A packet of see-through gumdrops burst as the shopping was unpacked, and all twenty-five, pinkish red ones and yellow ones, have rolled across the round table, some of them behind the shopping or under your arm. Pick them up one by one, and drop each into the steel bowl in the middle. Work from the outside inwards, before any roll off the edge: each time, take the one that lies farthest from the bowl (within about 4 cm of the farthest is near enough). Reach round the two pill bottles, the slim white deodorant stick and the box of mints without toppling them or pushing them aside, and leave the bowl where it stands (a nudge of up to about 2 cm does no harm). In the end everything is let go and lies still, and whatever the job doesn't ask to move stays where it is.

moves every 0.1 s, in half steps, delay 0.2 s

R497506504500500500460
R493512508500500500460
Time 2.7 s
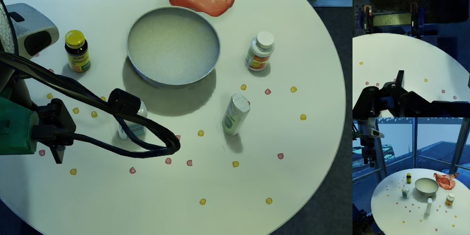C563 R464640299511597477401511500088e496545206

R484534525504500503460
R473554539506498503460
R465568546506498503470
R462576547506498503479
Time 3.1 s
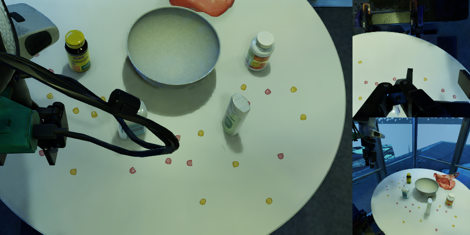C563 R463643301510597478401510499056e495544208

R459578551508498503489
R459576551509500504500
R459574551511500503500
R462572552511500503500
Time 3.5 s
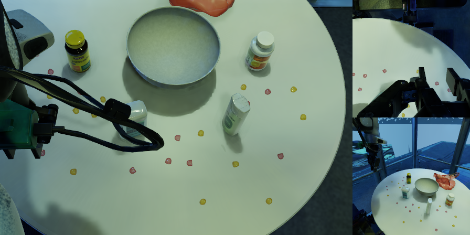C563 R458654308508598482400507498035e494544217

R462572552511500503500
R462572552513498502500
R462574552513498502500
R462574552511498503500
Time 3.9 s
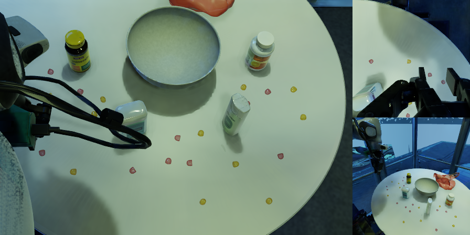C563 R452665316505599487400504497035e492545226

R462574552511500503500
R461574555511500503500
R461574555510500502500
R459576555508500503500
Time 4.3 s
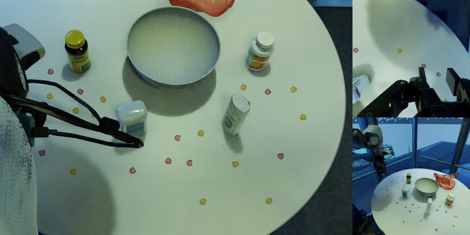C563 R448676322502600493400502496035e490547236

R458578554508500503500
R460580553506500503500
R470558541
R474556536
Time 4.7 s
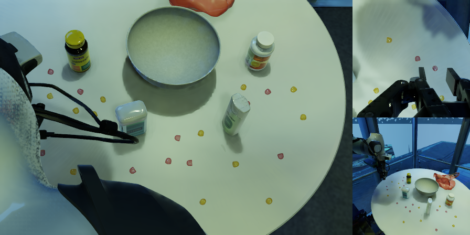C563 R443688328501600497400500495035e488551246

R479550534504502500500
R481548533
R484536526
R487532523
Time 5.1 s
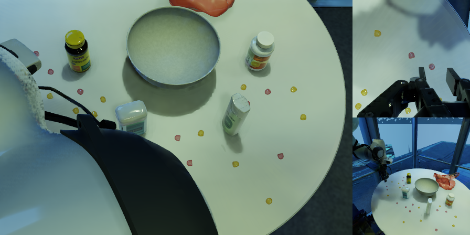C563 R441696332499600498400499495035e486555253

R491528521
R492526520
R493524517
R492522515
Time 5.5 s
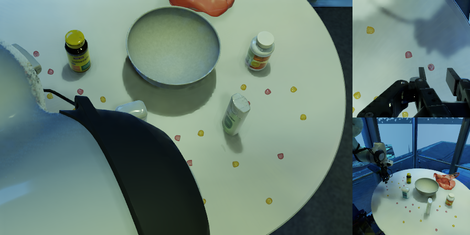C563 R440701333499600498400499495035e485558257

R492520515
R492520515
R493518517
R494514514
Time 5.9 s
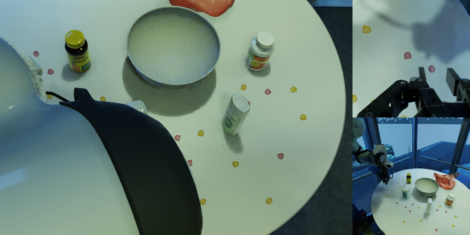C563 R439704333499600498400499495035e484559260

R496508514
R496502514
R496500514
R496498514
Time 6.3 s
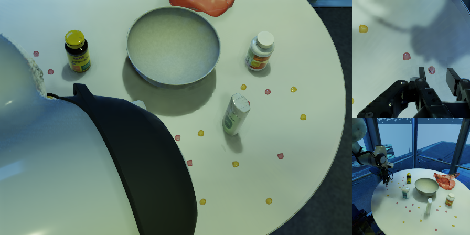C563 R439706334499600498400499495035e484560261

R497500511
R496500509
R498502505
hold
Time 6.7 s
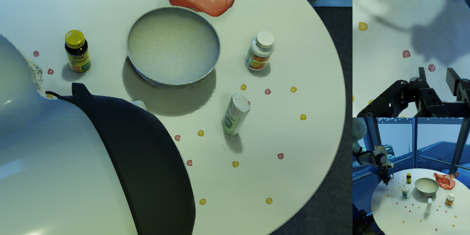C563 R439705335500600499400500496035e484561261

hold
hold
hold
hold
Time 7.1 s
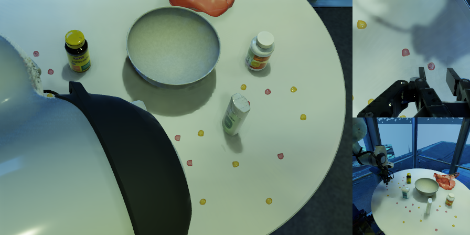C563 R439706335500600499400500496035e483561262

hold
R500504500
R500508500
R500526500
R500538500
R498536501
R498532501
R497526504
R497518504
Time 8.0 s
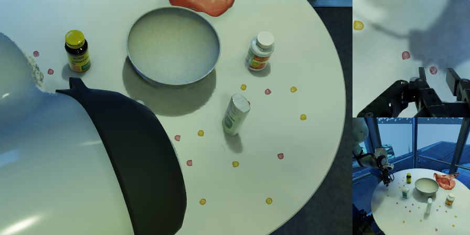C563 R439711335500600499400500496035e482563264

R499516503
R499512503
R498510501
R498508501501500502488
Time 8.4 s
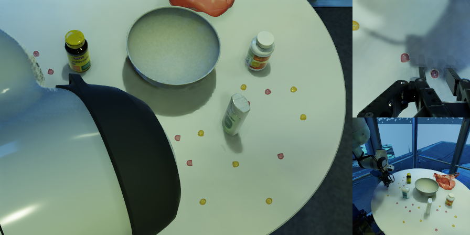C563 R439713335500600499400500496035e482565266

R498506501501498502488
R498506501500498500491
R500506500
R500506500
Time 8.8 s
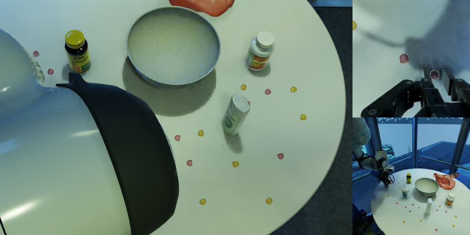C563 R438714335500600500400500496023e482565266

R501508502
R501508502
R499508503
R498508501
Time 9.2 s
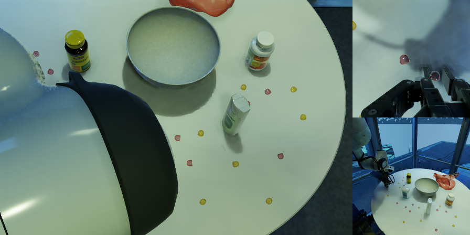C563 R439715335500600499400500495024e481566267

R498510501
R500512500
R500514500
R500516500
R500518500
R500518500
R500518500
R500518500
R500518500
R500518500
R500518500
R500518500
R500518500
R500508500500502500476
R500500500500502500476
R502500499500500500479
R504498498500500500489
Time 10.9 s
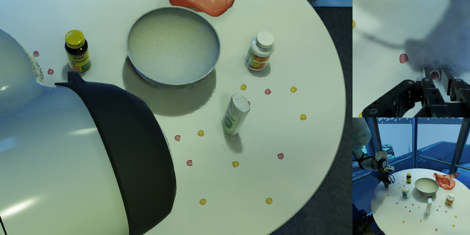C563 R438715336500600500400500495012e481566267

R504494498500500500493
R501490497500500500493
R508466503500500500493
R514440506
R542412519
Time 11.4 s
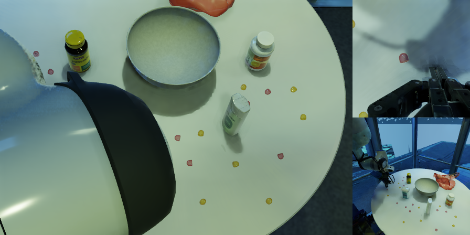C563 R438715336500600500400500495007e482565266

R569392527
R586392534
R593400535
R588418530495498503493
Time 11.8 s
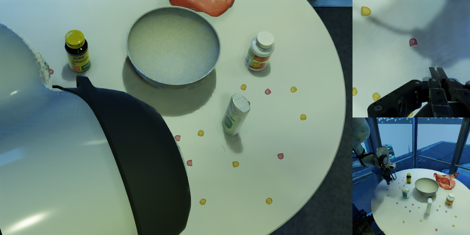C563 R445704342501600502400501496007e485562263

R579432526493496504493
R557452513493496504493
R555456514493496504493
R557458518493496504493
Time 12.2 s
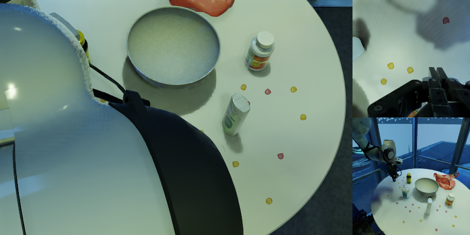C563 R458694349501600502400501497007e490558259

R545462512495496503493
R556462520495496503493
R562460524495496503493
R549468515496496505493
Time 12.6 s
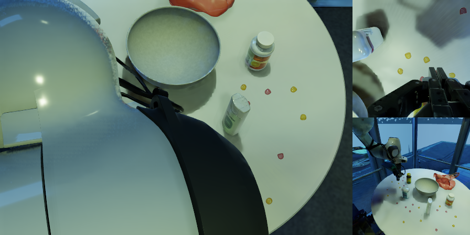C563 R466690354502600502400502497007e493557259

R556468520494496506493
R561470522494496506493
R547474516494496506493
R553478524496498505493
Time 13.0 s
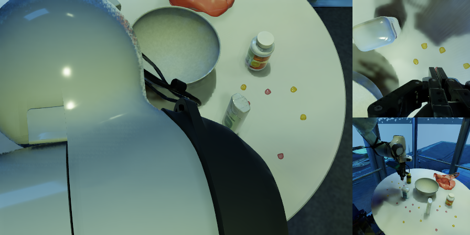C563 R475686359502600502400502496007e495557259

R558482528494498506493
R568488534494496506493
R574492542494496506493
R579500547494496506493
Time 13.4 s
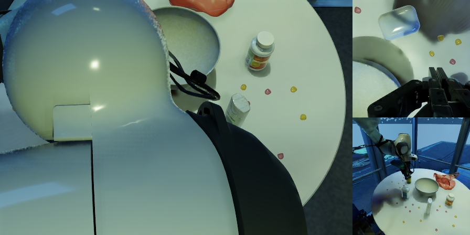C563 R484683363502600502400502497007e498558260

R577506547494496506493
R574514549495496507493
R574520549495496507493
R571530549495496507493
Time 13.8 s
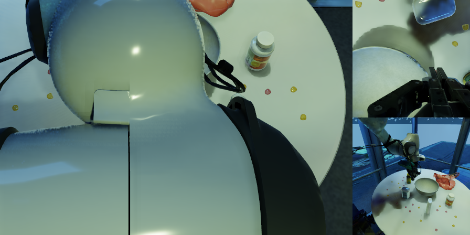C563 R497683370503600502400503497007e502561264

R568538548495496507493
R543530534495496507493
R533536528495496507493
R524538524495496507493
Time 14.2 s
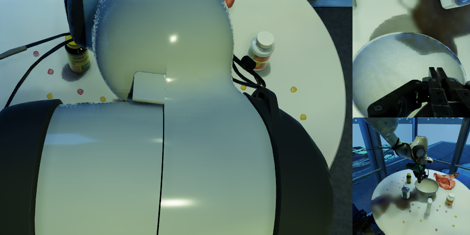C563 R509688377503600502400503497007e505566270

R523538522497496506493
R517528516497496506493
R514526513497496506493
R511524512498496505493
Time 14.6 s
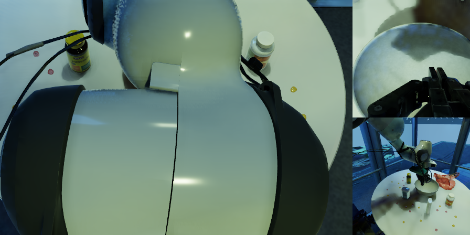C563 R513693380503600501400503497007e507570274

R507524510499496507493
R507522510499496507493
R507520510499496507493
R506518511501496506493
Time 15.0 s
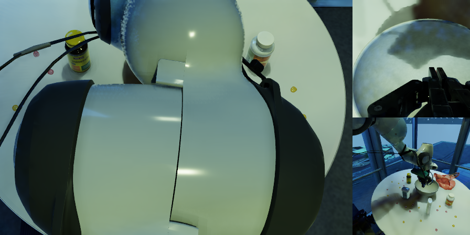C563 R514697380502600500400502497007e508573277

R506518511501496506493
R505518509501496506493
R504514507501496506493
R502508508501496506493
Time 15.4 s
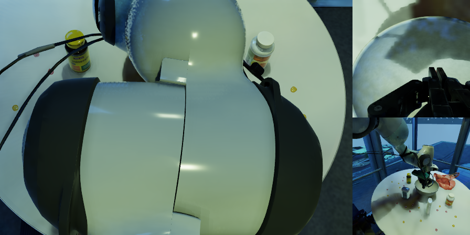C563 R515700381502600499400502497007e508574278

R501502506501496506493
R501500506501496506493
R500498504501496506493
R500498504501496506493
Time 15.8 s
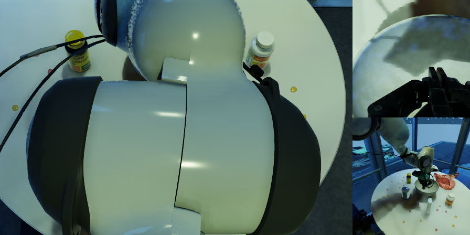C563 R515701381502600499400502497007e509575279

R497500504
R497500504
R495502503
R494500501
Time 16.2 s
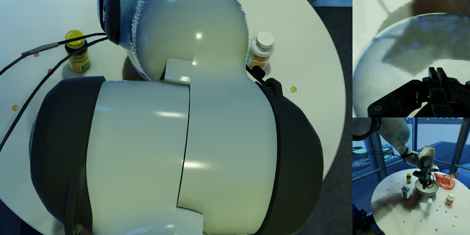C563 R516701382500600500400500495007e509575279

R496500500
hold
hold
hold
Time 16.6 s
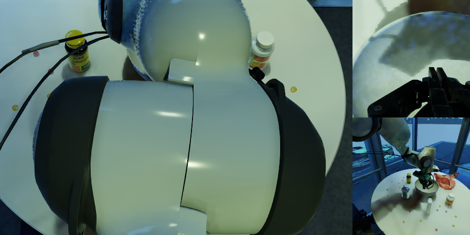C563 R515701382499600500400499495007e509576279

hold
R503486494499500498529
R506474490499500498529
R521434471499500498527
R534396448499500498518
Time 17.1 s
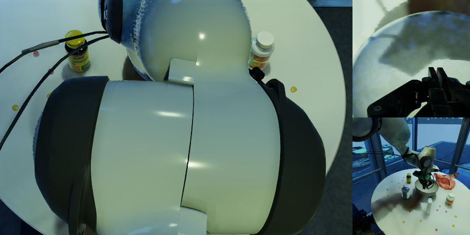C563 R515701382499600500400499495017e510575278

R547376423497500499509
R551372400
R551394387
R546418381
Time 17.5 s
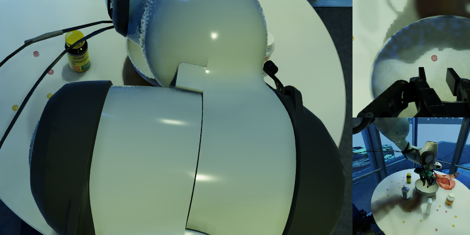C563 R522687380499600502400500495035e511569272

R529450401
R529468401
R531476400
R541484394
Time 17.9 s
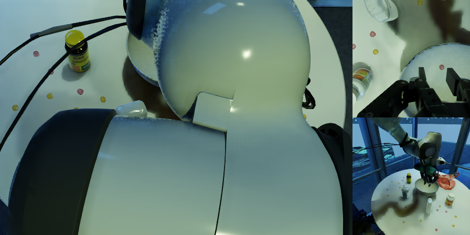C563 R529678369499600501400499495035e512560262

R549486392
R553490391
R552496393
R549502395
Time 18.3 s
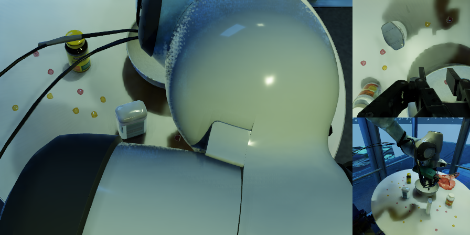C563 R536677358499600499400499495035e512556255

R547506396
R545512397
R544516400
R543520402
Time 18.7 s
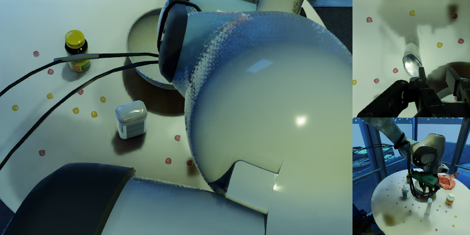C563 R545679346499600499400499495035e513552249

R542522403
R541526406
R540530409
R538534410
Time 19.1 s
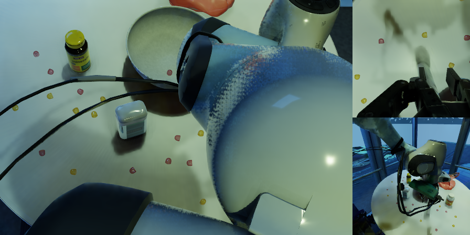C563 R553683335499600499400499495035e514551245

R537536412
R537540415
R536542418
R533550421
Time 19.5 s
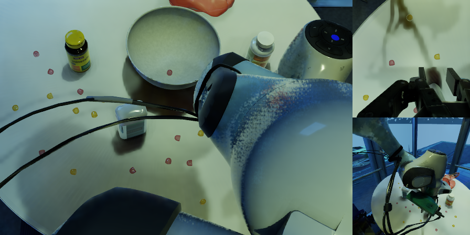C563 R560690324499600499400499495035e516551244

R531556427
R529566435
R525568444
R516556458
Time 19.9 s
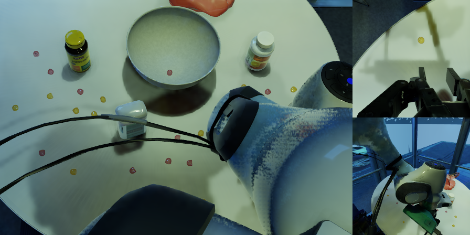C563 R566697314499600500400499495035e519551244

R509552470
R505546479
R502540483
R501536484
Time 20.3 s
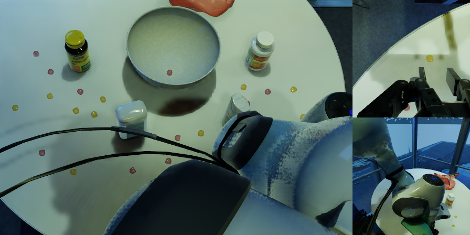C563 R568706310499600499400499495035e523554247

R501530484
R501522486
R501518488
R499518489
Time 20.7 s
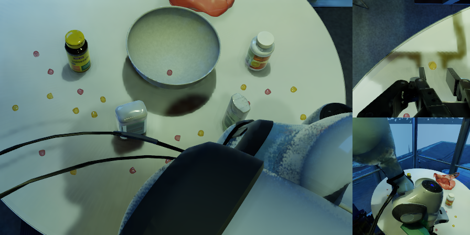C563 R569711309499600499400499495035e525556250

R500514491
R500514491
R501510493
R501508493
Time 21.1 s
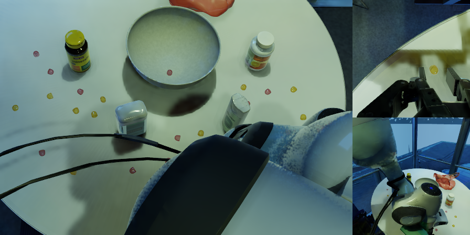C563 R569713309499600499400499495035e526557252

R499506494
R499506494
R500504496
R500502496
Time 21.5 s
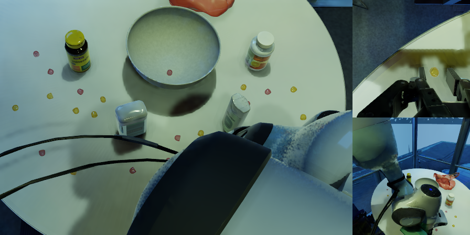C563 R569714308499600499400499495035e526558253

R500502496
R500500496
R500500496
R500500496
R500500496
R499500494
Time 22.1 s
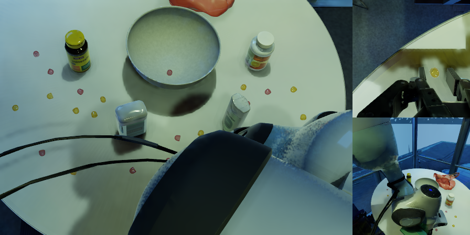C563 R569714308499600500400499495035e526558253

R499500494
R499500494
R500500496
hold
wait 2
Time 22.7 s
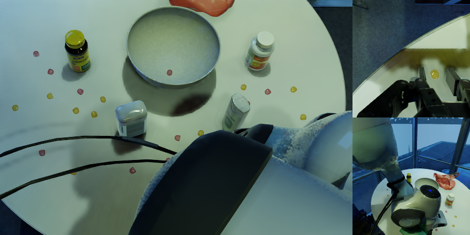C563 R569715308499600500400499495035e526558253

hold
R498498501500500500465
R498496501500500500465
R498496501500500500468
R498496501500500500478
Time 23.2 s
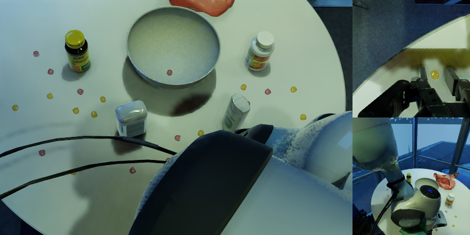C563 R569715308499600500400499495023e527558253

R498492501500500500487
R498488501500500500495
R496474502500500500495
R496460505500500500495
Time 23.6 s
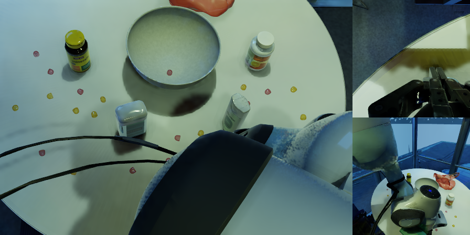C563 R569715308500600500400499495005e526558252

R480422522
R462390538
R445376558
R435374575
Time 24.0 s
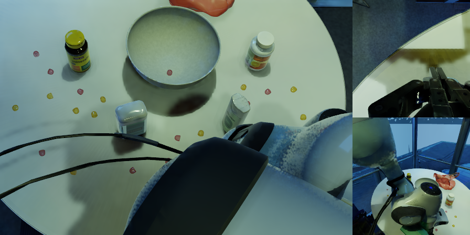C563 R568708310500600501400500494005e523555249

R433386578
R436402579
R441418576496504500495
R445428576495504498495
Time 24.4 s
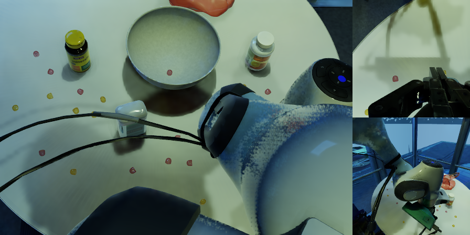C563 R559691322499600502400499493005e516550243

R447440575495504498495
R449446575495506498495
R464462555495506498495
R465468557495504498495
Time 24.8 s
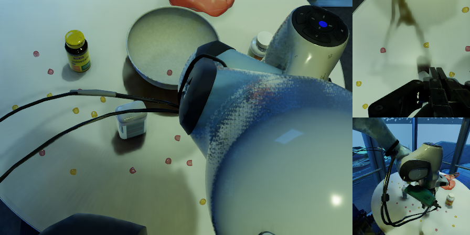C563 R550681333499600503400499493005e512549241

R463474563493504499495
R473484551492504497495
R466490561492504497495
R461496568492504497495
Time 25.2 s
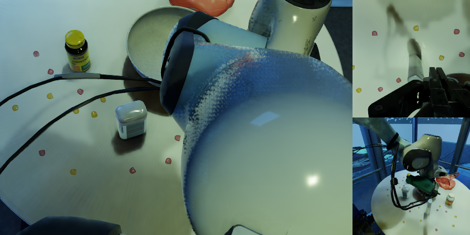C563 R544676341499600503400499493005e510549243

R456502580492504497495
R451506587494504497495
R450514590494506497495
R453522591494506497495
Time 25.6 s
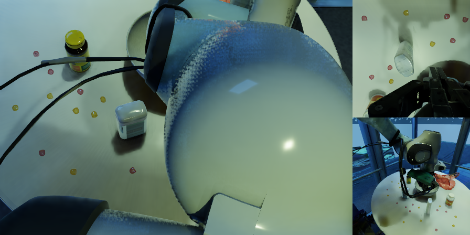C563 R537674350498600503400498493005e510551248

R455532590492504497495
R456540589491504496495
R459548585493504495495
R459556585493506495495
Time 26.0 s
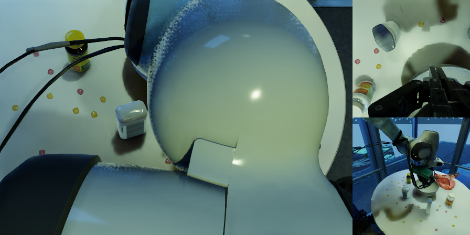C563 R528677362498600503400498493005e510556256

R462564581494506497495
R464570578494504497495
R471572570494504497495
R476570562495504496495
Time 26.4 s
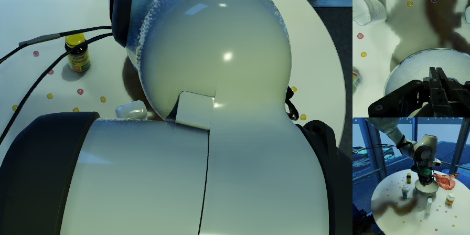C563 R521684372497600502400498493005e509562265

R483562554495504496495
R491544543497504495495
R495536537497506495495
R496532531499506494495
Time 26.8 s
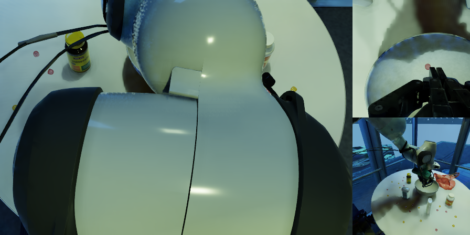C563 R517693378497600500400497493005e509568273

R497532529499504494495
R496530527499504494495
R498530526499504494495
R497530524499504494495
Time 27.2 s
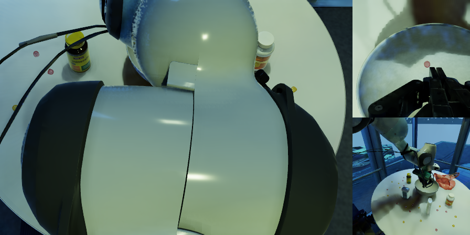C563 R516696380497600500400497493005e509572276

R499528523499504494495
R499528523499504494495
R502524521499504494495
R503518519499504494495
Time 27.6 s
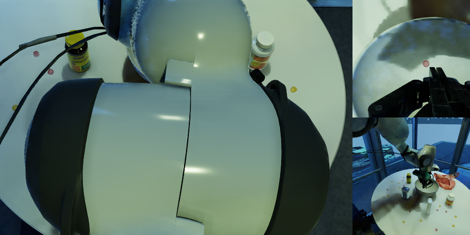C563 R515698381497600500400497493005e509574277

R504514516499506494495
R506512515500506496495
R505510513499504494495
R505510513499504494495
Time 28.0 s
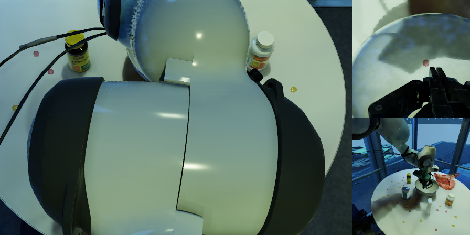C563 R515699382497600500400497493005e509575278

R504510512
R501508506
R501504502
hold
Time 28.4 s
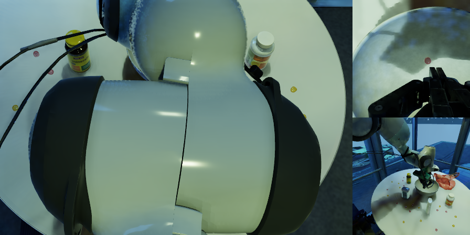C563 R515701384500600500400500495005e509576279

R503498496
R503496496
R502496495
R500498496
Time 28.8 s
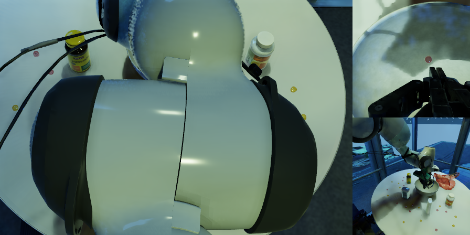C563 R515701384500600500400500495005e509577280

R500498496
R498498496
hold
hold
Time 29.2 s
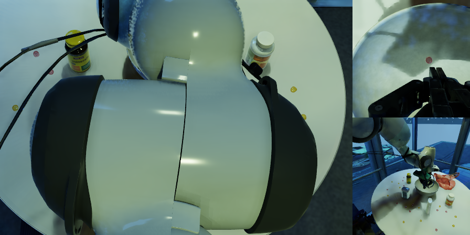C563 R515701384500600500400500495005e508577280

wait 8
R491480496501500502530
R482462491501500502530
R457426482501500502529
R431396473499500503519
R410394462499502503510
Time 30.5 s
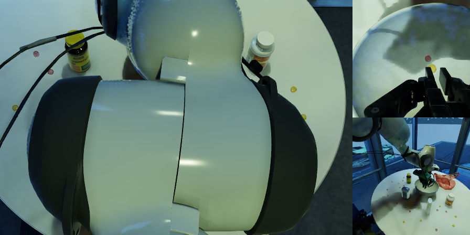C563 R514697384501600500400501495025e507574278

R400404456
R398442452
R400476451
R402504452
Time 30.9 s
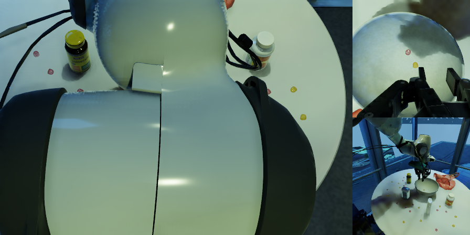C563 R501682381501600500400501494036e503567272

R406520455
R406526459
R407526465
R406526468
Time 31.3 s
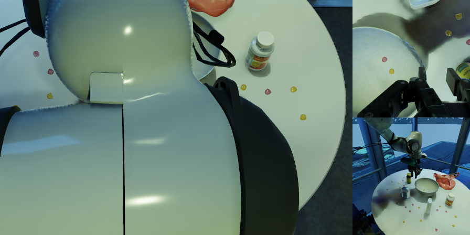C563 R487682374501600498400501494036e498564268

R406526468
R409526469
R409526469
R410526471
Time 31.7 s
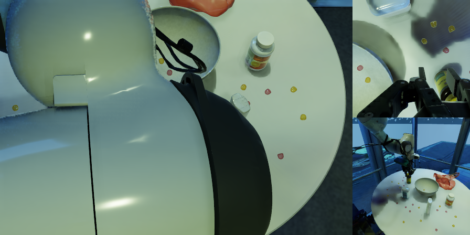C563 R473686369501600498400500494036e494564268

R410528471
R411530472
R411532472
R413538476
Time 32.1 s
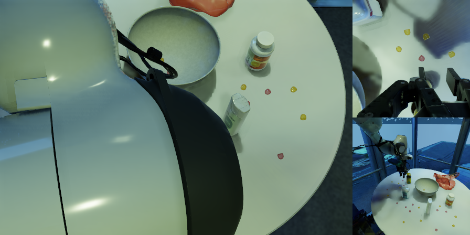C563 R459689364500600498400500495036e490564267

R412544479
R413552480
R414560482
R419568484
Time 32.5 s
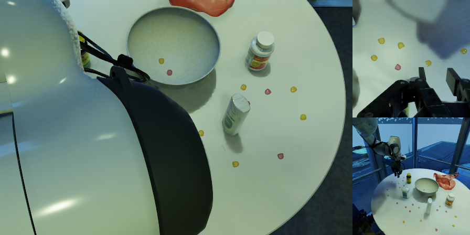C563 R447693359501600498400500495036e485565267

R428570488
R445560495
R461558503
R471554509
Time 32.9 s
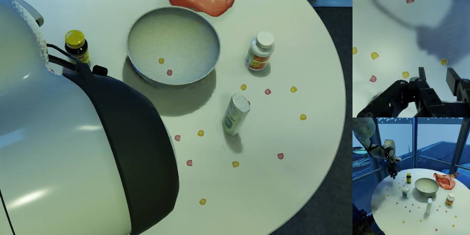C563 R436701355501600498400501494036e481568269

R475550513
R478546514
R479542516
R480534517
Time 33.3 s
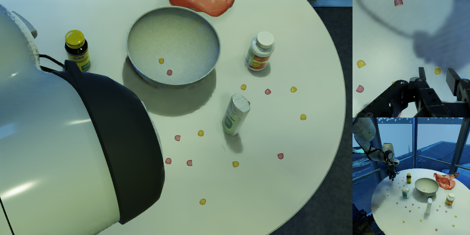C563 R434707354501600498400501495036e479570271

R483532518
R484532517
R487530518
R489528517
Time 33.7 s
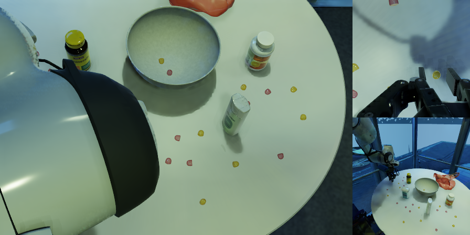C563 R433710353501600498400500495036e479572273

R489524517
R489522517
R489520517
R489520517
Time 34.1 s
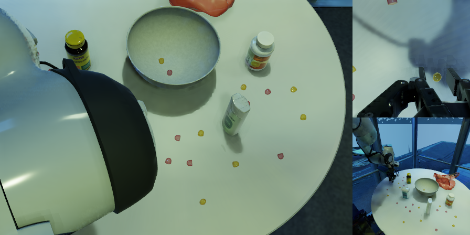C563 R433711354500600498400500495036e478573273

R489518517
R488516515
R488516515
R488516515
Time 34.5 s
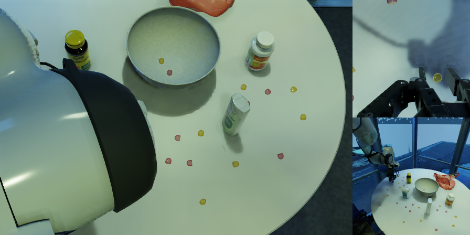C563 R433712354500600498400500495036e478574274

R490514515
R494512510
R497506506
hold
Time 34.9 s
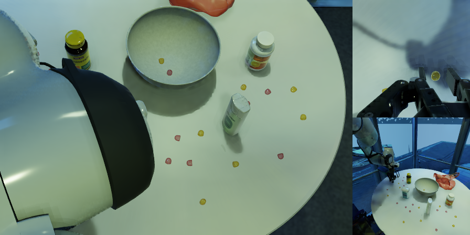C563 R432714355500600500400500495036e478575275

hold
R502494499
R501496497
R503496496
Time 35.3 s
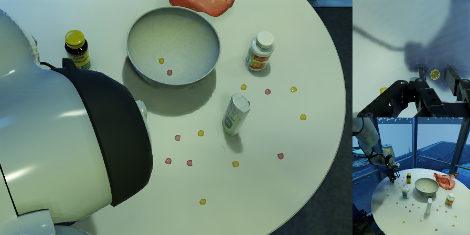C563 R431714356499600500400499496036e478576275

R503496496
R503496496
R503496496
R503496496
R503496496
R503496496
R503496496
R503496496
R503498496
R502498495
R502500495
R502500495
R502500495
hold
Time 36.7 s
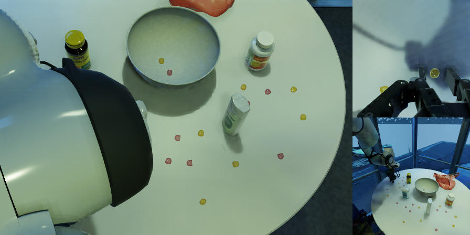C563 R431714356499600500400499496036e478576275

hold
hold
hold
hold
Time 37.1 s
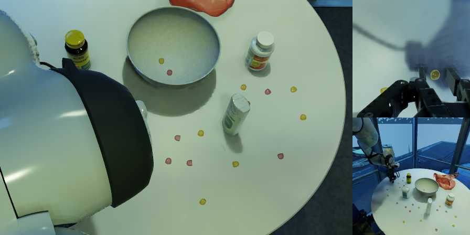C563 R432714356499600500400499496036e478575275

R500500500500500500465
R500500500500500500465
R500502500500500500467
R500502500500500500477
R500496500500500500487
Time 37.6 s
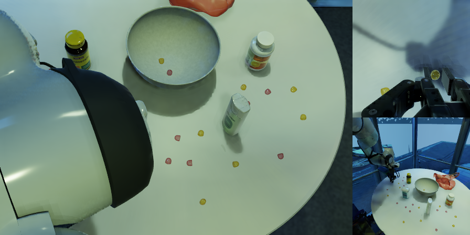C563 R432714356500600500400500496014e478575275

R498490501500500500494
R501476502500500500495
R504464503500500500495
R529434512
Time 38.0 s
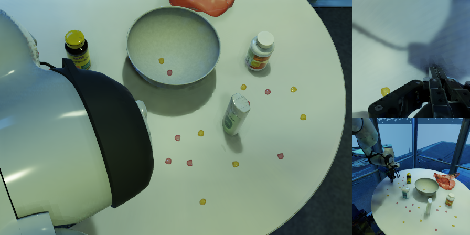C563 R432713356500600500400500496006e478574274

R553408519
R578402527
R592408528
R593426526
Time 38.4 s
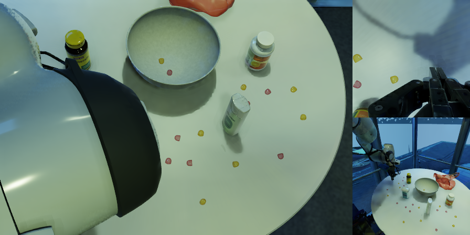C563 R437703359501600501400501496006e481570271

R585442523497496504495
R559464514498496505495
R554470517498496505495
R557472518497496506495
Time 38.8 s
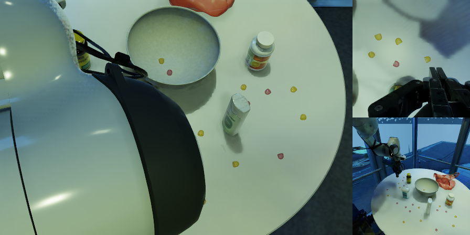C563 R451692363502600501400502497006e487565268

R546478514497496506495
R554474521498498505495
R562472528498498505495
R546478523498498505495
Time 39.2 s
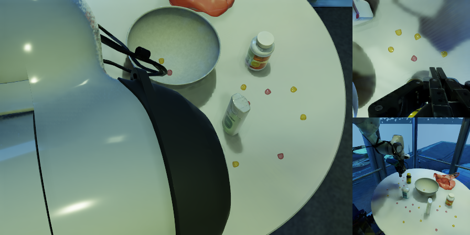C563 R460688365502600500400502496006e490563266

R553478528499496507495
R559480534499496507495
R571482540499496507495
R580482544498498505495
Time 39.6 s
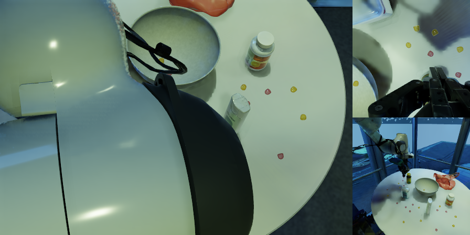C563 R469685368503600500400503496006e493562266

R582488545498498505495
R581494546499496507495
R578502549499496507495
R576512550499496507495
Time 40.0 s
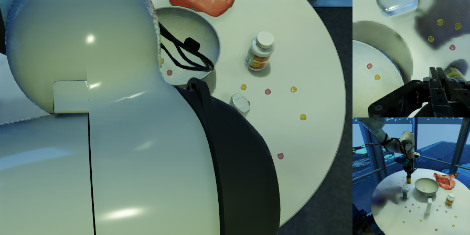C563 R483682372503600500400503497006e497562266

R576524555499496507495
R575532556499496507495
R573544557499496507495
R570554556499496507495
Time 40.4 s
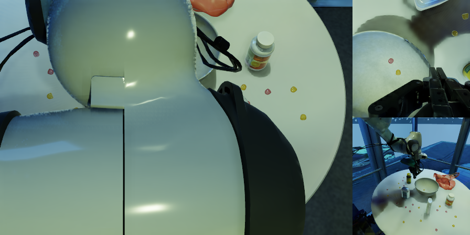C563 R497682376503600500400503497006e501564268

R546546548499498507495
R535552545499498507495
R527552542500496509495
R524554542502496508495
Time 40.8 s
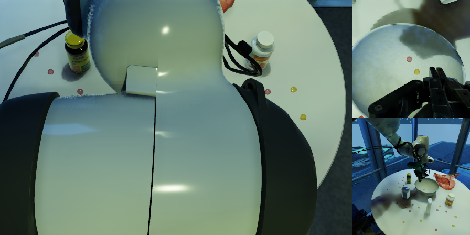C563 R507687379503600499400503497006e504568272

R519544540502496508495
R515542537504498507495
R511540537504498507495
R507540535506496506495
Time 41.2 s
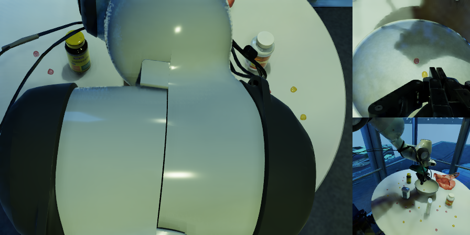C563 R510692380503600498400502497006e505571276

R505538536506496506495
R504538534506496506495
R506536533506498506495
R509536534506498506495
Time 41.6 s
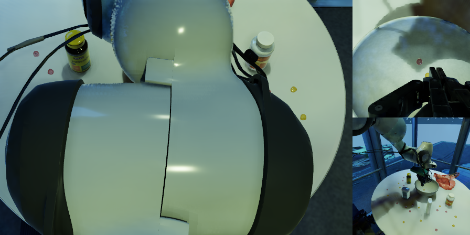C563 R511696381502600497400502496005e506573277

R509534534506498506495
R506528533506496506495
R503524532506496506495
R502518530506496506495
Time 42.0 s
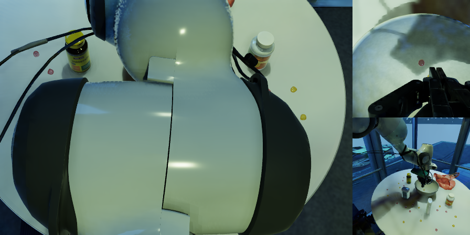C563 R512698382502600497400502497005e506575278

R500516530506498506495
R502516529506498506495
R501516527506498506495
R501516522503498505495
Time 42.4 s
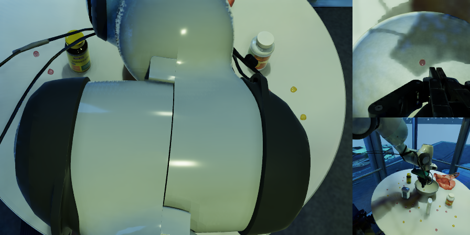C563 R512699382502600498400502496005e507576279

R499514516
R497508511
R495502507
R494496501
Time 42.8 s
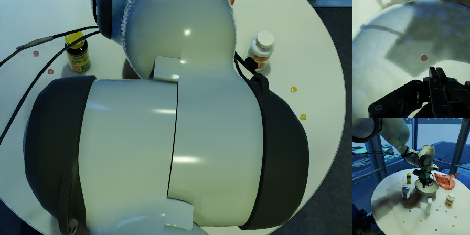C563 R513701385500600499400500495005e507578281

R496494497
R498494496
R501496493
R501496493
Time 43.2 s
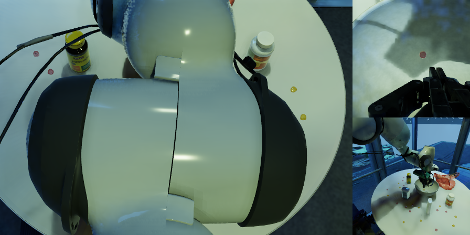C563 R512701386500600500400500495005e507578281

R501496493
R501496493
R501496493
R501496493
R501496493
R499498494
R499498494
R499498494
R499498494
R500500496
hold
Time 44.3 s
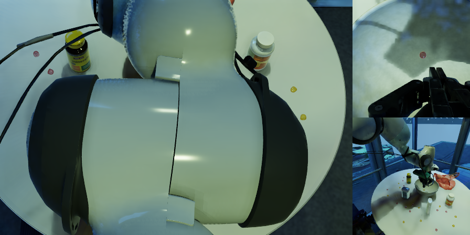C563 R512701386500600499400500495005e507578281

hold
hold
hold
hold
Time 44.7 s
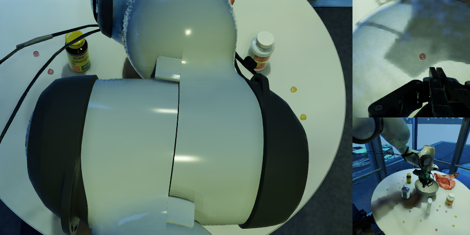C563 R512701385500600499400500495005e507578281

R496486497502500499530
R492474493502500499530
R472434476502500499528
R453400459500500500519
R438386442500502500510
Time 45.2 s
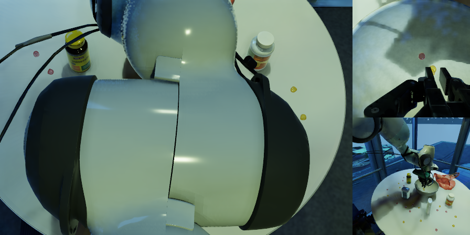C563 R511698385500600500400500495025e507575278

R429384429
R425416422
R426446419
R427482421
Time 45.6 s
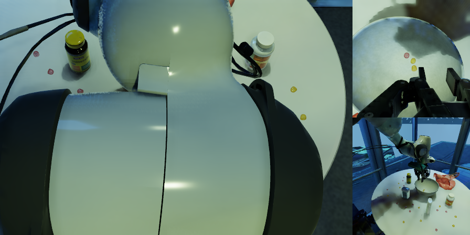C563 R502682378499600500400499494036e504566270

R429504425
R430516431
R431522437
R432524441
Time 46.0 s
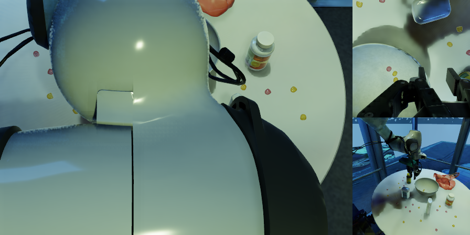C563 R491680366500600498400500494036e500559262

R431524442
R432524443504502500500
R430524444504502500500
R431526446506504499500
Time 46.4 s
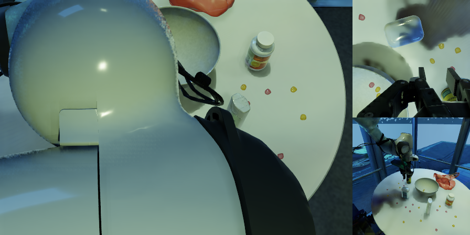C563 R480684356500600497400500494036e497556258

R432528448507504501500
R433530450507504501500
R433530450504502500500
R434534451
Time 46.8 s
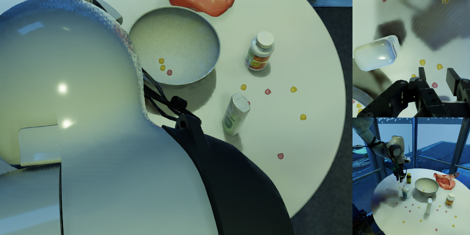C563 R470689347500600498400500494036e494555255

R435536453504502500500
R436540457506504499500
R437546458506502499500
R442554463506502499500
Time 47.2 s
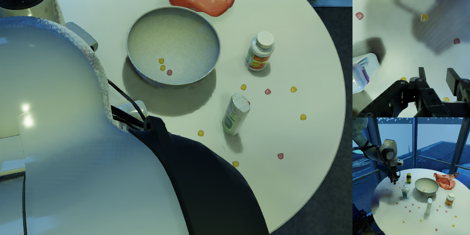C563 R460695338499600497400499494036e491554254

R448558471506502499500
R460552485
R471552497
R479550507
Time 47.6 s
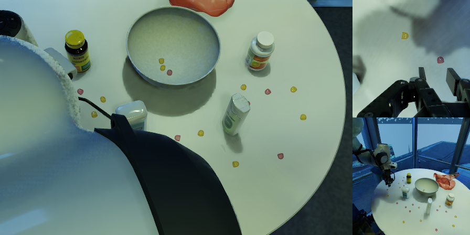C563 R453702330500600498400500495036e489555254

R484548513
R485546515
R485540515
R486532516
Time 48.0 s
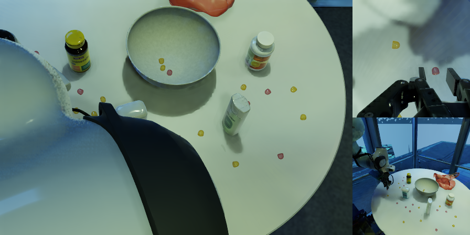C563 R451707328500600498400500495036e487557257

R490528519
R491528521
R492526523
R492524523
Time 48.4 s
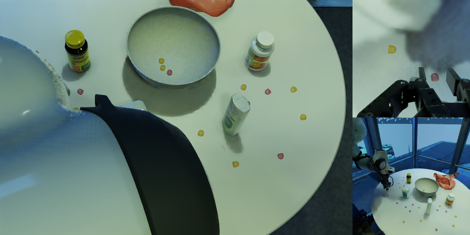C563 R451710327500600498400500495036e486559259

R492522523
R492518523
R490518523
R490516523
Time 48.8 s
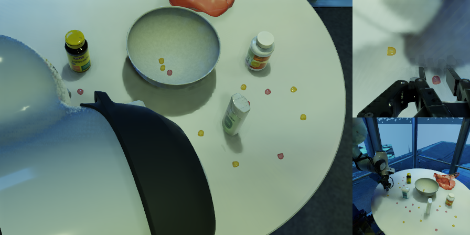C563 R451712327500600498400500495036e486559260

R490514523
R491514525
R491512525
R492512523
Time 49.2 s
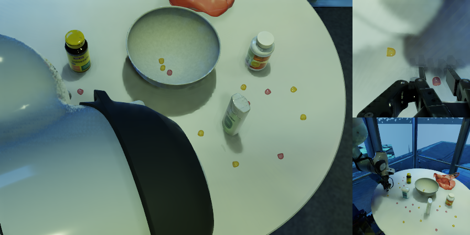C563 R451713327500600498400500495036e486560261

R492510515
R496506509
R498502505
hold
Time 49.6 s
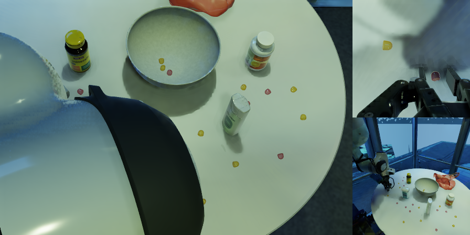C563 R450714330500600500400500495036e485561263

R502496499
R503496496
R503496496
R503496496
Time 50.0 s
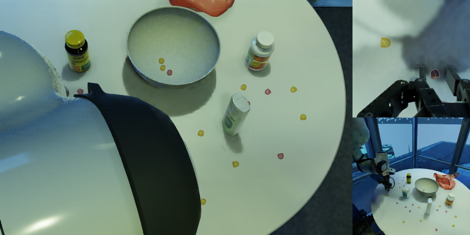C563 R449714331500600500400500495036e484562263

R503496496
R503496496
R503496496
R503496496
R503496496
R503496496
R503496496
R503496496
R502498495
R503498496
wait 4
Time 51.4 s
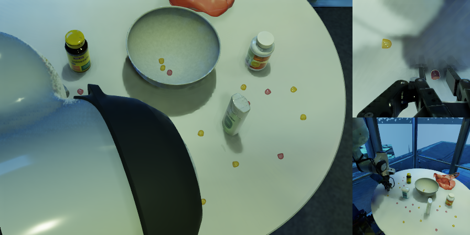C563 R450714330500600500400500495036e485561263

R500502500500500500465
R500502500500500500465
R500502500500500500467
R500502500500500500477
R500496500500500500487
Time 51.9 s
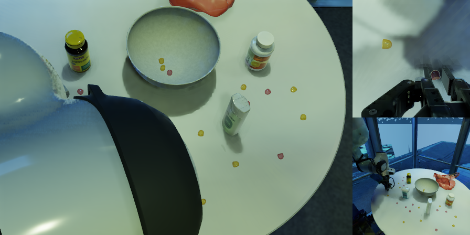C563 R450714330500600500400500495014e485561263

R500490500500500500493
R502476504500500500493
R505464504500500500493
R526440520
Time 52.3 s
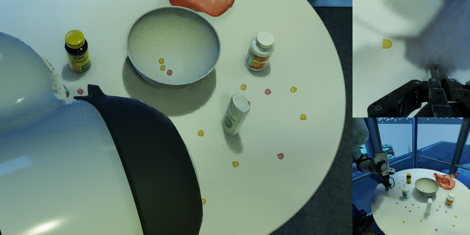C563 R450714330500600500400500495007e485561262

R544418536
R559416548
R567418558
R563434559
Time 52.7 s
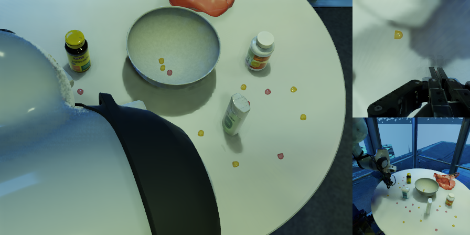C563 R456705334501600501400501496007e488558258

R556446559496498505493
R534466543496498505493
R533472546496496505493
R538472550496496505493
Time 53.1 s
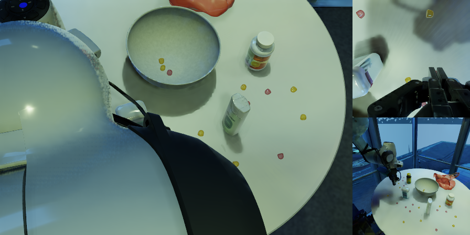C563 R467695343502600501400502497007e492555255

R527478542497498504493
R535476549
R542476555
R530482543496498505493
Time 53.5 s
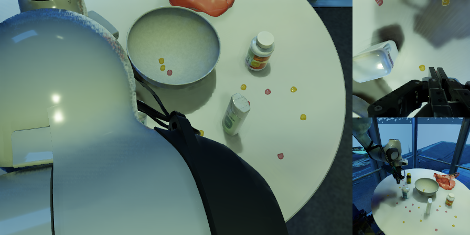C563 R473691348502600501400502496007e495555255

R536482551496498505493
R540482558497498506493
R550482569497496506493
R555484575497496506493
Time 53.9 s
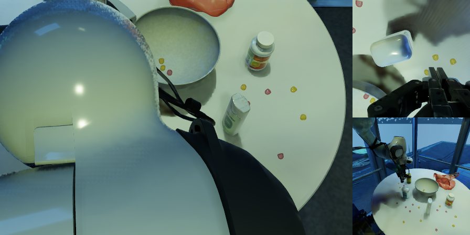C563 R481687353502600501400502497007e497555256

R560488579497498506493
R558494580497498506493
R556500581497498506493
R555506582497498506493
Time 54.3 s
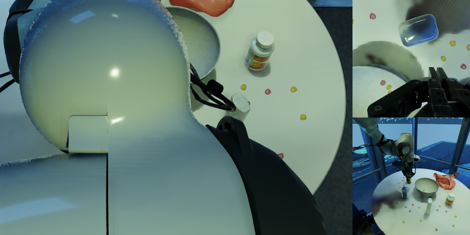C563 R492682362502600501400502496007e500557258

R554518580498496505493
R552528581498496505493
R550546578496496505493
R547560577496498505493
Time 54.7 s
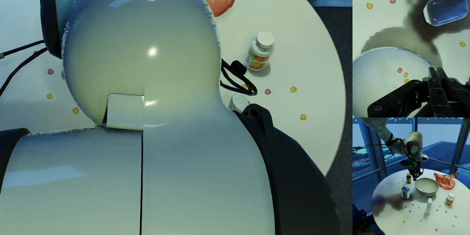C563 R502681370502600501400502496007e503560264

R539572570496498505493
R530574561498496505493
R521570552498496505493
R511552542
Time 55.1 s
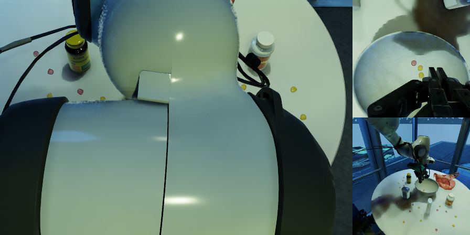C563 R510688377501600500400501497007e506566271

R504544538
R501538536
R500538534
R501538531
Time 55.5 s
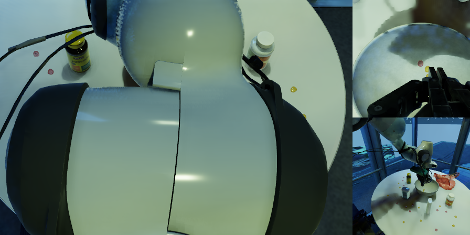C563 R512693380501600499400501497007e507571275

R502538530
R502538530
R502536530
R502536530
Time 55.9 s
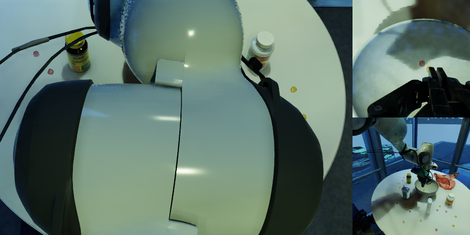C563 R513696381501600498400501497007e507573277

R499530528
R498526526
R497520524
R497518524
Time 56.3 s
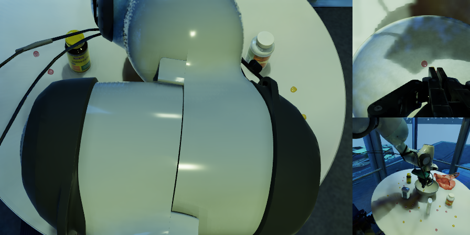C563 R514699381501600498400501497007e508574278

R497516524
R497516520
R496514514
R497508508
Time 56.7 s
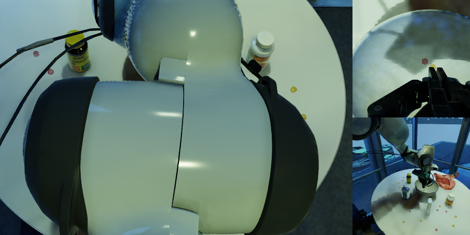C563 R514700383500600499400500495007e508576279

R497502504
hold
R499494498
R498496496
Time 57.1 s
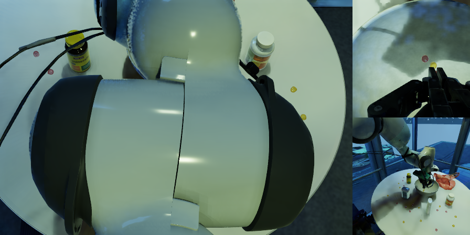C563 R513701385499600500400499495007e508577280

R497496495
R499498494
R499498494
R499498494
R499498494
R499498494
R499498494
R501496493
R501498493
R501498493
R500496496
R500496496
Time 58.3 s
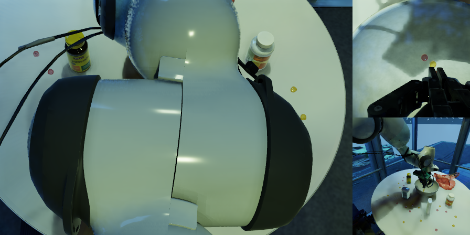C563 R513701385499600500400499495007e508577280

hold
hold
hold
hold
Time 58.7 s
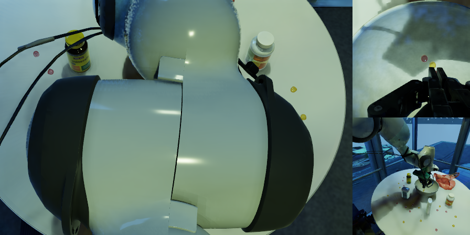C563 R513701384499600500400499495007e508577280

hold
hold
R496488497500500500529
R494474492500500500529
R479434473500500500527
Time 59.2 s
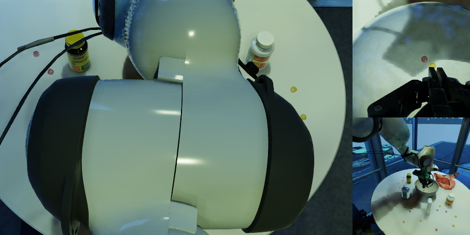C563 R513701384499600500400499495008e508576279

R463398452499500498518
R450384431499500498509
R440382416
R437410407
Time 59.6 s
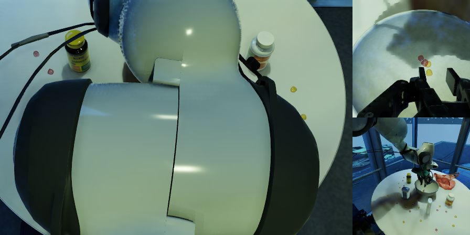C563 R510691381500600500400500494035e506570274

R440438403
R458470425
R460490428
R456502430
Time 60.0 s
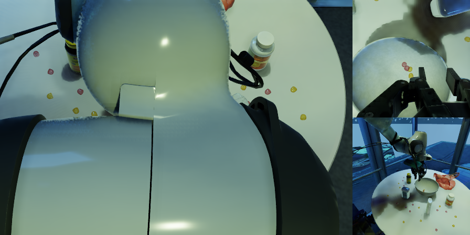C563 R501678369500600499400500494035e503560263

R448510428
R442512424
R439514424
R439514424
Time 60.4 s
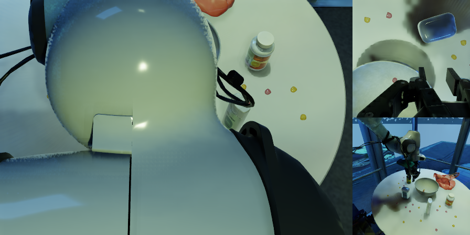C563 R495680358500600498400500494035e500555256

R440514425
R441516427505502502500
R441516427505502502500
R444518428505502502500
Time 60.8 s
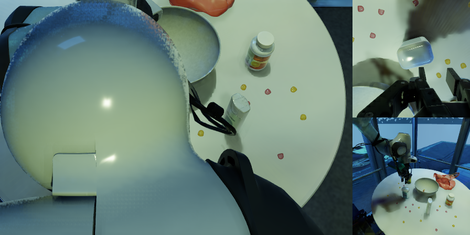C563 R486683346500600497400500494035e498552249

R443522431506502499500
R443524431506502499500
R443530435
R444536437
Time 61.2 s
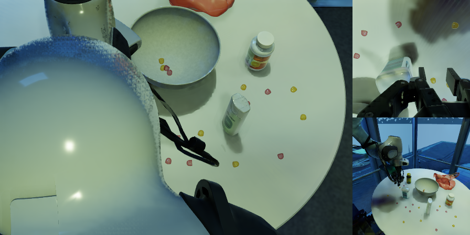C563 R479687335500600497400500495035e496550244

R450546445
R454556452
R461568464
R467572477
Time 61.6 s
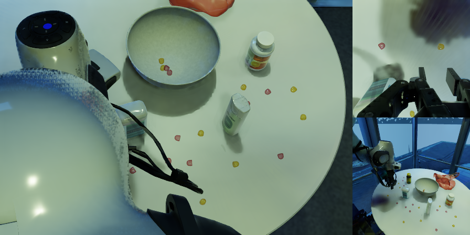C563 R472694324500600498400500495035e494549243

R476564492
R480562504
R484556513
R486550516
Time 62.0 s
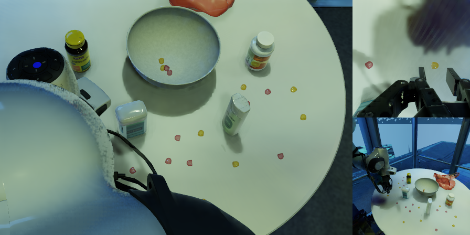C563 R469703318500600498400500496035e493551246

R486546516
R486540516
R485530519
R486526521
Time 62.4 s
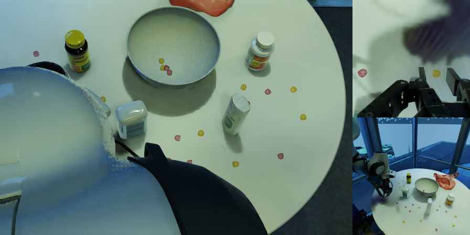C563 R469709318500600498400500496035e492553251

R486526521
R485522524
R485522524
R485520524
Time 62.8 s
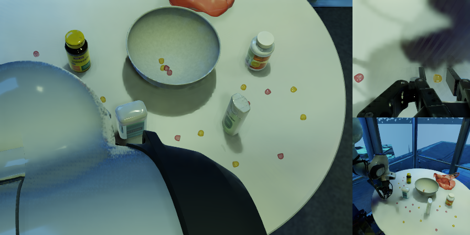C563 R469711317500600498400500496035e492554253

R486518525
R486516525
R486514525
R484512526
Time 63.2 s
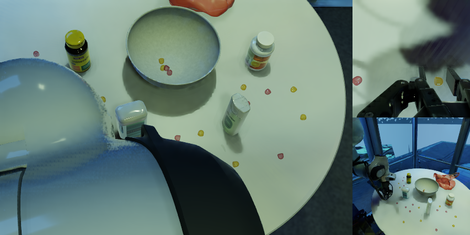C563 R469713317500600498400500496035e491555254

R484510525
R484510525
R486510521
R491508514
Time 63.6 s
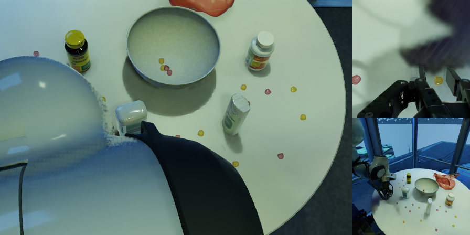C563 R468713318500600499400500496035e491555256

R497506508
hold
hold
R501496497
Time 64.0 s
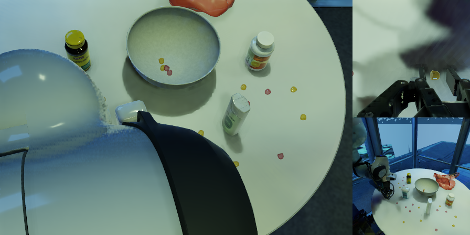C563 R467715320500600500400500495035e491557257

R501496497
R501496497
R501496497
R501496497
R501496497
R501496497
R501496497
R501496497
R501496497
R501496497
R501496497
R500498496
R502498495
R500500496
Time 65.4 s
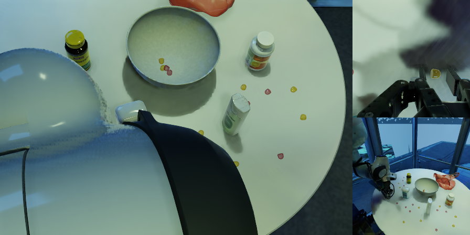C563 R467714321500600500400500495035e491557258

hold
hold
hold
hold
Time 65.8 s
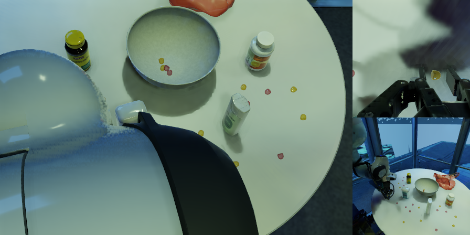C563 R467714320500600500400500495035e491556257

R500500500500500500465
R500500500500500500465
R500500500500500500468
R500498500500500500478
R500494500500500500487
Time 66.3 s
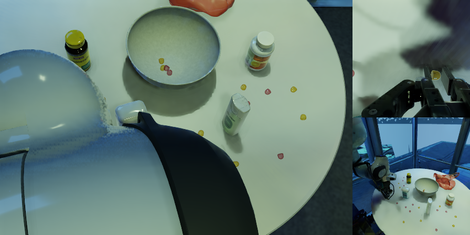C563 R467714320500600500400500495013e491556257

R500490500500500500493
R501476502500500500493
R504462503498500501494
R522426520
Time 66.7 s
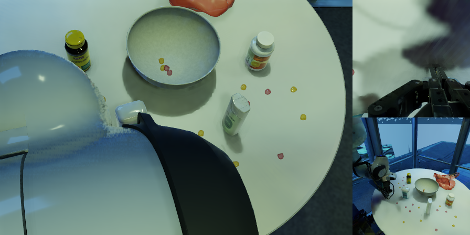C563 R467713321500600501400500495007e491556256

R538392538
R557380560
R564378575
R563394577
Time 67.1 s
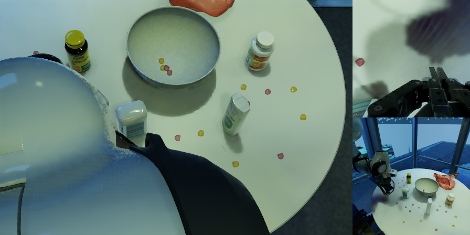C563 R470702325501600501400501496007e493552250

R561410576
R557428578496496502494
R559438582496496505494
R559452582496496505494
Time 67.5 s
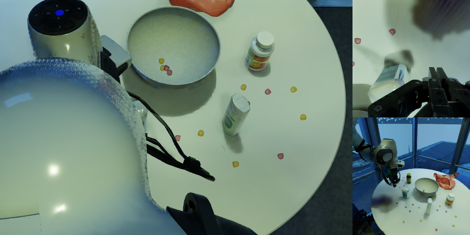C563 R480686336502600502400502497007e496549243

R558462585496498505494
R542482566496498505494
R541494569494496506494
R544502574494496506494
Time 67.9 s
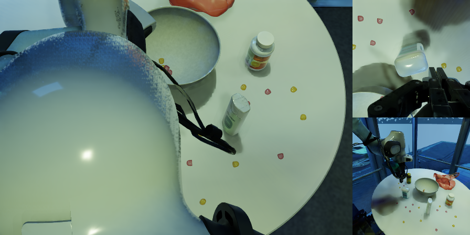C563 R489677345502600503400502497007e498549244

R552510586494496506494
R561516594494496506494
R565528597493496504494
R563536598493496504494
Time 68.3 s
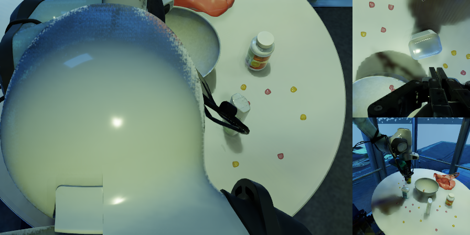C563 R495675354501600502400501497007e500552249

R562548596495496503494
R561556594495496503494
R560568588495496503494
R559574586495494503494
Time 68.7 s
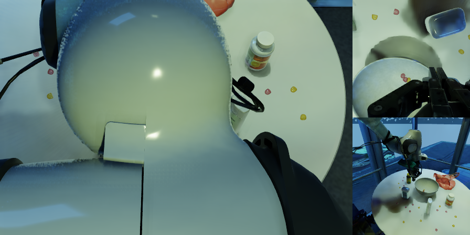C563 R504678365501600502400501497007e503557258

R544562565496494502494
R539564556496494500494
R533564550496494500494
R531562547
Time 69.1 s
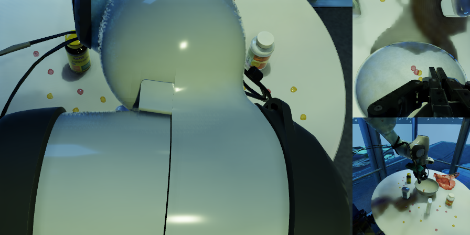C563 R510686373500600501400500497007e506563267

R525552539
R524550533
R522546529
R521544527
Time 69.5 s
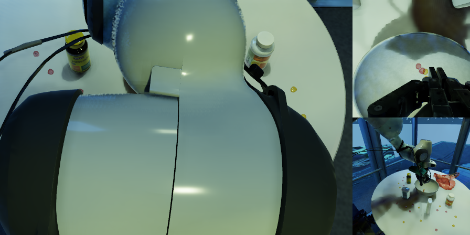C563 R512692377500600500400500497007e507568272

R520544525
R520542525
R519542524
R520540525
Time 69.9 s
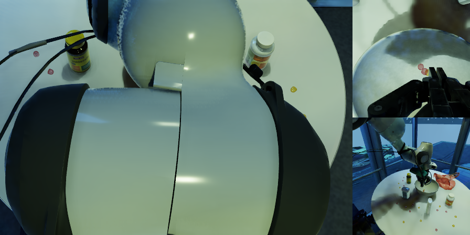C563 R513695378500600499400500497007e507570275

R520540525
R519536524
R517530520
R517526518
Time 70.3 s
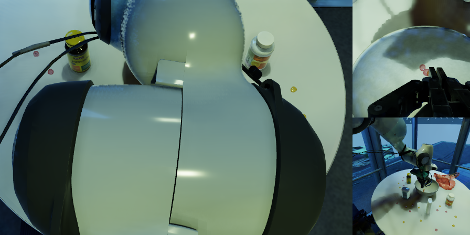C563 R513698379500600499400500497007e507572276

R517522518
R516522517
R516522517
R515522515
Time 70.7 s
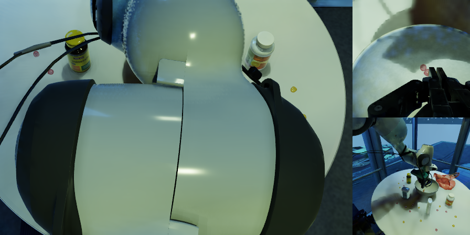C563 R513698379500600499400500497007e508573277

R508516511
R504508507
R500500504
R496496502
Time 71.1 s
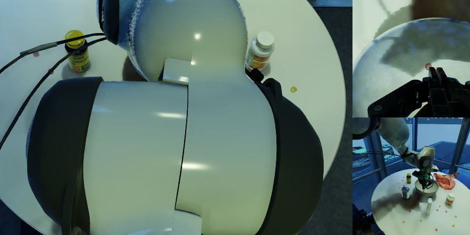C563 R516701381500600499400500495007e509575278

R496494497
R495496496
R496496493
R496496493
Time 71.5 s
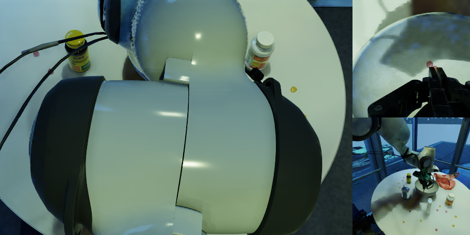C563 R515701382500600500400500495006e509576279

R496496493
R496496493
R497496495
R499496494
R499496494
R499496494
R499498494
R499498494
R499500494
R500500496
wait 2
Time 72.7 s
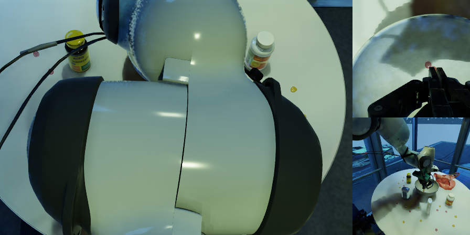C563 R515701381500600500400500494006e509575279

hold
hold
R503488494500502500529
R505474488500502500529
R510434463500502500527
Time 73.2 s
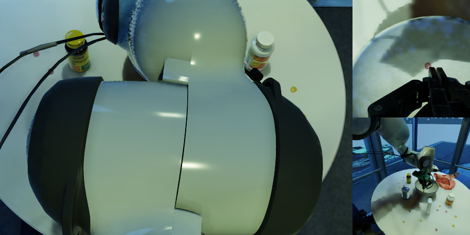C563 R515701381500600499400500494008e508574278

R517400439500502500518
R523390415501502502509
R526392400
R526428391
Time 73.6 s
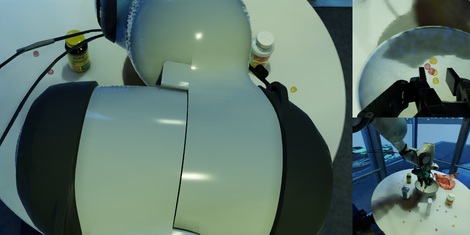C563 R517691376501600499400501495035e508568272

R523462389
R519496390
R518514398
R518524405505498504500
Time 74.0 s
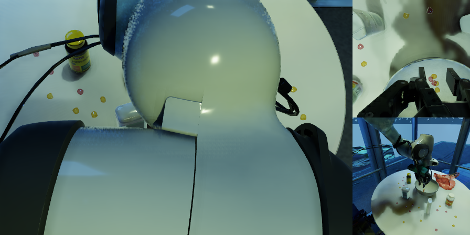C563 R521681361501600497400501496035e508558259

R520526410506498503500
R520524413506498503500
R520522415508498503500
R521522416508498503500
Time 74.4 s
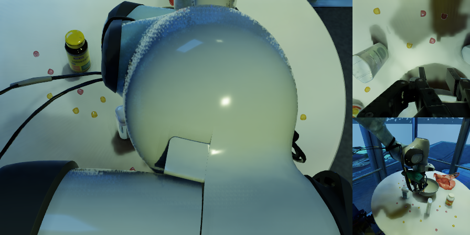C563 R524686346501600496400501497035e507553251

R521522416509498504500
R524522417507498505500
R525522419506498503500
R524524422508498503500
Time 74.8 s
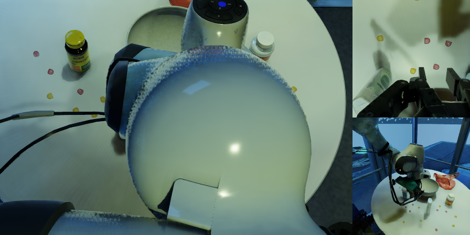C563 R527691332501600496400501497035e507550245

R523528424508496503500
R523534427508496503500
R523538429508498503500
R524546438507498501500
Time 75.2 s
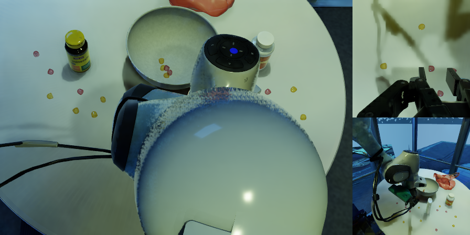C563 R530696319500600496400500496035e508548241

R522548448507498501500
R518538466507498501500
R517540484507498501500
R517540498507498501500
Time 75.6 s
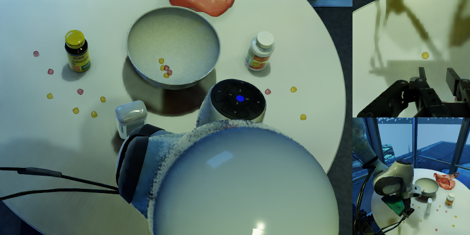C563 R532703308500600497400500496035e509548240

R516542505506498499500
R515542508
R516538509
R515530512
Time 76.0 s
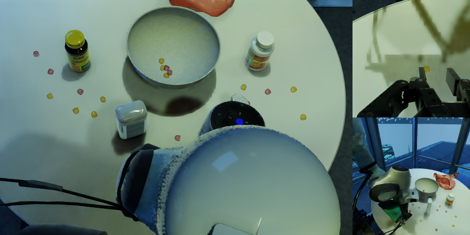C563 R532708305500600498400500497035e510549242

R516528517
R514526518504496500500
R515524519504496500500
R515520519504496500500
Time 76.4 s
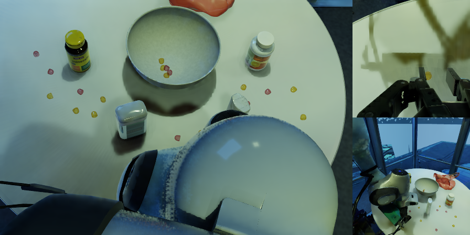C563 R532711304499600498400499497035e511551246

R516518521504496500500
R517516523504496500500
R517514523504496500500
R518514525506498499500
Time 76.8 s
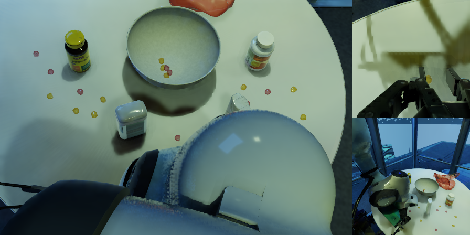C563 R532713303499600498400499497035e512551247

R518512525506498499500
R518510525
R517510523
R517508523
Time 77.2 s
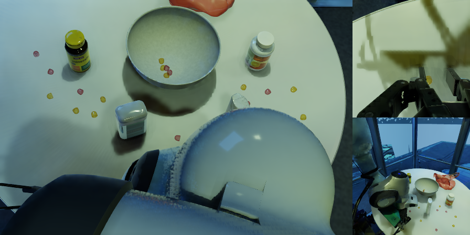C563 R532713303499600498400499496035e512552248

R515508519
R510506515
R505504509
R498502505
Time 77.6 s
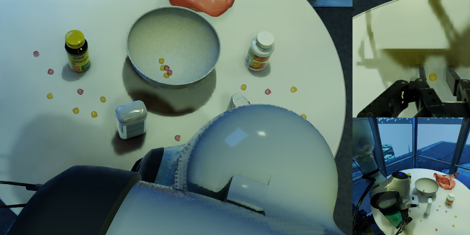C563 R534714306500600500400500496035e513553249

R496500502
R496498500
R495496498
R496496497
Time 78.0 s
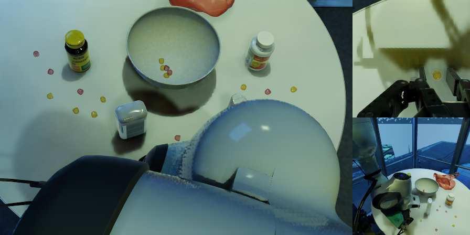C563 R534715306500600500400500495035e514553251

R496496497
R498496496
R498496496
R499496498
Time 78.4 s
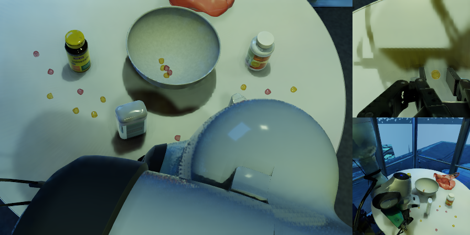C563 R534715307500600500400500495035e513553251

R498496496
R498496496
R498496496
R498496496
R498496496
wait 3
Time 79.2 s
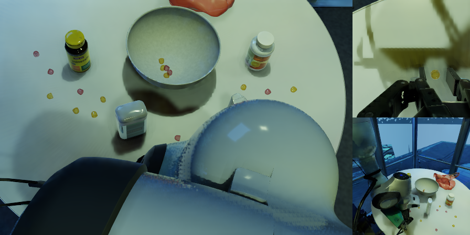C563 R534714306500600500400500496035e513553250

hold
hold
hold
R501502502498500501465
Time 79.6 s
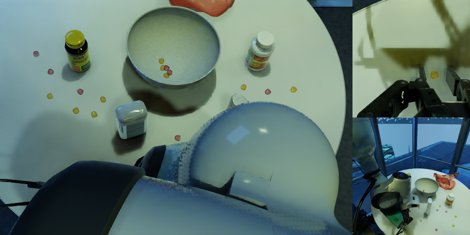C563 R534714306500600500400500496035e513553250

R501502502498500501465
R501502502498500501468
R501500502498500501478
R503496501498500501487
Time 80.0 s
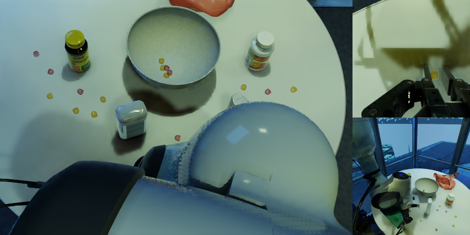C563 R534714306500600500400500496013e513553250

R503492501500500500495
R503476505500498500495
R501464506500498500495
R496430531
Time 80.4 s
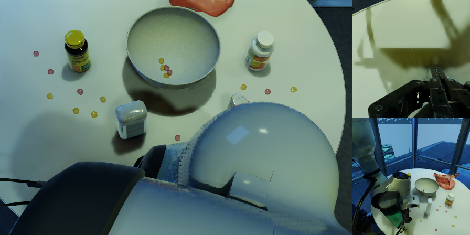C563 R534714306499600500400499496005e513552248

R491402557
R487396582
R484402594
R481422596
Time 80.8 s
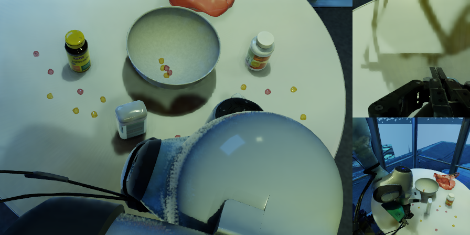C563 R533703312499600500400499495005e510550243

R480442594
R482466573
R483474575
R483478579
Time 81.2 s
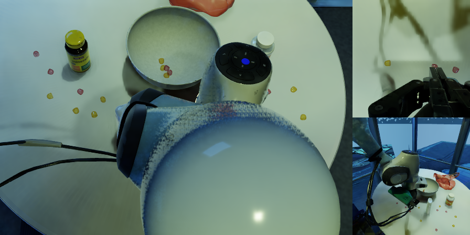C563 R531691324499600501400500493005e507548239

R486488568497506499495
R485490578
R485492587
R488498572
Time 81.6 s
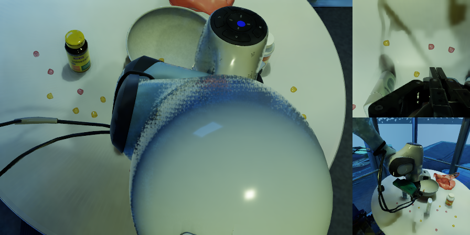C563 R529686333499600502400499494005e507549241

R488498581
R488498588
R491504573
R489504583
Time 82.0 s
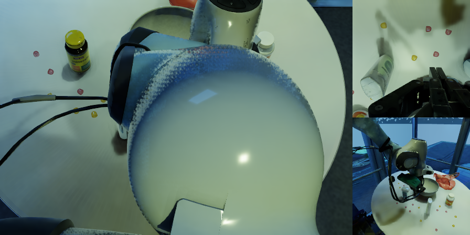C563 R527683342499600502400499494005e507550245

R489506590
R488510601
R486514611
R487528613496502497495
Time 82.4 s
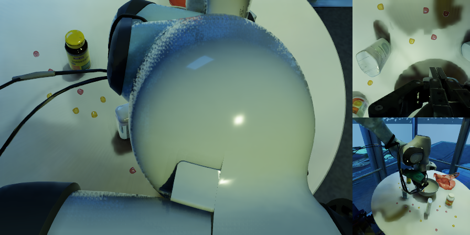C563 R524680353498600502400498494005e508553252

R489540612495502496495
R492558608495504496495
R493572606495504496495
R496582595496504493495
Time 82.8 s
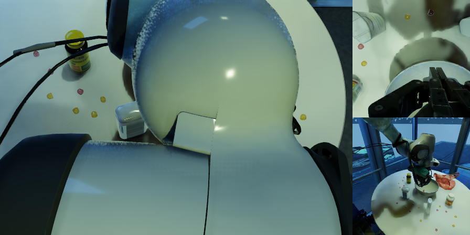C563 R521681366497600502400497494005e509559261

R500582581496502493495
R502576567496502493495
R506558549496504493495
R507550539498504492495
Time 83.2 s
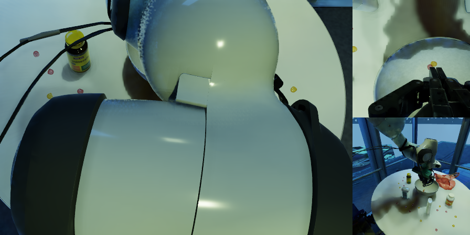C563 R519690376497600501400497494005e510566270

R507544535498504492495
R507542530498502492495
R506542528498502492495
R507542526498502492495
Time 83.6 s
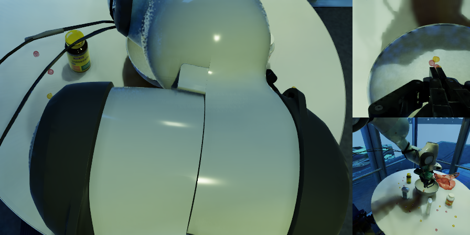C563 R519694380496600501400496494005e511571275

R506542524498502492495
R508542523498504492495
R508542523498504492495
R509536520498502492495
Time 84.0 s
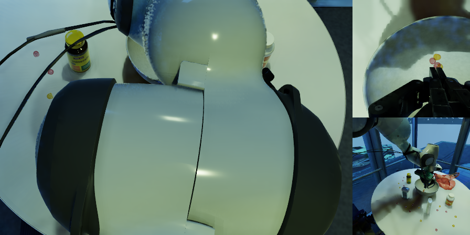C563 R519696382496600501400496494005e511573277

R507530517498502492495
R507526514498502492495
R507524512498502492495
R508522511498502492495
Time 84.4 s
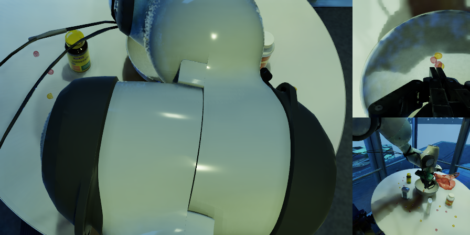C563 R519698383496600500400496494005e511575278

R507524510498502492495
R506522508498502492495
R506516506499502494495
R505508504
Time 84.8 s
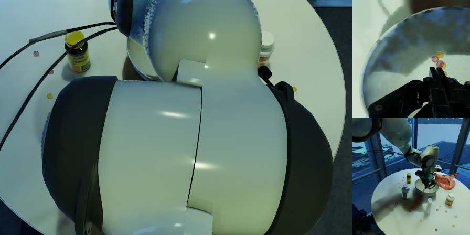C563 R519700384498600500400498495005e511576279

R504500503
R503496501
R502494499
R501496497
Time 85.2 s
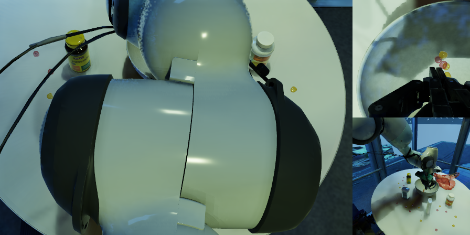C563 R519701385500600500400500495005e510578280

R500498496
R500498496
R500498496
R500498496
R500498496
R500498496
R500498496
R500498496
R500498496
R500498496
R500498496
R500498496
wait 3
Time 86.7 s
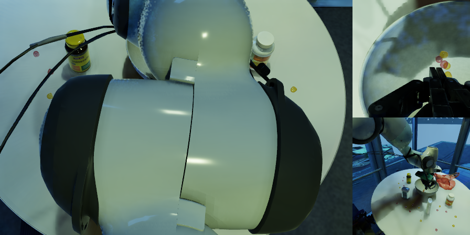C563 R520701384500600500400500495005e510578280

hold
hold
hold
R504488500500500500530
R511474499500500500530
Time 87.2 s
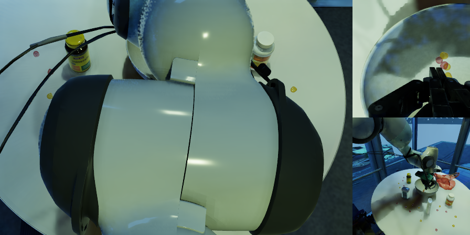C563 R520701384500600500400500496005e510577280

R535434488500500500529
R558400476500500500519
R579390465498498501510
R589394458
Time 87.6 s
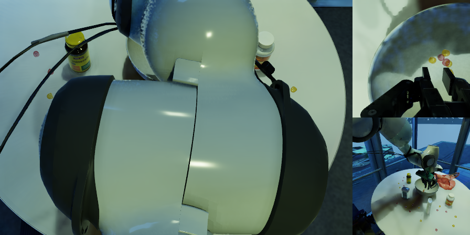C563 R523695384501600501400501496034e511574277

R588430453
R584468453
R580502455
R578520459
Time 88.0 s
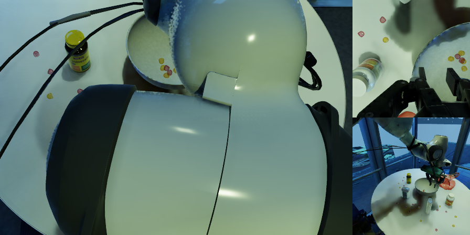C563 R538681379501600501400502496035e515568271

R576528464
R577528471
R580528476
R579530479
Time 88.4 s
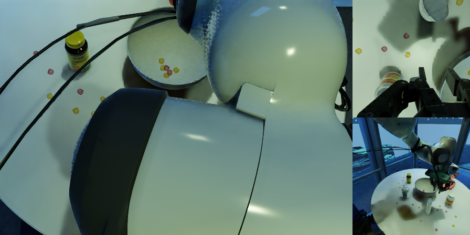C563 R551683372501600498400501496035e519567269

R581534482
R582538484
R583542486
R583544486
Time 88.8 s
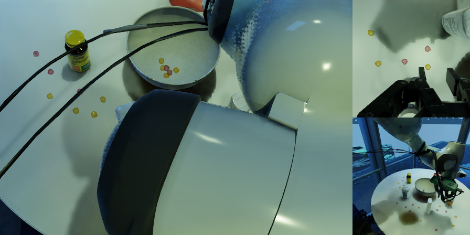C563 R564686366501600498400501496035e523567267

R582548488
R582550488
R581554491
R580558494
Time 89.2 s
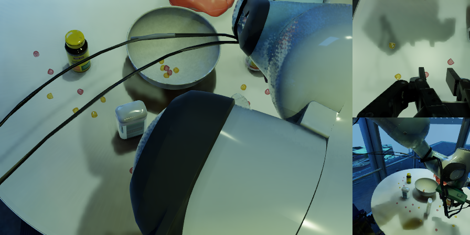C563 R577692360501600498400501496035e528569267

R577566500
R569568506
R552558513
R538558521
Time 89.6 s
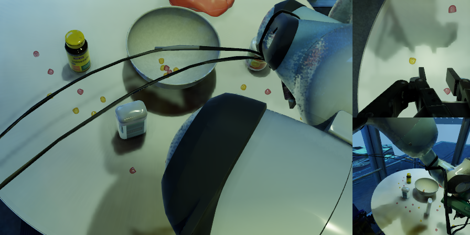C563 R588699355501600498400500496035e533573268

R526554524
R520550525
R519546524
R519542524
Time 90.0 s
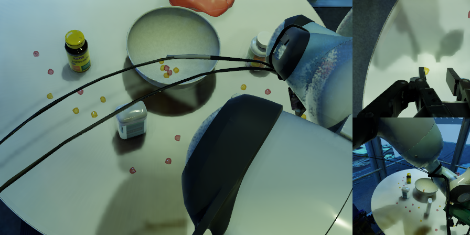C563 R591706354500600498400500496035e536577270

R519534524
R517530523
R515530524
R512528523
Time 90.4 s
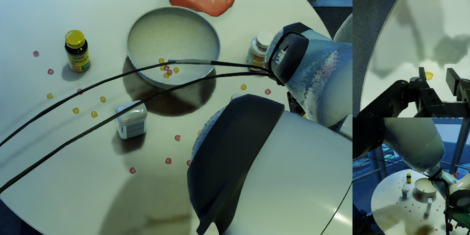C563 R592709354500600498400500496035e537579271

R512526523
R512524523
R512520523
R512520523
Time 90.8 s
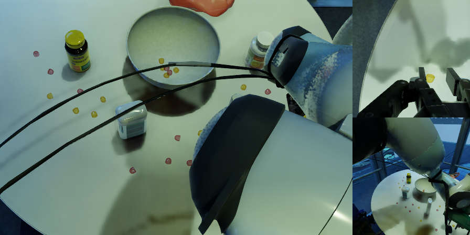C563 R592711354500600498400500496035e538580272

R512518523
R512518523
R512516523
R511516521
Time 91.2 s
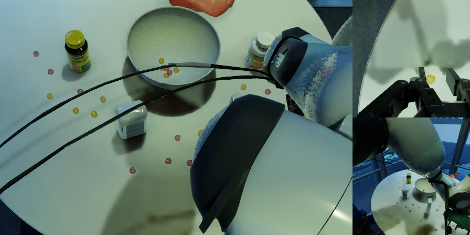C563 R592712354500600498400500496035e538581272

R511514521
R511514521
R510514519
R507510514
R505506509
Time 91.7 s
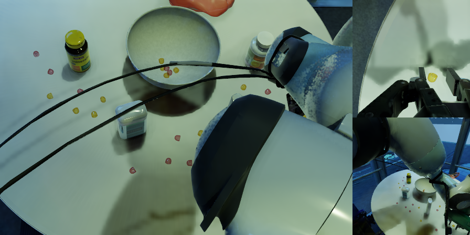C563 R593713356500600499400500496035e539582273

R500502504
hold
R497496499
R496496497
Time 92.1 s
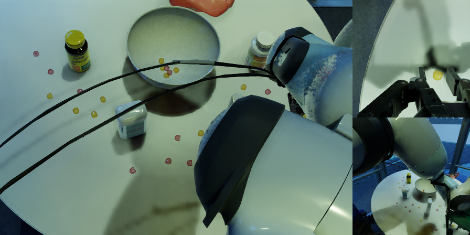C563 R594715357500600500400500495035e539584274

R498496496
R497496495
R497496495
R497496495
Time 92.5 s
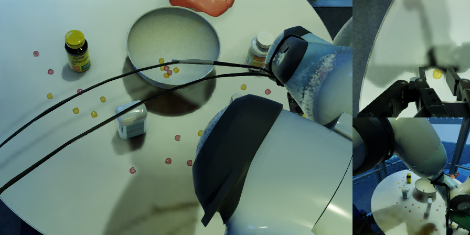C563 R594714358500600500400500495035e539584274

R497496495
R497496495
R497496495
R497496495
R497496495
R497498495
R495498496
R496498497
R498500496
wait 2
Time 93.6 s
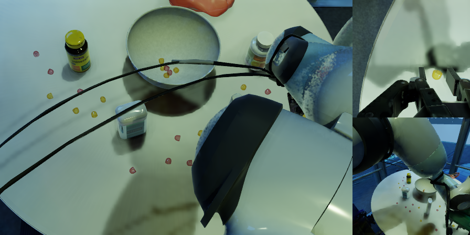C563 R594714357500600500400500495035e539584274

hold
hold
hold
R501500502500500500465
R501500502500500500465
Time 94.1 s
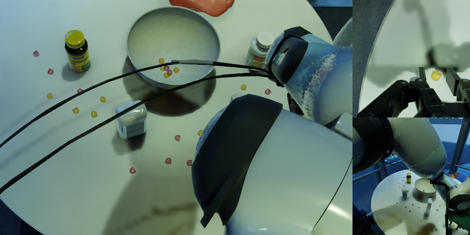C563 R594714357500600500400500495035e539583274

R501500502500500500468
R501500502500500500478
R501496502500500500487
R501490502500500500493
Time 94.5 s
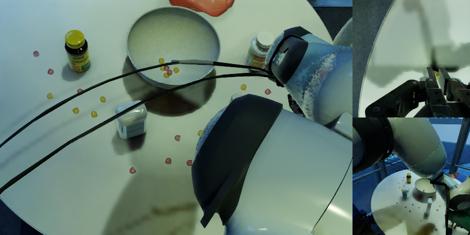C563 R594714357500600500400500495008e539583274

R499476503500500500493
R496464502500500500493
R472432510
R446404517
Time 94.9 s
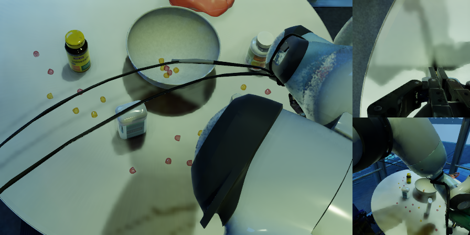C563 R594712357500600500400500495008e538582273

R418398525
R401402527
R396418526
R399434522
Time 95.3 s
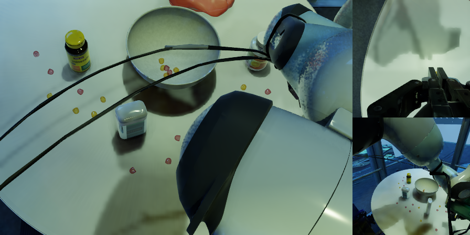C563 R586699362500600501400500494008e533576271

R407448520
R413458519
R439472512
R439476514
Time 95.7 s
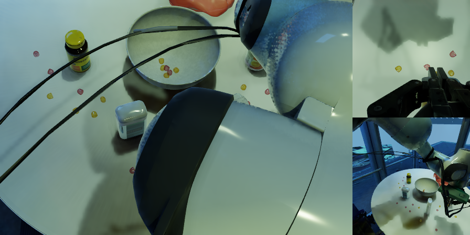C563 R571689367500600501400500494008e526570269

R436476516
R450482513
R440482516
R433482519
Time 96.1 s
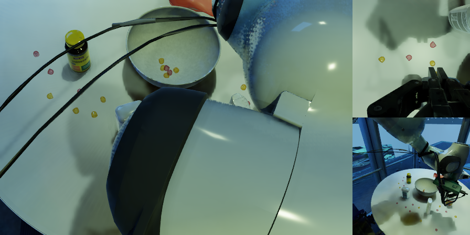C563 R562685370499600501400499494008e522568269

R422486523
R415488527
R412494531
R415500531
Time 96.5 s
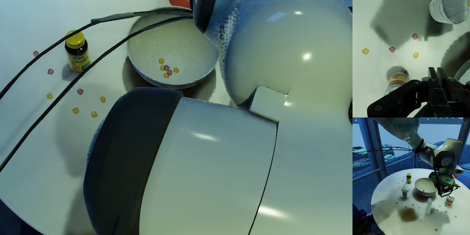C563 R550683374499600501400499495008e519567269

R420508533
R423514534
R429530537
R433544540
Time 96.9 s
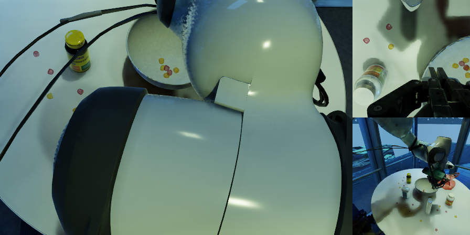C563 R536683378498600501400498495008e514568271

R445558541
R460564539
R473562539
R490548537
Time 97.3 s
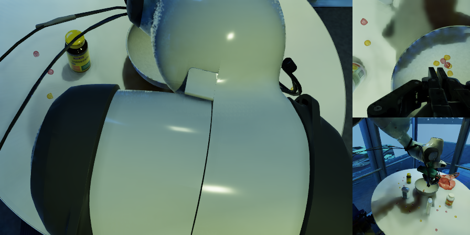C563 R524688380498600499400498495008e511570273

R495542534
R499536532
R501534531
R500534530
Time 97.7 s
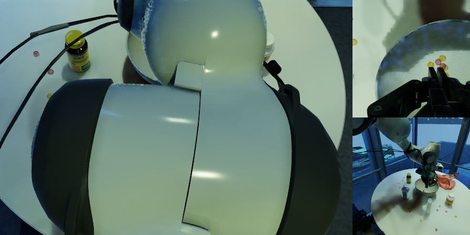C563 R522694381498600498400498495008e510573276

R500534530
R499532528
R499532528
R499530528
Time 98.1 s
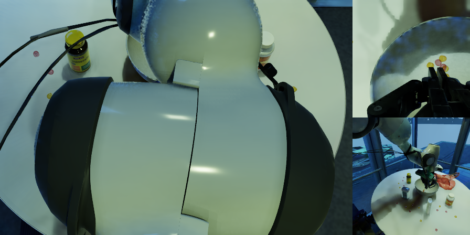C563 R521697382498600498400498495008e510574278

R501526527
R502520526
R504516525
R506514524
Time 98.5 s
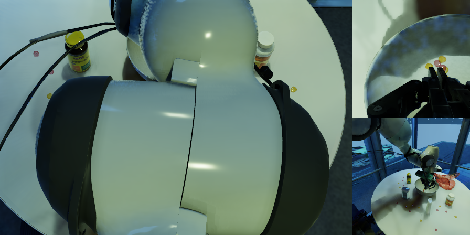C563 R520699382498600498400498495008e510576279

R506512524
R504512520
R501510515
R500506509
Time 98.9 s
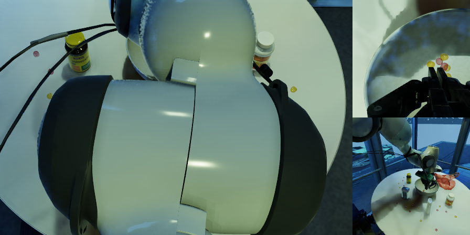C563 R521700384500600499400500495008e510577280

R502502504
hold
R501496497
R501496497
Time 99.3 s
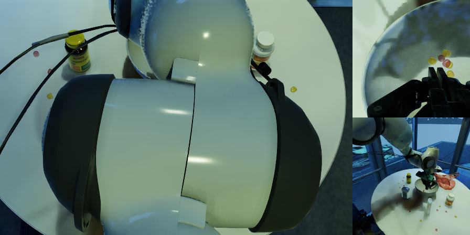C563 R521701386500600500400500495008e510578281

R502496495
R502498495
R502498495
R500498496
R500498496
R500498496
R498498496
R498498496
R498498496
R500498496
R500498496
R500498496
R500498496
R504484491500500500528
R509472486500500500528
R527432470500500500527
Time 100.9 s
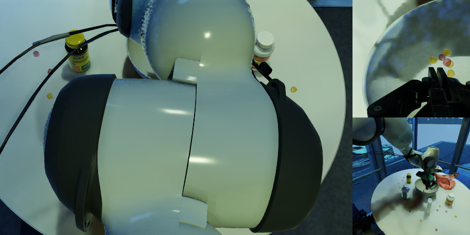C563 R521701386500600500400500495009e511578280

R542398455498500501517
R556378439498498501508
R564372428
R563398422
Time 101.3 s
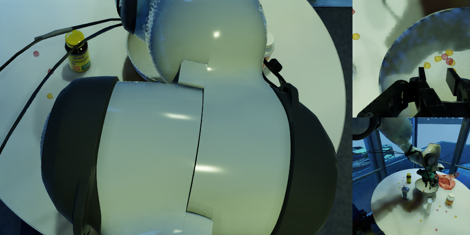C563 R526690382501600500400501497036e511572275

R557426420
R537460437
R536480440
R539490441
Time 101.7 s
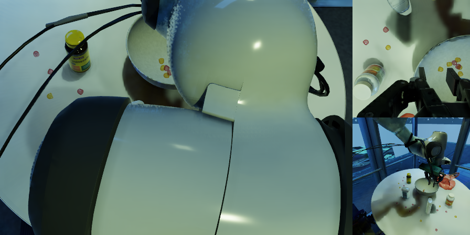C563 R537676373502600500400502496035e513563265

R550496437
R560496434
R563498435
R564500437505500504500
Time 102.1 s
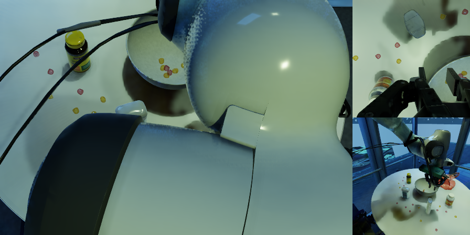C563 R545675363501600498400501496035e515559260

R563502440505498504500
R561504440506498503500
R562508442506498503500
R560510443506498503500
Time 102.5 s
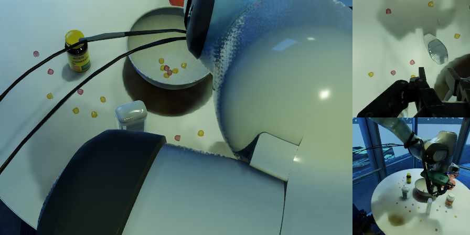C563 R555676353501600497400501496035e517556255

R561518445506498503500
R561524448506498503500
R556538452505500502500
R554548456505500502500
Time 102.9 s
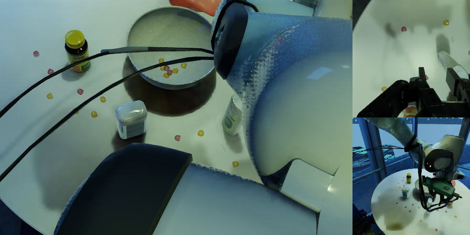C563 R565678343500600497400500496035e519555251

R545560465505498502500
R541572471505498502500
R536584483505498502500
R533594489505498502500
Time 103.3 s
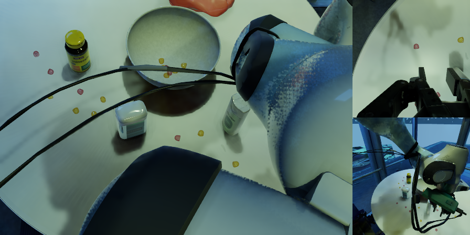C563 R572685335501600497400500496035e521555251

R529598498505500502500
R524596503
R521576509
R518564513
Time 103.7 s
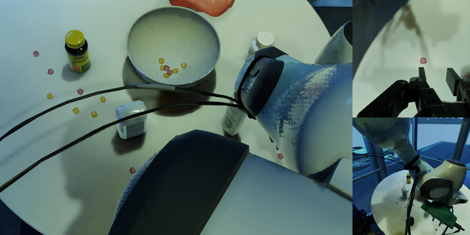C563 R575698331500600498400500496035e525558254

R515554515
R516546517
R516542517
R516538517
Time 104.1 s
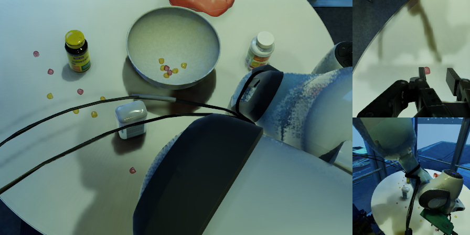C563 R576706330500600498400500496035e528562258

R517530518
R517528518
R519526519
R519524519
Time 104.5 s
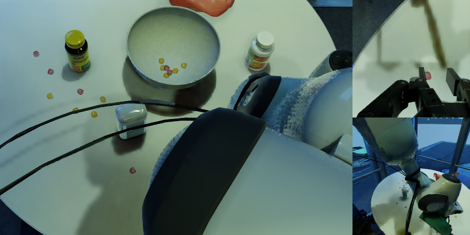C563 R575710330500600498400500496035e529564260

R519524519
R517522520
R518520522
R518516522
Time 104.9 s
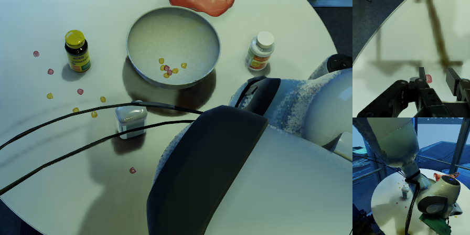C563 R575712330500600498400500496035e529565261

R518516522
R518514522
R517512520
R517512520
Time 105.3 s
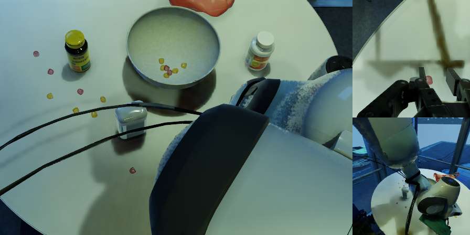C563 R576713330500600498400500496035e530565262

R517510520
R516510517
R513510511
R506506508
R502502504
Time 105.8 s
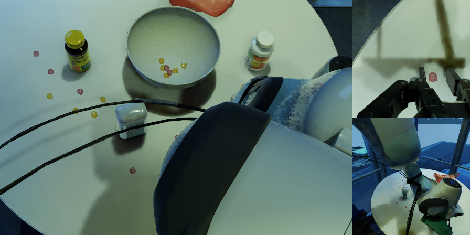C563 R578714332500600500400500496035e531567263

hold
R497496499
R496496497
R495496498
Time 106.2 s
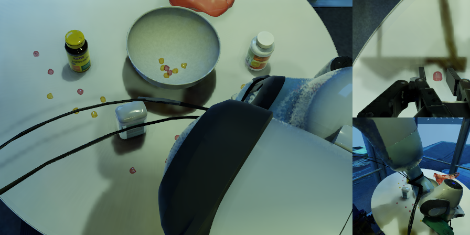C563 R578715333500600500400500496035e531568264

R496496497
R496496497
R498496496
R498496496
R498496496
R498496496
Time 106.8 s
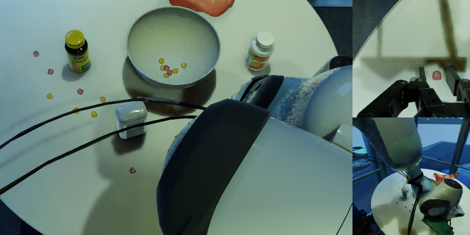C563 R578715333500600500400500495035e531567264

R496496497
R496496497
R496496497
R497498495
R497498495
R497500495
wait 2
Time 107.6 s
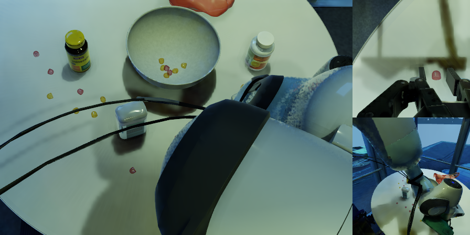C563 R578714332500600500400500495035e531567263

hold
hold
hold
R501500502500500500465
R501500502500500500465
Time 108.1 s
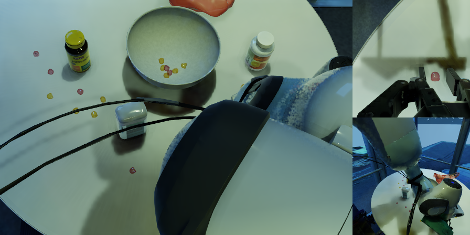C563 R578714332500600500400500495035e531567263

R501502502500500500467
R501502502500500500478
R501496502500500500487
R501490502500500500493
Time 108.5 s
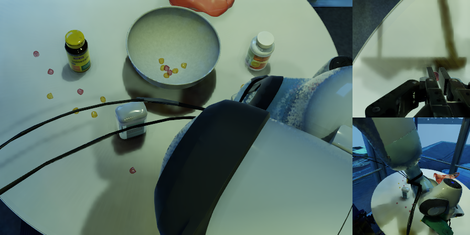C563 R578714332500600500400500495007e530567263

R501468502500500500493
R499446503500500500493
R491402505
R485366506
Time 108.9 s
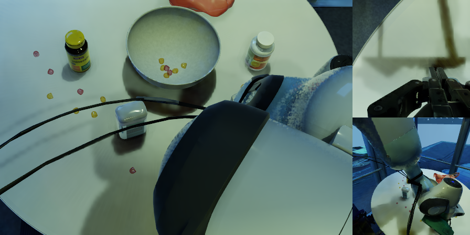C563 R578712333500600500400500495007e529565261

R466346518498498501493
R451340528498496501493
R436366541498494501493
R427394550497494499493
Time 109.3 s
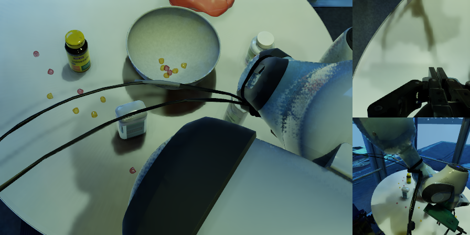C563 R575692336500600501400500495007e524558255

R426432557497492499493
R428460561496492500493
R455482544495494498493
R459492547495496498493
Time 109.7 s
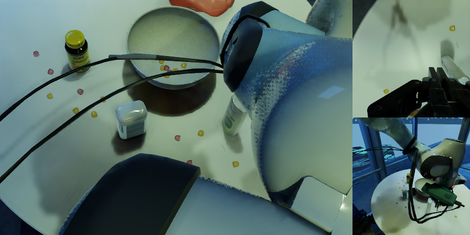C563 R563678344499600502400499491007e517553249

R459496551495496498493
R449500561496494497493
R441506572496492497493
R438516576496492497493
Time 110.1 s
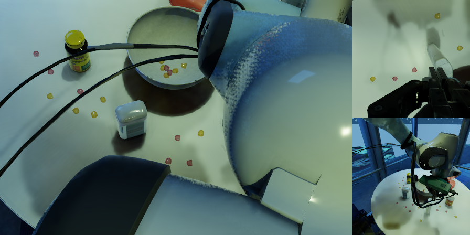C563 R554675350498600502401499488007e515554251

R438522576494492497493
R443532576494492497493
R445538576494492497493
R447544575496492497493
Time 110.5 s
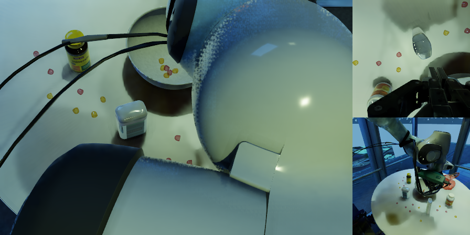C563 R542676359498600502401499484007e513556255

R447548575496492497493
R449552575496492497493
R450556576495492496493
R450562576498494496493
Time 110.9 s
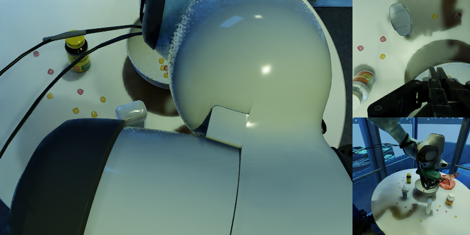C563 R532681367498600501402498479007e512560262

R452566575498494496493
R456568571498496496493
R465566566
R475560560500496496493
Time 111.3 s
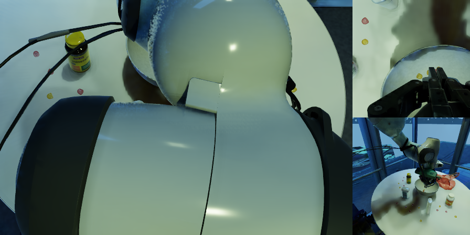C563 R523688375498600500403498476007e511566269

R488544549
R494538544
R496534539
R496534536
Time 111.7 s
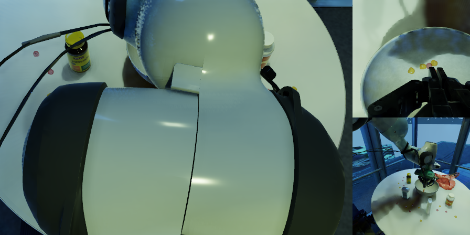C563 R518694379499600499403498474007e510571275

R495534534
R497532533
R496532531
R496530531
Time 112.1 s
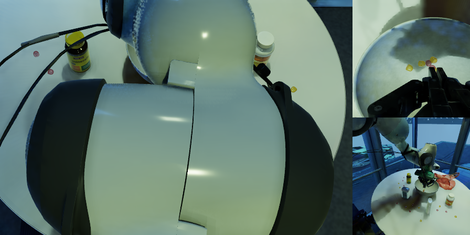C563 R516696381499600499403498474007e509573277

R496532531
R499526528
R504522525
R507518521
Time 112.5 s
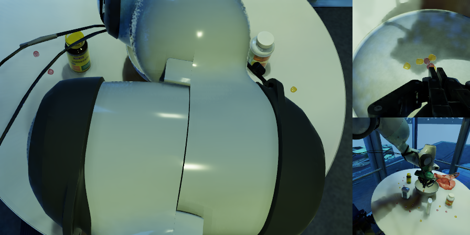C563 R515698383499600499403498474007e509575278

R509516520
R509516520
R509516520
R505516518
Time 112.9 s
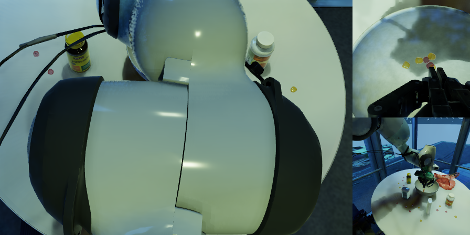C563 R515699383499600499403499474007e509576279

R502512512
R502508508
hold
hold
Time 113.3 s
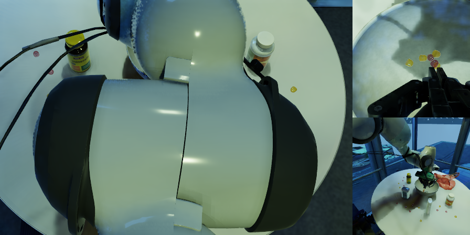C563 R515701385500600500403500474007e509578280

R501494497
R500496496
R499496494
R499496494
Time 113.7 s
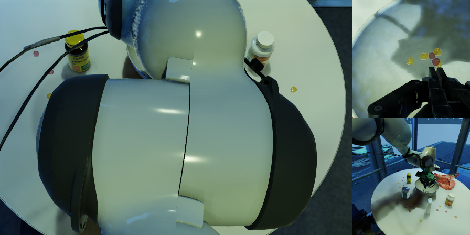C563 R516701386500600500403500474007e509578281

R499496494
R499496494
R501496493
R501496493
R501498493
R501498493
R501498493
R501498493
R500498496
R500498496
hold
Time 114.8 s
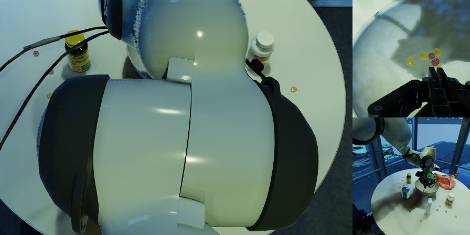C563 R516701386500600500403500474007e509578281

hold
hold
hold
hold
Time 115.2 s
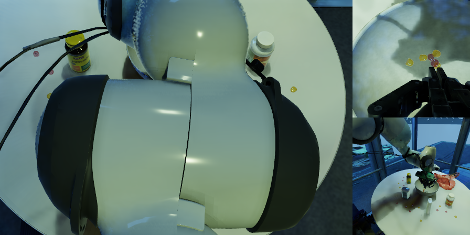C563 R515701385500600500403500474007e509577280

R495488503500498500529
R486476503500498500529
R460442505500496500527
R433414506498494501518
R412406506498494501509
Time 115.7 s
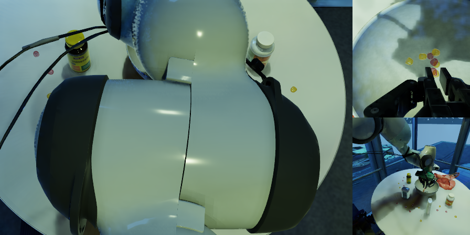C563 R514698386500600500404500474026e508576279

R402408507499494498500
R401428509499494498500
R402448511
R433472510
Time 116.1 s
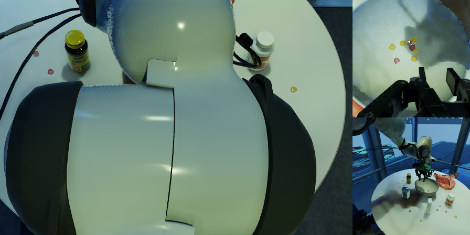C563 R501685386499600500405499469035e505572276

R435484514499498498500
R431486516499496498500
R419488518499494498500
R407488520500494500500
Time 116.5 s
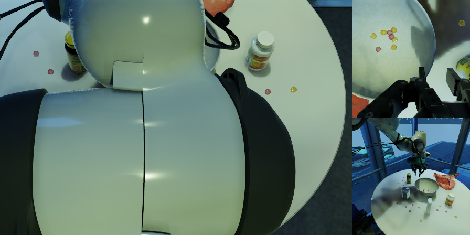C563 R490680386500600500406500467035e501570274

R400492521500494500500
R401498523499494498500
R402504525499494498500
R404508528497494499500
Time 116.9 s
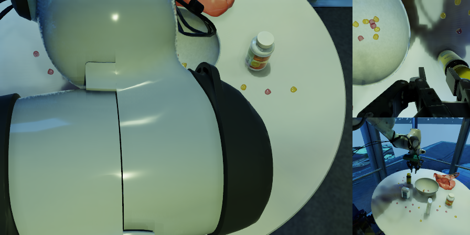C563 R476677386499600500407500462035e497570275

R402514529498494501500
R403516531
R401522532500496500500
R401526532499496498500
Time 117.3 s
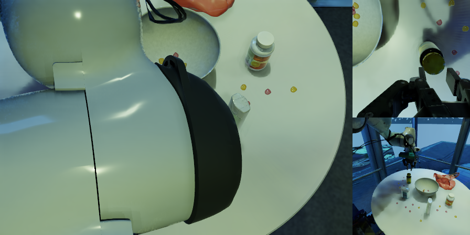C563 R462677387499600500409499458035e492573276

R403538531499496498500
R405546530499496498500
R418566530
R431582528500498500500
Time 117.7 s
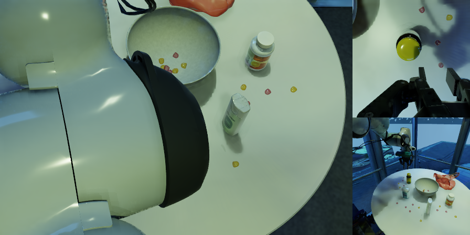C563 R449679388500600500411500455035e487578279

R449596527
R460604528
R468606530
R475602529
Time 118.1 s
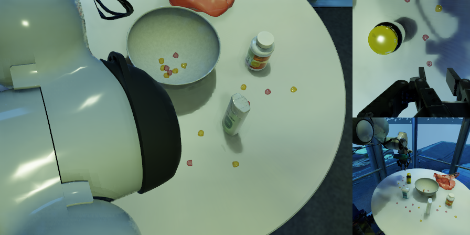C563 R441690388501600498412500453035e483584283

R479580529
R483568527
R484558526
R486552525
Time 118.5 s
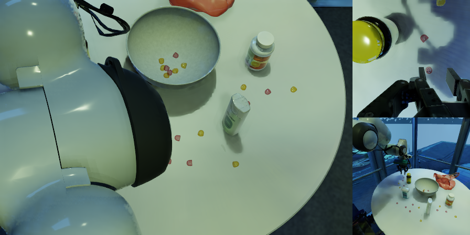C563 R440702388500600498412499453035e482591286

R486548525
R488544524
R488538524
R488534524
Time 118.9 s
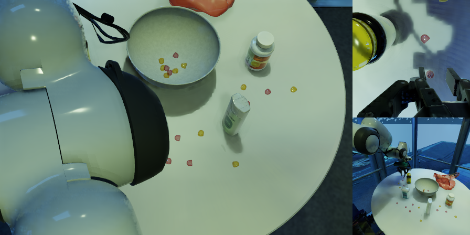C563 R439707388499600498412499453035e482594288

R489534522
R489532522
R489530522
R491528521
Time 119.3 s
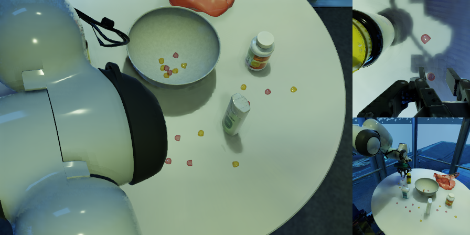C563 R439710389499600498412498453035e481596288

R492526523
R492524523
R492522523
R491520521
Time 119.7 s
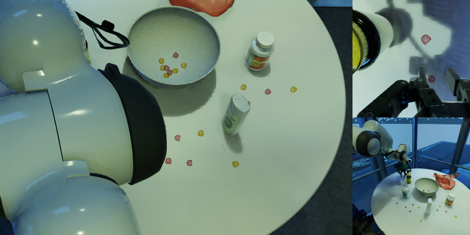C563 R439711389499600498412498453035e481597289

R491520521
R491520521
R490518519
R491514514
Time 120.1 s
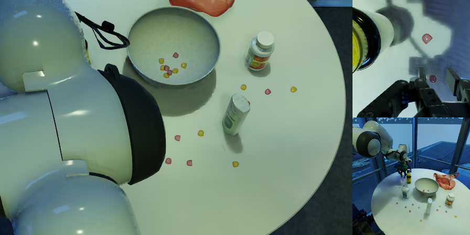C563 R439712390500600499412499453035e481598289

R496506509
R500500504
R503496501
R504494498
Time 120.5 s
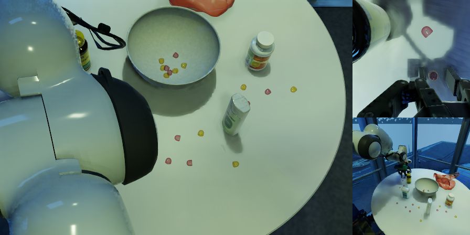C563 R437715392500600500411500454035e479601289

R503496496
R502496495
R502498495
R502498495
R502498495
R502498495
R502498495
R502498495
R502498495
R502498495
R502498495
R501498493
R501498493
R499496494
R500496496
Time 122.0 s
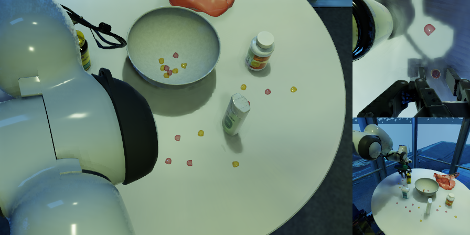C563 R438714392500600500411500454035e479601290

R498496496
hold
hold
hold
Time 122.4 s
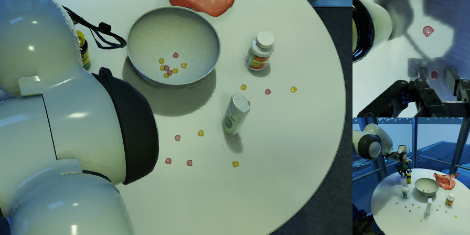C563 R438714391500600500411500454035e479600289

hold
hold
R501502502500498500465
R501502502500498500465
R501502502500498500468
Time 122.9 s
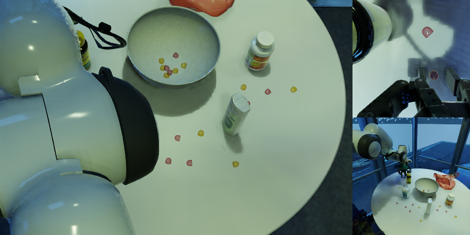C563 R438714391500600500411500454033e480600289

R501502502500498500478
R500496500500498500487
R498490501500498500494
R498476501500498500495
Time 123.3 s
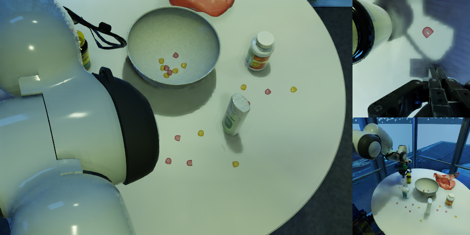C563 R438714391500600500411500454006e480600289

R501462502500500500495
R507418501
R512380501
R529354496
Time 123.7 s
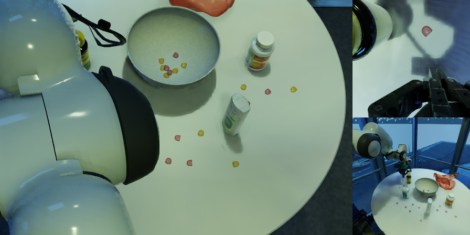C563 R438710392500600500411500454006e480597288

R544342493498502501495
R568366487498504501495
R582396484497506504495
R592438481497506504495
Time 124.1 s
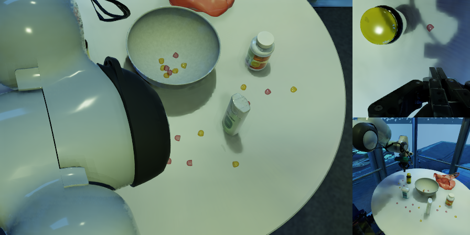C563 R443688393501600501411501455006e483588285

R594466482497506504495
R593486483499506503495
R589496485499506503495
R587500488501508502495
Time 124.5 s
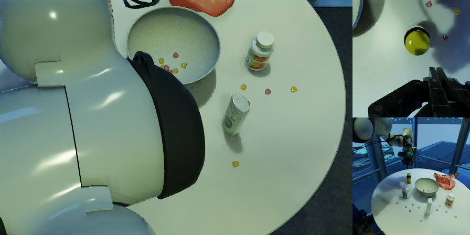C563 R458679391501600499409500458006e489579281

R587502493504508503495
R588506496504508503495
R588508496505508502495
R589510498505508502495
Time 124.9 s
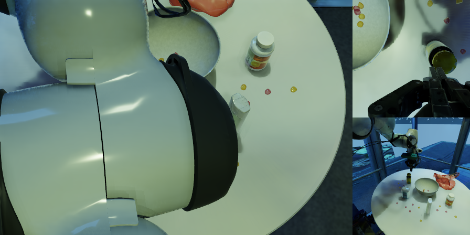C563 R472680389501600497407500462006e495576279

R588512499506508503495
R586516500505508504495
R587520502505508504495
R585526503505508502495
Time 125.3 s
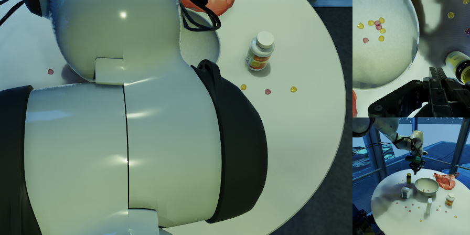C563 R487682388501600497406500466006e500574278

R583530503505508502495
R580536505505506502495
R576542507505506502495
R551534511506504503495
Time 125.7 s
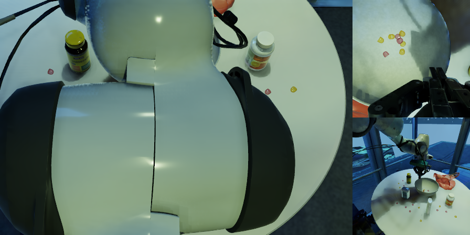C563 R500686387501600497405500470006e504574278

R543540513506504503495
R536542517506502503495
R536544517505502502495
R526536520505502502495
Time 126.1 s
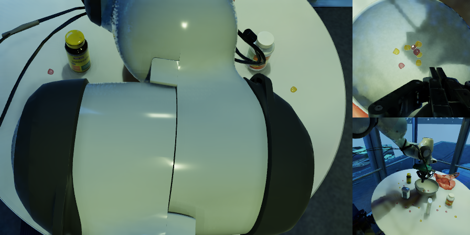C563 R509690385500600497404500472006e507574278

R522534520505502502495
R518530522505502502495
R517530523507500501495
R517528523507500501495
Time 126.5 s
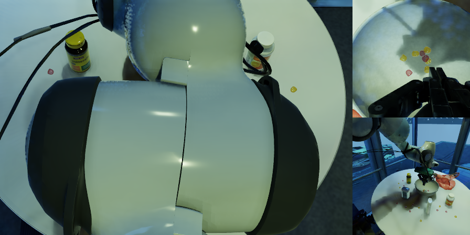C563 R513695385500600497404500473006e508576279

R516528521507500501495
R516526521505500502495
R516526521
R516524521505500502495
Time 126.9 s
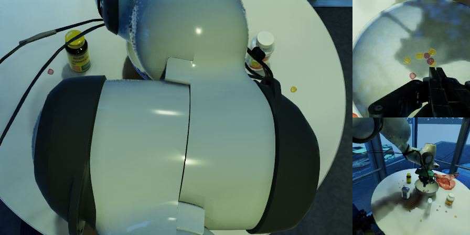C563 R515698385500600497404500473006e509577280

R510520524505500502495
R508516523507500501495
R504512525507500501495
R501508524507500501495
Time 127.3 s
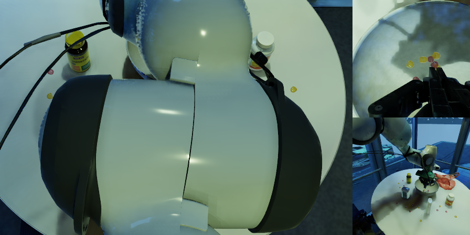C563 R516700384500600497404499474006e510578280

R503508523505500502495
R502508521
R503508519
R502506517
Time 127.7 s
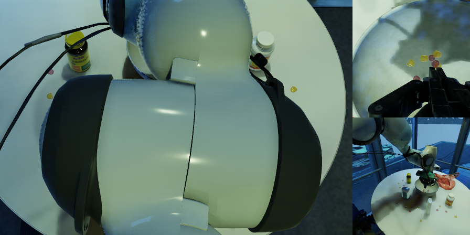C563 R516700385500600498404499474006e510578281

R500504513
R498502510
R498500505
hold
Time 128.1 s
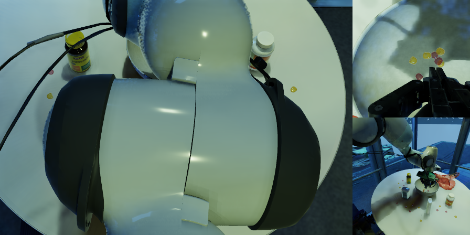C563 R517701387499600500404499474006e510579281

hold
hold
hold
hold
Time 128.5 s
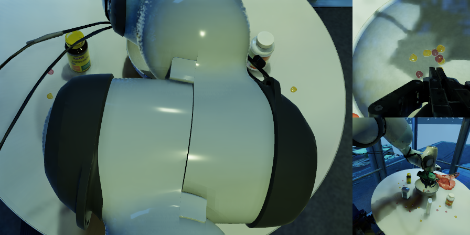C563 R516701388499600500404499473006e510580282

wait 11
R506486499500500500530
R514474497500502500530
R541438492500504500528
R566406488500504500519
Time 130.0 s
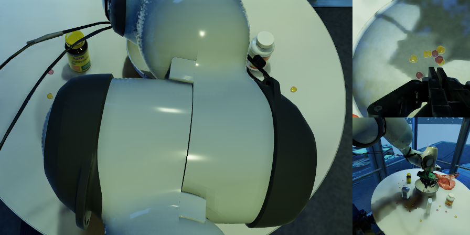C563 R517701387500600499404499474017e510579281

R585394485500506500510
R594394482501506502500
R595424479501508502500
R593454480501508502500
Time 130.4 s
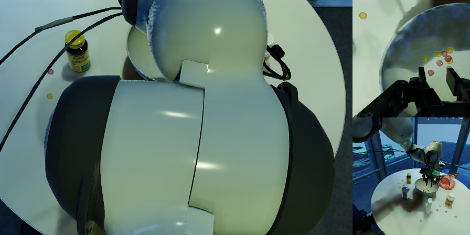C563 R527688386500600499403500477036e512575278

R589484480500508500500
R587504481500506500500
R586514484500506500500
R586520486501508502500
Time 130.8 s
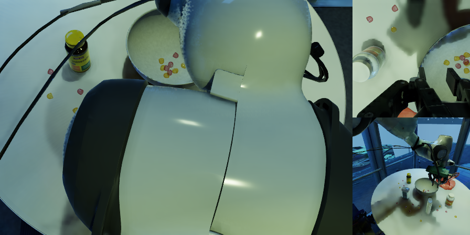C563 R542682383500600499402500481036e516572275

R587528488501508502500
R588532492501508502500
R589536498503508501500
R590538502503508501500
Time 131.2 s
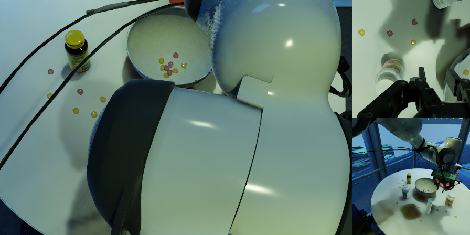C563 R554684379500600498401500485036e521573274

R590540504504508500500
R590540507504508500500
R590544507504506500500
R591546509506506499500
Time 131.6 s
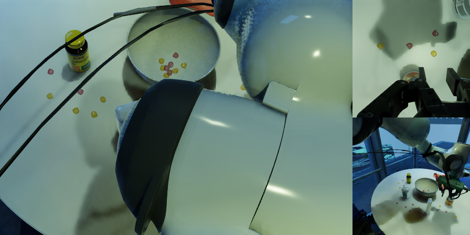C563 R567689376500600497400499490036e525576275

R589552510506506499500
R586558509506504499500
R580566510504504500500
R570568513504502500500
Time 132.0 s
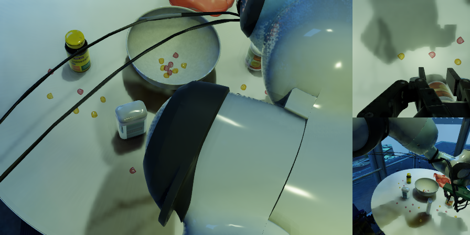C563 R579695374500600497400499493036e530581277

R554558517506502499500
R542554519506502499500
R531548520506500499500
R524544519
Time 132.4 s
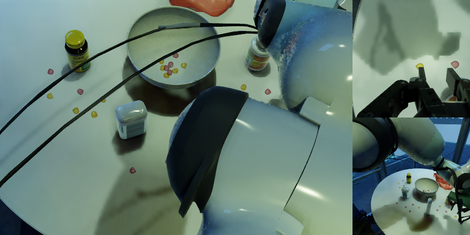C563 R586703373499600497400499495036e534587279

R523540517
R522536516
R519528515
R519526515
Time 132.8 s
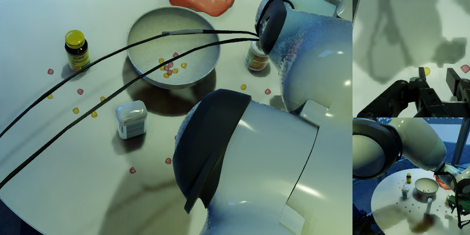C563 R588708373499600497400499495036e536591280

R517524516
R515522515
R515520515
R514518513
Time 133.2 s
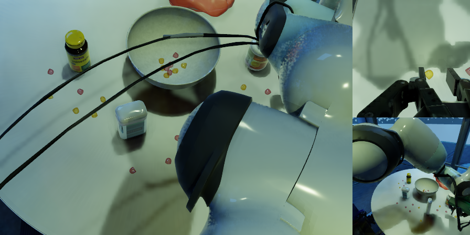C563 R588711374499600497400499495036e536593281

R514516513
R514516513
R514514513
R514514513
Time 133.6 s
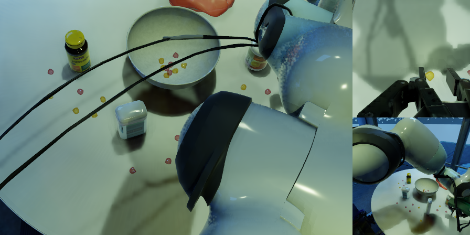C563 R588712374499600497400499495036e536593281

R514512513
R514510513
R514510513
R514508513
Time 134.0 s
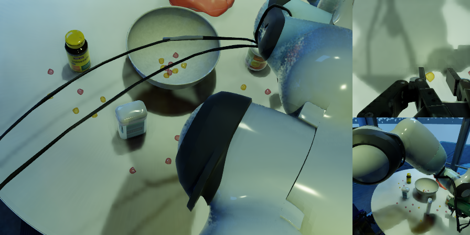C563 R588713374499600497400499495036e537594281

R513508511
R508508507
R503504505
R497500504
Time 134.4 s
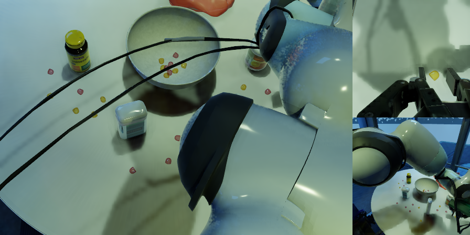C563 R590714375500600499400500495036e537595281

R495498503
R496496502
hold
hold
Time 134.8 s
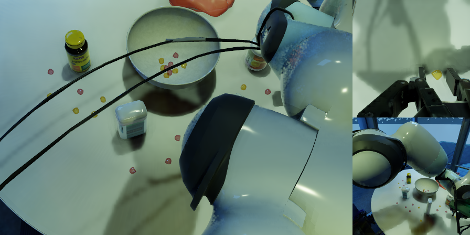C563 R590714376500600500400500495036e538596281

hold
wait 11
R498500496498500501465
R498500496498500501465
R499500498500500500467
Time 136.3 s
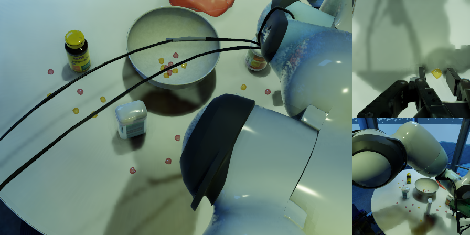C563 R590714375500600500400500495033e538596281

R500500500500500500477
R500494500500500500486
R500488500500500500491
R496474500500500500491
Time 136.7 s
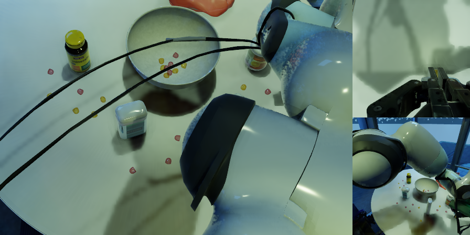C563 R590714375499600500400499495009e538595281

R494460501500500500491
R466430504
R439406505
R412402506
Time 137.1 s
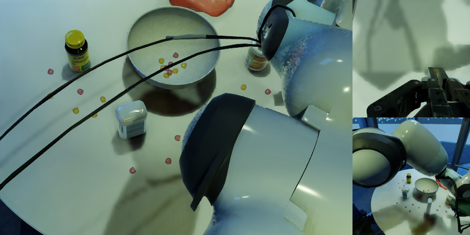C563 R589710376499600500400499494009e536593281

R397408502
R394424497496504497491
R399440492496506497491
R425460487498506496491
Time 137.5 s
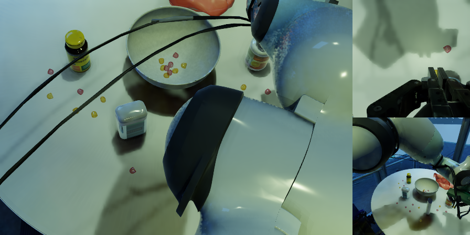C563 R577697380498600501400498492009e532585279

R430466487498506496491
R431466489498506496491
R445472490498506496491
R435468493498506496491
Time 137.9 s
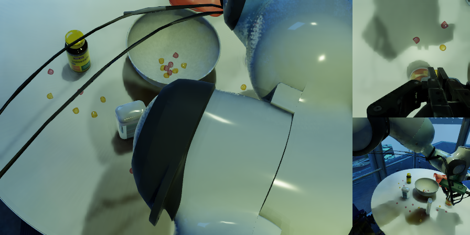C563 R565691381498600500400498493009e526579277

R427466495498506496491
R443472494498506496491
R435472496498504496491
R428472497498504496491
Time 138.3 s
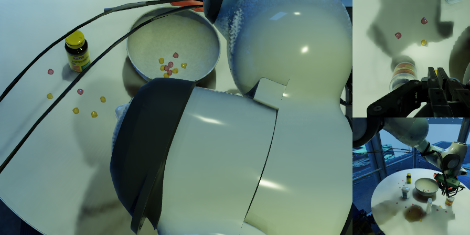C563 R555687382498600500400498493009e522576276

R444480493498504496491
R436484495499506494491
R430486496499506494491
R420502499499506494491
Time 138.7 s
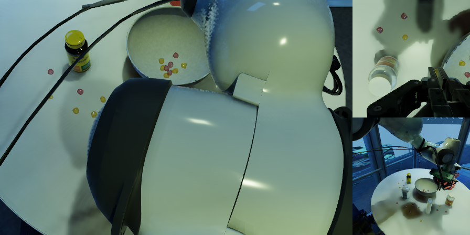C563 R545684383497600500400497493009e518573275

R414514500499504494491
R420534502499504494491
R427548503502504495491
R440558507502506495491
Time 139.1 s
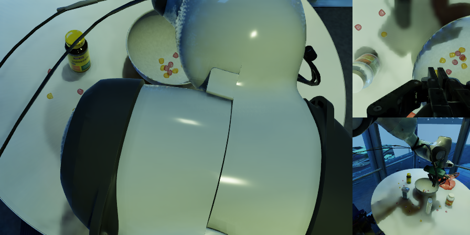C563 R532685384497600499400497493009e514573276

R453560509503506494491
R464558512503506494491
R480542513503504494491
R484536513504504495491
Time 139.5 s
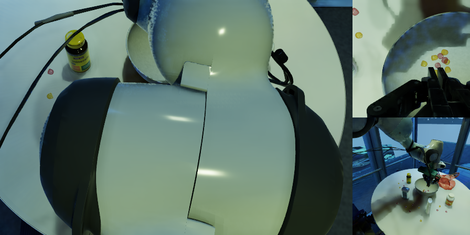C563 R522692384497600498400497493009e511574277

R489530513504504495491
R490528515504504495491
R489528513503504494491
R489526513503504494491
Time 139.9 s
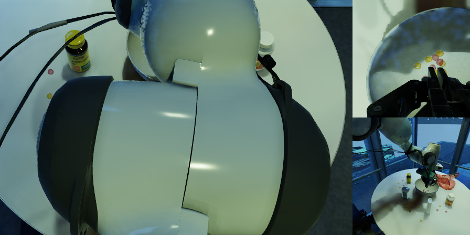C563 R519696384497600498400497493009e510576279

R489526513503504494491
R491524514504504495491
R491524514504504495491
R496520514504504495491
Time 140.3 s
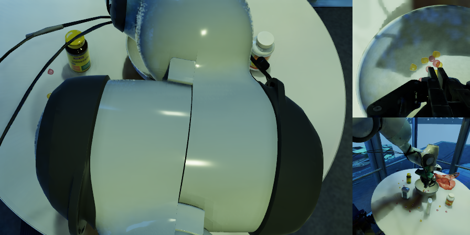C563 R517698384497600498400497493009e509577280

R500516513504506495491
R502512512503506494491
R502510512503504494492
R502510512503504494491
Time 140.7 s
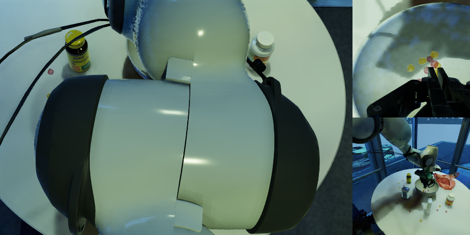C563 R516700384497600498400497493009e509577280

R502510512504504495492
R504508512504504495492
R505506509
R505504504
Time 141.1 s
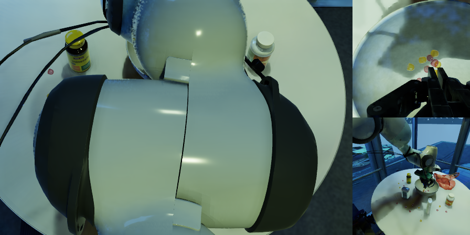C563 R516700385498600499400498495009e509578280

R504500503
hold
hold
hold
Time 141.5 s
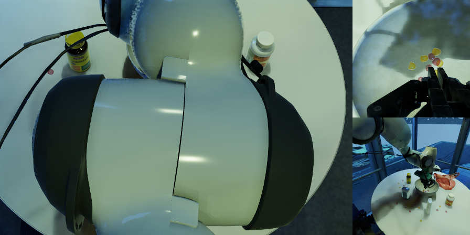C563 R516701386500600500400500495009e508578281

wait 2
R492478497500500500527
R486460494500500500527
R462422484498500501526
R440388473498500501517
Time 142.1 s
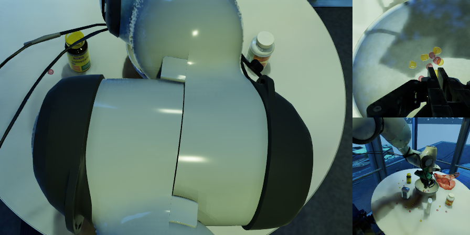C563 R516700387500600501400500495019e508577280

R422388460496500500507
R410402450
R426436446
R428470441
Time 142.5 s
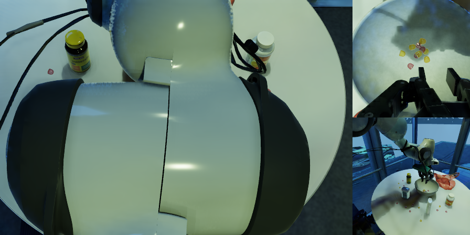C563 R507686387501600502400501495036e505572276

R427490439
R420504438
R412510440
R409514444
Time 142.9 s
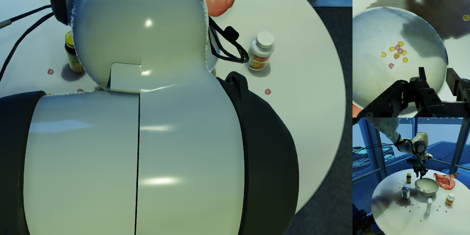C563 R496683382500600500400500495035e500568273

R410516446
R416520447
R418524448
R419526450
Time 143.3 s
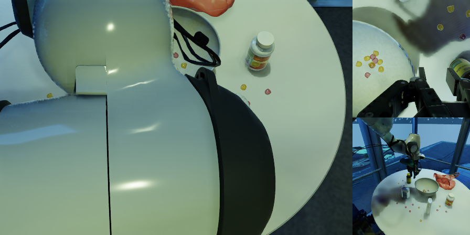C563 R481686377500600499400500495035e496567271

R419528450
R420532452
R421536453
R425544456
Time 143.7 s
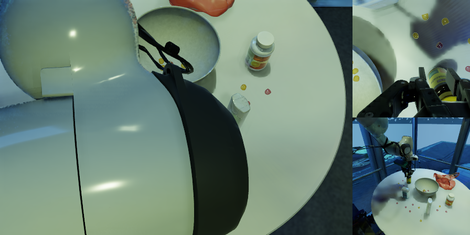C563 R468691372500600499400500495035e492567271

R427552460
R434564465
R441566470
R458556477
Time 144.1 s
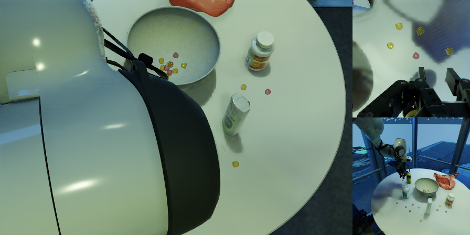C563 R456697367501600500400501495035e487568272

R473552483
R484544486
R490540489
R491536491
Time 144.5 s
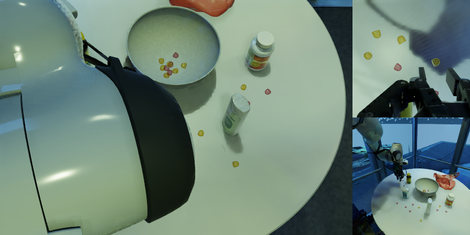C563 R451705365501600500400501495035e485572274

R491532491
R492524493
R494522494
R495520496
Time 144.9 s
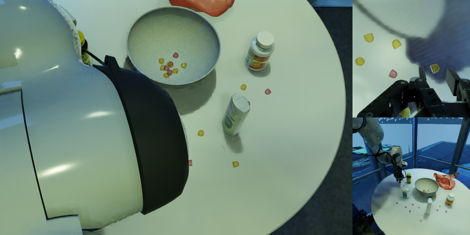C563 R450710364500600500400500495035e484574276

R498518496
R499516498
R499512498
R499510498
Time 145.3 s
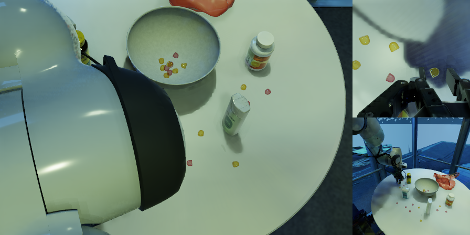C563 R449712364500600499400500495035e484575276

R499508498
R497508499
R497508499
R498506501
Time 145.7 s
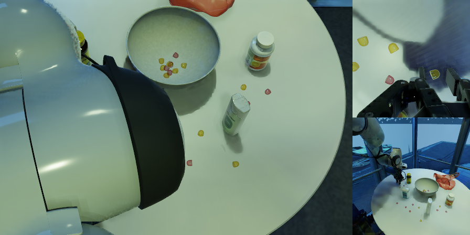C563 R449713364500600499400500495035e483575277

R498506501
R500504500
hold
hold
hold
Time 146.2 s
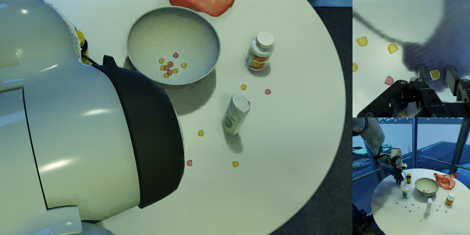C563 R449714364500600499400500495035e483576277

hold
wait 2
R500500500501500502465
R500500500501500502465
R499500498500500500468
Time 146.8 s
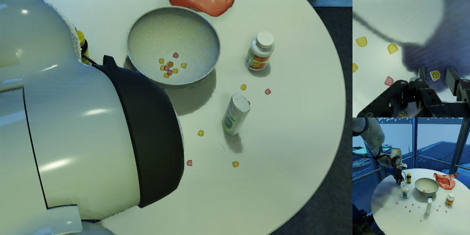C563 R449714364500600500400500495033e483576277

R501502497500500500478
R501496497500500500487
R501490497500500500493
R501476497500500500493
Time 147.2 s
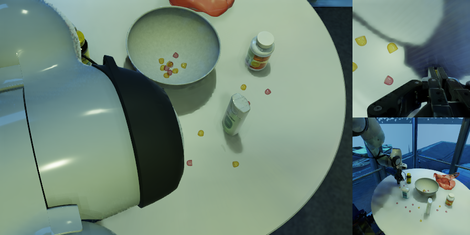C563 R449714364500600500400500495008e483576277

R504462498500500500493
R527424504
R549392508
R575380510
R591384510
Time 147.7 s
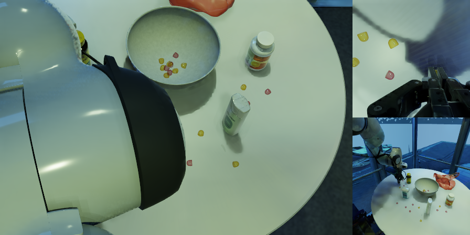C563 R451709366500600502400500496008e485573275

R596402506494496501493
R594420502495496503493
R586436500493496504493
R580444501494496506493
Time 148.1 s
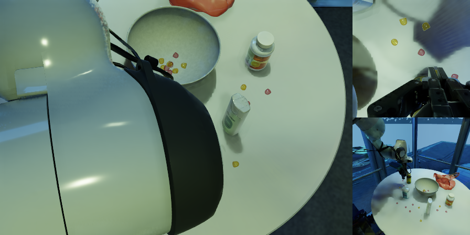C563 R465694371502600502400502497008e490568271

R554458496494496506493
R554460499496496505493
R558460503495496503493
R572460507495494503493
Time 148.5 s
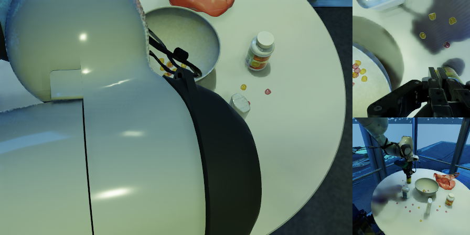C563 R477689374501600502400501497008e495565270

R581460512495496503493
R586468513496496505493
R584474514494496506493
R580492514494496506493
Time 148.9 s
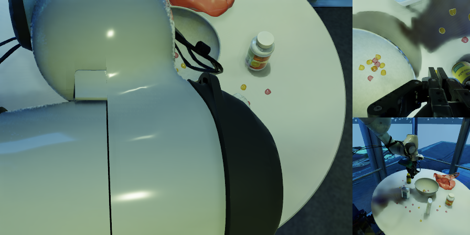C563 R489685377502600502400502497008e498565269

R576506516494496506493
R568530518497496506493
R564546518497496506493
R553556519497496506493
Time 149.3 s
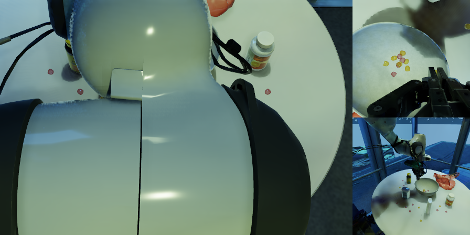C563 R502684379502600501400503497008e503566271

R541556521498496505493
R530550523498494505493
R517532518501494506493
R511524517501496506493
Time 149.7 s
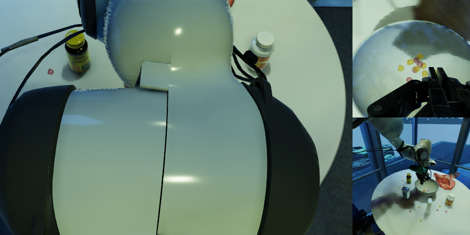C563 R511693380502600499400502497008e506570275

R509520513501496506493
R508518511500496504493
R508518511500496504493
R508518511500496504493
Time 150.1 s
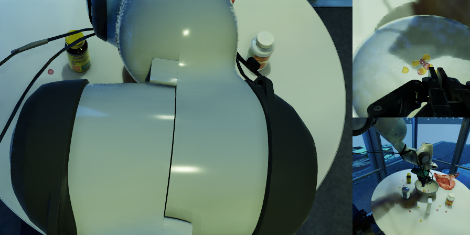C563 R513697381502600499400502497008e507573277

R508516511500496504493
R508516511500496504493
R507514510501496506493
R505510509503496505493
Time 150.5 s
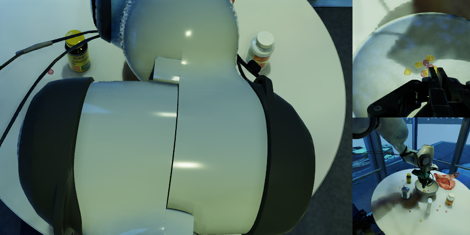C563 R514700382502600499400502497008e507575279

R502504508503496505493
R499500507500496504493
R496498505
R496498505
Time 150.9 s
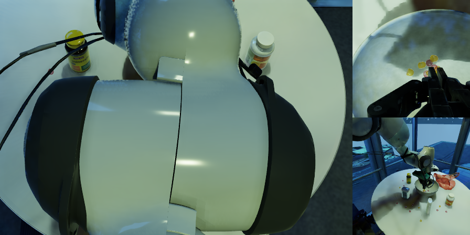C563 R515701383502600500400502497008e508576279

R497498504
R497498504
hold
hold
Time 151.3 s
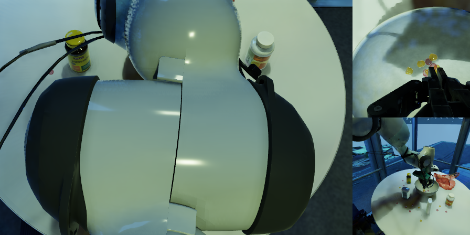C563 R515701383500600500400500495008e508576280

hold
R500500496
hold
hold
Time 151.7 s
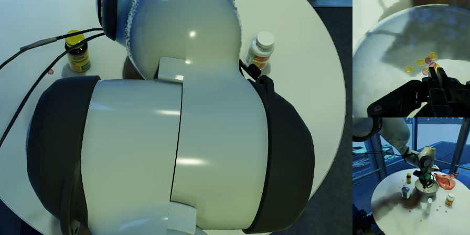C563 R515701383500600500400500495008e508577280

hold
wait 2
R503486494500500500528
R506472490500500500528
R517432468500500500527
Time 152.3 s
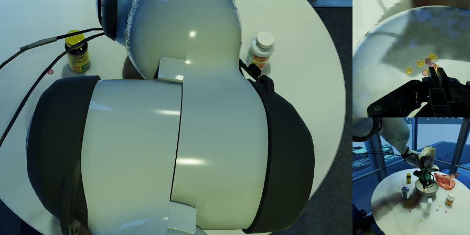C563 R515701383500600499400500495009e508576279

R527394445500500500517
R537378420500500500508
R542380396
R539406382
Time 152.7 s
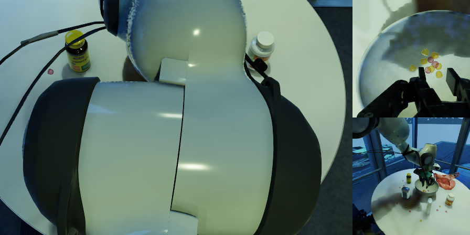C563 R518692381500600499400500495036e508571275

R536432375
R521462398
R519480399
R519488399
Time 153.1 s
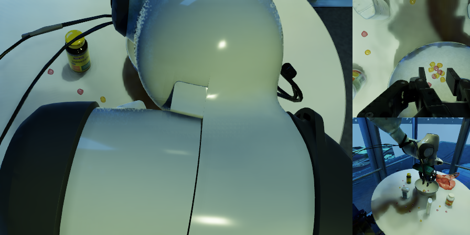C563 R525680369500600498400500495035e509561264

R525496394
R531500391506500499500
R534504389506500499500
R534508389506500499500
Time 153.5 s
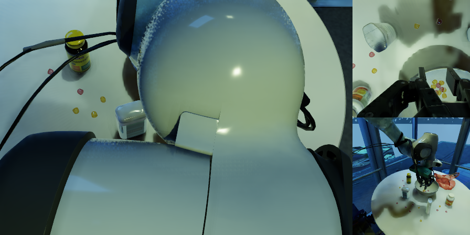C563 R529679357500600497400499495035e509556256

R536514393506500499500
R538518396507500501500
R543526405506498499500
R545534410506498499500
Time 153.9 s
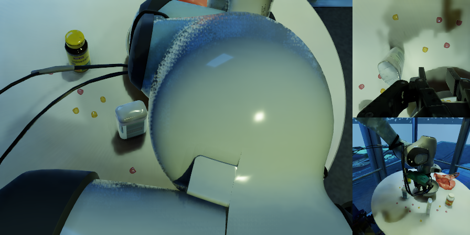C563 R535682344499600497400499496035e509552249

R549544426506498499500
R551552439506500499500
R552562452506500499500
R548572463506500499500
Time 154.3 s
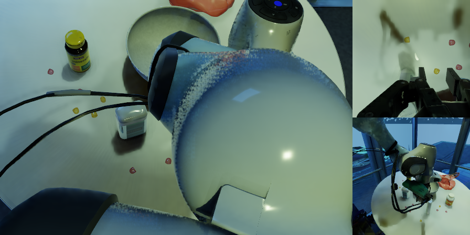C563 R543688333499600497400499496035e511551247

R541584474
R531586481
R521570489
R512562493
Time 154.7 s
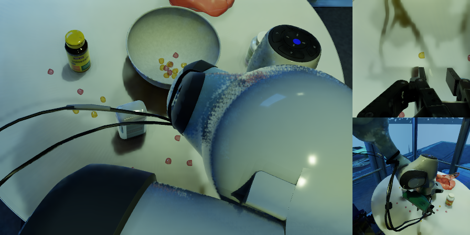C563 R550698328499600498400499496035e515553250

R506552499
R504544500
R504538503
R504532503
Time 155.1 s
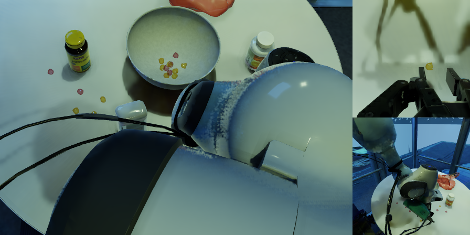C563 R551707327499600498400499496035e517557255

R505524504
R505520504
R505520504
R503518505
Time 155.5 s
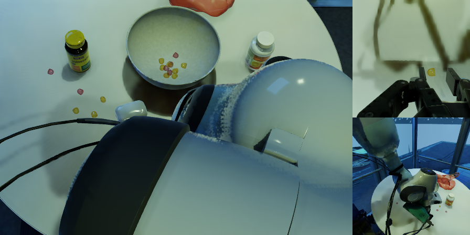C563 R552711327499600498400499496035e519559258

R502516504
R502512504
R500510504
R500508504
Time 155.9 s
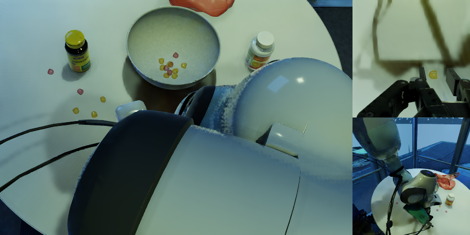C563 R552713327499600498400499496035e519560260

R500508504
R500506504
R500504504
R500504504
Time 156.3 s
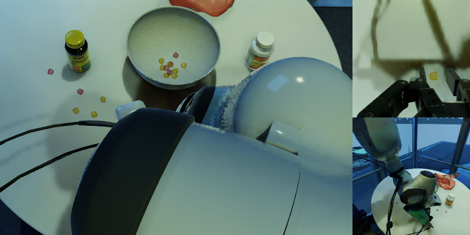C563 R552714327499600498400499496035e520560260

R500502504
hold
hold
R496502497
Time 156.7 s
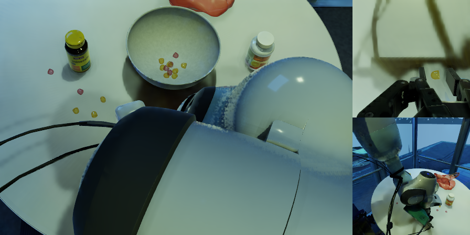C563 R553714327500600499400500496035e520561260

R496500497
R495500496
R498498496
R498498496
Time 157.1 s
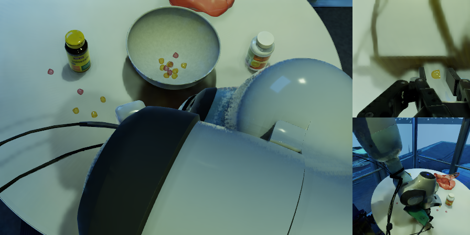C563 R552715328499600500400499496035e520561260

hold
hold
hold
hold
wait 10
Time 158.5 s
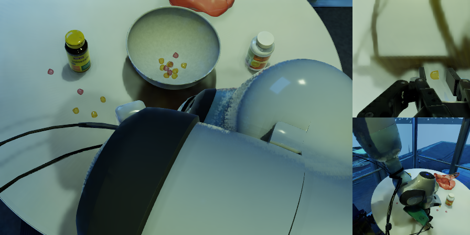C563 R552714327500600500400500496035e520560260

R500500500500500500465
R500500500500500500465
R500500500500500500468
R500500500500500500478
R500494500500500500487
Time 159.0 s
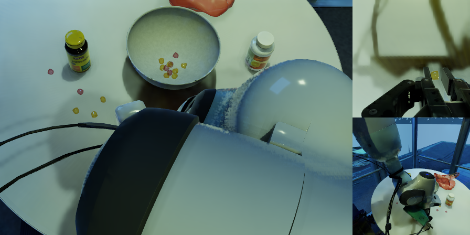C563 R552714327499600500400499496013e520560260

R500490500500500500493
R498472501500500500493
R496454500500500500493
R479414507498502501493
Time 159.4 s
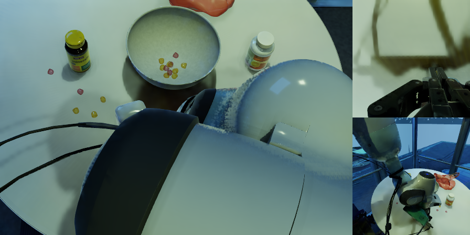C563 R552713328500600501400500496007e519559259

R461380512498506501493
R435360523497512499493
R417354531497518499493
R410378543497522499493
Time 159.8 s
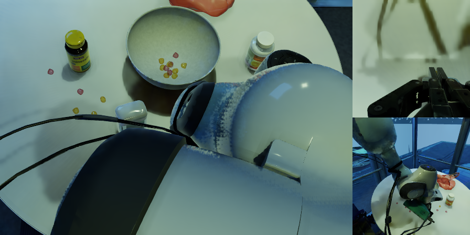C563 R550701330499600501400499497007e516555252

R414404552497526499493
R431438566496528500493
R444464577495530498493
R465486562495522498493
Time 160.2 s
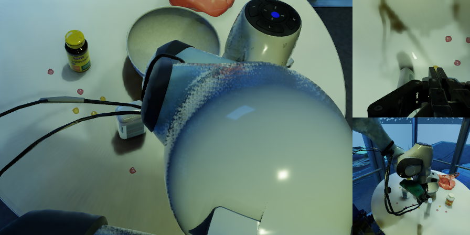C563 R537683337499600502400499506007e509550243

R469500570495522498493
R470508579493524499493
R466514595493528499493
R463518606493530499493
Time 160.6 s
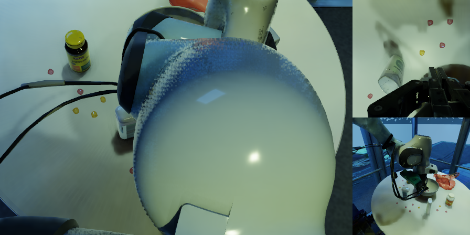C563 R531679344499600503401499516007e507550246

R461526611495530498493
R464532612495530498493
R465538609495530498493
R465544609493530499493
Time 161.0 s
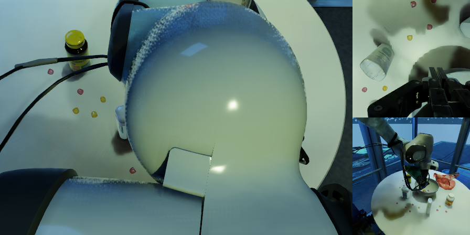C563 R525679357499600503404498529007e507554254

R466552606493528499493
R467560605493526499493
R479552579495520498493
R482558568495518498493
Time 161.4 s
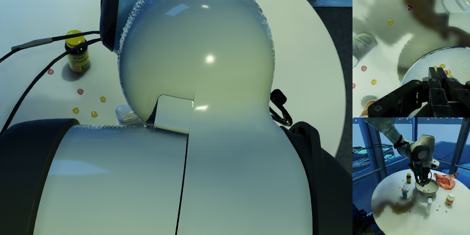C563 R519683370499600502408498540007e507561264

R485558558495516498493
R485558553495514498493
R488548542494510497493
R490546537494510497493
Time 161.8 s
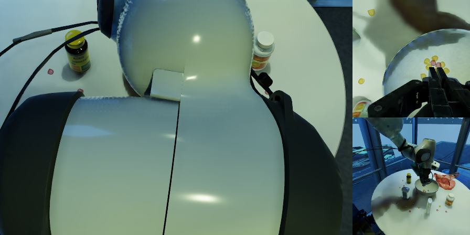C563 R517690377498600502411498545007e506567271

R491544530495508496493
R493542526495508496494
R496540522495506496493
R498538522496506497494
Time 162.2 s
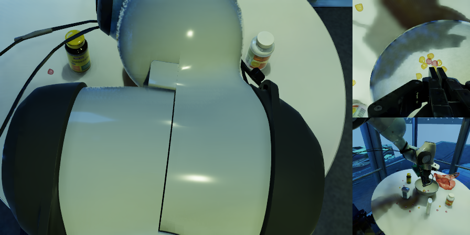C563 R515694380498600501412498547007e506571275

R498538522496506497494
R498538522498506496494
R496538522498506496494
R498532522498506496494
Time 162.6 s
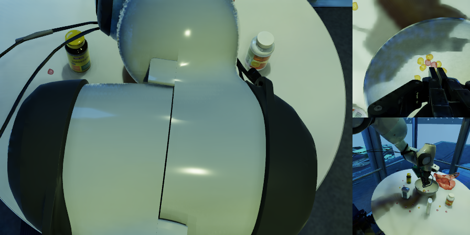C563 R515697381498600501412498547007e506573277

R498528522498506496494
R497522520500506496494
R498520517500506496494
R498520517498506496494
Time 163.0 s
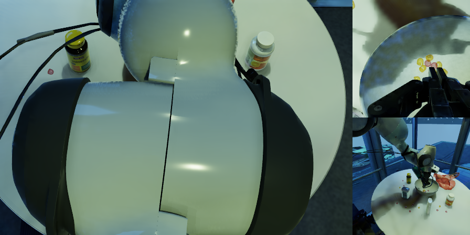C563 R515698382498600500412498547007e506574278

R499520516498506496494
R499518514498504496494
R500514509
R502508504
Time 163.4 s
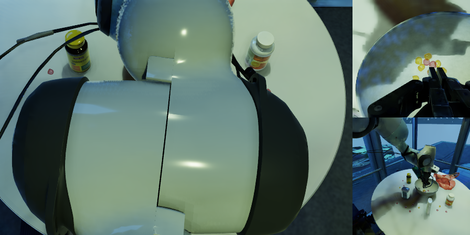C563 R514700383499600500413499549007e506576279

hold
R505496497
R504494495
R502494495
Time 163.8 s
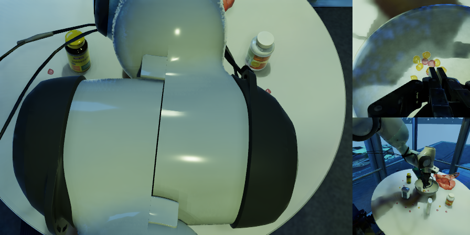C563 R514701385499600500413499550007e505577281

R499496494
R499496494
R499498494
R500496496
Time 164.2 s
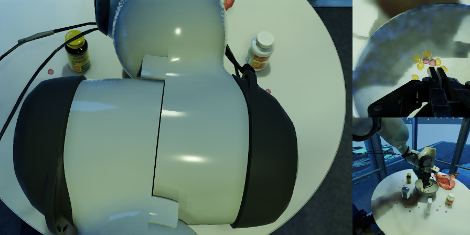C563 R515701384499600500413500550007e505577281

R500496496
R500496496
R500496496
R498496496
R498498496
R498498496
R500500496
R500502496
R500502496
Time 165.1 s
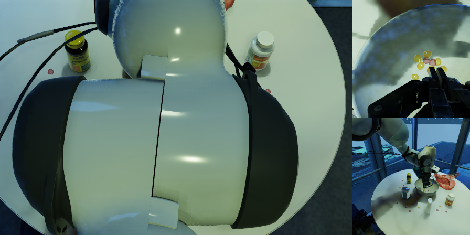C563 R515701384500600500413500549007e505577280

hold
hold
hold
hold
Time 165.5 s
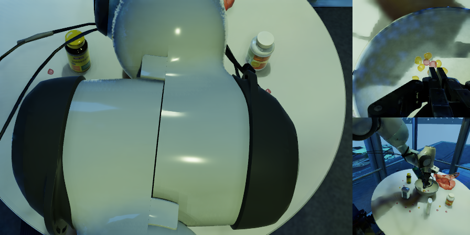C563 R514701384500600499413500549007e505577280

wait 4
R492488502502502499529
R485478501502502499529
R459444499504508498527
R434416494503512496518
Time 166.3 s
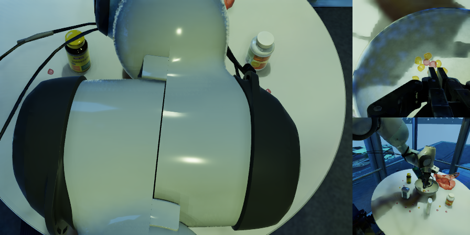C563 R514700384499600500413500549017e505576279

R413404489503518494509
R402404482501520493500
R403420479501522493500
R411436477501524493500
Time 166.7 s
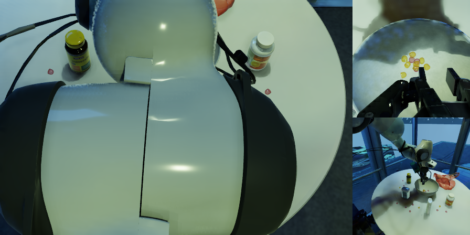C563 R503688385500600503417499555035e501571275

R444462480501520493500
R448472482501520493500
R443476482501522493500
R429480485501526493500
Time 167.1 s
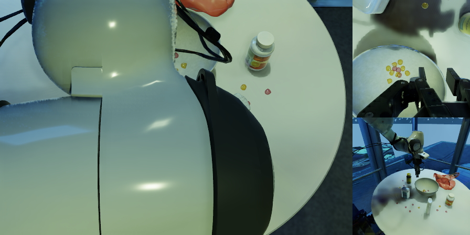C563 R490679383503600505422499563035e496566270

R417480485503526492500
R413486485503526492500
R413492485503526492500
R416502486503528492500
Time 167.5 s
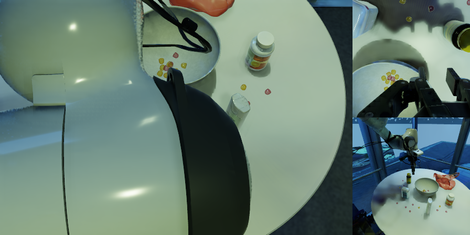C563 R478677381506600506430499571035e491565268

R418510487503528492500
R421520487503526492500
R421528492503524492500
R426544496503522492500
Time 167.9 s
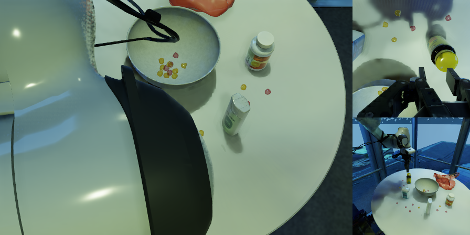C563 R464677379509599508439499579035e485565267

R428556502503522492500
R438570510503520492500
R442580519503518494500
R456590528504512495500
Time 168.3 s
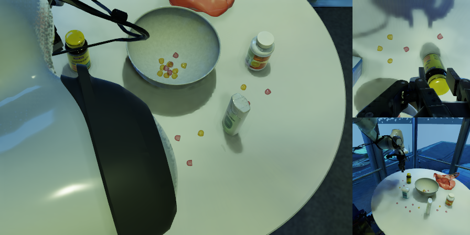C563 R453682375512599507447501585035e480567268

R465598532504510495500
R478600535504506495500
R486596534504506495500
R490576532503504496500
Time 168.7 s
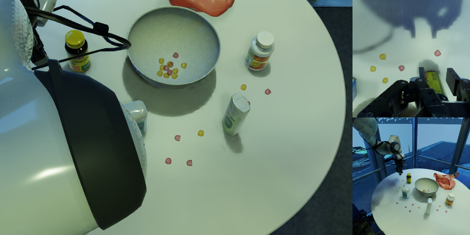C563 R448694375514599507452501588035e476573272

R494564531
R494552531
R495546530
R495544530
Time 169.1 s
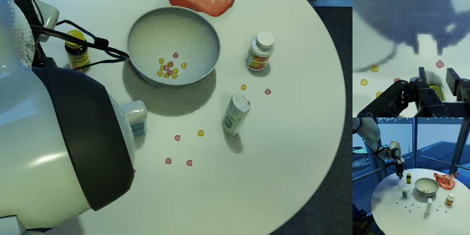C563 R447704376514599506453501588035e474578276

R496540527
R495534525
R495530525
R495528525
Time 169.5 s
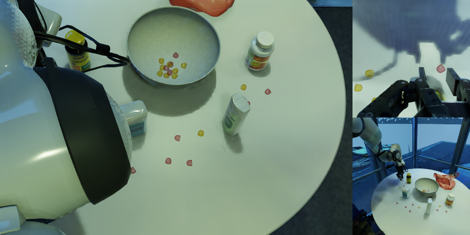C563 R448709376514599506453501588035e473581277

R495526525
R496524522
R496524522
R496522522
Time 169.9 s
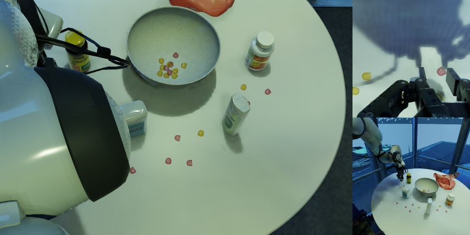C563 R448711377514599506453501588035e473582278

R496520522
R496518522
R496516522
R495514521
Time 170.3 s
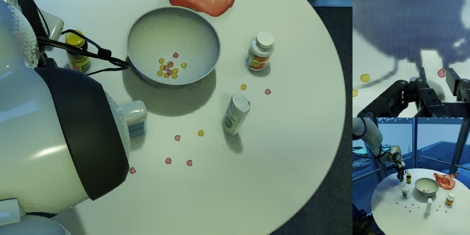C563 R448712377515599506453501588035e473583279

R494514519
R493510513
R495506507
R496502502
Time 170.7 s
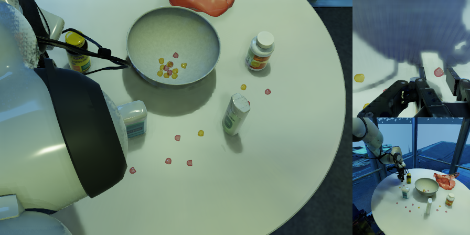C563 R448714379515599508453501588035e472585280

hold
R501496497
R500496496
R500496496
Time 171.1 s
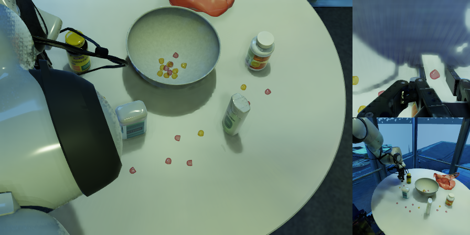C563 R447714380516598508453500588035e471586280

R501498493
R502496495
R502496495
R502496495
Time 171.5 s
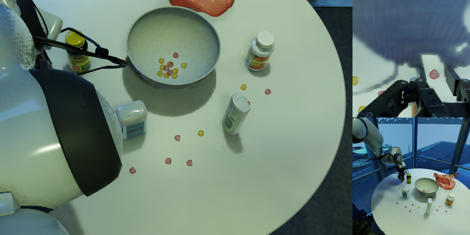C563 R447714380515598508454500589035e471586280

R502496495
R502496495
R502496495
R502496495
R502498495
R502498495
R502500495
R502500495
R500500496
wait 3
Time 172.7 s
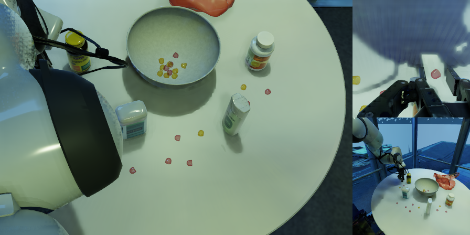C563 R448714379516598508453500588035e471586280

hold
R500500500500500500465
R500500500500500500465
R500502500500500500468
R498502501500500500478
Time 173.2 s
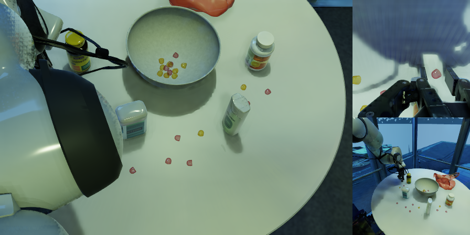C563 R448714379515599508453501588023e471586280

R498496501500500500487
R497490499503500501492
R497476499500500500492
R495464498500500500492
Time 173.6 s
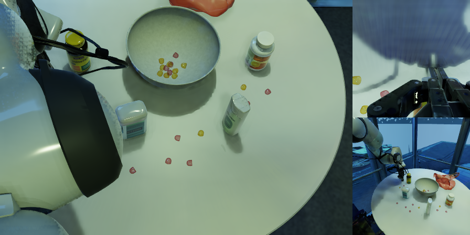C563 R447714379515599508453500588008e471585279

R494420494
R494382492
R508354489501496502492
R523340488499492503492
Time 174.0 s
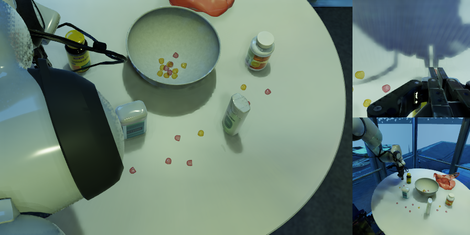C563 R447706379515599507453501588008e472581277

R553358488497486504492
R579384492496482505492
R598424498496480505492
R605456501496478505492
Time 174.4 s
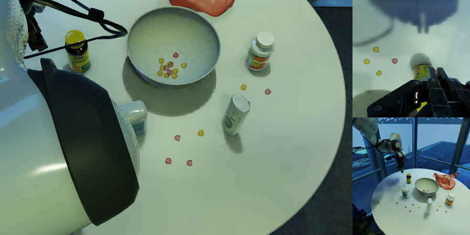C563 R451683379514599508448501585008e477571270

R572484500496484505492
R566496501496484505492
R566498506497482506492
R577500509497478506492
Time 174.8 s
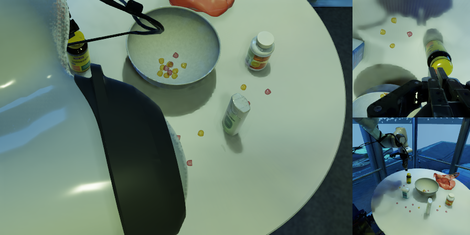C563 R465676379511599506440502580008e484566267

R589500514497476506492
R594506516497476508492
R593514517497476508492
R590524516497476508492
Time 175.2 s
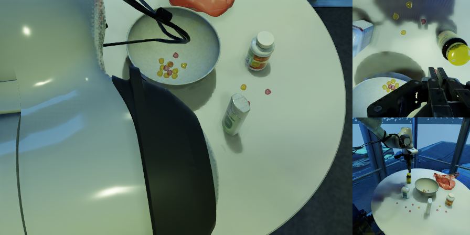C563 R477677380508600504431503572008e489565268

R586532518499476507492
R581542521499476507492
R579550526501478506492
R577560530500480504492
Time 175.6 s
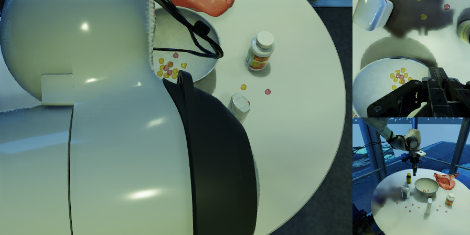C563 R491679379504600501422502563008e495565269

R576568532500480504492
R567572532502484504492
R555568536503488505492
R543562538504490503492
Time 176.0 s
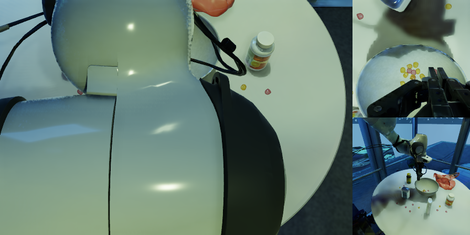C563 R503686378502600498416502554008e499568272

R528544540505494502492
R521538539505496502492
R515536537505498502492
R514534535
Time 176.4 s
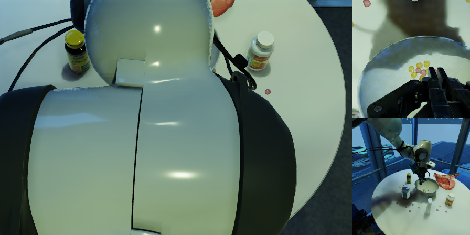C563 R508693379500600498414501551008e502571275

R516534535
R516534535
R516532535
R516532535
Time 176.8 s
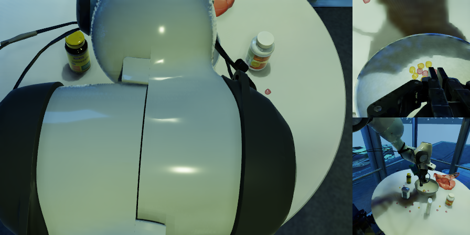C563 R509696379500600497413501550008e503572277

R516532535506500499492
R513526534
R512520532
R511516533
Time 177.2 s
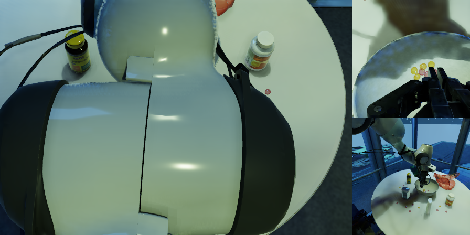C563 R510699379500600498413501550008e503573278

R511512533
R511512533
R511512530
R510514527
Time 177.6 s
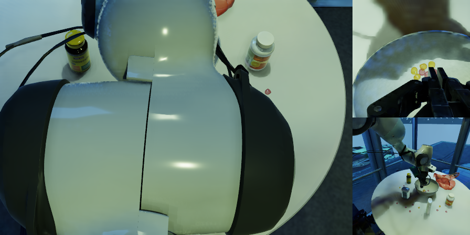C563 R510699380500600498413501550008e503574278

R508512519
R504508512
R500502504
hold
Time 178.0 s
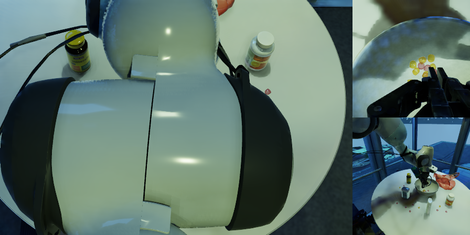C563 R512701384500600500414500550008e504576280

R499494498
R500494496
R502496495
R503496494
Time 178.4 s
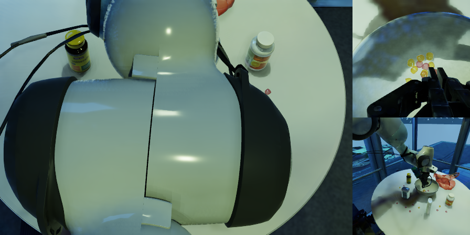C563 R511701384500600501413499550008e504577280

R502496495
R501496493
R501496493
R501496493
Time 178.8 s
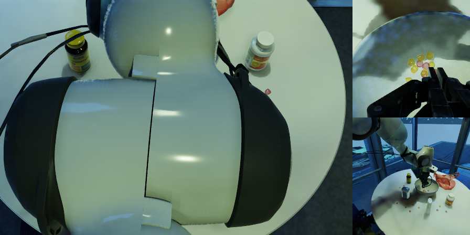C563 R511701384500600501413500550008e504577280

R501496493
R501496493
R501498493
R501498493
R499500494
R500500496
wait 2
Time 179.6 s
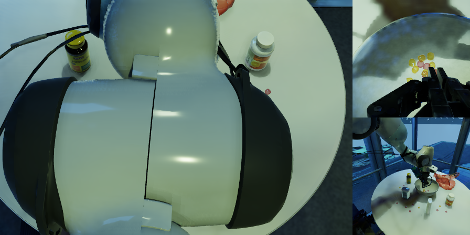C563 R511701384500600500413500550008e504576280

hold
hold
R497478490500498500527
R495456478500496500527
R489422449498490501526
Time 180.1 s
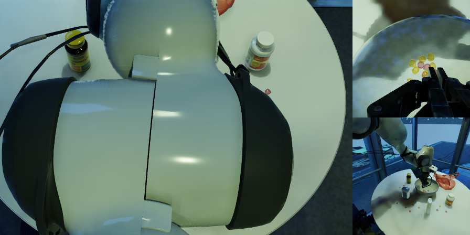C563 R511701383500600500413500550009e504575279

R481394426498482501517
R475394405499476503508
R473404392501472502500
R473434385501470502500
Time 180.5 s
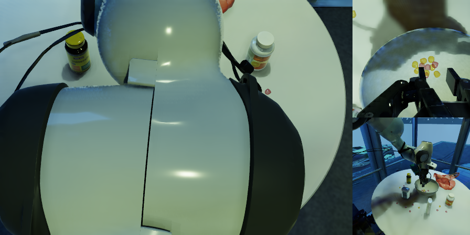C563 R510689377500600500411500545036e503568272

R477460383500468500500
R485482415501476502500
R487494423503476501500
R486500426505474502500
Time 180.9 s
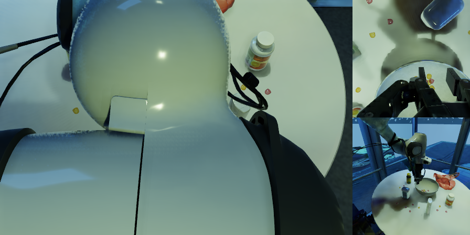C563 R506680361500600498406501534036e502557259

R482506419505470502500
R478506412505468502500
R479506409505468502500
R479506409505468502500
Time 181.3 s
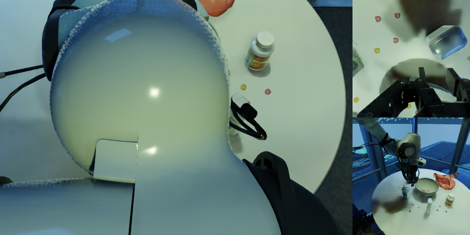C563 R504682349500600497402501522036e501552250

R480510411507470501500
R481514413507472501500
R483530421507474501500
R484544431508476503500
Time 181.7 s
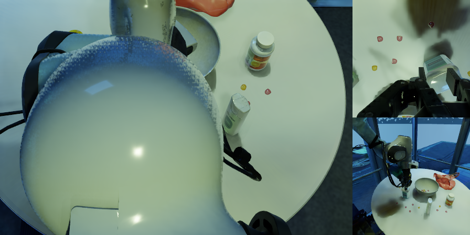C563 R500684335500600497400501508036e500549242

R488560447508480503500
R489574463505484502500
R491582478505488502500
R493584495505492502500
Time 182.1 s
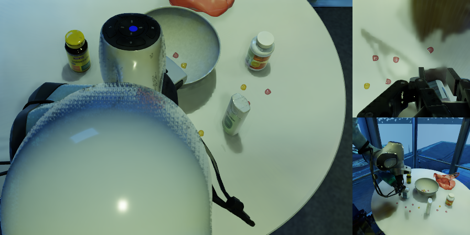C563 R498692323500600498400500499036e499548239

R493572508505494502500
R495566516504496503500
R495558521
R497550524
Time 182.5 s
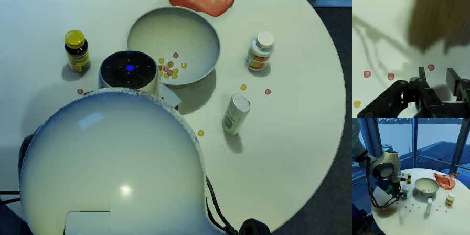C563 R498703319500600498400500497036e500549244

R498544526
R498538526
R499532528
R500528530
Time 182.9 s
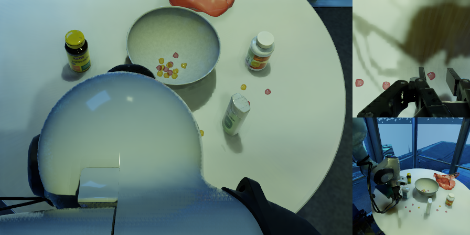C563 R497709318500600498400500496036e500552249

R501526531
R501524531
R501522531
R501520531
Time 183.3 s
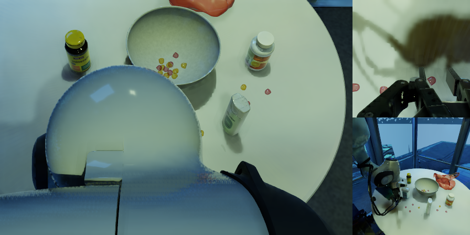C563 R497711318499600498400499495036e500553252

R501518531
R501516531
R501514531
R501512531
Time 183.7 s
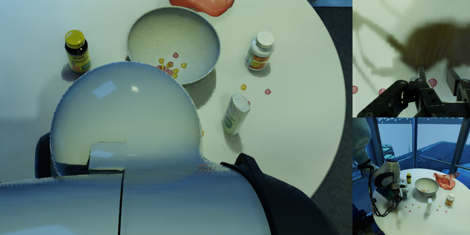C563 R497713318499600498400499495036e500554253

R501512531
R501510531
R499510528
R499508519
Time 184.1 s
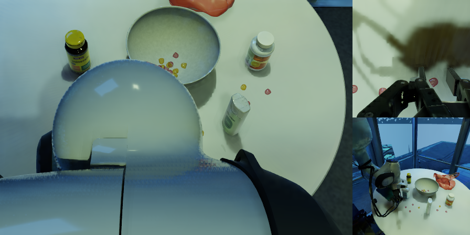C563 R497713320499600499400499495036e500554255

R498506510
hold
hold
R501496497
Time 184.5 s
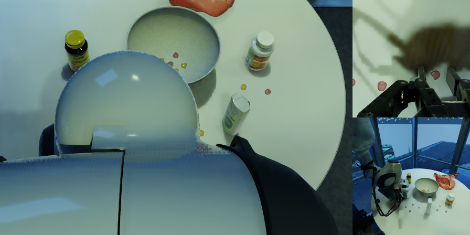C563 R497715322499600500400499496036e500556257

R501496497
R500496496
R500496496
R500496496
R500496496
R500496496
R500496496
R500496496
R500496496
R500496496
R501496497
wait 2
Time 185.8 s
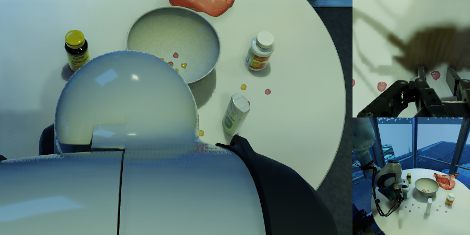C563 R497715322500600500400500496036e500556257

hold
hold
hold
R500502500500498500465
R500502500500498500465
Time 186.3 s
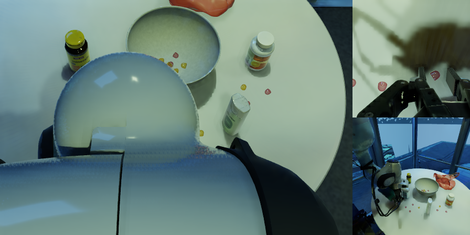C563 R497714322500600500400500496036e500555256

R500502500500498500467
R500502500500500500478
R500496500500500500487
R500490500500500500492
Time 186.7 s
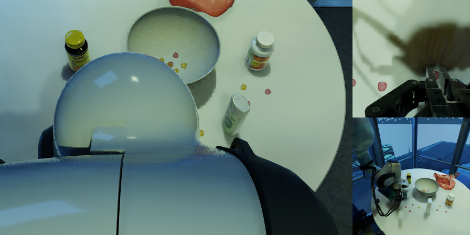C563 R497714322500600500400500495008e500555256

R501476502500500500492
R500464500500500500492
R503420505
R504382507
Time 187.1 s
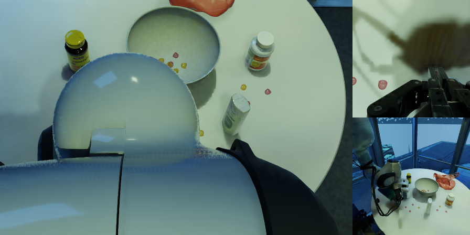C563 R497713323500600501400500495008e500554254

R510354527
R513340545
R519362567
R523392578
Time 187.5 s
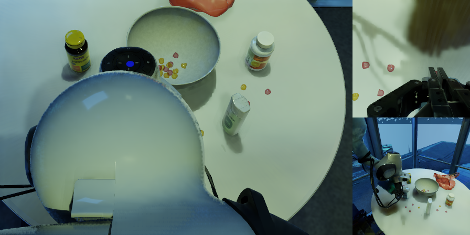C563 R499696326501600501400501496008e500550244

R525434586496498505492
R526466592494498506492
R526488597494498506492
R526504601494498506492
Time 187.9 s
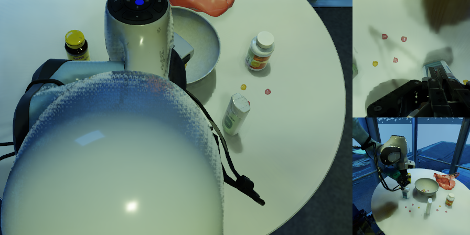C563 R503680337502600503400502497008e500547239

R527512606494496506492
R527516608494496506492
R528520609493496504492
R528522609493496504492
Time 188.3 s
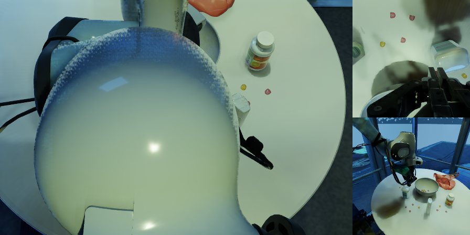C563 R507679349502600503400502497008e502550246

R528530609493496504492
R530536608493496504492
R529552602493496504492
R528564596493496504492
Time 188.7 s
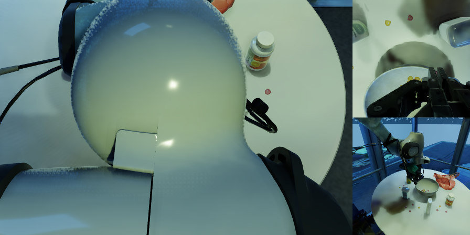C563 R511680362501600503400501497008e503556257

R523576583495496503492
R518578568495496503492
R516572555495496503492
R511552542496496502492
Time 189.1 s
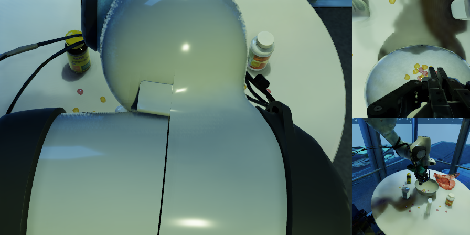C563 R514687373501600501400501497008e505563267

R510544536
R510538531
R508538528
R507538526
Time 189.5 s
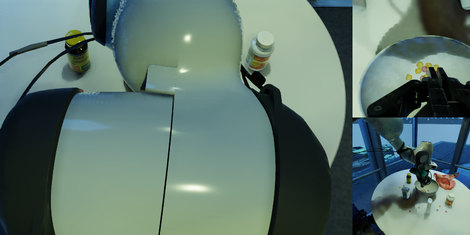C563 R515693376501600500400501497008e506568273

R507538526
R507536526
R509536525
R509534525
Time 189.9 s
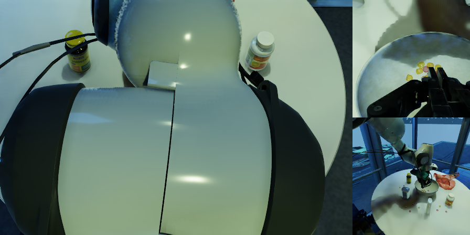C563 R515696377501600500400501497008e506570275

R507530521
R506524520
R505520518
R505518518
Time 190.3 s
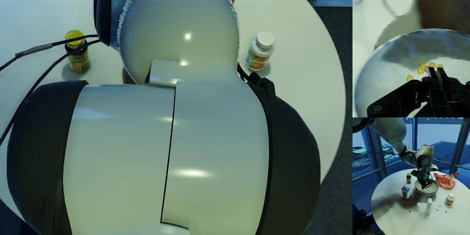C563 R515699378501600500400501497008e507572276

R506516515
R505516513
R503512510
R501508506
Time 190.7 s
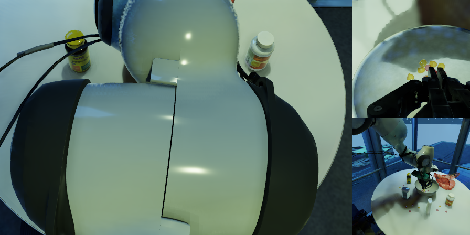C563 R516700379501600500400501496008e507573277

R497502504
R496498500
R495496498
R495496498
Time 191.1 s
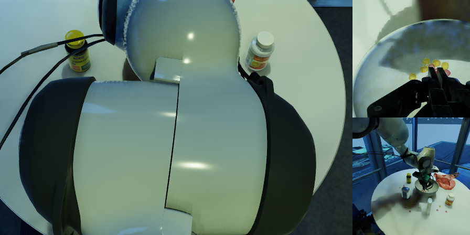C563 R517701381501600500400501495008e507575278

R495496496
R498496496
R498496496
R498496496
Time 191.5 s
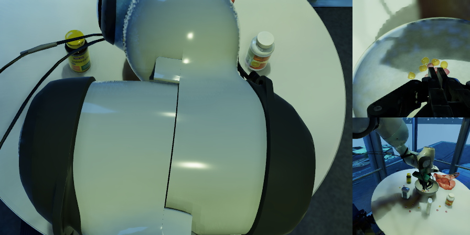C563 R516701381500600500400500495008e507575278

R498496496
R498496496
R498496496
R498496496
R500496496
R500498496
R500498496
R499500494
R499500494
R501474484498500501527
R503448476498500501528
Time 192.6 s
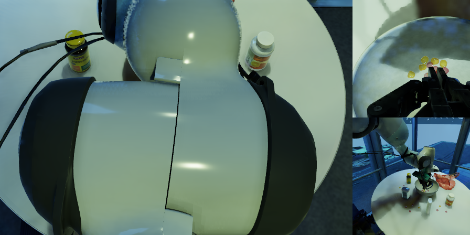C563 R516701381500600500400500495008e507574278

R509410452498500501527
R513382430498498501517
R518396409500498500508
R517418396
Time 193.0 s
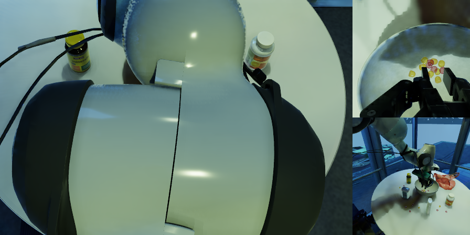C563 R517692378500600500400500496036e507569273

R512456412
R511488410
R513510414
R517526412
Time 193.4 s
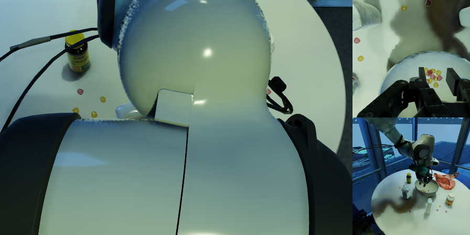C563 R520681365500600499400500496035e507559262

R519534408
R520536410
R521536412
R520538415
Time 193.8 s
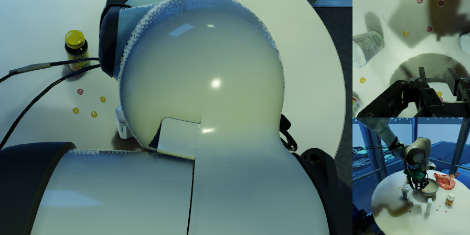C563 R522687352500600498400499496035e507555255

R520542417
R520546422
R520552426
R518558436
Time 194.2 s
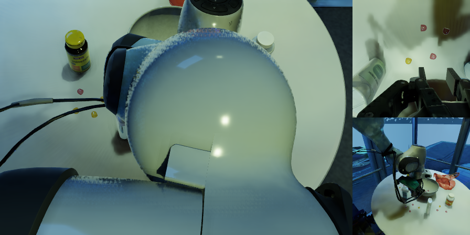C563 R524694339499600498400499496035e508553251

R518558448
R514546467
R512546485
R511546499
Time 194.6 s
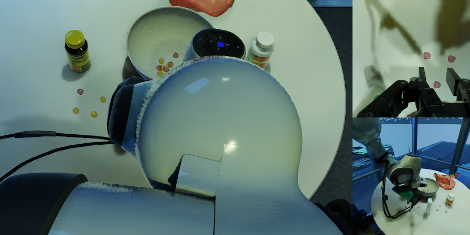C563 R526702328499600498400499496035e508553251

R510546506
R511546508
R512540510
R513532511
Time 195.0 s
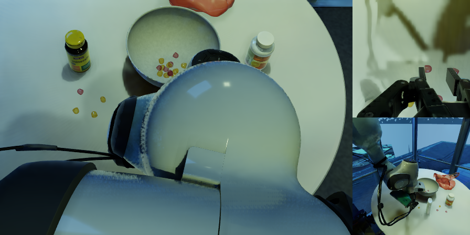C563 R526707326499600499400499496035e509554253

R512528514
R512526514
R510524515
R510522515
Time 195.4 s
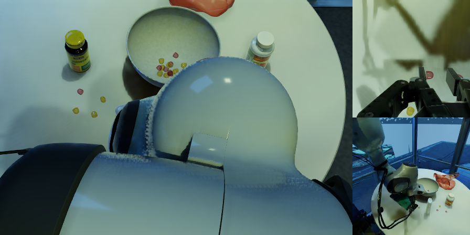C563 R526711325499600499400499496035e510555255

R511520517
R511518517
R511516517
R512516519
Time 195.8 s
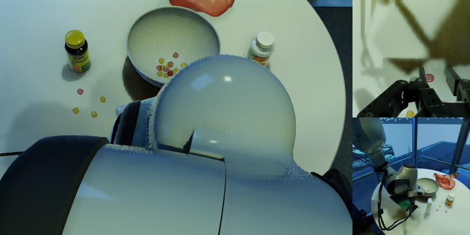C563 R526712325499600499400499496035e510556257

R512514519
R512512519
R512510519
R512510519
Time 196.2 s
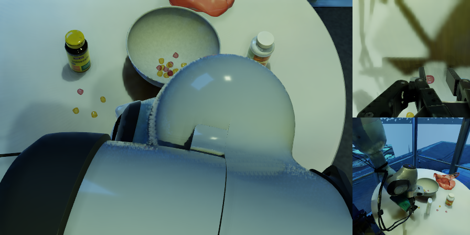C563 R526713325499600499400499496035e510557257

R511510517
R507508514
R503506510
R499502507
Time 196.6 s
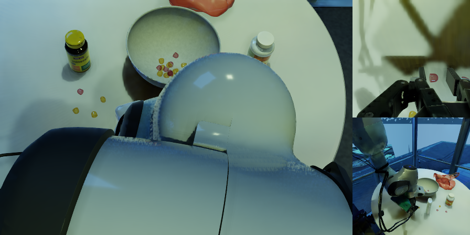C563 R527714326500600500400500496035e511557258

hold
R497496499
R496496497
R496496497
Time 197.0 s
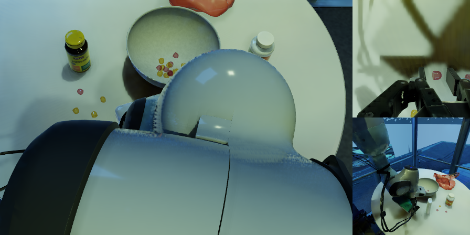C563 R528715327500600500400500495035e511558260

R498496496
R500496496
R500496496
R500496496
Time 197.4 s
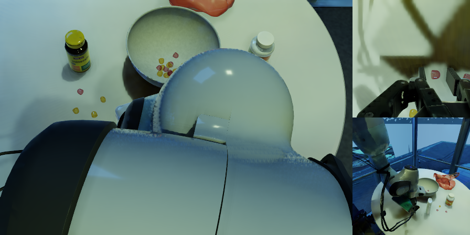C563 R527715327500600500400500495035e511558260

R500496496
R500496496
R500496496
R500496496
R498496496
R498498496
R498498496
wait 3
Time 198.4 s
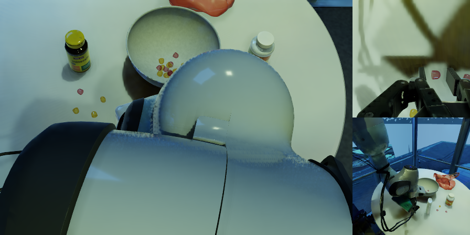C563 R527714327500600500400500495035e511558259

hold
hold
R500500500498502501465
R500500500498502501465
R500500500498500501468
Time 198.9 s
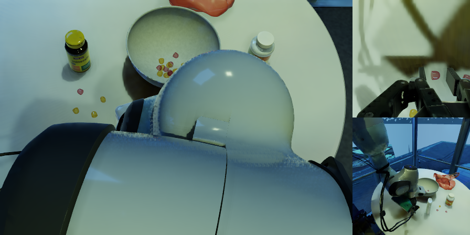C563 R527714327500600500400500495033e511558259

R501498502500500500478
R501494502500500500487
R501490502500500500493
R500476504500500500494
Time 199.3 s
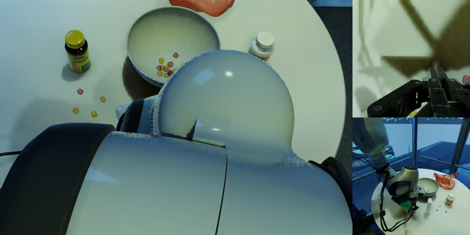C563 R527714327500600500400500495007e511557259

R500464504500500500494
R494428528
R488394549
R480384574
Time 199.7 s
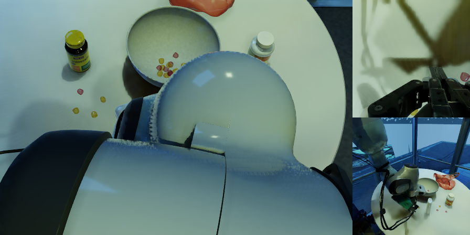C563 R527710327500600499400500495006e510555256

R475384590
R473406598
R472428601
R475450602
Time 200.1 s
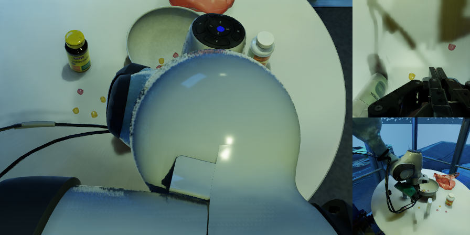C563 R525692338500600500400500495006e507552250

R475464602
R482486582
R482498586
R482506593
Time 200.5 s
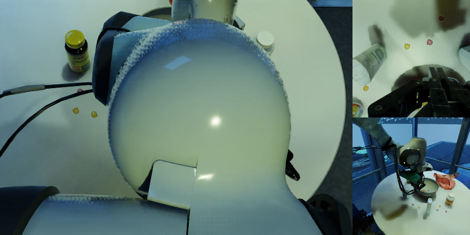C563 R521682350501600501400501495006e506552250

R487512577
R484522585
R483532593
R480550599
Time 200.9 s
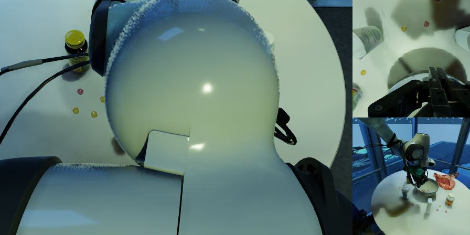C563 R519680359500600501400500495006e506555256

R480568603
R482582593
R486586580
R491580568
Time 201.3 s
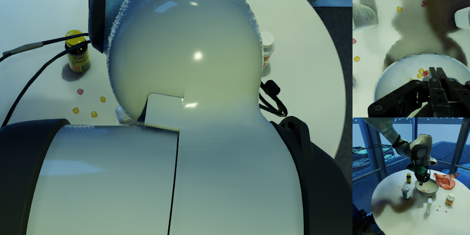C563 R516684370500600501400500495006e506561264

R494560553
R495552546
R496546540
R496544536
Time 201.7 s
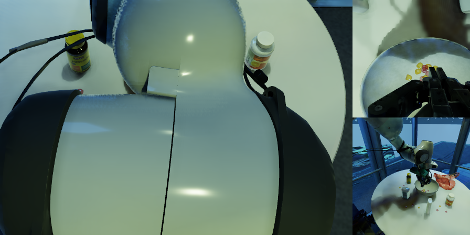C563 R515692376500600499400500495006e506567272

R495544534
R496542531
R495542530
R495542530
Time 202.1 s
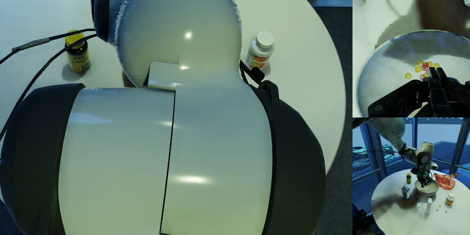C563 R515695378500600499400500495006e506570275

R495542530
R497536529
R498532526
R499528523
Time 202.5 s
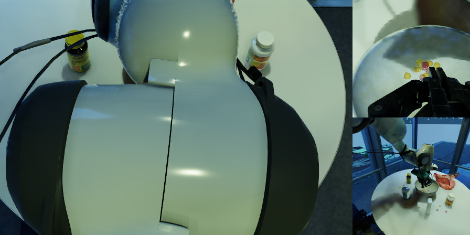C563 R514697379500600499400500495006e506572276

R498526522
R499524519
R498522517
R499518514
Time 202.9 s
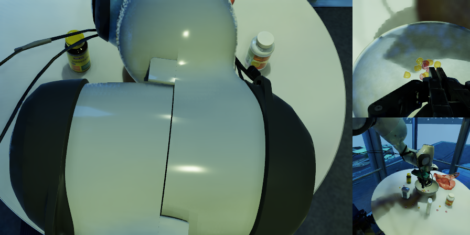C563 R514699380500600499400500495006e506574278

R500510509
R500502504
R500496500
R501494497
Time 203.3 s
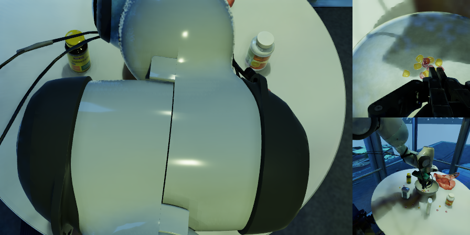C563 R514702382500600500400500495006e507576279

R500494496
R502496495
R502496495
R502496495
R502496495
R502496495
R499496494
R499496494
R499496494
R499498494
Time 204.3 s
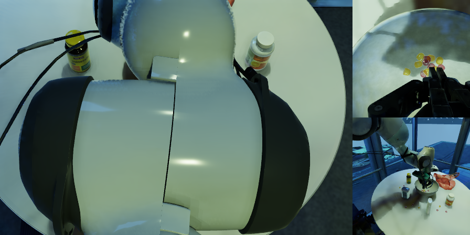C563 R514701383500600500400500495006e507576279

R499500494
R499500494
R500500496
hold
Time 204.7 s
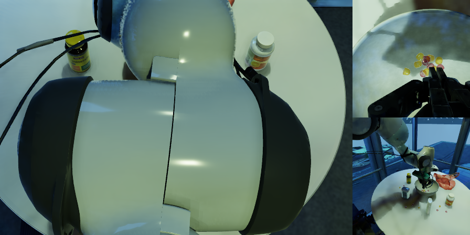C563 R514701382500600500400500495006e507576279

hold
hold
hold
R494488497500500500529
R490476494500500500529
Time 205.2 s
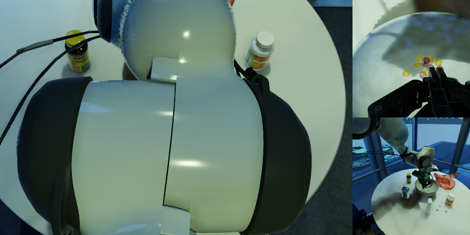C563 R514701382500600500400500495006e507575279

R468436483500500500528
R451400472498500501518
R433382459497500499510
R422376451
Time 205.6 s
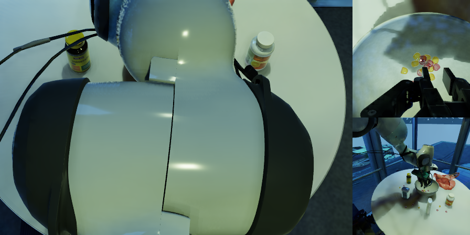C563 R511695381499600500400499495035e506572276

R416414445
R415454441
R417498442
R421526445
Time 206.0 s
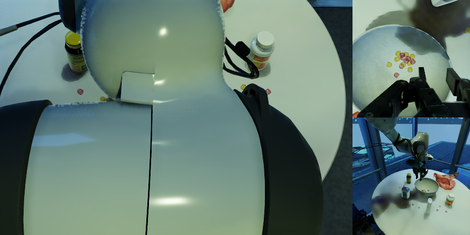C563 R499679376499600500400499494036e502563268

R426542453
R429546460
R431546464
R430546467
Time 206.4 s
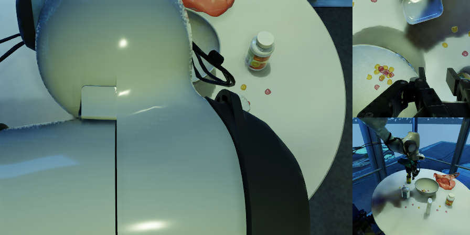C563 R487684367500600498400499494036e498560264

R431546468
R431548468
R435554471
R439562474
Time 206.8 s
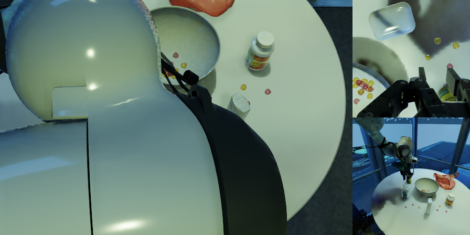C563 R477691361500600498400500494036e495561264

R445572482
R453576489
R465566498
R476562506
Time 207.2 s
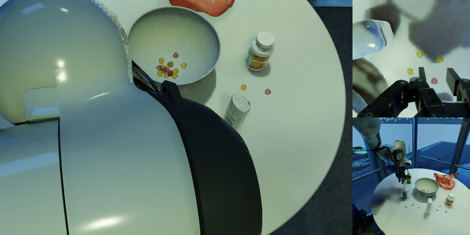C563 R468699355500600498400500494036e492562265

R486554512
R490550515
R490546515
R490542515
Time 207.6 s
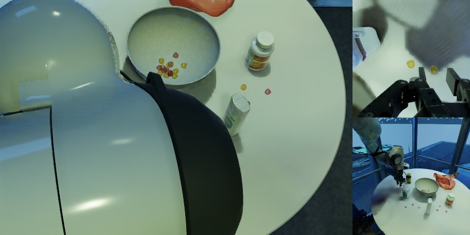C563 R466706353500600498400500494036e491564268

R491534516
R493532517
R494530519
R497528520
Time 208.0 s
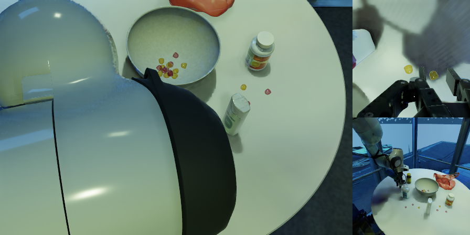C563 R465710353500600498400499494036e490566270

R497526520
R497524520
R497522520
R498520522
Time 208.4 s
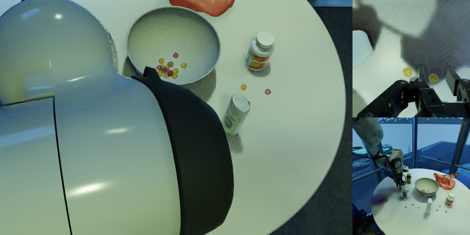C563 R465711352499600498400499494036e490567271

R498520522
R498518522
R498516522
R498516522
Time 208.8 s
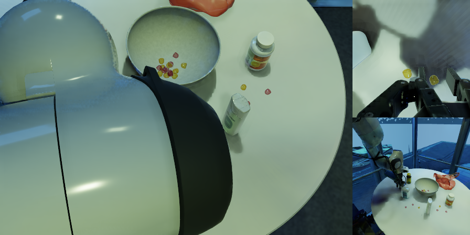C563 R465712352499600498400499494036e490567271

R498514522
R497514520
R497510515
R497506511
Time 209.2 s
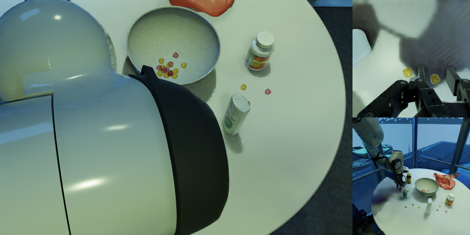C563 R465713354500600499400500495036e490568272

R498502505
hold
hold
R501496497
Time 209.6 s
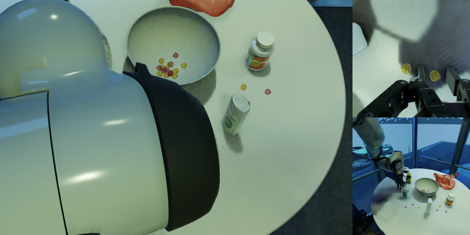C563 R464715355500600499400500495036e489570273

R501496497
R501496497
R501496497
R501496497
R501496497
R501496497
R501496497
R501496497
R501496497
R501498497
R500498496
R502498495
R502498495
R502500495
R502500495500500500465
R502500495500500500465
R502498495500500500467
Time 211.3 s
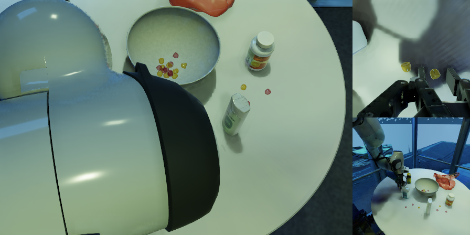C563 R464714356500600500400500495033e489569273

R501498497500500500477
R500494500500500500487
R500490500500500500492
R501478502500500500492
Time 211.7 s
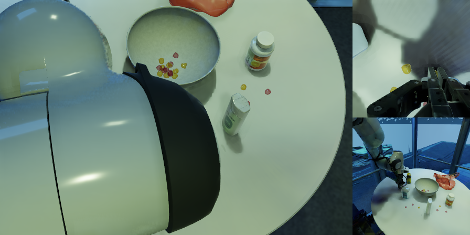C563 R464714355500600499400500495009e489569272

R503466501500500500492
R522428511
R543394521
R565380533
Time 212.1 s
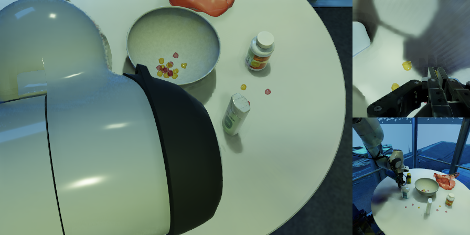C563 R465710356501600500400501495009e490567270

R579380542
R582400547
R578420549498498505492
R573444552498496505492
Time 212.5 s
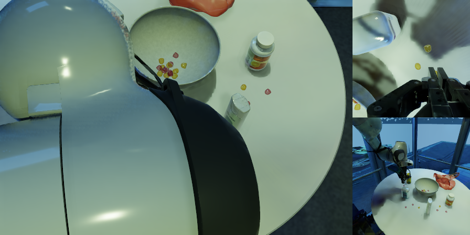C563 R477692360502600500400502497009e494561264

R569458554498496505492
R547478545498496505492
R548488547498496505492
R552494552497496504492
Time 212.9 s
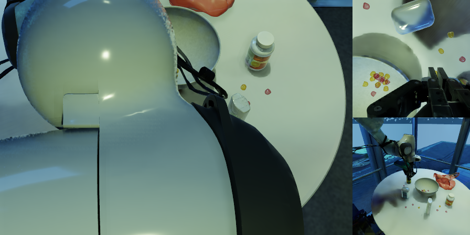C563 R489683366502600501400502497009e498559262

R563506559497496504492
R574518567498496505492
R575540569498496505492
R570556569498496505492
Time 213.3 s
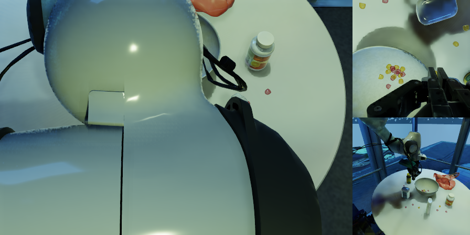C563 R499681370502600500400502497009e501561264

R555572561498496505492
R539576556498496505492
R527572551500496504492
R513554545502496504492
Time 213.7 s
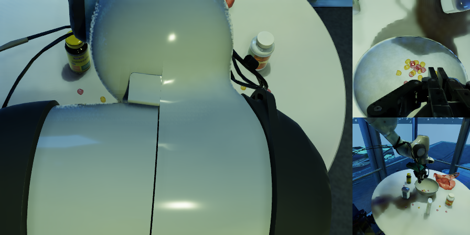C563 R510687375501600499400501497009e504565270

R507546544504496503492
R504542538505496504492
R506540537505496504492
R507540535504496503492
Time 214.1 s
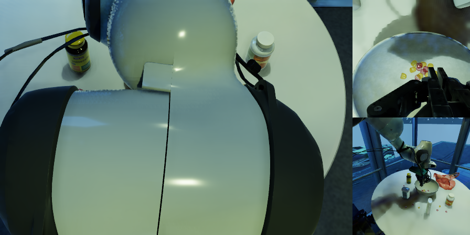C563 R512693377501600498400501497009e506569274

R506538533504496503492
R504538534504496503492
R504536534504494503492
R506536533504494503492
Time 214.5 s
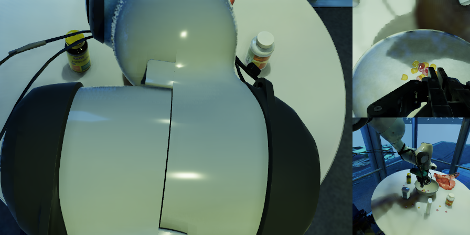C563 R513696378501600498400501497008e506571275

R505532531504496503492
R505526531504496503492
R502522530505496504492
R502518529505496504492
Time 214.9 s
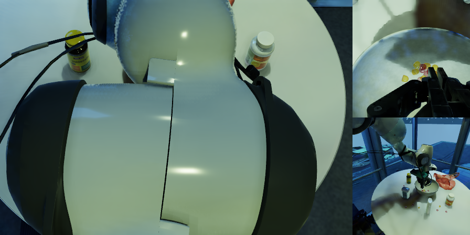C563 R513699378501600497400501497008e506572277

R502518529505496504492
R499518528504496503492
R499518523
R498514517
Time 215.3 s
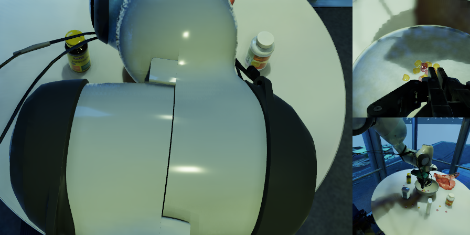C563 R514699380500600498400500496008e507574277

R498508510
R498502505
R500496500
R499494498
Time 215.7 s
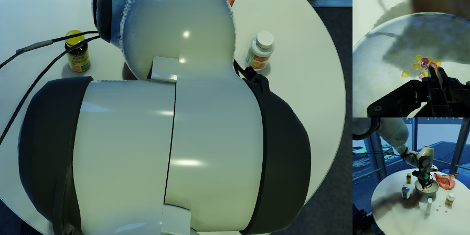C563 R513702382500600499400500495008e507576279

R500494496
R499496494
R499496494
R499496494
R499496494
R499496494
R499496494
R499496494
R499496494
R501498493
R501498493
R501500493
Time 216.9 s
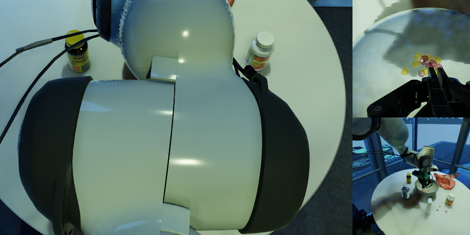C563 R513701383500600500400500495008e507576279

R499500494
hold
hold
hold
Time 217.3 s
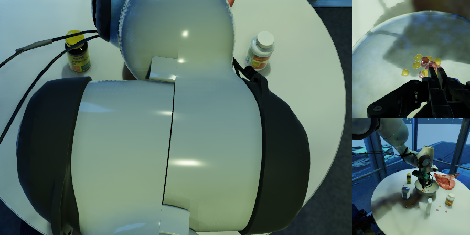C563 R513701382500600499400500495008e507575279

hold
hold
R502488495500500500527
R502474490500500500527
R503434467501500502526
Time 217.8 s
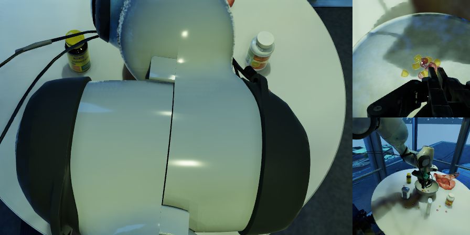C563 R513701382500600499400500495009e506574278

R504398444501500502517
R504388418501500502508
R507390401
R507420390
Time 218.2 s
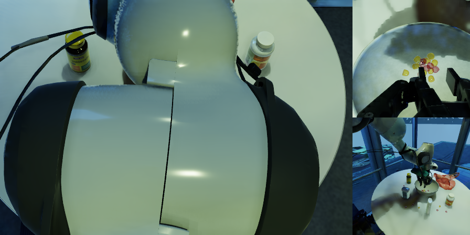C563 R513691377500600499400500496036e506568272

R507450385
R507484385
R507506392
R507520401
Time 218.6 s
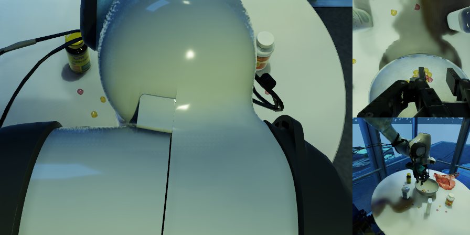C563 R514680362500600498400500497036e505557259

R508528408506496499500
R508532412506496499500
R510534416507496501500
R510538420507496501500
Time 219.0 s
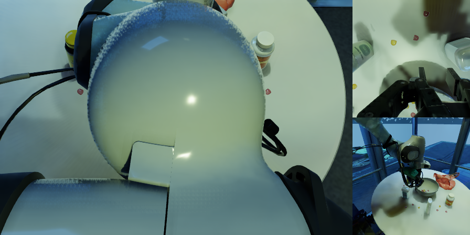C563 R514684347500600497400500497036e504552251

R510542425507496501500
R509554436506496499500
R508562446506496499500
R507572462506496499500
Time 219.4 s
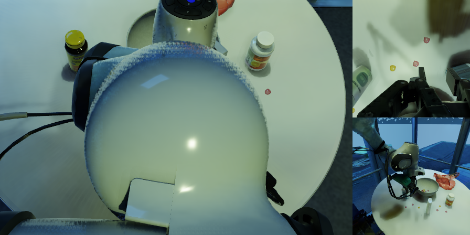C563 R515692334500600497400499497036e504550246

R507574478506496499500
R508562494506496499500
R508560507504494500500
R508554516504494500500
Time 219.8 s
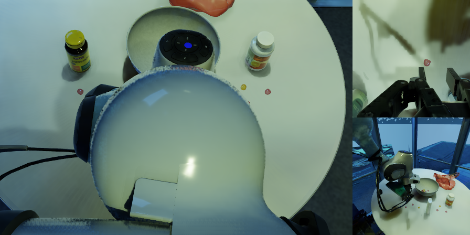C563 R515701326499600498400499498036e504551248

R509550520504494500500
R509546520504494500500
R509542522504494500500
R509532522504494500500
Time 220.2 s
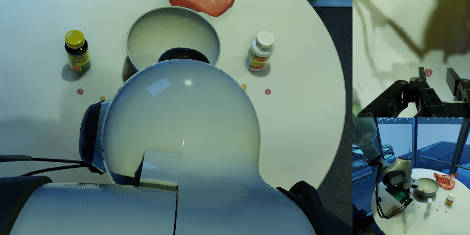C563 R515707325499600498400499498036e505553252

R509528525506494499500
R509526525506494499500
R509524525504494500500
R508524523504494498500
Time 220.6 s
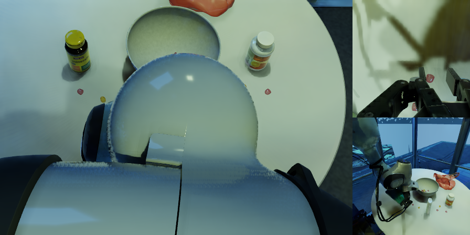C563 R515711324499600498400499498036e506555255

R507520526504494498500
R508518528504494498500
R506516528504494500500
R506516528506494499500
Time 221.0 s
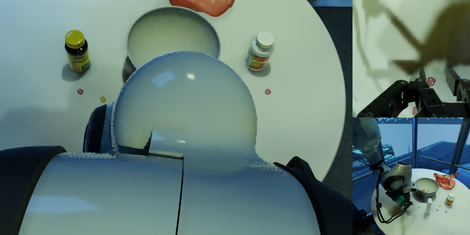C563 R515712324499600497400499498036e506555256

R506514528506494499500
R506514528504494500500
R505512527504494498500
R505510527504494498500
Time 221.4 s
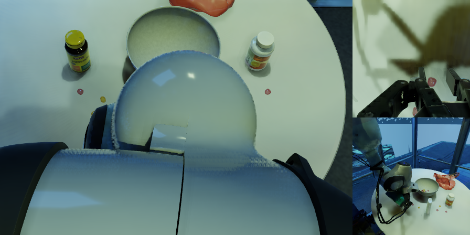C563 R515713324499600498400499498036e506556257

R506510524
R505508518
R503506510
R500502504
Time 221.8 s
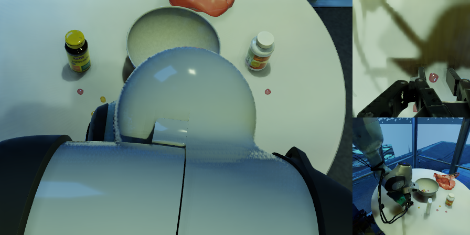C563 R516714327500600499400500495036e506557259

hold
R496496497
R496496497
R496496497
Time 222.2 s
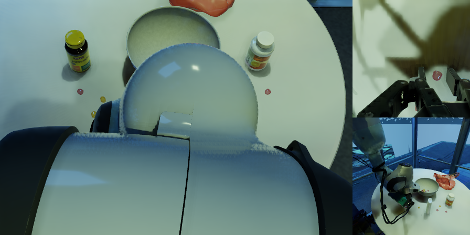C563 R516715328500600499400500495036e507558260

R498496496
R498496496
R500496496
R500496496
R500496496
R500496496
R498496496
R498496496
R498496496
R500498496
hold
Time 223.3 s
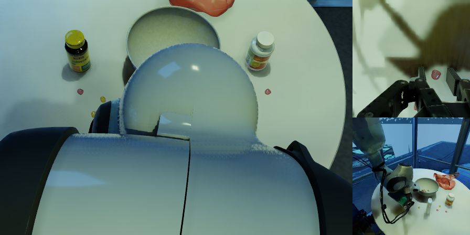C563 R516714328500600500400500495036e507558260

hold
hold
hold
hold
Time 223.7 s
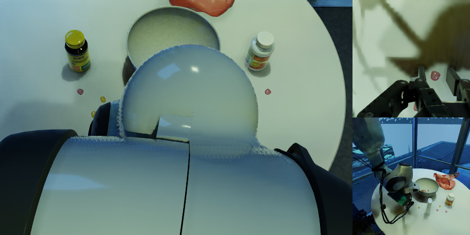C563 R516714327500600500400500495036e507557259

R500500500500502500465
R500500500500502500465
R500502500500502500467
R500502500500500500478
R500496500500500500487
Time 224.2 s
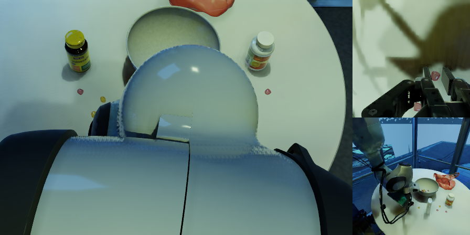C563 R516714327500600500400500495013e507557259

R500490500500500500493
R500464504500500500493
R500438504500500500493
R500398518
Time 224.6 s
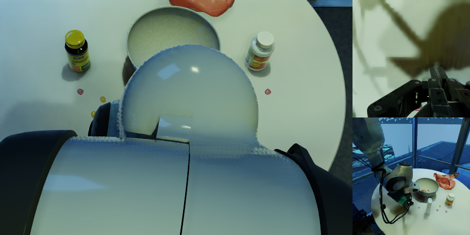C563 R516714328500600500400500495008e507556257

R502366533
R501358558499498503493
R502362580499496503493
R502390594499494503493
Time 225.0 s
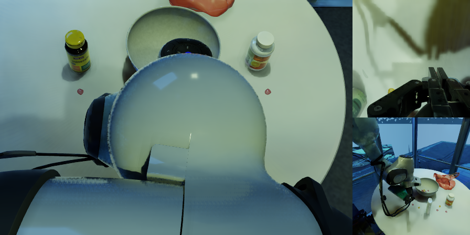C563 R517698332501600500400501496008e505552250

R501418601497492504493
R501452604496492505493
R502474607496490505493
R499496584496492505493
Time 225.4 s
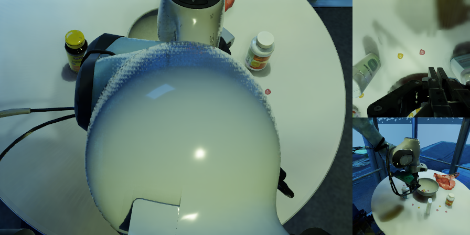C563 R518681344502600502400502495008e504550245

R499516589496492505493
R500526595496492505493
R501538604496490505493
R501548613496490505493
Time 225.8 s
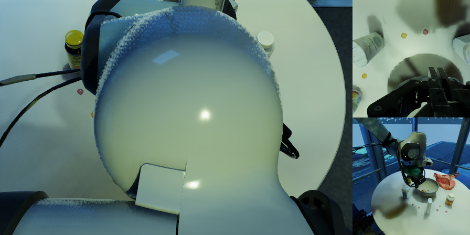C563 R519678354502600502400502493008e505553252

R502562610495490503493
R501574606495490503493
R500582595495490503493
R501580583495490503493
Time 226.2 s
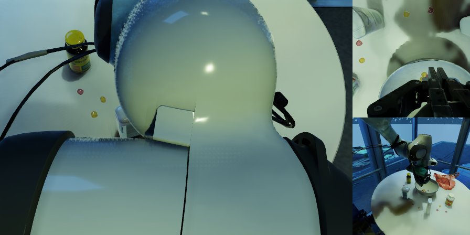C563 R520683367501600502400501491008e507559262

R499572571495492503493
R499554553496492500493
R497546545496492500493
R497540538497492499493
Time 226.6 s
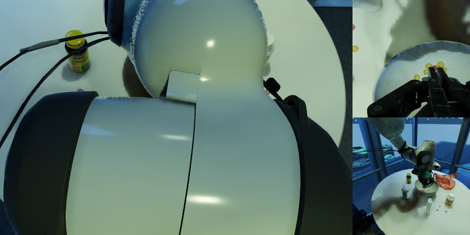C563 R521692376500600501400500490008e509567271

R495538534497492499493
R496536531497492499493
R495536530497492499493
R496536527497492499493
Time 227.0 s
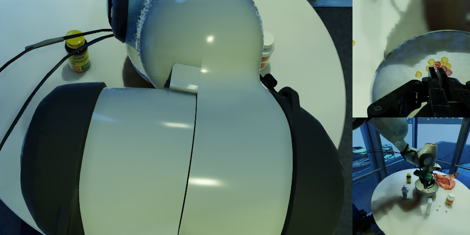C563 R521695379500600501401500490008e509570274

R496536527497492499493
R496536527497492499493
R495532525497492499493
R495528521497492499493
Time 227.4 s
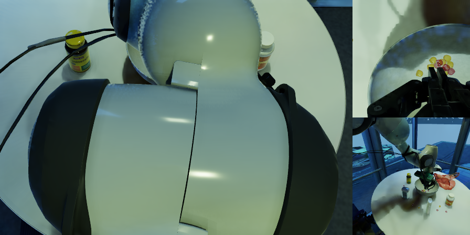C563 R521697380499600501401499490008e510573276

R495522516497494499493
R494520514497494499493
R494518514497494499493
R493518513497494499493
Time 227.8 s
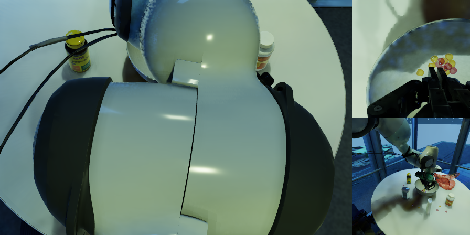C563 R521699381499600501401499490008e510574278

R495518512497494499493
R497514508
R502508504
R505502502
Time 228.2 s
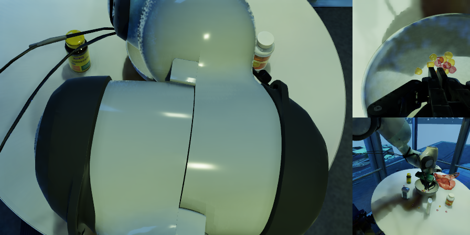C563 R520701383499600500401499487008e510576279

R506496499
R504494498
R501496497
R498496496
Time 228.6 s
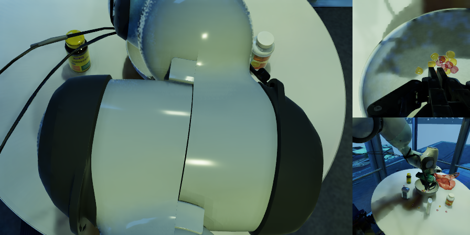C563 R520701383499600500401499487008e510577280

R497498495
R500498496
R500498496
R500498496
R500498496
R500498496
R500498496
R500498496
R500498496
R500498496
R498498496
R498498496
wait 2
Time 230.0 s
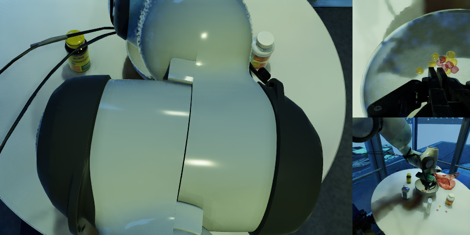C563 R520701383500600500401500486008e510577280

hold
hold
hold
R505488502500500500528
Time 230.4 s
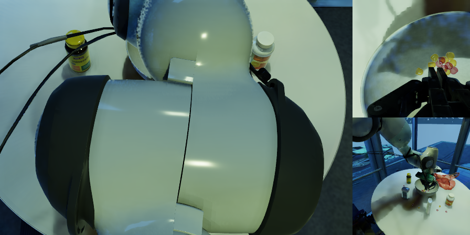C563 R520701383500600499401500486008e509576279

R512476501500500500528
R534436496500500500527
R555402489500498500517
R576384485500496500508
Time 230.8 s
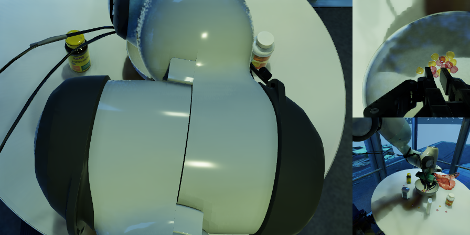C563 R521699383500600500401500487027e510575278

R587378481501494502500
R591416479499494503500
R591454479499492503500
R585500482499492503500
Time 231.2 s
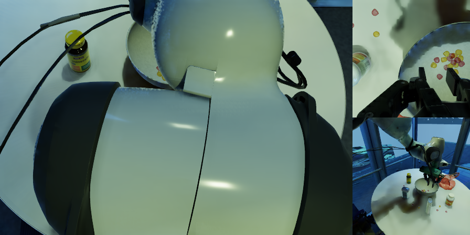C563 R533681381501600500401501486035e512569273

R580528485499492503500
R577544487500492504500
R576552494500492504500
R577558500502492504500
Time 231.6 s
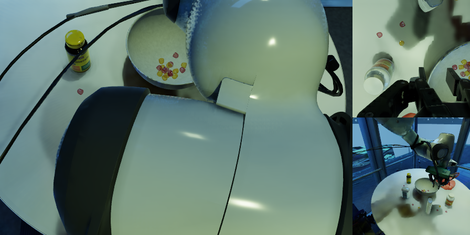C563 R547680376501600499401501484035e516568270

R578562506504494503500
R577564509504494503500
R576566512504494503500
R574570515506494503500
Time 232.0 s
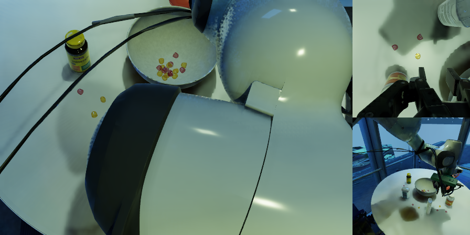C563 R558687372501600497402500482035e521570271

R573574518506494503500
R565582520506494503500
R557582522505496502500
R541568526505496502500
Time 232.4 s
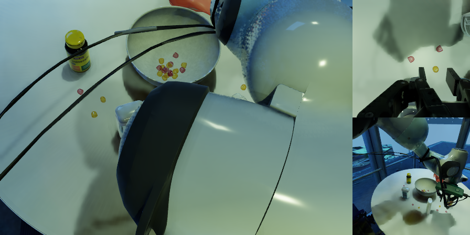C563 R568696370501600497402500480035e525574273

R528562528505496502500
R520554530505496502500
R518550529505498502500
R518546526
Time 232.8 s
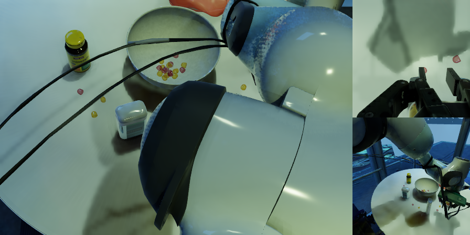C563 R572704369501600497402500479035e528579276

R518542526
R518536525505498502500
R516532526505498502500
R514532527505498502500
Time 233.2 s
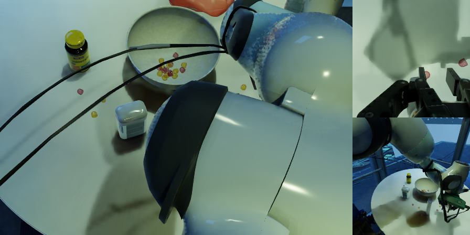C563 R572709369501600497402500479035e529581277

R513530525505498502500
R511528526505498502500
R511526526505498502500
R511524526505498502500
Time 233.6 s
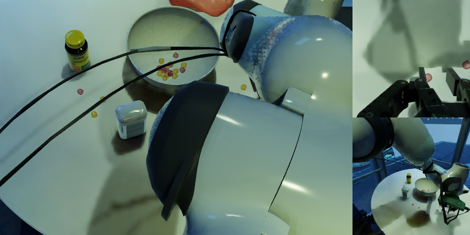C563 R573711369501600497402500479035e530583278

R511522526505498502500
R512522523505498502500
R512520523505498502500
R512518523505498502500
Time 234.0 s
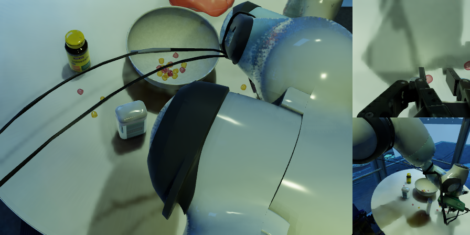C563 R573712370501600497402500479035e530584278

R512516523505498502500
R512516523505498502500
R509516520
R506512515
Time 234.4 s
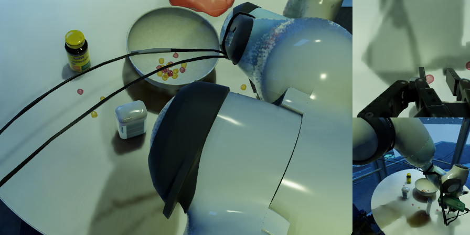C563 R573712371501600498402500479035e530585279

R501508511
R497502506
R495496503
R496494500
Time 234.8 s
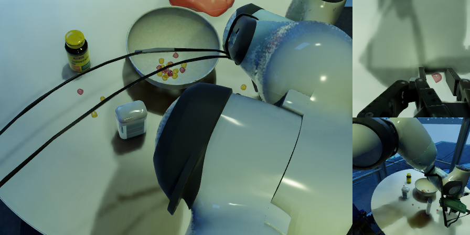C563 R575715372500600500402500478035e531587280

R496496497
R497496495
R499496494
R499496494
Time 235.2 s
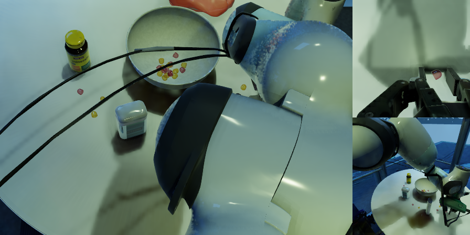C563 R574714373500600500402500478035e531587280

R497496495
R497496495
R497498495
R497498495
R497496495
R497498495
R497498495
R497498495
R497498495
R498498496
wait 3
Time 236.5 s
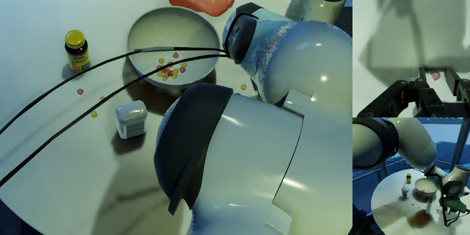C563 R574714373500600500402500478035e531587280

hold
R500500500500500500465
R500502500500500500465
R500502500500500500468
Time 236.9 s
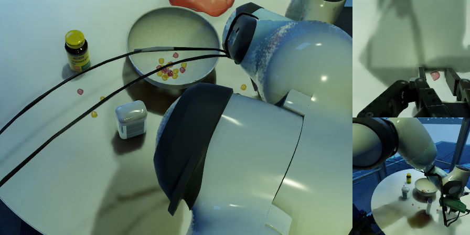C563 R574714372500600500402500478033e531586280

R500502500500500500478
R501496502500500500487
R501490502500500500492
R498470501500500500492
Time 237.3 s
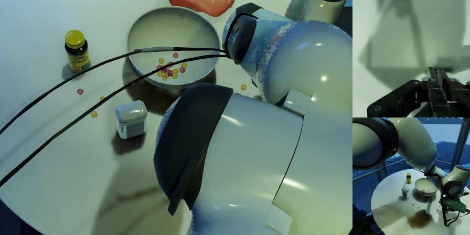C563 R574714372500600500402500478009e531586280

R495450503500500500492
R472414506
R449384511
R423378513500504500492
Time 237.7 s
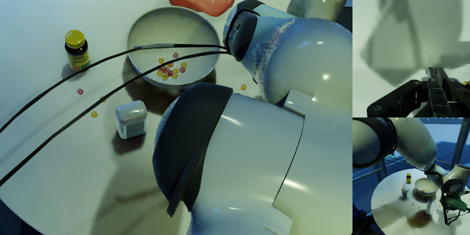C563 R573709373499600500402499478009e530583278

R407382513
R398404513499508498492
R400424512499508498492
R405448512499508498492
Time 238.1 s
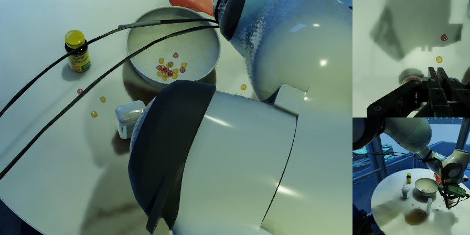C563 R561691377499600500402499478009e525575274

R409464512499508498492
R438480508499508498492
R439490509499508498492
R436498511499508498492
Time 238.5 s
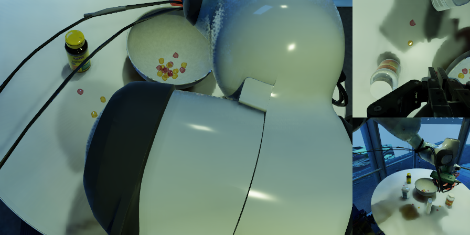C563 R547683379499600500402499480009e518570272

R425510517499508498492
R415518520499508498492
R415534520499508498492
R421548521501508497492
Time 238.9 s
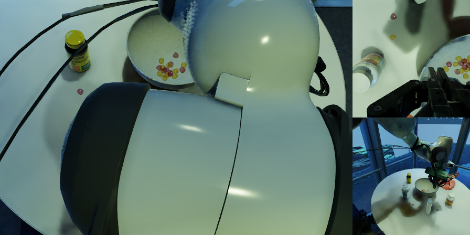C563 R536683381498600500402498482009e515570273

R436560525501508497492
R451566528503506496492
R466564529503506496492
R483548527504506495492
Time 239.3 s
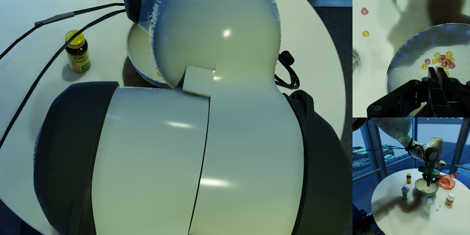C563 R523689381498600498401498484009e511571275

R490540528504504495492
R493534529504504495492
R494532528504504495492
R493532529504504495492
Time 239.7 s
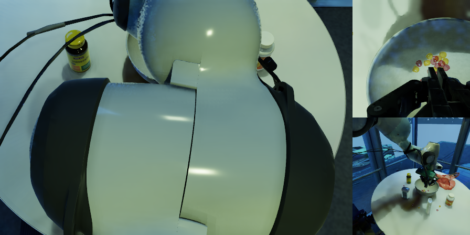C563 R519694381498600497401497485009e510573277

R493532529504502495492
R495532530504502495492
R495530530506502494492
R495530530506504494492
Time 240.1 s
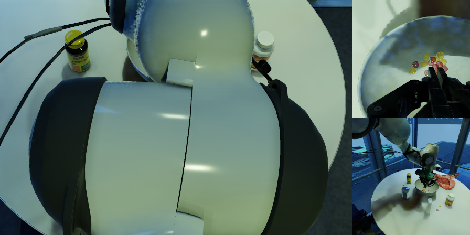C563 R517697381498600497401497485009e509575278

R498526530504504495492
R501520527504502495492
R505516527504502495492
R506512528504502495492
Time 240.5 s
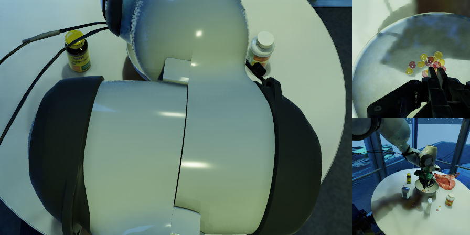C563 R516699382498600497401497486009e509575279

R508512528504502495492
R508512528504502495492
R506512524504502495492
R503512519
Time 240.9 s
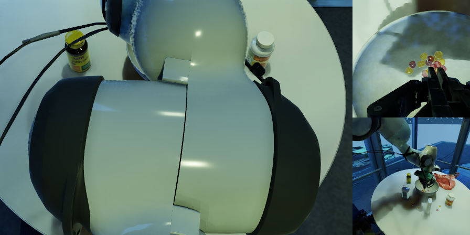C563 R516699383498600498401498486009e509576279

R501508511
R503502505
R503498501
R504496498
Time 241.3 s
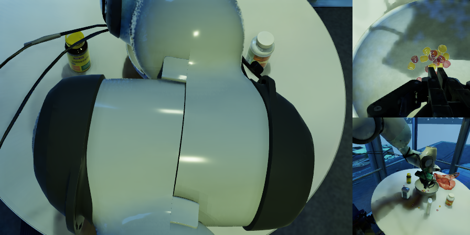C563 R516701386499600500401499487008e509578281

R503496496
R502496495
R500498496
R499498494
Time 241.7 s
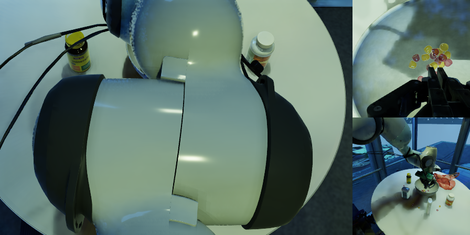C563 R517701386500600500401500487008e508578281

R499496494
R499496494
R499496494
R499498494
R499498494
R499498494
R499498494
R499498494
R500498496
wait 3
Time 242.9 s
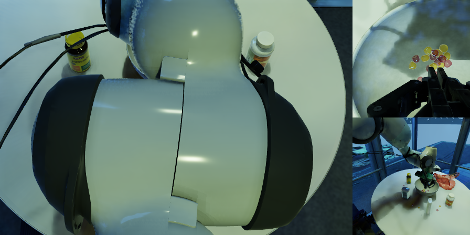C563 R517701385500600500401500487008e508578281

hold
hold
R493488499500500500527
R486476496500500500527
R461444487501502502526
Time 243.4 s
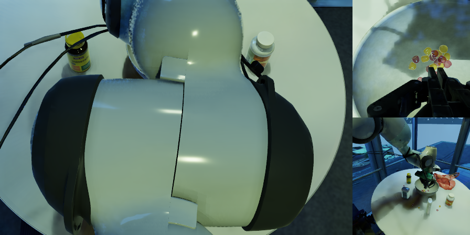C563 R517701385500600500401500487009e508577280

R438414476501502502517
R419404466503504501508
R406404459503506501500
R403426454504506503500
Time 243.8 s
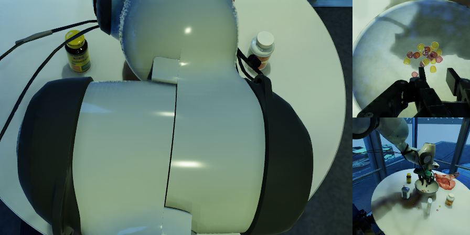C563 R511692385500600501401501487036e506573277

R406446450502508504500
R411472452502508504500
R415490455502508504500
R416508461504508503500
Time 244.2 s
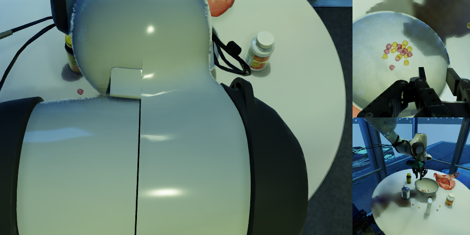C563 R497682379501600503401501489036e501565269

R416520465506506503500
R419534471506506503500
R422542471506506503500
R428550475505506502500
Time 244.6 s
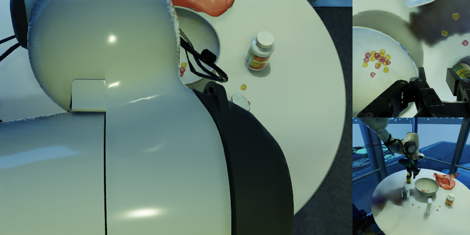C563 R484684373500600504400500491036e497562266

R432554479507506501500
R438562485507504501500
R443572490505504502500
R451582497
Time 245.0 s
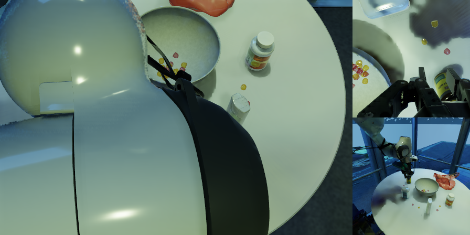C563 R474691368500600506400500494036e493562266

R461584503
R472570510
R482562517
R486554521
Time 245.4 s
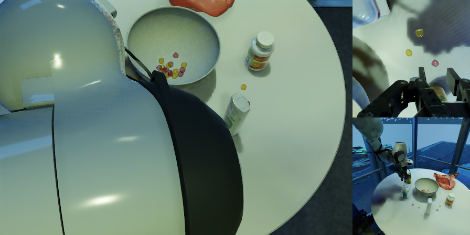C563 R468701365499600507400500494036e491565268

R489548522
R490544523
R488540524
R491532525
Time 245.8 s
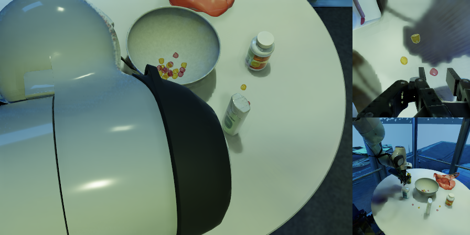C563 R467707364499600507400499495036e490568271

R492530527
R493528529
R493526529
R492524527
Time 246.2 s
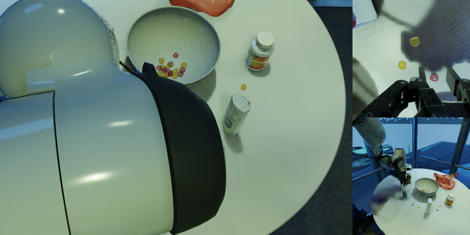C563 R467710364499600506400499495036e490569273

R492522527
R492522527
R492520527
R492520527
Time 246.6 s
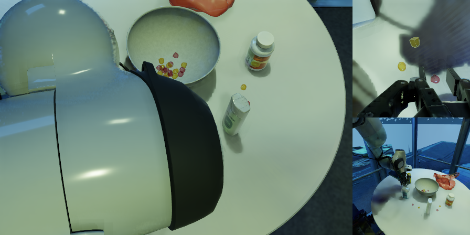C563 R467712364499600506400499495036e489570274

R493516526
R493516526
R493514526
R492514524
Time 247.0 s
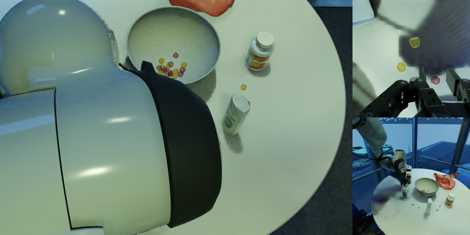C563 R467712364499600506400499495036e489571275

R493512522
R494510514
R497506508
hold
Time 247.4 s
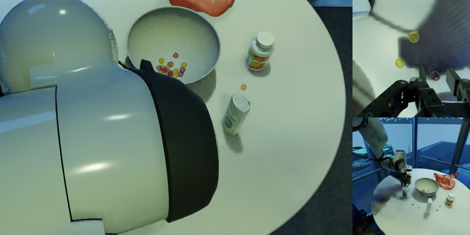C563 R466714367499600508400499495036e489573276

hold
R501496497
R501496497
R501496497
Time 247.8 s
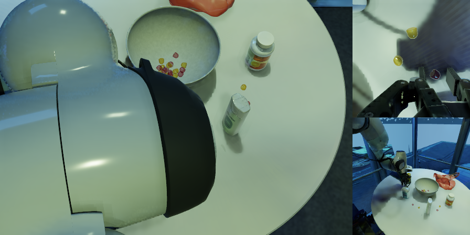C563 R465714368499600508400499495036e489574277

R501496497
R501496497
R501496497
R501496497
R501496497
R501496497
R501496497
R501496497
R500498496
R502498495
R502500495
R502500495
R502500495
R502500495500500500465
R502500495500500500465
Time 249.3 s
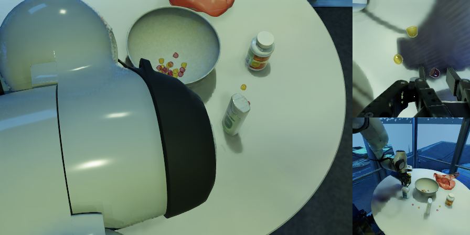C563 R465714368499600508400499495036e489573277

R501500497502500499467
R500500500502500499478
R500494500502500499487
R499490503502500499493
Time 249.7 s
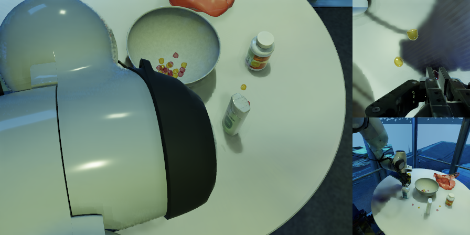C563 R466714367499600508400500495008e489573276

R499476503500500500493
R500466500500500500493
R517428502500498500493
R533394503497496499493
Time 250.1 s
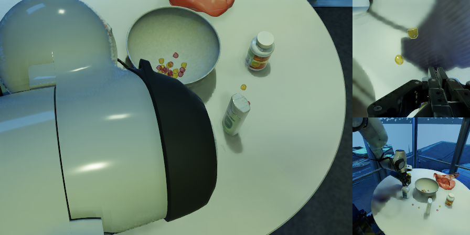C563 R466712368499600509400500495008e489571274

R557374510496488500493
R575366517494482501493
R584380521492474502493
R582400527490470503493
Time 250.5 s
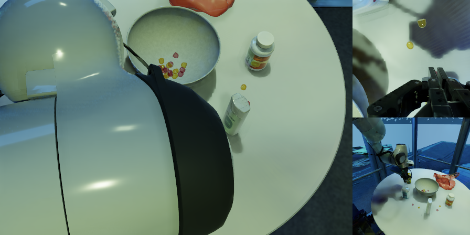C563 R472696370501600509400502492008e492565269

R576428532491468505493
R570448538491466505493
R541474530492474506493
R542490532492474506493
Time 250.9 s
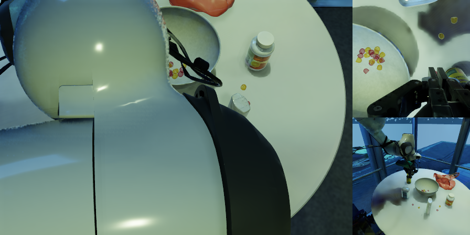C563 R487682373503600507402504479008e497561264

R545502537492474506493
R553520544492472506493
R560538550492470506493
R560560550492472506493
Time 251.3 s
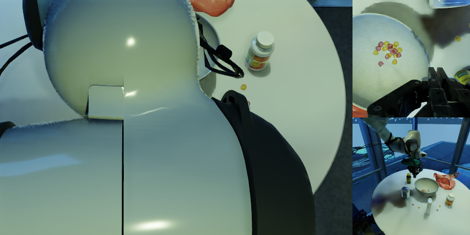C563 R496679375503600504405504468008e501562265

R555574548492474506493
R545580546492478506493
R535576545495480507493
R527566542497484506493
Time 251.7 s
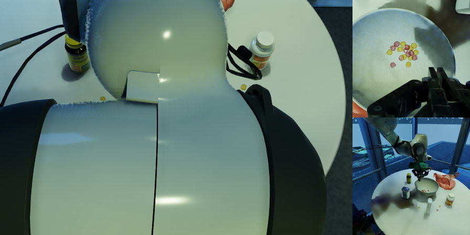C563 R506686379502600501409502458008e504566271

R515548537498488505493
R512540535500490504493
R509534534502490504493
R509534534502492504493
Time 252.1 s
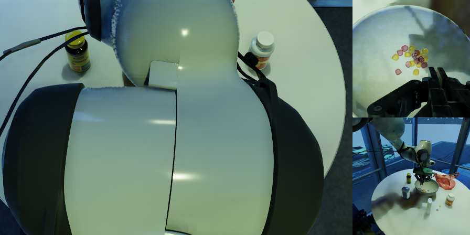C563 R510693380501600499411501454008e507571275

R511534533502492504493
R510534531503492505493
R510534531503492505493
R511532530503494505493
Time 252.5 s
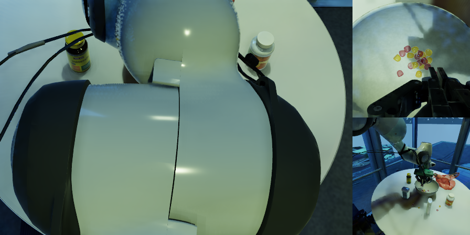C563 R511696381502600498412501452008e507573277

R510530531503494505493
R507526530502494504493
R503522528502494504493
R501518527502494504493
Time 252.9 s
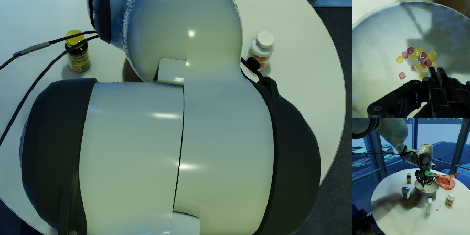C563 R512698382502600498412501452008e508574278

R500516525503494505493
R500514525503494505493
R500514525503496505493
R501514522
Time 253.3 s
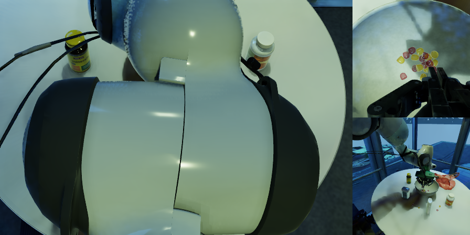C563 R512699382502600499413501451008e508575279

R499512516
R498508510
R496502505
R496496500
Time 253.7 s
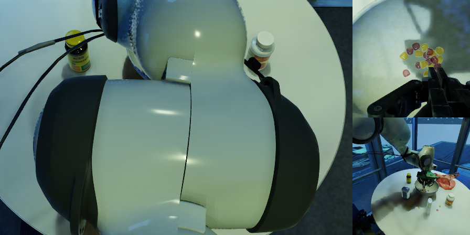C563 R513701385500600499414500450008e509577280

R495494498
R495494496
R499496494
R499496494
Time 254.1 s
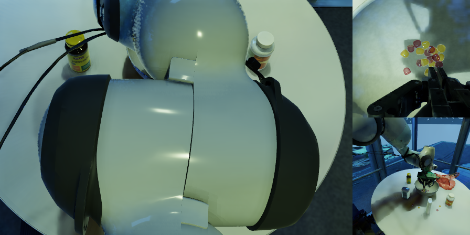C563 R512701386500600500414500450008e510578281

R501496493
R501496493
R501496493
R501496493
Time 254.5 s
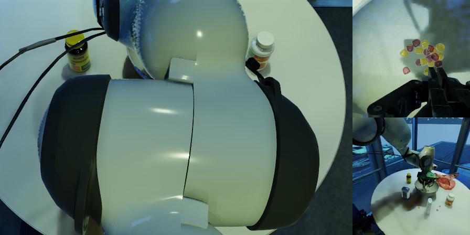C563 R512701386499600500413499450008e510578281

R501496493
R501498493
R501498493
R501500493
R502500495
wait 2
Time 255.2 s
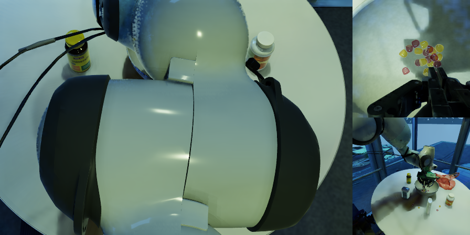C563 R512701385499600500413499450008e510578280

hold
hold
hold
R491482496499498498528
R485466490499496498528
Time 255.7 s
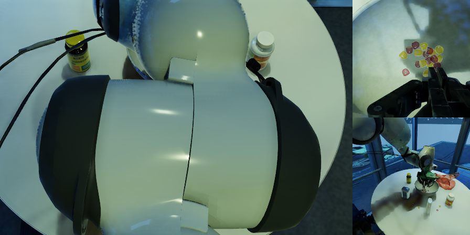C563 R513701385499600500413499450008e509577280

R464426471499490498527
R449394455500484500517
R433384438500476500508
R425388427500472500500
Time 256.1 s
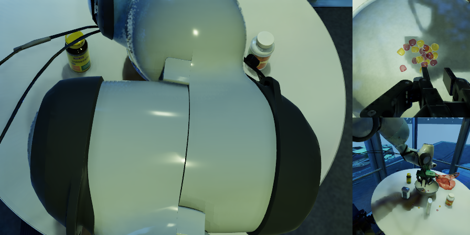C563 R509694384500600500415500447036e508573276

R424420420497470499500
R425452418497470499500
R449480439497478499500
R450506445500478500500
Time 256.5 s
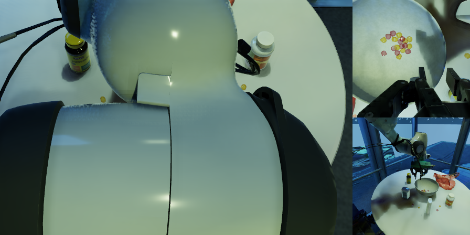C563 R498679375500600500424500435035e504563267

R450520447500476500500
R443536448503474501500
R437546450503474501500
R440556455504474500500
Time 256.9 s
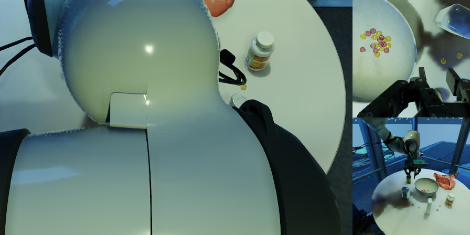C563 R490681366500600498432498427035e502559262

R445562459504476500500
R453570466505480497500
R458574472505482497500
R463582481505486497500
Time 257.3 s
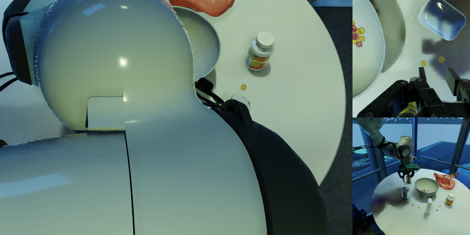C563 R481690357499600497440497420035e500559262

R468584490504490500500
R476572501504494500500
R484564508
R488556515
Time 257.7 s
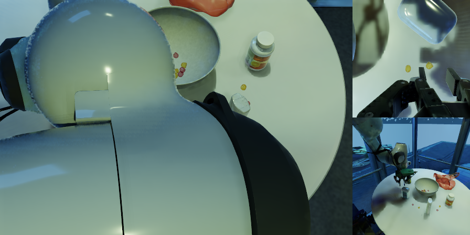C563 R476701352499600498446498416035e499560264

R491550518
R490546519
R490540519
R490532519
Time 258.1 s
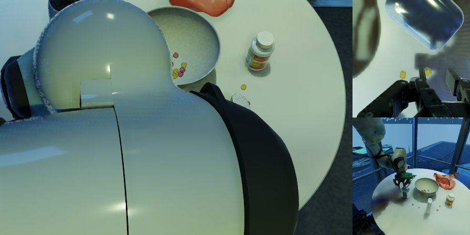C563 R476707351499600498447498415035e499563267

R491528521
R492528523
R492526523
R492524523
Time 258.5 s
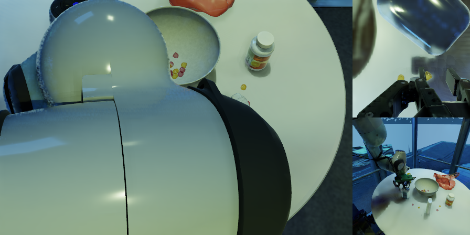C563 R476710351499600498447498415035e499565269

R492522523
R490518523
R490516523
R491516525
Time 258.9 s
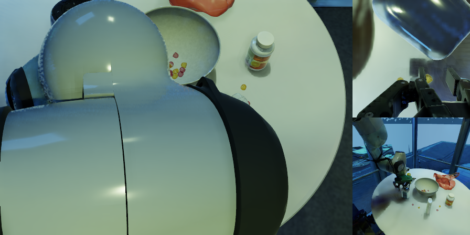C563 R476712350499600498447498415035e498565270

R491514525
R491514525
R491512525
R491512525
R492512523
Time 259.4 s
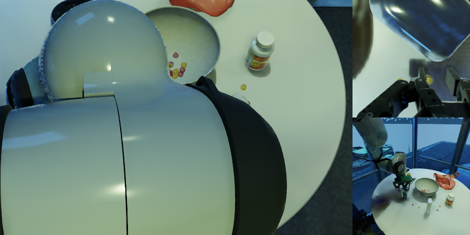C563 R476713351500600498447498415035e498566271

R493510517
R497506511
R500502504
hold
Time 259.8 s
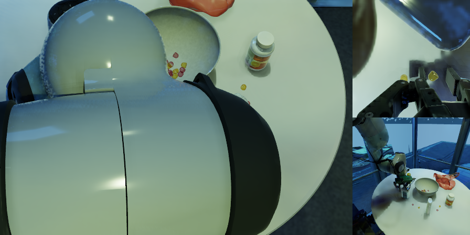C563 R475714354500600500446500416035e498568272

R501496497
R501496497
R501496497
R503496496
R503496496
R503496496
R503496496
R503496496
R503496496
R503496496
R503496496
R502496495
R502498495
R502498495
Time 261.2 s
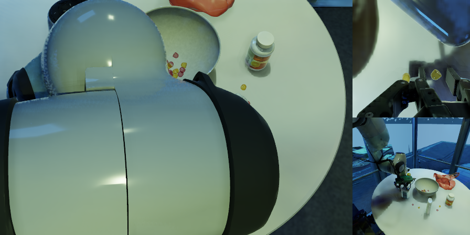C563 R475714354500600500446500416035e498568273

R500500496
hold
hold
hold
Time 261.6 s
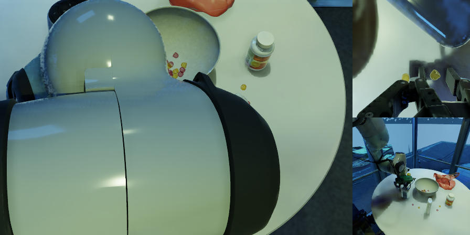C563 R475714354500600500446500416035e498568272

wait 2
R500500500500498500465
R500500500500498500465
R500500500500498500468
R500500500500498500478
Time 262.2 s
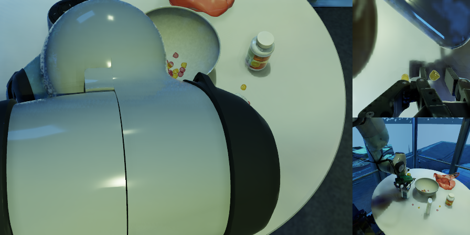C563 R475714354500600500446500416023e498568272

R500496500500498500487
R500490500500498500492
R500476500500498500492
R500464500498500501492
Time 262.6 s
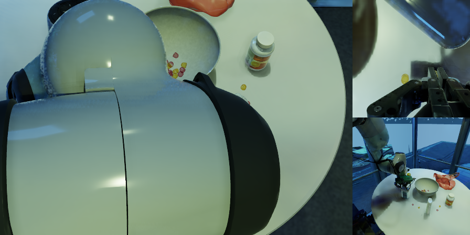C563 R475714354500600500446500416009e498567272

R512422505498502501492
R521386509498504501492
R540368524498514501492
R554364535496520502492
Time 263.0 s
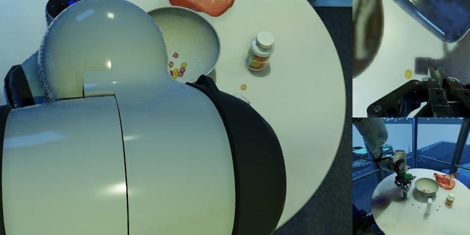C563 R476707355501600501445501416009e499564268

R562388544497528504492
R566414551497532504492
R566446556497536506492
R565466558497540506492
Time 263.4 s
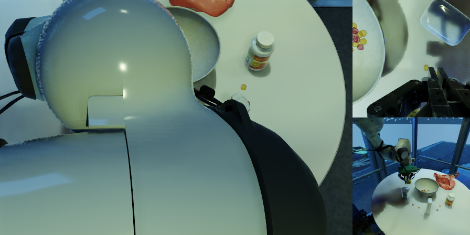C563 R487687360502600501436502423009e501558261

R562486562497542506492
R561498568496542505492
R558518571496542505492
R557532574497542506492
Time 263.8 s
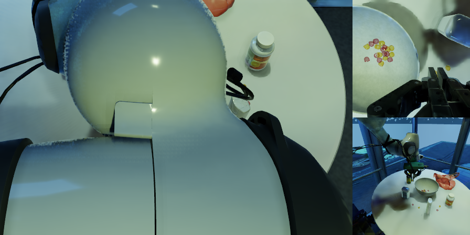C563 R499681367502600501423502436009e504559261

R556550572497540506492
R555560570497538506492
R533552555497528506492
R524556550497522506492
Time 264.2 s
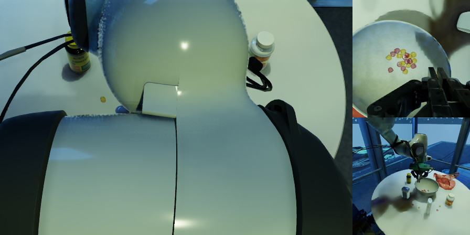C563 R509684374502600501413502452009e506563267

R517554545498520505492
R514554544497518504492
R509544538497514504492
R504542534500510504492
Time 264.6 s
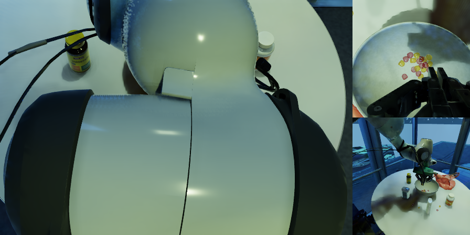C563 R515690378502600500409501459009e508568272

R502540530500508504492
R502540529500508504492
R500538530500508504492
R500538530502508504492
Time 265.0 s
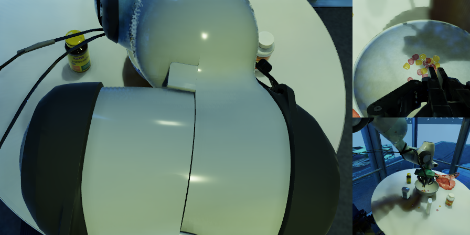C563 R516694379502600499408501462009e509571275

R500536530502508504492
R499536528502506504492
R499534528502506504492
R498530526502506504492
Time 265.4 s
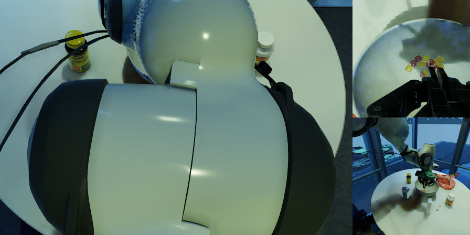C563 R517697380501600499407501463009e510573277

R497524524502506504492
R494520523502506504492
R494518523502504504492
R493516522502504504492
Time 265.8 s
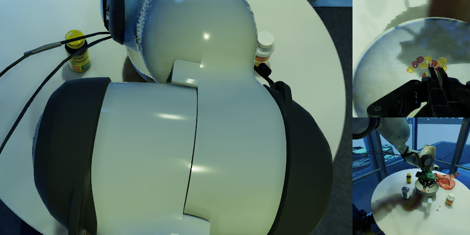C563 R518699381501600499407501464009e510574278

R493518522
R494516519
R494514514
R496508509
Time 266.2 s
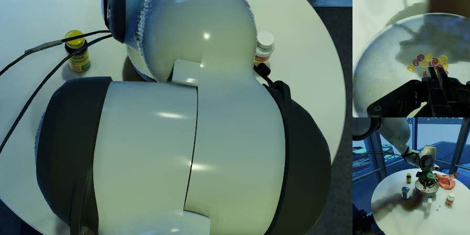C563 R517700382500600499406500465009e510575279

R497502504
R498496501
R499494498
R500494496
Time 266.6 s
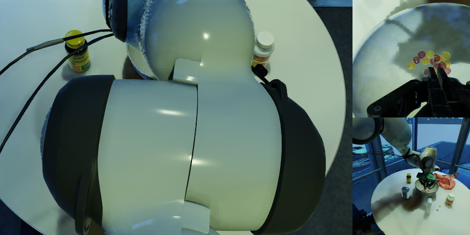C563 R517701384499600499406499465009e510577280

R502496495
R502496495
R502496495
R501496493
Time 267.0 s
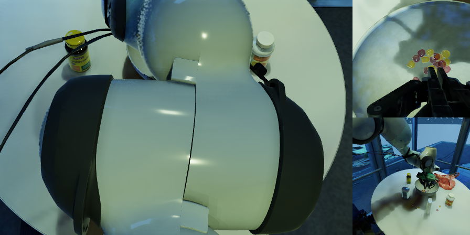C563 R517701384500600500406500465009e510577280

R499496494
R499496494
R499496494
R499496494
R499498494
R499500494
R499500494
R499500494
hold
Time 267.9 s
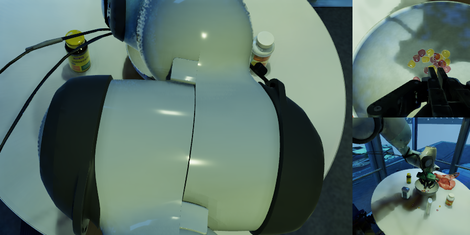C563 R517701384500600500406500465009e510577280

hold
hold
hold
hold
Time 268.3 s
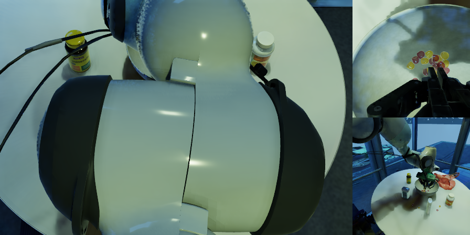C563 R517701383500600499406500465009e510577279

R508488498500502500527
R515474494500504500527
R539436484498514501526
R561404474497522499517
R581396464496530500508
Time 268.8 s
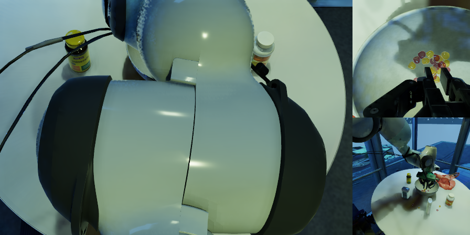C563 R519698383500600499405500467028e510575278

R589402460496536500500
R592434456495540503500
R589462455495542503500
R560488468496530502500
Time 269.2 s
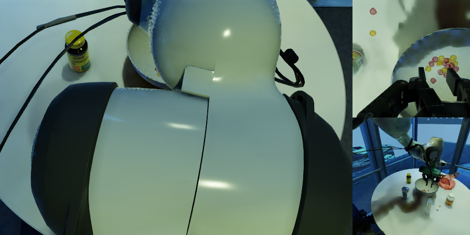C563 R531683378500600497401500484036e512569273

R559506471496530500500
R562514472496532500500
R573522471496536500500
R583530469496538502500
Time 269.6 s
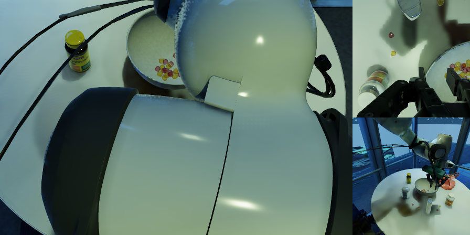C563 R542681373500600495400500501036e514567270

R580546471496536502500
R574562477496532502500
R560582484496524502500
R549598494498520501500
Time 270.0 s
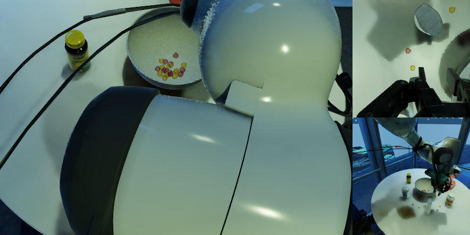C563 R553684366498600492402500520036e517568270

R538608503500514500500
R529606507502510499500
R520586512
R514574513
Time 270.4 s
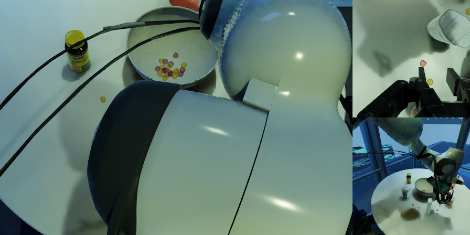C563 R559697363497599490404500528036e520572273

R512562514
R512554514
R512550514
R511546512
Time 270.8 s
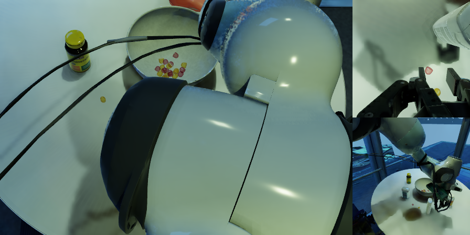C563 R560705362497599490404500529036e521575276

R509540513
R509536513
R507536514
R507532514
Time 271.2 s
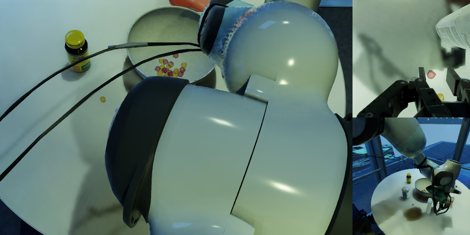C563 R560709362497599490404501529036e522577277

R507532514
R507528514
R507526514
R507524514
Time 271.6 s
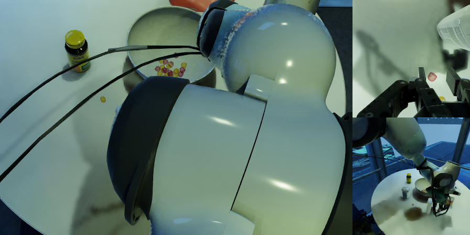C563 R560711362497599490404501529036e522578278

R507524514
R507522514
R507522514
R508520516
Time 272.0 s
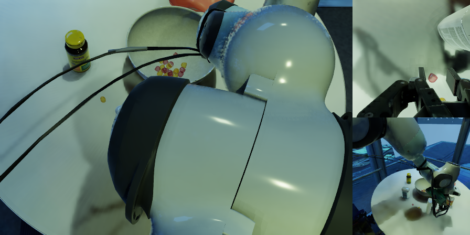C563 R560711362497599490404501529036e522579278

R508520516
R507518512
R504514512
R502506512
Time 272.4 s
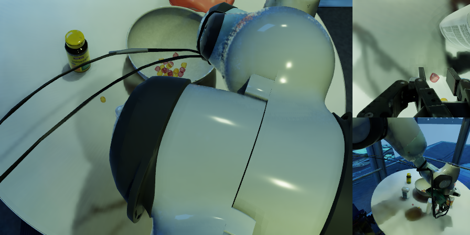C563 R561713362498600491405501530036e523579279

R501500511
R499496507
R499496503
hold
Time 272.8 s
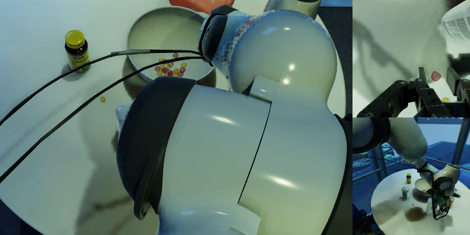C563 R561714364497600492405500530036e524581279

R500500496
R501500493
R501500493
R501500493
R501498493
R502498495
R500498496
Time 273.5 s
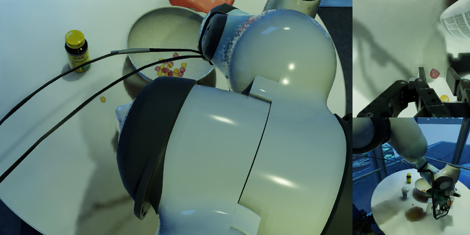C563 R561714364497600492405500530036e524581279

hold
hold
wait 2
R501498497500500500464
R501498497500500500464
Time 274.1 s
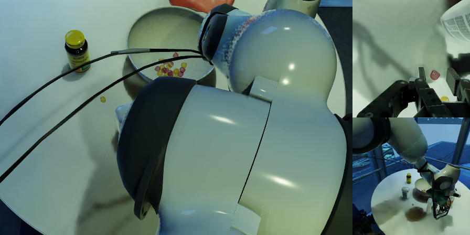C563 R561714364497600491404500529036e524581279

R501498497500500500467
R501500497500500500477
R502494499500500500487
R500488500500500500492
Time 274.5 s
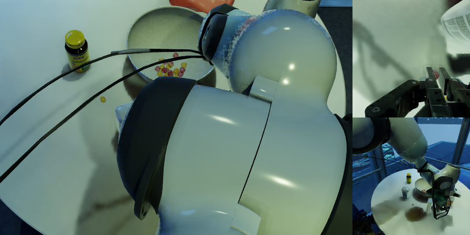C563 R561714364497600491404500529008e524581279

R498474501500500500492
R497460504500500500492
R483418511500496500492
R469382519502494499492
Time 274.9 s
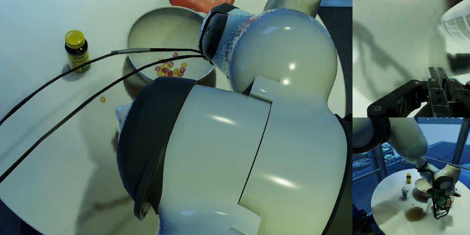C563 R561713364497600491404500529008e523579278

R445358529504486498492
R425350533504478500492
R408368535504470500492
R402392534504466500492
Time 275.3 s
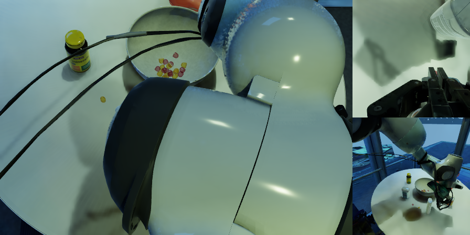C563 R556695368498600492403500524008e520573274

R404428533506464499492
R407456533506462499492
R437482522504474500492
R441508520504474500492
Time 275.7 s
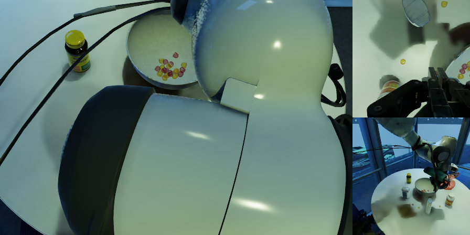C563 R542680373499600495400499506008e515567270

R440526523504474500492
R435546527506472499492
R430564535506472499492
R436576534506476499492
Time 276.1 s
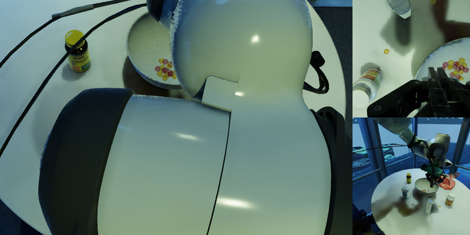C563 R533681376499600496400499493008e513567271

R449578532506482499492
R461570530506486499492
R476550524506492499492
R483538523506494499492
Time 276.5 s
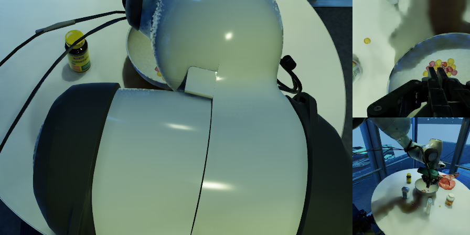C563 R525691378500600497402499482008e511570274

R483532523506496499492
R483530523506496499492
R483530523506496499492
R483530523504496500492
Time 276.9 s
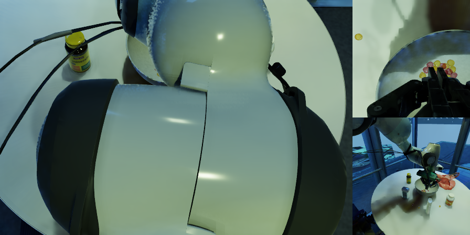C563 R523695379500600497402499480008e511572276

R483528523
R483528523
R484526525507498501492
R486522525507498501492
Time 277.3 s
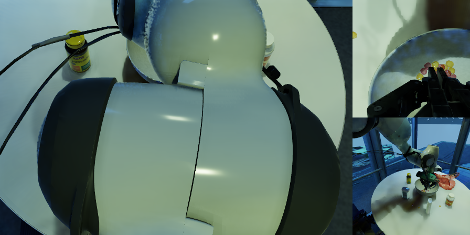C563 R522698379500600497402499479008e511574277

R490518523
R491512521
R492510520
R492508520
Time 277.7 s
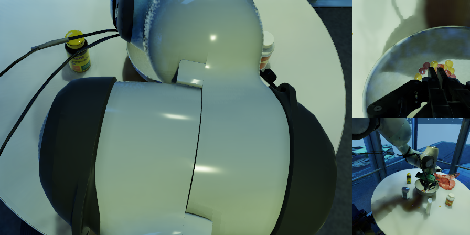C563 R521700380500600498402499478008e511575278

R493508517
R493508513
R496506509
R498502505
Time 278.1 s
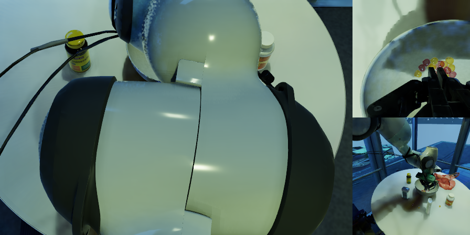C563 R520700382500600500403500478008e511575278

hold
hold
hold
R503498496
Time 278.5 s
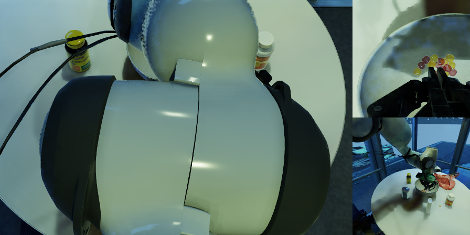C563 R520701383500600500403500477008e510576279

R503498496
R502498495
R503498496
R502498495
R502498495
R500498496
R500498496
R500498496
R500498496
R500498496
R498498496
R498498496
R499472485498498501527
R499446476498496501527
R500412448500486500526
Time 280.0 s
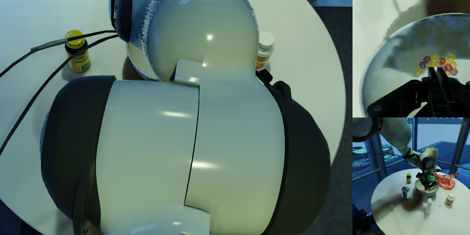C563 R520701382500600500403500478009e510575278

R500388423500476500517
R498396402500466500508
R497412391498462501500
R495444405498468501500
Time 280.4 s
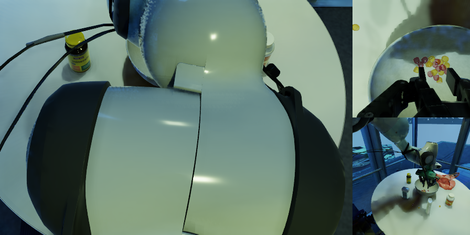C563 R521688377500600500404500471036e510568272

R496472403498466501500
R496490403501464502500
R497512400501460502500
R498524402503460501500
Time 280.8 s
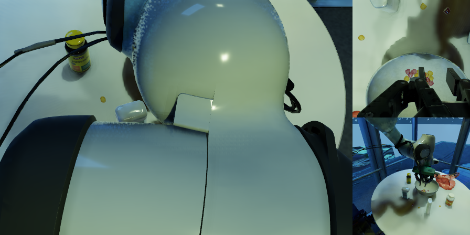C563 R521682364500600498410499456036e509559261

R497540409505462502500
R497552418505464502500
R498566431505470502500
R498574445505476502500
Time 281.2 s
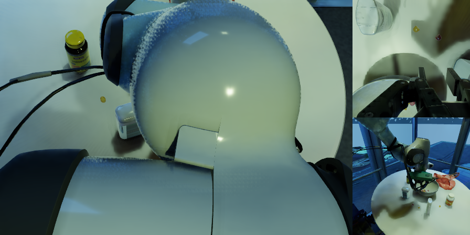C563 R521687350500600497419498442036e509555255

R498580462506482499500
R499580478506486499500
R501568493506488499500
R504562503504490500500
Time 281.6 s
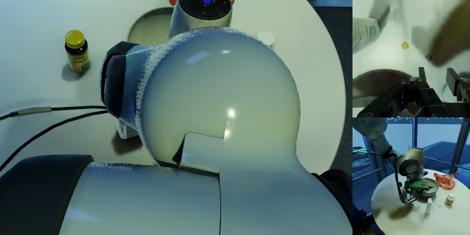C563 R521698341500600497423498436036e510555255

R506554508504492500500
R507548512504492500500
R507544512504492500500
R507538512504492498500
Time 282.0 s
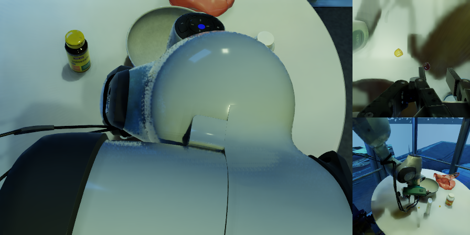C563 R520706340499600497424498435036e511558259

R506530515505494497500
R507526517505494497500
R505524518506494499500
R502522517504496498500
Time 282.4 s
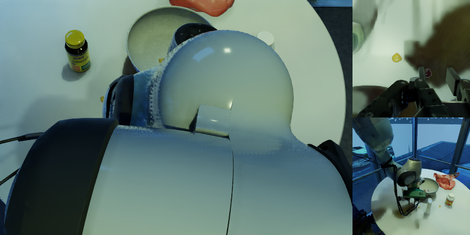C563 R521710339499600497425498434036e512559261

R502520517504496498500
R502518517504496498500
R501516520505496497500
R502514521505496497500
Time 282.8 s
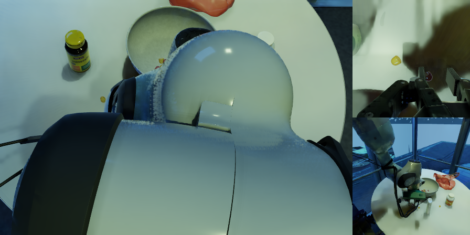C563 R521712339499600497425497434036e512560263

R502514521505496497500
R501512520504496498500
R500510521504496498500
R500508521504496498500
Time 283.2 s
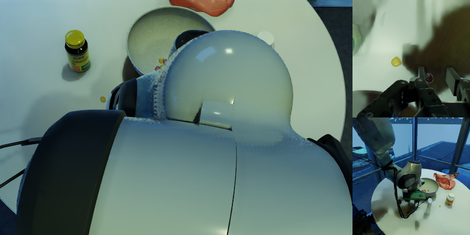C563 R521713339499600498425498433036e513561263

R500508521504496498500
R500508518
R500508513
R500506509
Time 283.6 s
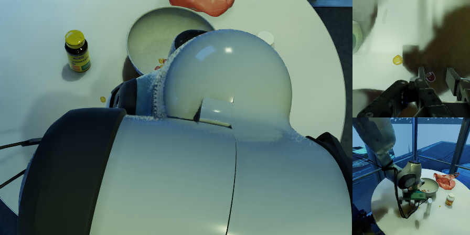C563 R521714340500600499426499432036e513561264

R502502504
hold
hold
R499496498
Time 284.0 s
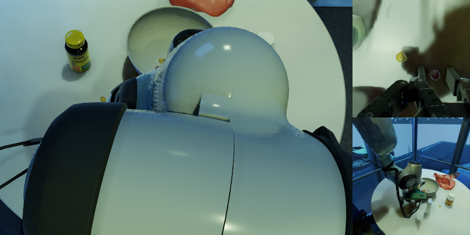C563 R521715342500600499427499432036e513562265

R498496496
R498496496
R498496496
R498496496
R498496496
R498496496
R499496498
R499496498
R499496498
R498496496
R500498496
R500498496
R500500496
R500500496
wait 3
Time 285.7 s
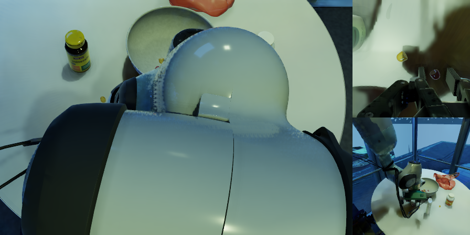C563 R521714341500600499427499432036e513562265

hold
hold
R500500500500500500465
R500500500500500500465
R500502500500500500467
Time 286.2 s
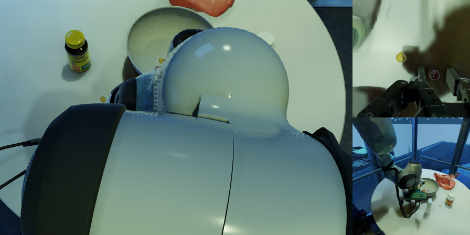C563 R521714341500600499427499432033e513562265

R500502500500500500478
R500496500500500500487
R500490500500500500492
R500476500500500500492
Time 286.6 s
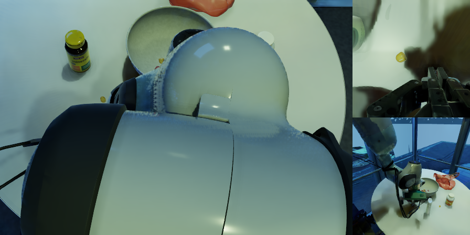C563 R521714341500600499427499432008e513562265

R500464500500500500492
R499420507500502500492
R498382513501506502492
R497354529499514503492
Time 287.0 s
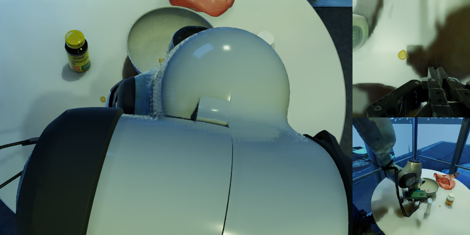C563 R521710342501600500427500432008e512560261

R495340541499522503492
R492360563499534503492
R488390581500542504492
R487440595500546504492
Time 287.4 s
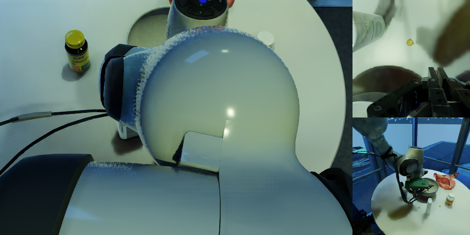C563 R521689347502600500421502439008e509554253

R484480603498548505492
R483516609497550506492
R486540614497550506492
R489562612497546506492
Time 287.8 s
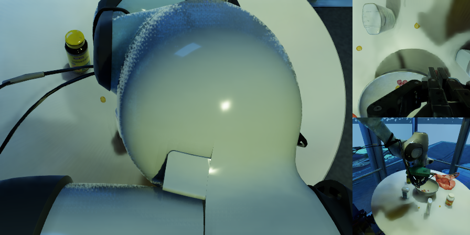C563 R520678358503600501409503459008e508554254

R492574608497544506492
R493582594497536506492
R494580578496528505492
R493574565497520504492
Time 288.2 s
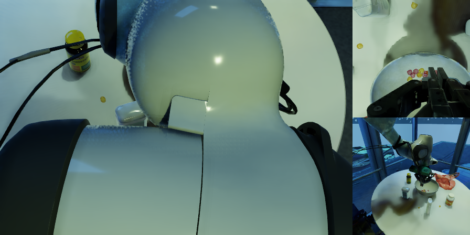C563 R519684370502600501402502480008e509561264

R494554548497514504492
R495546541499508503492
R496540536499506503492
R496540531
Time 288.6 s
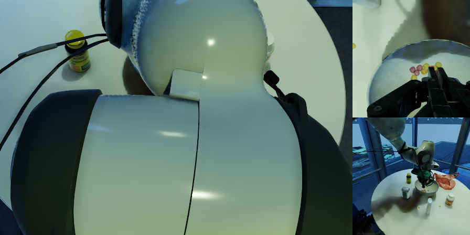C563 R519692375501600500401501488008e509567271

R497540529
R497540529
R497540529502504504492
R497538529
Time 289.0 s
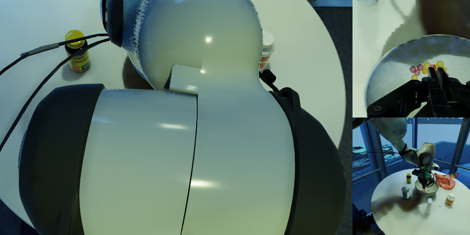C563 R519695376501600499401501489008e509570274

R497538529
R498532526
R497528524
R497522524
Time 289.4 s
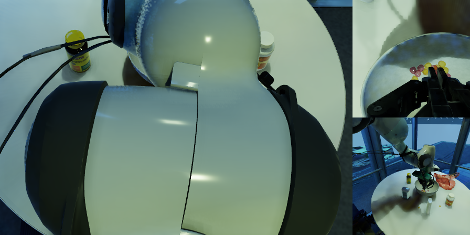C563 R519698377501600499401501490008e510571275

R496520522
R496520522
R495520521
R496518518
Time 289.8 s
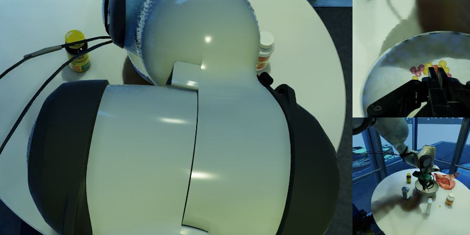C563 R519698378501600499400501490008e510572276

R499514514
R500508509
R502502504
hold
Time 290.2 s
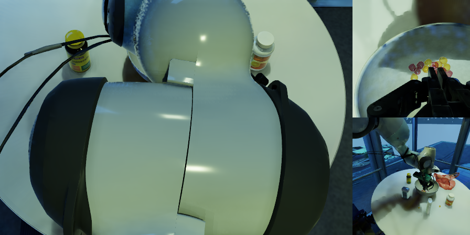C563 R518701380500600500400500492008e509574278

R501494497
R500494496
R500496496
R499496494
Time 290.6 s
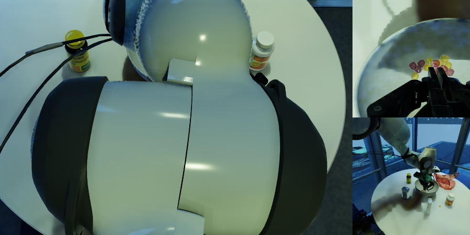C563 R518701381500600500400500491008e509575278

R499496494
R499496494
R499496494
R499496494
R499496494
R499496494
R499498494
R499500494
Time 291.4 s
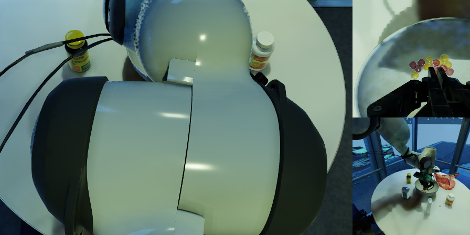C563 R518701381500600500400500491008e509575278

R499500494
R500500496
hold
hold
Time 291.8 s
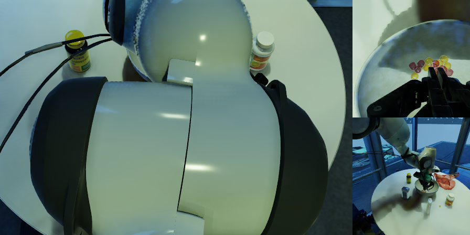C563 R518701380500600500400500491008e509574278

hold
hold
R503486496500502500527
R504472491500504500527
R513432468502512499526
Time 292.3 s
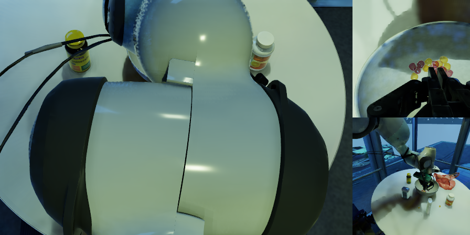C563 R518701380500600500400500491009e509573277

R521398446504522498517
R528386420507534496508
R529388401510544497500
R528414390510548497500
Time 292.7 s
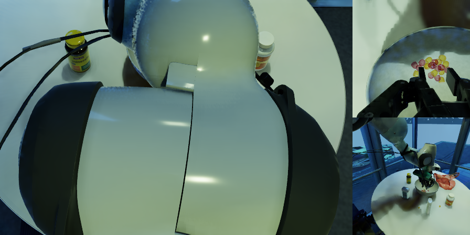C563 R521690377500600502400500497036e508567271

R527438388512550496500
R518468418510538497500
R517490421512538496500
R519504424513540495500
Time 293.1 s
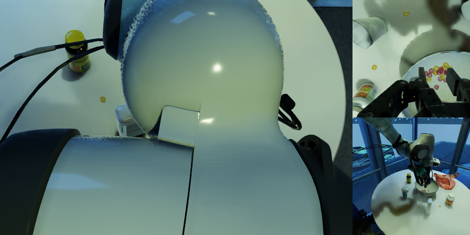C563 R525678362502600506402501519036e507556257

R521524421513542495500
R523536420513542495500
R523552431512536493500
R521566446511532494500
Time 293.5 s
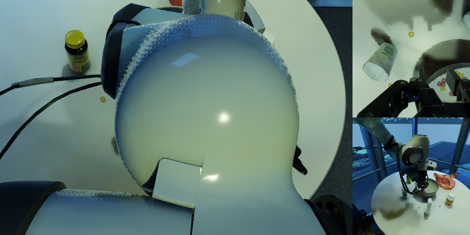C563 R528681351504599510407500538036e506552249

R516578467509524495500
R516586483507518496500
R514592501506512494500
R514594513504508495500
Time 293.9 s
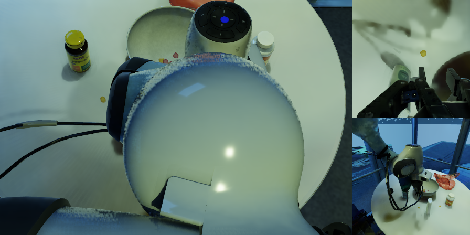C563 R531691342506599513413499550036e507551248

R510578519503504496500
R509570525
R508558528
R510550531503504496500
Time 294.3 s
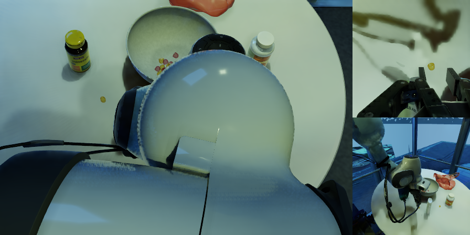C563 R532703340507599513415499552036e508555255

R511544533503504496500
R509540534503504496500
R509532534
R506530533
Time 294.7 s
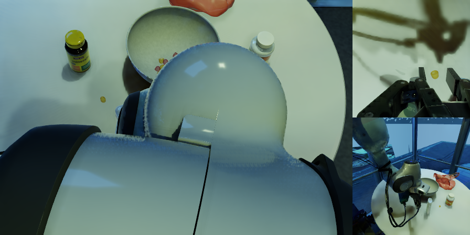C563 R533708340507599513415499553036e509558259

R506530533
R505526531
R504524529
R504522529
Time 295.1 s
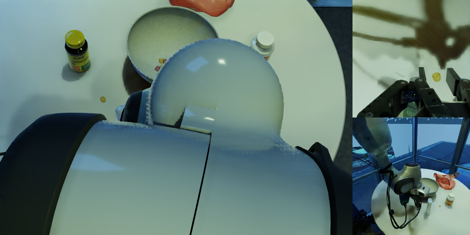C563 R533711341507599513415499553036e509559262

R504520529
R503518528
R503518528
R503516528
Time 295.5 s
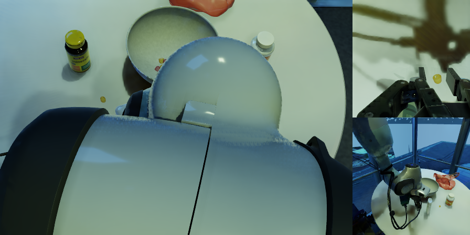C563 R533712341507599513415499553036e509560263

R503514528
R503512528
R502512526
R503512523
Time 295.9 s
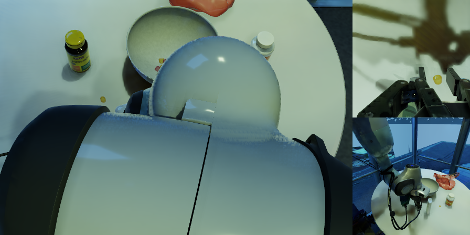C563 R533713342508599513416499553036e509561264

R503510514
R502506508
hold
hold
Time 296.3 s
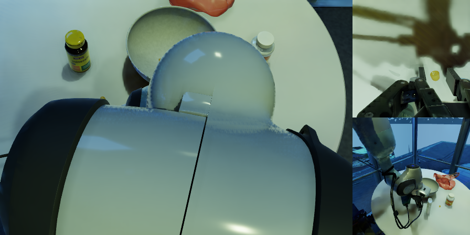C563 R534714345509599514416500554036e509563266

R501496497
R500496496
R498496496
R498496496
R498496496
R498496496
R498496496
R498496496
R498496496
R498496496
R498496496
R498496496
R497498495
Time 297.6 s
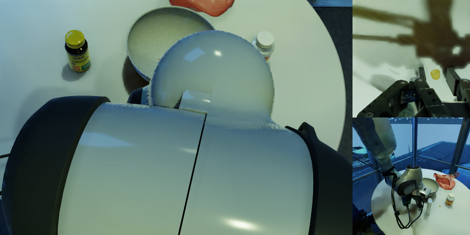C563 R534714345509599514416500554036e509563267

R498500496
R498500496
hold
hold
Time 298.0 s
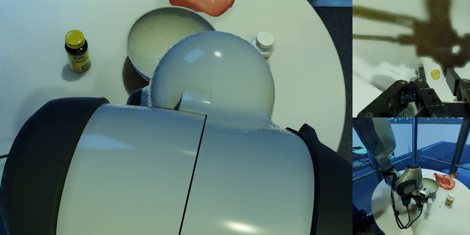C563 R534714344509599514416500554036e509563266

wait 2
R500500500500498500465
R500500500500498500465
R500502500500500500467
R500502500500500500478
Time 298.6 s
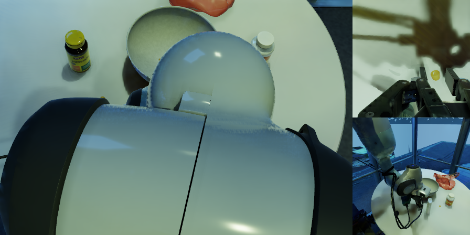C563 R534714344509599514416500554023e509563266

R500496500500500500487
R499490498500500500493
R496466497500500500493
R494442494500498500493
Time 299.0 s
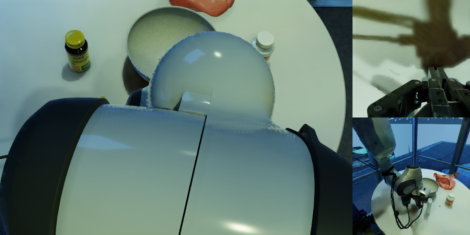C563 R534714344509599514416500554008e509562265

R488398495
R482364496
R473350517495494503493
R467350536493490504493
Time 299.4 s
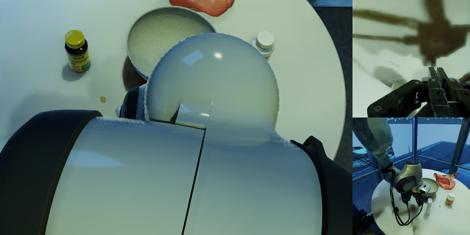C563 R533704345509598515415500553008e508558259

R463388558489488506493
R461426577489486506493
R471468565489490506493
R471498574489488506493
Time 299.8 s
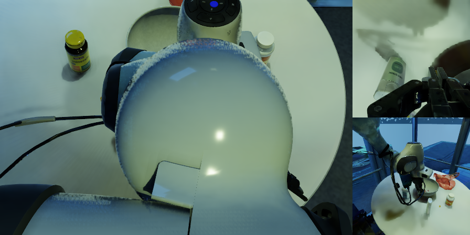C563 R528683351508599512413501549008e506552249

R470514584489488508493
R466526599487486509493
R463532610485486510493
R462548613485486510493
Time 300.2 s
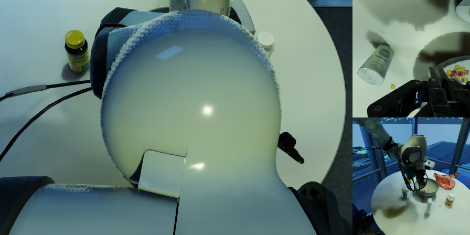C563 R523680359506599509410501544008e505554254

R462560613487486509493
R468574598489488508493
R474578584490490507493
R479574568492492506493
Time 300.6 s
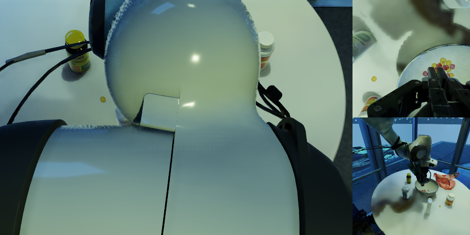C563 R518684371503600504407502537008e505561264

R486554550495496507493
R489546540495498507493
R492540531497498506493
R493538529497498506493
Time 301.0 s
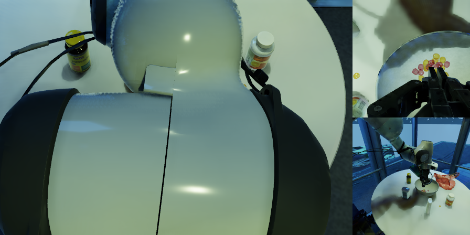C563 R516692377502600501406502535008e506568272

R491538525497498506493
R491538525497498506493
R490538523
R492536523
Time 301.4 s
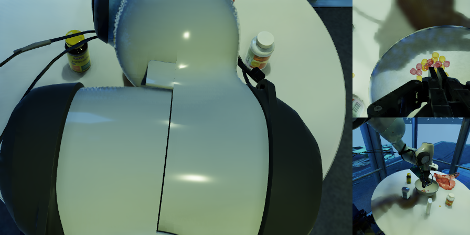C563 R516695379502600501406502534008e506571275

R492536523
R493530522
R492524520
R494520519
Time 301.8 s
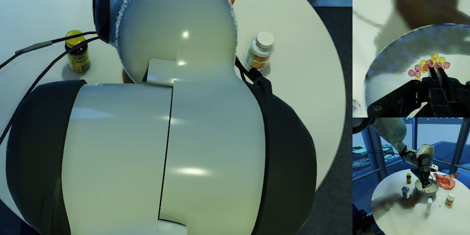C563 R515698380502600500406502534008e506572277

R493518517
R493518517
R493518517
R494516514
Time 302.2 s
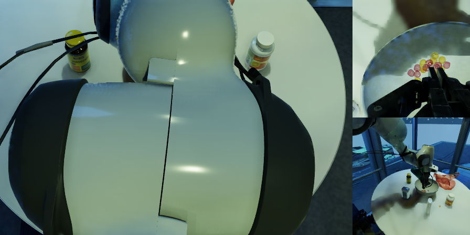C563 R515699380501600500406501534008e506574278

R498512510
R498506505
hold
R501496497
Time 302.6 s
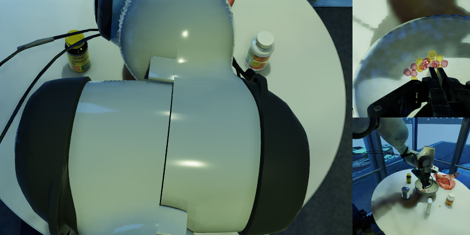C563 R515701382499600500406499534008e506575279

R501496497
R500496496
R502496495
R502498495
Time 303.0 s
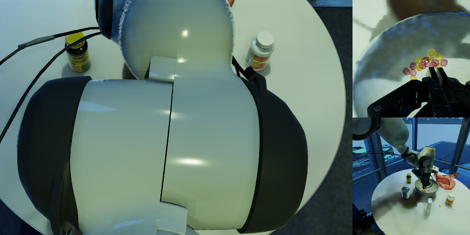C563 R514701382499600500406499534008e506576279

R500498496
R500498496
R502498495
R502498495
R500498496
R500498496
R500498496
R502498495
R500498496
R500498496
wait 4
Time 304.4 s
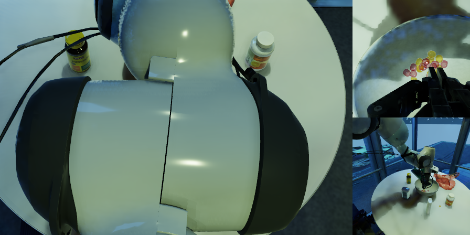C563 R514701382499600499406500534008e506576279

hold
hold
R496488500502500499528
R489478497502500499528
R467440484502496499527
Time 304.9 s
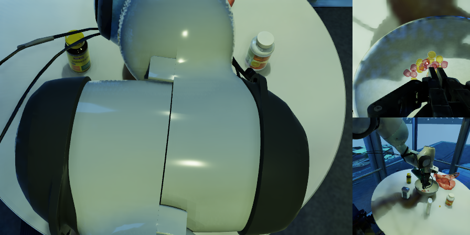C563 R514701382499600499406500534008e506575278

R447406472500494500518
R429386460499490498509
R419376450497486499500
R416410445499486498500
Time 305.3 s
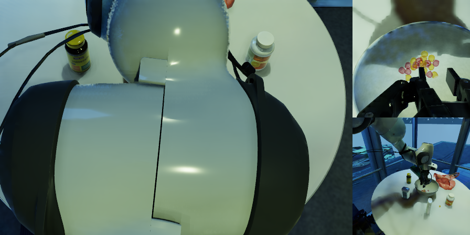C563 R509691380500600500405500530036e504570274

R420446443499486498500
R424488443499486498500
R428516445497486499500
R433534454499488498500
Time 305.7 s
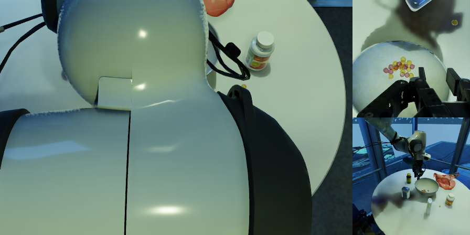C563 R495679373499600500403499523036e500562266

R436544461502488499500
R446556470504490498500
R454564477504492498500
R465574485504494495500
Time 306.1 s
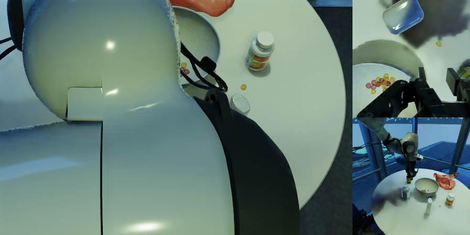C563 R485685366498600498401499516036e497560264

R472584494504496495500
R479594502
R484594508
R490576515
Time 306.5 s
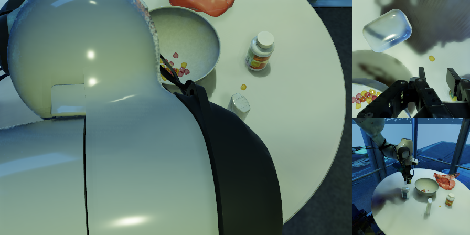C563 R480695361499600498401500512036e495562266

R493566517
R496554518
R497548520
R495544521
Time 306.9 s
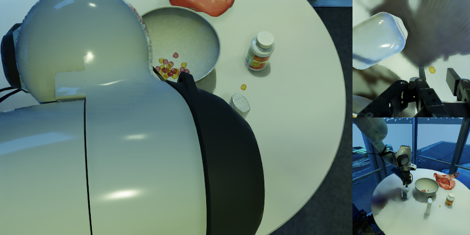C563 R479705360499600498401500512036e495566270

R495538521
R496530522
R496528522
R499528523
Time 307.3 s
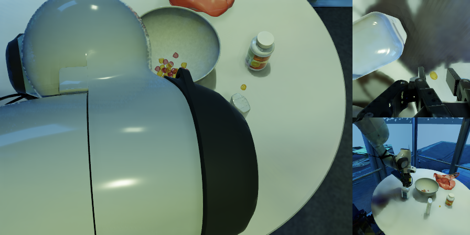C563 R479709360499600498401500512036e494568272

R499526523
R497526524
R497522524
R497520524
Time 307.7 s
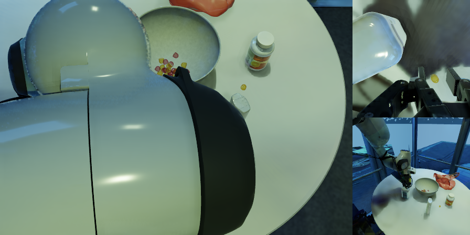C563 R479711360499600498401500512036e494569273

R495518525
R495518525
R495516525
R497516524
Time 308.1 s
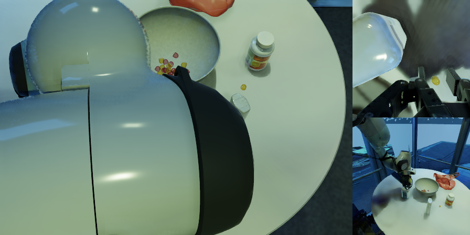C563 R479712360499600498401500512036e494569274

R498514526
R498514526
R498514526
R495514525
R496512522
R497510515
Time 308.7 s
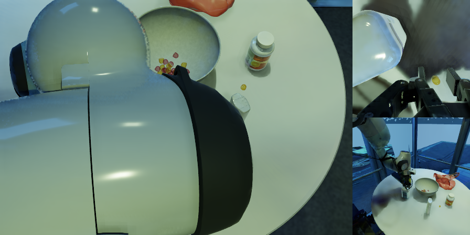C563 R479713361500600499401500512036e494570274

R497506508
R497500504
hold
R499496498
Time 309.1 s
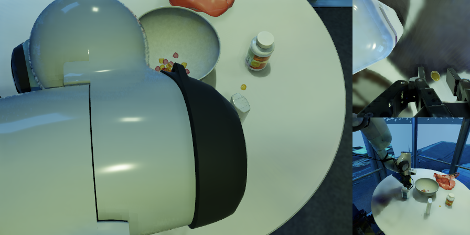C563 R479715363501600500401501513036e494572276

R500496496
R500496496
R500496496
R500496496
R500496496
R500496496
R500496496
R500496496
R502496495
R502496495
R502496495
R502498495
R502498495
R502500495
R503500496
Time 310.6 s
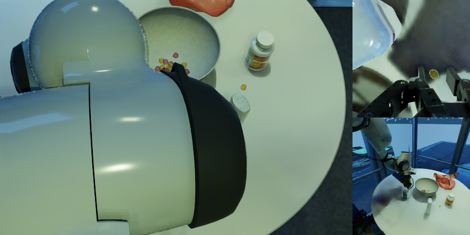C563 R478714363500600500401500513036e494572276

hold
hold
hold
hold
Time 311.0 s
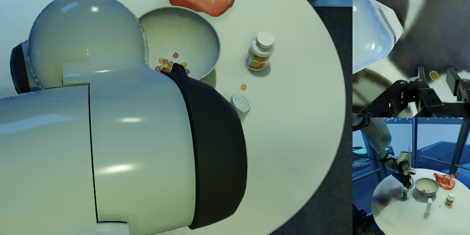C563 R479714363501600500401501513036e494571276

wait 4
R498500501498500501465
R498500501498500501465
R498500501501500502467
R499500503501500502477
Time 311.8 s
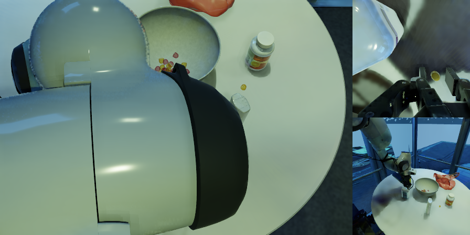C563 R479714362500600499401501513023e494571276

R499496503501500502487
R499490503501500502494
R499470503500500500494
R499450503500500500494
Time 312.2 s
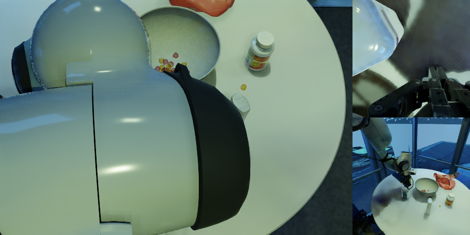C563 R479714363500600500401500513007e495571275

R507408505
R516372509500502500494
R532350517501508502494
R542340523499514503494
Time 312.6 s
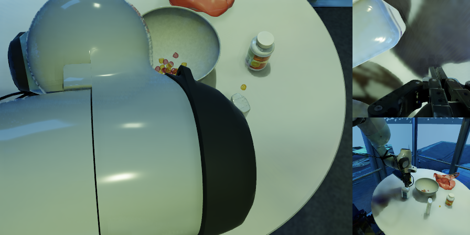C563 R480704364501600500401501514007e495567271

R557374531499520503494
R565412538499522503494
R552458534499518503494
R555496539499522503494
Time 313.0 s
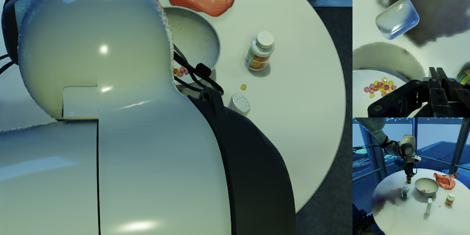C563 R488682367501600500402501522007e498560264

R557516544499526503494
R565532554499530503494
R570546560499532503494
R569560563499530503494
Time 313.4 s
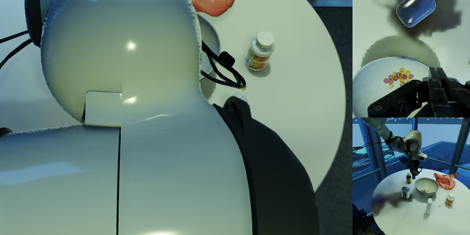C563 R498679371501600500405501532007e500561264

R565570563499530503494
R556576559498526501494
R545574555500520500494
R534566552503516501494
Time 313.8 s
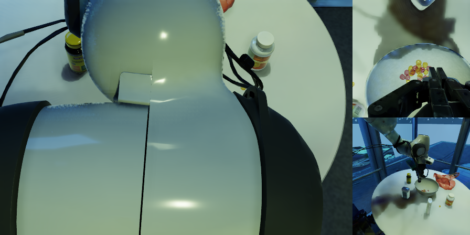C563 R509686376500600499411501545007e503565270

R519548544503512501494
R513542543503510501494
R512538539504508500494
R512538536504508500494
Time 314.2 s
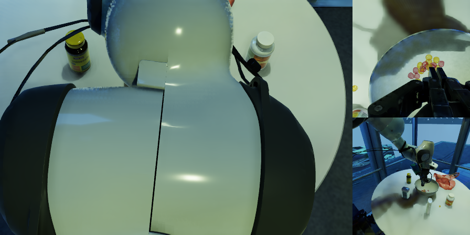C563 R514693379500600498413501550007e505571275

R512536532504506500494
R512536532504506500494
R511534530504506500494
R510534531504506500494
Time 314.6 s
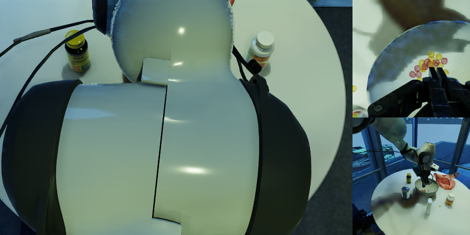C563 R515696380500600498414501551006e505573277

R510534531504506500494
R507530530504504500494
R505524527
R502520526
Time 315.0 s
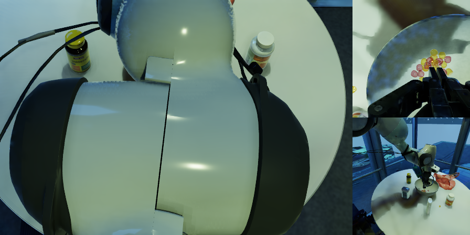C563 R517698381500600498415501552006e506574278

R501518524
R501516524
R501518524
R501516520
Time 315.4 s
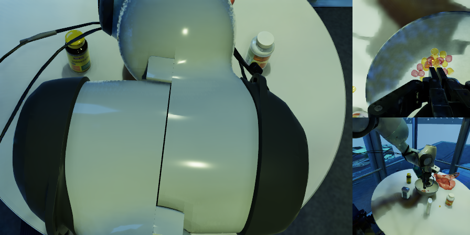C563 R517699382500600498415501552006e506576279

R500514513
R497508508
R497500504
R496496502
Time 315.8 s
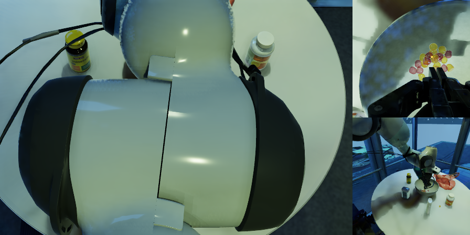C563 R517701384500600500415500553006e506577280

R497494499
R500496496
R502498495
R502498495
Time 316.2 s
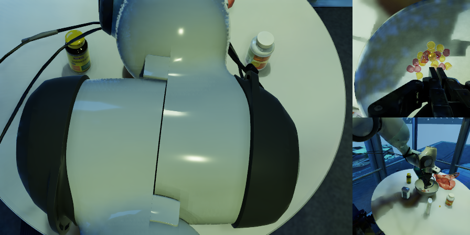C563 R517701385500600500415500553006e506578281

R501498493
R499498494
R499498494
R499498494
R499498494
R499498494
R499498494
R499498494
R499498494
R500496496
R500496496
R499496498
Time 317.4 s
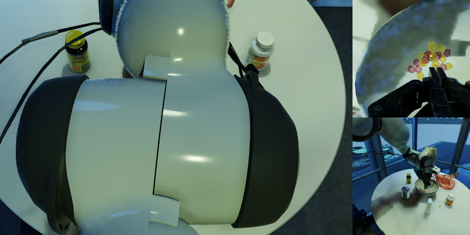C563 R517701385500600500415500553006e506578281

hold
hold
hold
hold
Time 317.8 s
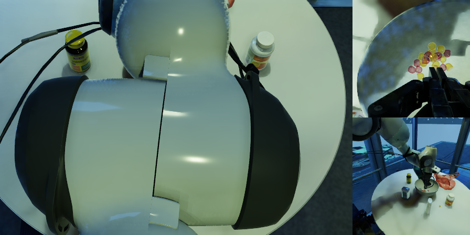C563 R517701384500600500415500553006e506577281

hold
R508490498501502502529
R514476497501504502529
R543440491500510500528
R567406485500516500518
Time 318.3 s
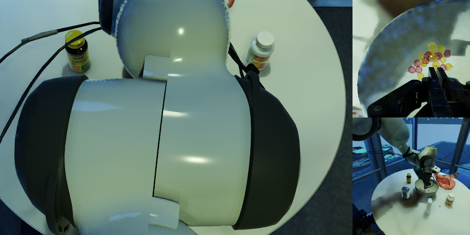C563 R517700384500600500416500554017e506576280

R587394481500524500509
R594394477501528502500
R595420475501530502500
R592448476500530500500
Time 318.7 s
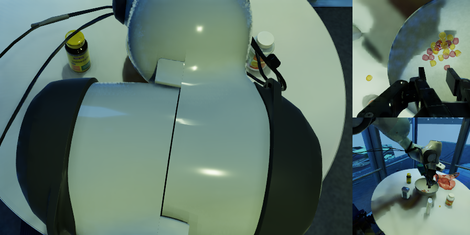C563 R528686382500600500421500562036e508572276

R563478482500522500500
R561498486500522500500
R565508486500522500500
R576522485500524500500
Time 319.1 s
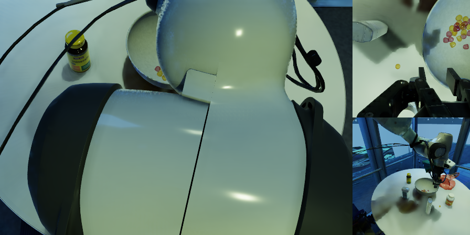C563 R541679379500600500430500572036e512568272

R585532485500526500500
R579554490500524500500
R567576498502520499500
R549594508502514499500
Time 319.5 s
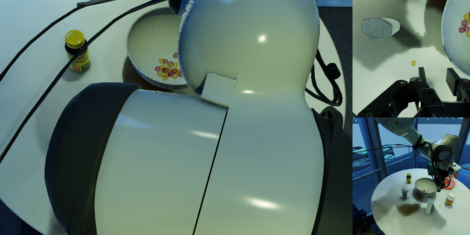C563 R551681374499600499440501580036e514569272

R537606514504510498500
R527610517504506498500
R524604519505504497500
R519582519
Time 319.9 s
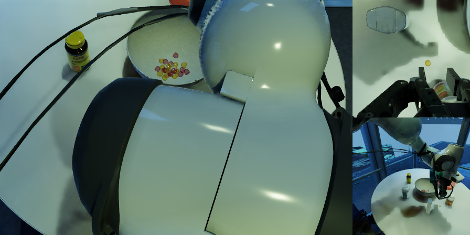C563 R557694373499600498445501584036e517573275

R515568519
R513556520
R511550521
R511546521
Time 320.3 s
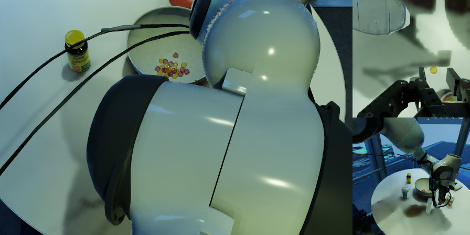C563 R558704372499600498446501584036e518578279

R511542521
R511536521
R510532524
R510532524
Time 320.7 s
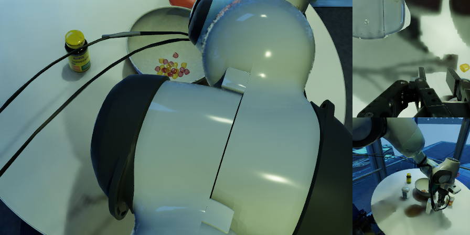C563 R558709372499600498446501584036e519580280

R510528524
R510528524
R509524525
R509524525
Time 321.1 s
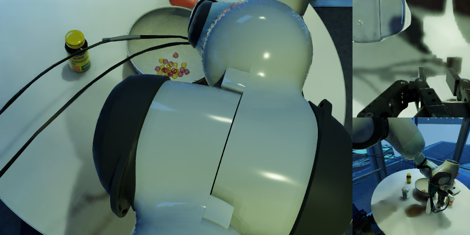C563 R558711372499600498446501584036e519581281

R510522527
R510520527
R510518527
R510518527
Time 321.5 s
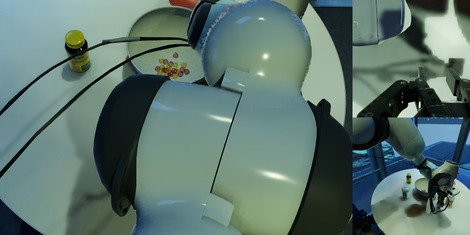C563 R558712372499600498446501584036e519582281

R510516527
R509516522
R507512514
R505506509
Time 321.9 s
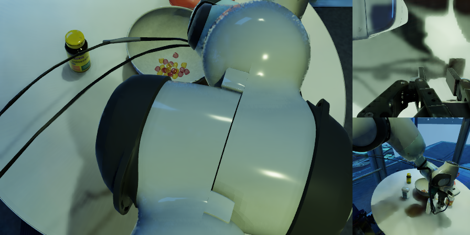C563 R559713374500600500446500584036e520583282

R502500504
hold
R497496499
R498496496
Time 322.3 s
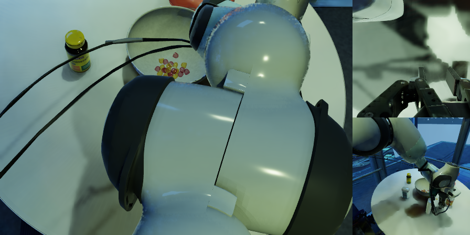C563 R560714375500600500446500584036e520585283

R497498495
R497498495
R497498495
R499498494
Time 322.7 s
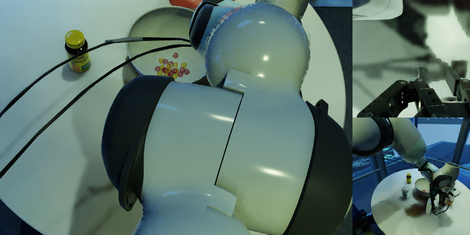C563 R559714376500600501446499584036e520585283

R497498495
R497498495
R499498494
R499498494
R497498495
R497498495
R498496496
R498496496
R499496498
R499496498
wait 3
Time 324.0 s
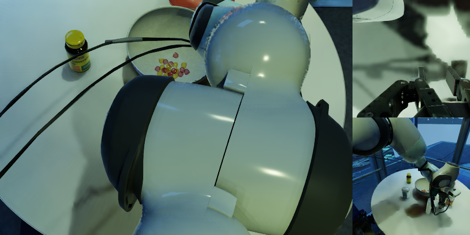C563 R559714375500600500446499584036e520584283

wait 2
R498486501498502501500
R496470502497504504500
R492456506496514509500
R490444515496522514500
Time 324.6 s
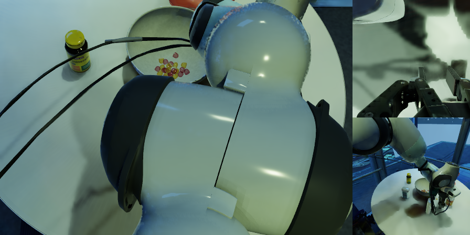C563 R559713375499600500446500584036e520584282

R486444525491532518500
R486450533491540521500
R483464541490544523500
R481478549491546525500
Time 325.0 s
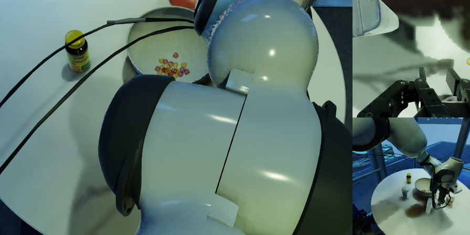C563 R555704375490599497456499590036e520582281

R482500555491544525500
R483518559490542523500
R485536558491534518500
R487548557493528513500
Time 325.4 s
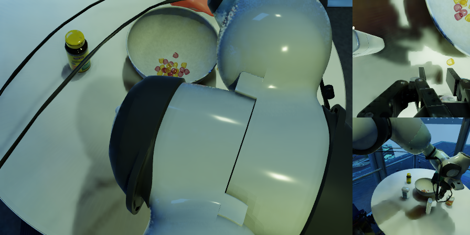C563 R550699379476597496475498597036e523585282

R489558549495520507500
R494560540496514502500
R499552532498510501500
R505546527497508499500
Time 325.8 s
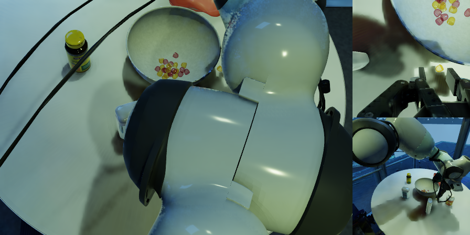C563 R546704384470595496483499599036e525592285

R508540523499508498500
R509536522499508498500
R508534519499508498500
R506534520501508497500
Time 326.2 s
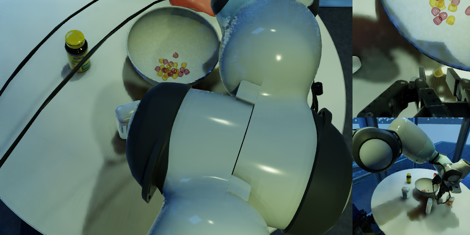C563 R546708385469595495484500599036e525595287

R506532520501506497500
R507530521501506497500
R509528520501506497500
R509528522503508496500
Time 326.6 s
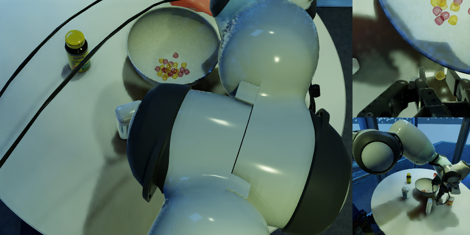C563 R545710384469595494484501599036e525596287

R509526522503508496500
R509526522503508496500
R510524519501506497500
R510522519501506497500
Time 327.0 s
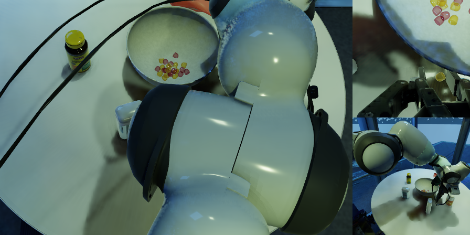C563 R545711385469595494484500599036e525597287

R510522519501506497500
R510520519501506497500
R509518518501506497500
R509514513
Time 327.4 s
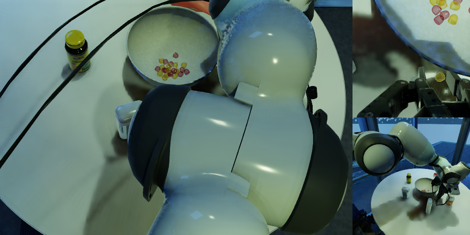C563 R545712385469595495485501599036e525598288

R506508508
R505502504
R503496501
R502494499
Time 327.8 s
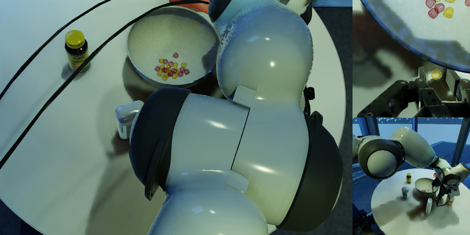C563 R546714387469595496487500599036e526601289

R500496496
R499498494
R499498494
R499498494
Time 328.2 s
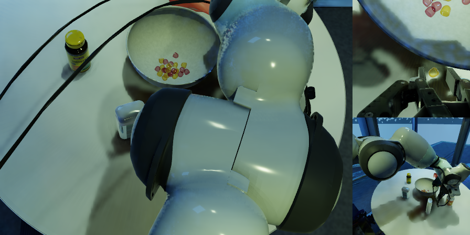C563 R546714388470595496487500599036e526601289

R501498493
R499498494
R499498494
R499498494
R499498494
R499498494
R497498495
R497498495
R498496496
R498496496
R499496498
R499496498
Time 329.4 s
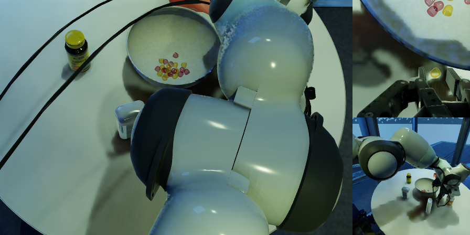C563 R546714387470595496487500599036e526601289

hold
hold
hold
hold
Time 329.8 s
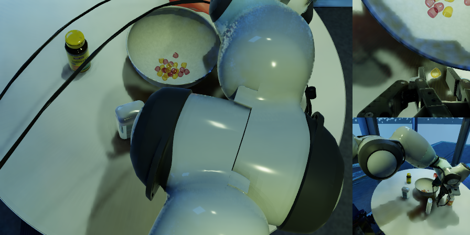C563 R546714387470595496487500599036e526601289

hold
R500500500500500500465
R500500500500500500465
R500500500500500500467
R500500500500500500478
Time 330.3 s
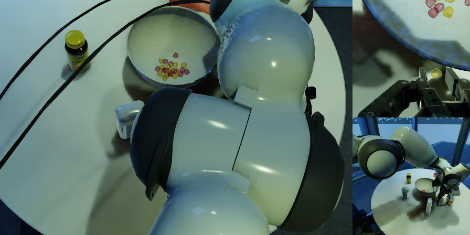C563 R546714387470595496487500599023e526601288

R503496501500500500487
R503492501500500500493
R508476503500500500494
R513460502500500500494
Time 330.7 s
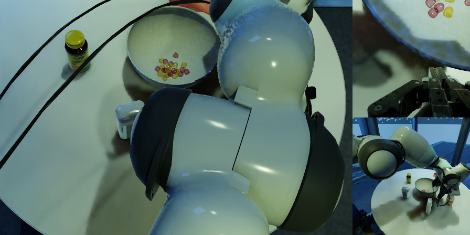C563 R546713387470595496487500599007e526600288

R518438504
R521420505
R522394507501500497494
R523376508502500495494
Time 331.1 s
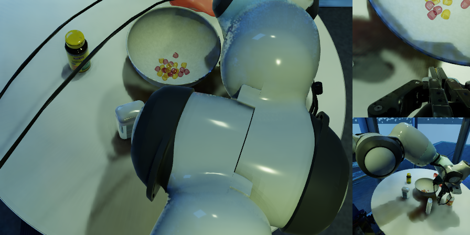C563 R547707387469595495486500599007e526597287

R508366507502500490494
R494364506502500487494
R466398504501500481494
R443436499501500477494
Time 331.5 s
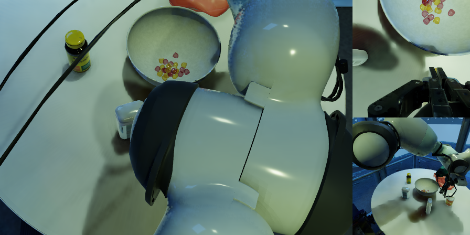C563 R549687388472596497486499599007e524589284

R422488494499500473494
R416522495503502471494
R422552494505502470494
R433566493506502472494
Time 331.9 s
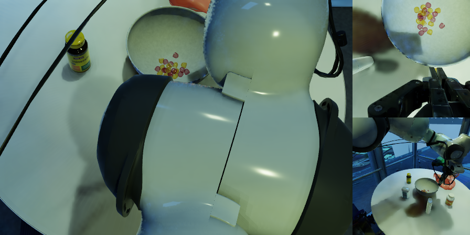C563 R539679388482598497486501599006e517581281

R448570491506502477494
R463564495506502481494
R477552499505502484494
R492532502505502488494
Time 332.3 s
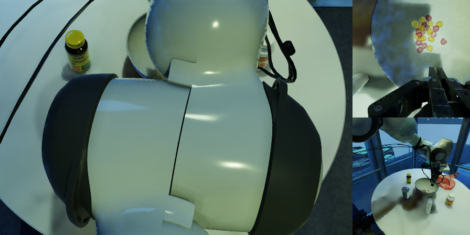C563 R528690387493600497486502599006e509578281

R497526506504500491494
R498524510505500493494
R499526512505500493494
R499526514505500493494
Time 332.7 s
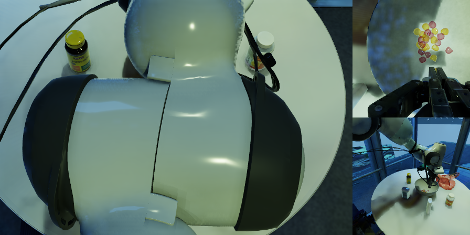C563 R525695386496600497486502599006e506578281

R499526514505500493494
R498526517505502493494
R500528518505502493494
R500528518505500493494
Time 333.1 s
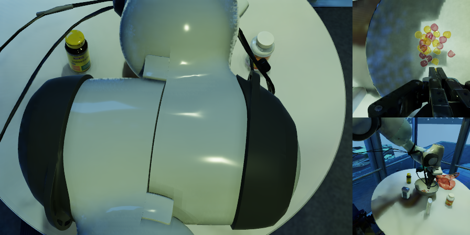C563 R524697385497600498486502599006e505578281

R503524519503500494494
R506518520504500495494
R509514520504500495494
R509510520504500495494
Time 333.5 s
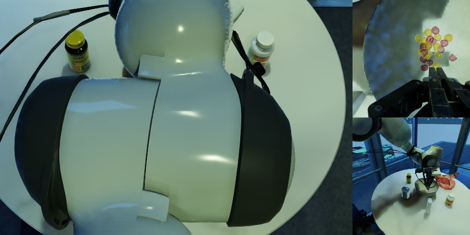C563 R523699385498600498486502599006e505579282

R507510521504500495494
R507510521504500495494
R506510520
R504508516
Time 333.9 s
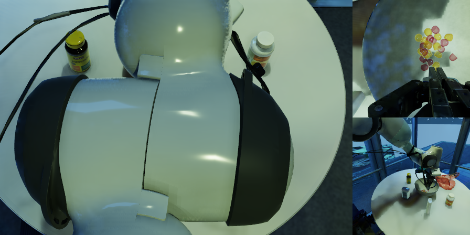C563 R523700385499600499486501599006e504579282

R502504512
R500500509
R501498506
hold
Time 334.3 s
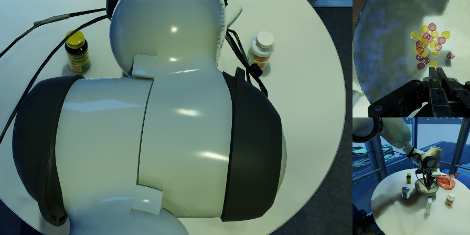C563 R524701387500600500486500599006e504581283

hold
R498498496
R497500495
R497500495
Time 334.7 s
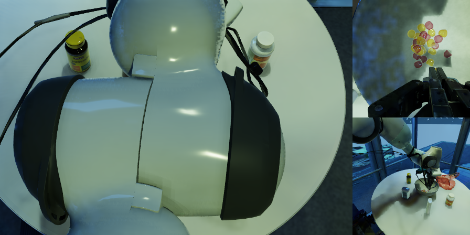C563 R524701388500600500486500599006e504581283

R497500495
R497500495
R497500495
R497500495
R498500496
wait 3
R500478496500500500530
R498458492500500500530
R498410483500500500528
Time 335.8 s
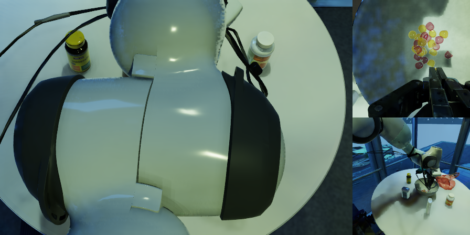C563 R524701388500600500487500599007e504580283

R498368474500500500519
R498336462500500500510
R496322450
R496338428501500497540
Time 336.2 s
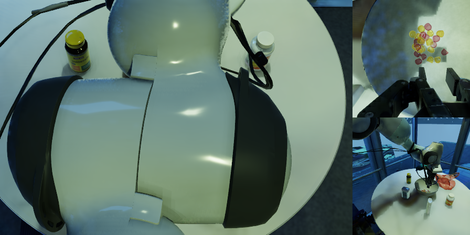C563 R523688387499600500487500599036e504575278

R495358410500500496540
R496410420499500494540
R497454438499498494540
R501486459499498494532
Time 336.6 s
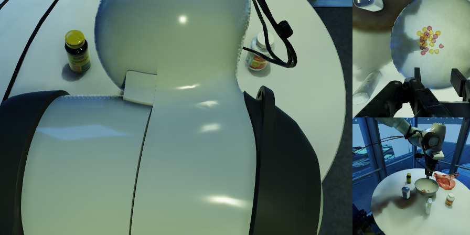C563 R522665380497600500487499599056e503564269

R505504475499498494523
R508506485499500494513
R509502491501500493505
R504498495
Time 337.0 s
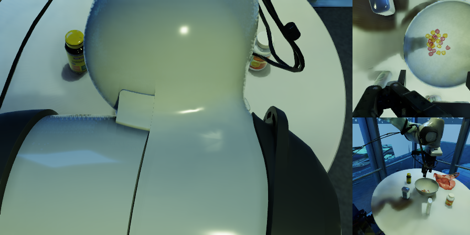C563 R522663376498600499487501599088e503560264

R502494499
R500494500
R500494500
hold
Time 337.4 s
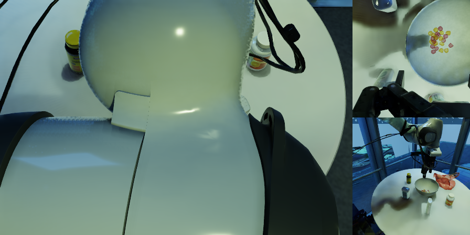C563 R522663375500600500487500599088e502560263

hold
hold
hold
hold
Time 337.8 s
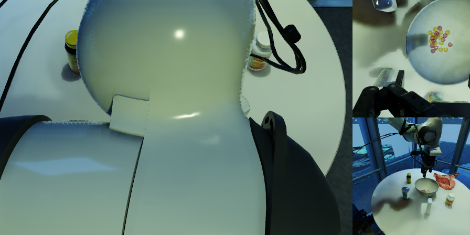C563 R522663375500600500487500599088e502559263

hold
hold
hold
hold
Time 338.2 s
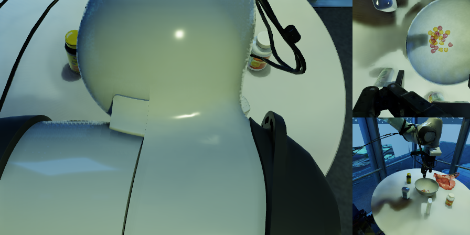C563 R522663375500600500487500599088e502559263

hold
hold
hold
hold
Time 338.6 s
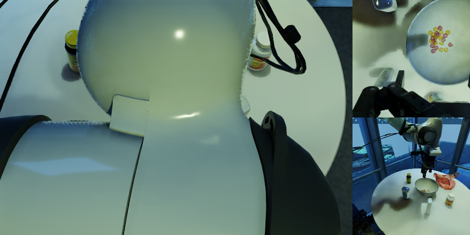C563 R522663375500600500487500599088e502559263

hold
hold
hold
hold
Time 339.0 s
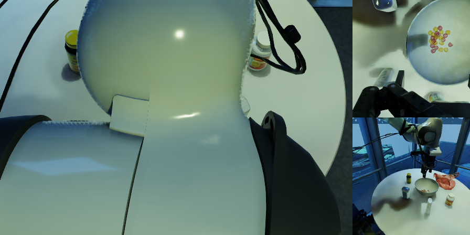C563 R522663375500600500487500599088e502559263

done
